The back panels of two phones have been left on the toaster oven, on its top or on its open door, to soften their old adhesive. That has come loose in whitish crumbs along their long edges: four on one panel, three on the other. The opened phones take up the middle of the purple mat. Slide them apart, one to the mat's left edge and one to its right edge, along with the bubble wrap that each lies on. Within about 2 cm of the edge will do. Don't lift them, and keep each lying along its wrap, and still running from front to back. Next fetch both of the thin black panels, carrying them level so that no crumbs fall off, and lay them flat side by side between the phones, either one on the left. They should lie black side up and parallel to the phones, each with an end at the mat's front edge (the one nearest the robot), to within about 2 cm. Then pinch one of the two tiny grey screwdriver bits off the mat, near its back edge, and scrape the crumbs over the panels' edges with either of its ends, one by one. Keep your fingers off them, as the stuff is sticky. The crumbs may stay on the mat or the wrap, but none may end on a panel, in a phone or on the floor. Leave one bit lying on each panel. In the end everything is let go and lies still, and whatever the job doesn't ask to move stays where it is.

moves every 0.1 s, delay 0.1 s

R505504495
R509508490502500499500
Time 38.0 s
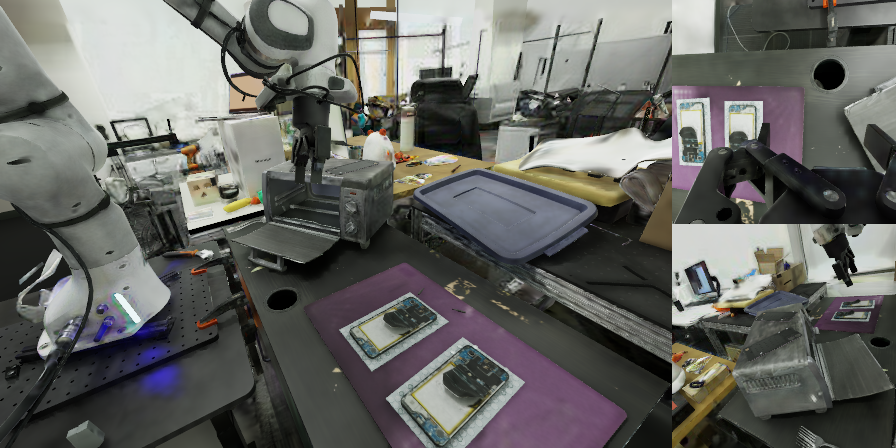C526 R479549388485592464451525584088e389436368

R518515480504499499500
R525521471505498498500
R523521471504498499500
R524522469504498499500
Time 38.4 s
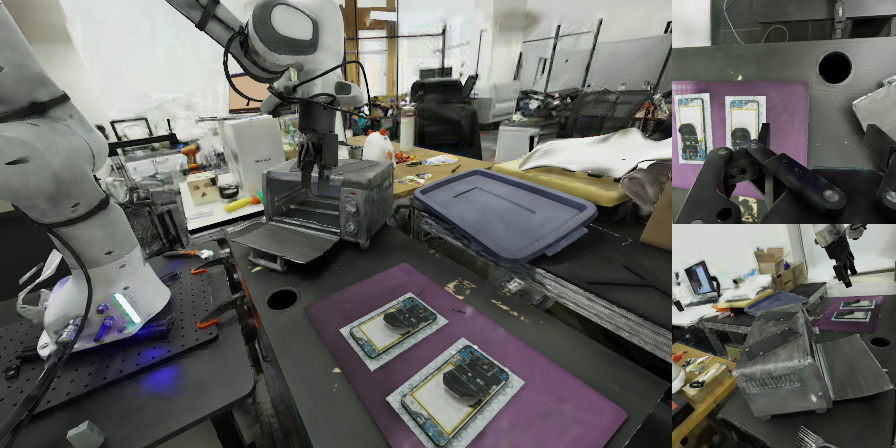C526 R483553384486594467452522585088e391437368

R526523469505497498500
R528525468505497498500
R521519474504497498500
R521519474504497499500
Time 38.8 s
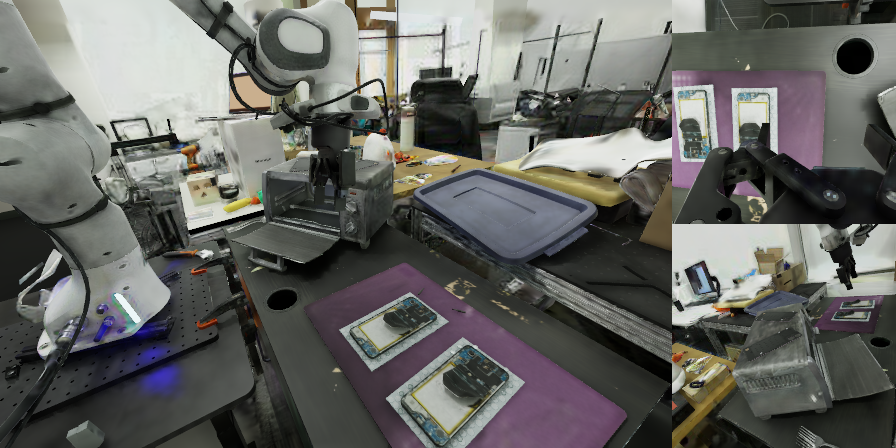C526 R489559376488595472452519585088e396437368

R523520474504497498500
R528522471505497498500
R522518477504498499500
R524519476505498499500
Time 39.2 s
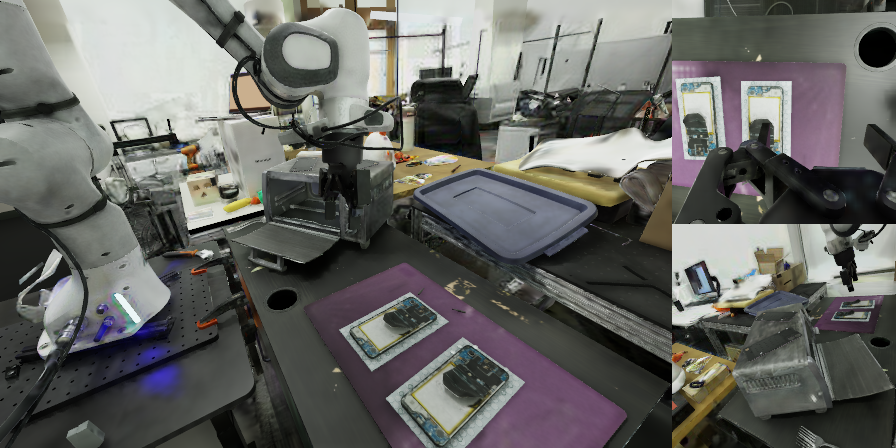C526 R496565367491596475450517585088e401439368

R528520476506498499500
R532522472507498499500
R526517477505499499500
R527519475505498499500
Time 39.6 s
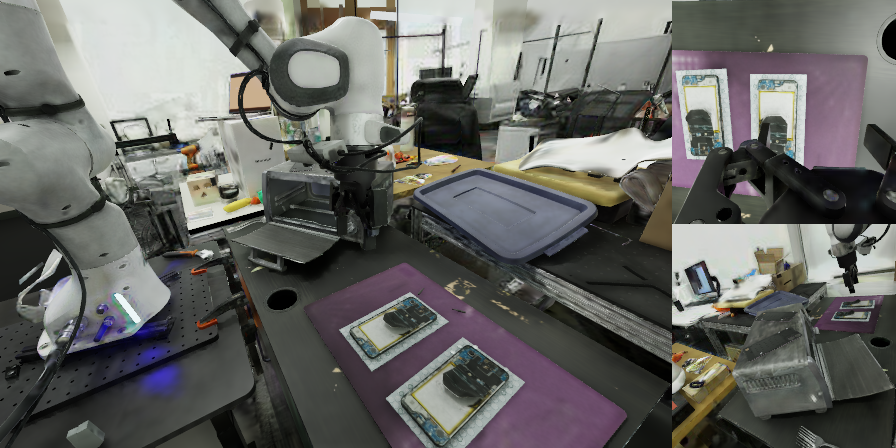C526 R502571360492598480450513585088e408441367

R529520475505498499500
R533523472506498498500
R527518477504498499500
R528521475504498499500
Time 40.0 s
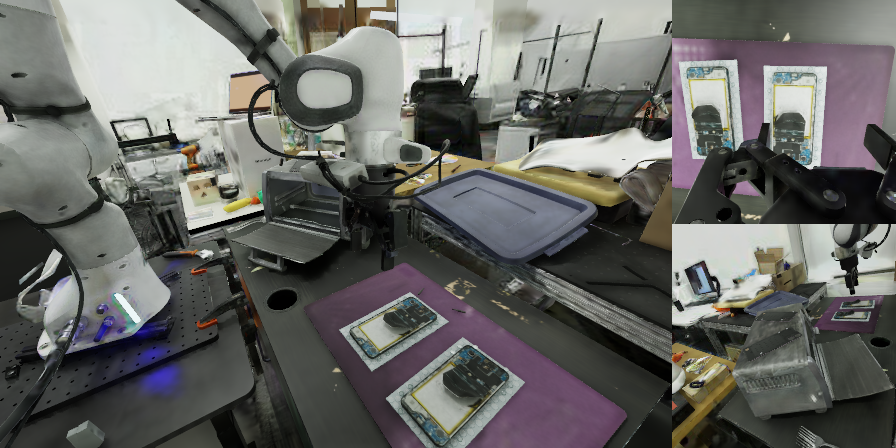C526 R508576353494599485449510585088e415444367

R529522474505498498500
R533525471506498498500
R526520476505498498500
R527523477505498499500
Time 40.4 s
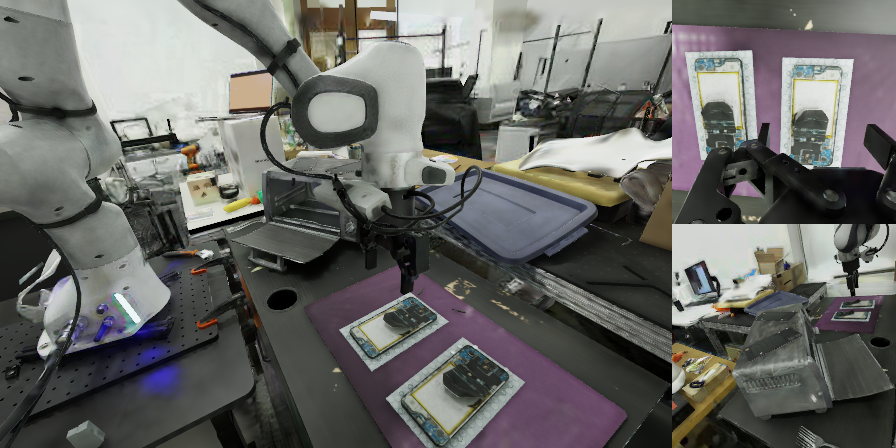C526 R514582346496599489448507585088e422448365

R528527478505498498500
R530529479506498498500
R525525482505498498500
R522524484504498499500
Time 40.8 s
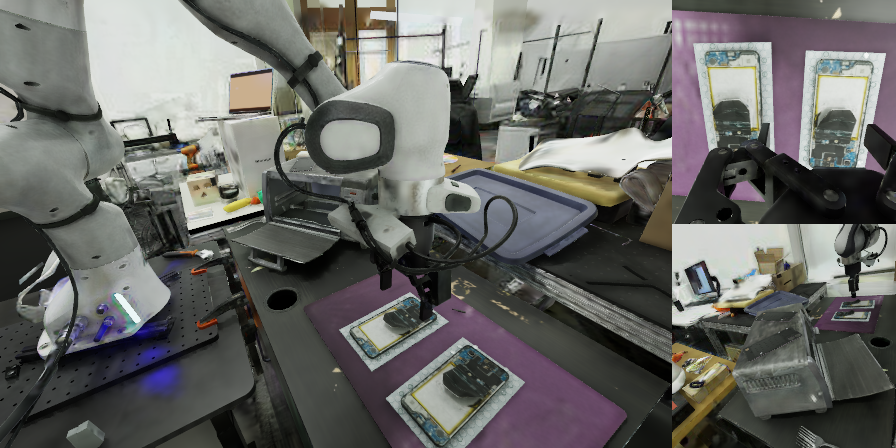C526 R520589339497600493448504585088e429453363

R520521487504498498500
R519519490504498498500
R517517491504498498500
R515515492504498499500
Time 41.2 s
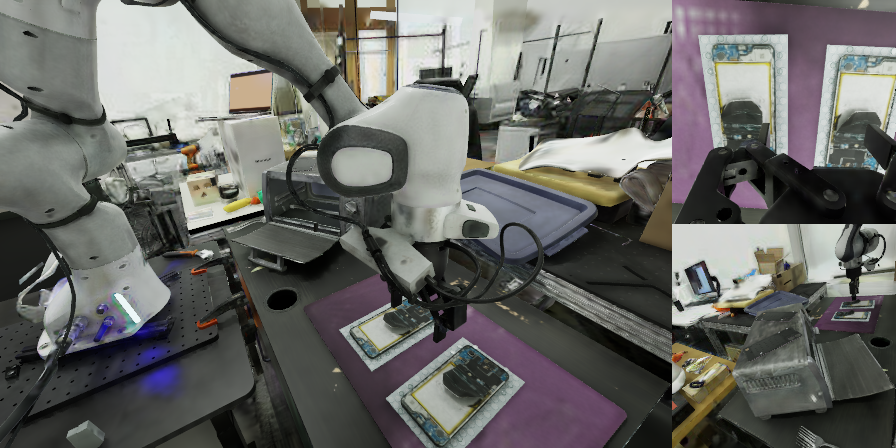C526 R524595335498600496447502585088e434457360

R514512494503499499500
R513510495503499499500
R511510495503499499500
R511510495503499499500
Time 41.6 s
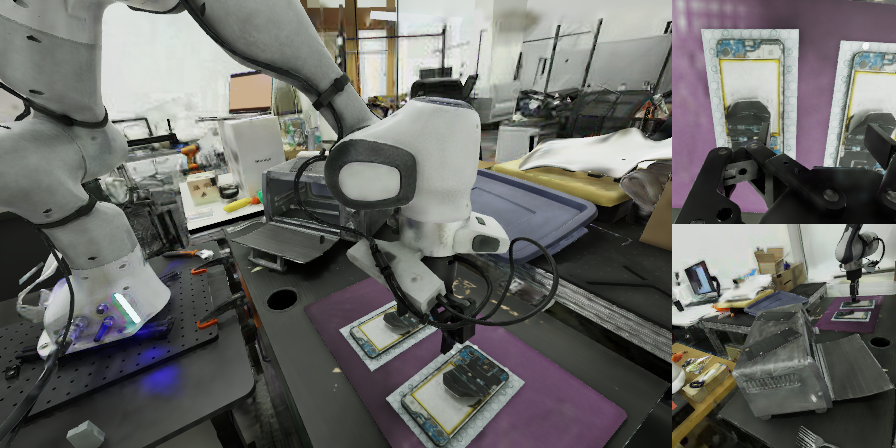C526 R526598333498600498446501584088e437460359

R510510495503499499500
R509509496
R508507497
R507505499
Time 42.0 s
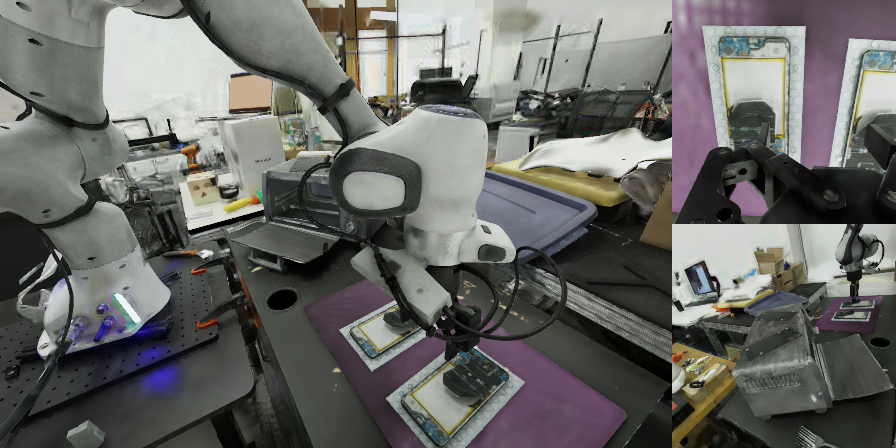C526 R527600332498600499446500584088e439462357

R507503500
R506502500
R506502499
R505502499
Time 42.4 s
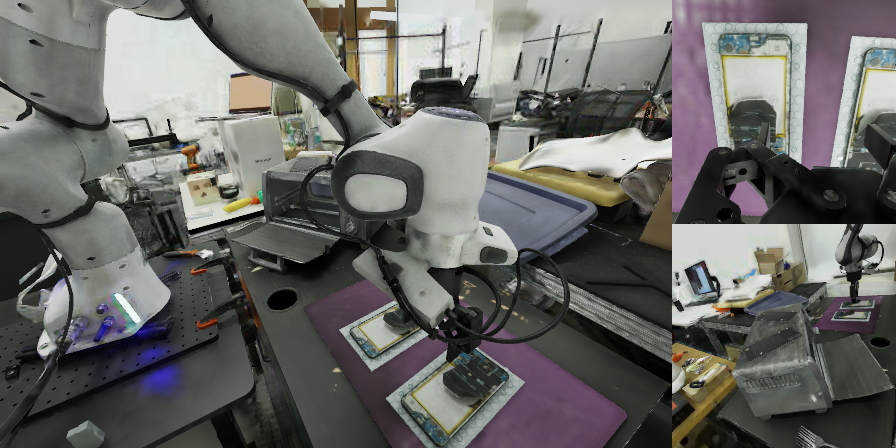C526 R528600332499600500446500584088e439462357

R503502499
R502502499
hold
hold
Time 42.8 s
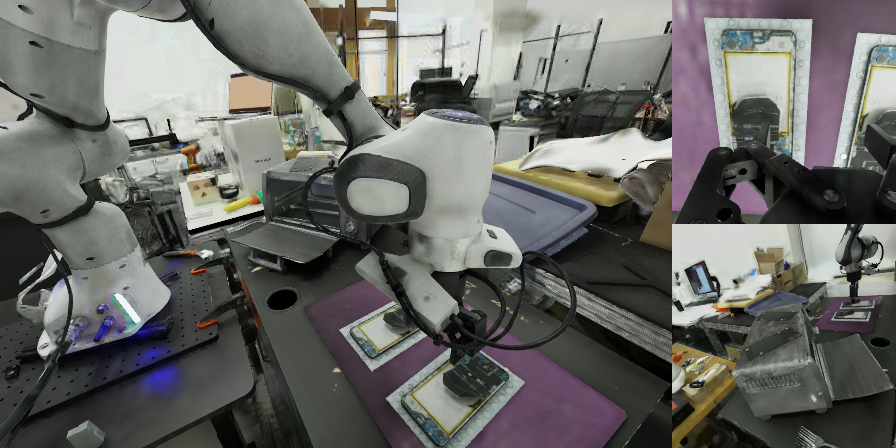C526 R529601331499600500446499584088e440463356

hold
hold
hold
R499501500498500498460
R500504499496500497460
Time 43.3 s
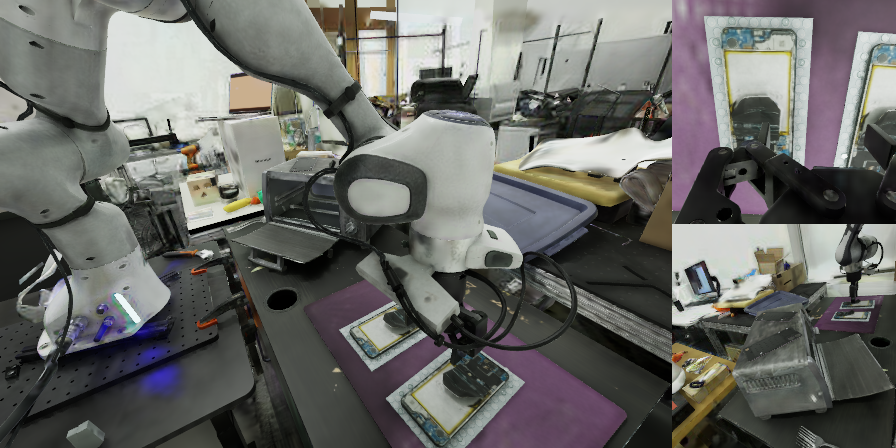C526 R529601331500600500445499584086e440464356

R498509498491500496460
R495515497488500495460
R493517496485500494460
R493516496485501494460
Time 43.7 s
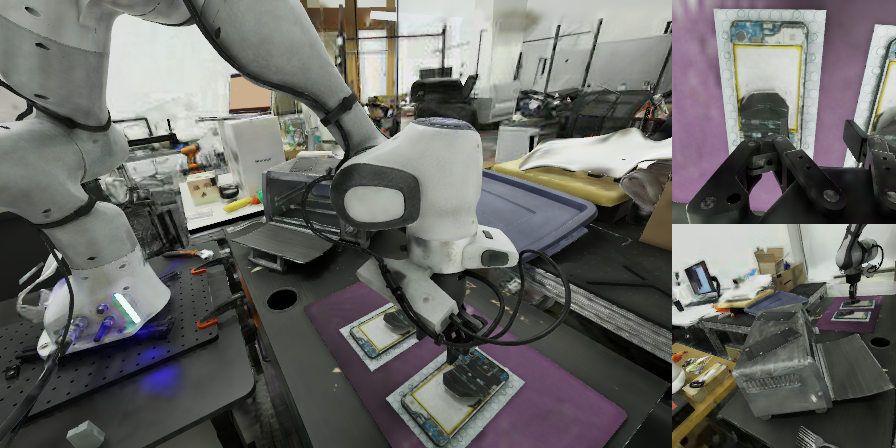C526 R531604330505600494445508583051e441464358

R492511497489501496460
R492508497492501498463
R493506496495501499473
R494505495496501499483
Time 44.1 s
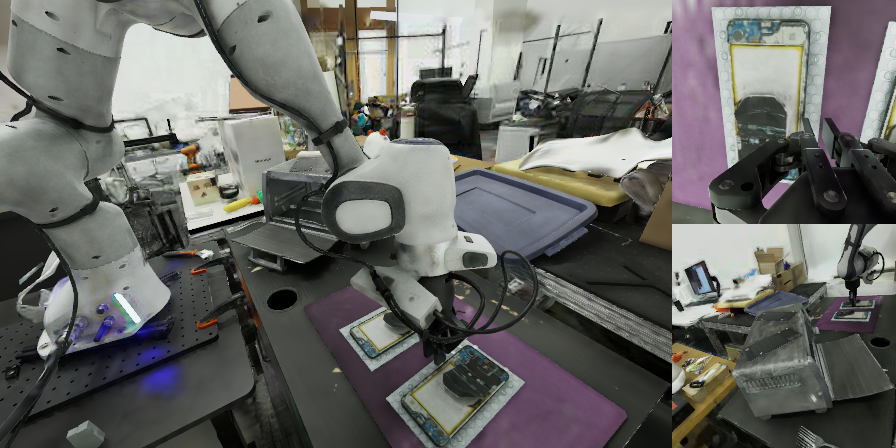C526 R531608331510599486446517582017e443466363

R494505495496501500493
R491505497497501500500
R490505499497501500500
R490503499
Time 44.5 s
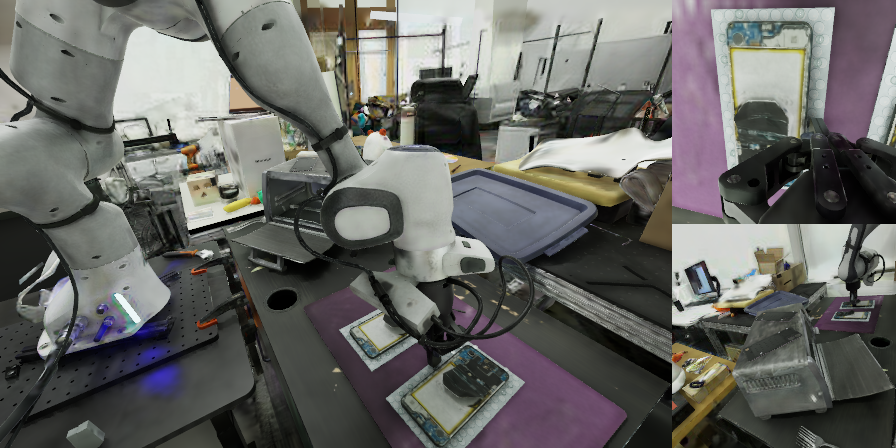C526 R531610330510598484446519582000e444467363

R491501499
R492500499
R493498499
R493498499
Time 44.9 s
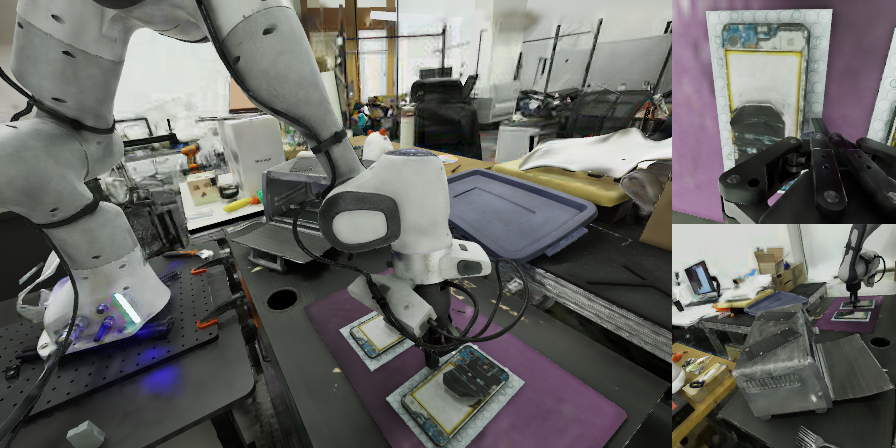C526 R530611330510598484446519582000e444468363

R493498499
R494499499
R494499500
R495498500
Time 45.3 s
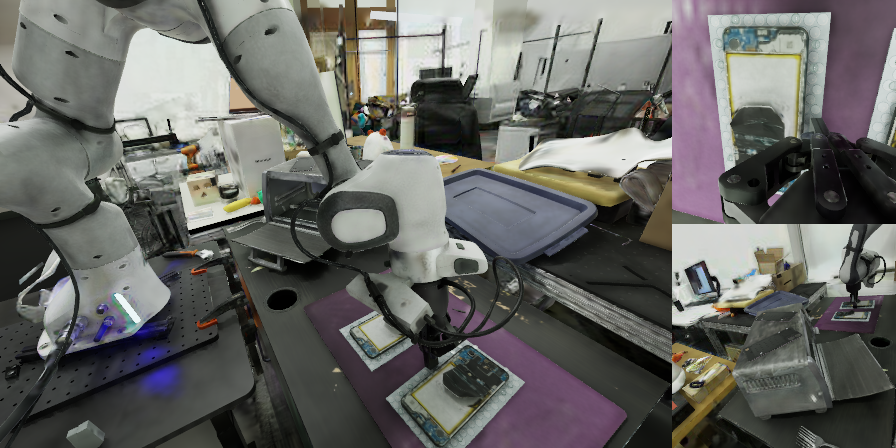C526 R529611330511598482446521582000e444468365

R496498500
R498498500
R500498501
R502498501
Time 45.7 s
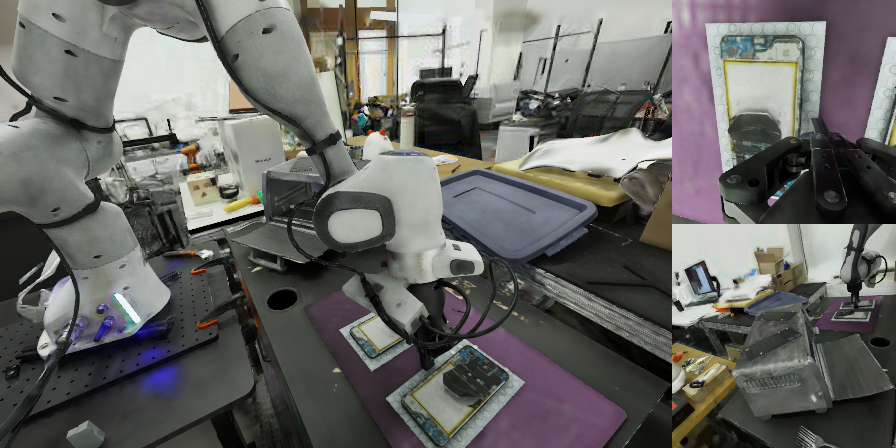C526 R528611329510598481447521582000e444467365

R503498501
R503498501
R502499501
hold
hold
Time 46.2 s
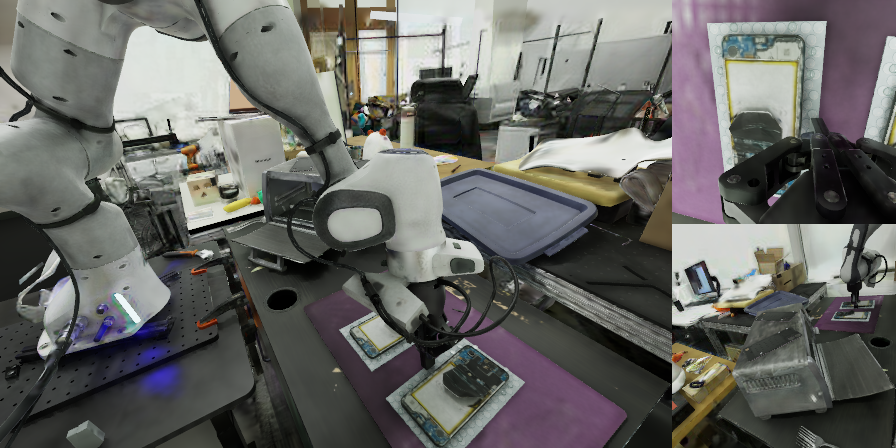C526 R528611329510598481447521582000e444467365

hold
R504502498
R507505495
R510508491
R513510487500501500500
R516512481
R517514478501501501500
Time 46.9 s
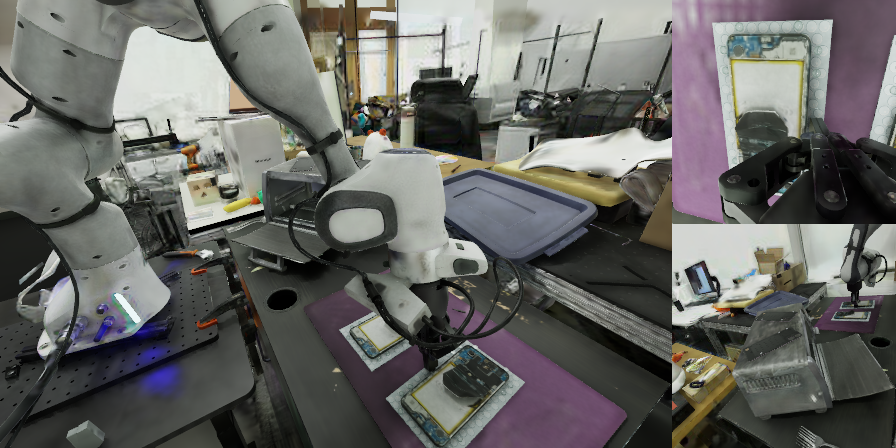C526 R529610328511598481448522582000e444467364

R518514476501501501500
R518515473
R518516472500501501500
R518514473
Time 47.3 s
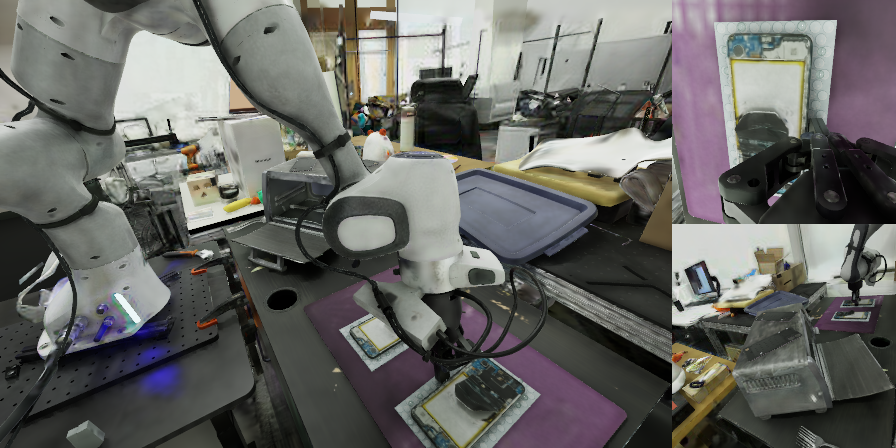C526 R532611323511598482449521583000e445469361

R518514475501501501500
R518515475501501501500
R518516474
R518517475501502501500
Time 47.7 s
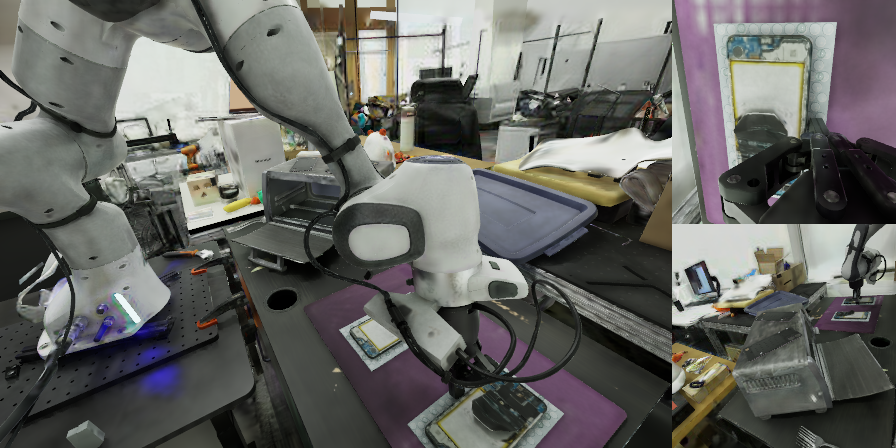C526 R536611317511598481450522584000e447472358

R514517480
R513516482
R512515484
R512516484
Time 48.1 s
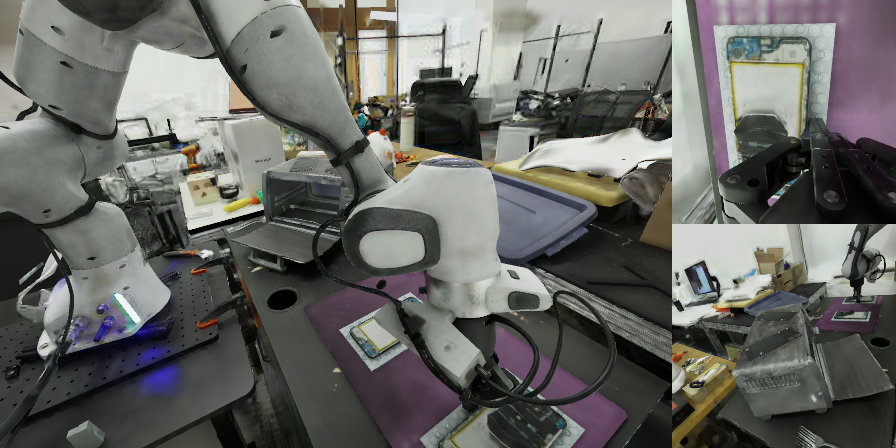C526 R538611312510598481452522585000e448474356

R511516485
R510517486
R510518486502501500500
R510519486
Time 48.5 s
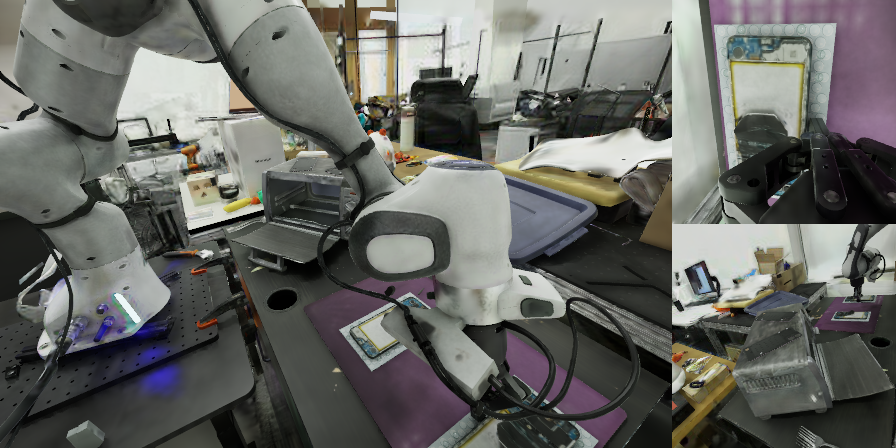C526 R540611310510598481452522585000e449476354

R509519486
R508519488
R506519491
R505519492
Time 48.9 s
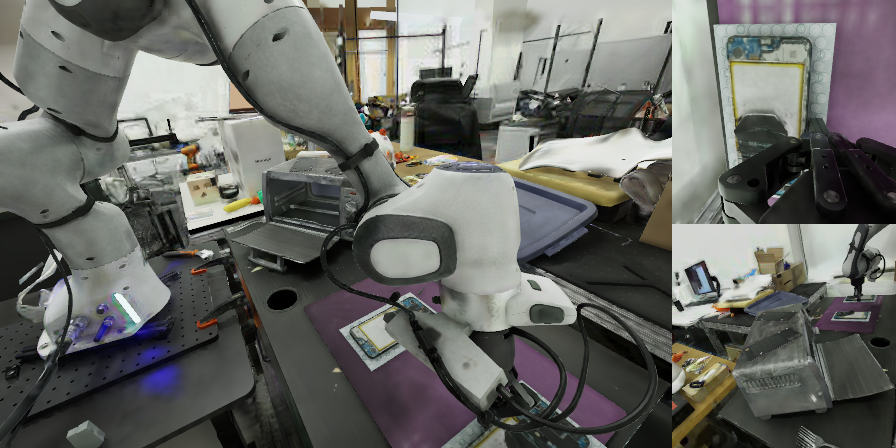C526 R541611307511598481453522585000e449477353

R505520493
R500500500500500500500
hold
hold
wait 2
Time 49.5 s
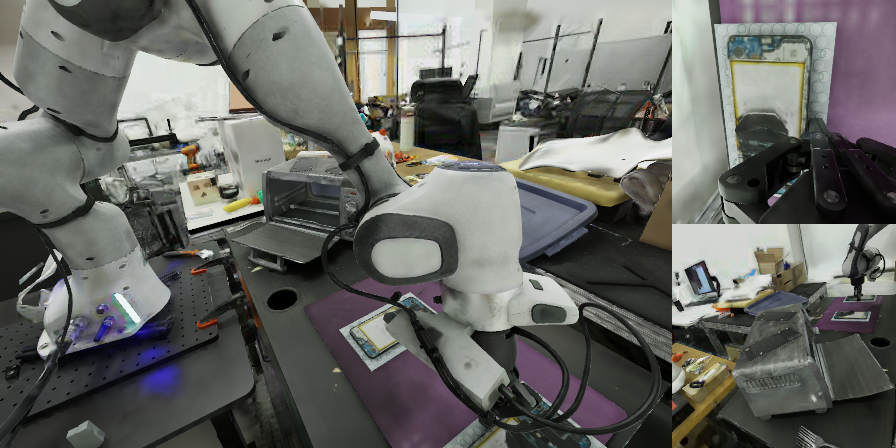C526 R542611307511598481453522585000e449477353

R499502500
R499502501
R499502501
R499503500
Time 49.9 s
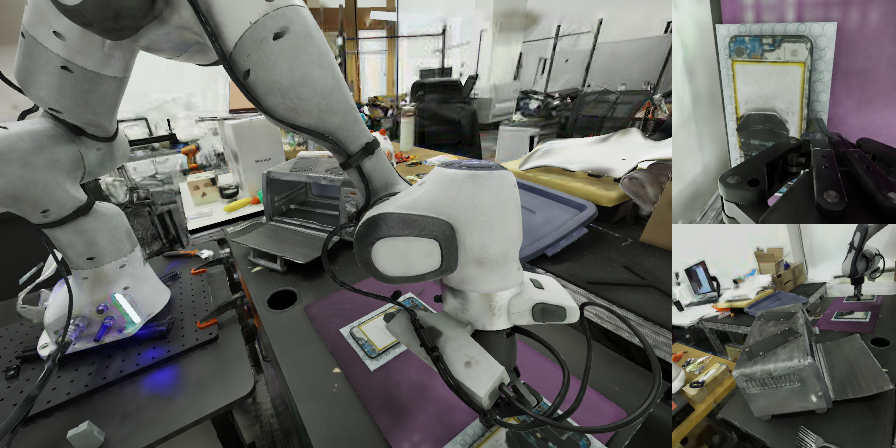C526 R542610307511597481453522586000e449477354

R499503500
R499502500
hold
hold
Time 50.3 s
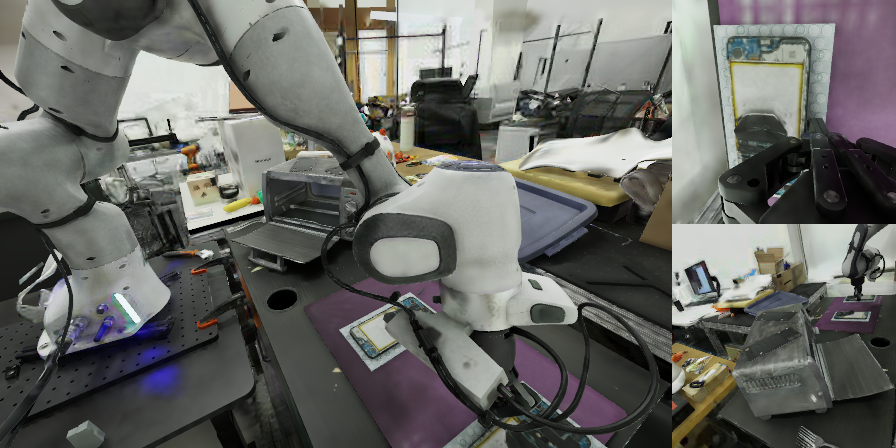C526 R541611307511598481453522586000e449477354

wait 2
R501495500501500501500
R500488501503500501500
R495481509505500503500
R491474518508499504500
R485477531510499505500
R480483541512499506500
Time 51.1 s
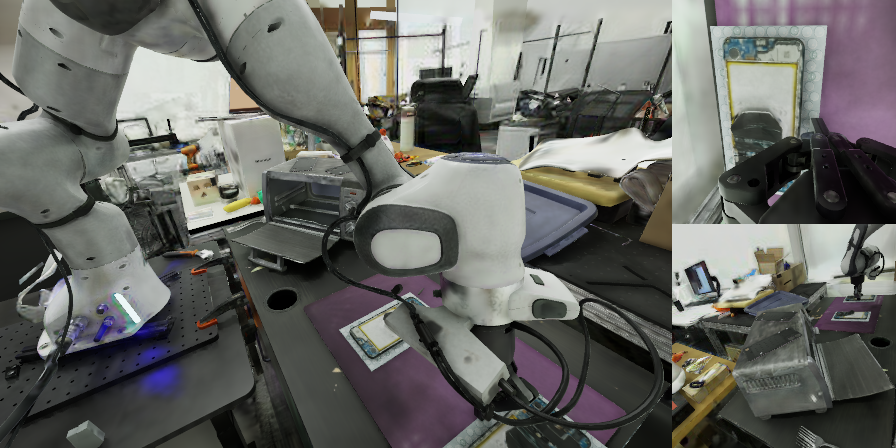C526 R540608310509598484452518586000e448475354

R478490540511499506500
R476495541511499506500
R475498542511499506500
R474499543511499506500
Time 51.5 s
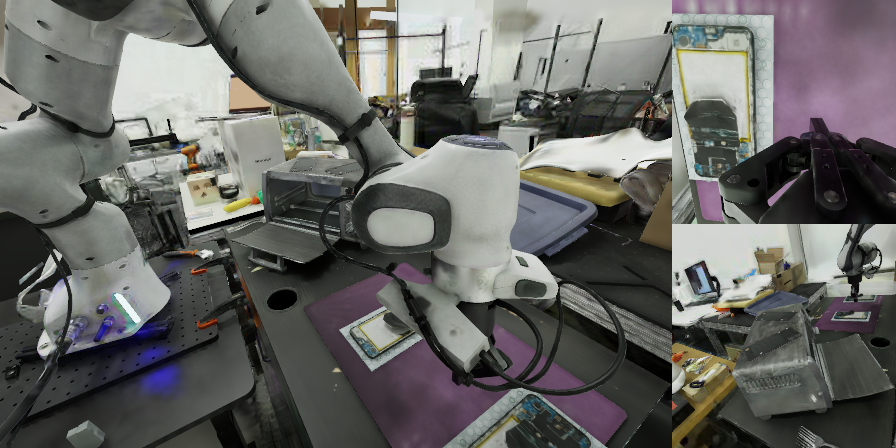C526 R536607321503600494450507587000e445471354

R478497533509500504500
R480495530508500504500
R481494526508500504500
R483493525507500504500
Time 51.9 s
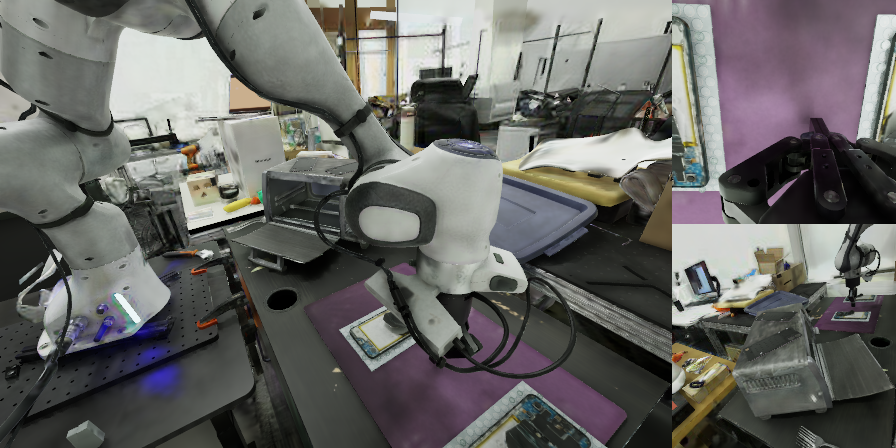C526 R531609331499600501450498587000e444469354

R485493522506500503500
R488493517505500502500
R489495513505500502500
R490496509504500502500
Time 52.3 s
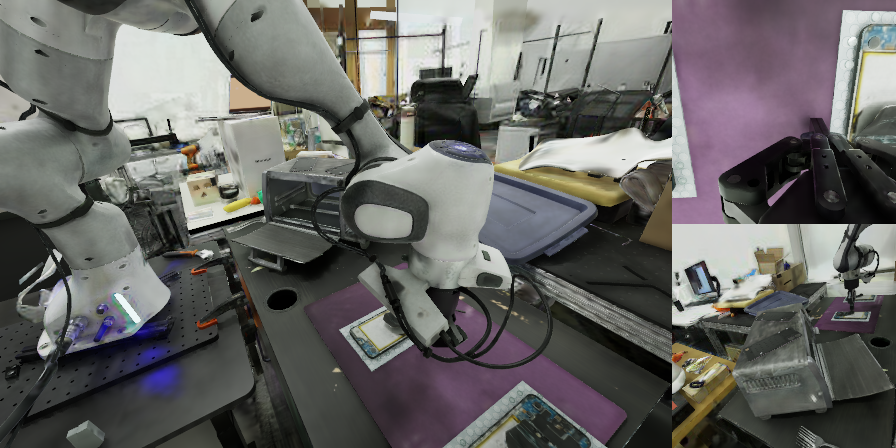C526 R528610338496600507450492586000e444468355

R491498507503500502500
R493498506503500501500
R493499506
R493501504
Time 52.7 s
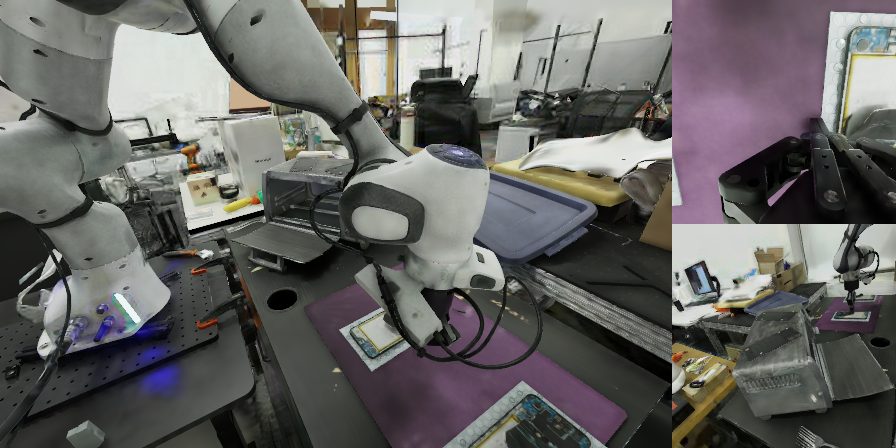C526 R526611340494599509450489586000e444468354

R494501502
R495500501
R496500501
R496500501
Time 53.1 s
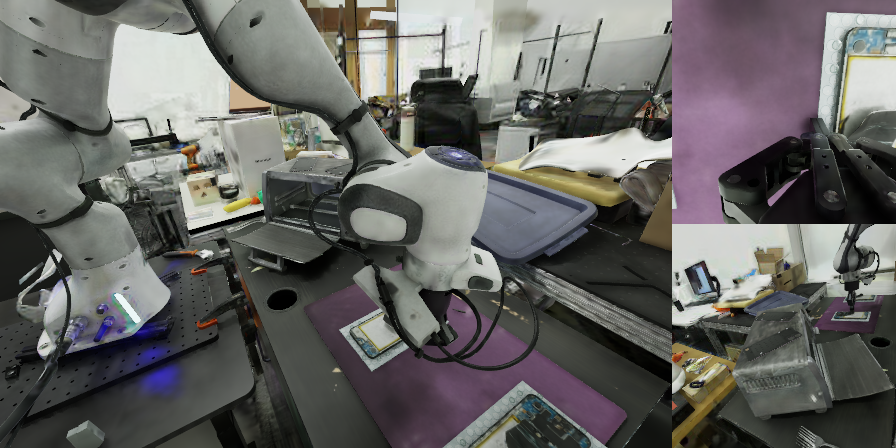C526 R525612341494599510450489586000e444468354

R496500501
R496500501
R496500501
R496500501
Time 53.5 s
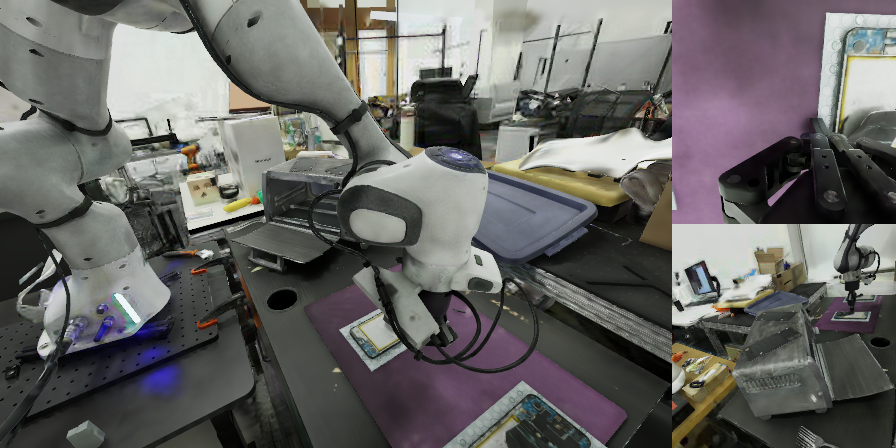C526 R525612341494599511450488586000e443468353

R497500501
R498500501
hold
hold
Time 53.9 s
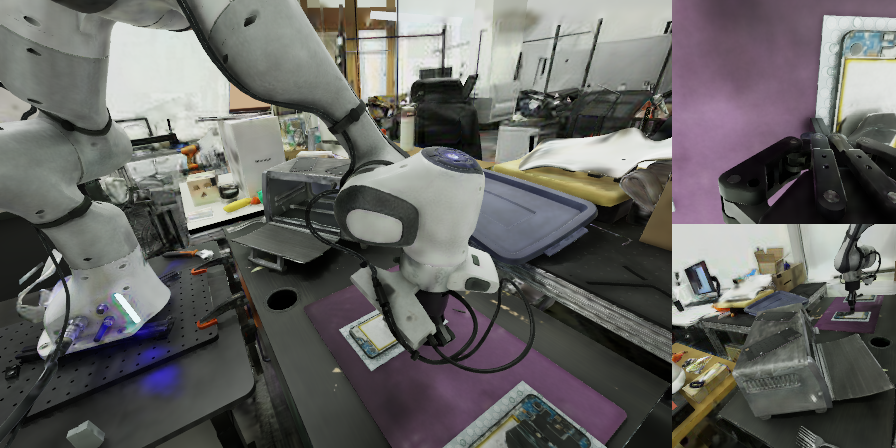C526 R524612341494599511450488586000e443468353

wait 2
R497501503
R495502507
R492502511
R490502516
R488502520
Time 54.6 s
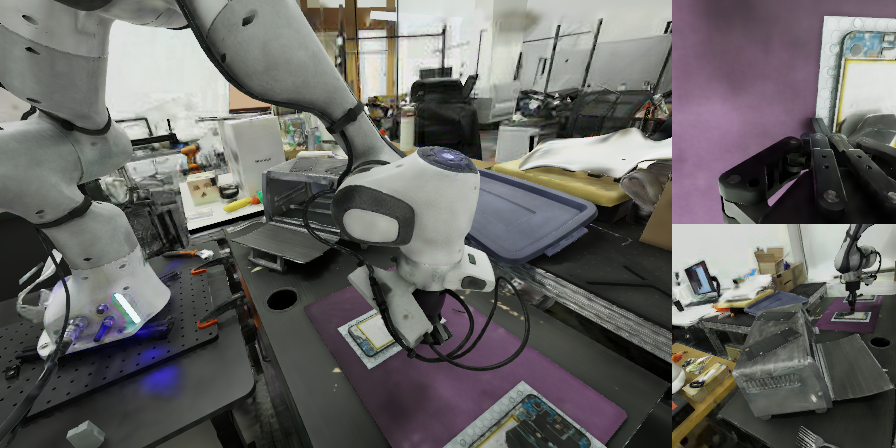C526 R523612342495599511450488586000e442467353

R487502523
R487502525
R488503527
R488501526499503501500
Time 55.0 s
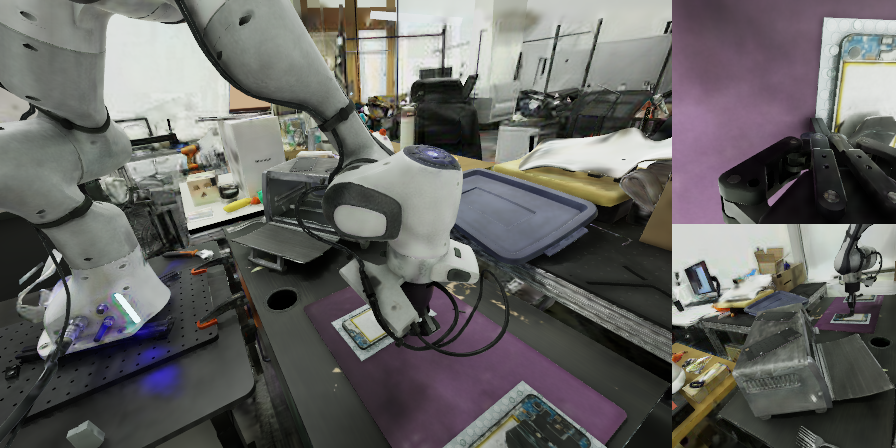C526 R520612347494599511448488585000e441465355

R489501527500503501500
R489501526500503501500
R490502526500503500500
R490503526500503500500
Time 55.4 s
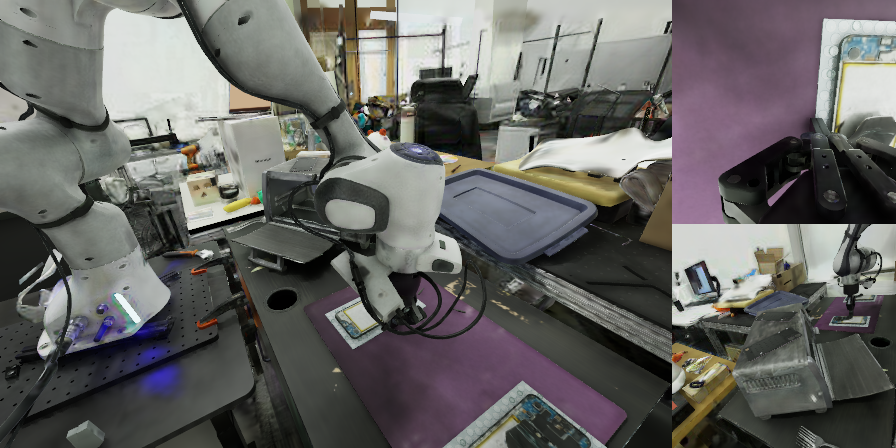C526 R516612353494599511449487585000e440463357

R490502526500503500500
R490501527500503500500
R490501528500503500500
R494498522500503500500
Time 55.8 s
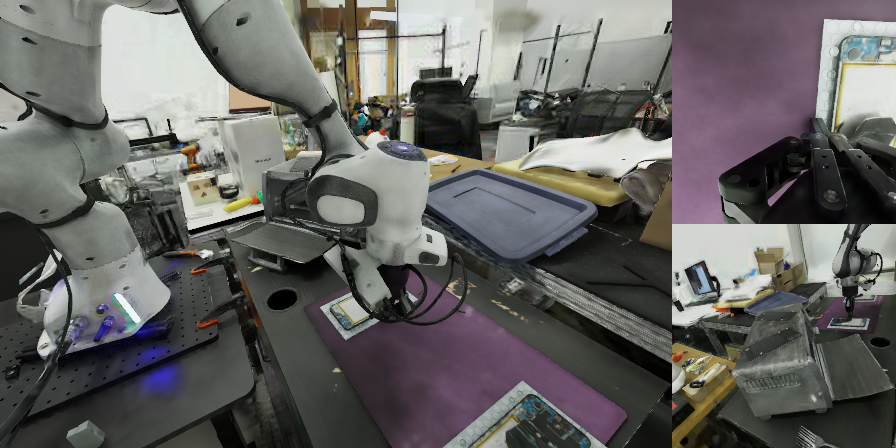C526 R513612358494599511449488585000e438461359

R493499524500504500500e497496511
R492499527500504500500
R494501524500503500500
R497502519
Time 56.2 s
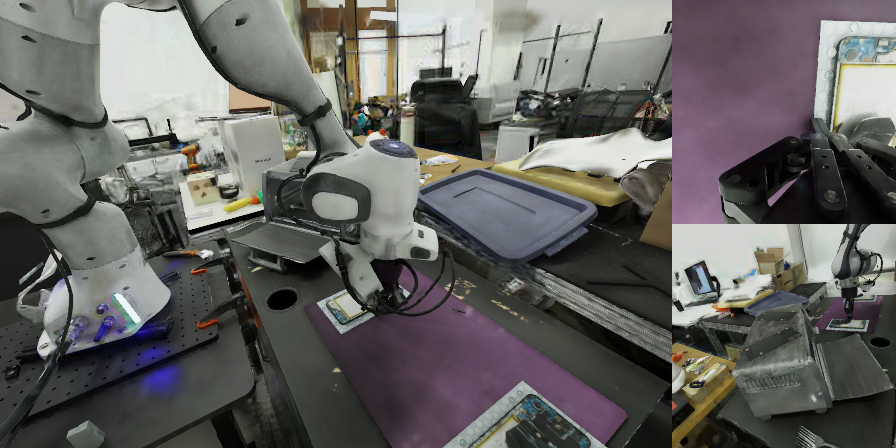C526 R510611362493599510450488585000e437460361

R498503515500503500500
R498503514500503500500
R498503515500503500500
R497503516500503500500
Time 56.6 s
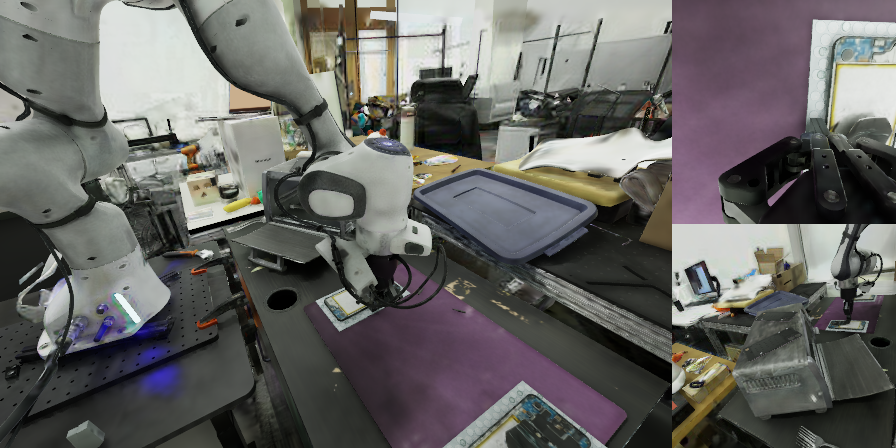C526 R509611365494599510450488586000e437459362

R498503514501503500500
R500505512501503500500
R501504510501503500500
R501504509501503500500
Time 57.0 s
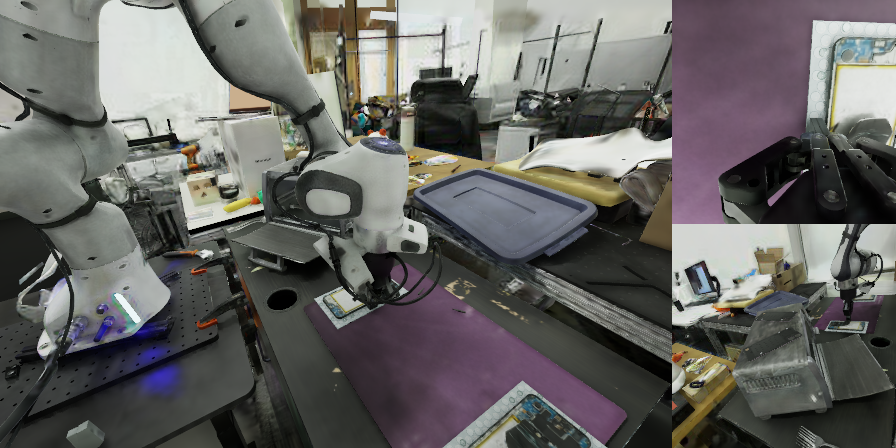C526 R508611366494599510450488586000e436459362

R500500500500500500500
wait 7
R501494500
R501487499
R506479492
R511471484
R511457491499500499540
R510445500499500499540
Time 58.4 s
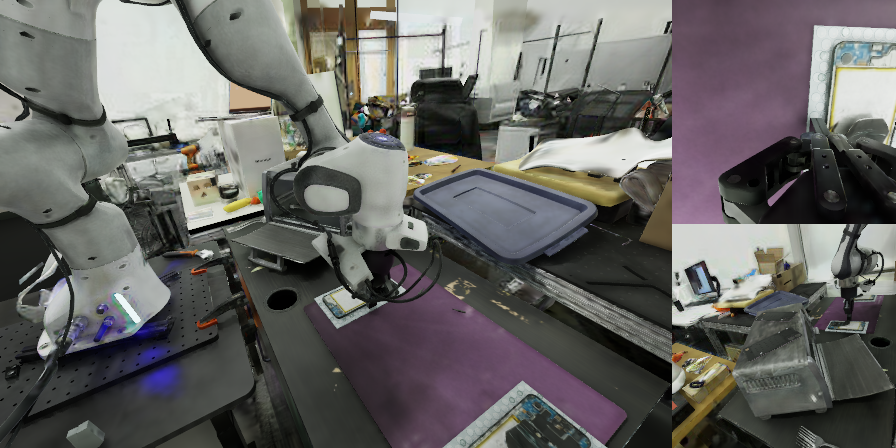C526 R508609365494599510449489586001e434457363

R507432515498500499540
R503424525498500499540
R499419529497501499540
R496418529497501499540
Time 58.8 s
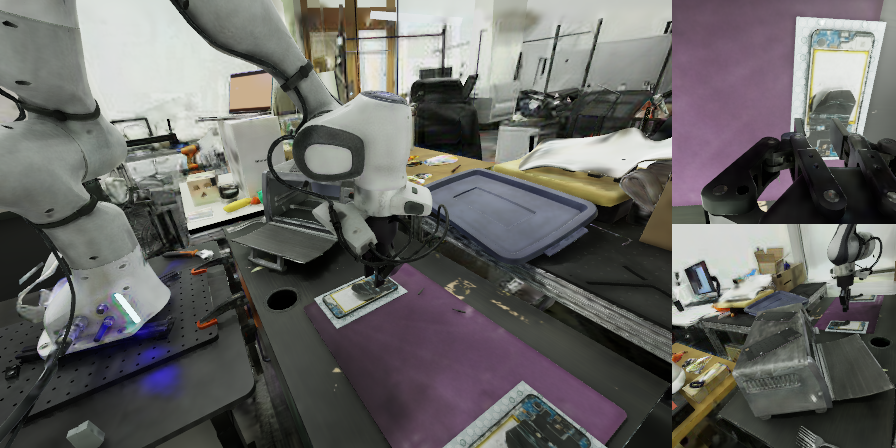C526 R510593370495599510448489585035e425450365

R494419527496501499540
R494420526496501499539
R495424527496502499530
R497428529496502498521
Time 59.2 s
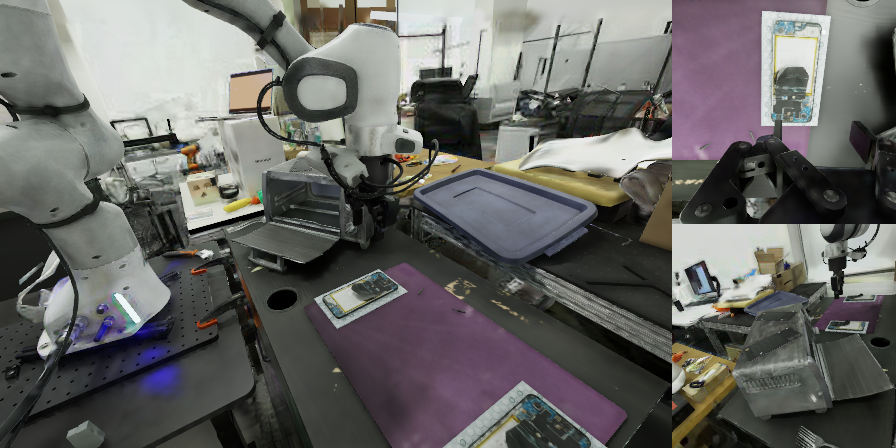C526 R508571381495600509447490584071e411442367

R499434535496502498512
R502439540496502498500
R505450542496502499500
R508459541496502499500
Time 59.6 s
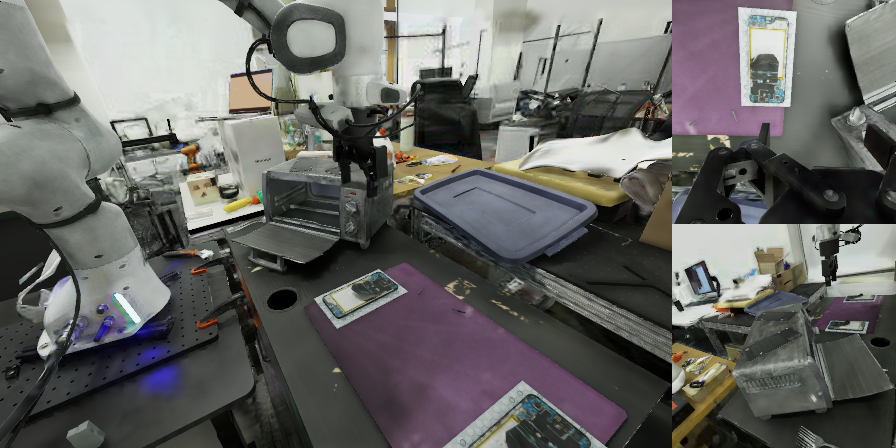C526 R505556392497600508447492584088e401439369

R510468537496502499500
R511475537496502499500
R512479539496502499500
R513481540497502499500
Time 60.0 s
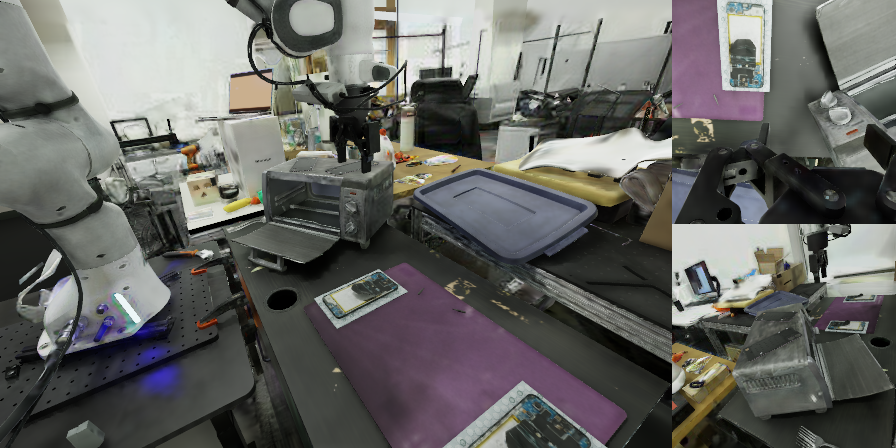C526 R504547406497600506446493584088e398438371

R515484543497503499500
R516487544497503500500
R517488545496503500500
R517490533497502500500
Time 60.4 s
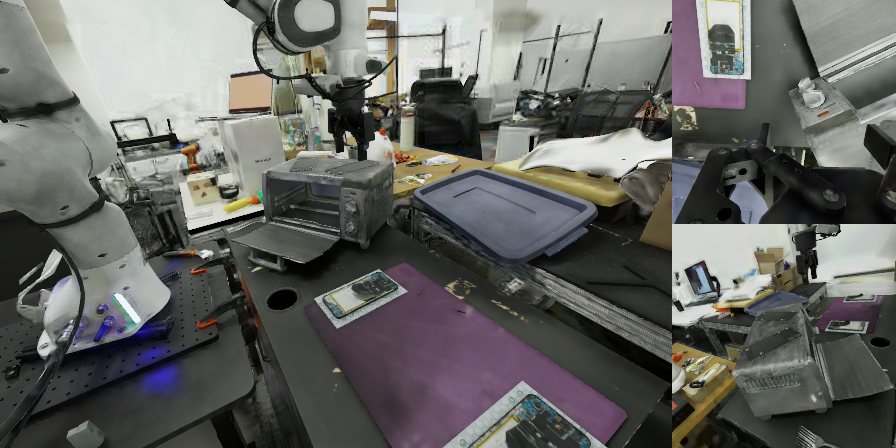C526 R503544421498600505446495584088e400439373

R518490534497502499500
R518489536497502499500
R517488542497503499500
R517488534497503499500
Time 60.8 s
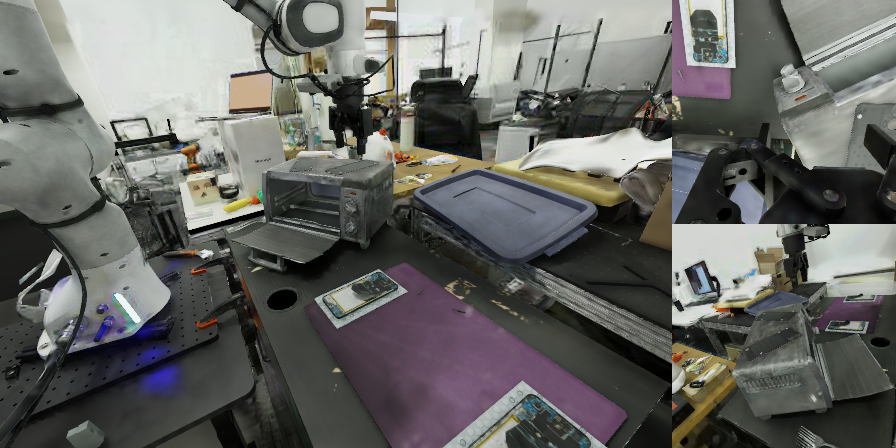C526 R504544431498600504445495584088e403440376

R517489536497503499500
R518489538497503499500
R518489541497503499500
R517489535497502500500
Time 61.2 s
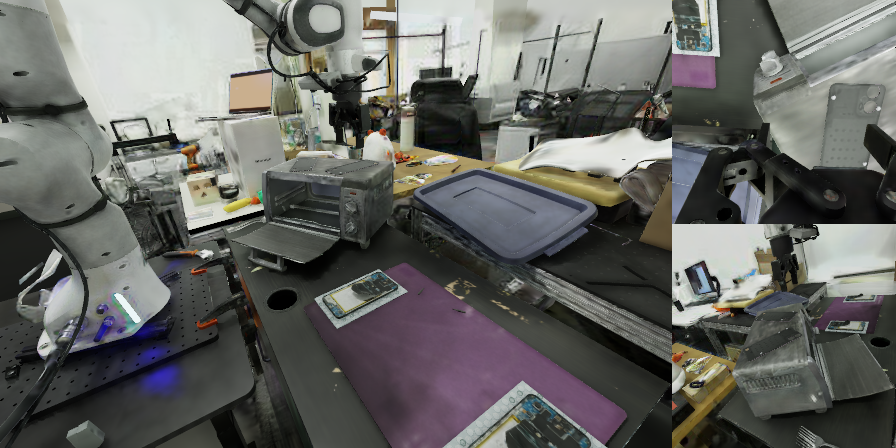C526 R504542444499600503445497584088e407442379

R517490532497502500500
R518490527497503499500
R518491524498503499500
R517491521498503499500
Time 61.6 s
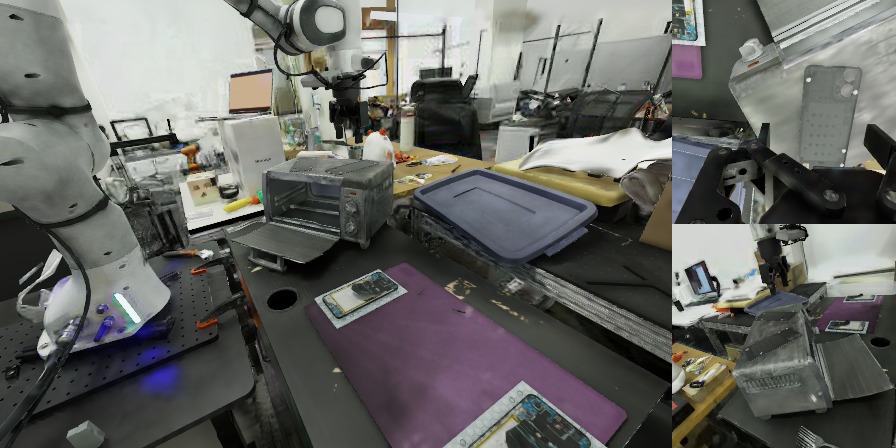C526 R504541453499600502445497583088e411444382

R517491518498503499500
R517491514498503499500
R516492512498503499500
R516492511498503499500
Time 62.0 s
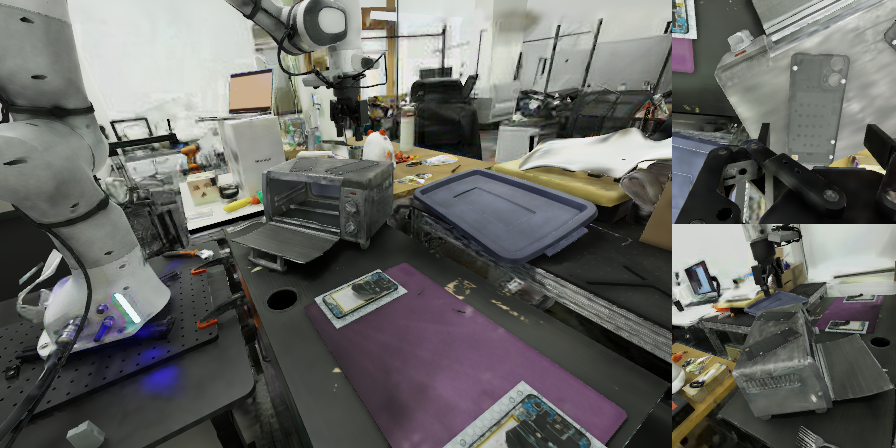C526 R504541458499600502445497583088e414446384

R515492510498503499500
R515492511498503499500
R515492509498503499500
R515492507498503499500
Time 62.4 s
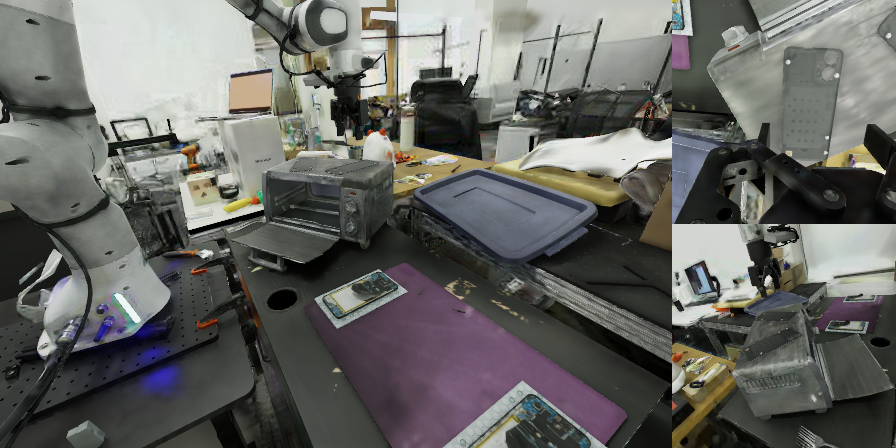C526 R504541461499600502445497583088e415447386

R515492504498503499500
R514492502498503499500
R514493501498503498500
R514493501498503498500
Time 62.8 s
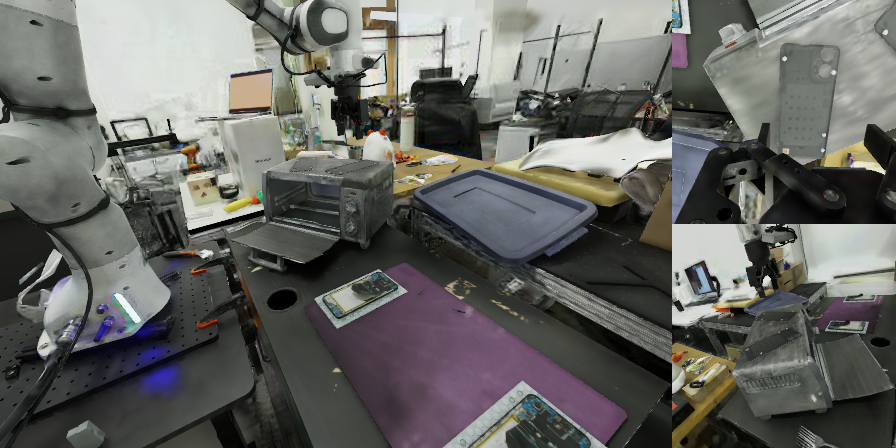C526 R505540462498600502445498583088e416447386

R513493502499503499500
R510493502
R507495502
R504497501
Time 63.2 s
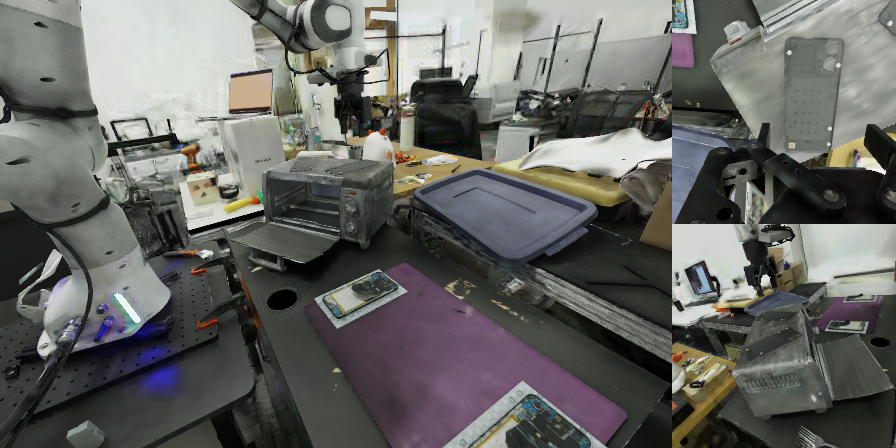C526 R508539462499600500447499585088e417448387

hold
hold
hold
R499500499
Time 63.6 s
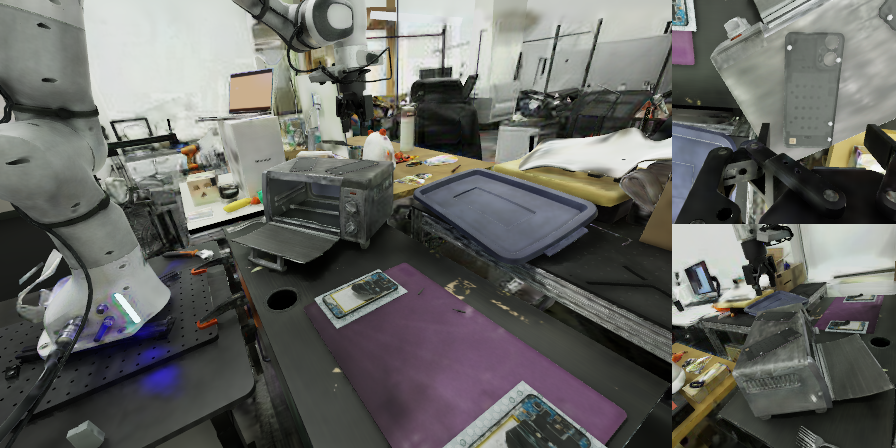C526 R509539463499600500447499585088e418449387

R499500498
R499500499
R498500499
R498500499
R498500499
R499500499
R499500498
R499500499
R499500499
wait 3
R498507499
R497513500
R496527501
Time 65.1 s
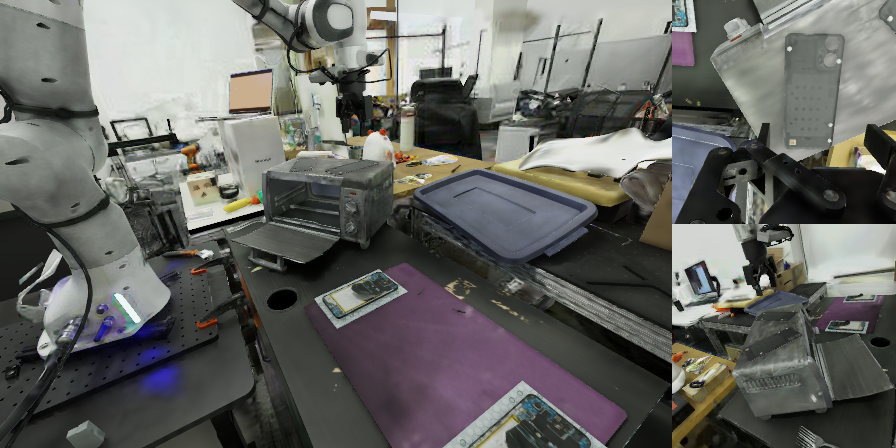C526 R508539463499600500447499585088e418449387

R497537504500500498500
R500532506
R501533507
R502530508
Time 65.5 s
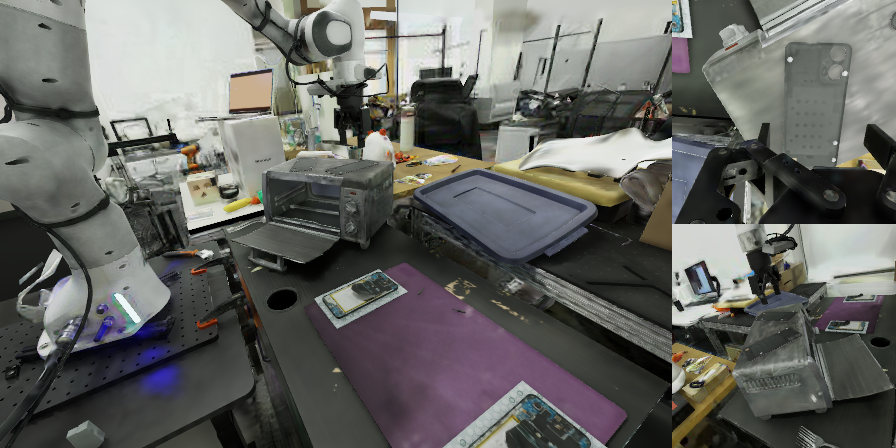C526 R506548462498600499447500585088e419449387

R503525508
R503523508
R504521508
R505516508
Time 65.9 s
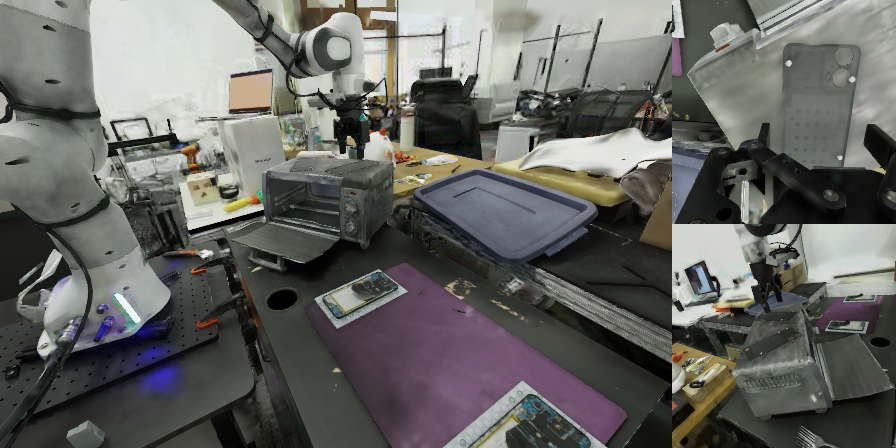C526 R505554462498600499446500584088e420450388

R505515508
R505513507
R506513507
R506513507
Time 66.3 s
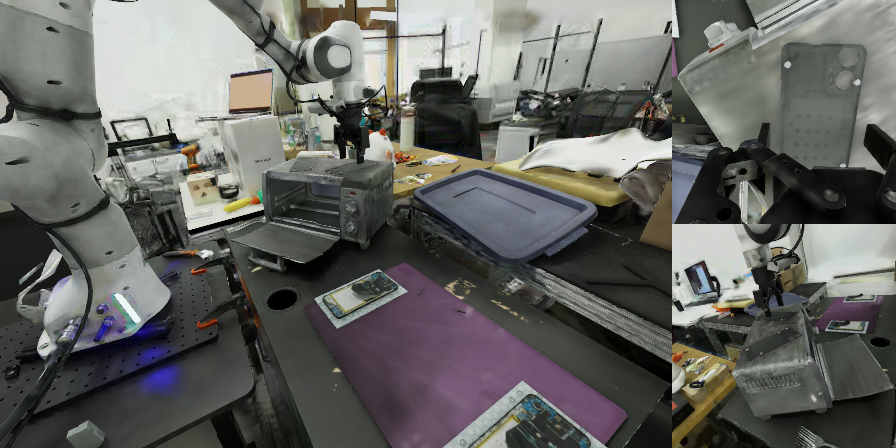C526 R505558462498600499446500584088e421451389

R504512506
R503512504
R503510504
R504507504
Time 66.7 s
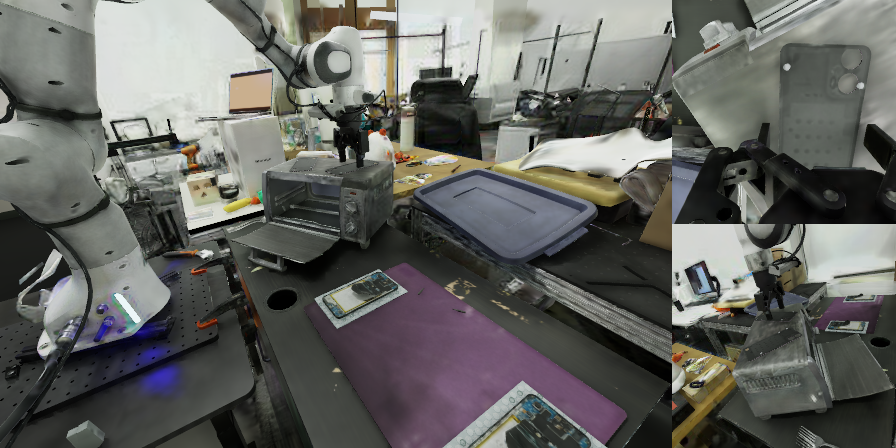C526 R504561462498600499446500584088e422451389

R505505505
R506503505501501497500
R506503505501501497500
R505503504
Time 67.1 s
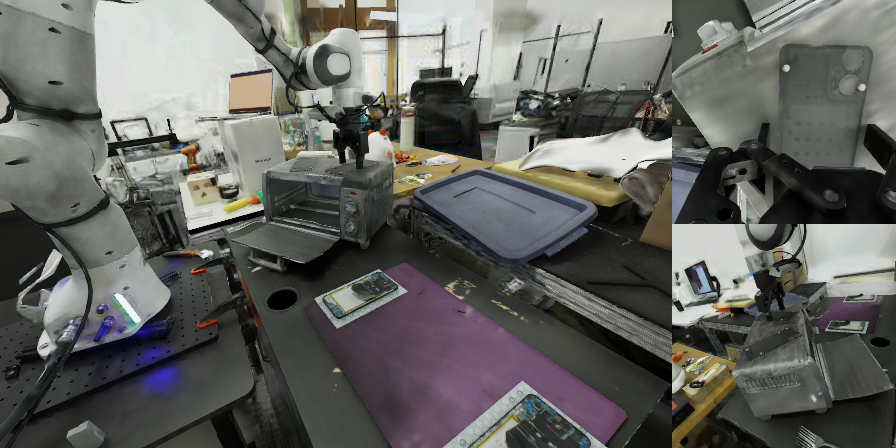C526 R504562462499600499447500585088e422451389

R503503503
R502502502
hold
hold
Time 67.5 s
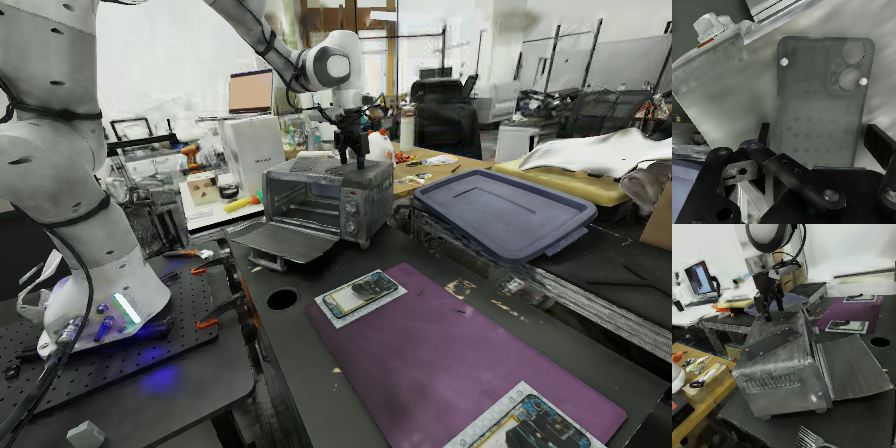C526 R505563463500600500447500585088e422452389

hold
hold
R500499500500500500460
R500499500500500500460
R500499500500500500460
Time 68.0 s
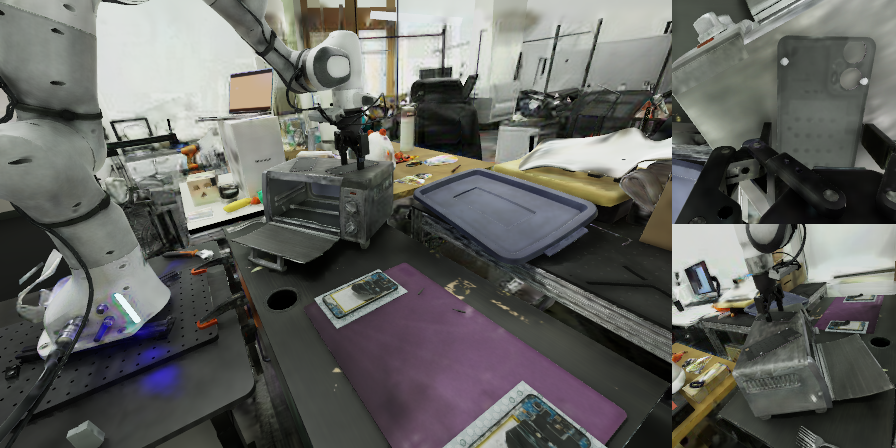C526 R505563463501600500447501585085e422452390

R500500499500500501460
R500501499500500501460
R500501499500500501460
hold
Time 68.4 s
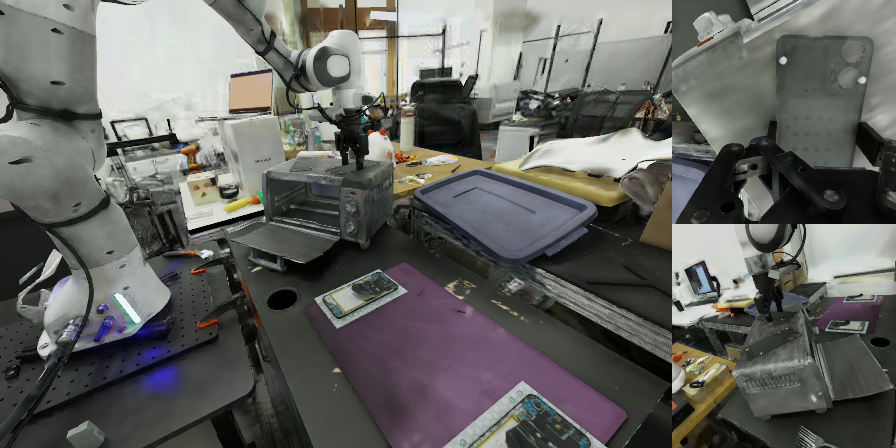C526 R505562463501600500447501585075e422452390

hold
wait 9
R497496500
R495491498
R495480498
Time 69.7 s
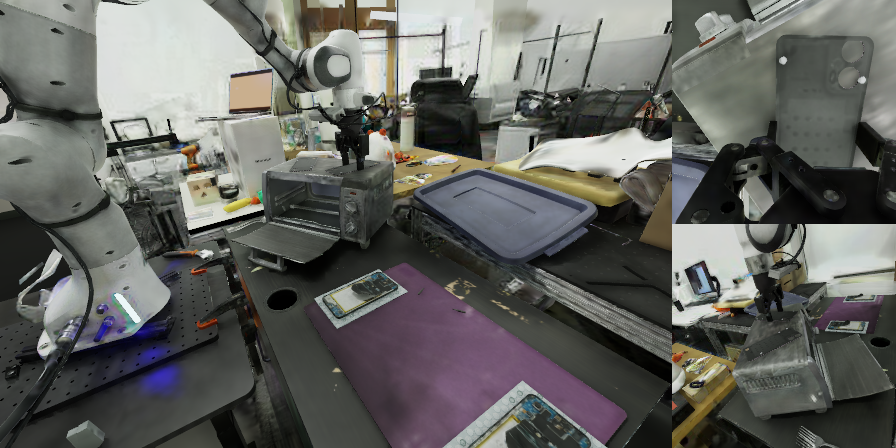C526 R506562463501600500447501585075e422452389

R496468498
R497463488
R497460479
R497468466
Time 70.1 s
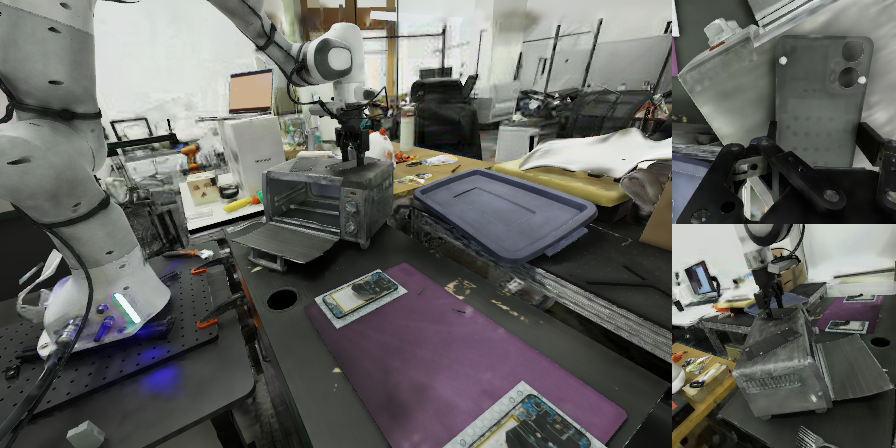C526 R506558461499600499448500585075e421451388

R496478456
R493486450501500499490
R491491461
R491491461
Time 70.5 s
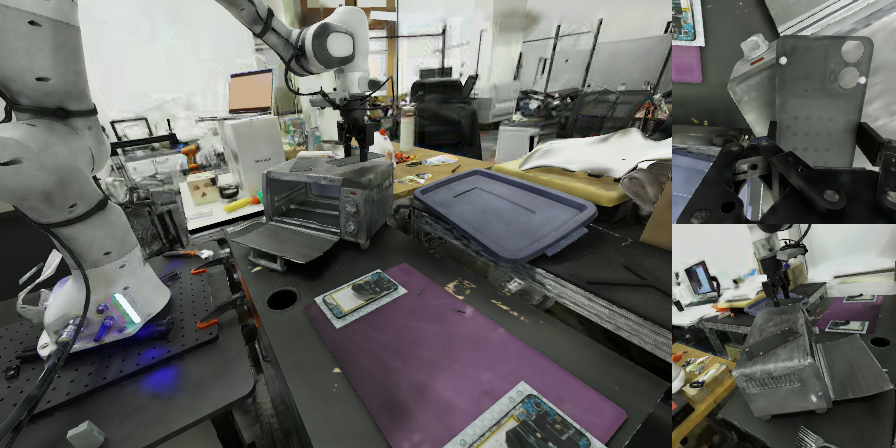C526 R508553450498600499448500585075e417447384

R492491460501500497490
R493491455501500496490
R494491465502501496490
R495491463502501496490
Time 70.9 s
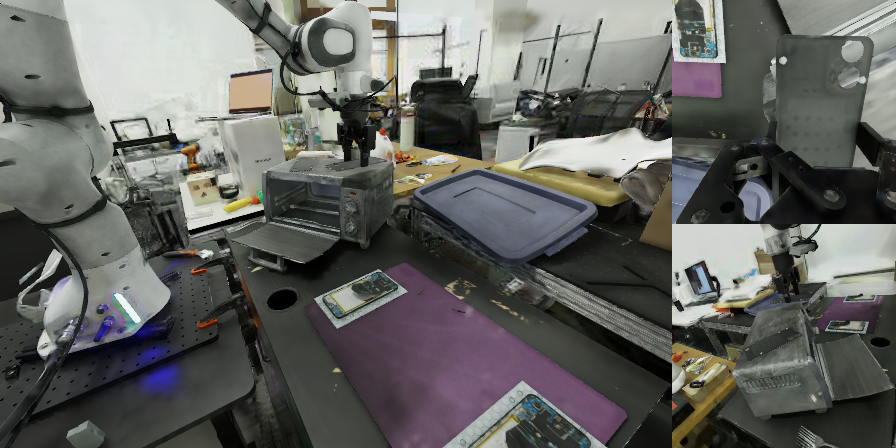C526 R507553438496600498448500585075e414445380

R495491462502500496490
R496491456502500495490
R497491466503500495490
R496491464503500495490
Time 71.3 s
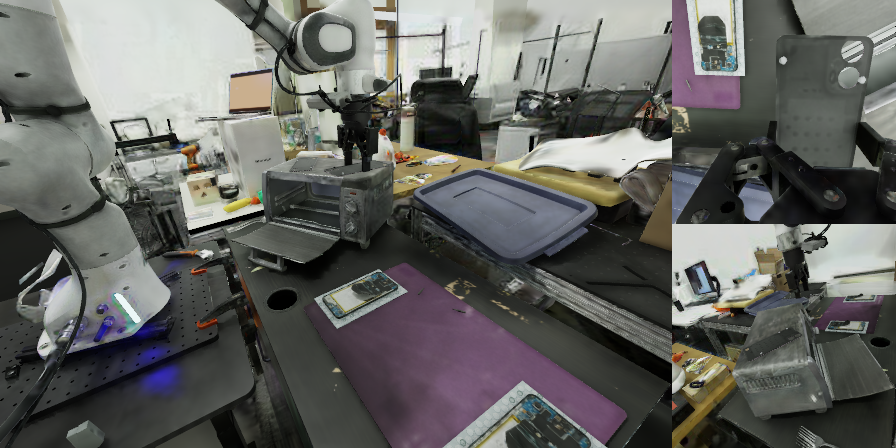C526 R507553428496600497449500586075e411443377

R496491462503500495490
R496492457502500495490
R497492467502500495490
R497493466502500495490
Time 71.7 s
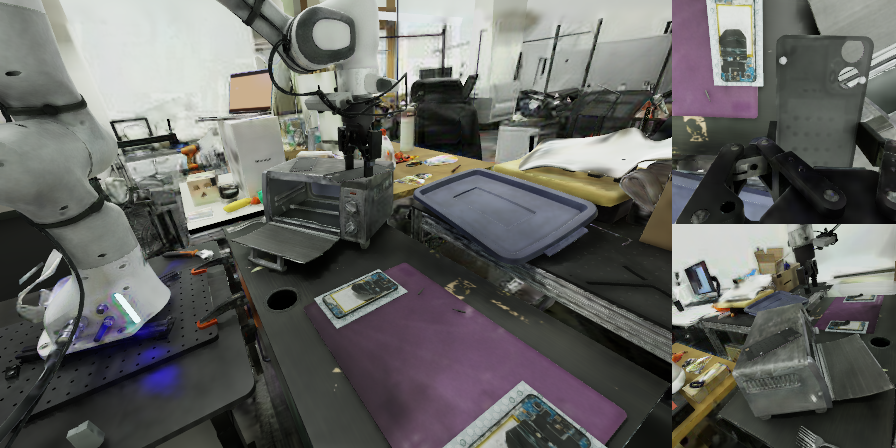C526 R507553416496600498449499586075e408441374

R497495464502500495490
R497497460502500495490
R498501456502500495490
R499505455502500495490
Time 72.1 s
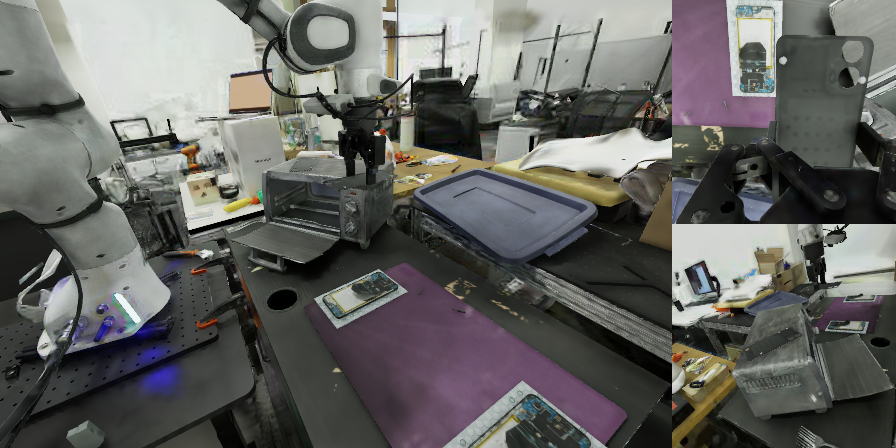C526 R508554403496600498449500586075e406440372

R499507457502500495490
R499511459502501495490
R499515461502501495490
R500517463502500495490
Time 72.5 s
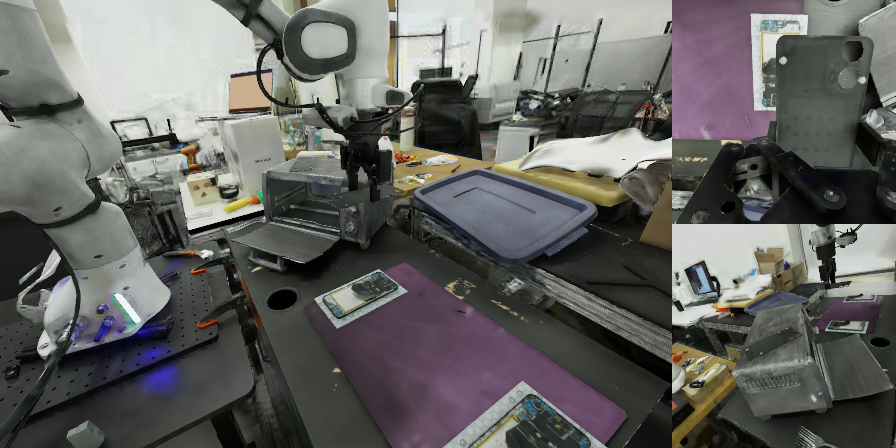C526 R508558390496600498450499586075e405440370

R501522466501500495490
R503526468501500496490
R504529470501500496490
R506531470501500496490
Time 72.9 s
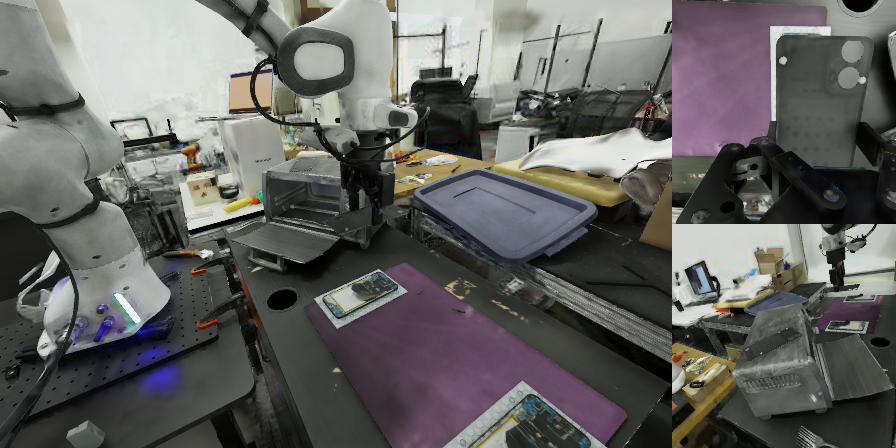C526 R507566378496600499450499587075e408441367

R506532469501500495490
R507532469501500495490
R506522479501500496490
R506522479501500496490
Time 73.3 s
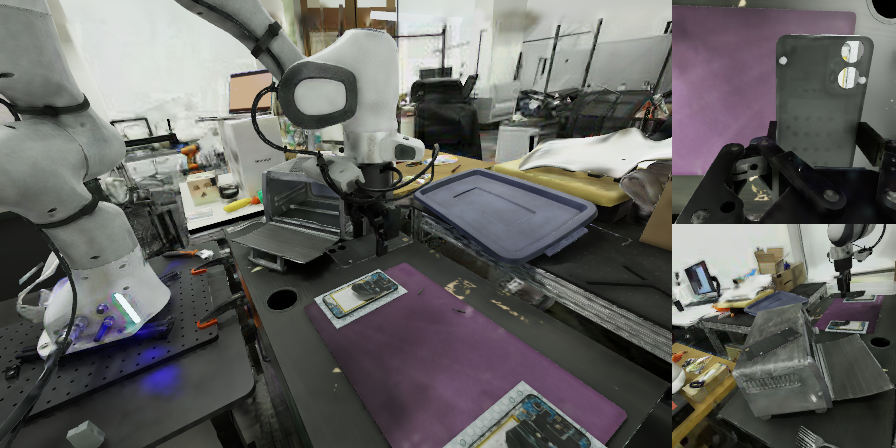C526 R508577368496600499451499587075e414443366

R507523478501500495490
R508526474501500495490
R507520479501500495490
R507522477500500496490
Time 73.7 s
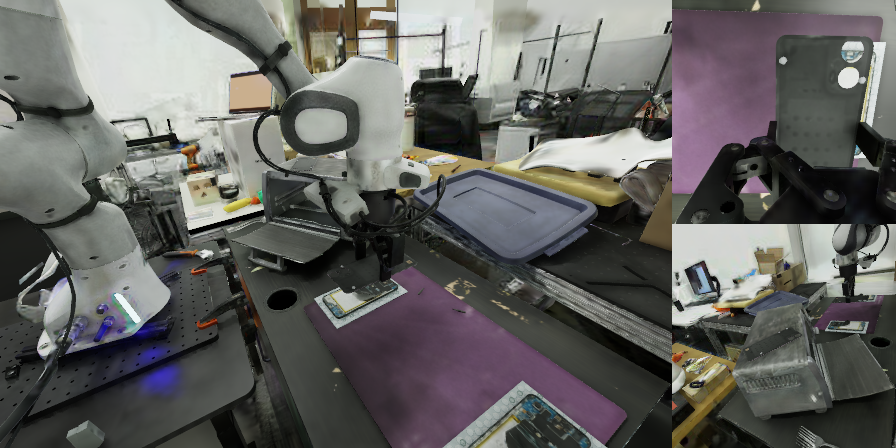C526 R508586360496600500451498587075e419446364

R508523476500500496490
R510526473500500496490
R511519479500500495490
R512521477500500495490
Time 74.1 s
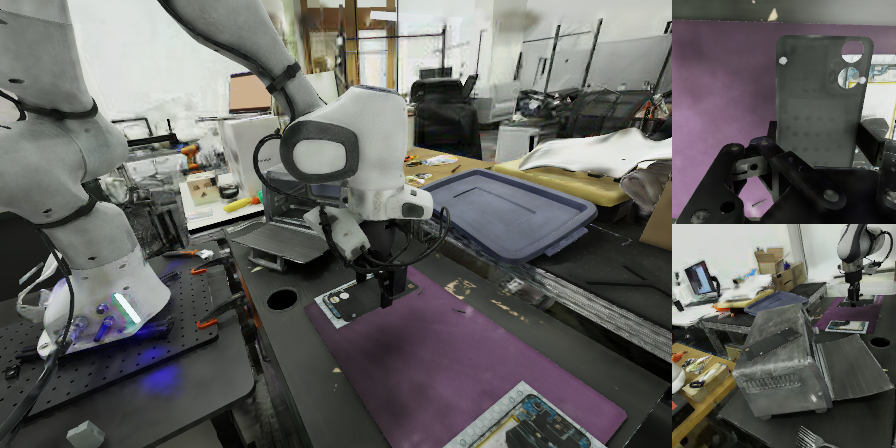C526 R508594353496600500451498587075e425450362

R513522477500500495490
R513519480500500496490
R513518483500500496490
R513517487500500496490
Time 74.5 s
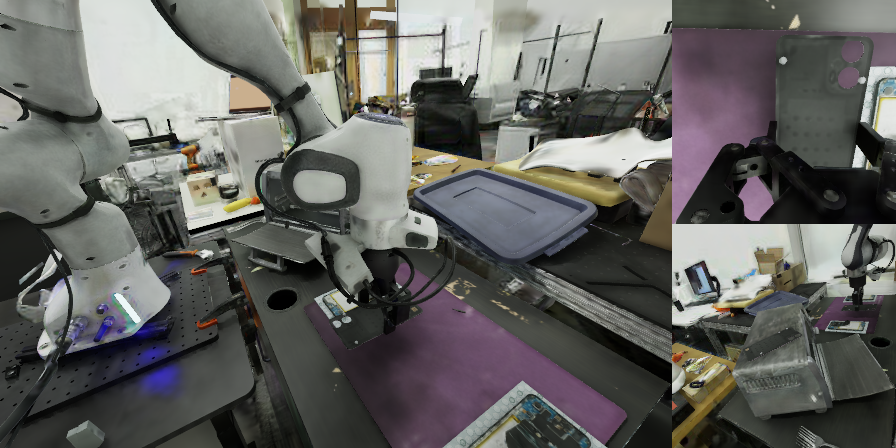C526 R508602347496600500452498587075e430453359

R513516492500500495490
R512515495500500495490
R511509497500500495490
R511506498500500496490
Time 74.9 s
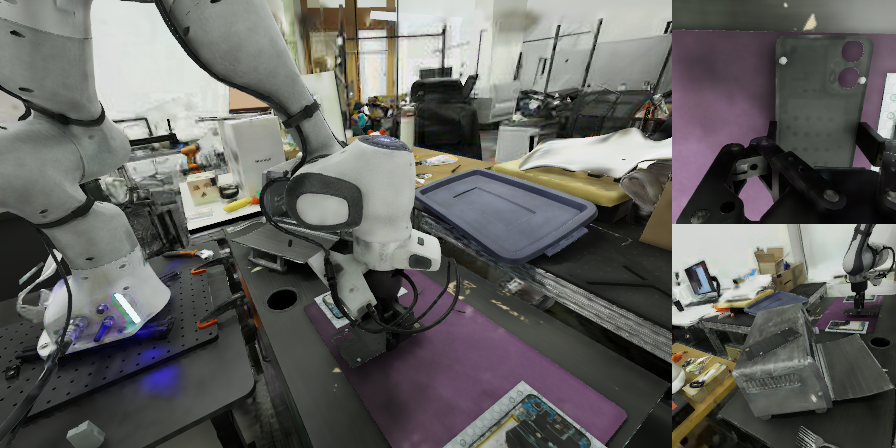C526 R509608344496600500452498588075e434457357

R511504499500500496490
R511503499500500495490
R511503500500500495490
R508503500500500495490
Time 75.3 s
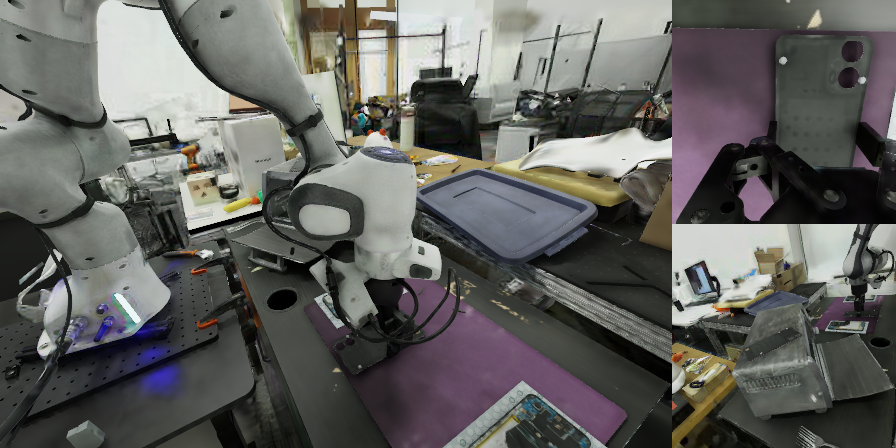C526 R509612344496600500452498588075e437460357

R507503500500500495490
R506501501500500496490
R506501501500500496490
R506500501500500496490
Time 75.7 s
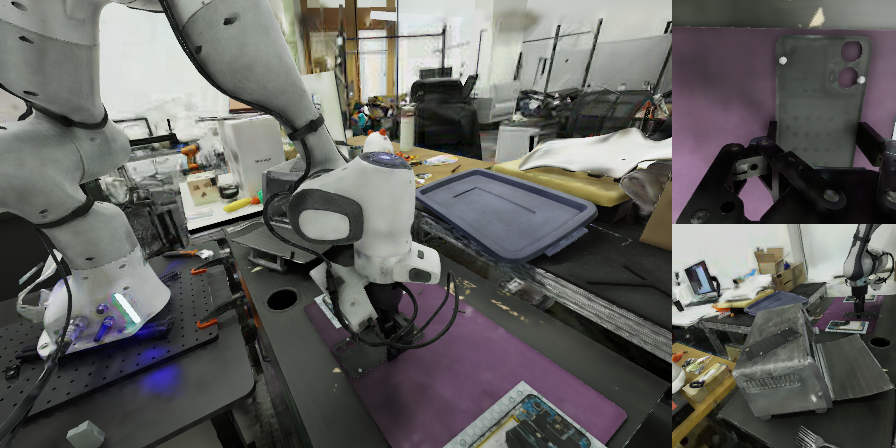C526 R509614344496600500452498588075e438461357

R506500501500500496490
R506500501500500496490
R506500501500500496490
R506500501500499496490
R505500501500499496490
R505500501500499496490
R505500501500499496514
R505500501500499496513
R505500501500499496513
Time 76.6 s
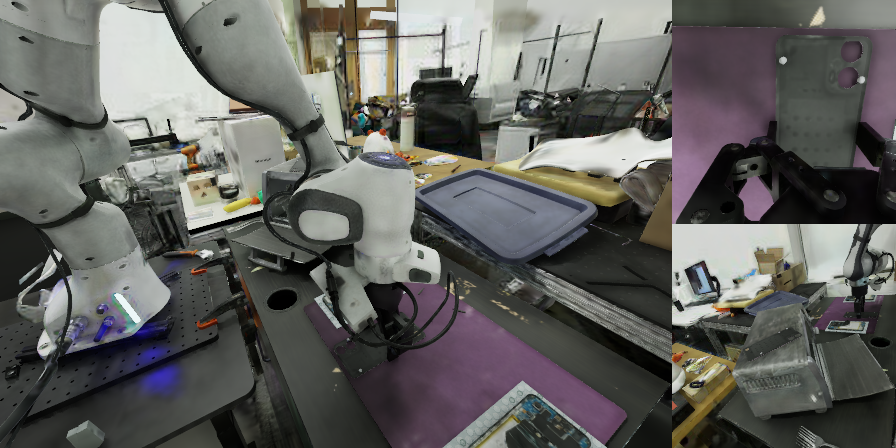C526 R509614343497600500452498588078e438461357

R504499501500500497507
R502496501
R501495501
R500495501
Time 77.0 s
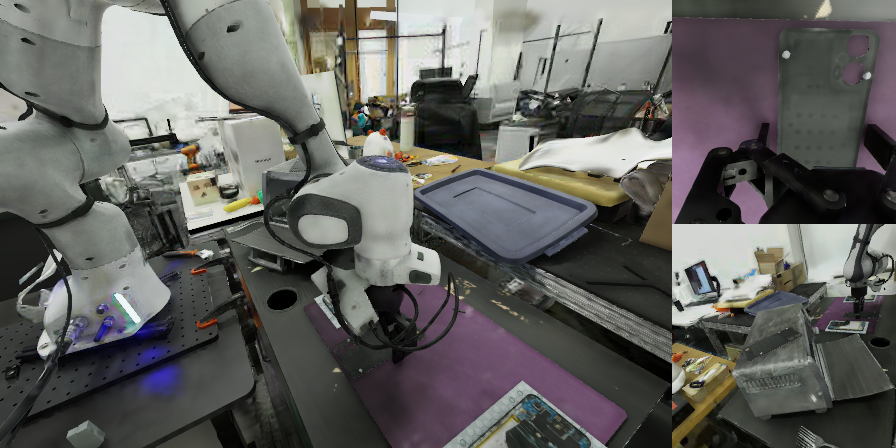C526 R510615344499600500452500588088e438462357

R499495500
R498496500
R498496500
R498496500
R496492501500499500500
R494488501
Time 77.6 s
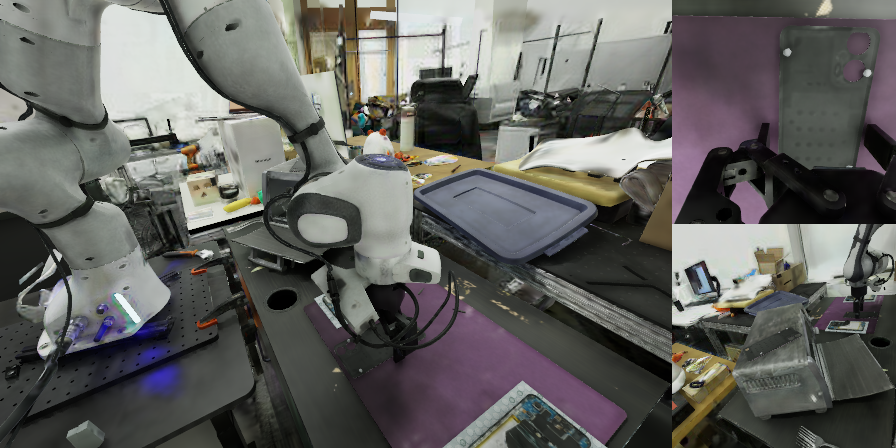C526 R511614344500600500452500588088e438461357

R494477502500496500500
R495467502500495500500
R495458509500493501500
R494452515500492502500
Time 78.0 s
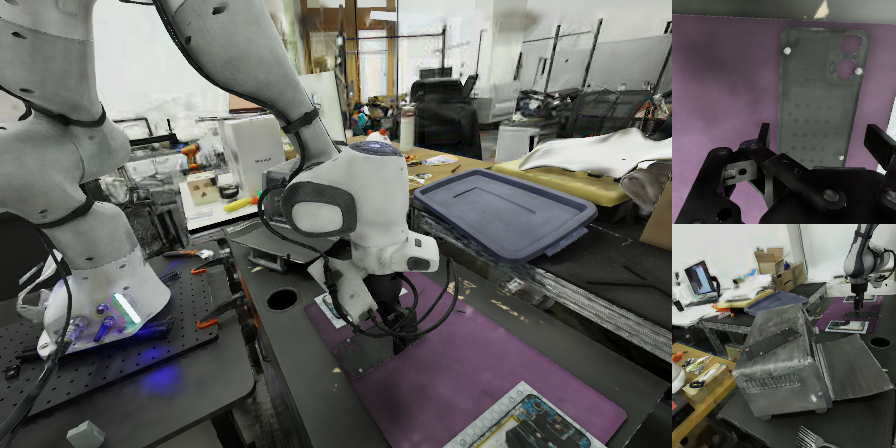C526 R511609344502600500449501586088e434457357

R492445528500490503500
R491441537499488503500
R490438544498487503500
R489437547498487502500
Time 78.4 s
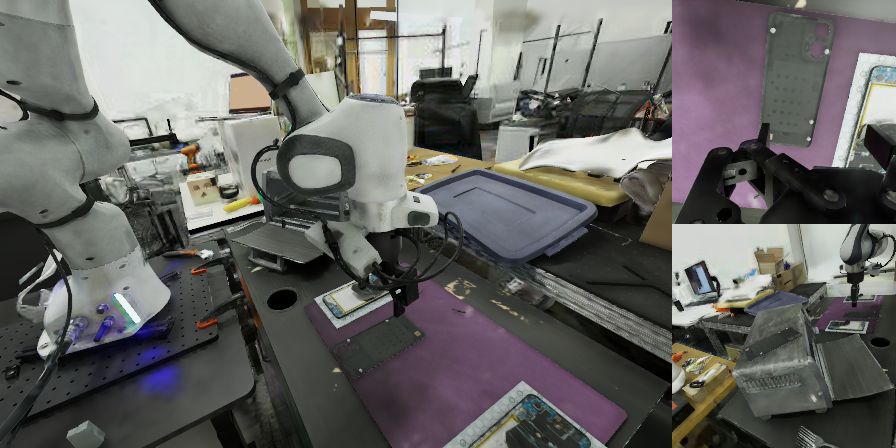C526 R511593352502600502441500581088e424450360

R488438546498488502500
R488438544497488502500
R489439542497488502500
R491439541497488502500
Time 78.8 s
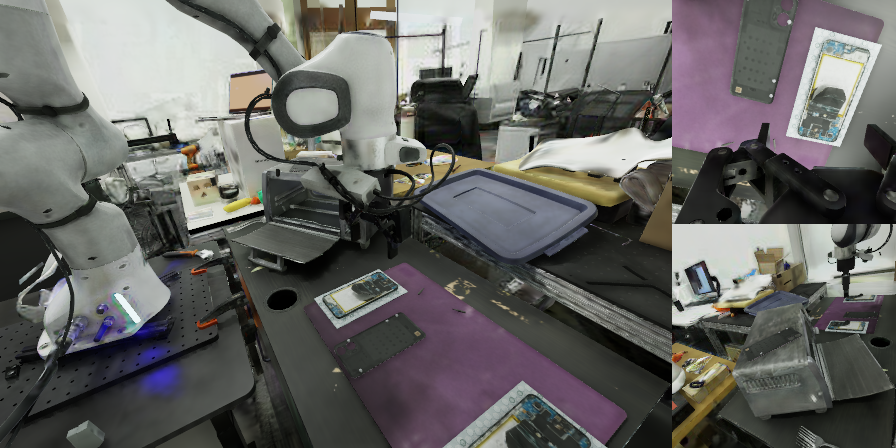C526 R510575368502600502431500572088e412442365

R491442542497488502500
R493444543497488502500
R492449546497488502500
R491453549498488502500
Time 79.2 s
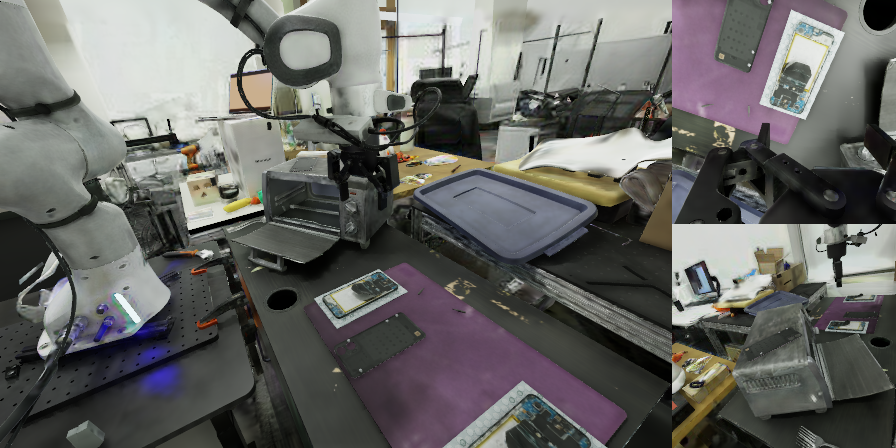C526 R507560381502600502424500565088e401439367

R490463547498489502500
R489471545498490502500
R490478541498492502500
R489484541499493502500
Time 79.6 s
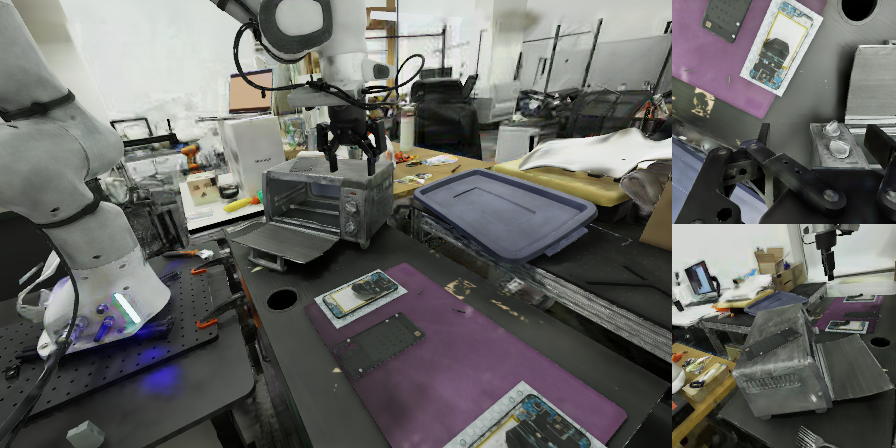C526 R502547398502600501415501553088e394437370

R488487542499494502500
R487489543499494502500
R485490544499495502500
R484491545499495502500
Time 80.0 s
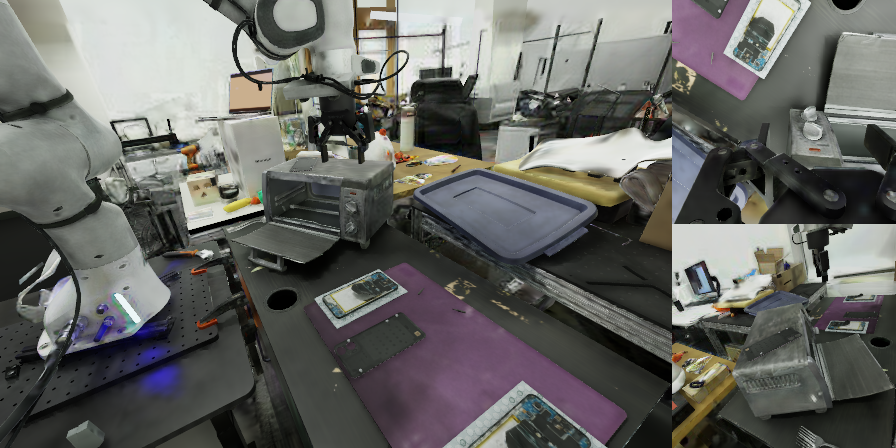C526 R498545410502600501411501545088e392437371

R484491546499495502500
R489492533499497502500
R490492534499498502500
R489492535499497502500
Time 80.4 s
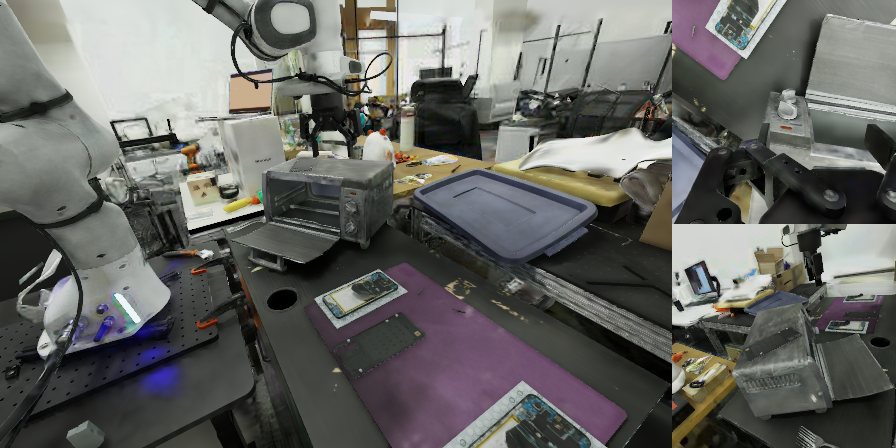C526 R492544423502600500407501538088e390437373

R487492542500496502500
R490493535
R490493537499498502500
R490493538499497502500
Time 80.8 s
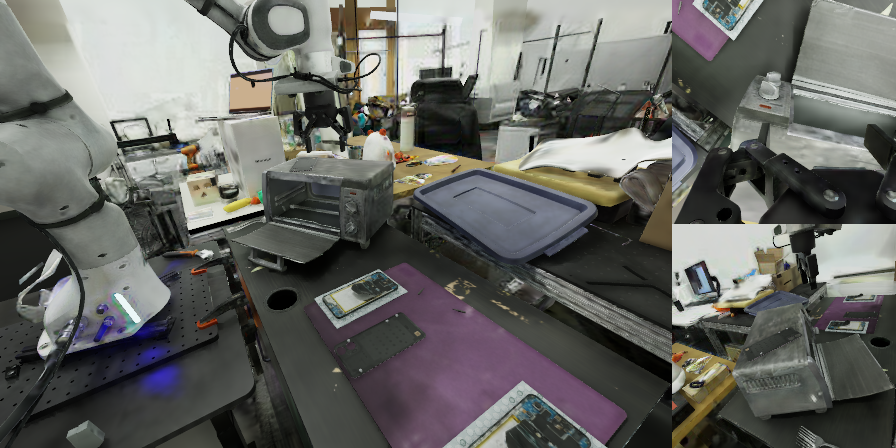C526 R488543432502600501405502532088e390437374

R488494544499496502500
R492495536499498502500
R492496538499497503500
R492496539499497503500
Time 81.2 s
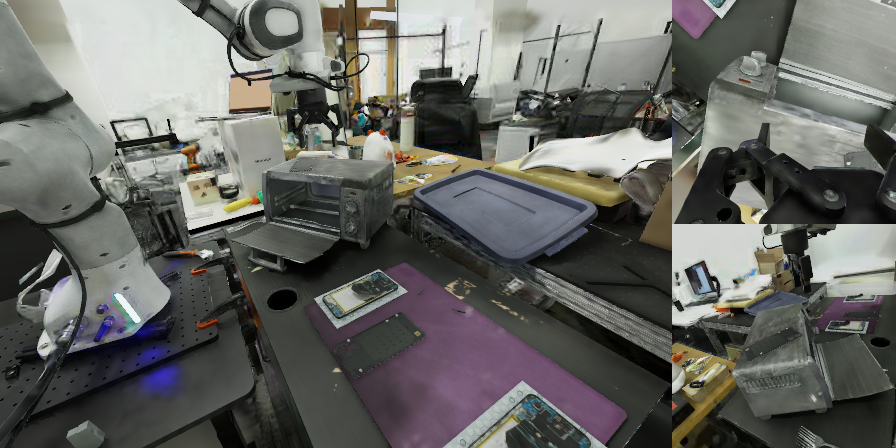C526 R483542442502600501404502527088e389437375

R491496545499496503500
R494497537498498502500
R493496538498497502500
R493496539498496502500
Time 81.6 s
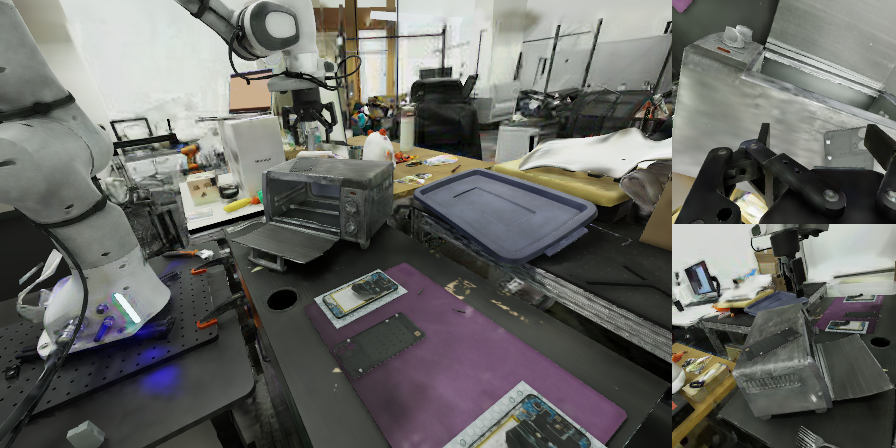C526 R478541454501600502402501521088e391437378

R492496544497495501500
R496497535497497501500
R496497537497497501500
R495497539497497501500
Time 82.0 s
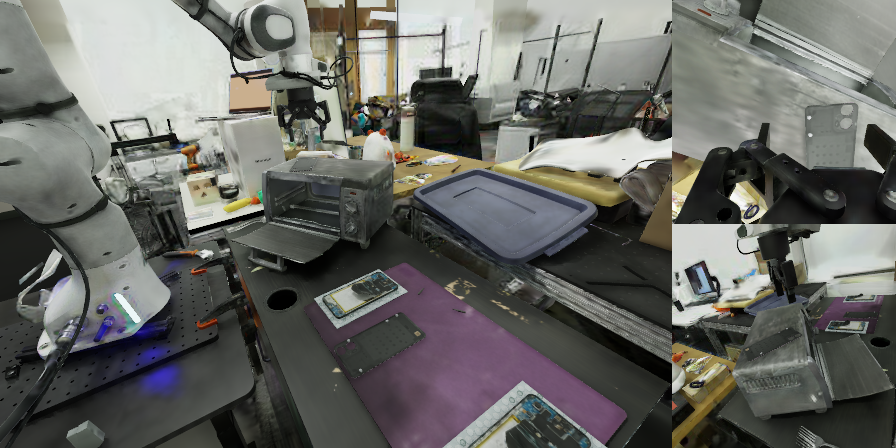C526 R473540465501600502401500514088e394438380

R494496542497496501500
R496497537497497501500
R498498533497498501500
R500498529497499501500
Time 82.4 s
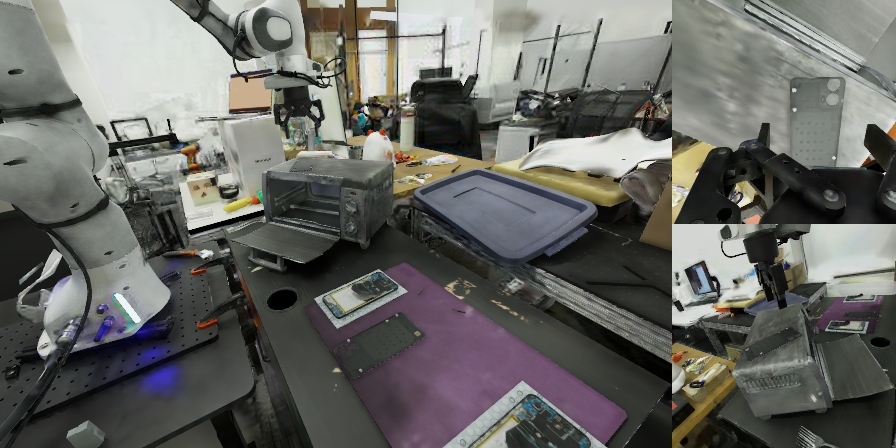C526 R468539475500600502400500508088e397439383

R501498526497499501500
R502499524
R503499521498500500500
R504499517
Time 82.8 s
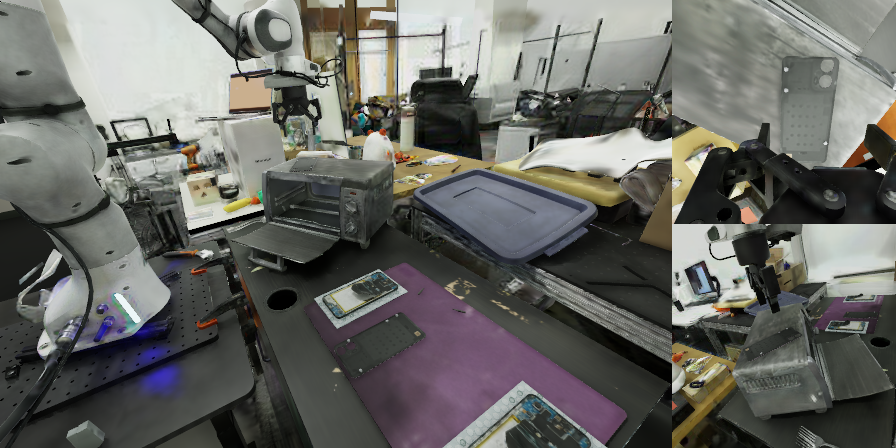C526 R466539481500600502400500504088e400441385

R504499515
R505499514497501500500
R504499514497501500500
R504499514497501500500
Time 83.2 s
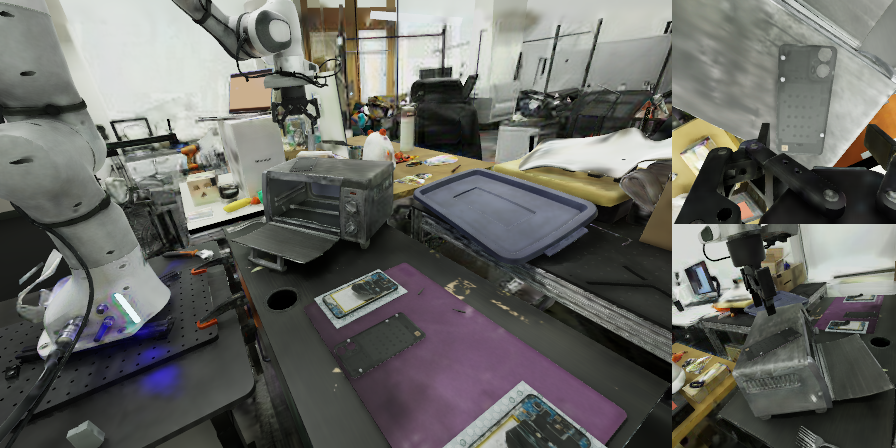C526 R465539484500600502400500503088e401441386

R505500513497501500500
R506500510497502500500
R507500507497502500500
R508500505497502500500
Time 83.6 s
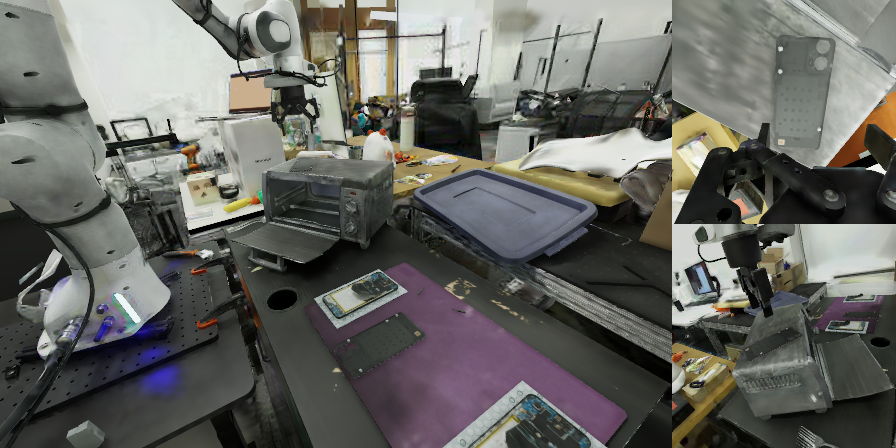C526 R464538486500600502400500501088e402442387

R508500504497502500500
R508500504497502500500
R507500505498502500500
R505500505
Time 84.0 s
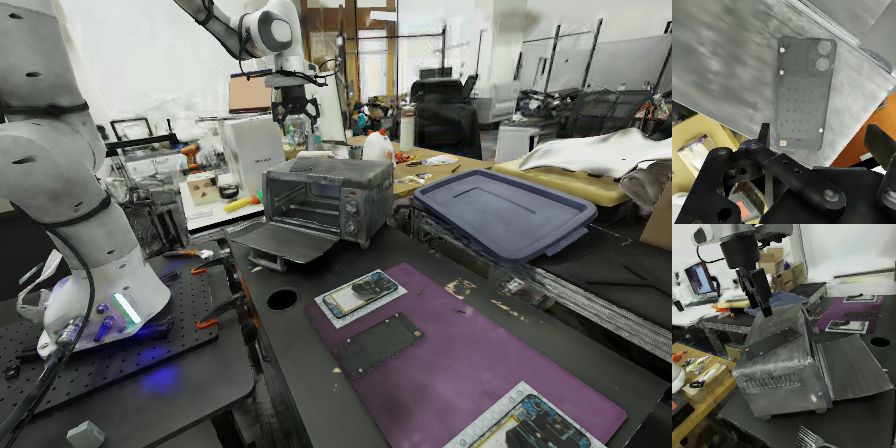C526 R465539487500600500400500502088e403442388

R504500503
R502499501
hold
R500498499
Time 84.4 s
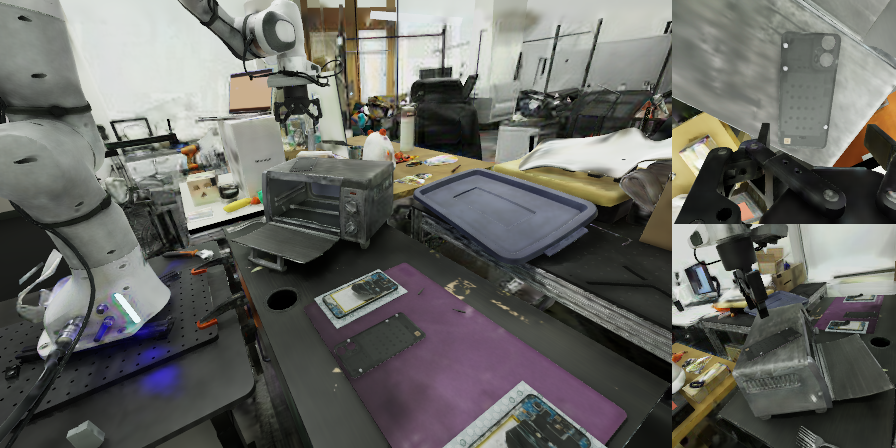C526 R466539488500600500400500503088e405443389

R499499498
R499499498
R499499498
R499499498
R499500498
R499499498
R499500498
R499500498
R499500498
R499500498
R499500498
R499501498
R499501498
hold
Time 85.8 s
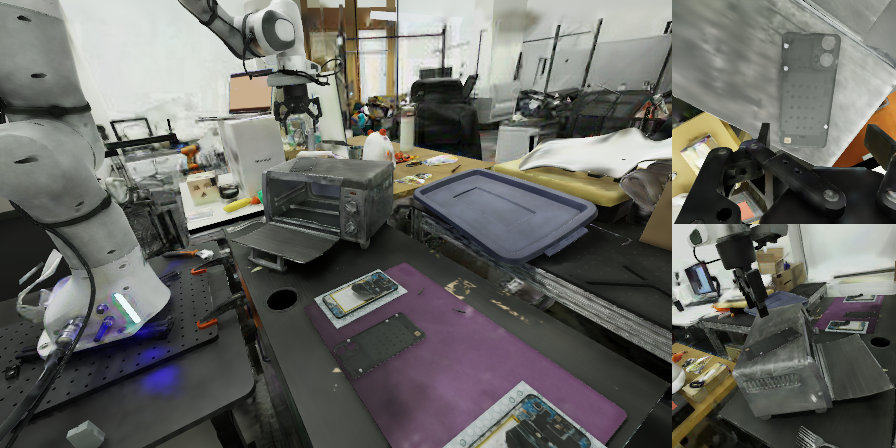C526 R466538488500600500400500503088e405443389

hold
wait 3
R500507501
R500514500501501500500
R501528500
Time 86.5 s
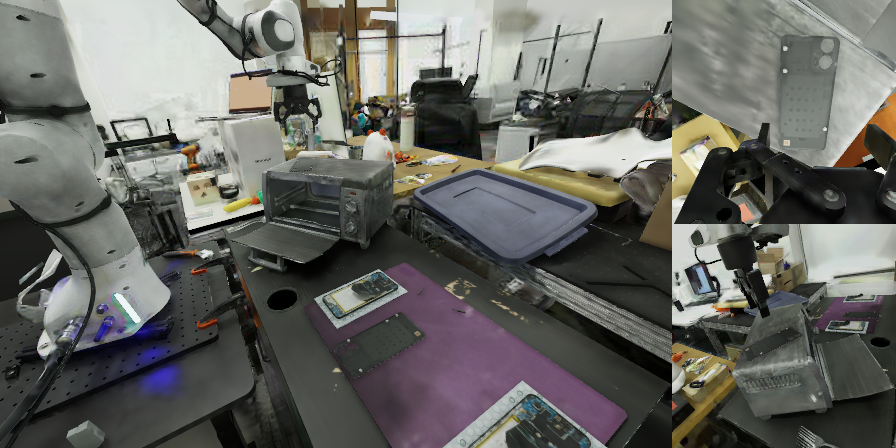C526 R466539487500600499400500503088e405443389

R502539501501503500500
R502534502
R503535504
R504532506
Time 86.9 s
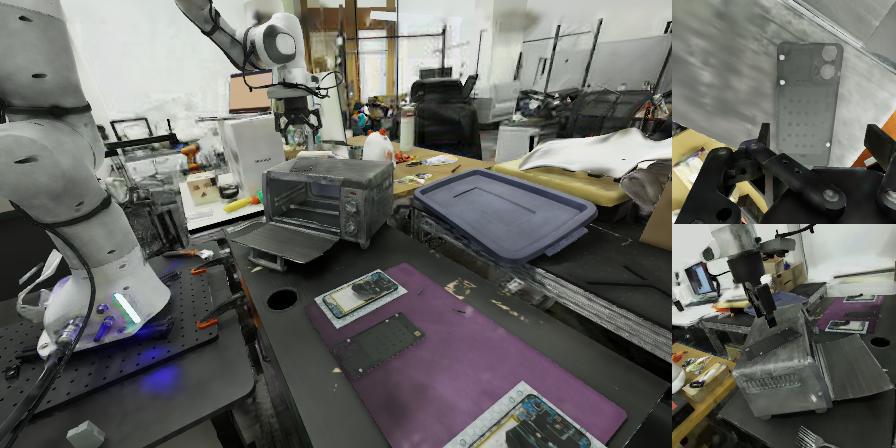C526 R465546485499600498400499505088e406444389

R504527507502502499500
R503525507
R503523508
R503518508
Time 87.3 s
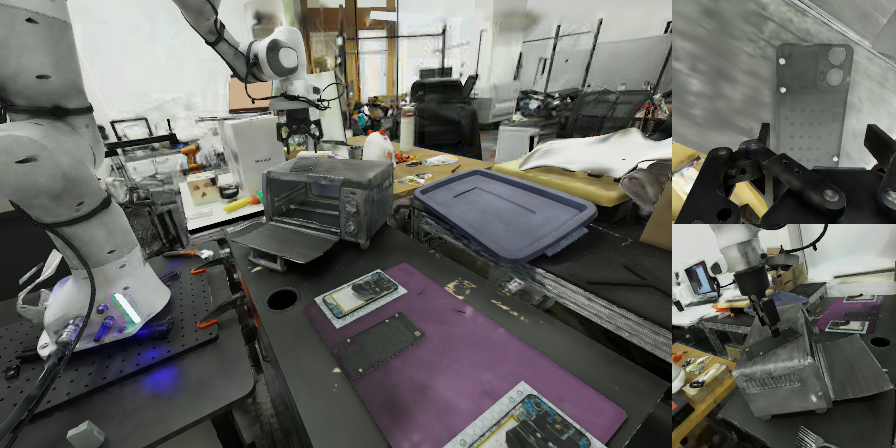C526 R465554485499600499400499506088e408445390

R503516508
R503515508
R503515508
R503514508
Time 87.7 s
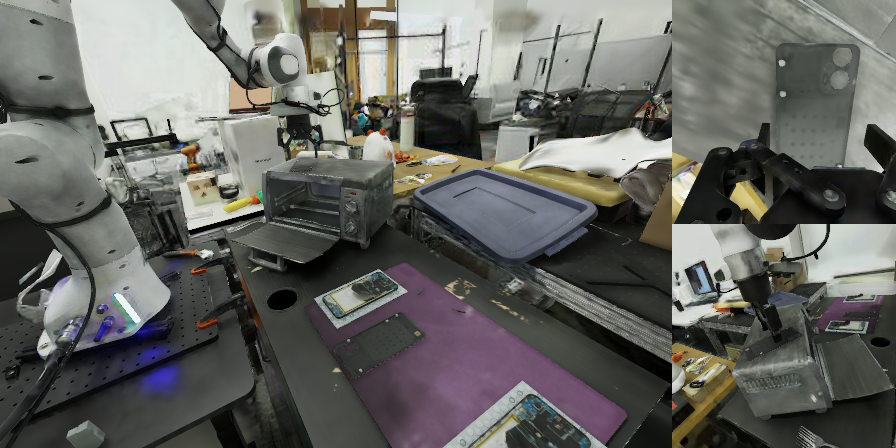C526 R465558484499600499400499506088e409446391

R502514507
R501513506
R501511506
R501509506
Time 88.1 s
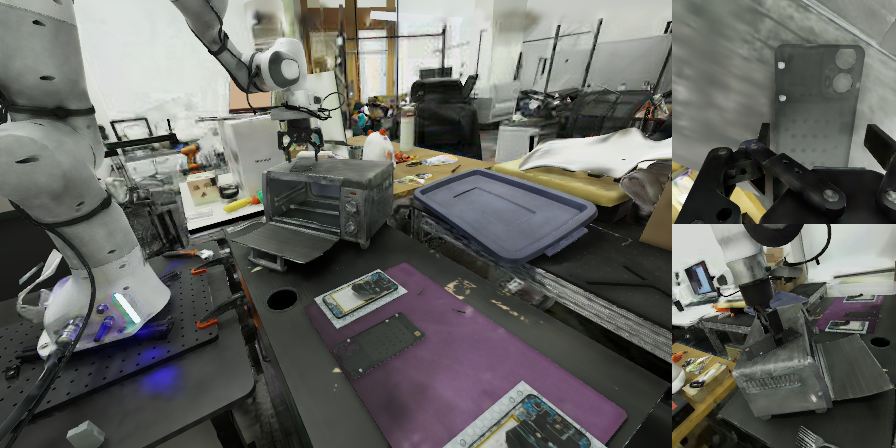C526 R465560484499600499400499506088e410446391

R502507507
R502505507
R503505508
R503505508
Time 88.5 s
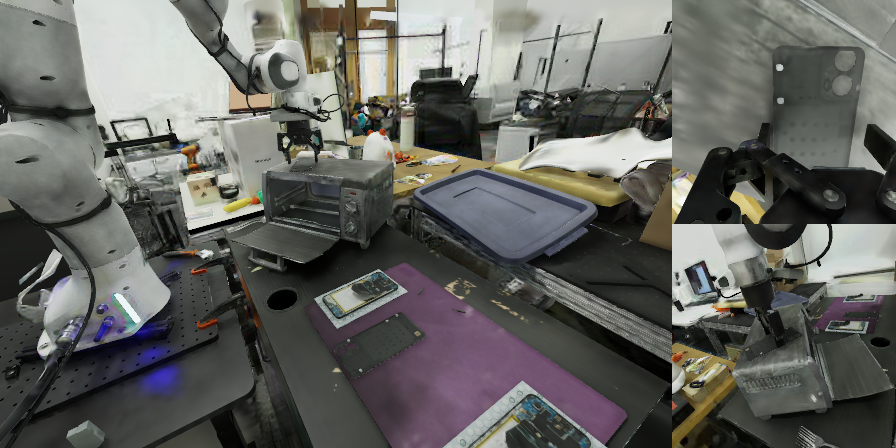C526 R465561484499600499400499506088e410446391

R502505507
R501504505
R501502503
R502500502
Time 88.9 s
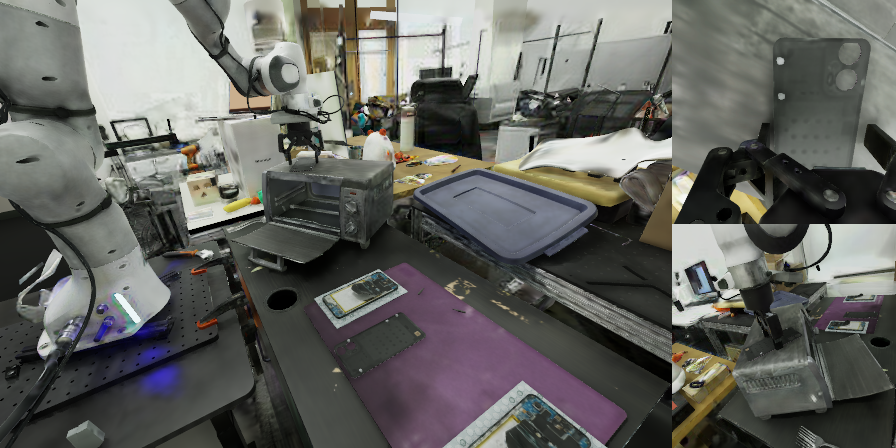C526 R465563485500600500400500507088e411447392

R502498501
R501498501
R501498501
R501498501
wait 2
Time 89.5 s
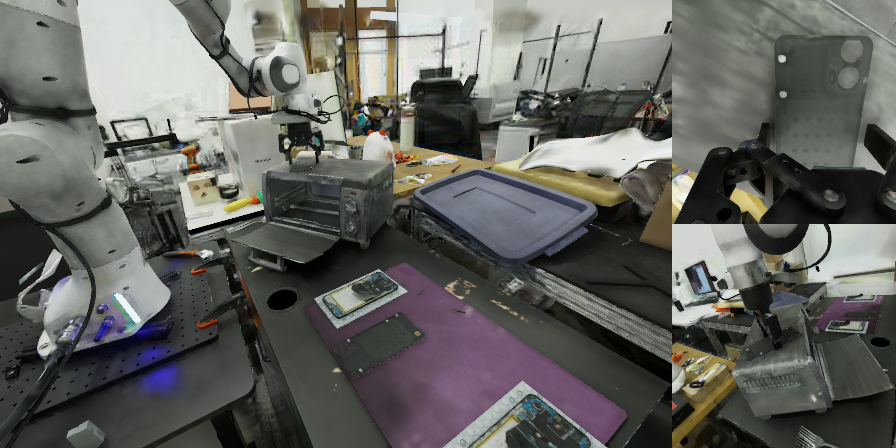C526 R465563486500600500400500507088e411447392

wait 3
R499501499
R499502499
R499502499499500500460
R499501499499500500460
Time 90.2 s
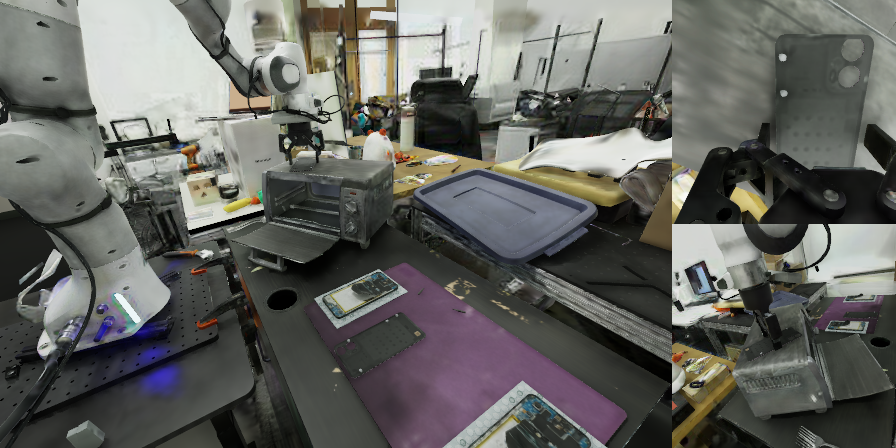C526 R466563486500600500400500507088e411447392

R500501499500500500460
R497502499499500501460
R497502499499500501460
R497502499499500501460
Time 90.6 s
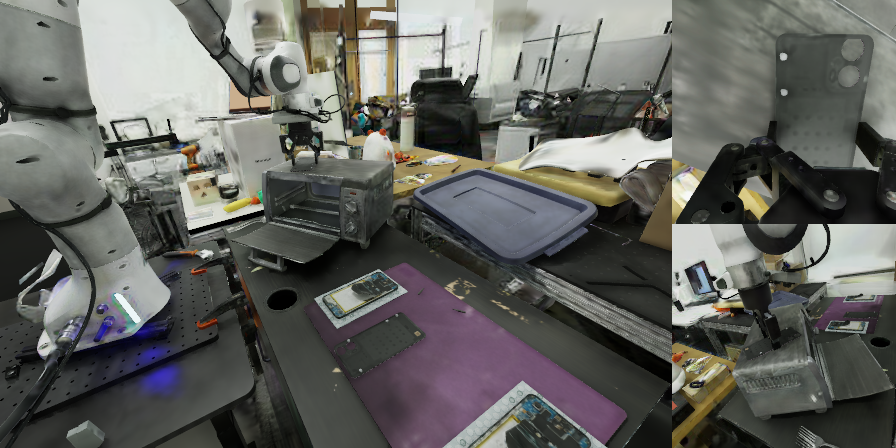C526 R466562486501600500400500507075e411447392

R497502499
R497502499
R497502499
R498502499
R498502499
R498502499
R498502499
R499502499
R499502499
R499502499
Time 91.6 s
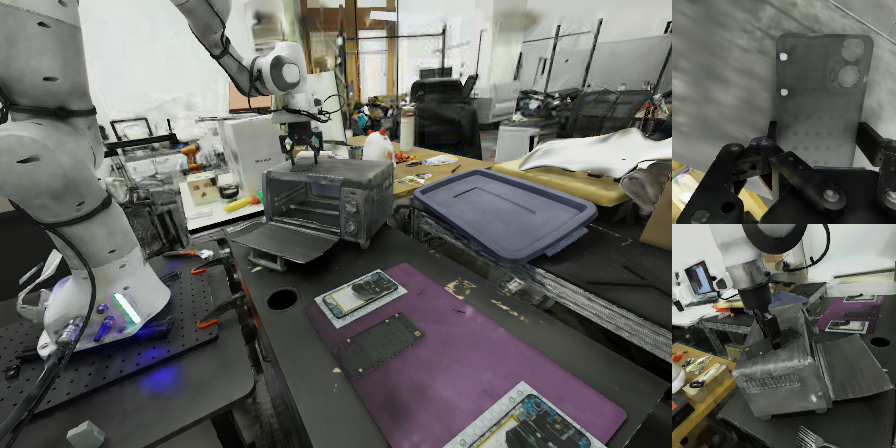C526 R466562486500600500400500507075e411447392

R499502499
R499502499
R498498497
R496493496500501500490
R497481495500503500490
R497469494500505500490
R503464485501507500490
R510460477502508499490
R517467465502508498490
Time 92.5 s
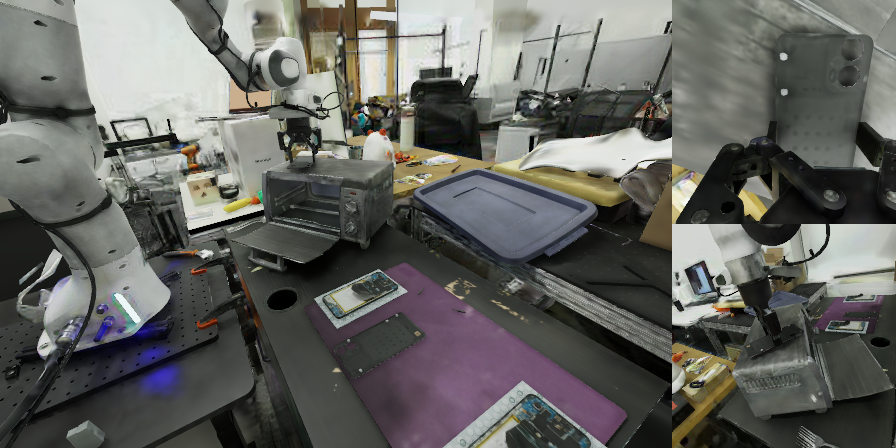C526 R465560485498600498401499510075e410446392

R521476456502508498490
R522485450502508498490
R515489459503505498490
R514490460503504498490
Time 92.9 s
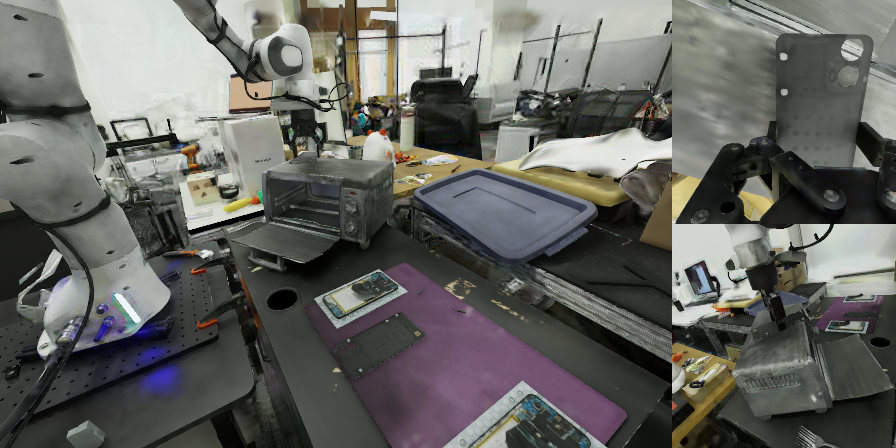C526 R470554475498600497402499519075e406443387

R514489459503504497490
R518489455503505497490
R515489464504504496490
R516489462504504496490
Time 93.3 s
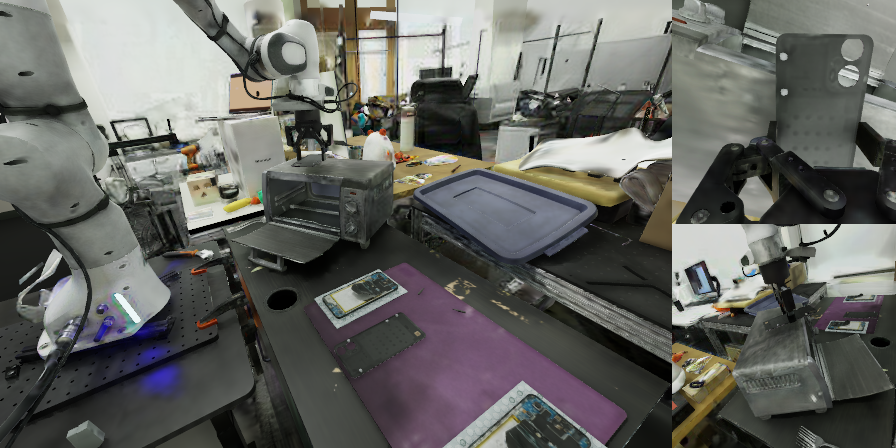C526 R475554463497600496403498526075e403441383

R517490461504504496490
R520490457504505496490
R517491465505504496490
R517491464505504495490
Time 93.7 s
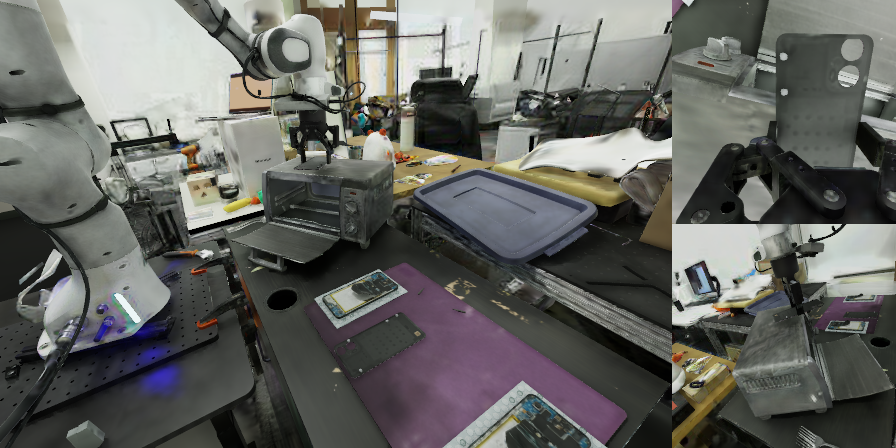C526 R479554451496600496405497531075e401440380

R518491462505505495490
R520491457504505495490
R517490466504504495490
R518490465504504495490
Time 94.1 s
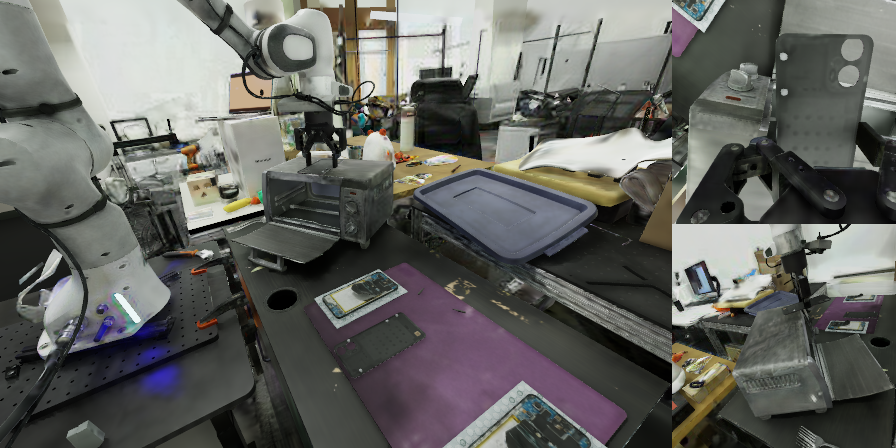C526 R483554442495600496407497536075e400439378

R518491464504504495490
R520491458504505495490
R517491466504504495490
R518491465504504494490
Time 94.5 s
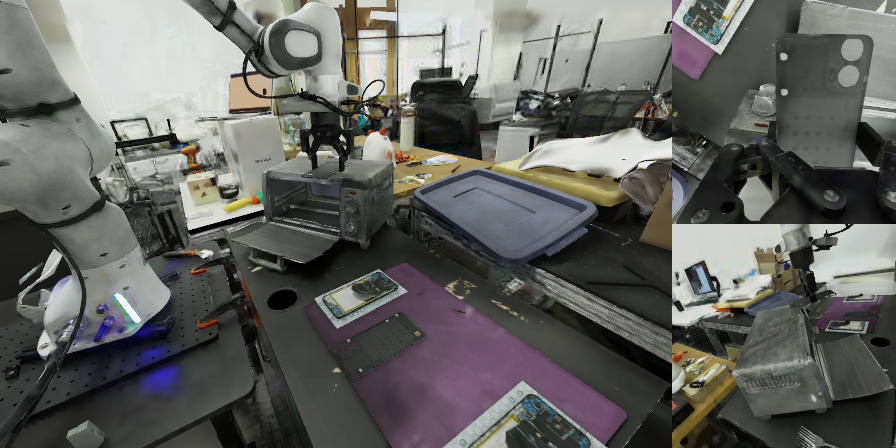C526 R488554432495600496409497541075e399439376

R519491463504505494490
R520491458504505494490
R517491466504504495490
R517491465504504495490
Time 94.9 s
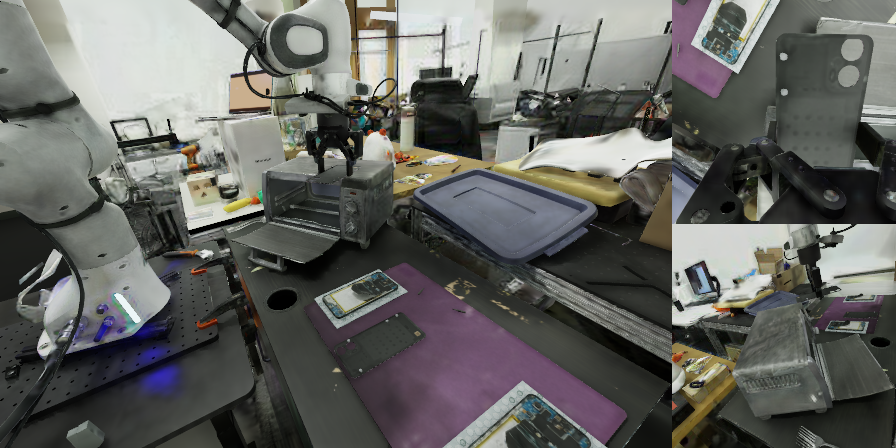C526 R494554419495600497412497547075e399438374

R518492464503505495490
R520492459503505494490
R517492467503504494490
R518494465503504494490
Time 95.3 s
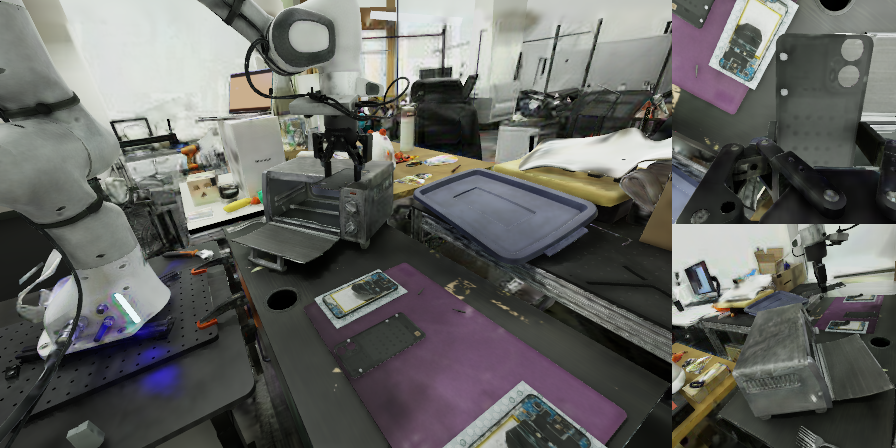C526 R498554409495600497415497552075e399438372

R518497464503504494490
R520499459503505494490
R517499468503503495490
R518503467502504495490
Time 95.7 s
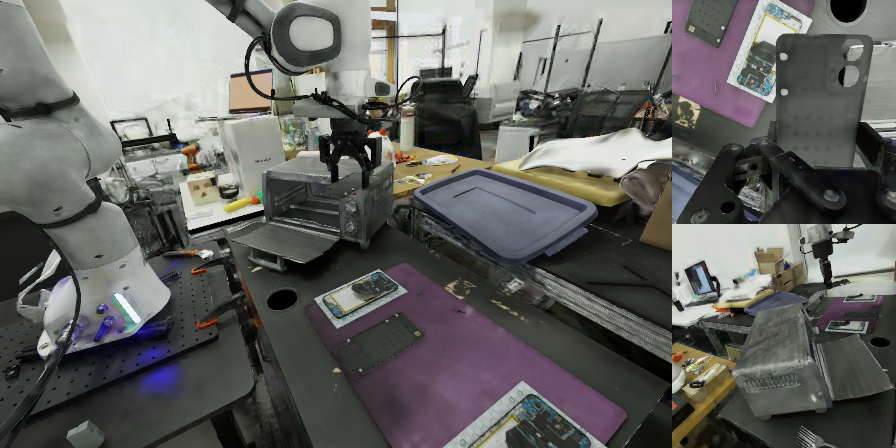C526 R502555398495600498418497557075e400439371

R519507466502504495490
R522510461502505495490
R519507469502503494490
R519510467502503494490
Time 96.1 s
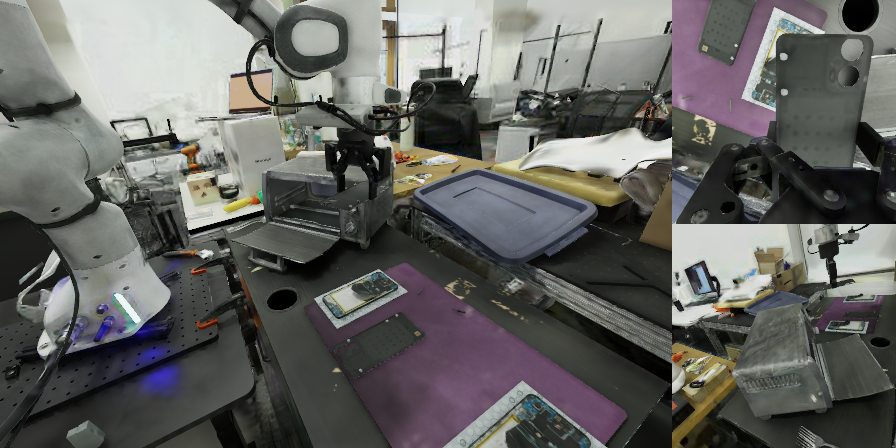C526 R504557390495600499421497561075e402439369

R519512466501504494490
R520515461501505495490
R517511469501503495490
R517513467501503495490
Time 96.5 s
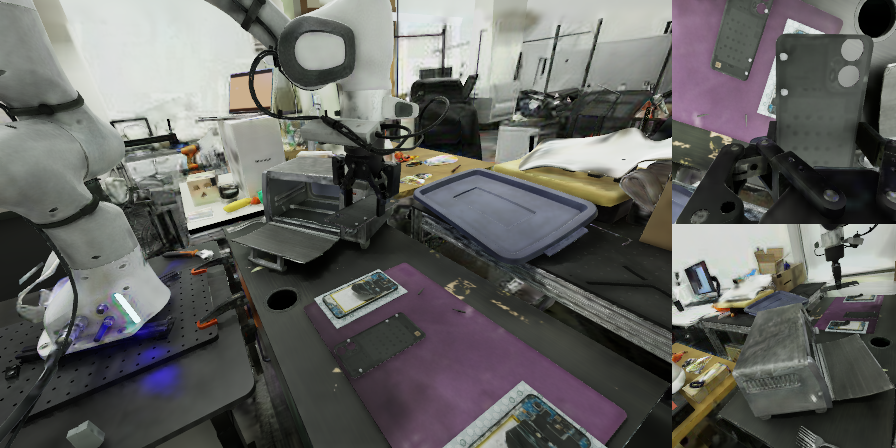C526 R507563379495600499425497566075e406440368

R518515466501504494490
R520518462501505494490
R518513469501503494490
R518515467500503495490
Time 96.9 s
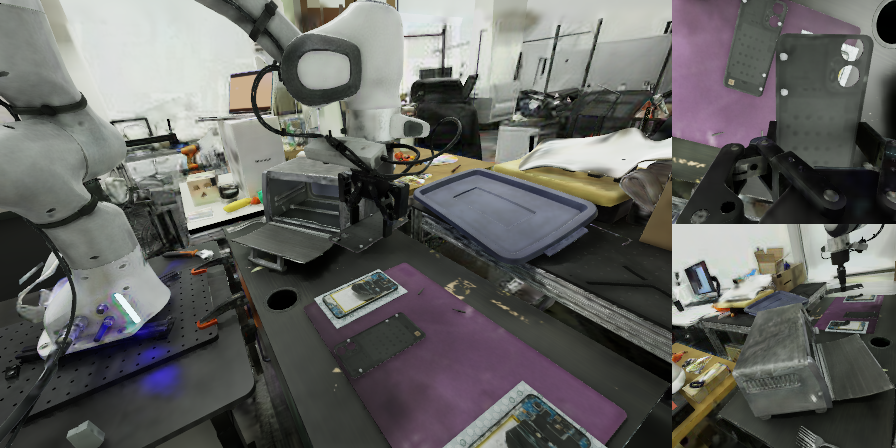C526 R509568371495600500428497570075e410442366

R519516466500504495490
R522518462500505494490
R521513468500503494490
R521515466501503495490
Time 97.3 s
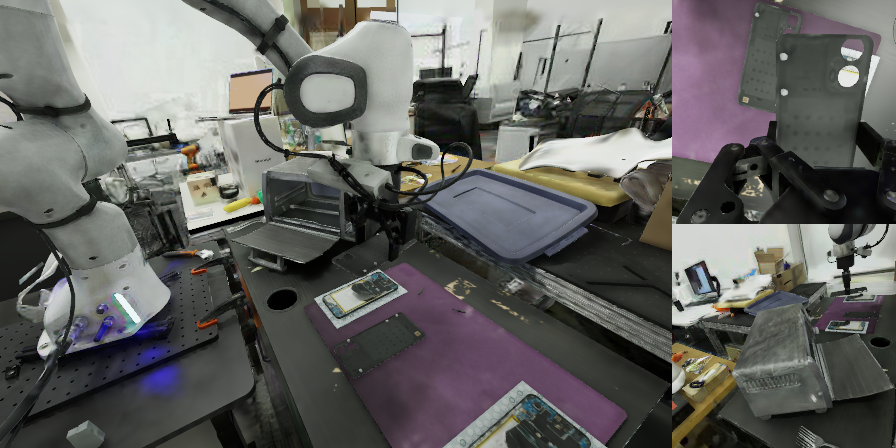C526 R511575362495600500432497574075e415444364

R522516464501504495490
R523519460501505494490
R521514467501504494490
R521515467501504494490
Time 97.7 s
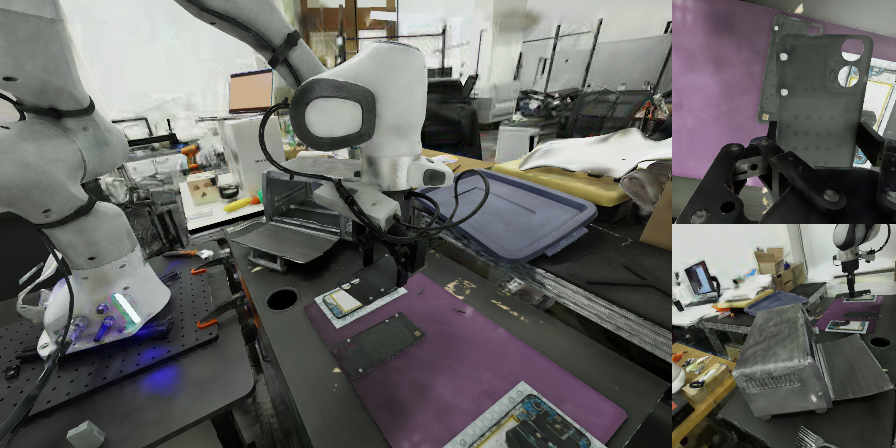C526 R513582353495600499436497577075e421447362

R522516466501504495490
R524518462501505495490
R522513468501504494490
R522515466501504494490
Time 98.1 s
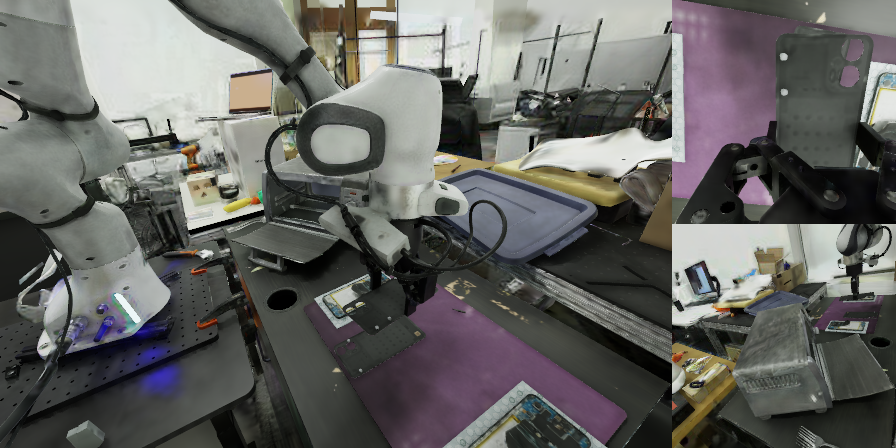C526 R515590343495600499441498581075e427451359

R522517465501505494490
R523519460501506494490
R522514467501504494490
R522516465501504494490
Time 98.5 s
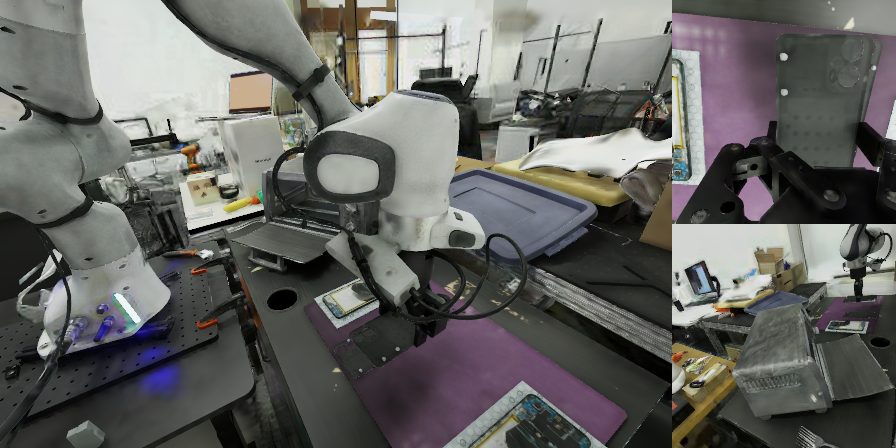C526 R517596334495600499446498584075e432456355

R523517465501505494490
R522514467500504494490
R521515471500503495490
R519515476500502495490
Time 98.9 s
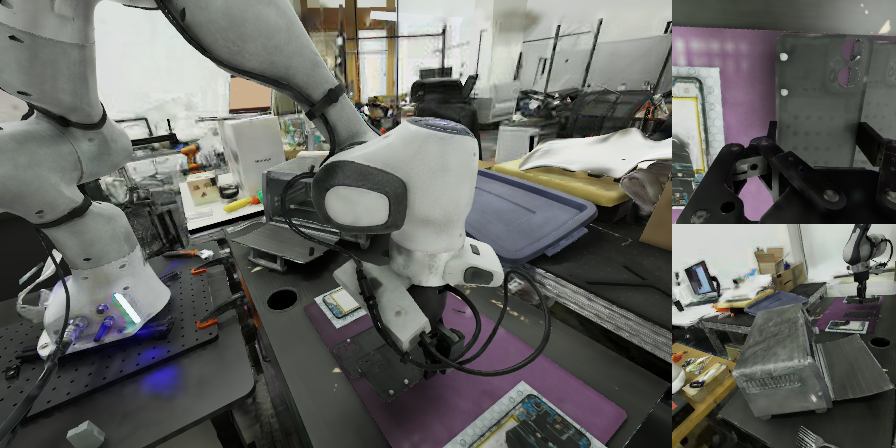C526 R519603326495600500450498587075e437461352

R518515482501502494490
R517514486501501494490
R515508489500500494490
R514506491500500494490
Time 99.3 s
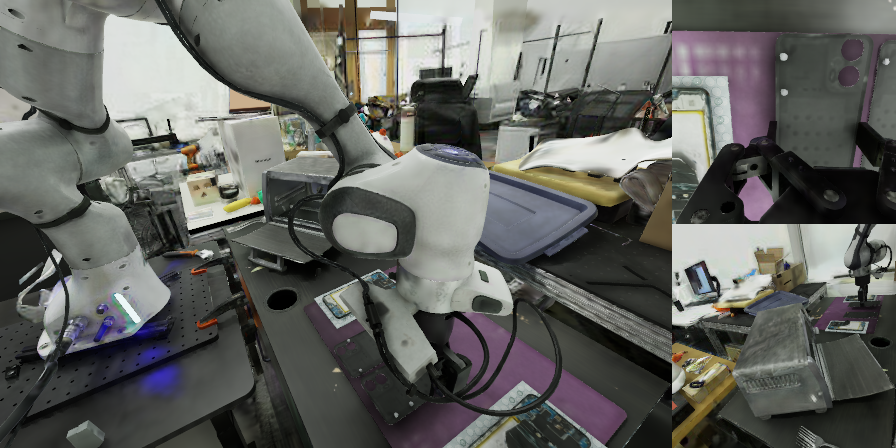C526 R521609322494600500452497588075e441466350

R514504492500499494490
R513503492500499494490
R513503492501500494490
R512502493501500494490
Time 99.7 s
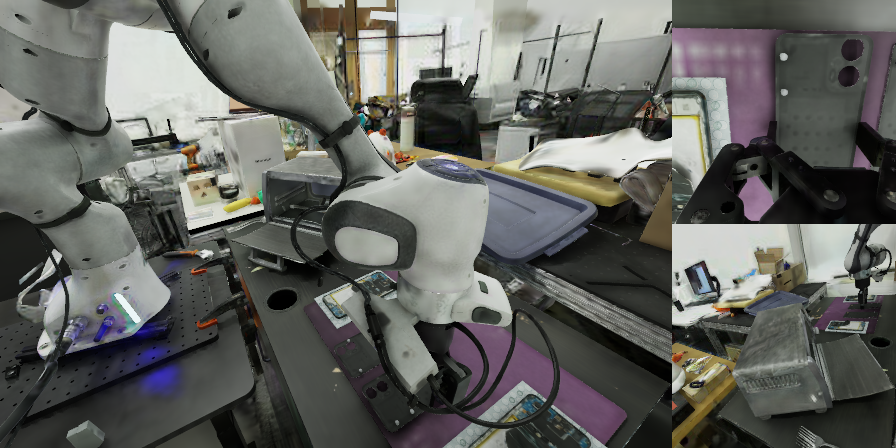C526 R521613322494600500452498588075e442468350

R510502493501500494490
R509502494500500494490
R509502494500500494490
R509502494500500494490
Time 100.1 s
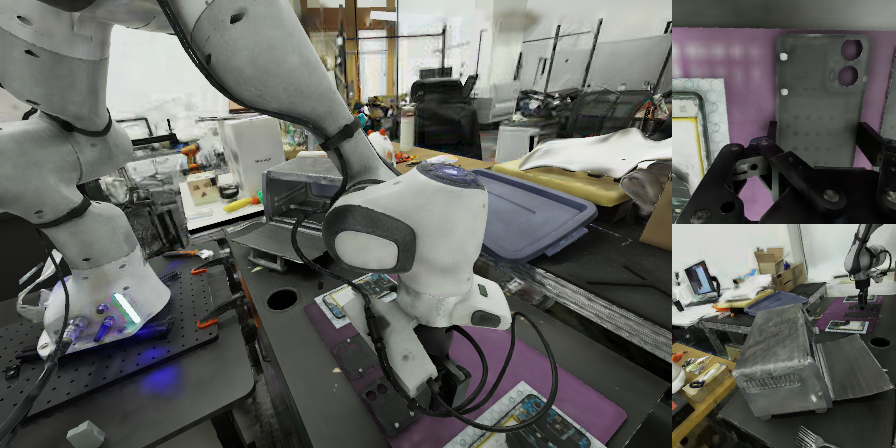C526 R521614322495600500452498588075e443469350

R509501494500500494490
R509501494500500494490
R509501494500500494490
R509501494500500494490
R509501494500500494490
R509501494500500494490
R509501494500500494514
R509501494500500494513
R509501494500500494513
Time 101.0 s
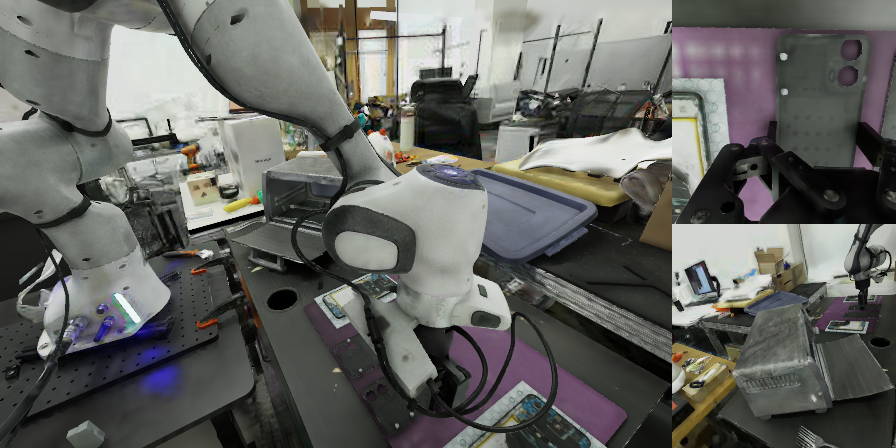C526 R521614322495600500452498588078e443469350

R509500494501500494507
R507497495501499495500
R505496496501499497500
R502496498
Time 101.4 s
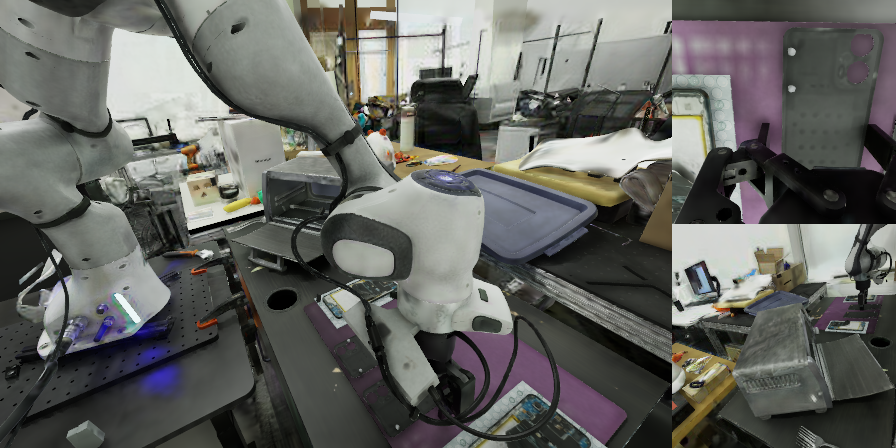C526 R523615320499600500452500588088e444470349

R501496501
R501496502
R500496502
R500496501
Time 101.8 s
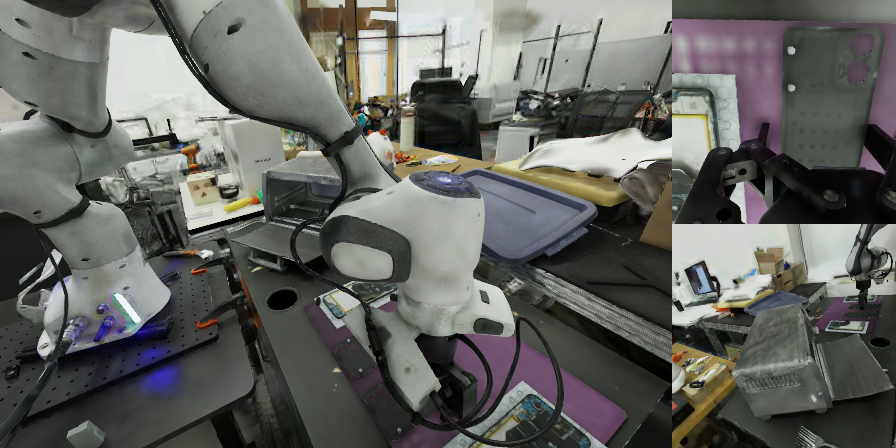C526 R523615320500600500452500587088e443470348

R498491501
R495487501
R495476502
R494467503
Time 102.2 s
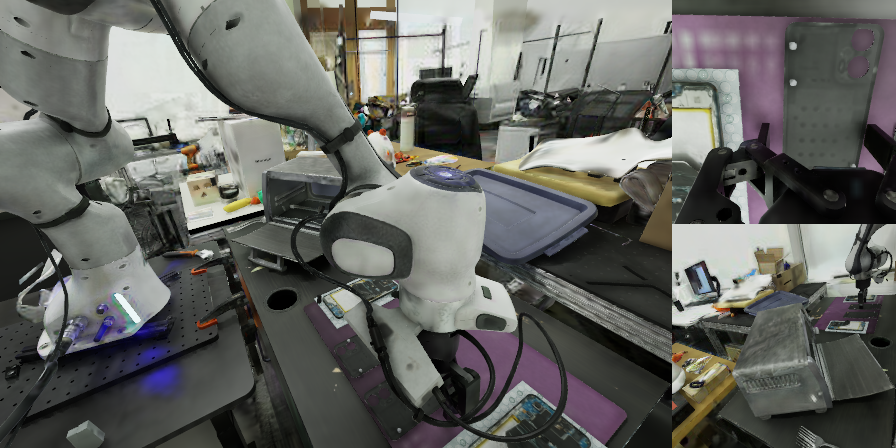C526 R524613320501600500451500587088e443469348

R502463510
R511463516
R521470523
R529479526500501503500
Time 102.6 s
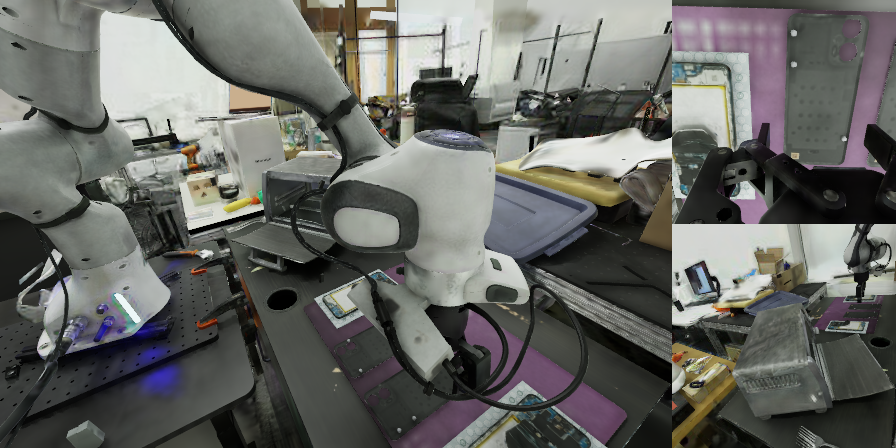C526 R527603322502600500451501587088e440465350

R535486527499502503500
R527493519499502503500
R530497517499502503500
R533498516499502504500
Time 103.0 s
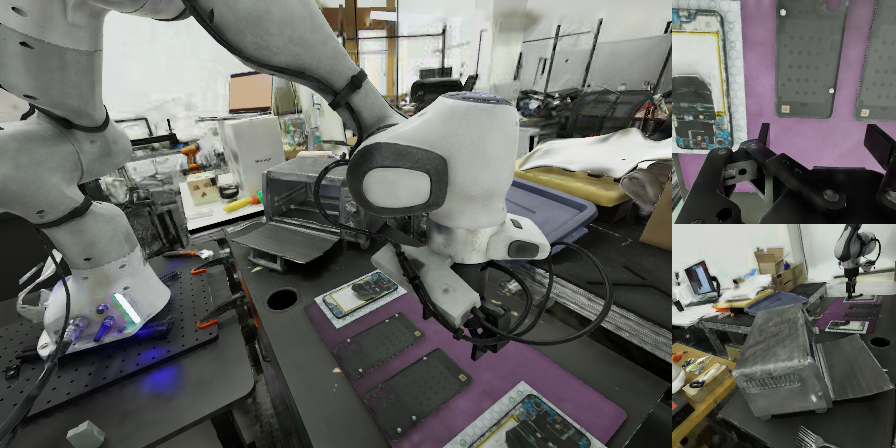C526 R536596330503600501450500587088e440464353

R537498517499502504500
R532500514498502504500
R530501513498502504500
R526502510498502504500
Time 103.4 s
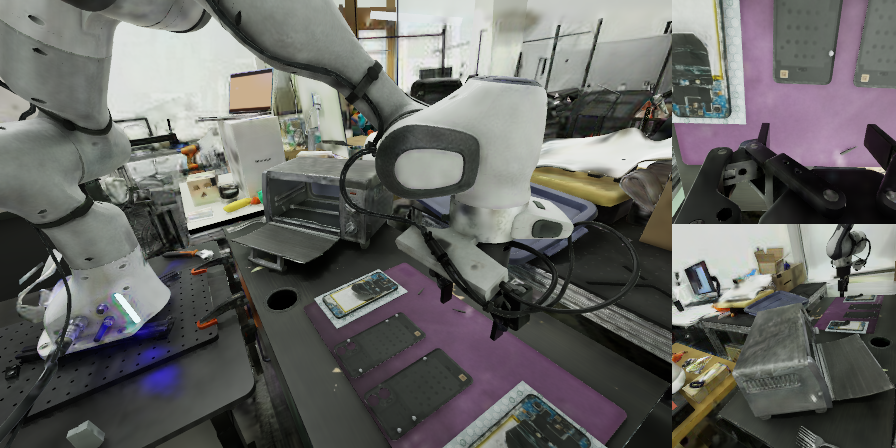C526 R546593336503600502450499587088e443468355

R524502508497502503500
R521503506497502503500
R517504505497502503500
R513504503497502504500
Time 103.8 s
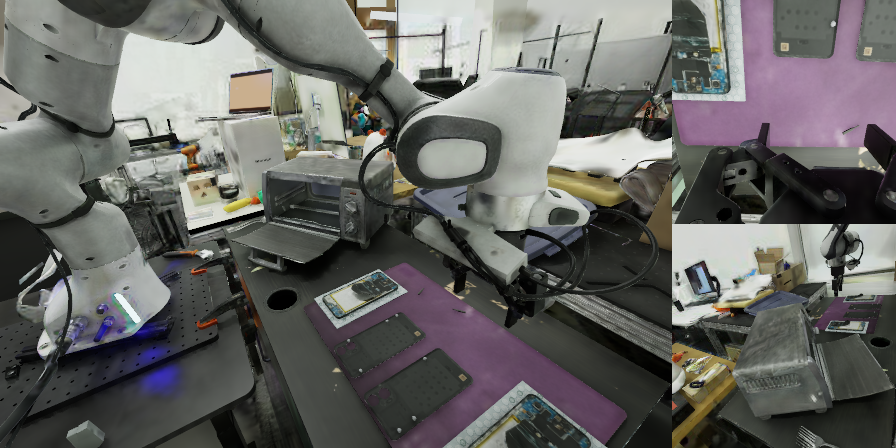C526 R552592339503600503450499587088e446471356

R511505502497502504500
R510504502497502504500
R510505502497502504500
R509504502497502504500
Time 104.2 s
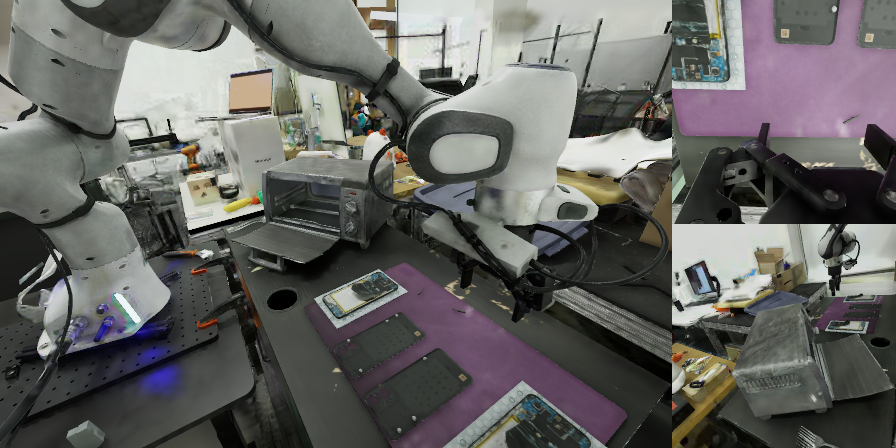C526 R555591341503600503451499587088e448473357

R508505501497501503500
R506506500497501503500
R503506499497501503500
R501507498497502504500
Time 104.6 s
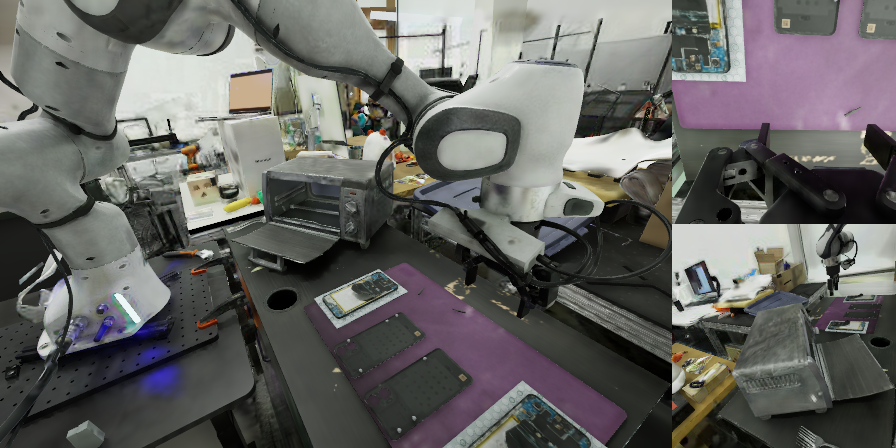C526 R557591342503600503450499587088e449475357

R500506498497502504500
R500506498497502504500
R500506498497502503500
R500506498497501503500
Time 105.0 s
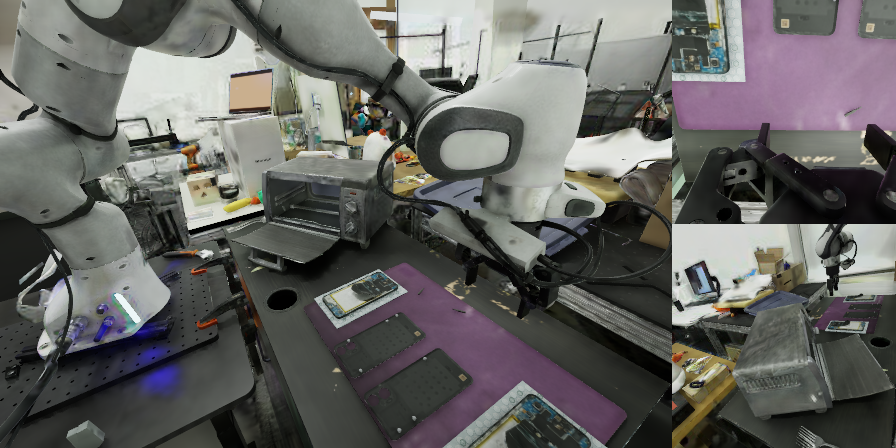C526 R558591342502600503451499587088e449475357

R500505498497501502500
R500502498
R500500498
R500499498
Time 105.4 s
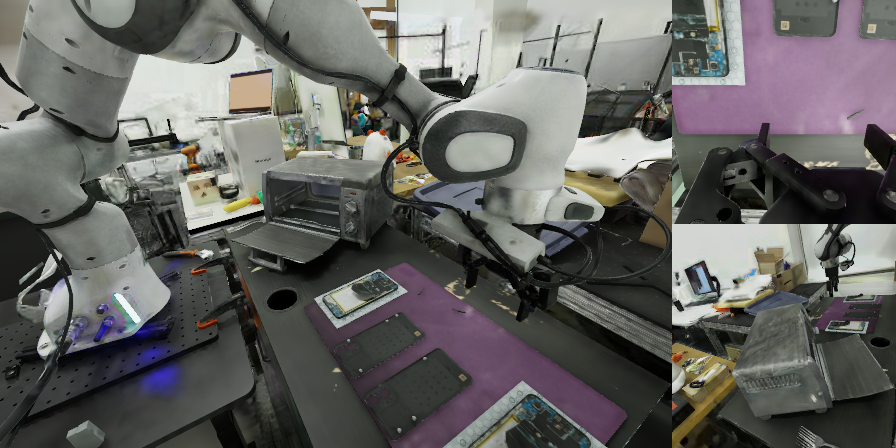C526 R558593342500600500452500588088e450477358

R499498498
hold
hold
hold
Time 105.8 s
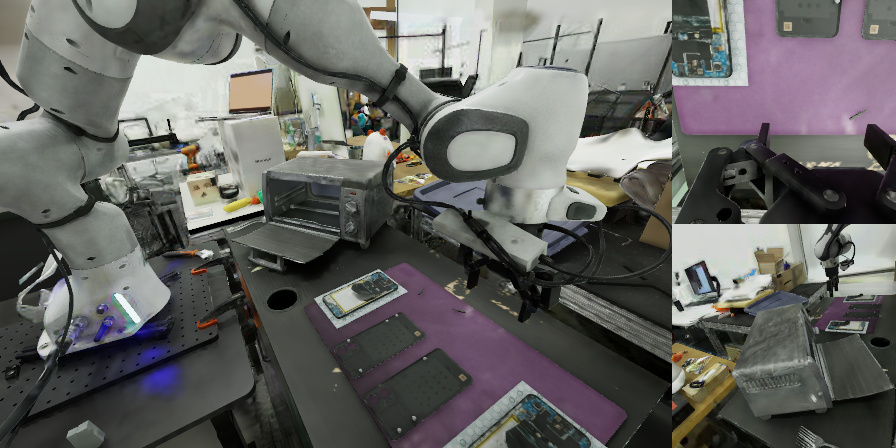C526 R558592341500600500452500588088e450478358

hold
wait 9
R499501502501502500464
R498503504501505500464
R498506508501512500467
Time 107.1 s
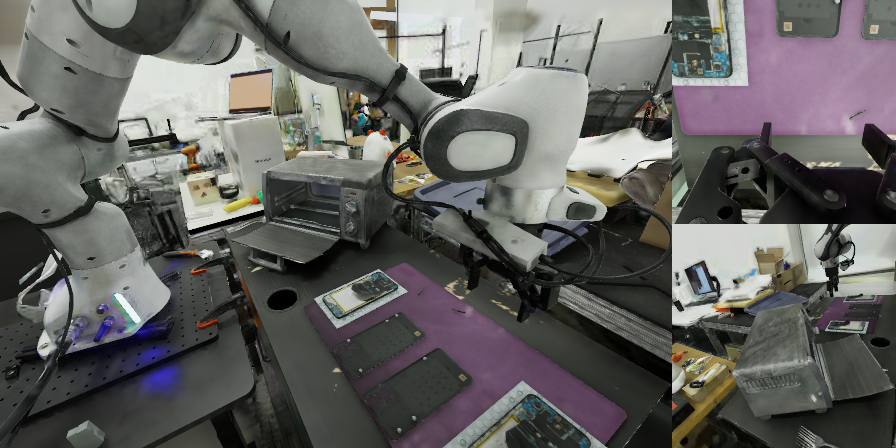C526 R558593341500600500453500588080e450478358

R498509511501517500477
R499513515501522499486
R500515516501526499500
R501518517500528498500
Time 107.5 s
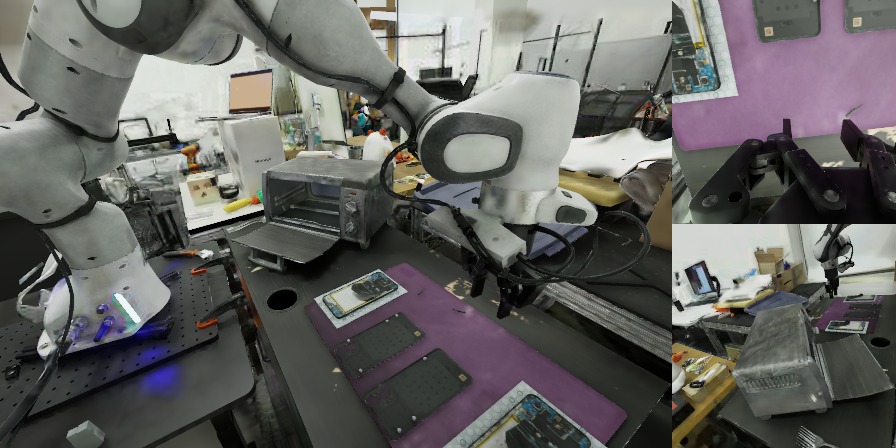C526 R556594344498600500467500594051e450478360

R503519516500529498500
R504521516500529497500
R505521515500529497500
R505521514500530497500
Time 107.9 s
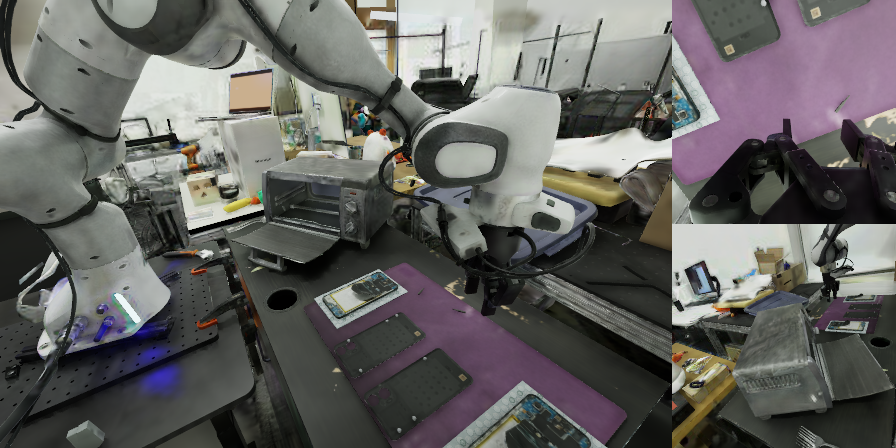C526 R555598350497600500493500600051e451478363

R505521514500530497500
R506521514500530497500
R506521514500529497500
R506519512500526497500
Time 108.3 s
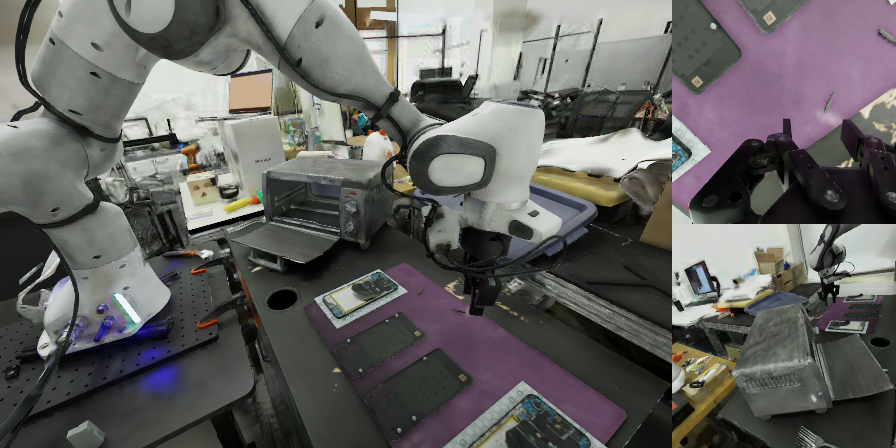C526 R555602354497600500519501598051e452480367

R506518510500524497500
R506517507500517497500
R506517504500512497500
R506517502500508497500
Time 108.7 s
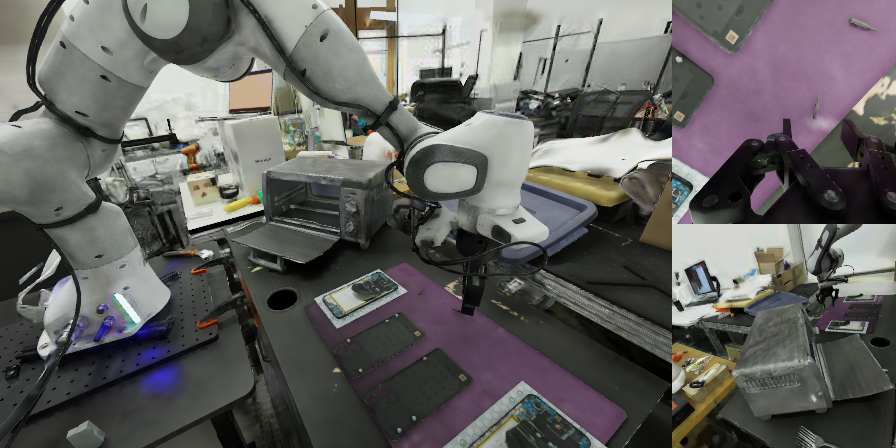C526 R555606358497600500541502591051e453482370

R506515500501505497500
R505514500501504497500
R504514500501503497500
R503513500501503497500
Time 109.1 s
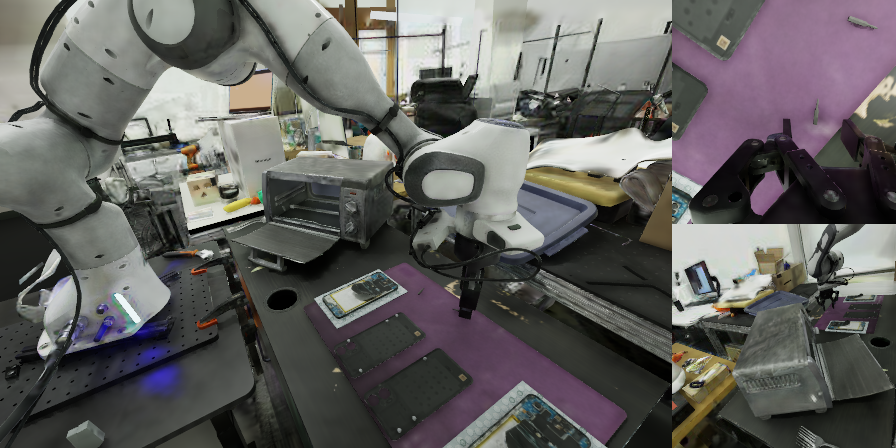C526 R554609358497600500544502590051e454483370

R503511500500502497500
R504509500500502497500
R505507501501502497500
R505506501501502497500
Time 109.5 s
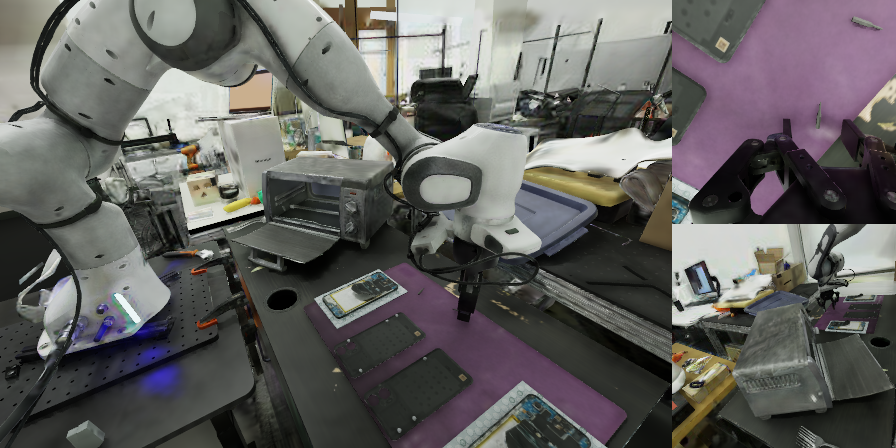C526 R554610358497600500545502589051e454484371

R505506501501502497500
R504506500
R502505500
R501503500
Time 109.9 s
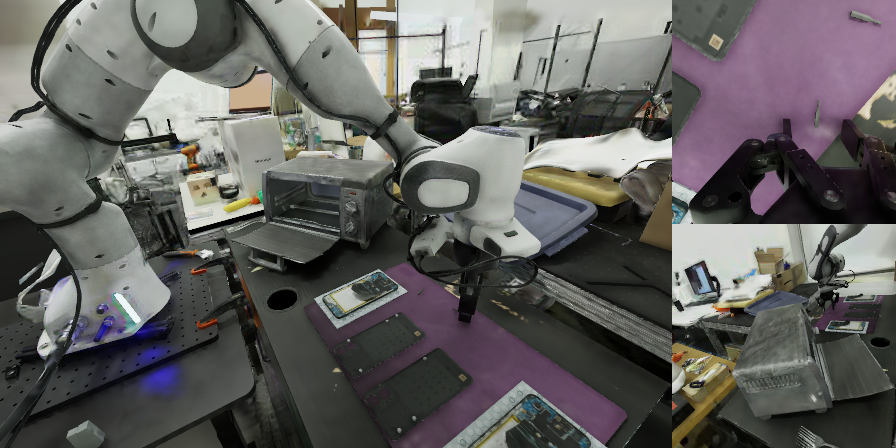C526 R555611358500600500546500589051e454484371

hold
hold
hold
hold
R500499500500500500460
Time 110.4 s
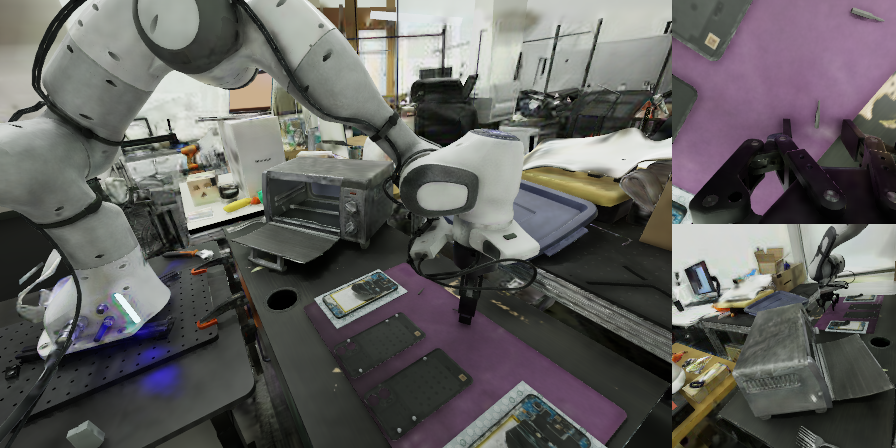C526 R555612358500600500546500589051e454485371

R500499500500500500460
R500499500500500500460
R500499500500500500461
R500499500500500500471
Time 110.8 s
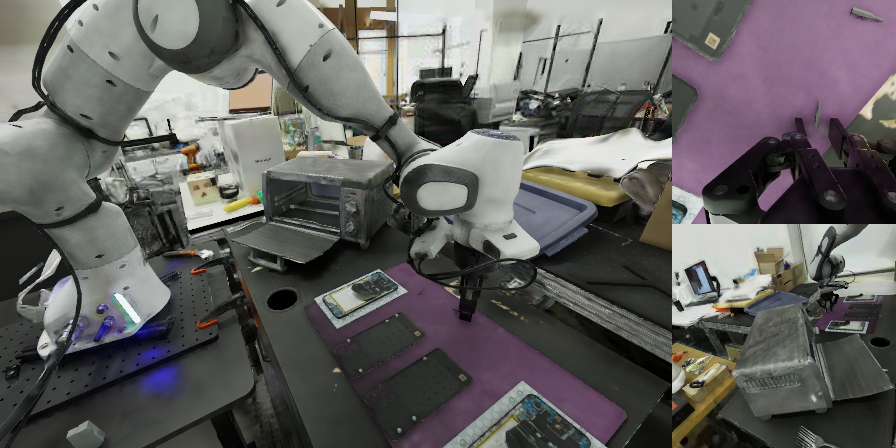C526 R555612358500600500546500589029e454485371

R500499501500500501481
R500499501500500501490
hold
hold
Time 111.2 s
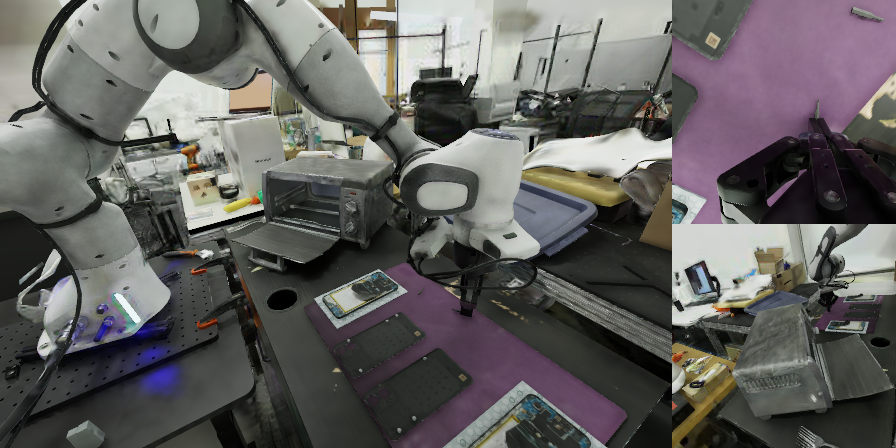C526 R555612358500600500546500589003e454485371

hold
hold
hold
hold
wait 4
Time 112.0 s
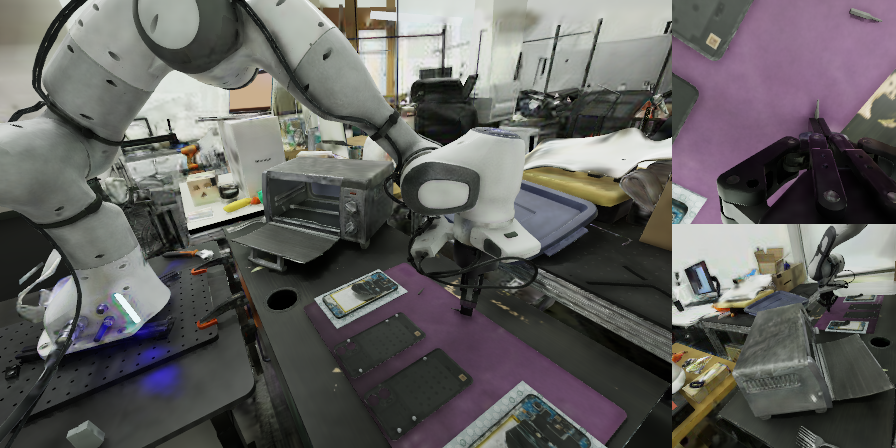C526 R555611358500600500546500589002e454485371

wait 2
R498499500500497500497
R496496500500495500497
R496489500500490500497
R496482500500485500497
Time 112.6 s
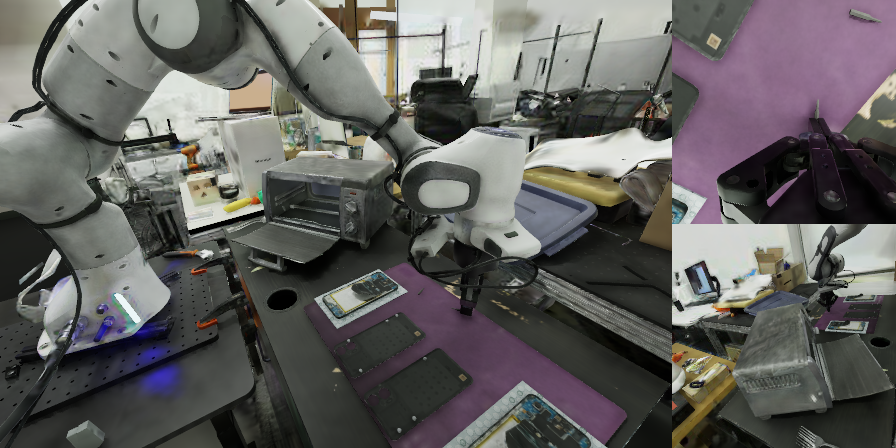C526 R555611358499600500545500589002e454484371

R493478496500481500497
R489476493501478500497
R481483486501476501497
R474490481501474501497
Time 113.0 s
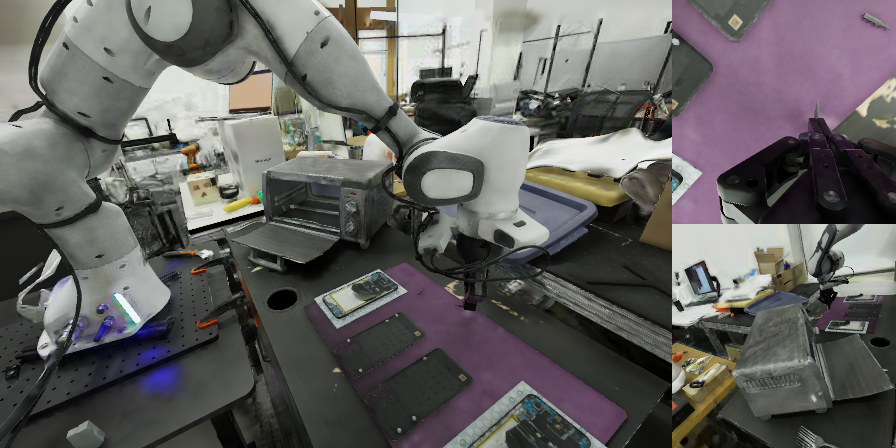C526 R556607357500600499533501594002e453483370

R469496477502473501497
R467499476502472501497
R468499476502472499497
R469498477502472498497
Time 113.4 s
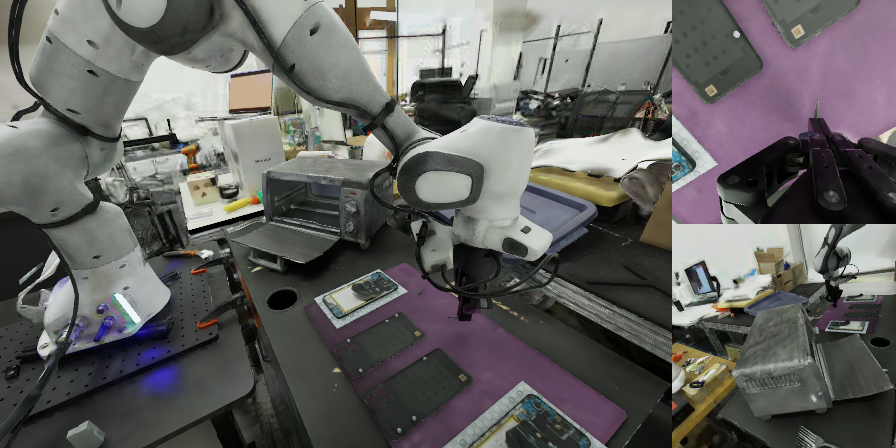C526 R549606348497600500506501600002e451479365

R470498478501472498497
R471498480501472498497
R478496488501479497497
R480496490501481497497
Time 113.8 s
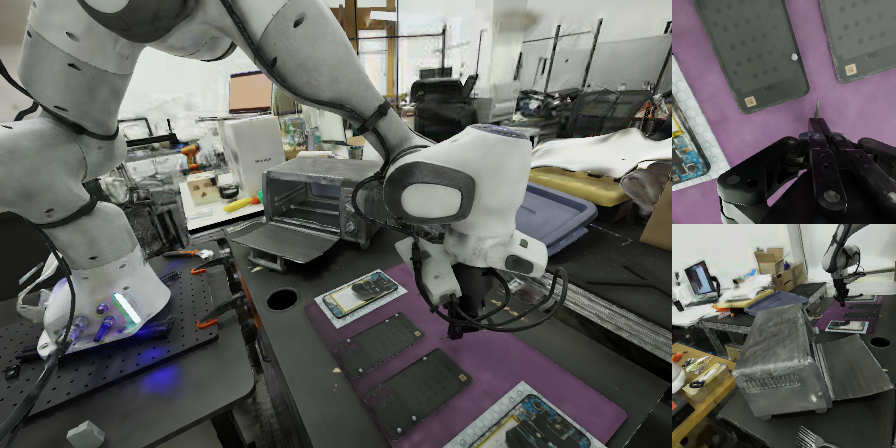C526 R542608340495600500482499598002e449475360

R482496491501482497497
R483496491501482497497
R486496494501486497497
R487496495500488496497
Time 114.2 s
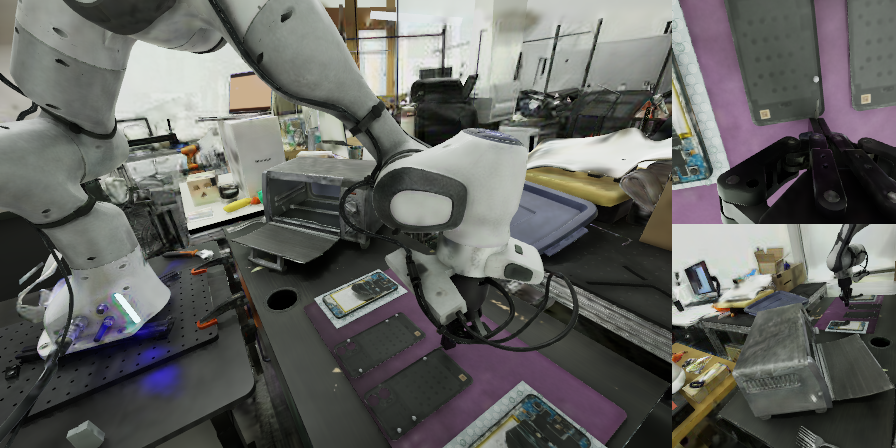C526 R538608336495600500467498594002e448473357

R489496496500489496497
R489496497500489496497
R490496498501489497497
R490498499501491497497
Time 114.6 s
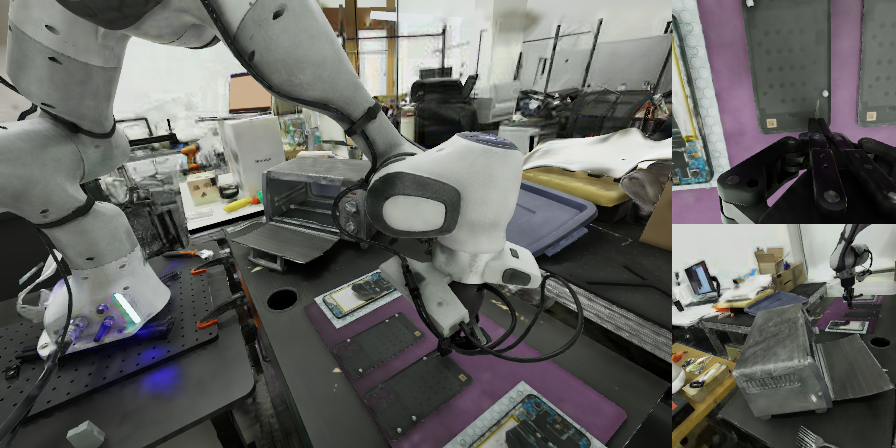C526 R536608334495600500460498592002e447472356

R490500499500492497497
R491500501500494497497
R493498502500495496497
R496496503500496496497
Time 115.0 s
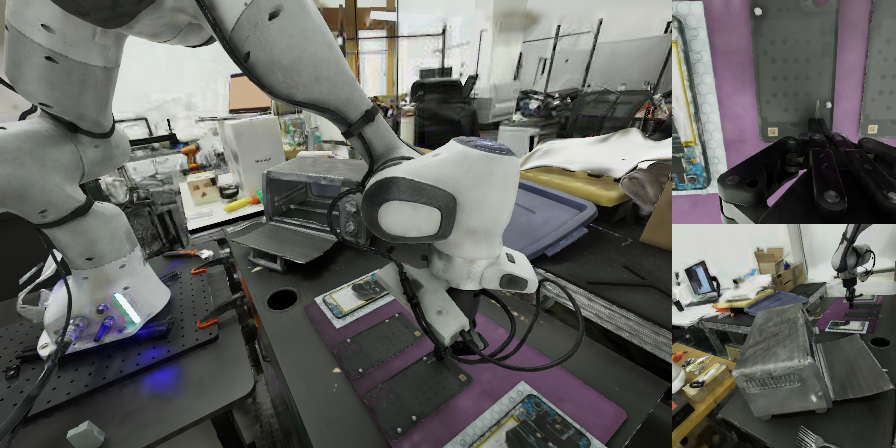C526 R533610332494600500456497590002e446472355

R497495503500496496497
R497495503500496496497
R497495503500496496497
R495496503500497497497
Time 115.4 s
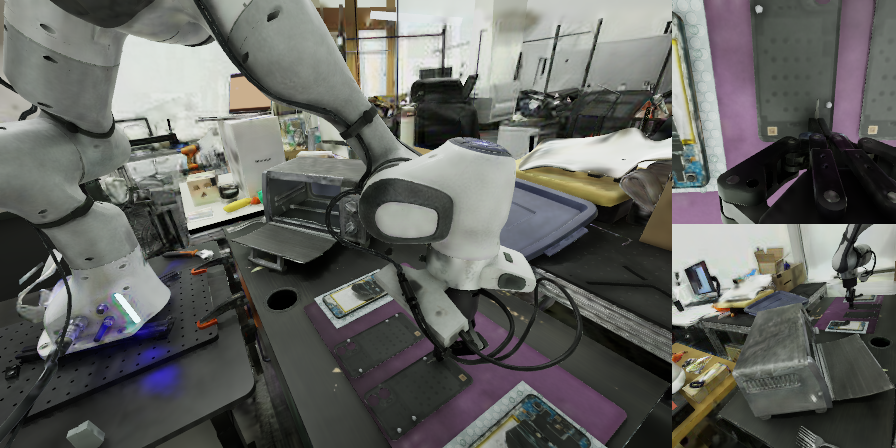C526 R534609333496600500454498589002e446471354

R495497502
R496498501
hold
hold
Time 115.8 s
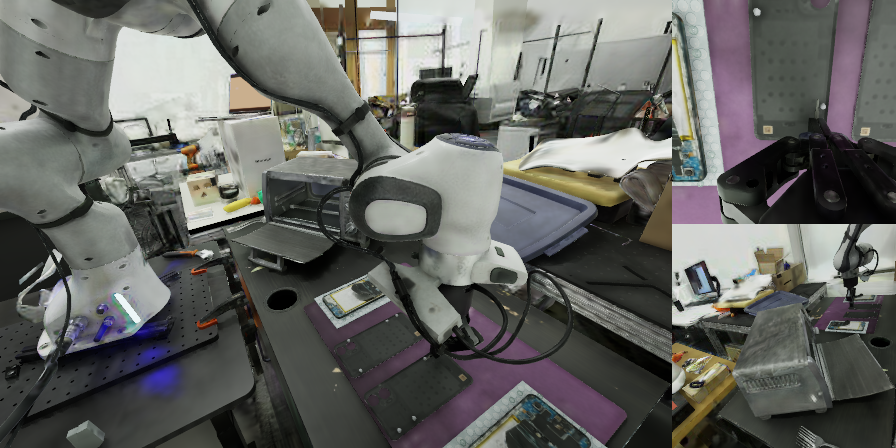C526 R532608333498600500452499588002e444469354

R502502500
R502502500
R502502499
R502502499
R502502499
R502502499
R502502499
R502502499
R502502499
R502502499
R502502499
R503501499
R503501499
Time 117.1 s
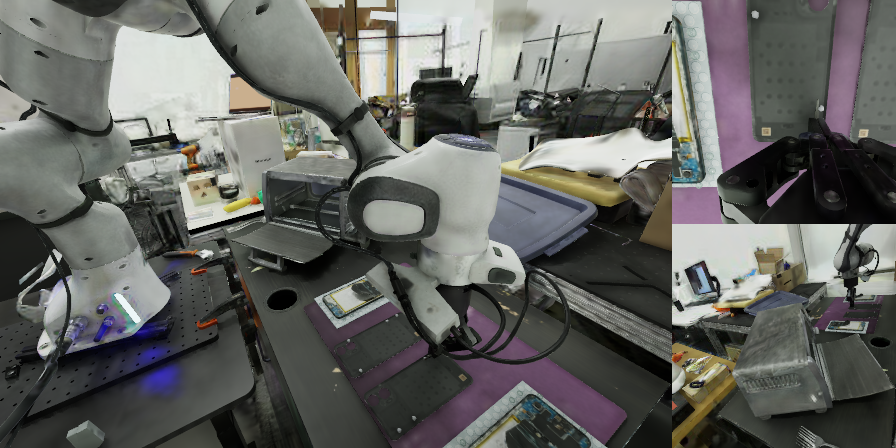C526 R532608333498600500452499588002e444469354

R503500500
hold
hold
hold
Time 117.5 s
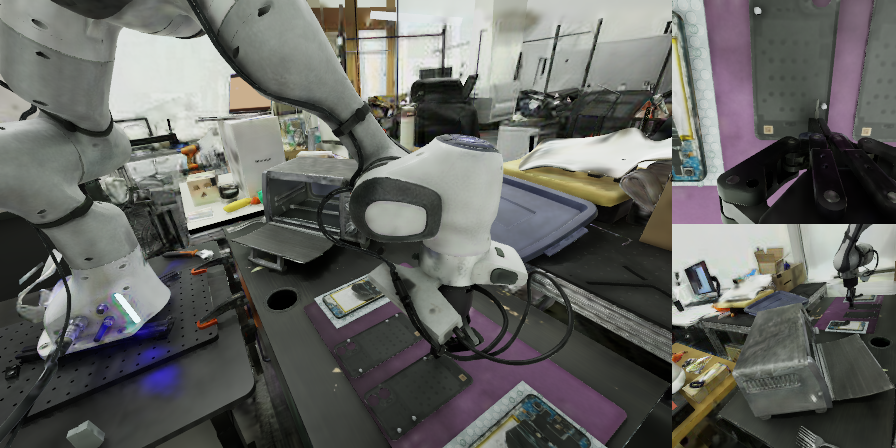C526 R533609333498600500452499588002e444469354

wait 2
R501503500500502501497
R503506500500504501497
R502509500500504501497
R501510500500503501497
R499510501
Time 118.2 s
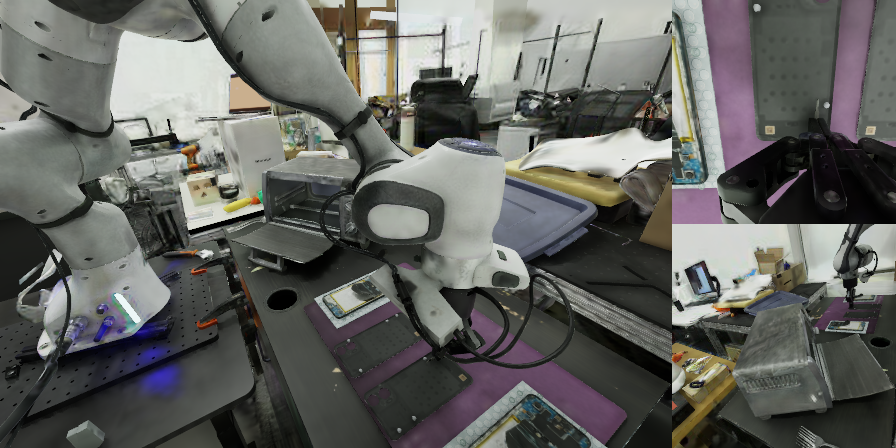C526 R533610333498600500454499589002e445471354

R498510501
R497510502500508500497
R495513503500513500497
R493513504500520500497
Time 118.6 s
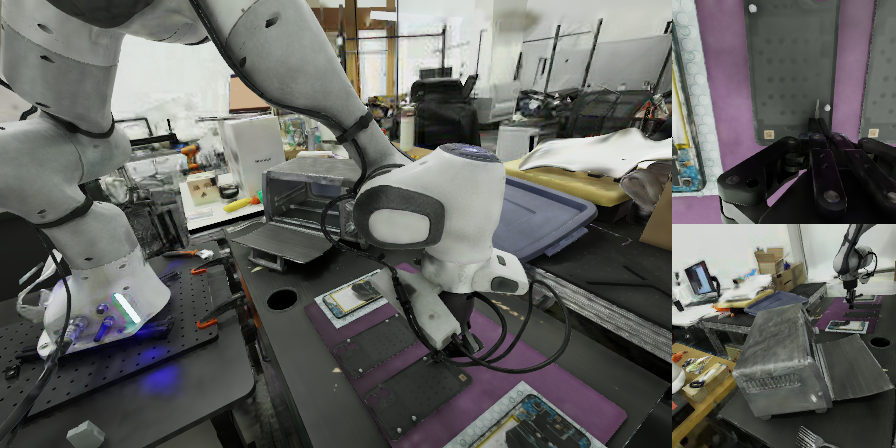C526 R533611333498600500457499590002e446472354

R491513504500524500497
R488513505500527500497
R485513505499528500497
R485513505499532501497
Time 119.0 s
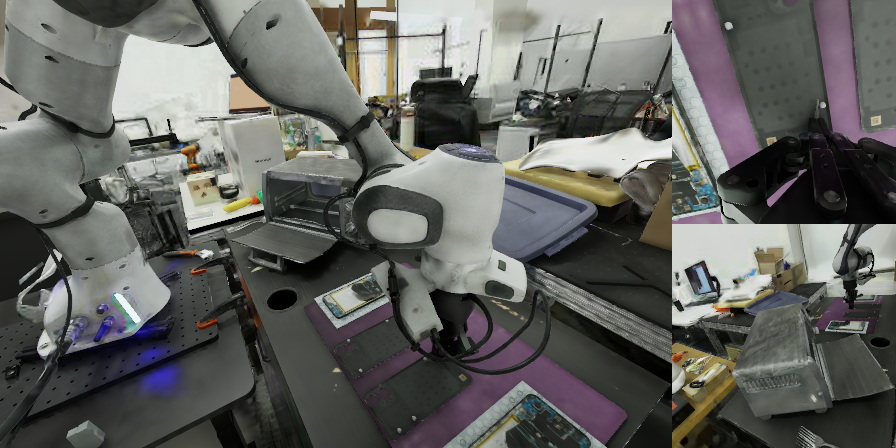C526 R533611333498600500478499597002e446472355

R485513505499537501497
R485513505500540501497
R485513505500541501497
R486513504500542501497
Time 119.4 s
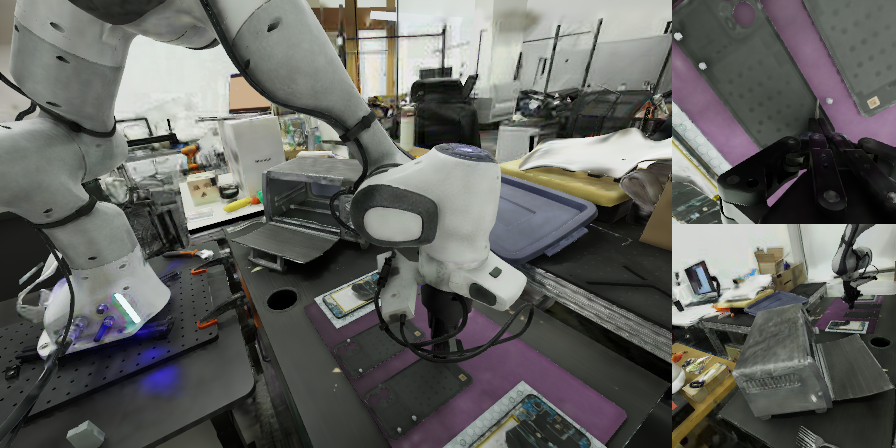C526 R533611333499600500508500600002e446471358

R486513504500542501497
R489508503500530502497
R492503503500518502497
R496497503500510502497
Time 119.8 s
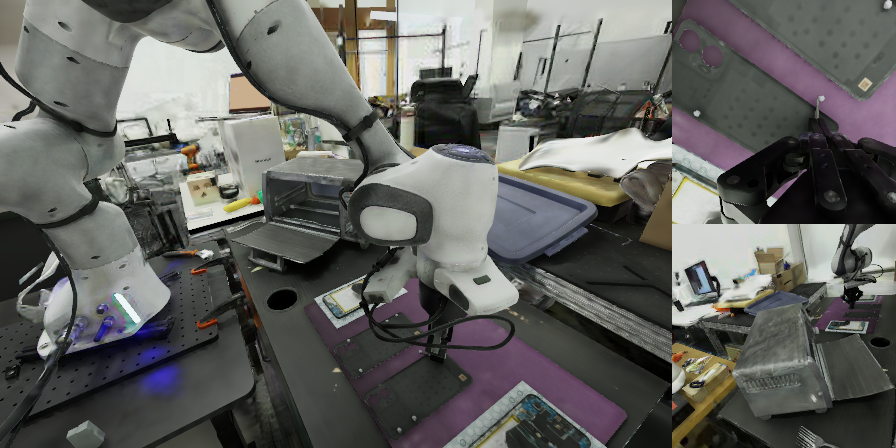C526 R533611333499600500545501589002e447471362

R498491503501506502497
R498486503501504502497
R498482503502503502497
R496484504502502502497
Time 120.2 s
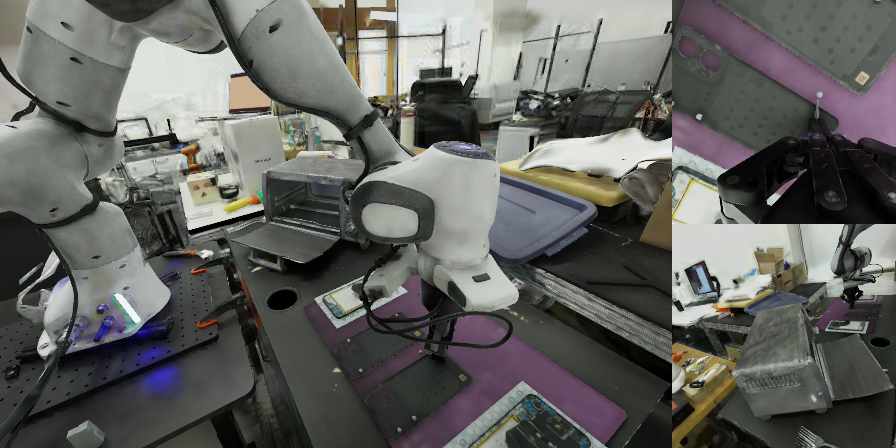C526 R533610332499600499551502586002e447471363

R494487505502502502497
R493490505
R492492505
R492493505
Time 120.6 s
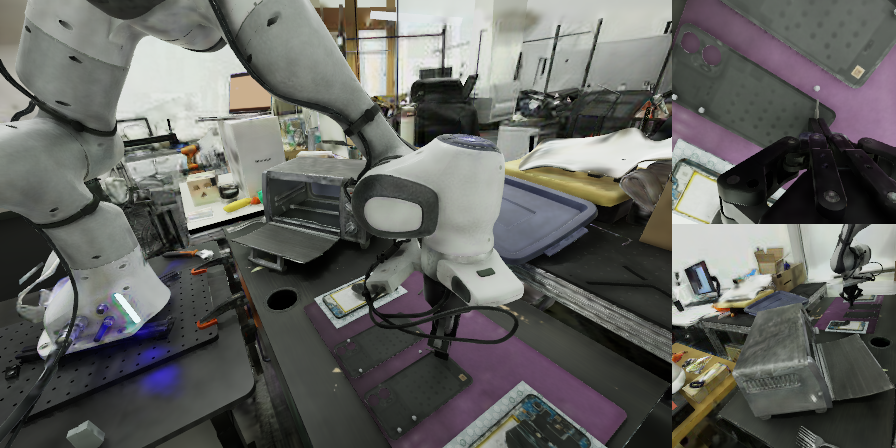C526 R534608332499600499551501586002e446471363

R492493505
R494493504
R495494504
R496497502
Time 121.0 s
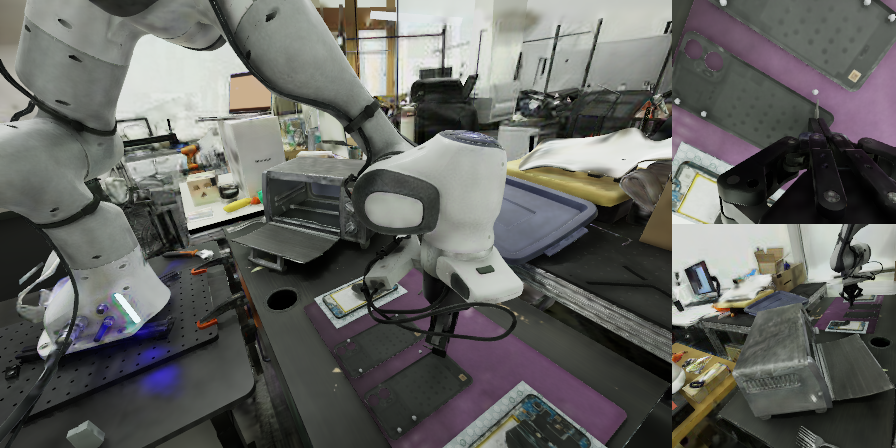C526 R533607333498600500552502585002e446470363

R496499501
R496501500
R497502500
hold
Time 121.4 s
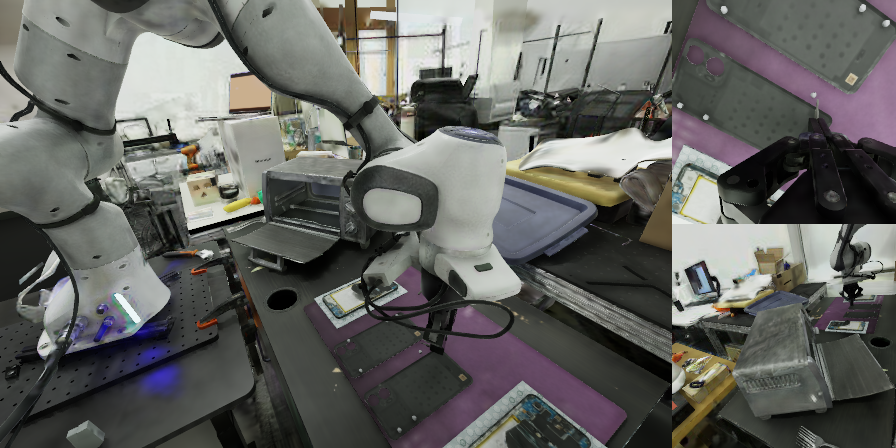C526 R532606333497600500553501585002e445469364

hold
hold
R502499500
R502500500
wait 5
R500501497500497499497
R499501495500494499497
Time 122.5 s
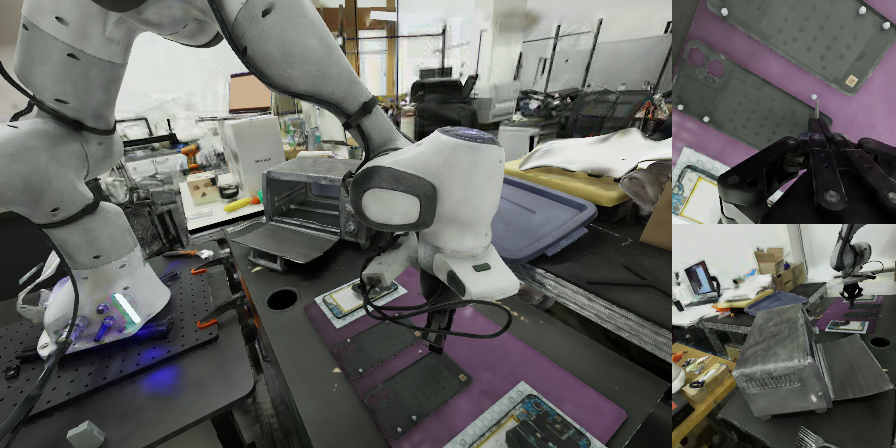C526 R532606333497600500553501585002e445469364

R496501489500489499497
R493501485500485500497
R490500479500480500497
R489499476500476500497
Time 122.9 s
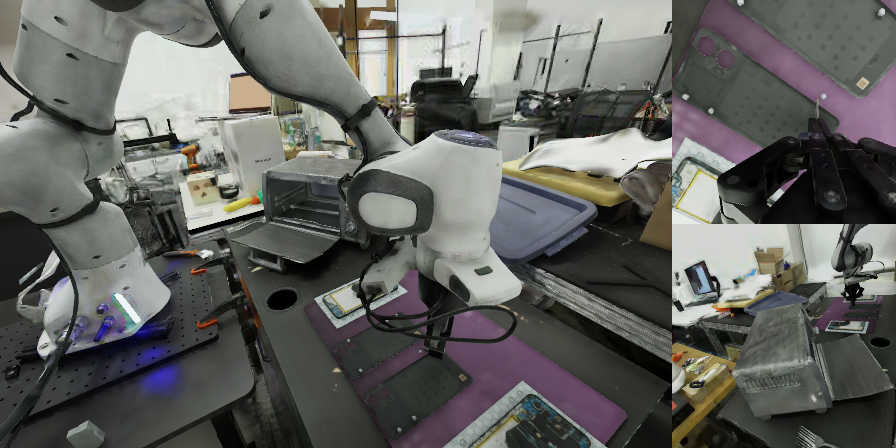C526 R531607332498600500546501589002e445469363

R488499475500474500497
R488498475500473500497
R488498475500473500497
R488498476500473500497
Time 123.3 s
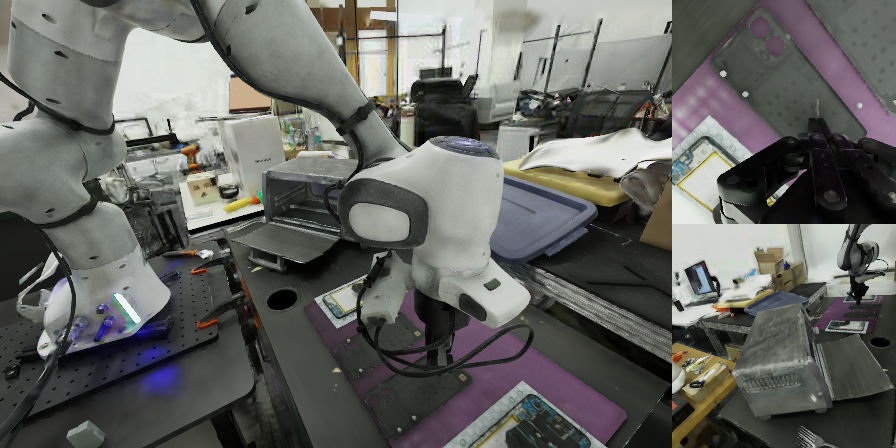C526 R528607324498600499524501597002e444468359

R491498484500480500497
R492499486500481500497
R493499487500482500497
R494499487500483500497
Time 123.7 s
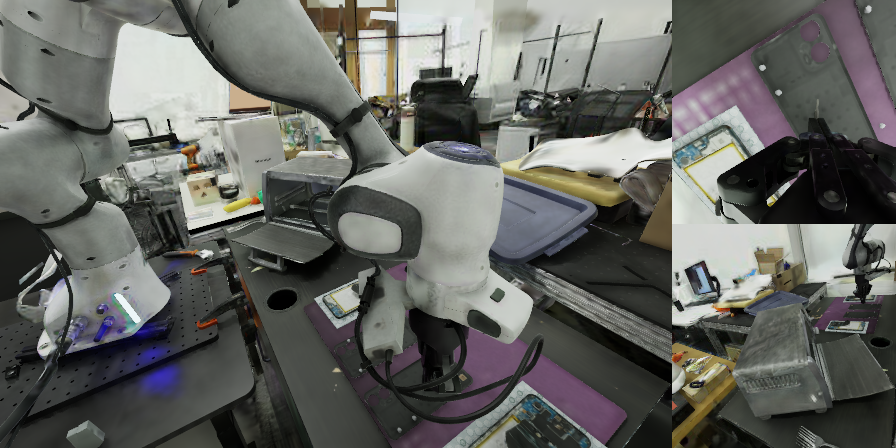C526 R525607318498600499503501600002e443467355

R495498489500487500497
R496498490500489500497
R496499491500489500497
R496499491500488500497
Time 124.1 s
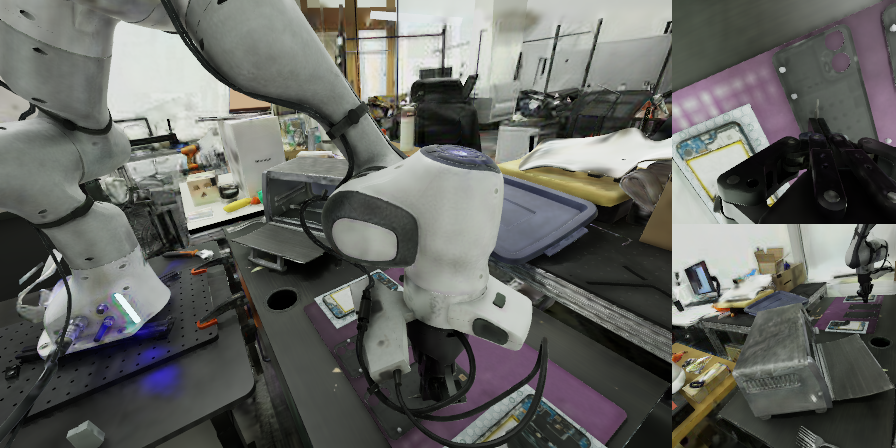C526 R523608315498600499489501599002e442467352

R495501492500490500497
R494503493500492500497
R496502495500495500497
R498501497499496500497
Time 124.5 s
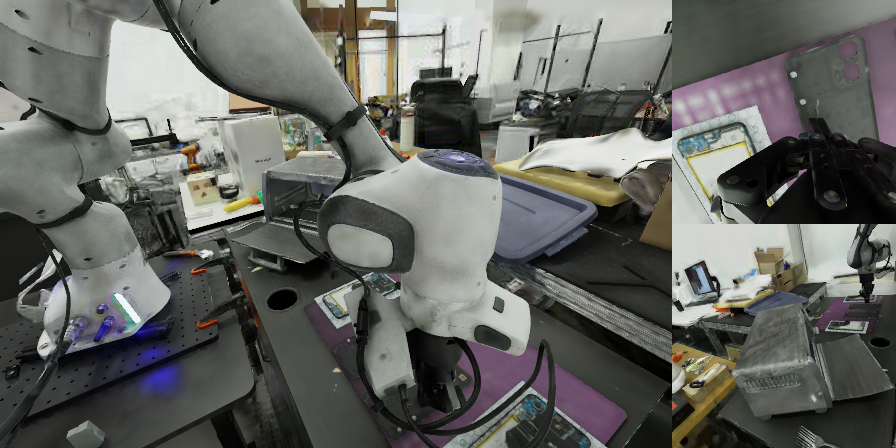C526 R522608313498600499481500598002e442467351

R500500498
R500499498
R500499498
R500499497
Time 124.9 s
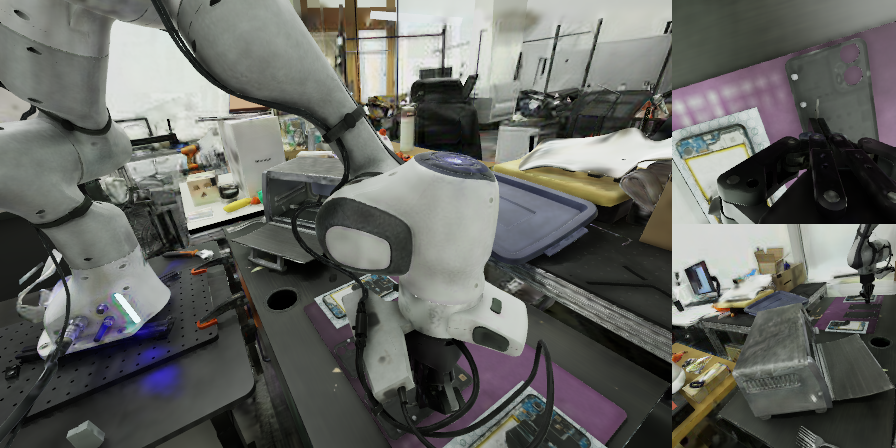C526 R521609313498600499480501598002e442467350

R500499498
R500499498
hold
hold
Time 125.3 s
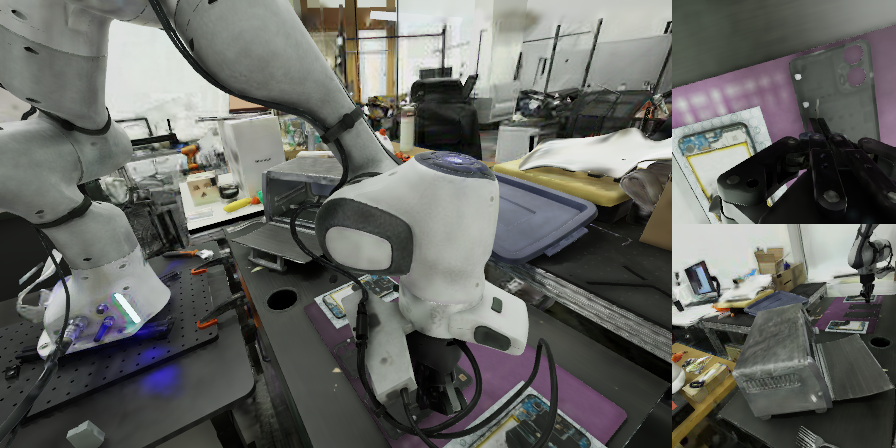C526 R521609313498600498478501598002e441467350

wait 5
R501504499
R502507498
R502509498
R501512499
R501514499
R500516499
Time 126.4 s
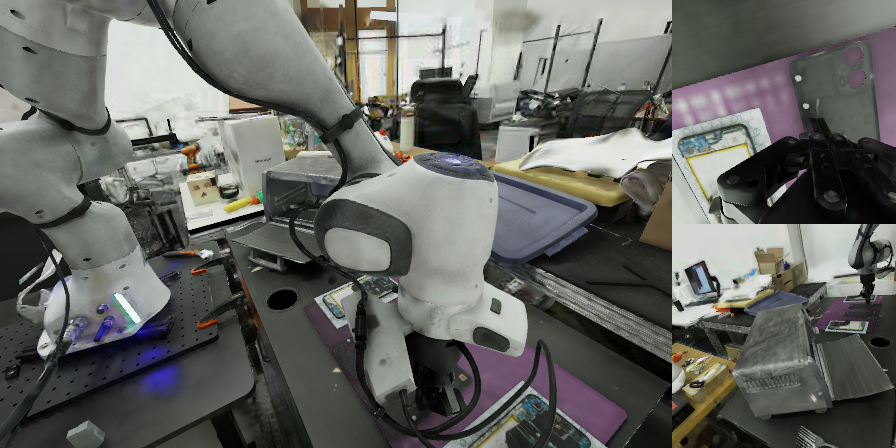C526 R521609313498600498478501597002e441467349

R500518498501494500497
R501519497501488500497
R502515497501481500497
R502513497500477500497
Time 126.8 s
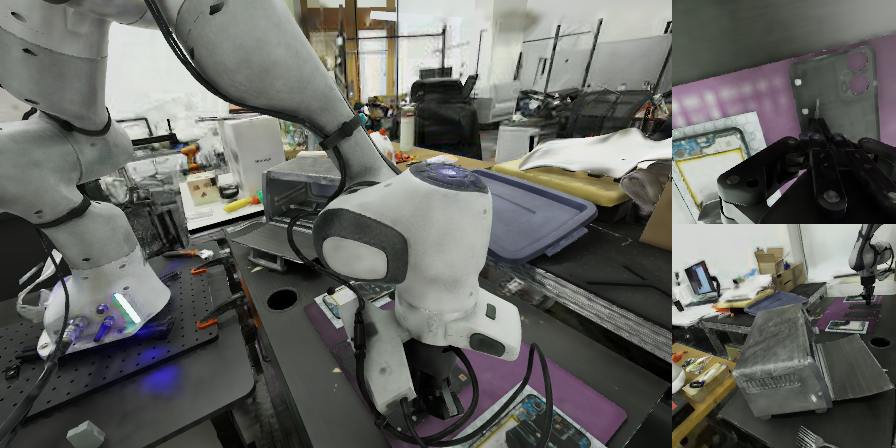C526 R520611313498600499474501597002e442468349

R502513498500475500497
R501513499500473500497
R500513499501467501497
R500513499501461501497
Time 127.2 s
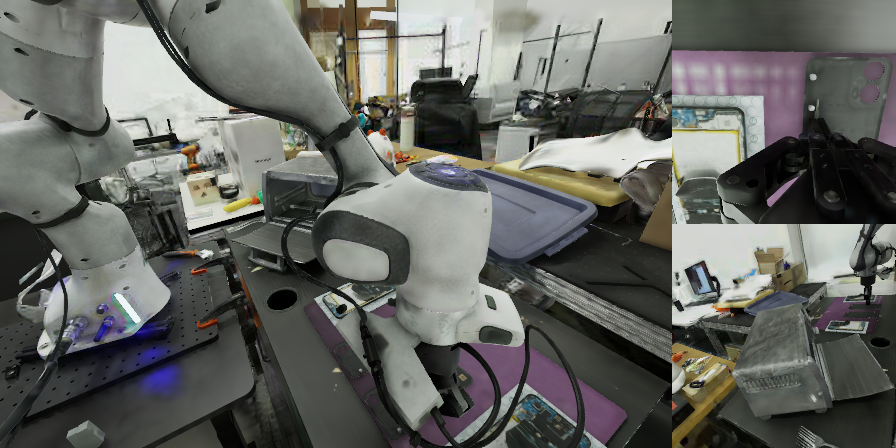C526 R521611313499600498452501588002e441468347

R499513499501457501497
R499513499501456501497
R499513499501455501497
R499513500501455502497
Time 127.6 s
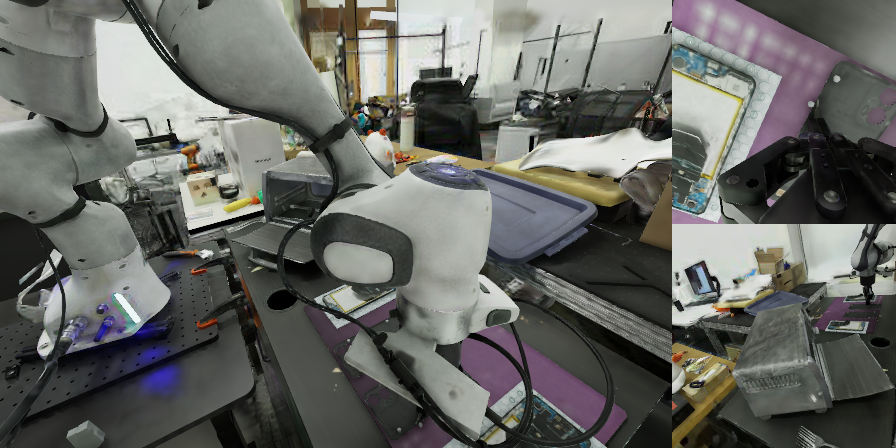C526 R521611313499600498417501556002e440468343

R498513500502455502497
R498513500502454502497
R498508500502468502497
R497503500502481502497
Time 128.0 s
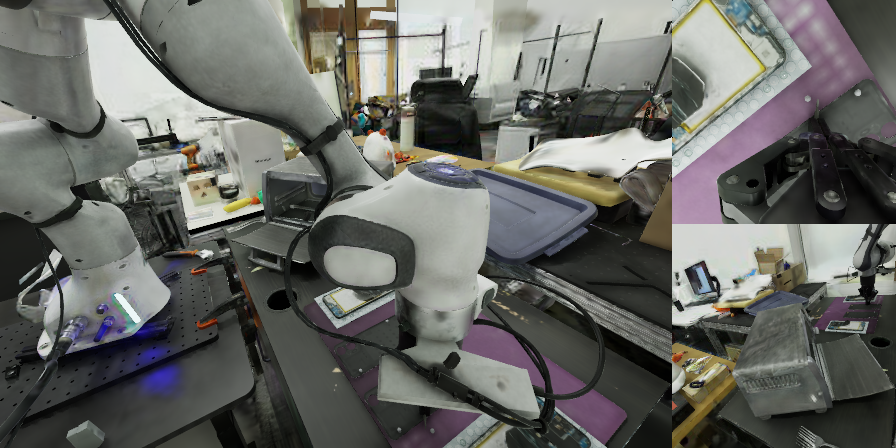C526 R521611313500600498401500514002e438468339

R498497500501491502497
R498490500501496502497
R497486500
R496483500
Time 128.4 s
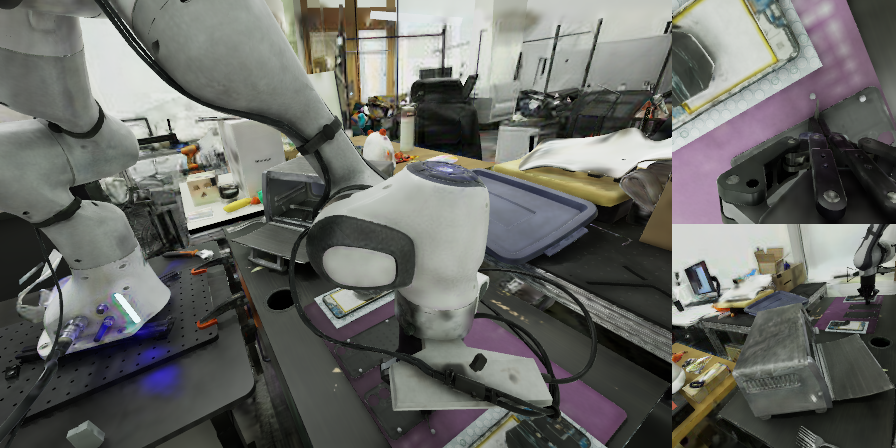C526 R522610313501600498400501503002e438467338

R494488500
R493493500501499503497
R493498500501499503497
R494500501501500503497
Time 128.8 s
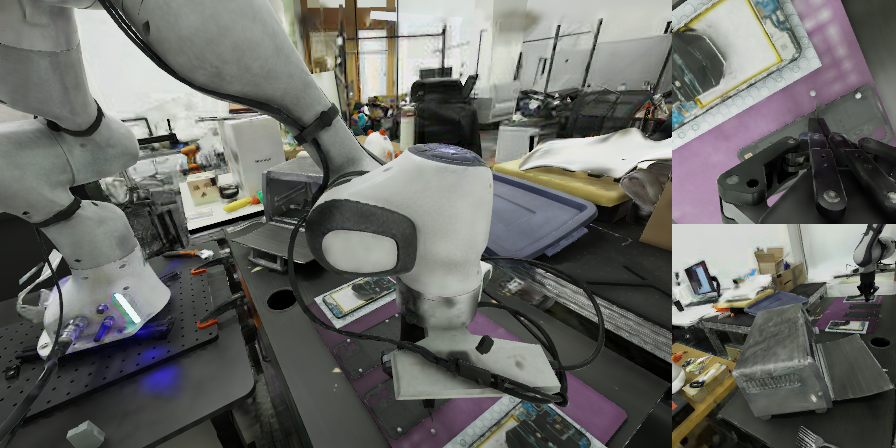C526 R522607313501600498400501503002e436465339

R494501500501500503497
R495500500501500503497
R496500500
hold
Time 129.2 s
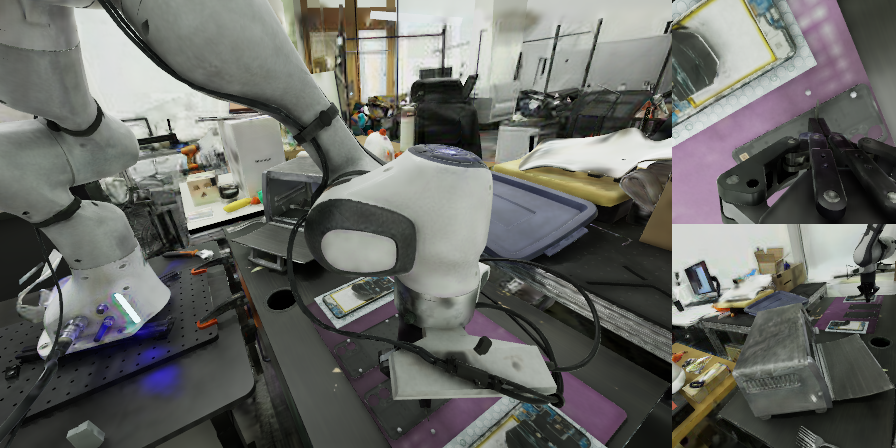C526 R521607313500600498400500503002e436465339

hold
hold
R502500499
R502500499
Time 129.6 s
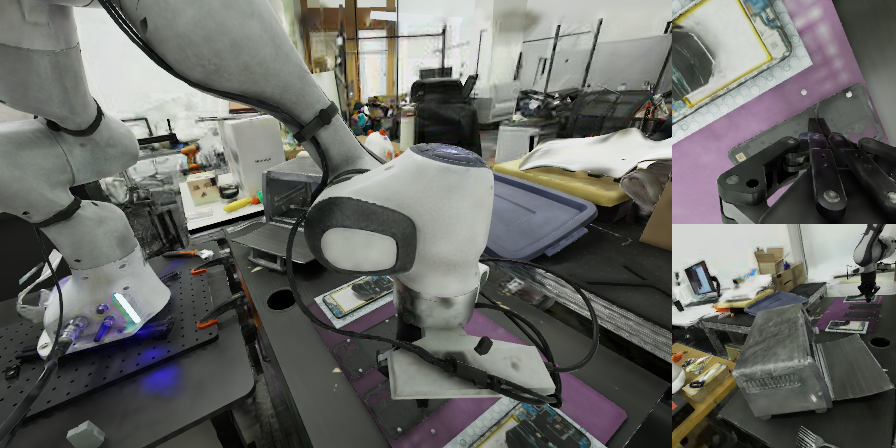C526 R520607313498600498400498502002e436465339

R502500500
R502500500
R502501500
hold
hold
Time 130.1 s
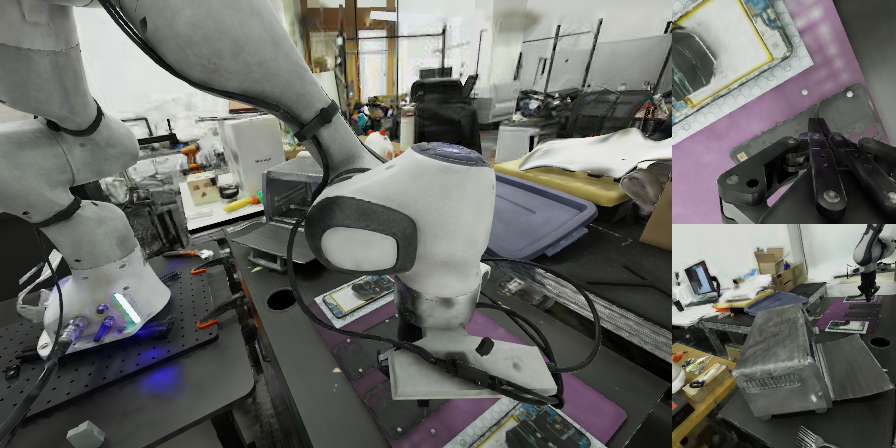C526 R520606313498600499400498503002e436465339

hold
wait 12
R500499499500503500497
R499499499500505500497
R498500499500511500497
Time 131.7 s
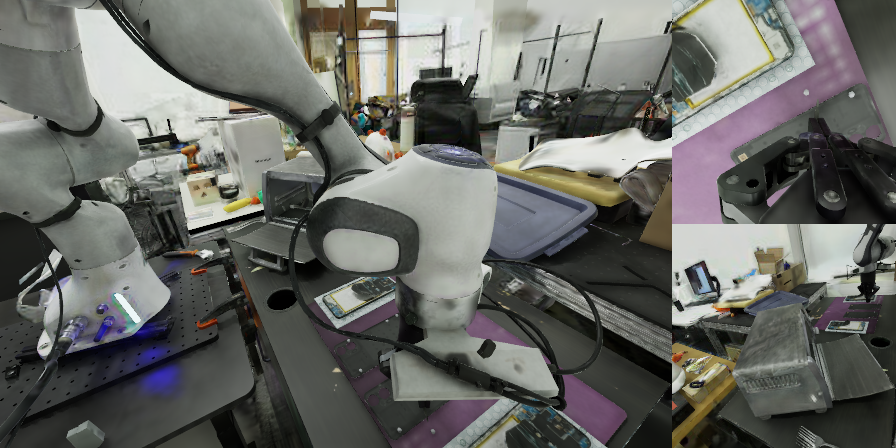C526 R521607313498600499400498503002e436465339

R497500499500516500497
R497500498500522499497
R496500498499525499497
R496499498499527499497
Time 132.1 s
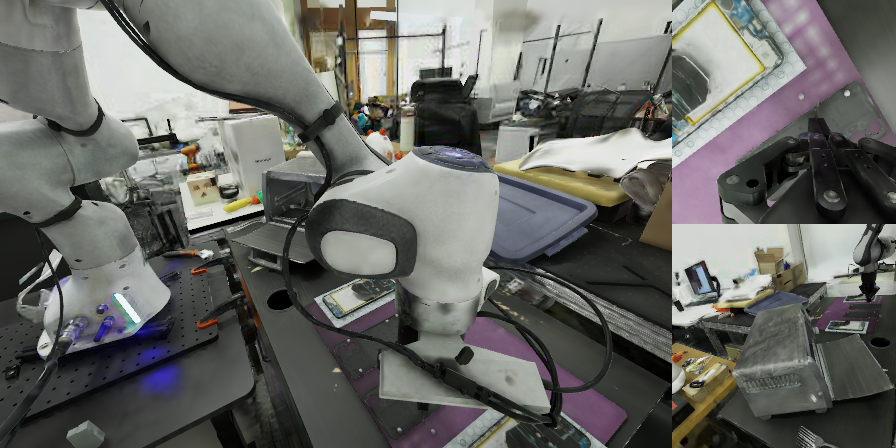C526 R520607312498600500402498518002e437465340

R496499498499528499497
R496499499499528499497
R495499498498528499497
R495499498498528499497
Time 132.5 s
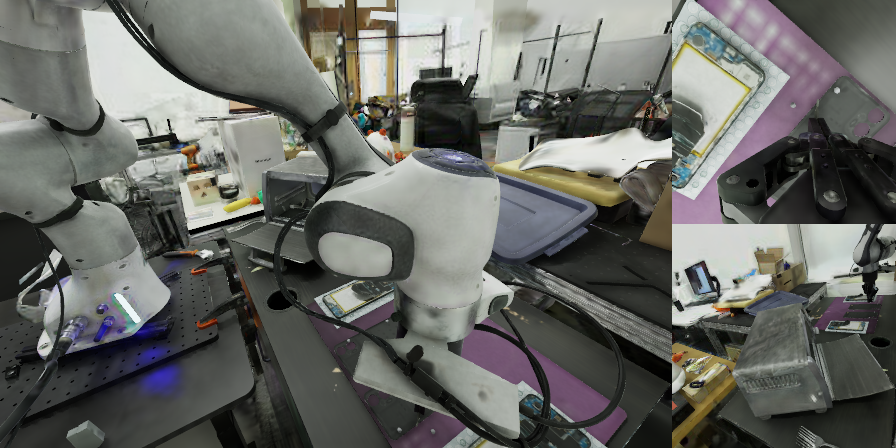C526 R519607311497600500410498543002e437465341

R495498498498528498497
R494498498498529498497
R494498498498529498497
R493499498498529498497
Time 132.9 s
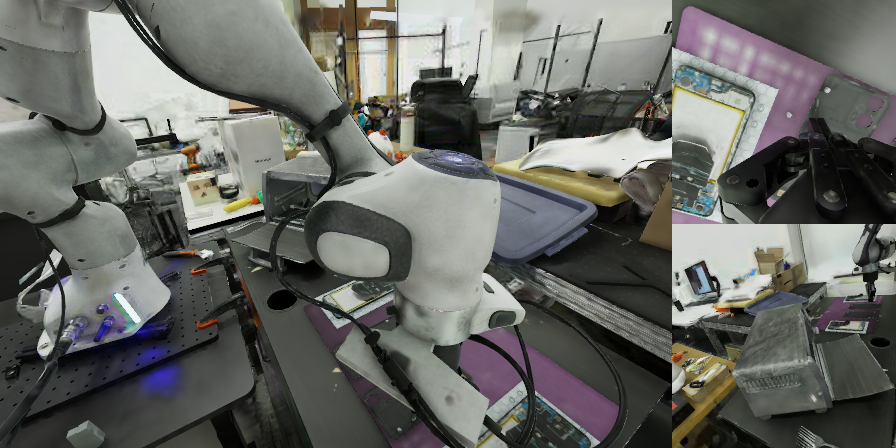C526 R519607310497600500425498566002e438465343

R493499498498528498497
R492499499498528498497
R492500499498528498497
R492500499498525498497
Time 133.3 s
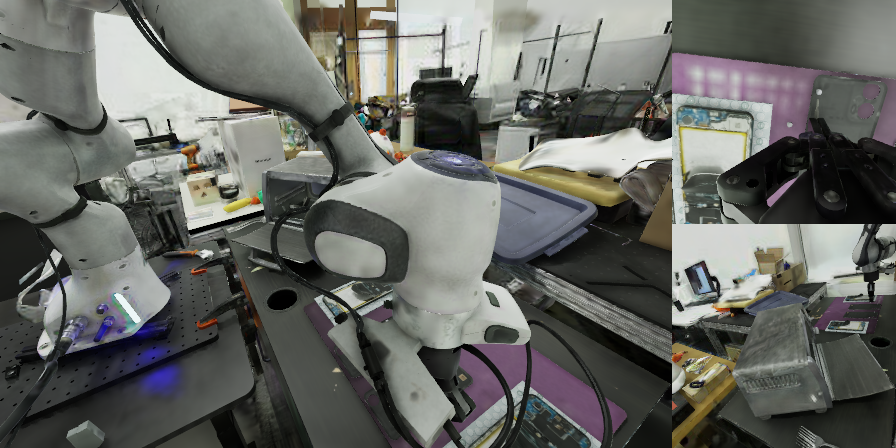C526 R518607309497600500446498584002e439465345

R492500499498522498497
R491502500498516498497
R490504500499512498497
R491504500499507498497
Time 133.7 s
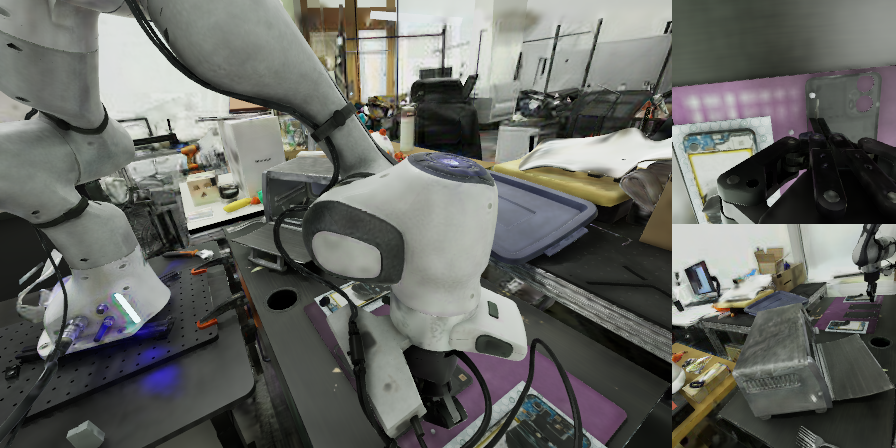C526 R517608309497600500462499592002e439465346

R493502500499505498497
R494501500498504498497
R495501500498503498497
R495501500498503498497
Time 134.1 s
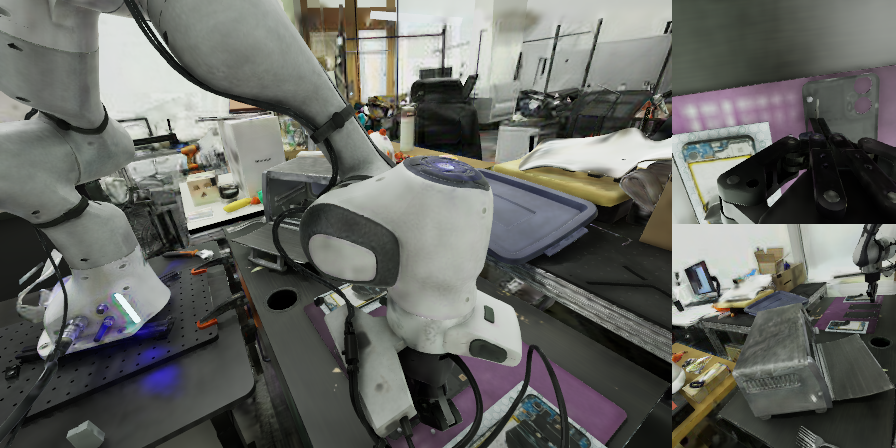C526 R516608309497600500465499594002e439465346

R495501500499502498497
R494500500
R495498500
R497496500
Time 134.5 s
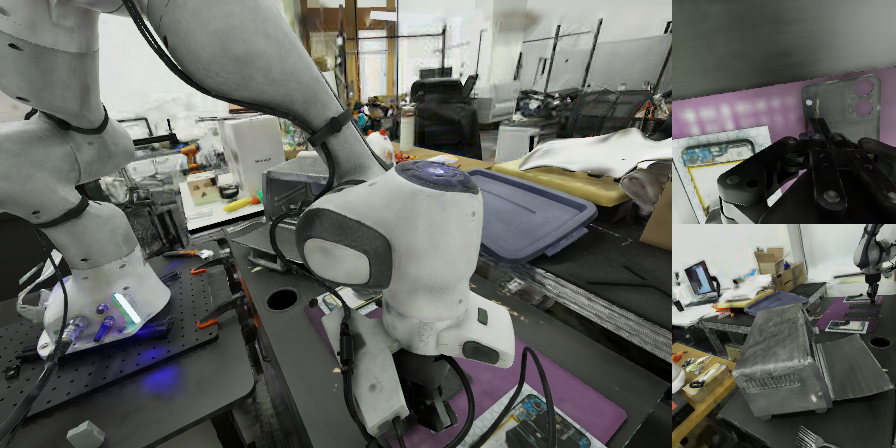C526 R516610309498600499467500594002e439465346

R498495500
R499496500
R499497499
hold
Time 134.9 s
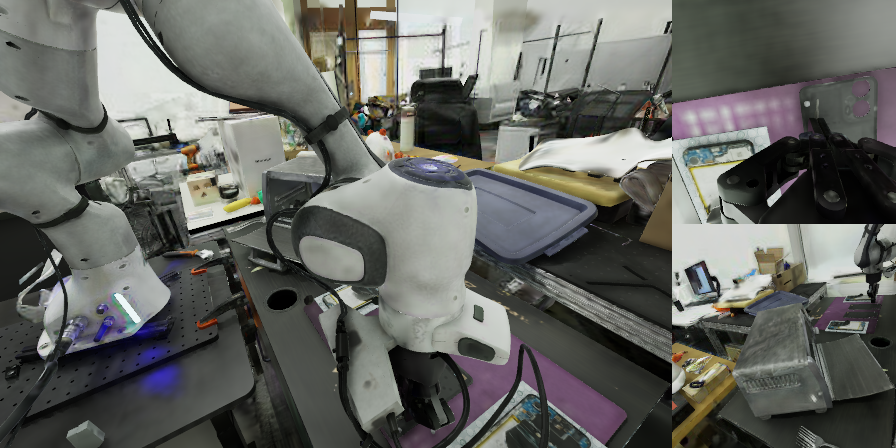C526 R515608309499600499468501595002e438464347

hold
hold
hold
R501501501
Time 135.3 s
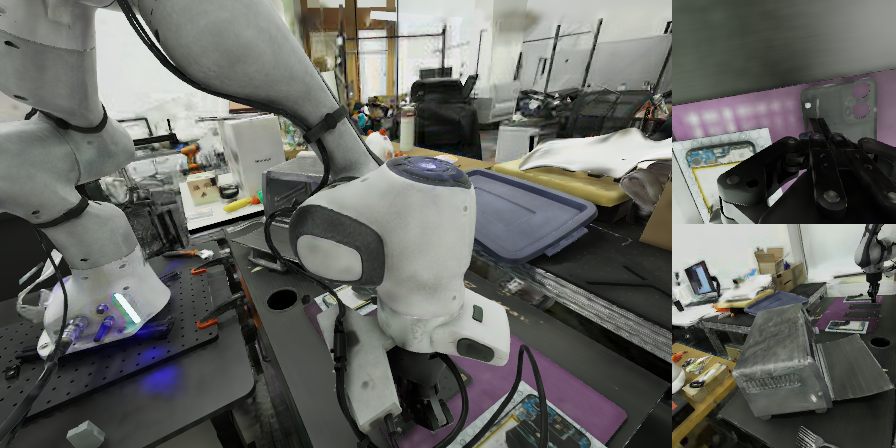C526 R515608309499600499468501595002e438464346

hold
hold
hold
hold
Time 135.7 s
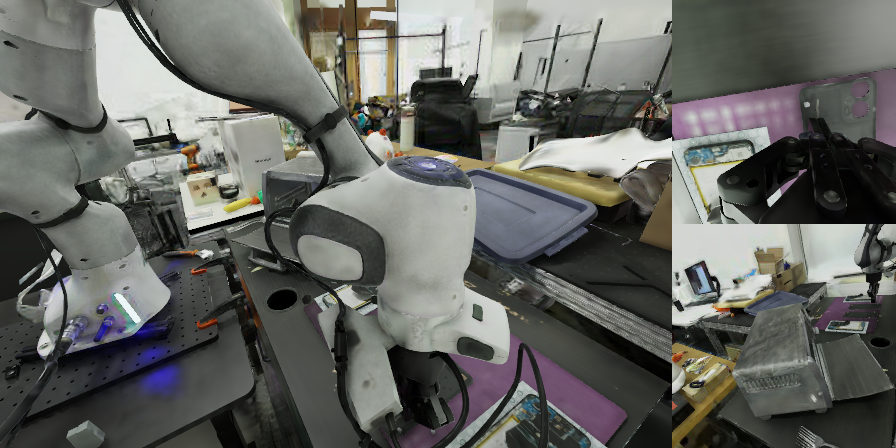C526 R515608309499600499467500595002e438464346

R502505500500499500497
R503508500500498500497
R502511500
R501513499
R501514499
R501515498
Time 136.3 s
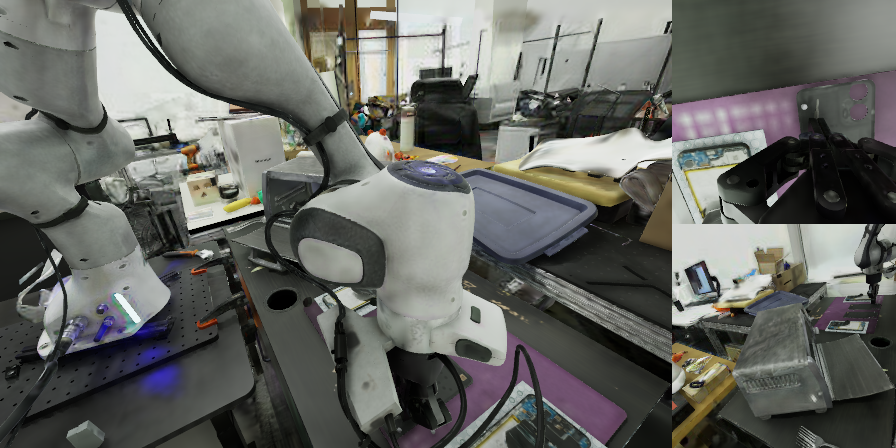C526 R515609310498600499467500594002e438464346

R502516497499492499497
R502516496499486499497
R503514497499480499497
R502514498500476499497
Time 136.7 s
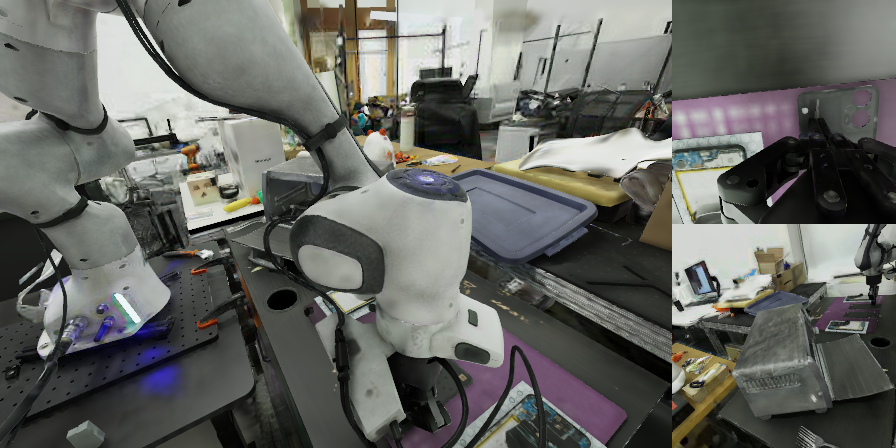C526 R514611310498600499460500592002e439465345

R502514499500474499497
R501514499500473499497
R501514500501465500497
R500514500501457500497
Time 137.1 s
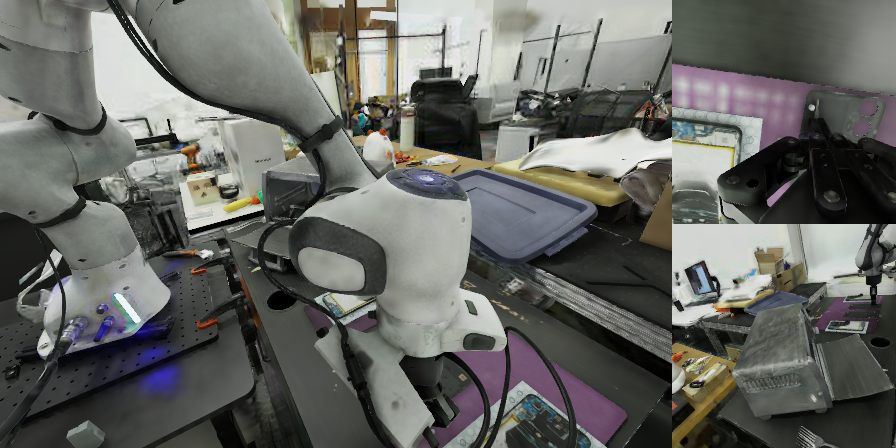C526 R514611310498600499437500578002e438465343

R500514500501452500497
R500514500501449501497
R499514500501448501497
R499514500501448501497
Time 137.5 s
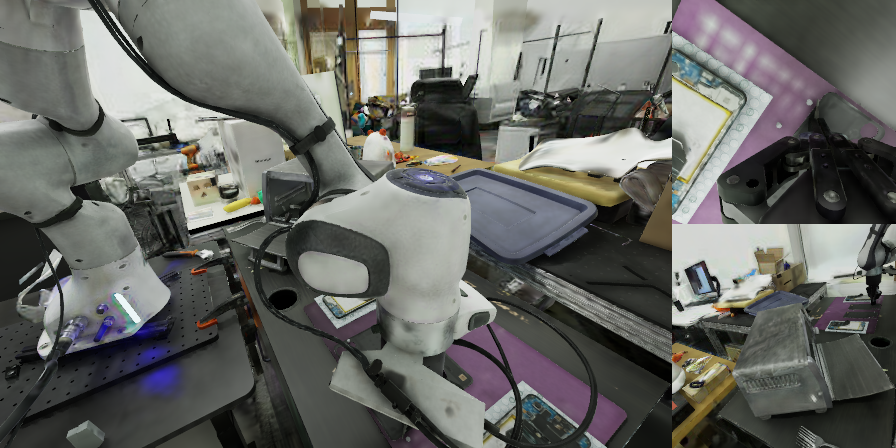C526 R515611310499600498411500546002e437465340

R499509501502463501497
R500504502502478501497
R500497502502489500497
R501491502501494500497
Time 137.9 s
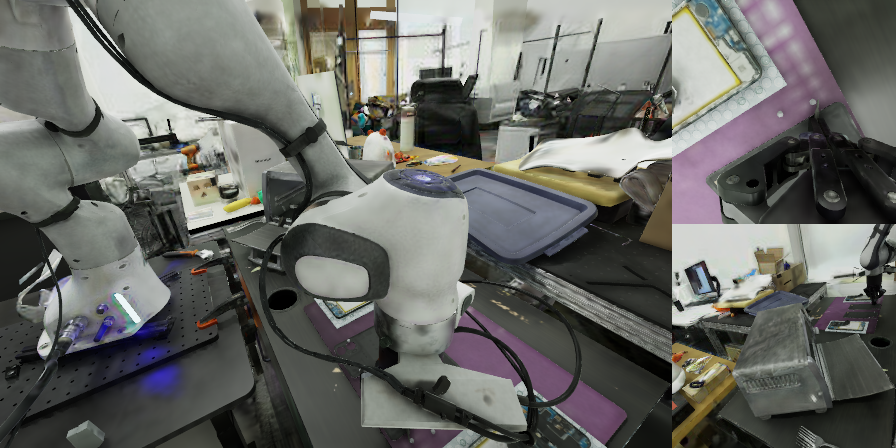C526 R514611309499600498400499506002e435465336

R501487503501497500497
R500484502
R497487502
R496491502
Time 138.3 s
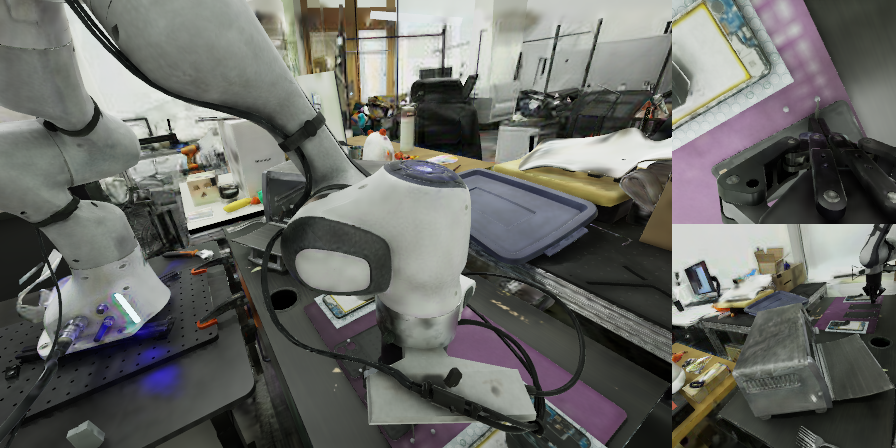C526 R515609309500600498400500503002e434464336

R494495502
R494498503
R494498503
R495498503
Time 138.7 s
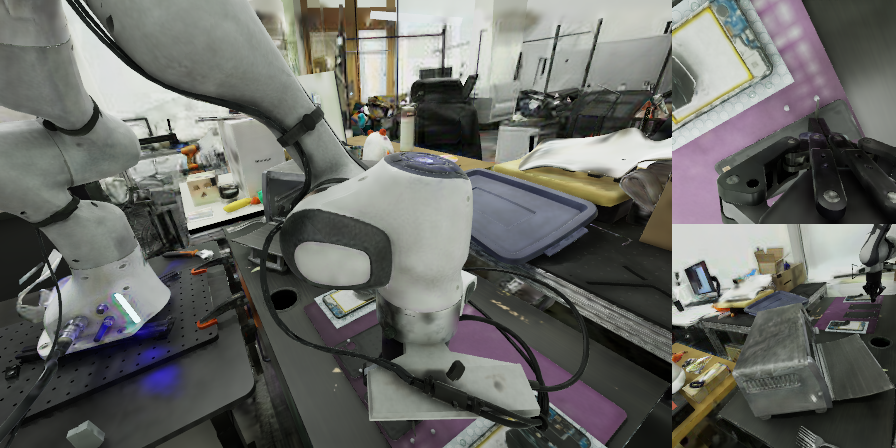C526 R516607309500600498400500503002e433463336

R496498503
R498498503
R499498502
hold
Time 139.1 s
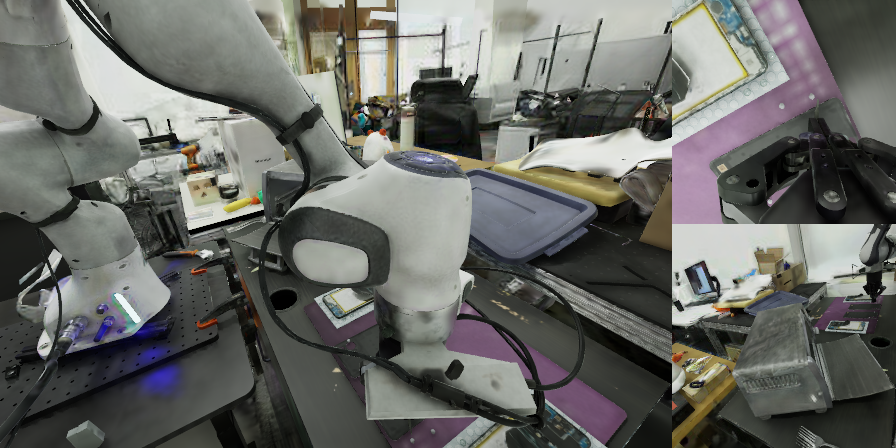C526 R514607309499600499400499502002e433463337

hold
hold
hold
hold
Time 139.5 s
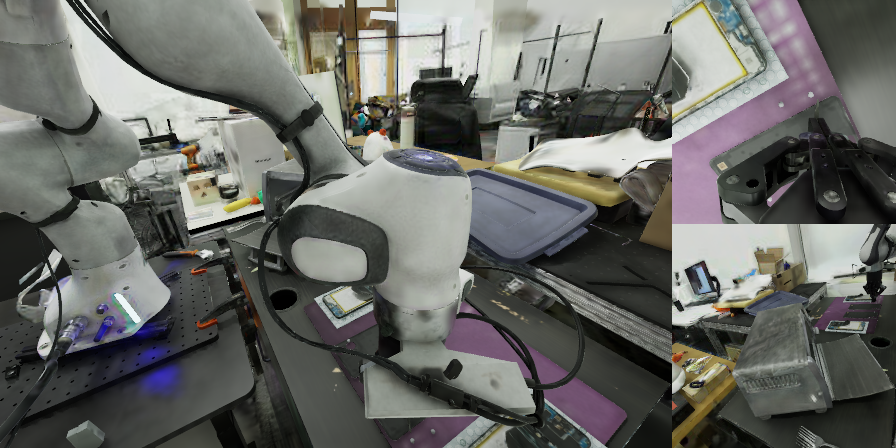C526 R514606310499600499400499503002e433463337

R500501502499502500497
R499501504499505500497
R497501508499512500497
R496501510499517500497
R495500512499522500497
R494499513498526499497
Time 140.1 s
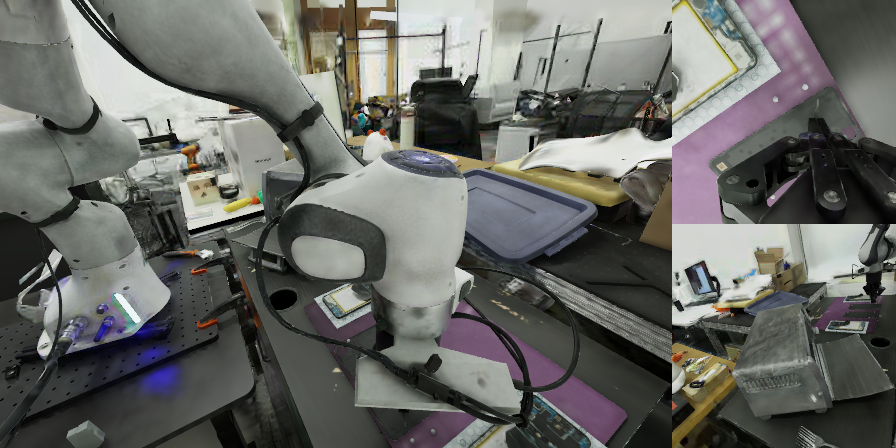C526 R513607312498600500401498512002e433462338

R493499514498528499497
R494499514497529498497
R494499514497529498497
R495499513497529498497
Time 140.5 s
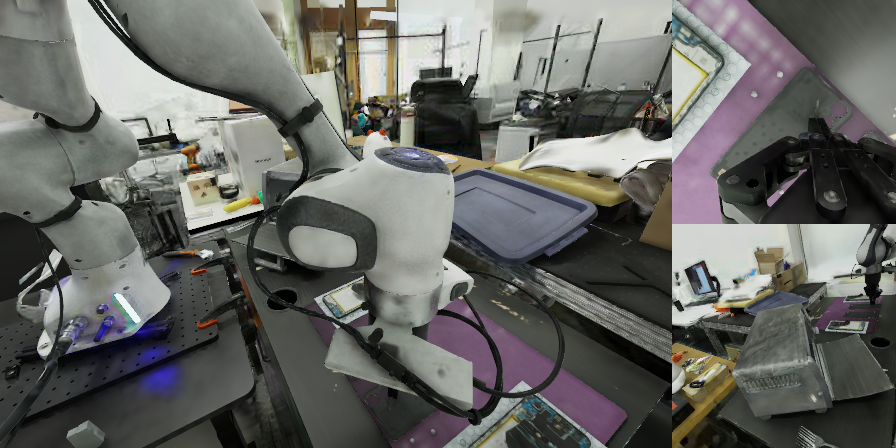C526 R511607318497600501408496538002e433461342

R495499513497529498497
R495499512497529497497
R495500512496529497497
R495500512496529497497
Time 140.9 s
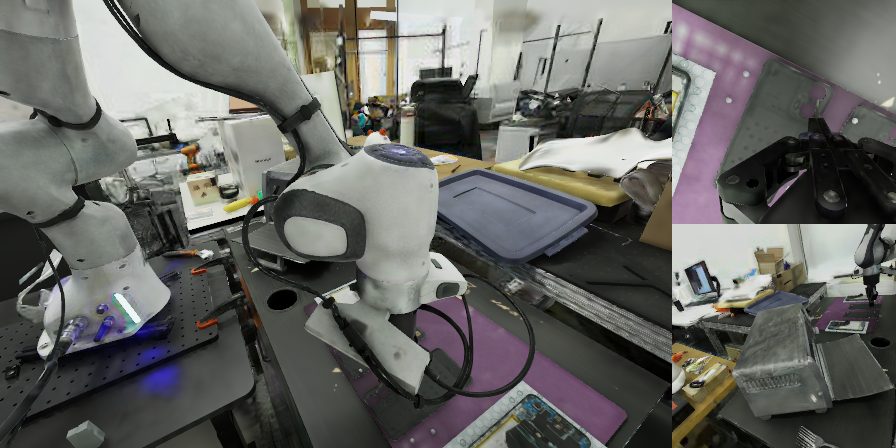C526 R509607322496600501419496559002e433459345

R495499512497529497497
R496499513497529497497
R496499511497528497497
R497499510497525498497
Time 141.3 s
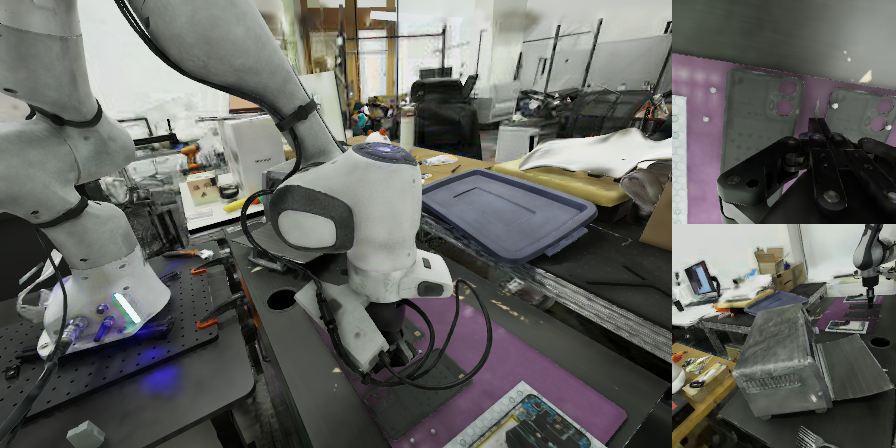C526 R506607328496600501442497581002e432457350

R498499507497521498497
R499499505497519497497
R499499504497518497497
R500499502497514497497
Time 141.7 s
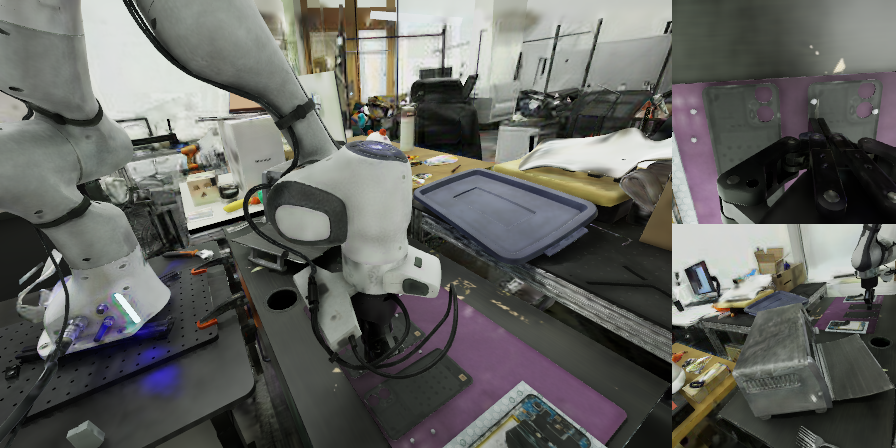C526 R504608332496600501460498591002e432456353

R500501501497510497497
R500503500498507497497
R501503498498505497497
R502502497498504497497
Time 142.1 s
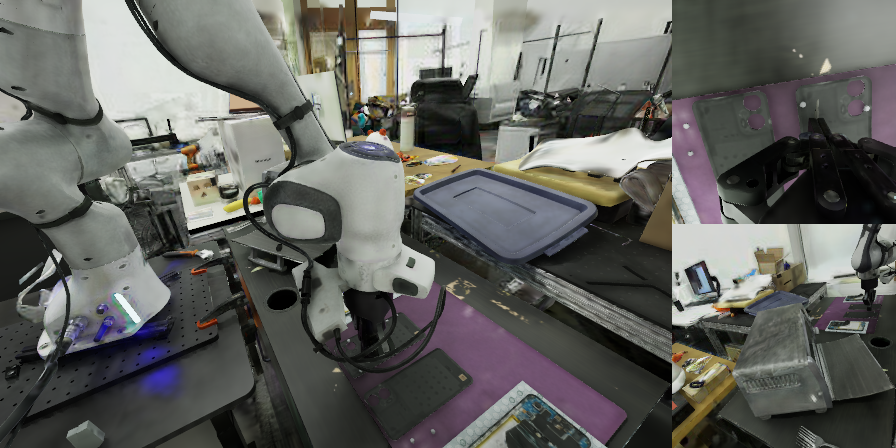C526 R503608333496600501467498595002e432456354

R504500496498503497497
R505500496497502498497
R505500496497502498497
R505500496497502498497
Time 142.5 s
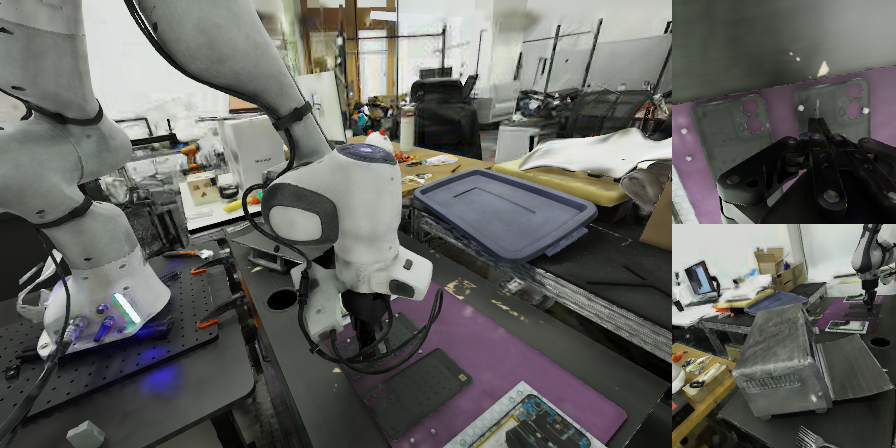C526 R502608333497600501469498595002e432456354

R505500497498501498497
R503500497
R501501497
R500501498
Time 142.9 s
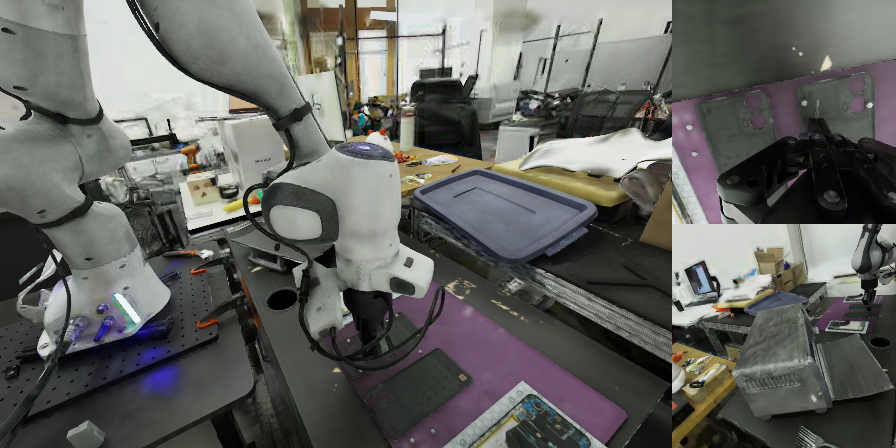C526 R504608333499600499471500596002e432456355

hold
hold
hold
hold
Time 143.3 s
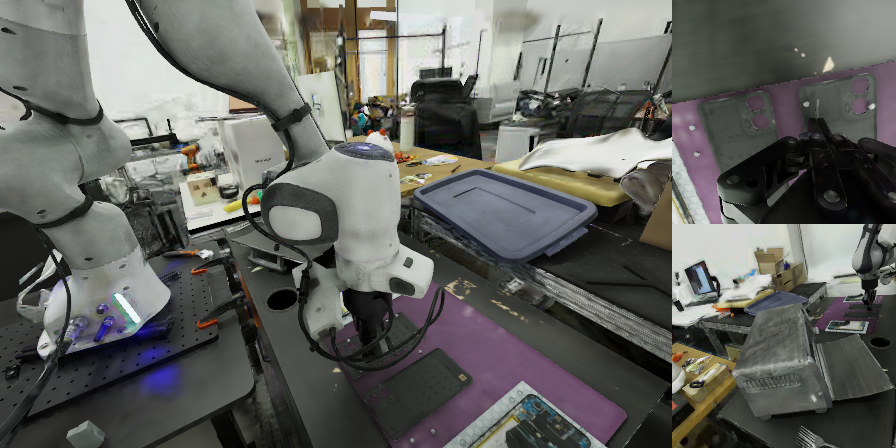C526 R503608332499600499470501596002e432456355

R501505499
R502508499500498500497
R501511499
R501512500
R500513500
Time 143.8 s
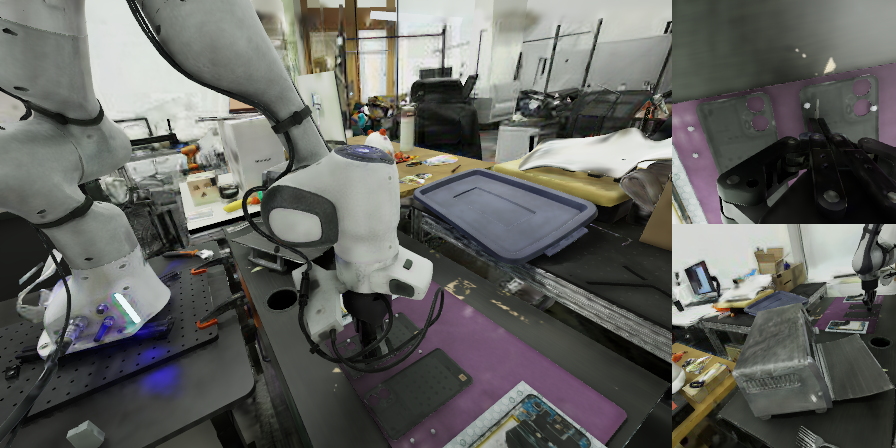C526 R503609332499600498470501595002e433456355

R500513500
R500513500501492500497
R500514499501486500497
R500513500501480500497
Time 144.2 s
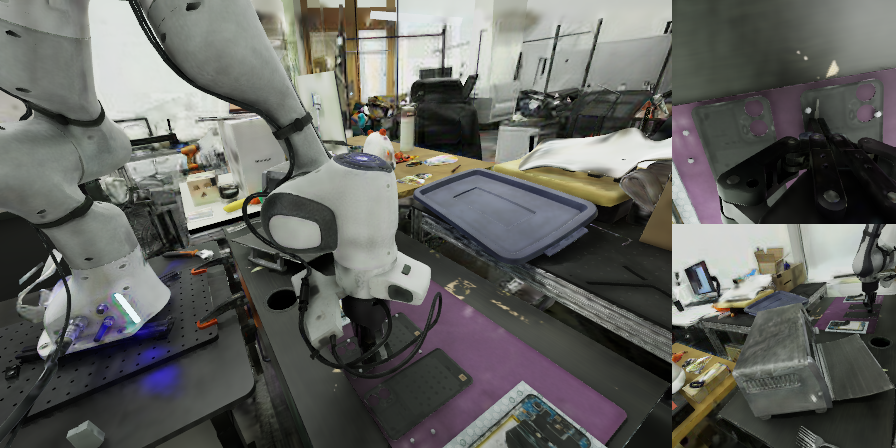C526 R503611332499600498467502594002e434458355

R499513500501476501497
R498513501502473501497
R498513502502472501497
R497513501502468502497
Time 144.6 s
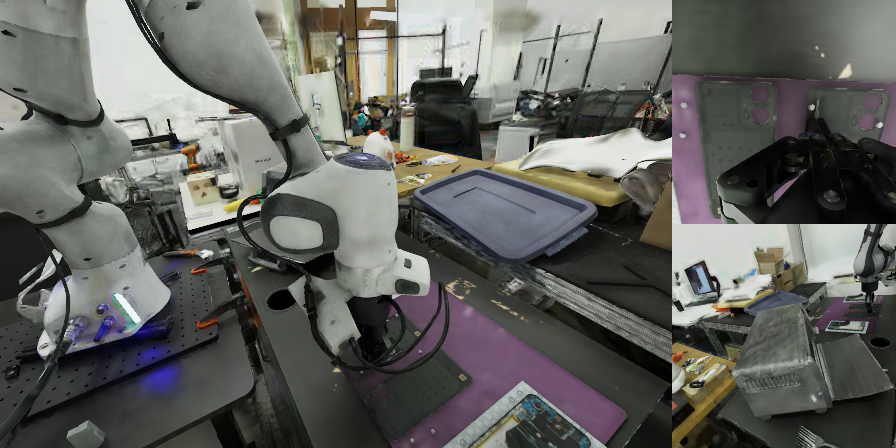C526 R503611332499600497447502585002e434458353

R497513501502463502497
R497513502502460502497
R496513501503459502497
R496513501503458502497
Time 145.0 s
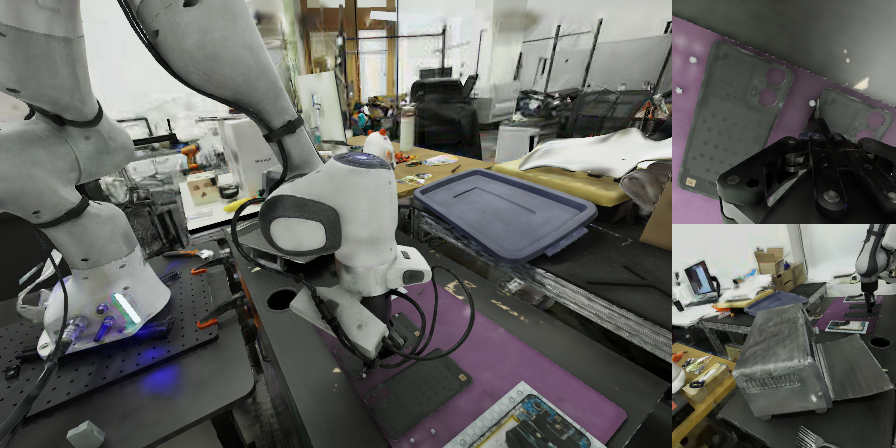C526 R504611332500600496421502561002e433458351

R497513501503458503497
R497513501503458503497
R498513501503458503497
R498507501503469502497
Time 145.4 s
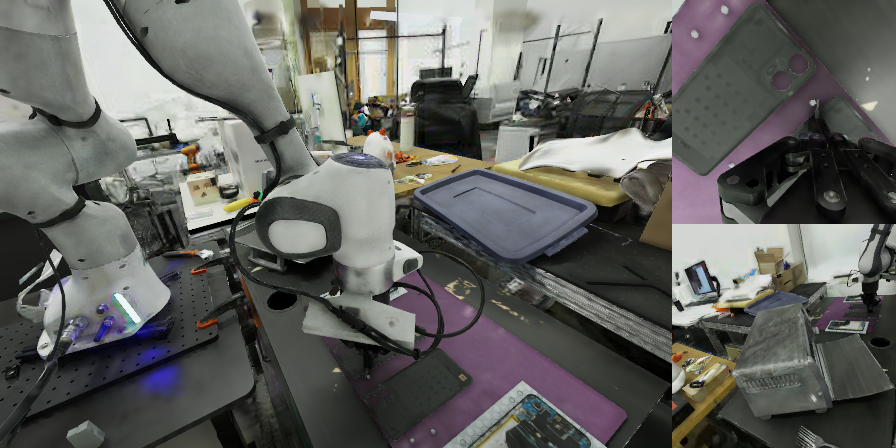C526 R503611332500600497403501524002e432457347

R499501501503481502497
R499496502502492502497
R500491502502498502497
R500488502502505502497
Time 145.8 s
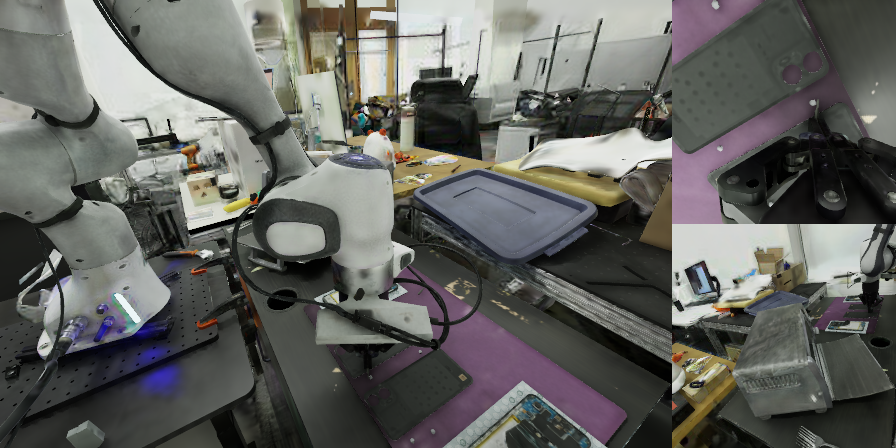C526 R503611332500600497400500506002e431457345

R499485502502511502497
R498485504502518502497
R497486508502522502497
R496489514502524502497
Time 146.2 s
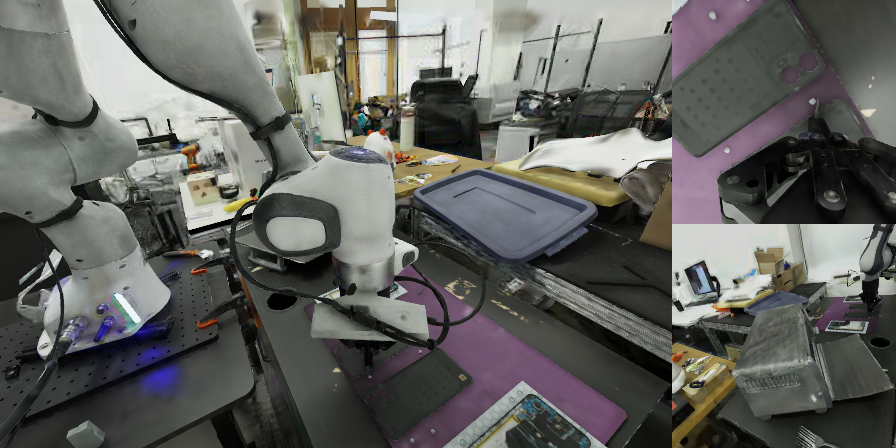C526 R503609332500600498401501516002e430456346

R494491518501526502497
R493493519501526502497
R493494518501527502497
R493494517501527502497
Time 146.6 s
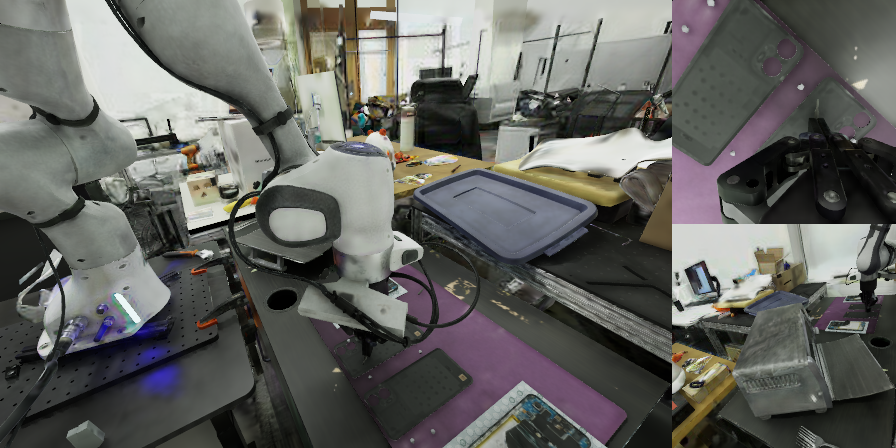C526 R503608337500600498408501540002e430455349

R494494516501527502497
R494494515501525501497
R495494514501523501497
R495494512501519501497
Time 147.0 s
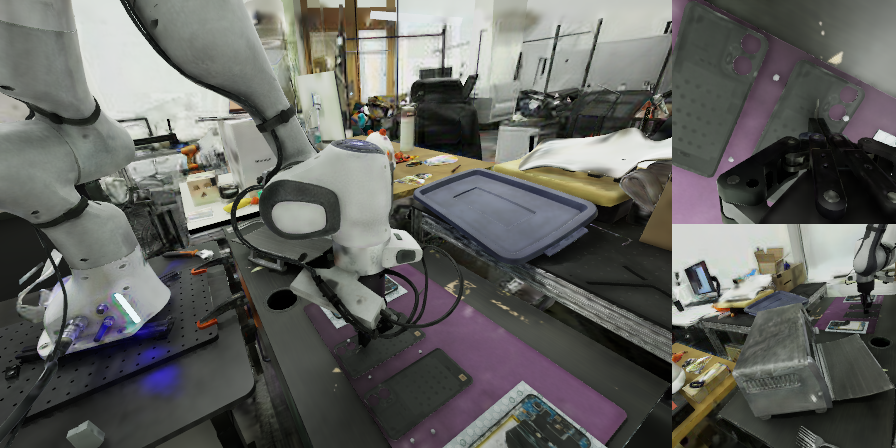C526 R502609342499600498421500562002e430455353

R496495510501517501497
R496495509501516500497
R495497507501513500497
R494499506501509500497
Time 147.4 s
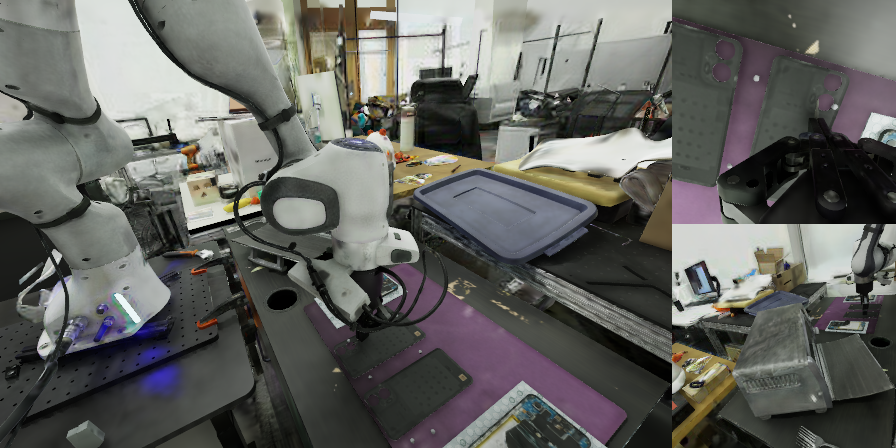C526 R501609344498600498433500574002e430455355

R496499504502505500497
R497498503502503500497
R499497501
R500496501
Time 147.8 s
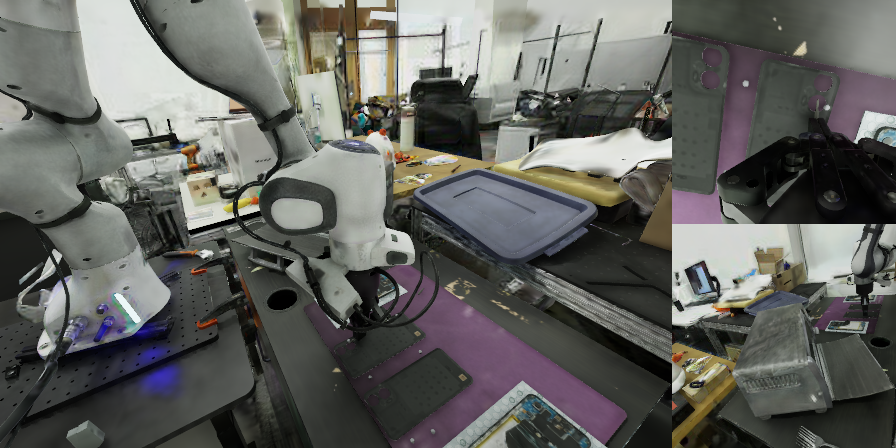C526 R500609345497600499436499577002e430455355

R500496501
R500496501
R500496501
R499497501
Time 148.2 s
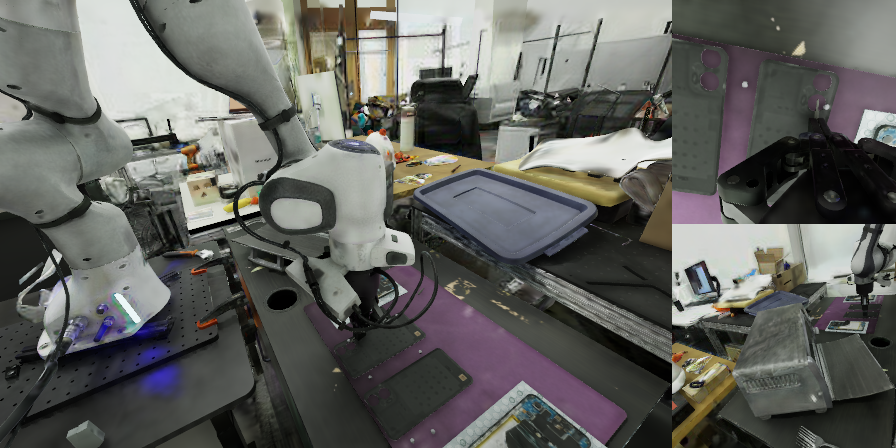C526 R500609345498600499438499578002e430454355

R499498501
R498499501
hold
hold
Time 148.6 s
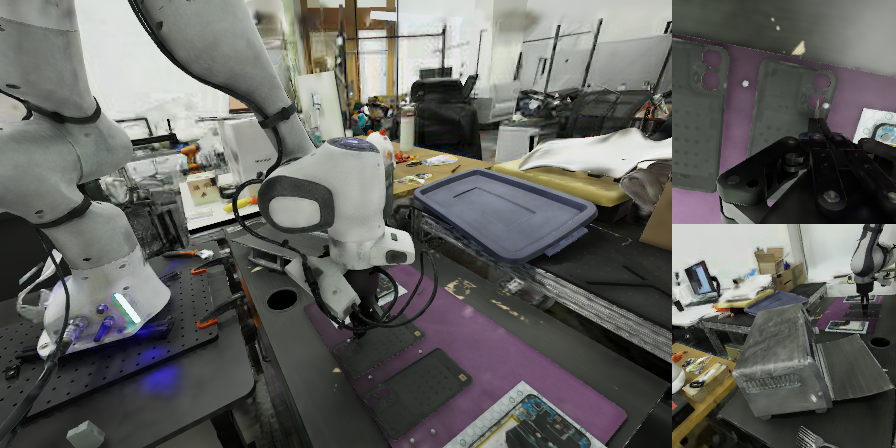C526 R500608345498600500437499578002e430454356

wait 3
R502504501500501500497
R503507501
R502510501
R501512501
R500515501
R500517501
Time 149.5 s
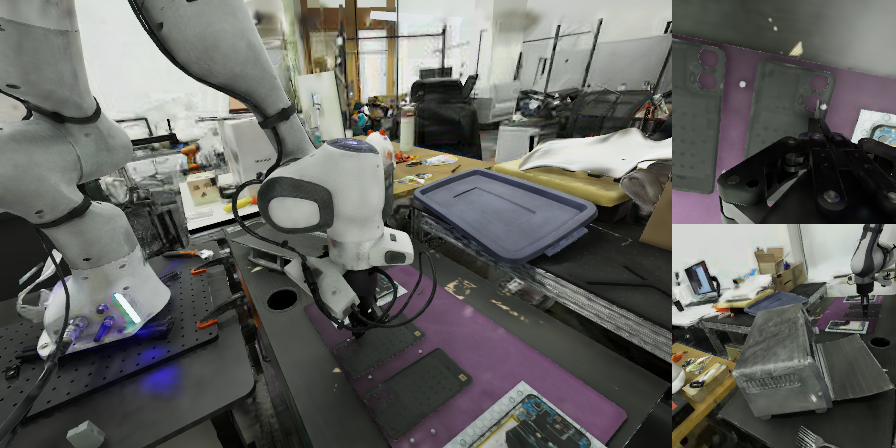C526 R500609346498600500437498578002e430454356

R500518502499508499497
R500519503499514499497
R498516503499520499497
R496516504499524500497
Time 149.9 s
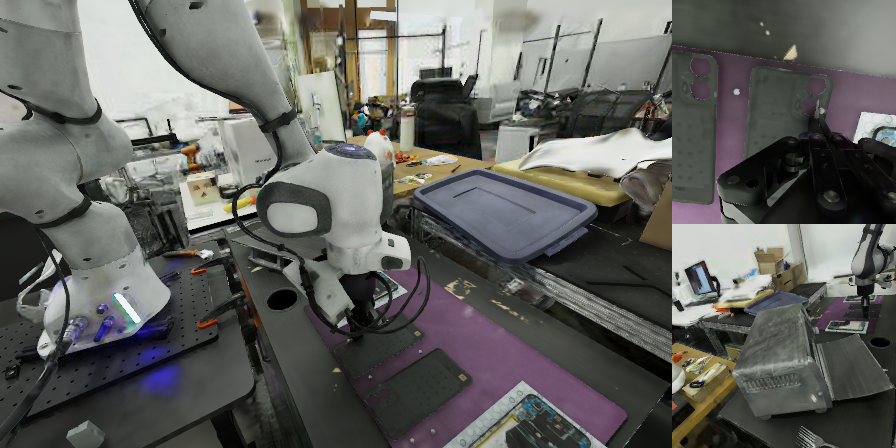C526 R499611346498600501443498582002e431455356

R495515503498527500497
R493513502498528500497
R493513502498533500497
R493513502498537501497
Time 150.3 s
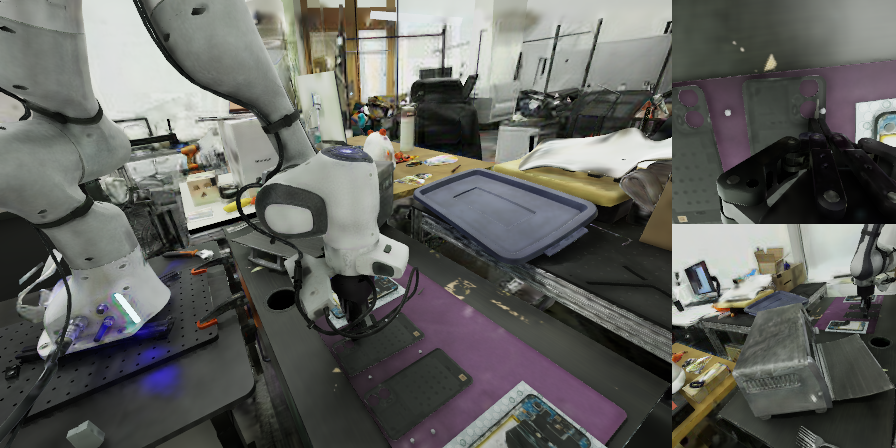C526 R498611347498600501465499594002e431455358

R493513501498540501497
R494513501498541501497
R494513500498541501497
R495513500497542501497
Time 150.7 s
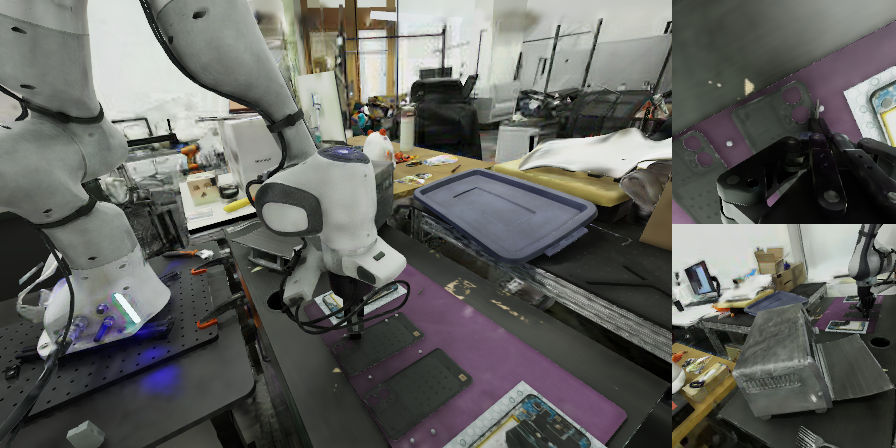C526 R498611347499600502503498600002e432455361

R495513500497542502497
R496513501497542502497
R499508499498530502497
R503503498498518502497
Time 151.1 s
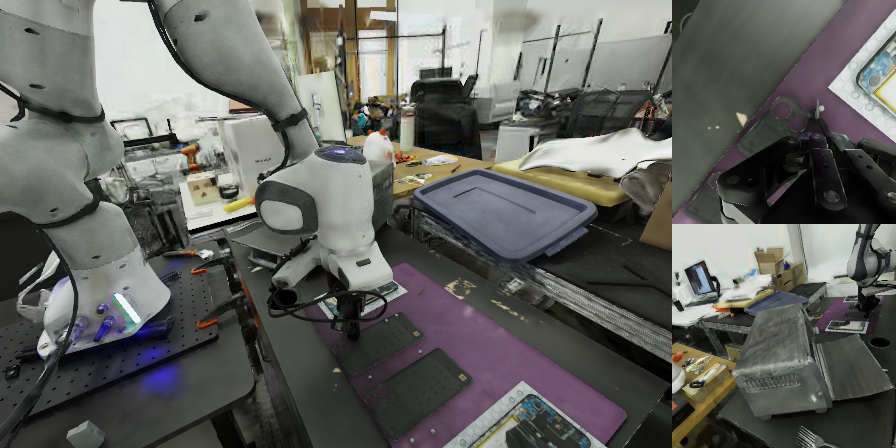C526 R497611347499600501543499590002e432455364

R506497499498509502497
R508491498498505502497
R508487498499503501497
R507483497
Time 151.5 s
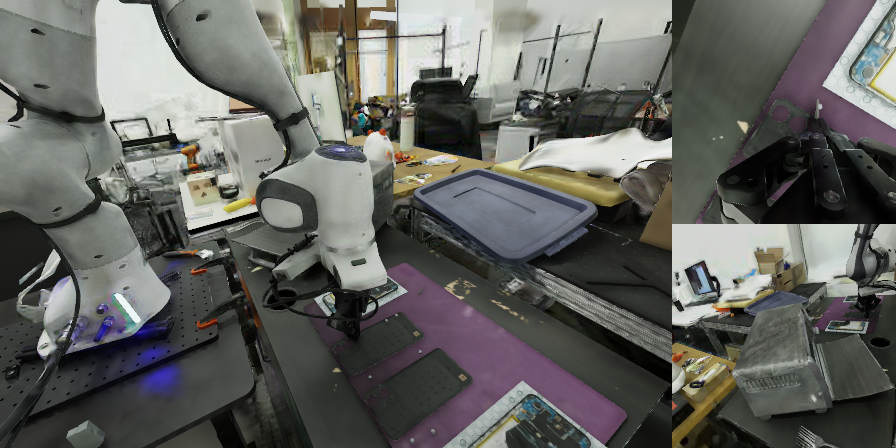C526 R497611347499600501551500586002e432455366

R505486497
R503491497
R502495497
R501498497498501503497
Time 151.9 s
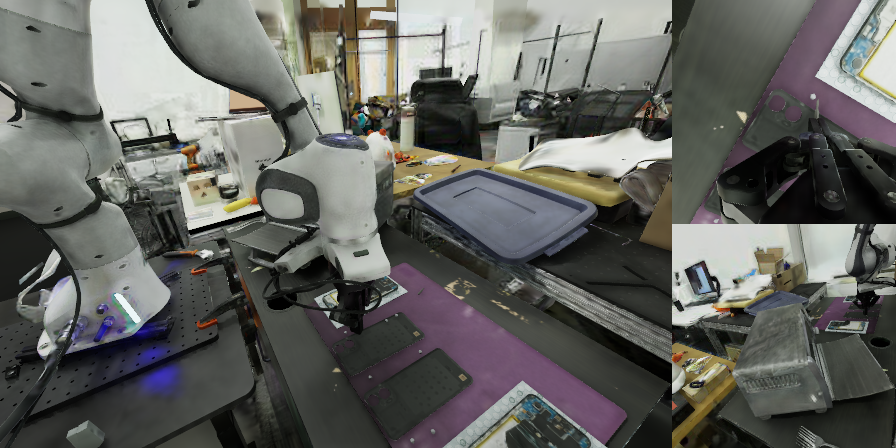C526 R499607347500600501552499585002e429453366

R500500497498501503497
R501499497498501502497
R502499497
R503500498
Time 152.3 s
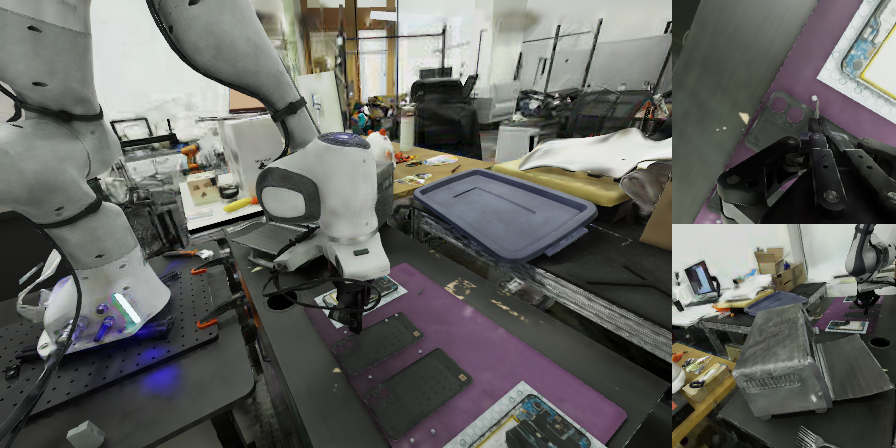C526 R498607347499600500553500585002e429453367

R502500498
R502501499
hold
hold
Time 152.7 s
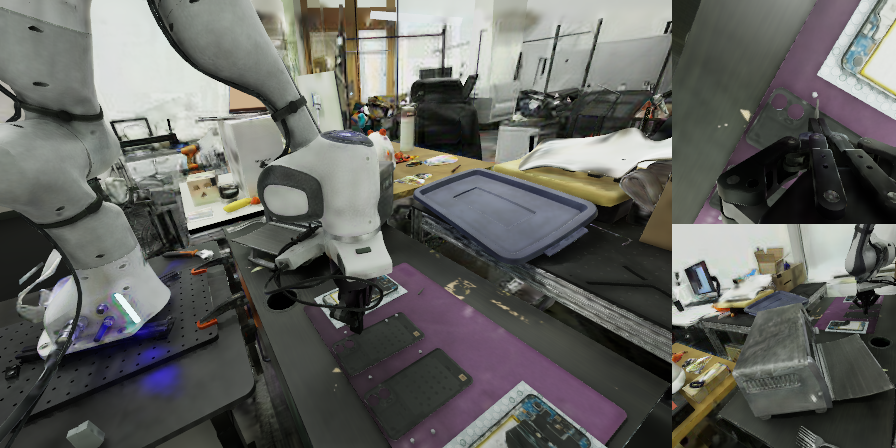C526 R499606346498600500553501585002e429453367

R500502500
R500502500
R500502500
R500502500
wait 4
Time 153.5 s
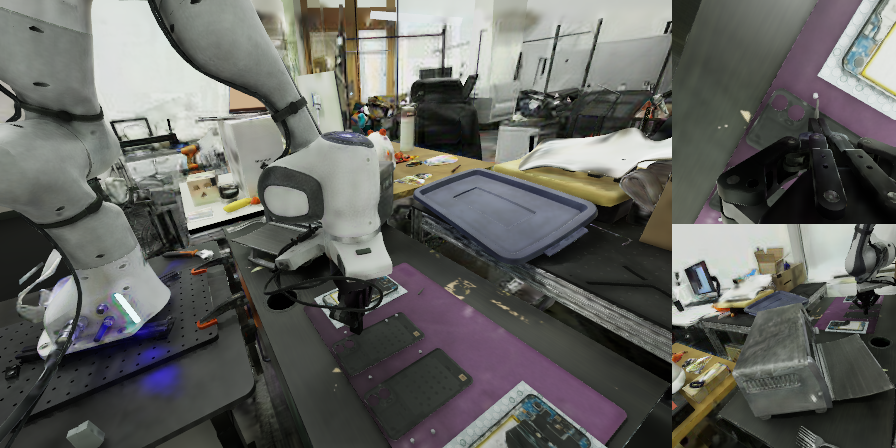C526 R499607346498600500553501585002e429453367

hold
R506500502500497500497
R510500504500495500497
R520501508501489500497
R527501512501484500497
R535502515502479501497
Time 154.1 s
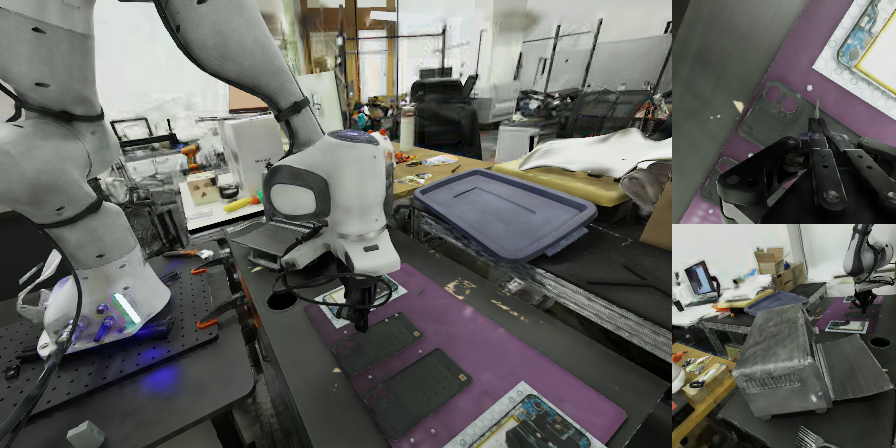C526 R502606347499600499548501588002e431454367

R539503516502476501497
R531504511502481501497
R529504508502483501497
R525504507502484501497
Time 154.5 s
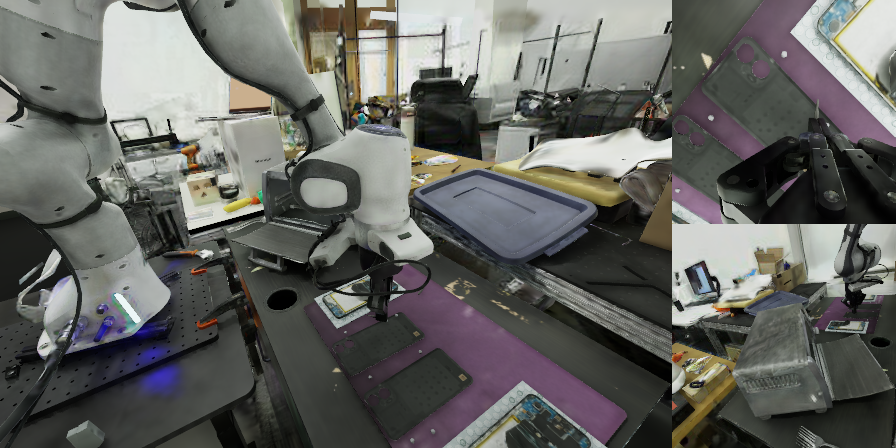C526 R512606352499600499532501595002e434457368

R524503507502485501497
R521503506502487500497
R518503505502489500497
R514503504502490501497
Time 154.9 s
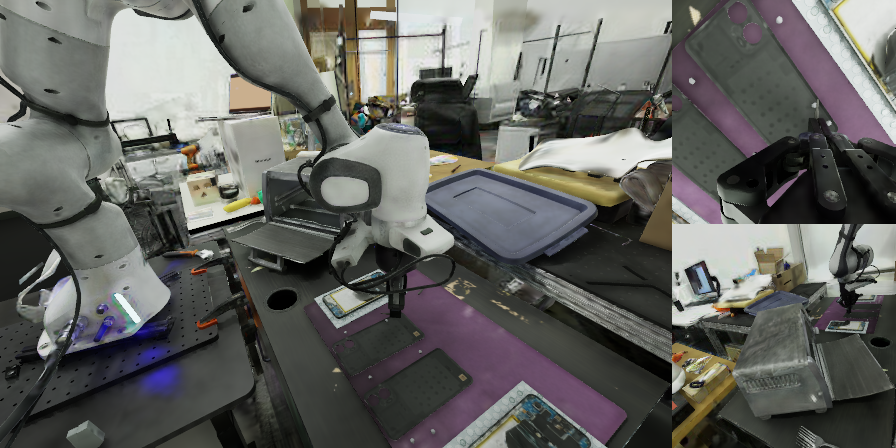C526 R518606354499600500519500598002e437460368

R512502504501491501497
R511502504501491501497
R510502504502492500497
R507502503502494500497
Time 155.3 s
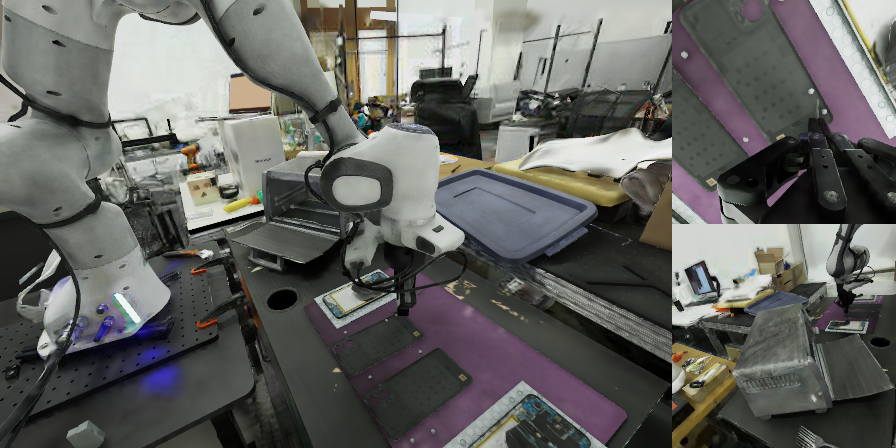C526 R523607356499600500510501599002e439462368

R505504502502495501497
R503506502502495501497
R502505502502496501497
R501504502501497500497
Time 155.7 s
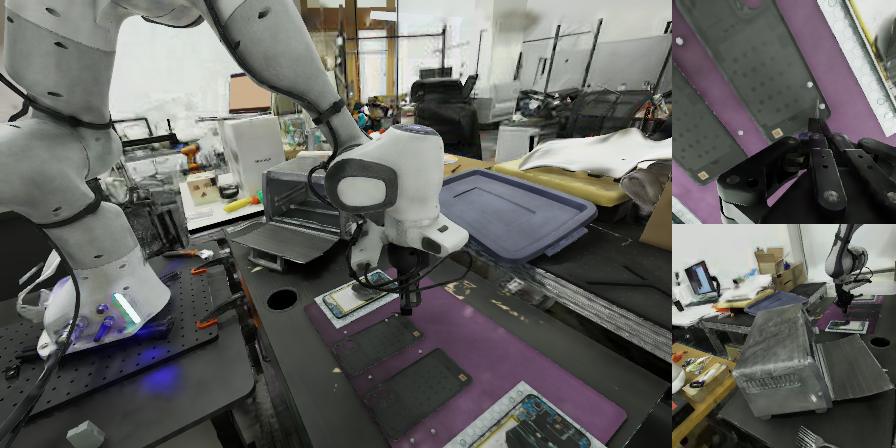C526 R524607356499600500507500600002e440463368

R500502501
hold
hold
hold
hold
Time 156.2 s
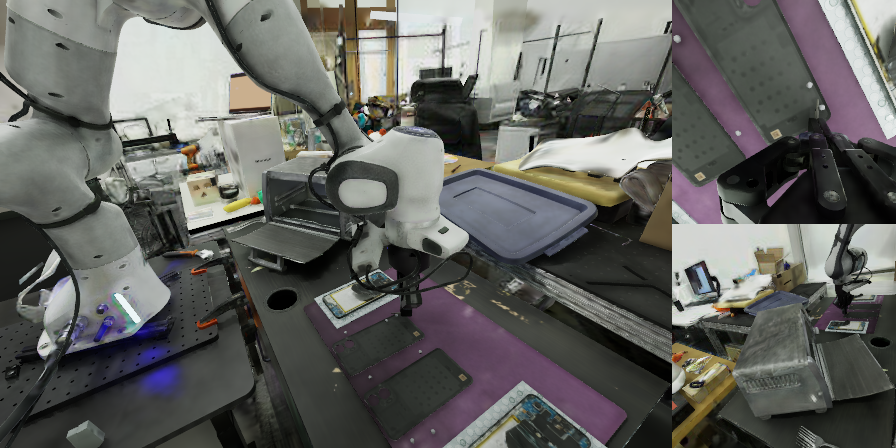C526 R524608357498600500505500600002e441463368

hold
hold
hold
hold
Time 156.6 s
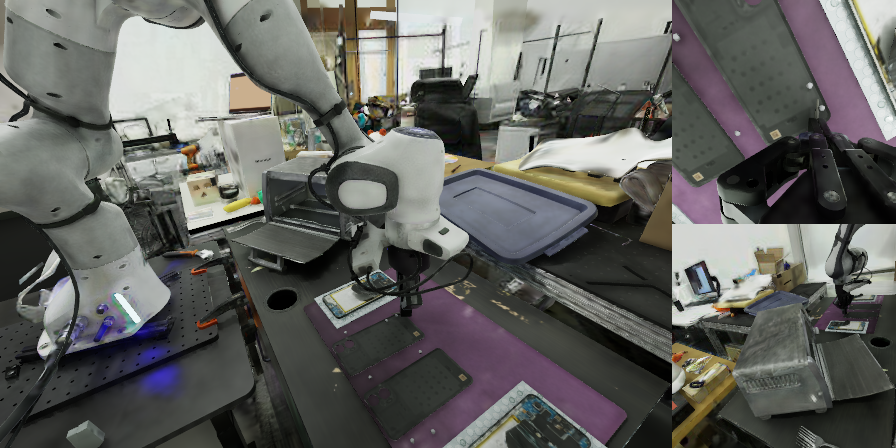C526 R524608357498600501504499600002e441463367

R502503500500502500497
R503507500500504500497
R503510500500504500497
R502512500500504500497
R501513500501503500497
R500513501501503499497
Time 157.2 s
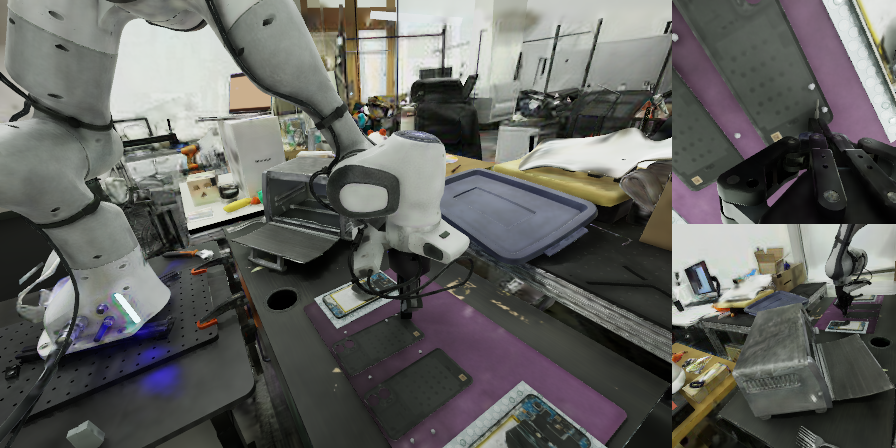C526 R524610356497600501505499600002e442464367

R499513503500509499497
R498513505500515499497
R495513505500522499497
R492513505500526499497
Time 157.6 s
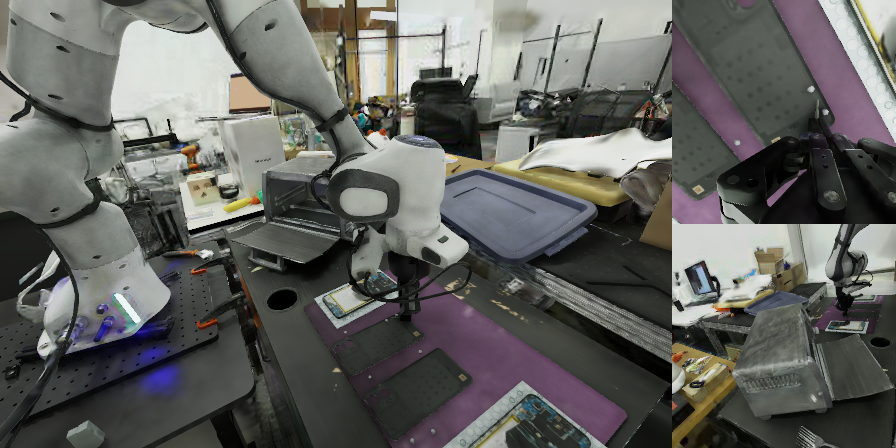C526 R524611356498600501511499599002e442465367

R489513504499528500497
R487513504498529500497
R486513504498536501497
R487513503498543501497
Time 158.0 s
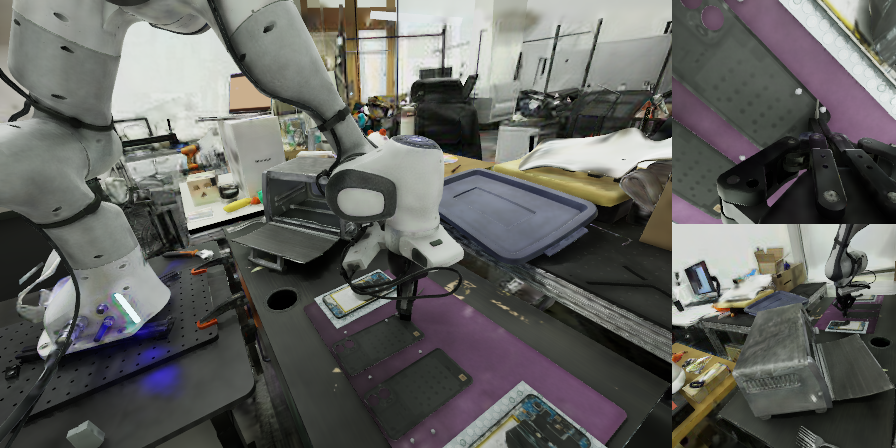C526 R524611357499600502536498593002e442465369

R487513503498547501497
R488513502498549502497
R491510503498536502497
R494506504499523502497
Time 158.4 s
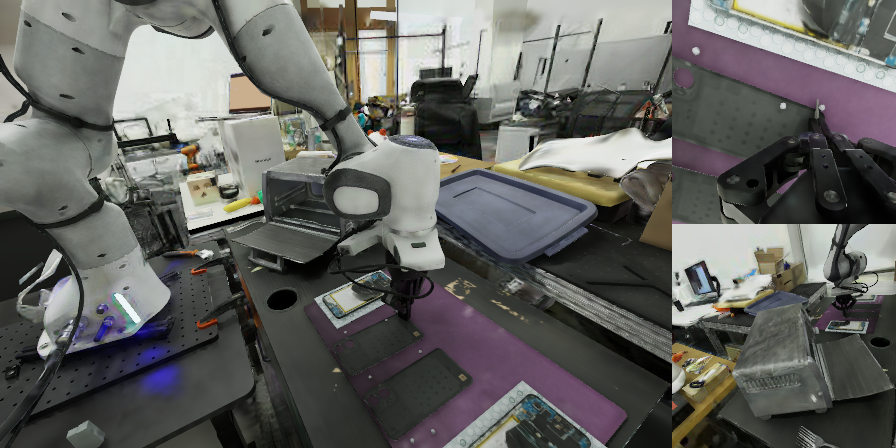C526 R524611358499600502572499570002e442465373

R496504504499512502497
R499502505500508502497
R502500504500505502497
R505497502500504502497
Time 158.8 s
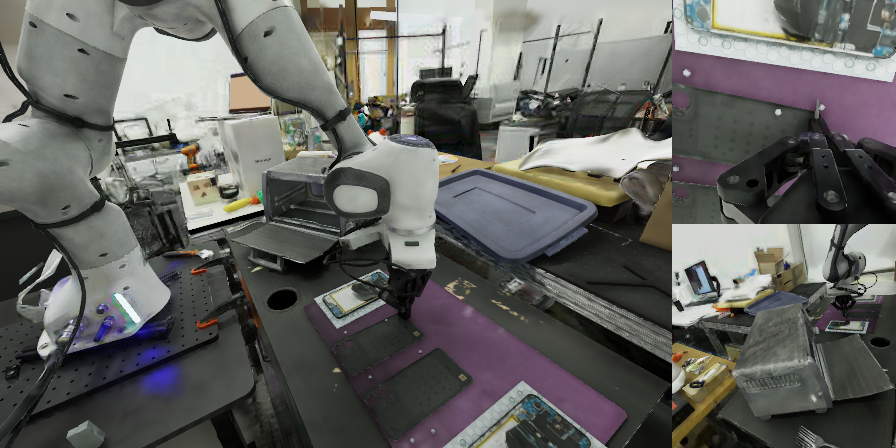C526 R524611358499600501579500561002e442465374

R507493500500504501497
R507489498500504501497
R504488499500504501497
R501487500500503502497
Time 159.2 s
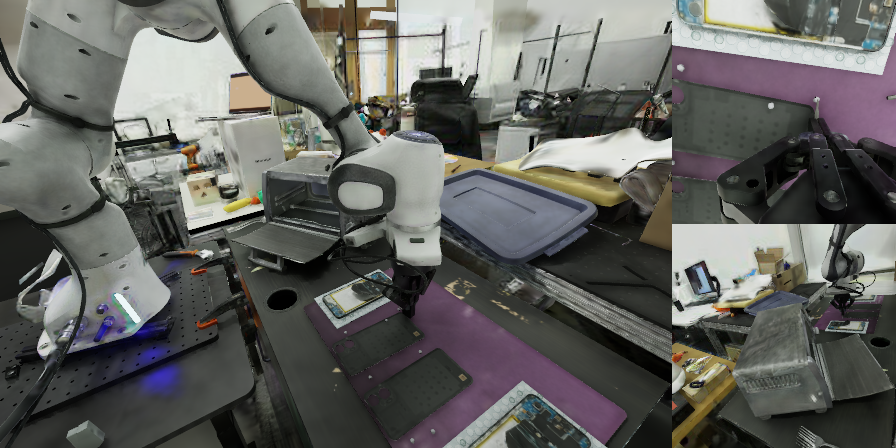C526 R526610358500600501580499560002e442466375

R498489502500503502497
R497491502500503502497
R496492502500503502497
R495493502500503502497
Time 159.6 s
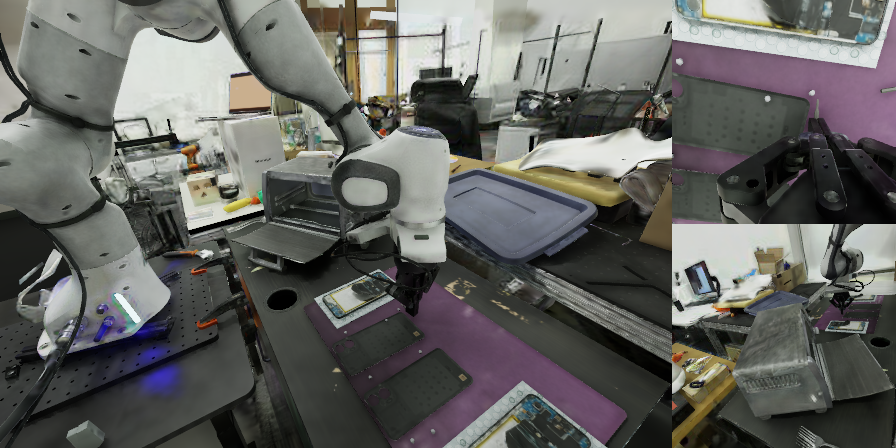C526 R527608357500600501580499560002e442465375

R495493502500503502497
R495493502500503502497
R496494502
R497495502
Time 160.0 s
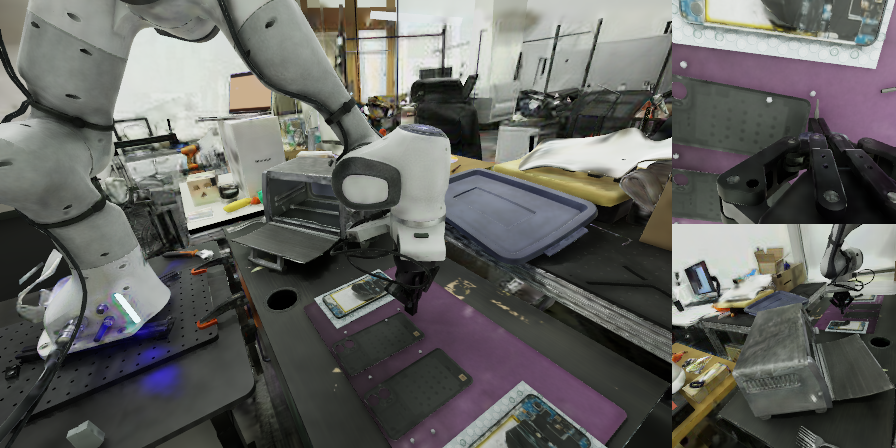C526 R527608357499600501581500559002e442465375

R498498501
hold
R498501500
R498501500
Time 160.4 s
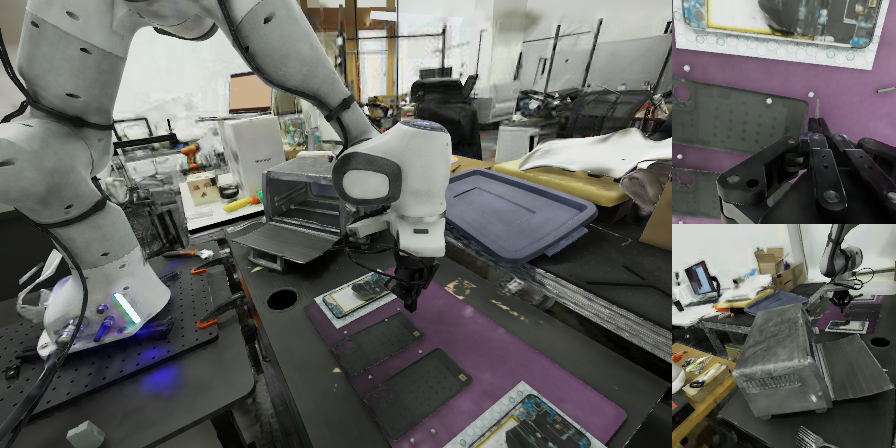C526 R527606358498600501581501558002e441464376

R498501500
R498501500
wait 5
R501500500500497499497
R500500500500494499497
R500500500500488499497
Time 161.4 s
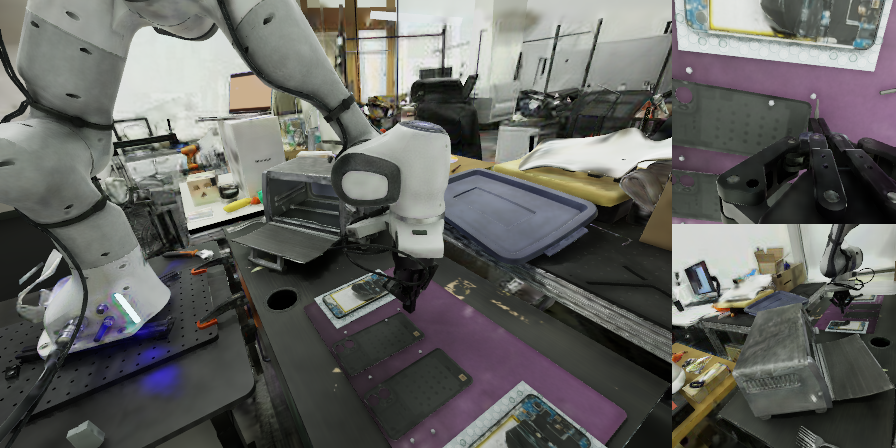C526 R526607358497600501581501558002e441464376

R499500500500484499497
R499500500500479499497
R498501499500475499497
R498501497500473499497
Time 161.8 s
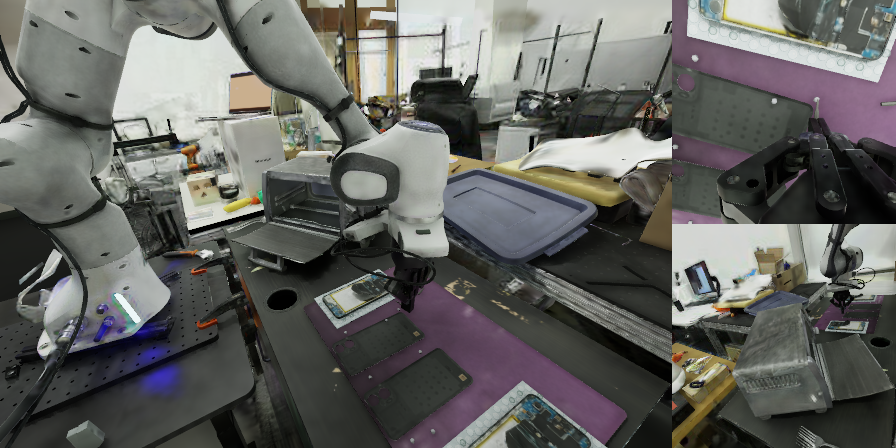C526 R525607359497600502572501570002e441464375

R498500496500472498497
R499500496500472498497
R499500496500472498497
R499500497500471498497
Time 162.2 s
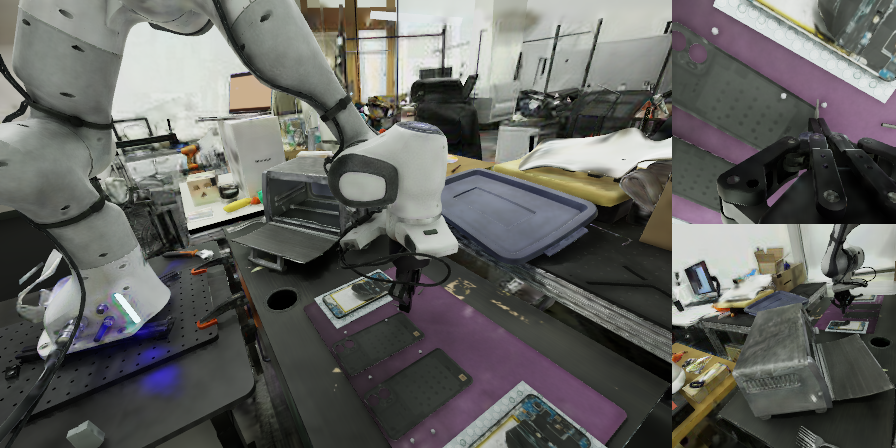C526 R524607358497600502551500586002e440463373

R499500497499471498497
R499500497499471498497
R499500497499472498497
R499501497500472498497
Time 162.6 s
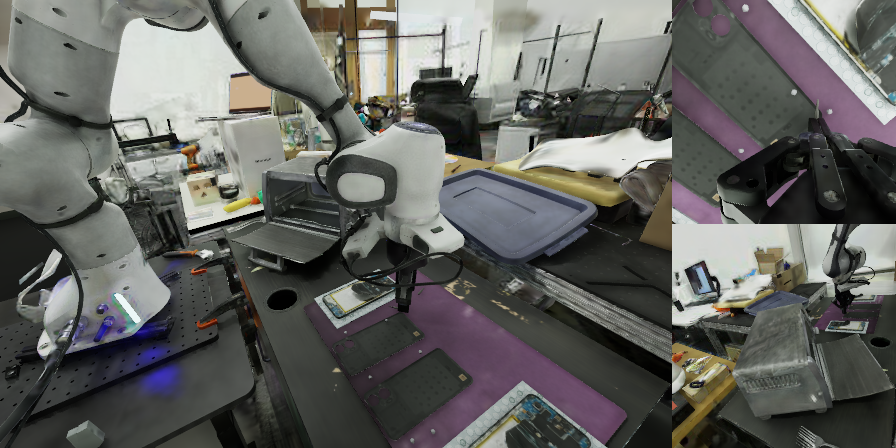C526 R523607358497600501526500597002e440463371

R499501497500472498497
R499501497500471498497
R499500497500471498497
R499500497500471498497
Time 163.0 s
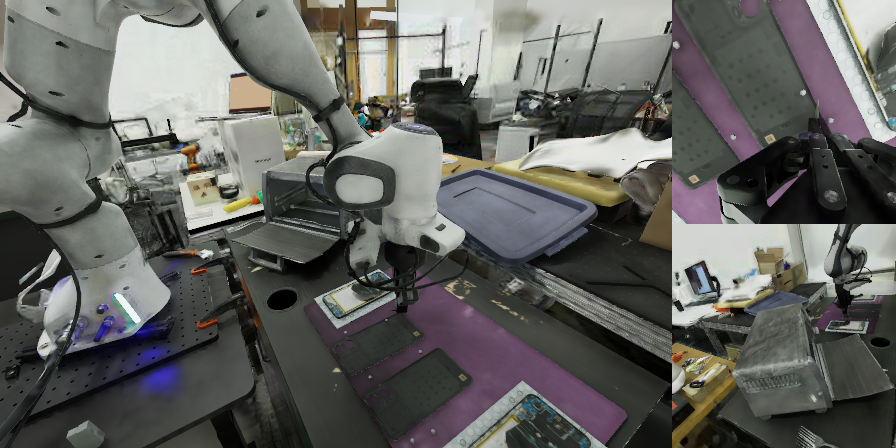C526 R522607358496600501499498600002e439462369

R500500497499472498497
R500500497499472498497
R500500497500472498497
R500501497500472498497
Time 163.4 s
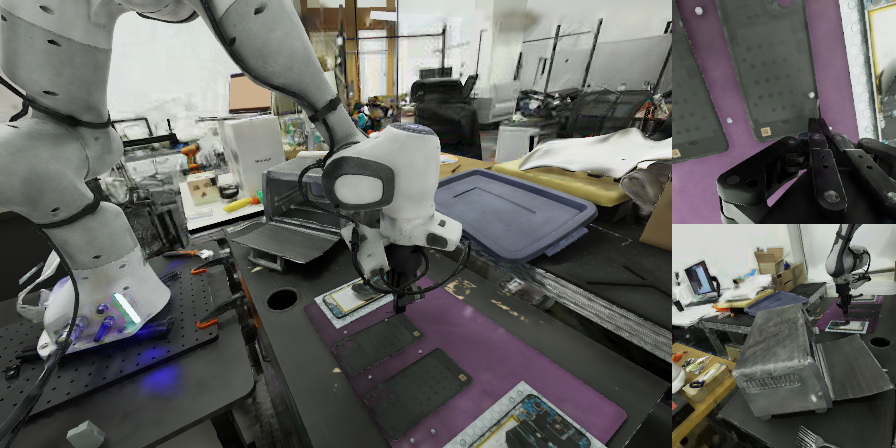C526 R521607358496600501472498596002e439462367

R500501496500472498497
R501501496500475498497
R501501497500477497497
R500502498499484497497
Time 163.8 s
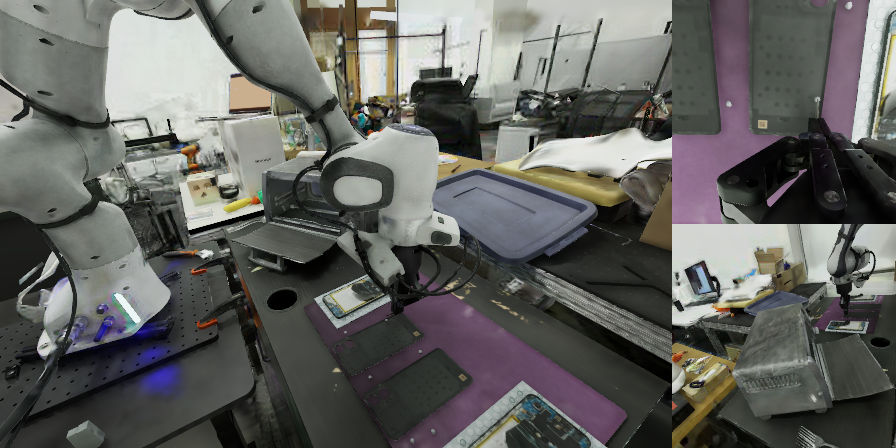C526 R520607358496600501449497586002e439461364

R499504498499489498497
R499504498499493498497
R501502498500495498497
R503501498500496498497
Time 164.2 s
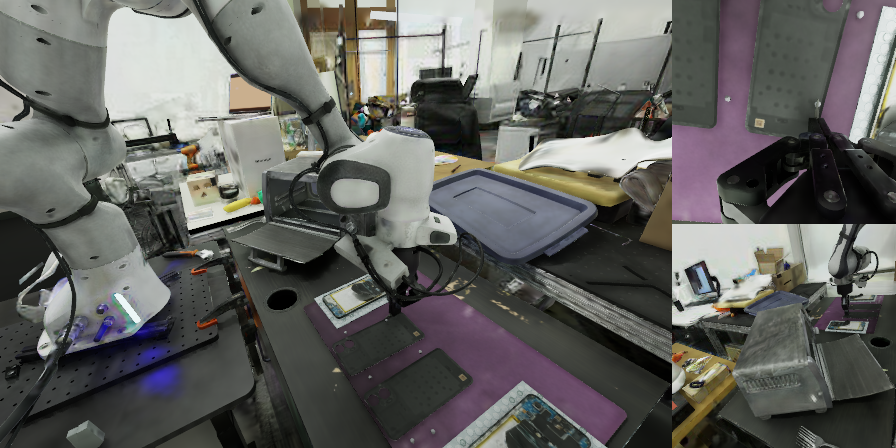C526 R519608358496600501441497581002e438461364

R504500497499497498497
R504500497499498498497
R504500498499498498497
R503500498
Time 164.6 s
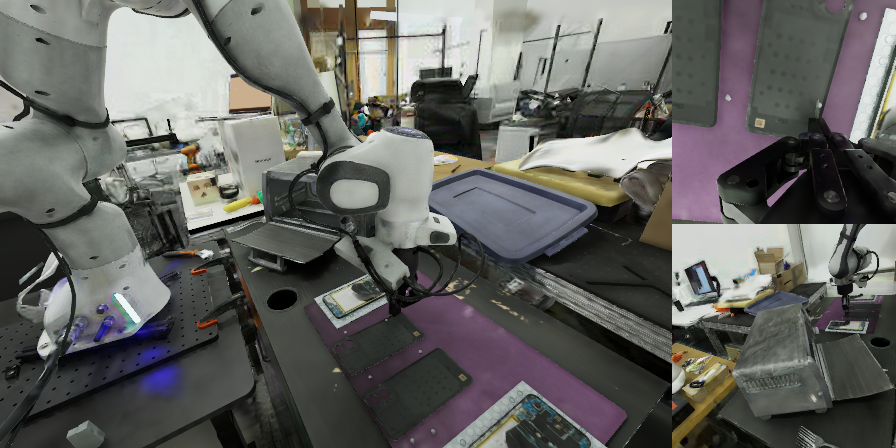C526 R519608358496600500440497580002e438461363

R502501499
hold
hold
hold
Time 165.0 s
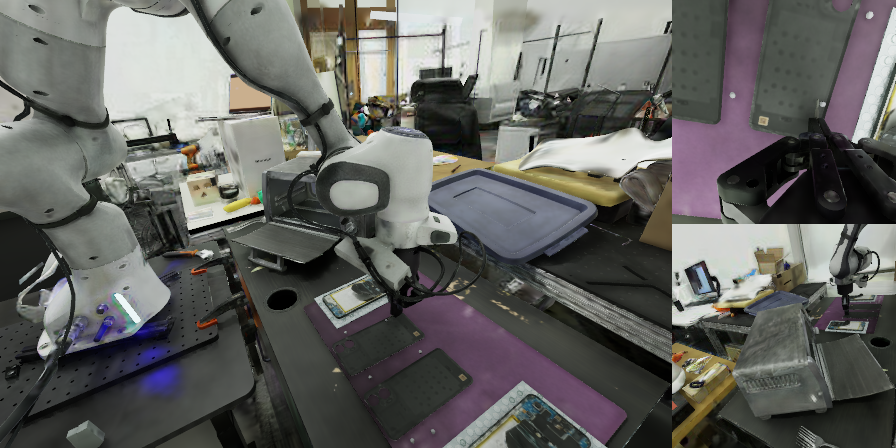C526 R520608357498600500438499579002e438461363

hold
R502504500
R503508499
R502510499
R501513499
R500515499
R500516499
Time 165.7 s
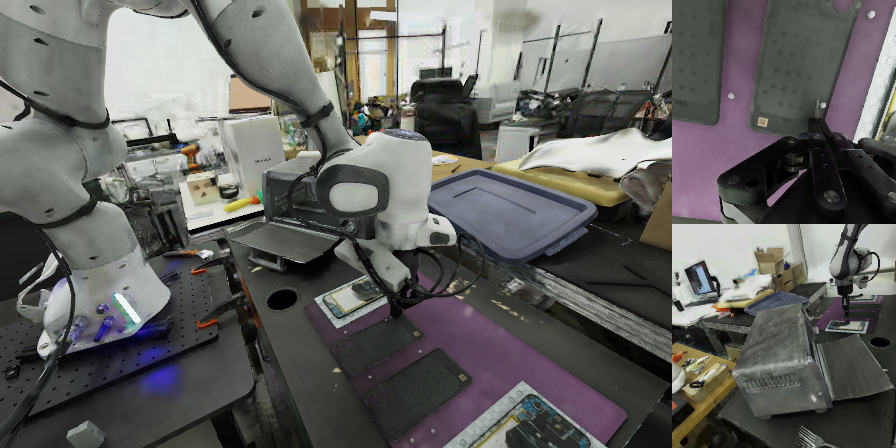C526 R519609357498600500438499579002e439462363

R499516501500506500497
R498516502500512500497
R496513502500520500497
R494513502500524500497
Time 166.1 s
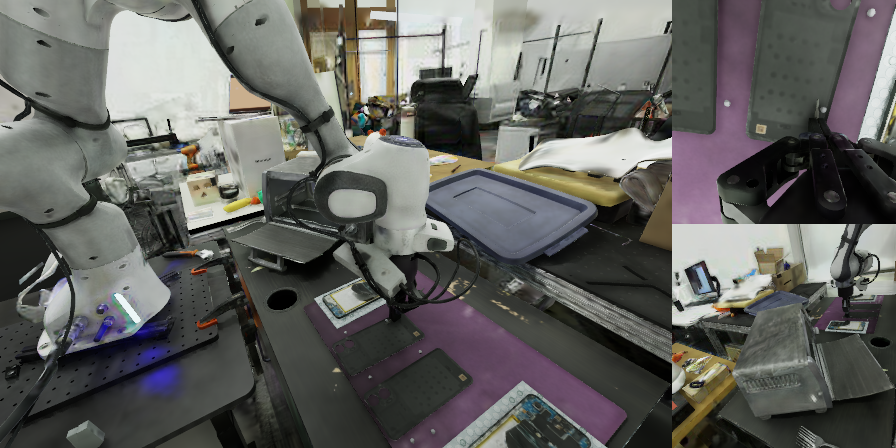C526 R519611357498600500443499582002e440462363

R491513503500527501497
R488513503499528501497
R488513503499533502497
R488513504499538502497
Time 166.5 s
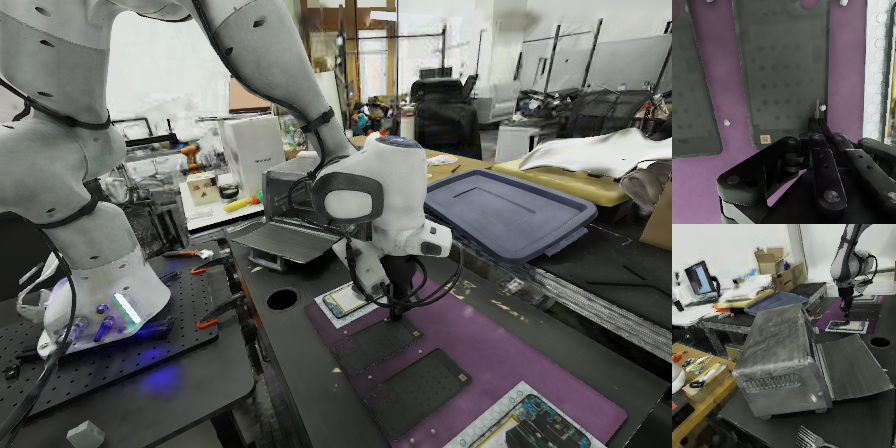C526 R519611357500600500466500594002e440462364

R489513504500541502497
R489513504500543502497
R490513503500543503497
R491513502500543503497
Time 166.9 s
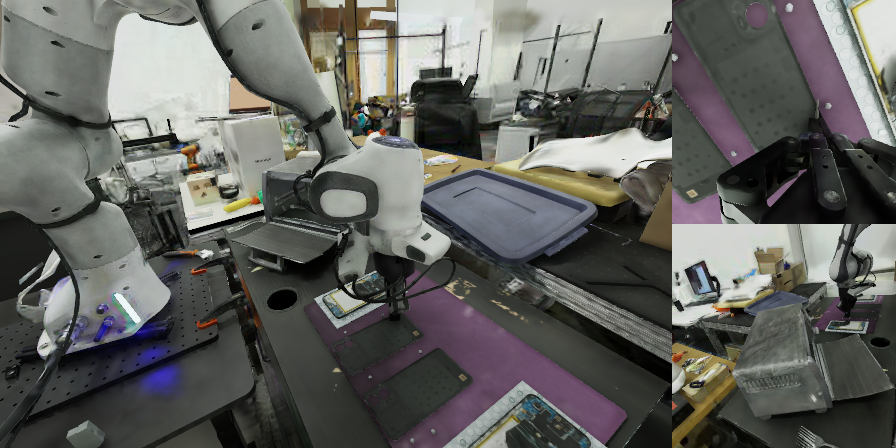C526 R519611357500600500505500600002e439462368

R492513502499543503497
R493513502499543503497
R496508501499531503497
R499503500499519503497
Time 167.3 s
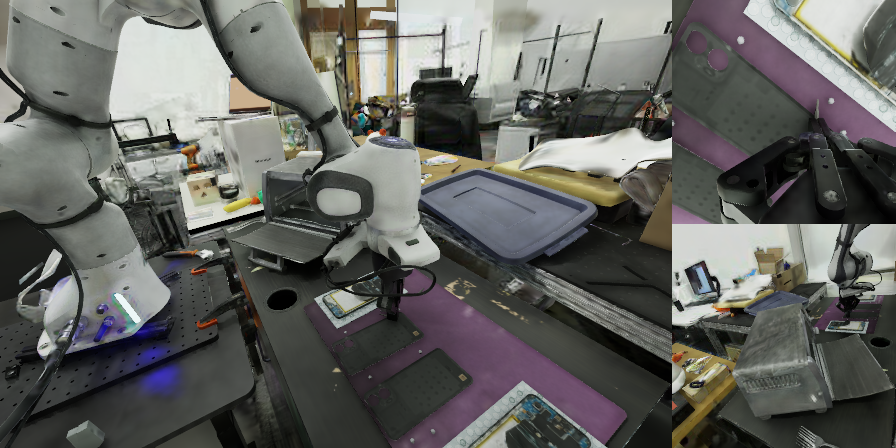C526 R518611357501600500541499591002e439462371

R502497500500510503497
R504491499500505503497
R504487500501503503497
R504482502501502503497
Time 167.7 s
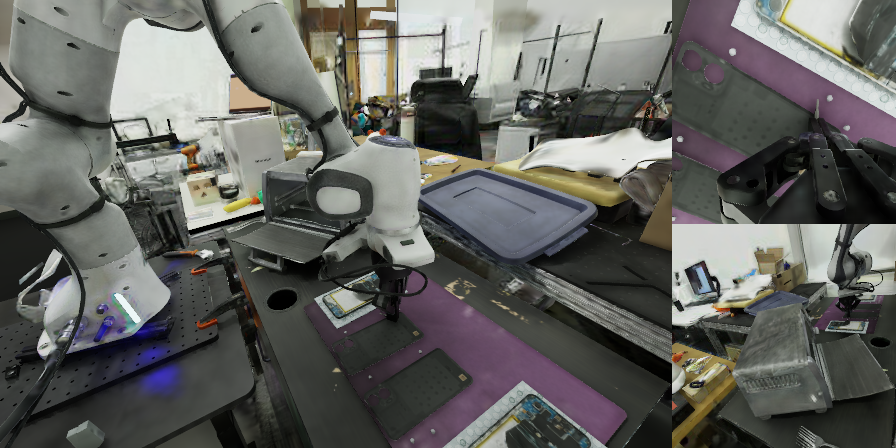C526 R518611357500600499554501584002e439462373

R503484503501502503497
R502488504501502503497
R502493503501502503497
R501496503501501503497
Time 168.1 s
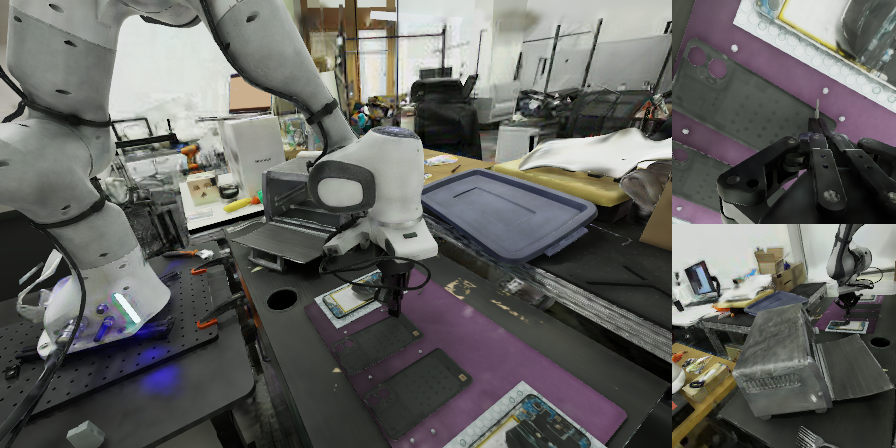C526 R519608356500600499555500584002e438461373

R501497502
R501497502
R502497502
R502498502
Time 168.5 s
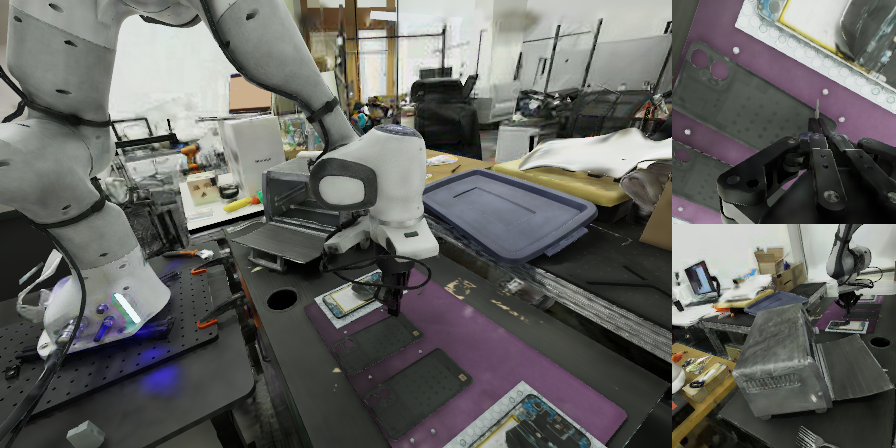C526 R518607357499600500555501584002e437460373

R502499502
R501501502
hold
R500502500
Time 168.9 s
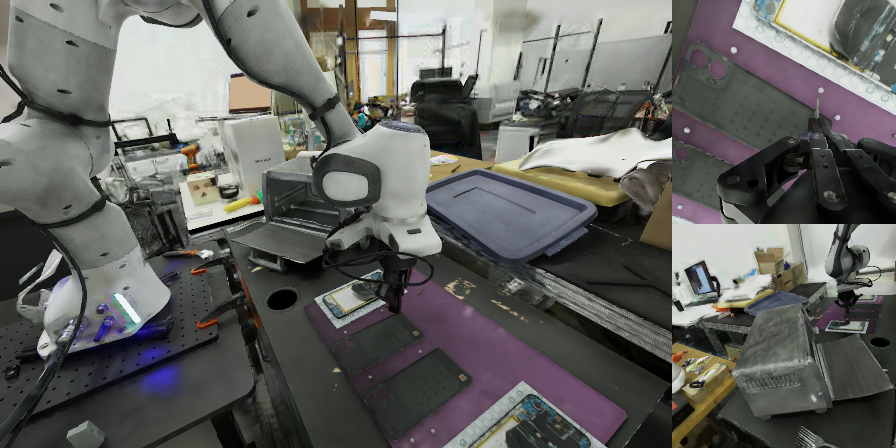C526 R519606357498600500555501583002e437460374

R500502499
R500502499
R500502499
R500502499
R500502499
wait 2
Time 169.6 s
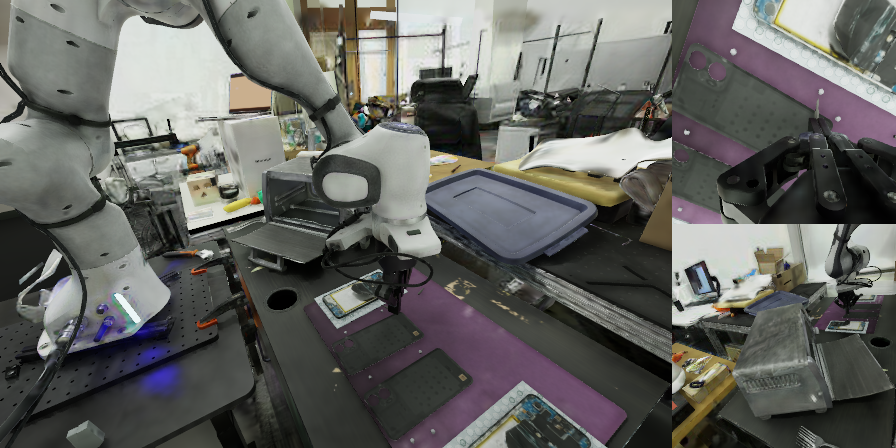C526 R519607357497600500556501583002e437460374

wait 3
R502500499500497499497
R503500498500495499497
R505500495500489499497
R506500493500485499497
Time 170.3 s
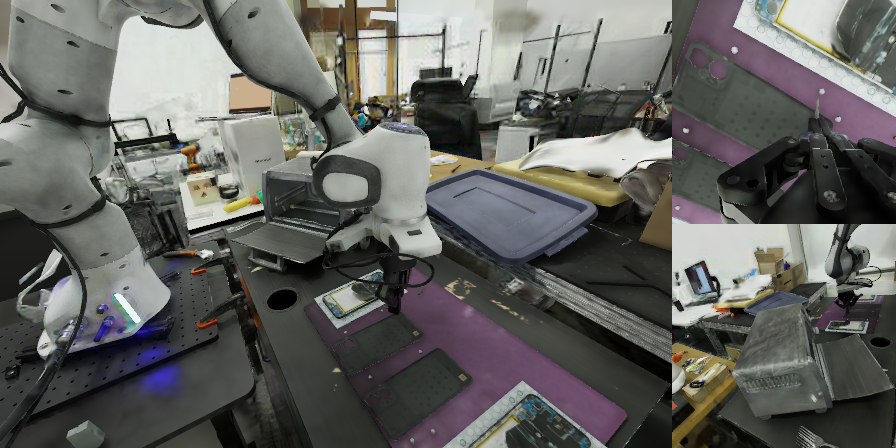C526 R519606357497600500553501585002e438461374

R508501490500480499497
R508501489500476499497
R509501489500474499497
R509501489500473499497
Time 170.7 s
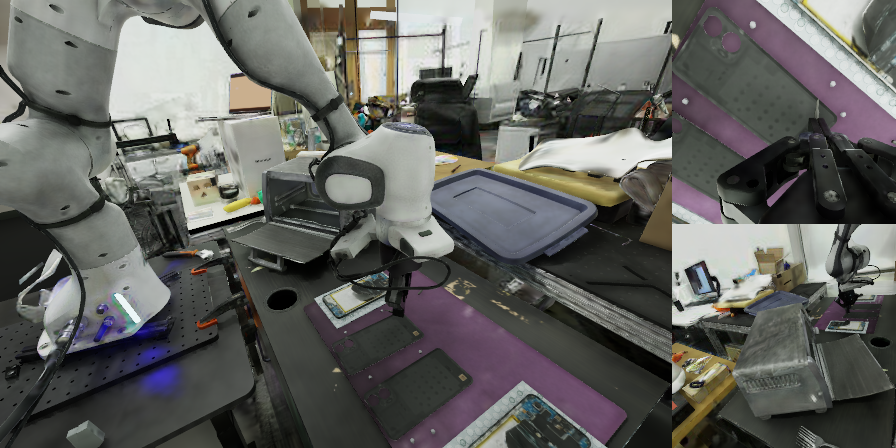C526 R520606355498600500536500593002e438461372

R509501490500473499497
R509501490500474499497
R508502493499478499497
R506503495499481499497
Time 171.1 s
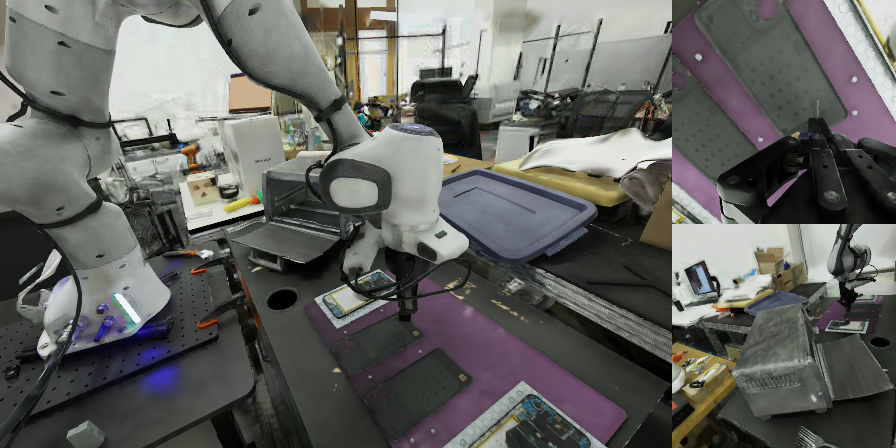C526 R523606351499600501512499599002e439462369

R505505497499487499497
R504508498499492499497
R504508498499495499497
R502509498499496499497
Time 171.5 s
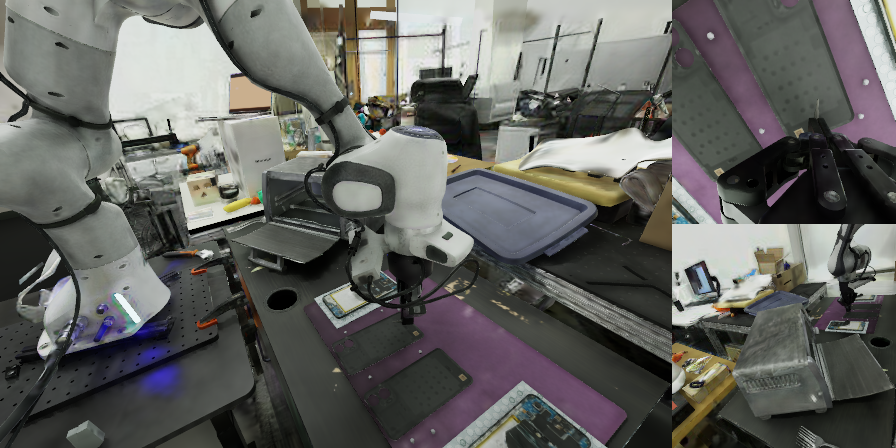C526 R523607350499600501500499600002e440463367

R500509499499497499497
R500507499
R501505500
R502502500
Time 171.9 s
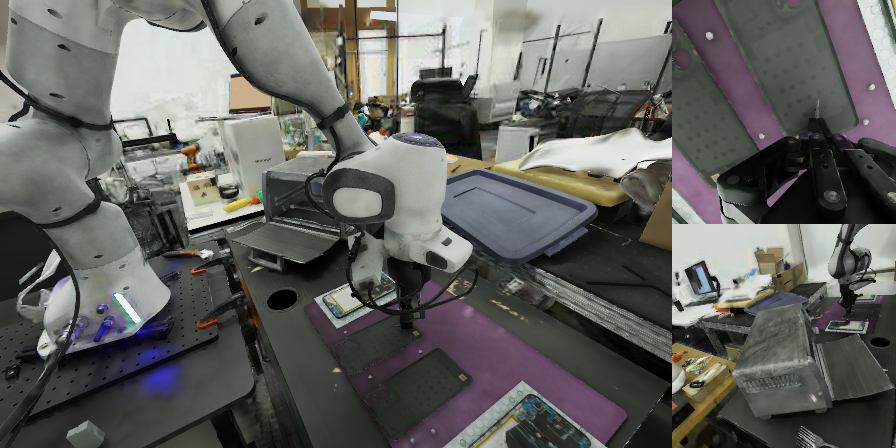C526 R523610350498600501499499600002e441464367

R502501500
R502500500
R502500499
hold
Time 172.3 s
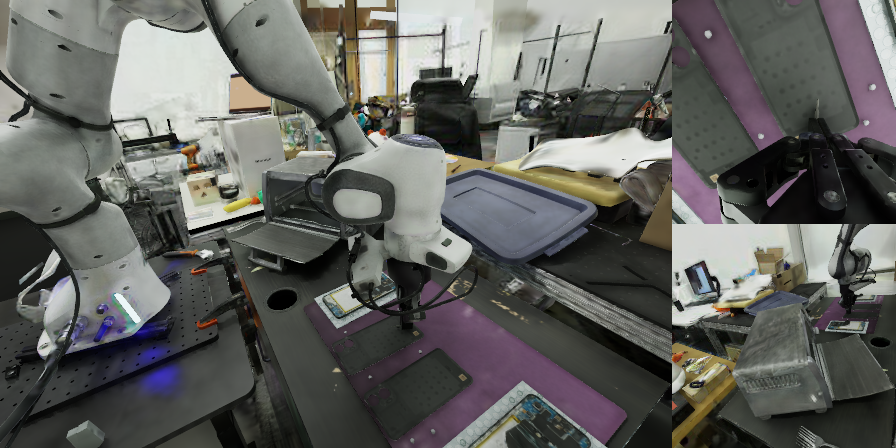C526 R523610350499600501498499600002e441464367

hold
hold
hold
R498500501
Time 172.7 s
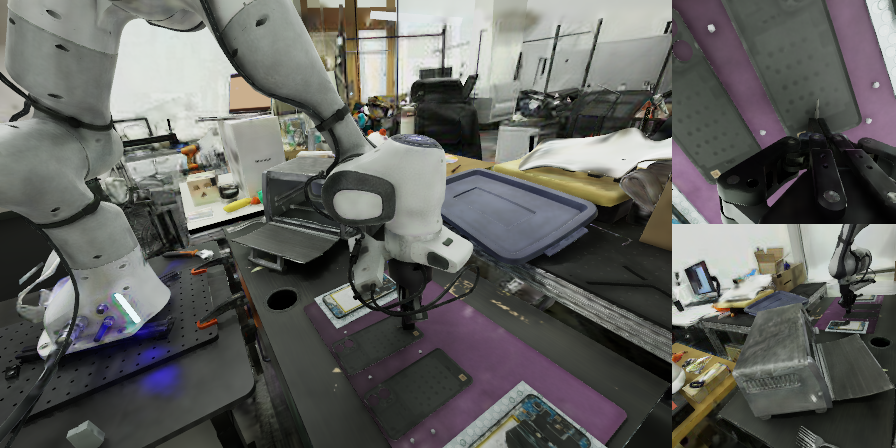C526 R524610350500600500497500600002e441464366

R498500501
R498500501
R498500500
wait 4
R500499501500500500522
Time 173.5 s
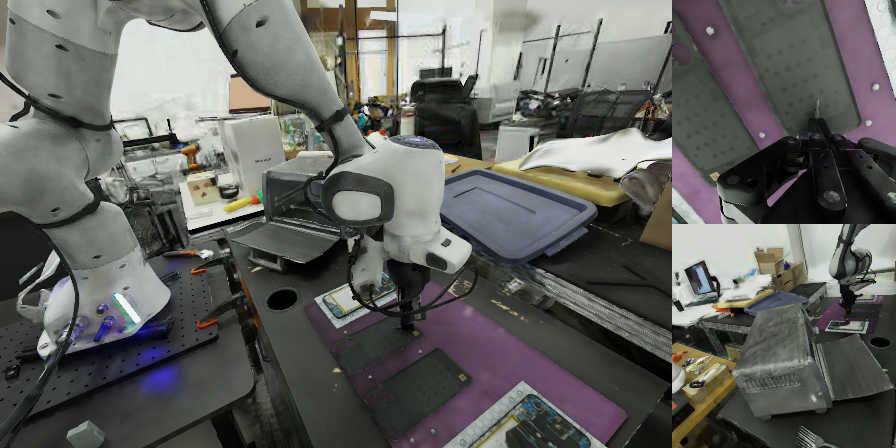C526 R523610350500600500497500600002e441464366

R500499501500500500522
R500499501500500500520
R500499501500500500511
hold
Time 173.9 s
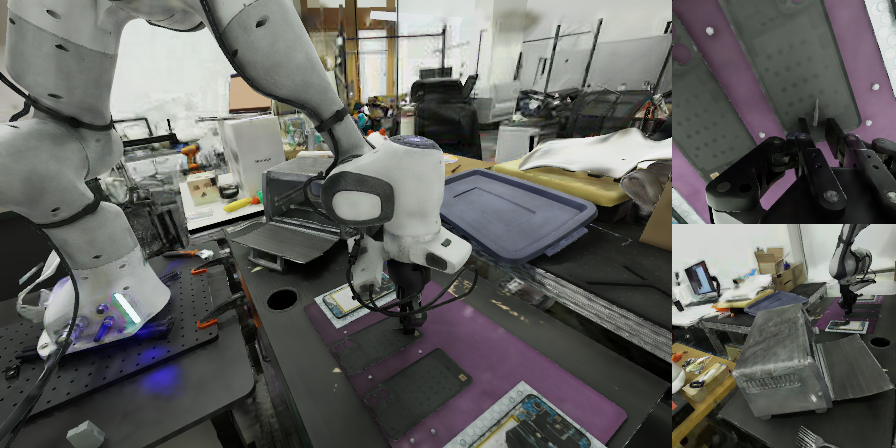C526 R523610350500600500497500600022e441464366

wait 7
R497496499500498500500
R495492500500495500500
R496486501500489500500
R497480502501485500500
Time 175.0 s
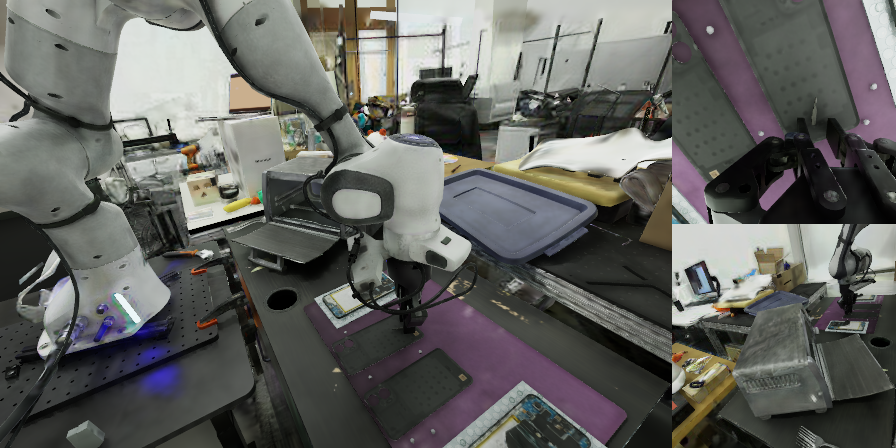C526 R523610350500600500497500600024e441464366

R502483511501480500527
R506487519501476501527
R510495527501473502524
R514501532501472503515
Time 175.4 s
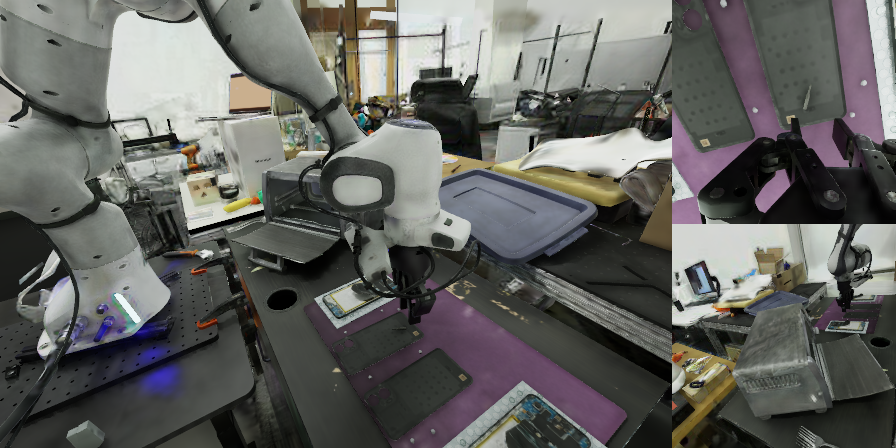C526 R525605354502600499477502597041e439461367

R519505533501471503506
R523508533501471503500
R525511531501472503500
R525513528500474503500
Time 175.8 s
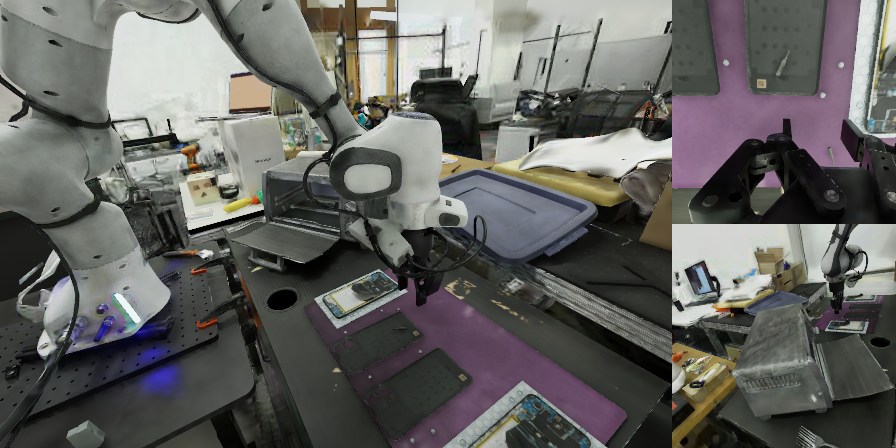C526 R529604365503600500451502587052e439462368

R521513520500479503500
R519512516500482503500
R516512513500484503500
R515511512500485503500
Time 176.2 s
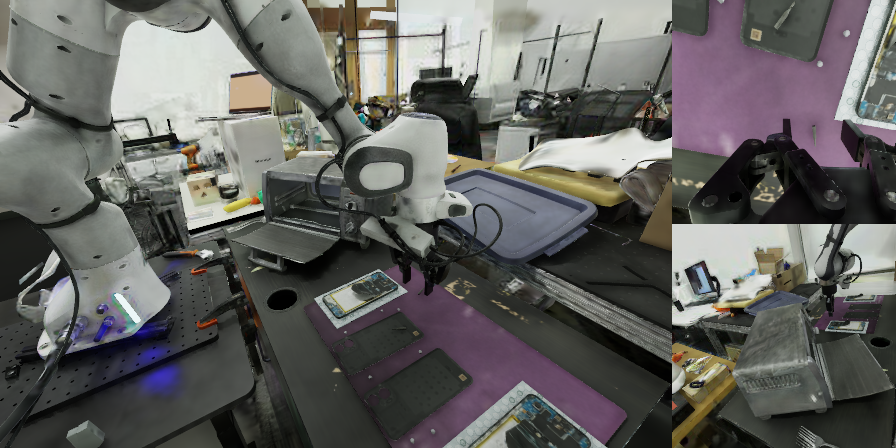C526 R534605372503600500436502577052e442465369

R512513509500489503500
R510514506501492503500
R508516504501494503500
R507515502500495503500
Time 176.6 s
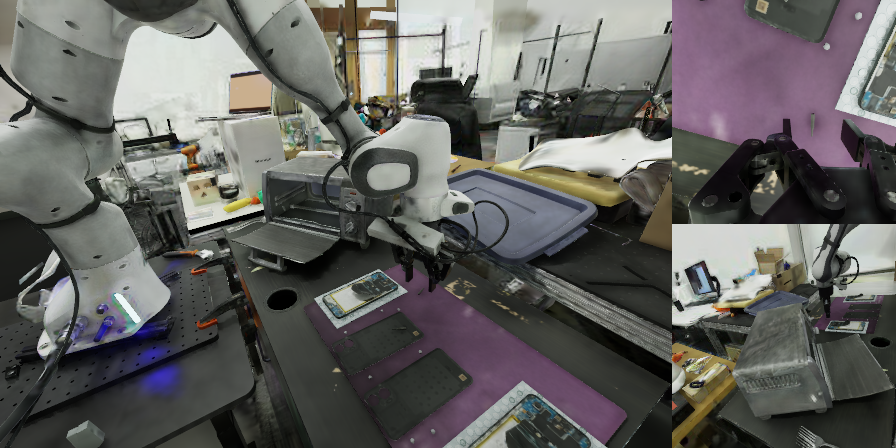C526 R536606375503600500428502570052e444467370

R504515500500497503500
R502514500500497503500
R501514500501498503500
R503511500501498502500
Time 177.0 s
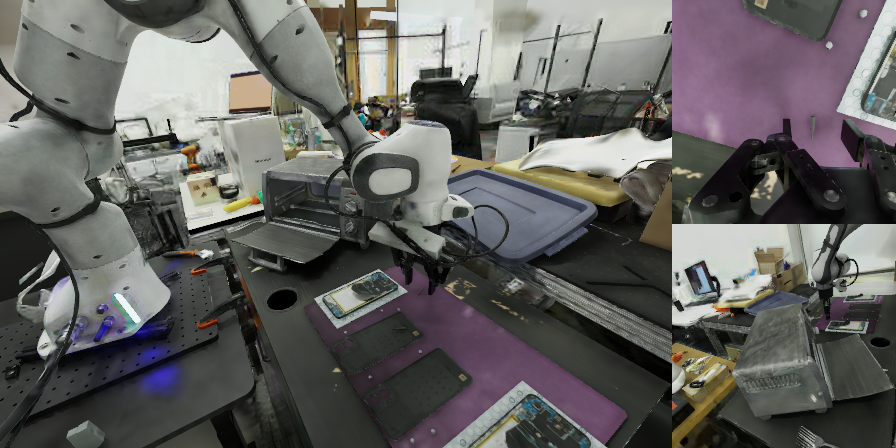C526 R536609375502600500427502568052e445469370

R504509500
R505508500
R505507500
R505507500
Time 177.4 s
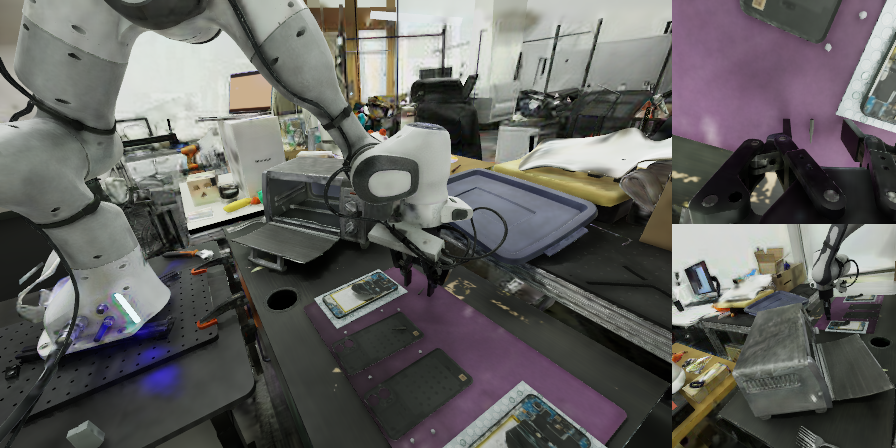C526 R536610375501600500427501568052e446470370

R504507500
R503506500
R501503500
hold
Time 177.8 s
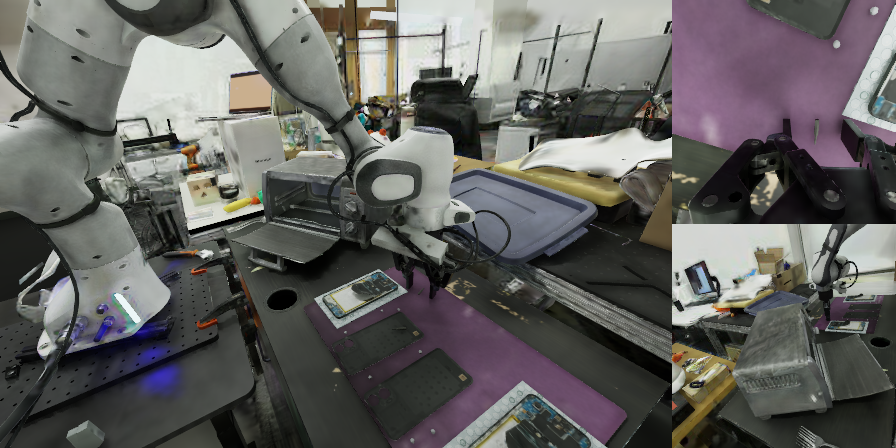C526 R537612375501600500426501567052e447471370

hold
R499498501
R498498501
R498499501
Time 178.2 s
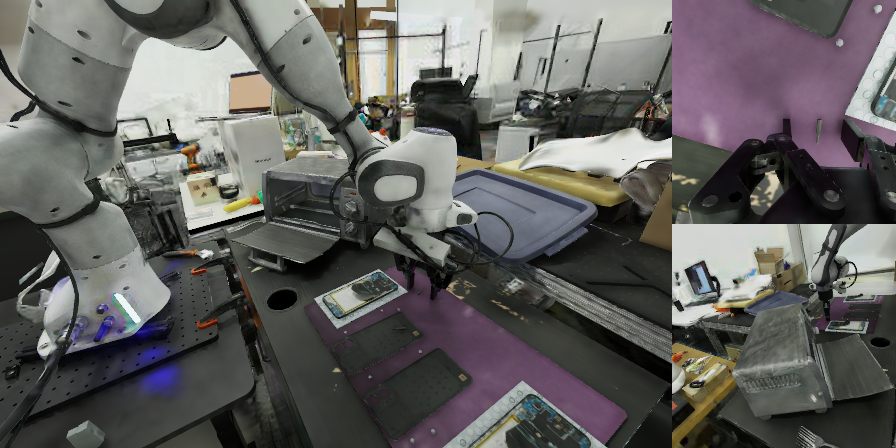C526 R537612375500600500426500567052e447472369

R498499500
R498499500
R498499500
R498499500
R498499500
R498499500
R498499500
R498499500
R498499500
R498499500
R498499500
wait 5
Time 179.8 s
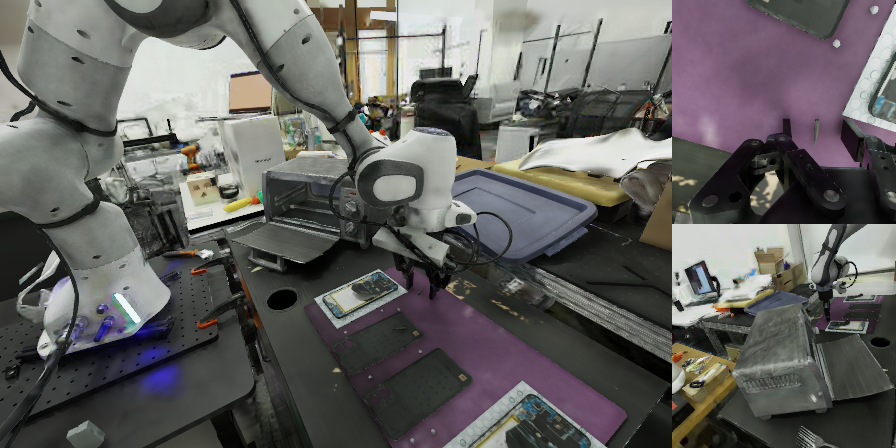C526 R537612375500600501426500567052e447472369

R500500500500500500460
R501500500500500500460
R501500500500500500460
R501500500500500500461
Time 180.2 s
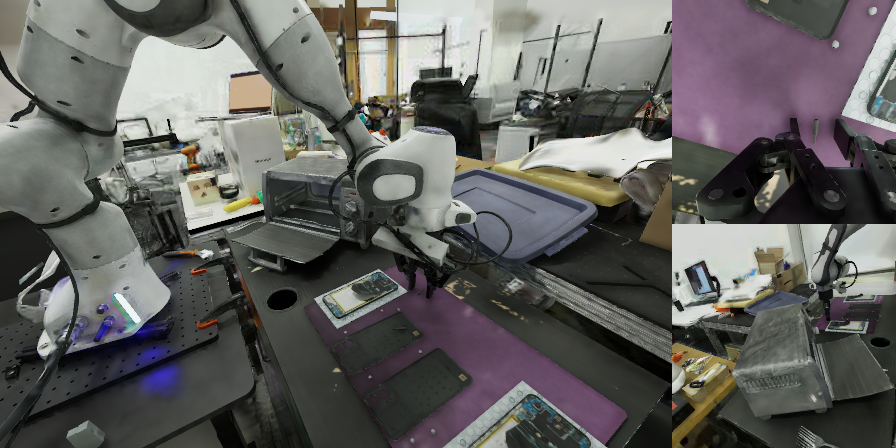C526 R537612375500600501426500567034e447471369

R501500500500500500470
R501500500500500500480
R501500500500500500490
hold
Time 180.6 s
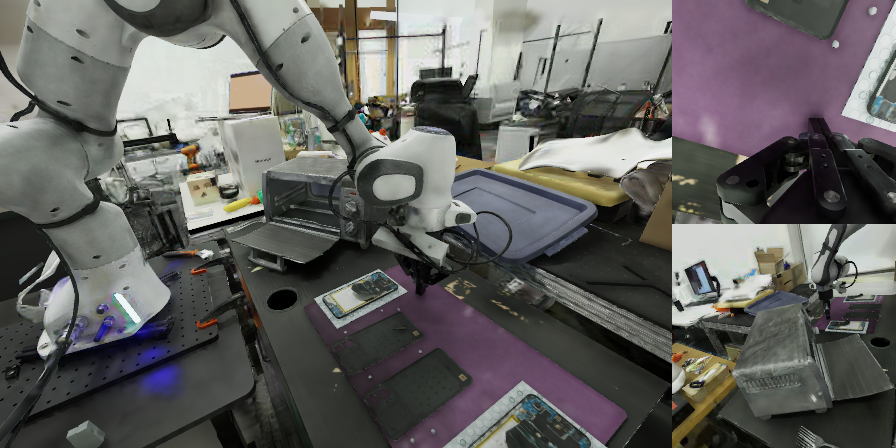C526 R537612375500600501426500567003e447471369

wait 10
R499496500
R497492499
R497484498
R495478497
R493479487
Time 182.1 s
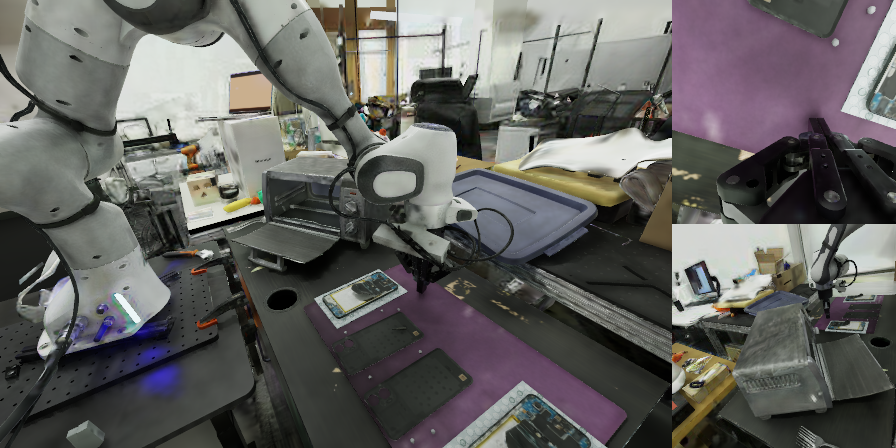C526 R537609375500600501426500567003e446470369

R491482476
R489490463
R487496453
R487500451
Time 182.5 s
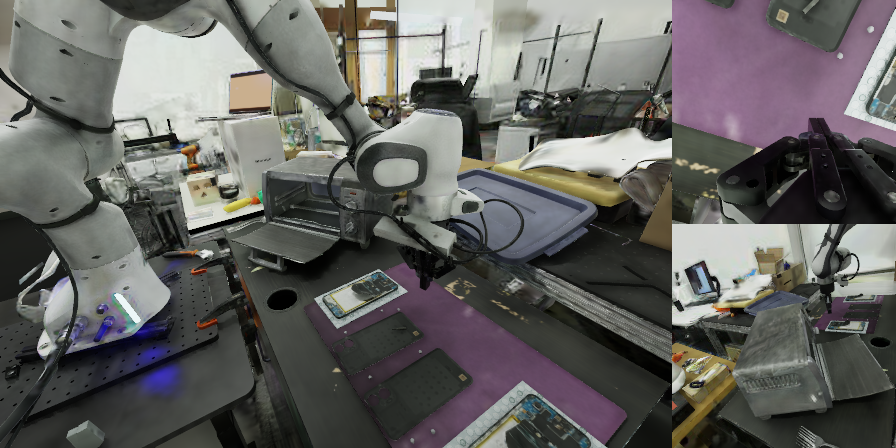C526 R537604369501600500426500567003e444467367

R487501451
R488500453
R489500453
R489499453
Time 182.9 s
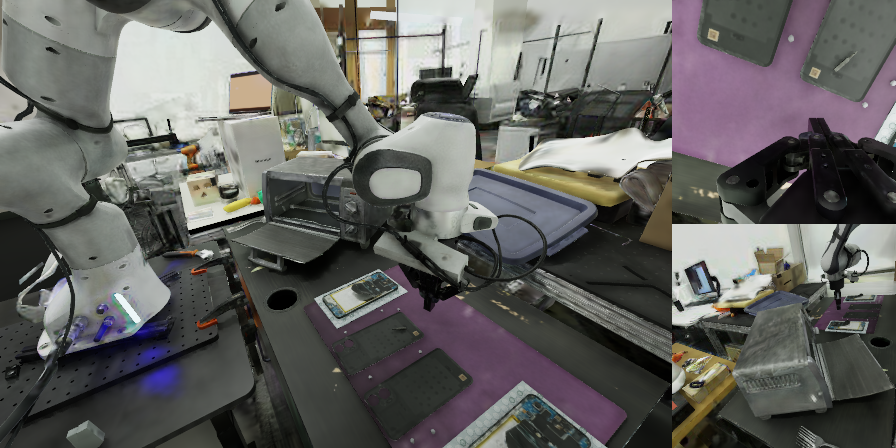C526 R535604354500600500426500567003e443466361

R489499452
R489499452
R490500453
R491500457
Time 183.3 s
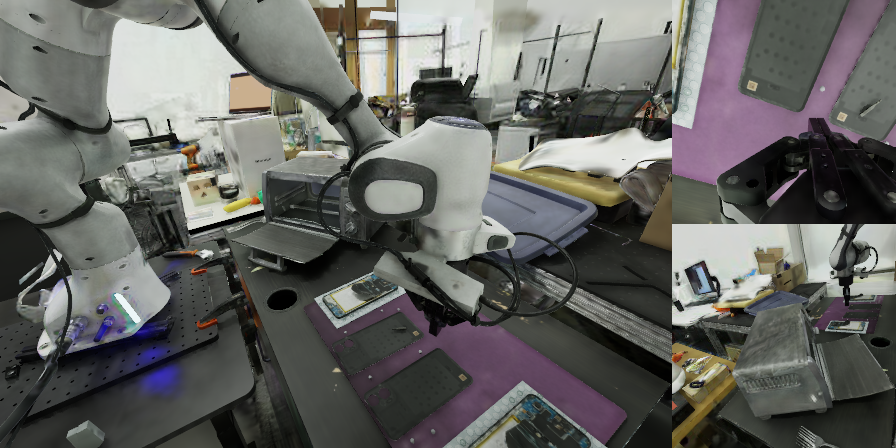C526 R533604339500600500426500567003e442466356

R492500463
R495500477
R497502483
R498504486
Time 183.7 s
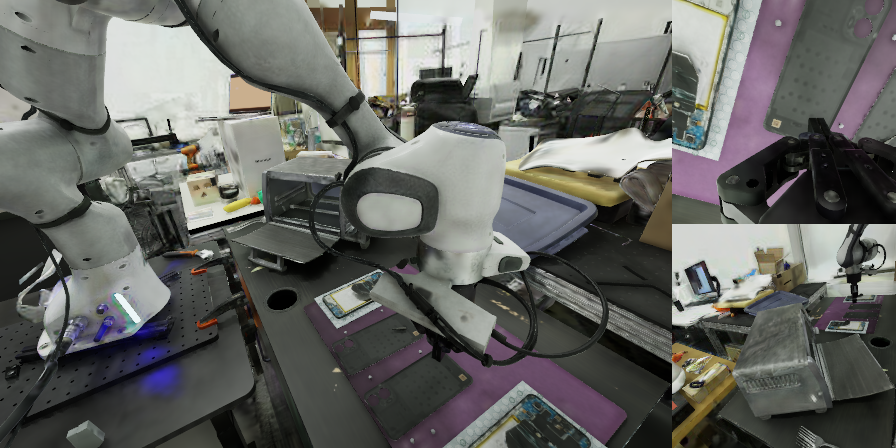C526 R531604329500600500426500567003e442466352

R499504489
R500507490
R500511492
R501514494
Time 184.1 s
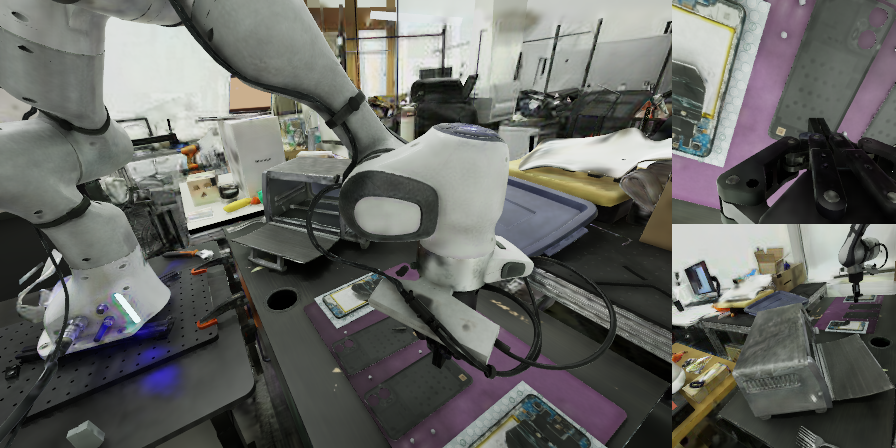C526 R530604326500600500426500567003e441466351

R501517495
R503518496
R502517496
R502516496
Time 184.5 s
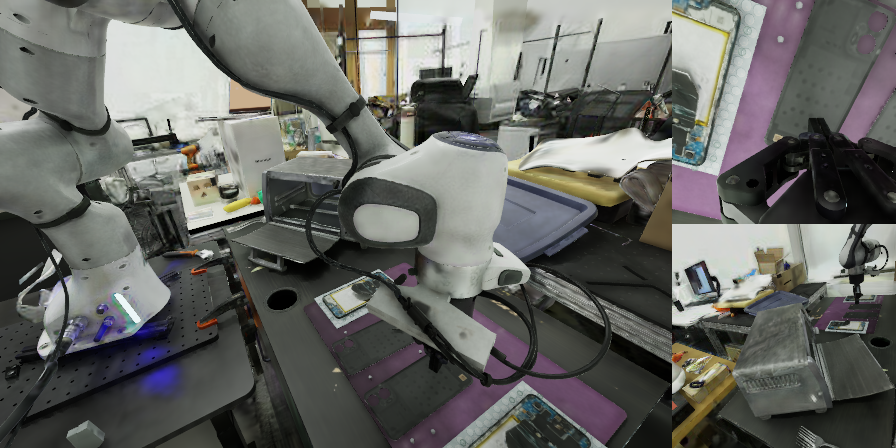C526 R529606326499600501426499567003e442467350

R503514496
R505511496
R506509495
R506508495
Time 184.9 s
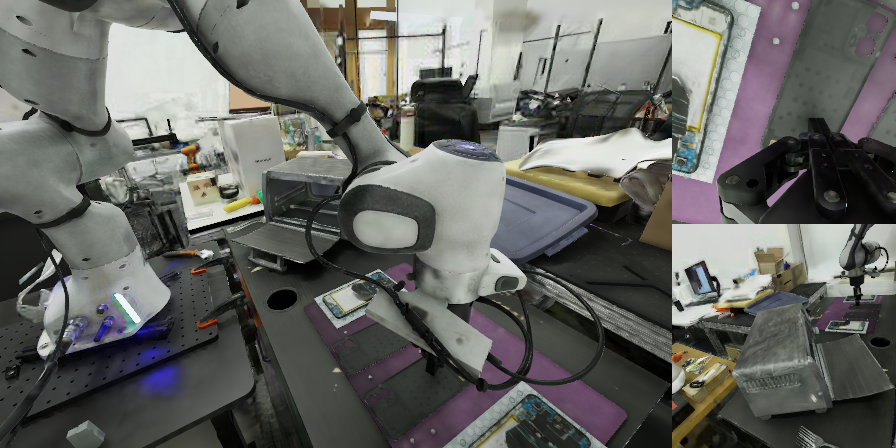C526 R528608326498600501426497567003e443468350

R506508495
R506508495
R505507496
R504506498
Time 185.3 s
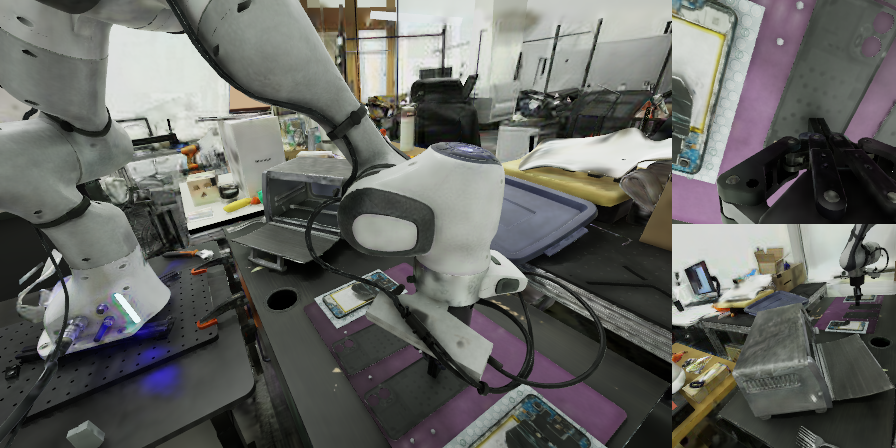C526 R529609325499600501426499567003e443469350

R503503500
R503500501
R502499502
R501498501
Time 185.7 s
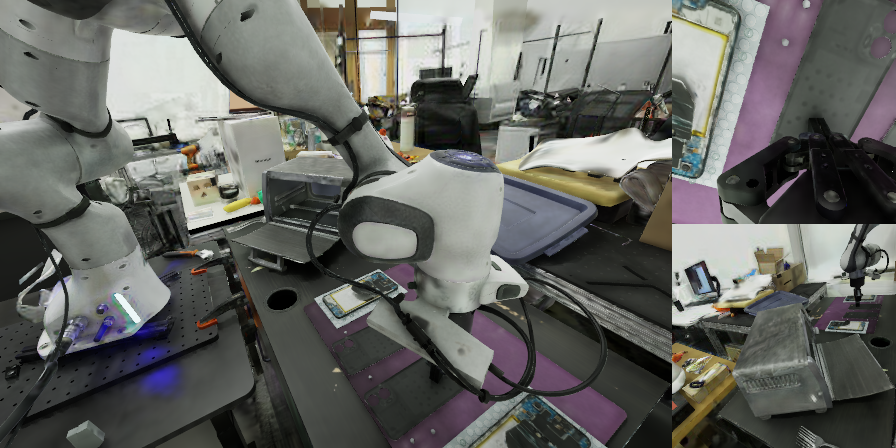C526 R530611324500600500426500567003e444470349

hold
hold
hold
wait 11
R498500500499500501522
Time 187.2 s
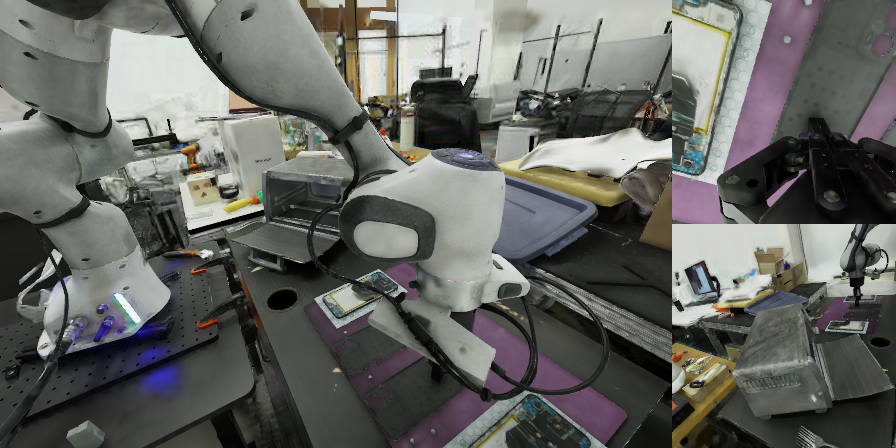C526 R530611325500600501426500567003e444470349

R498500500499500501522
R498500500499500501520
R499500500499500500511
hold
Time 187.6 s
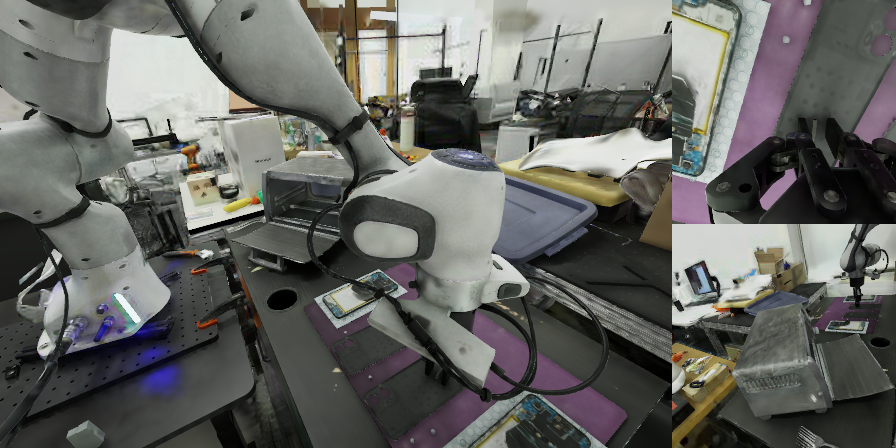C526 R530611325500600501426500567023e444470349

hold
hold
hold
hold
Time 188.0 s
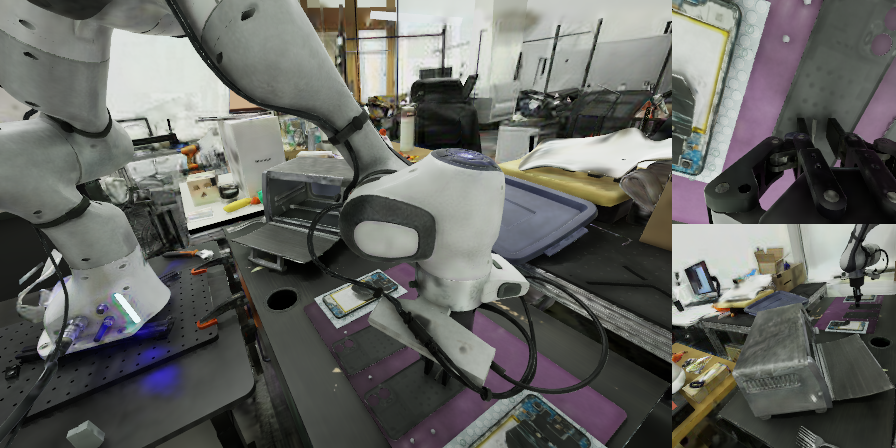C526 R530611325500600501426500567025e444470349

hold
hold
hold
R497495500
R496490501500502500500
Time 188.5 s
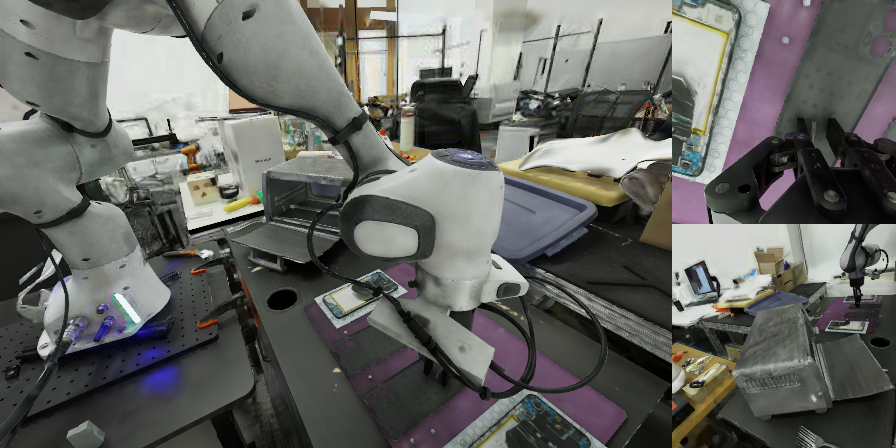C526 R530611325500600500426500567025e444470349

R496481502500504500540
R496473503500505500540
R495462508501507500540
R492455513501508501540
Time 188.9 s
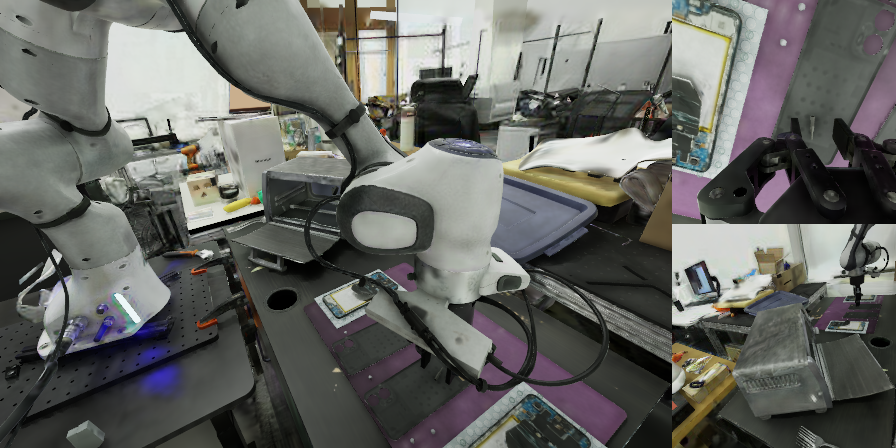C526 R530607325501600499428501570041e442467350

R489443519501511501540
R486435524501513501533
R484429527501514501524
R483427528501514501515
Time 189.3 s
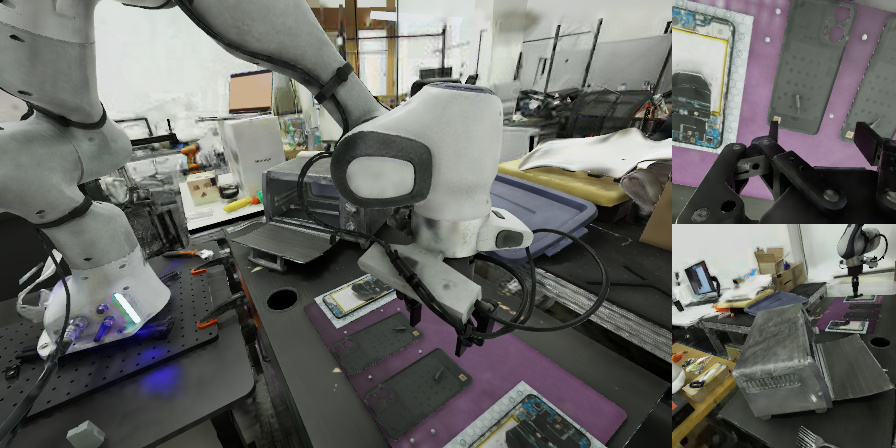C526 R529592329501600499436501577078e435459354

R483432526501513501506
R483440522501512501500
R485455516501509501500
R488468511501507501500
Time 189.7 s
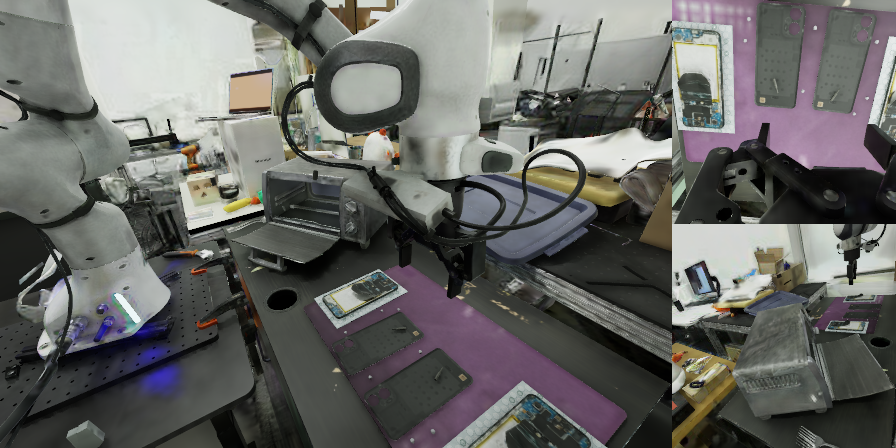C526 R527572337501600500447501585088e424450359

R491483506500504501500
R494492502
R496498501
R497499501
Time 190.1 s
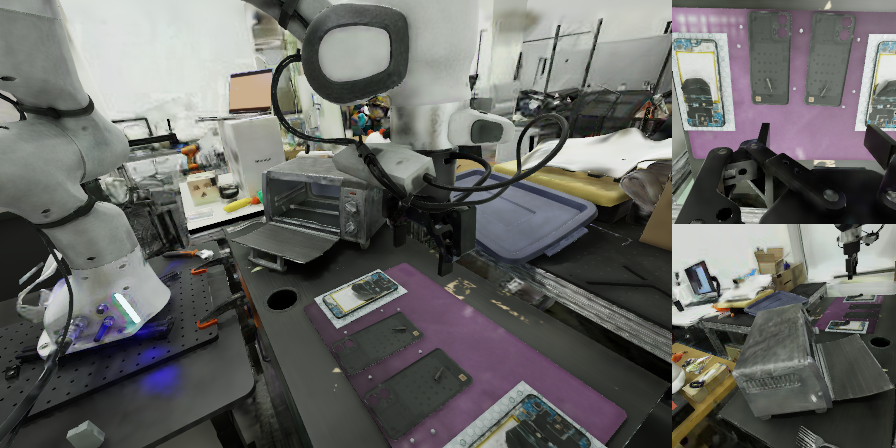C526 R525566339501600500451501587088e420447360

R498498501
R499498501
R499498501
R500497500
R500498500
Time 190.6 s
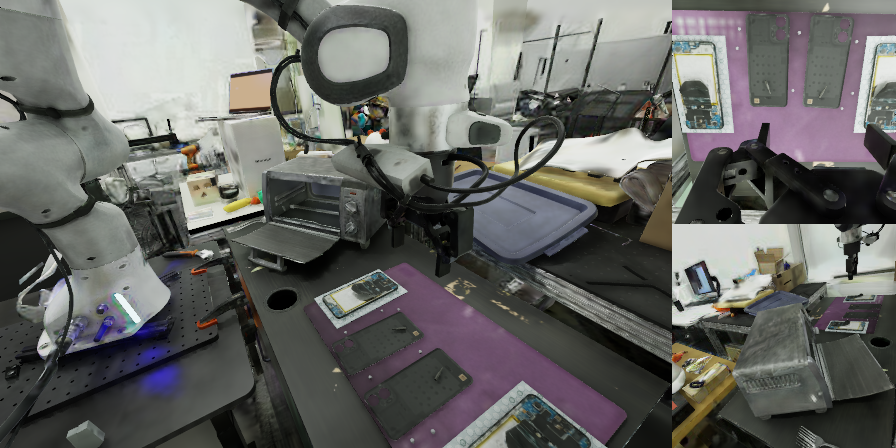C526 R524566339500600500452500588088e419446360

R501498500
hold
hold
hold
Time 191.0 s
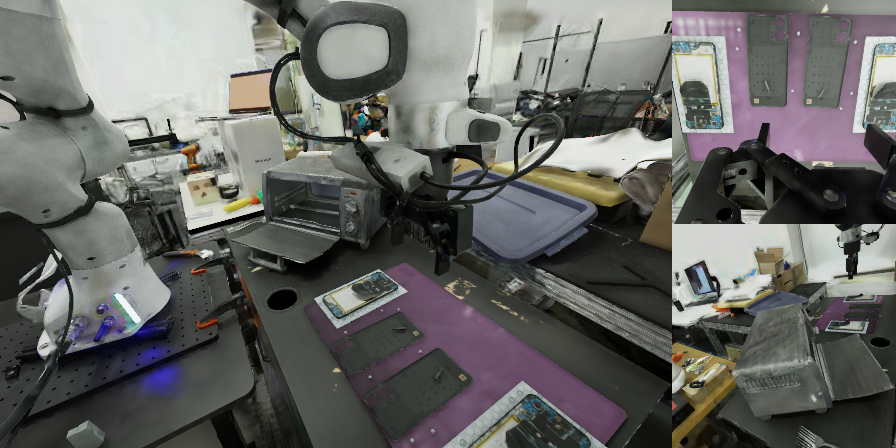C526 R524565339500600500452500587088e419446360

hold
hold
hold
hold
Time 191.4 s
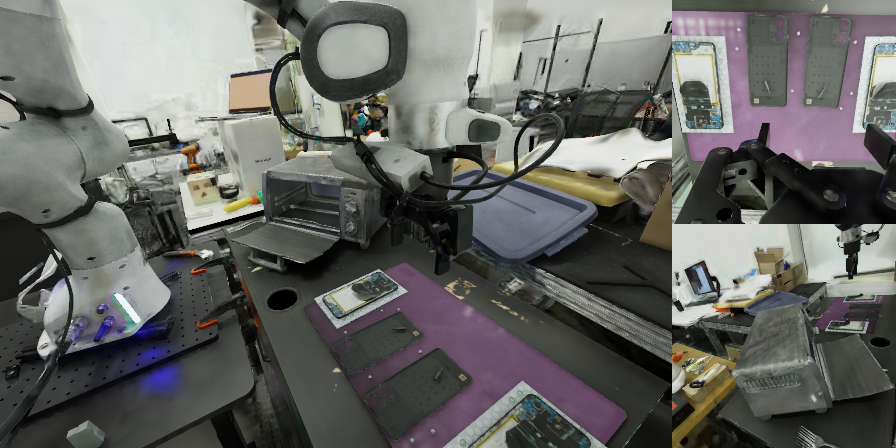C526 R524565339500600500452500587088e419446360

hold
hold
hold
hold
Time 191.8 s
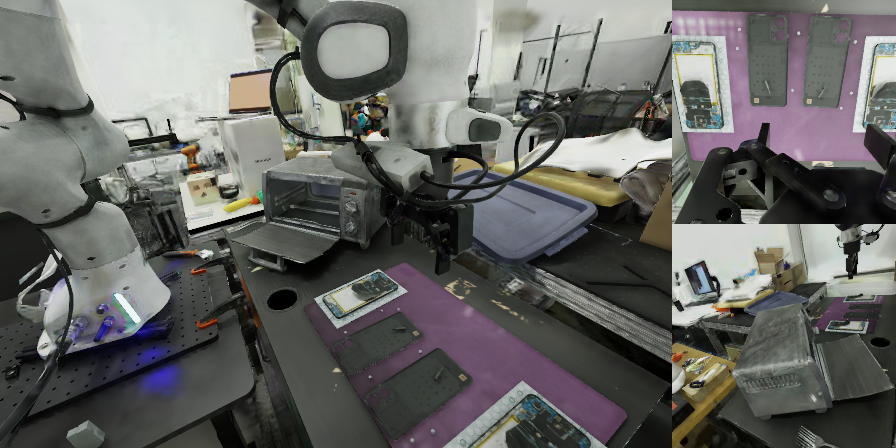C526 R524565339500600500452500587088e419446360

hold
hold
hold
hold
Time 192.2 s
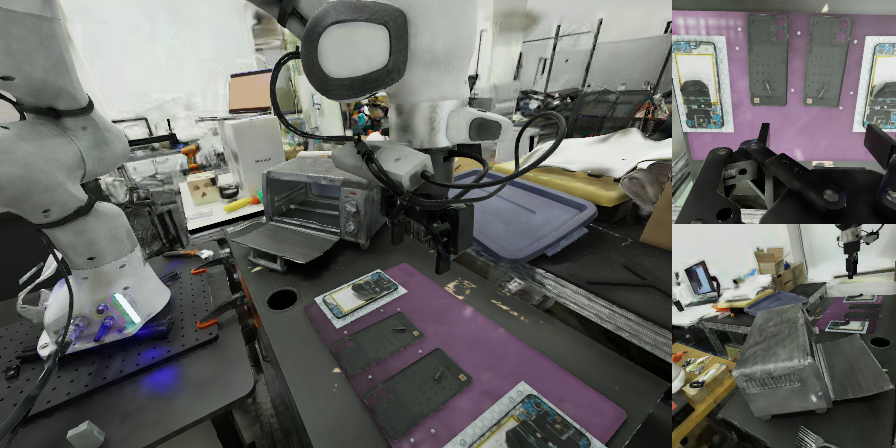C526 R524565339500600500452500587088e419446360

done
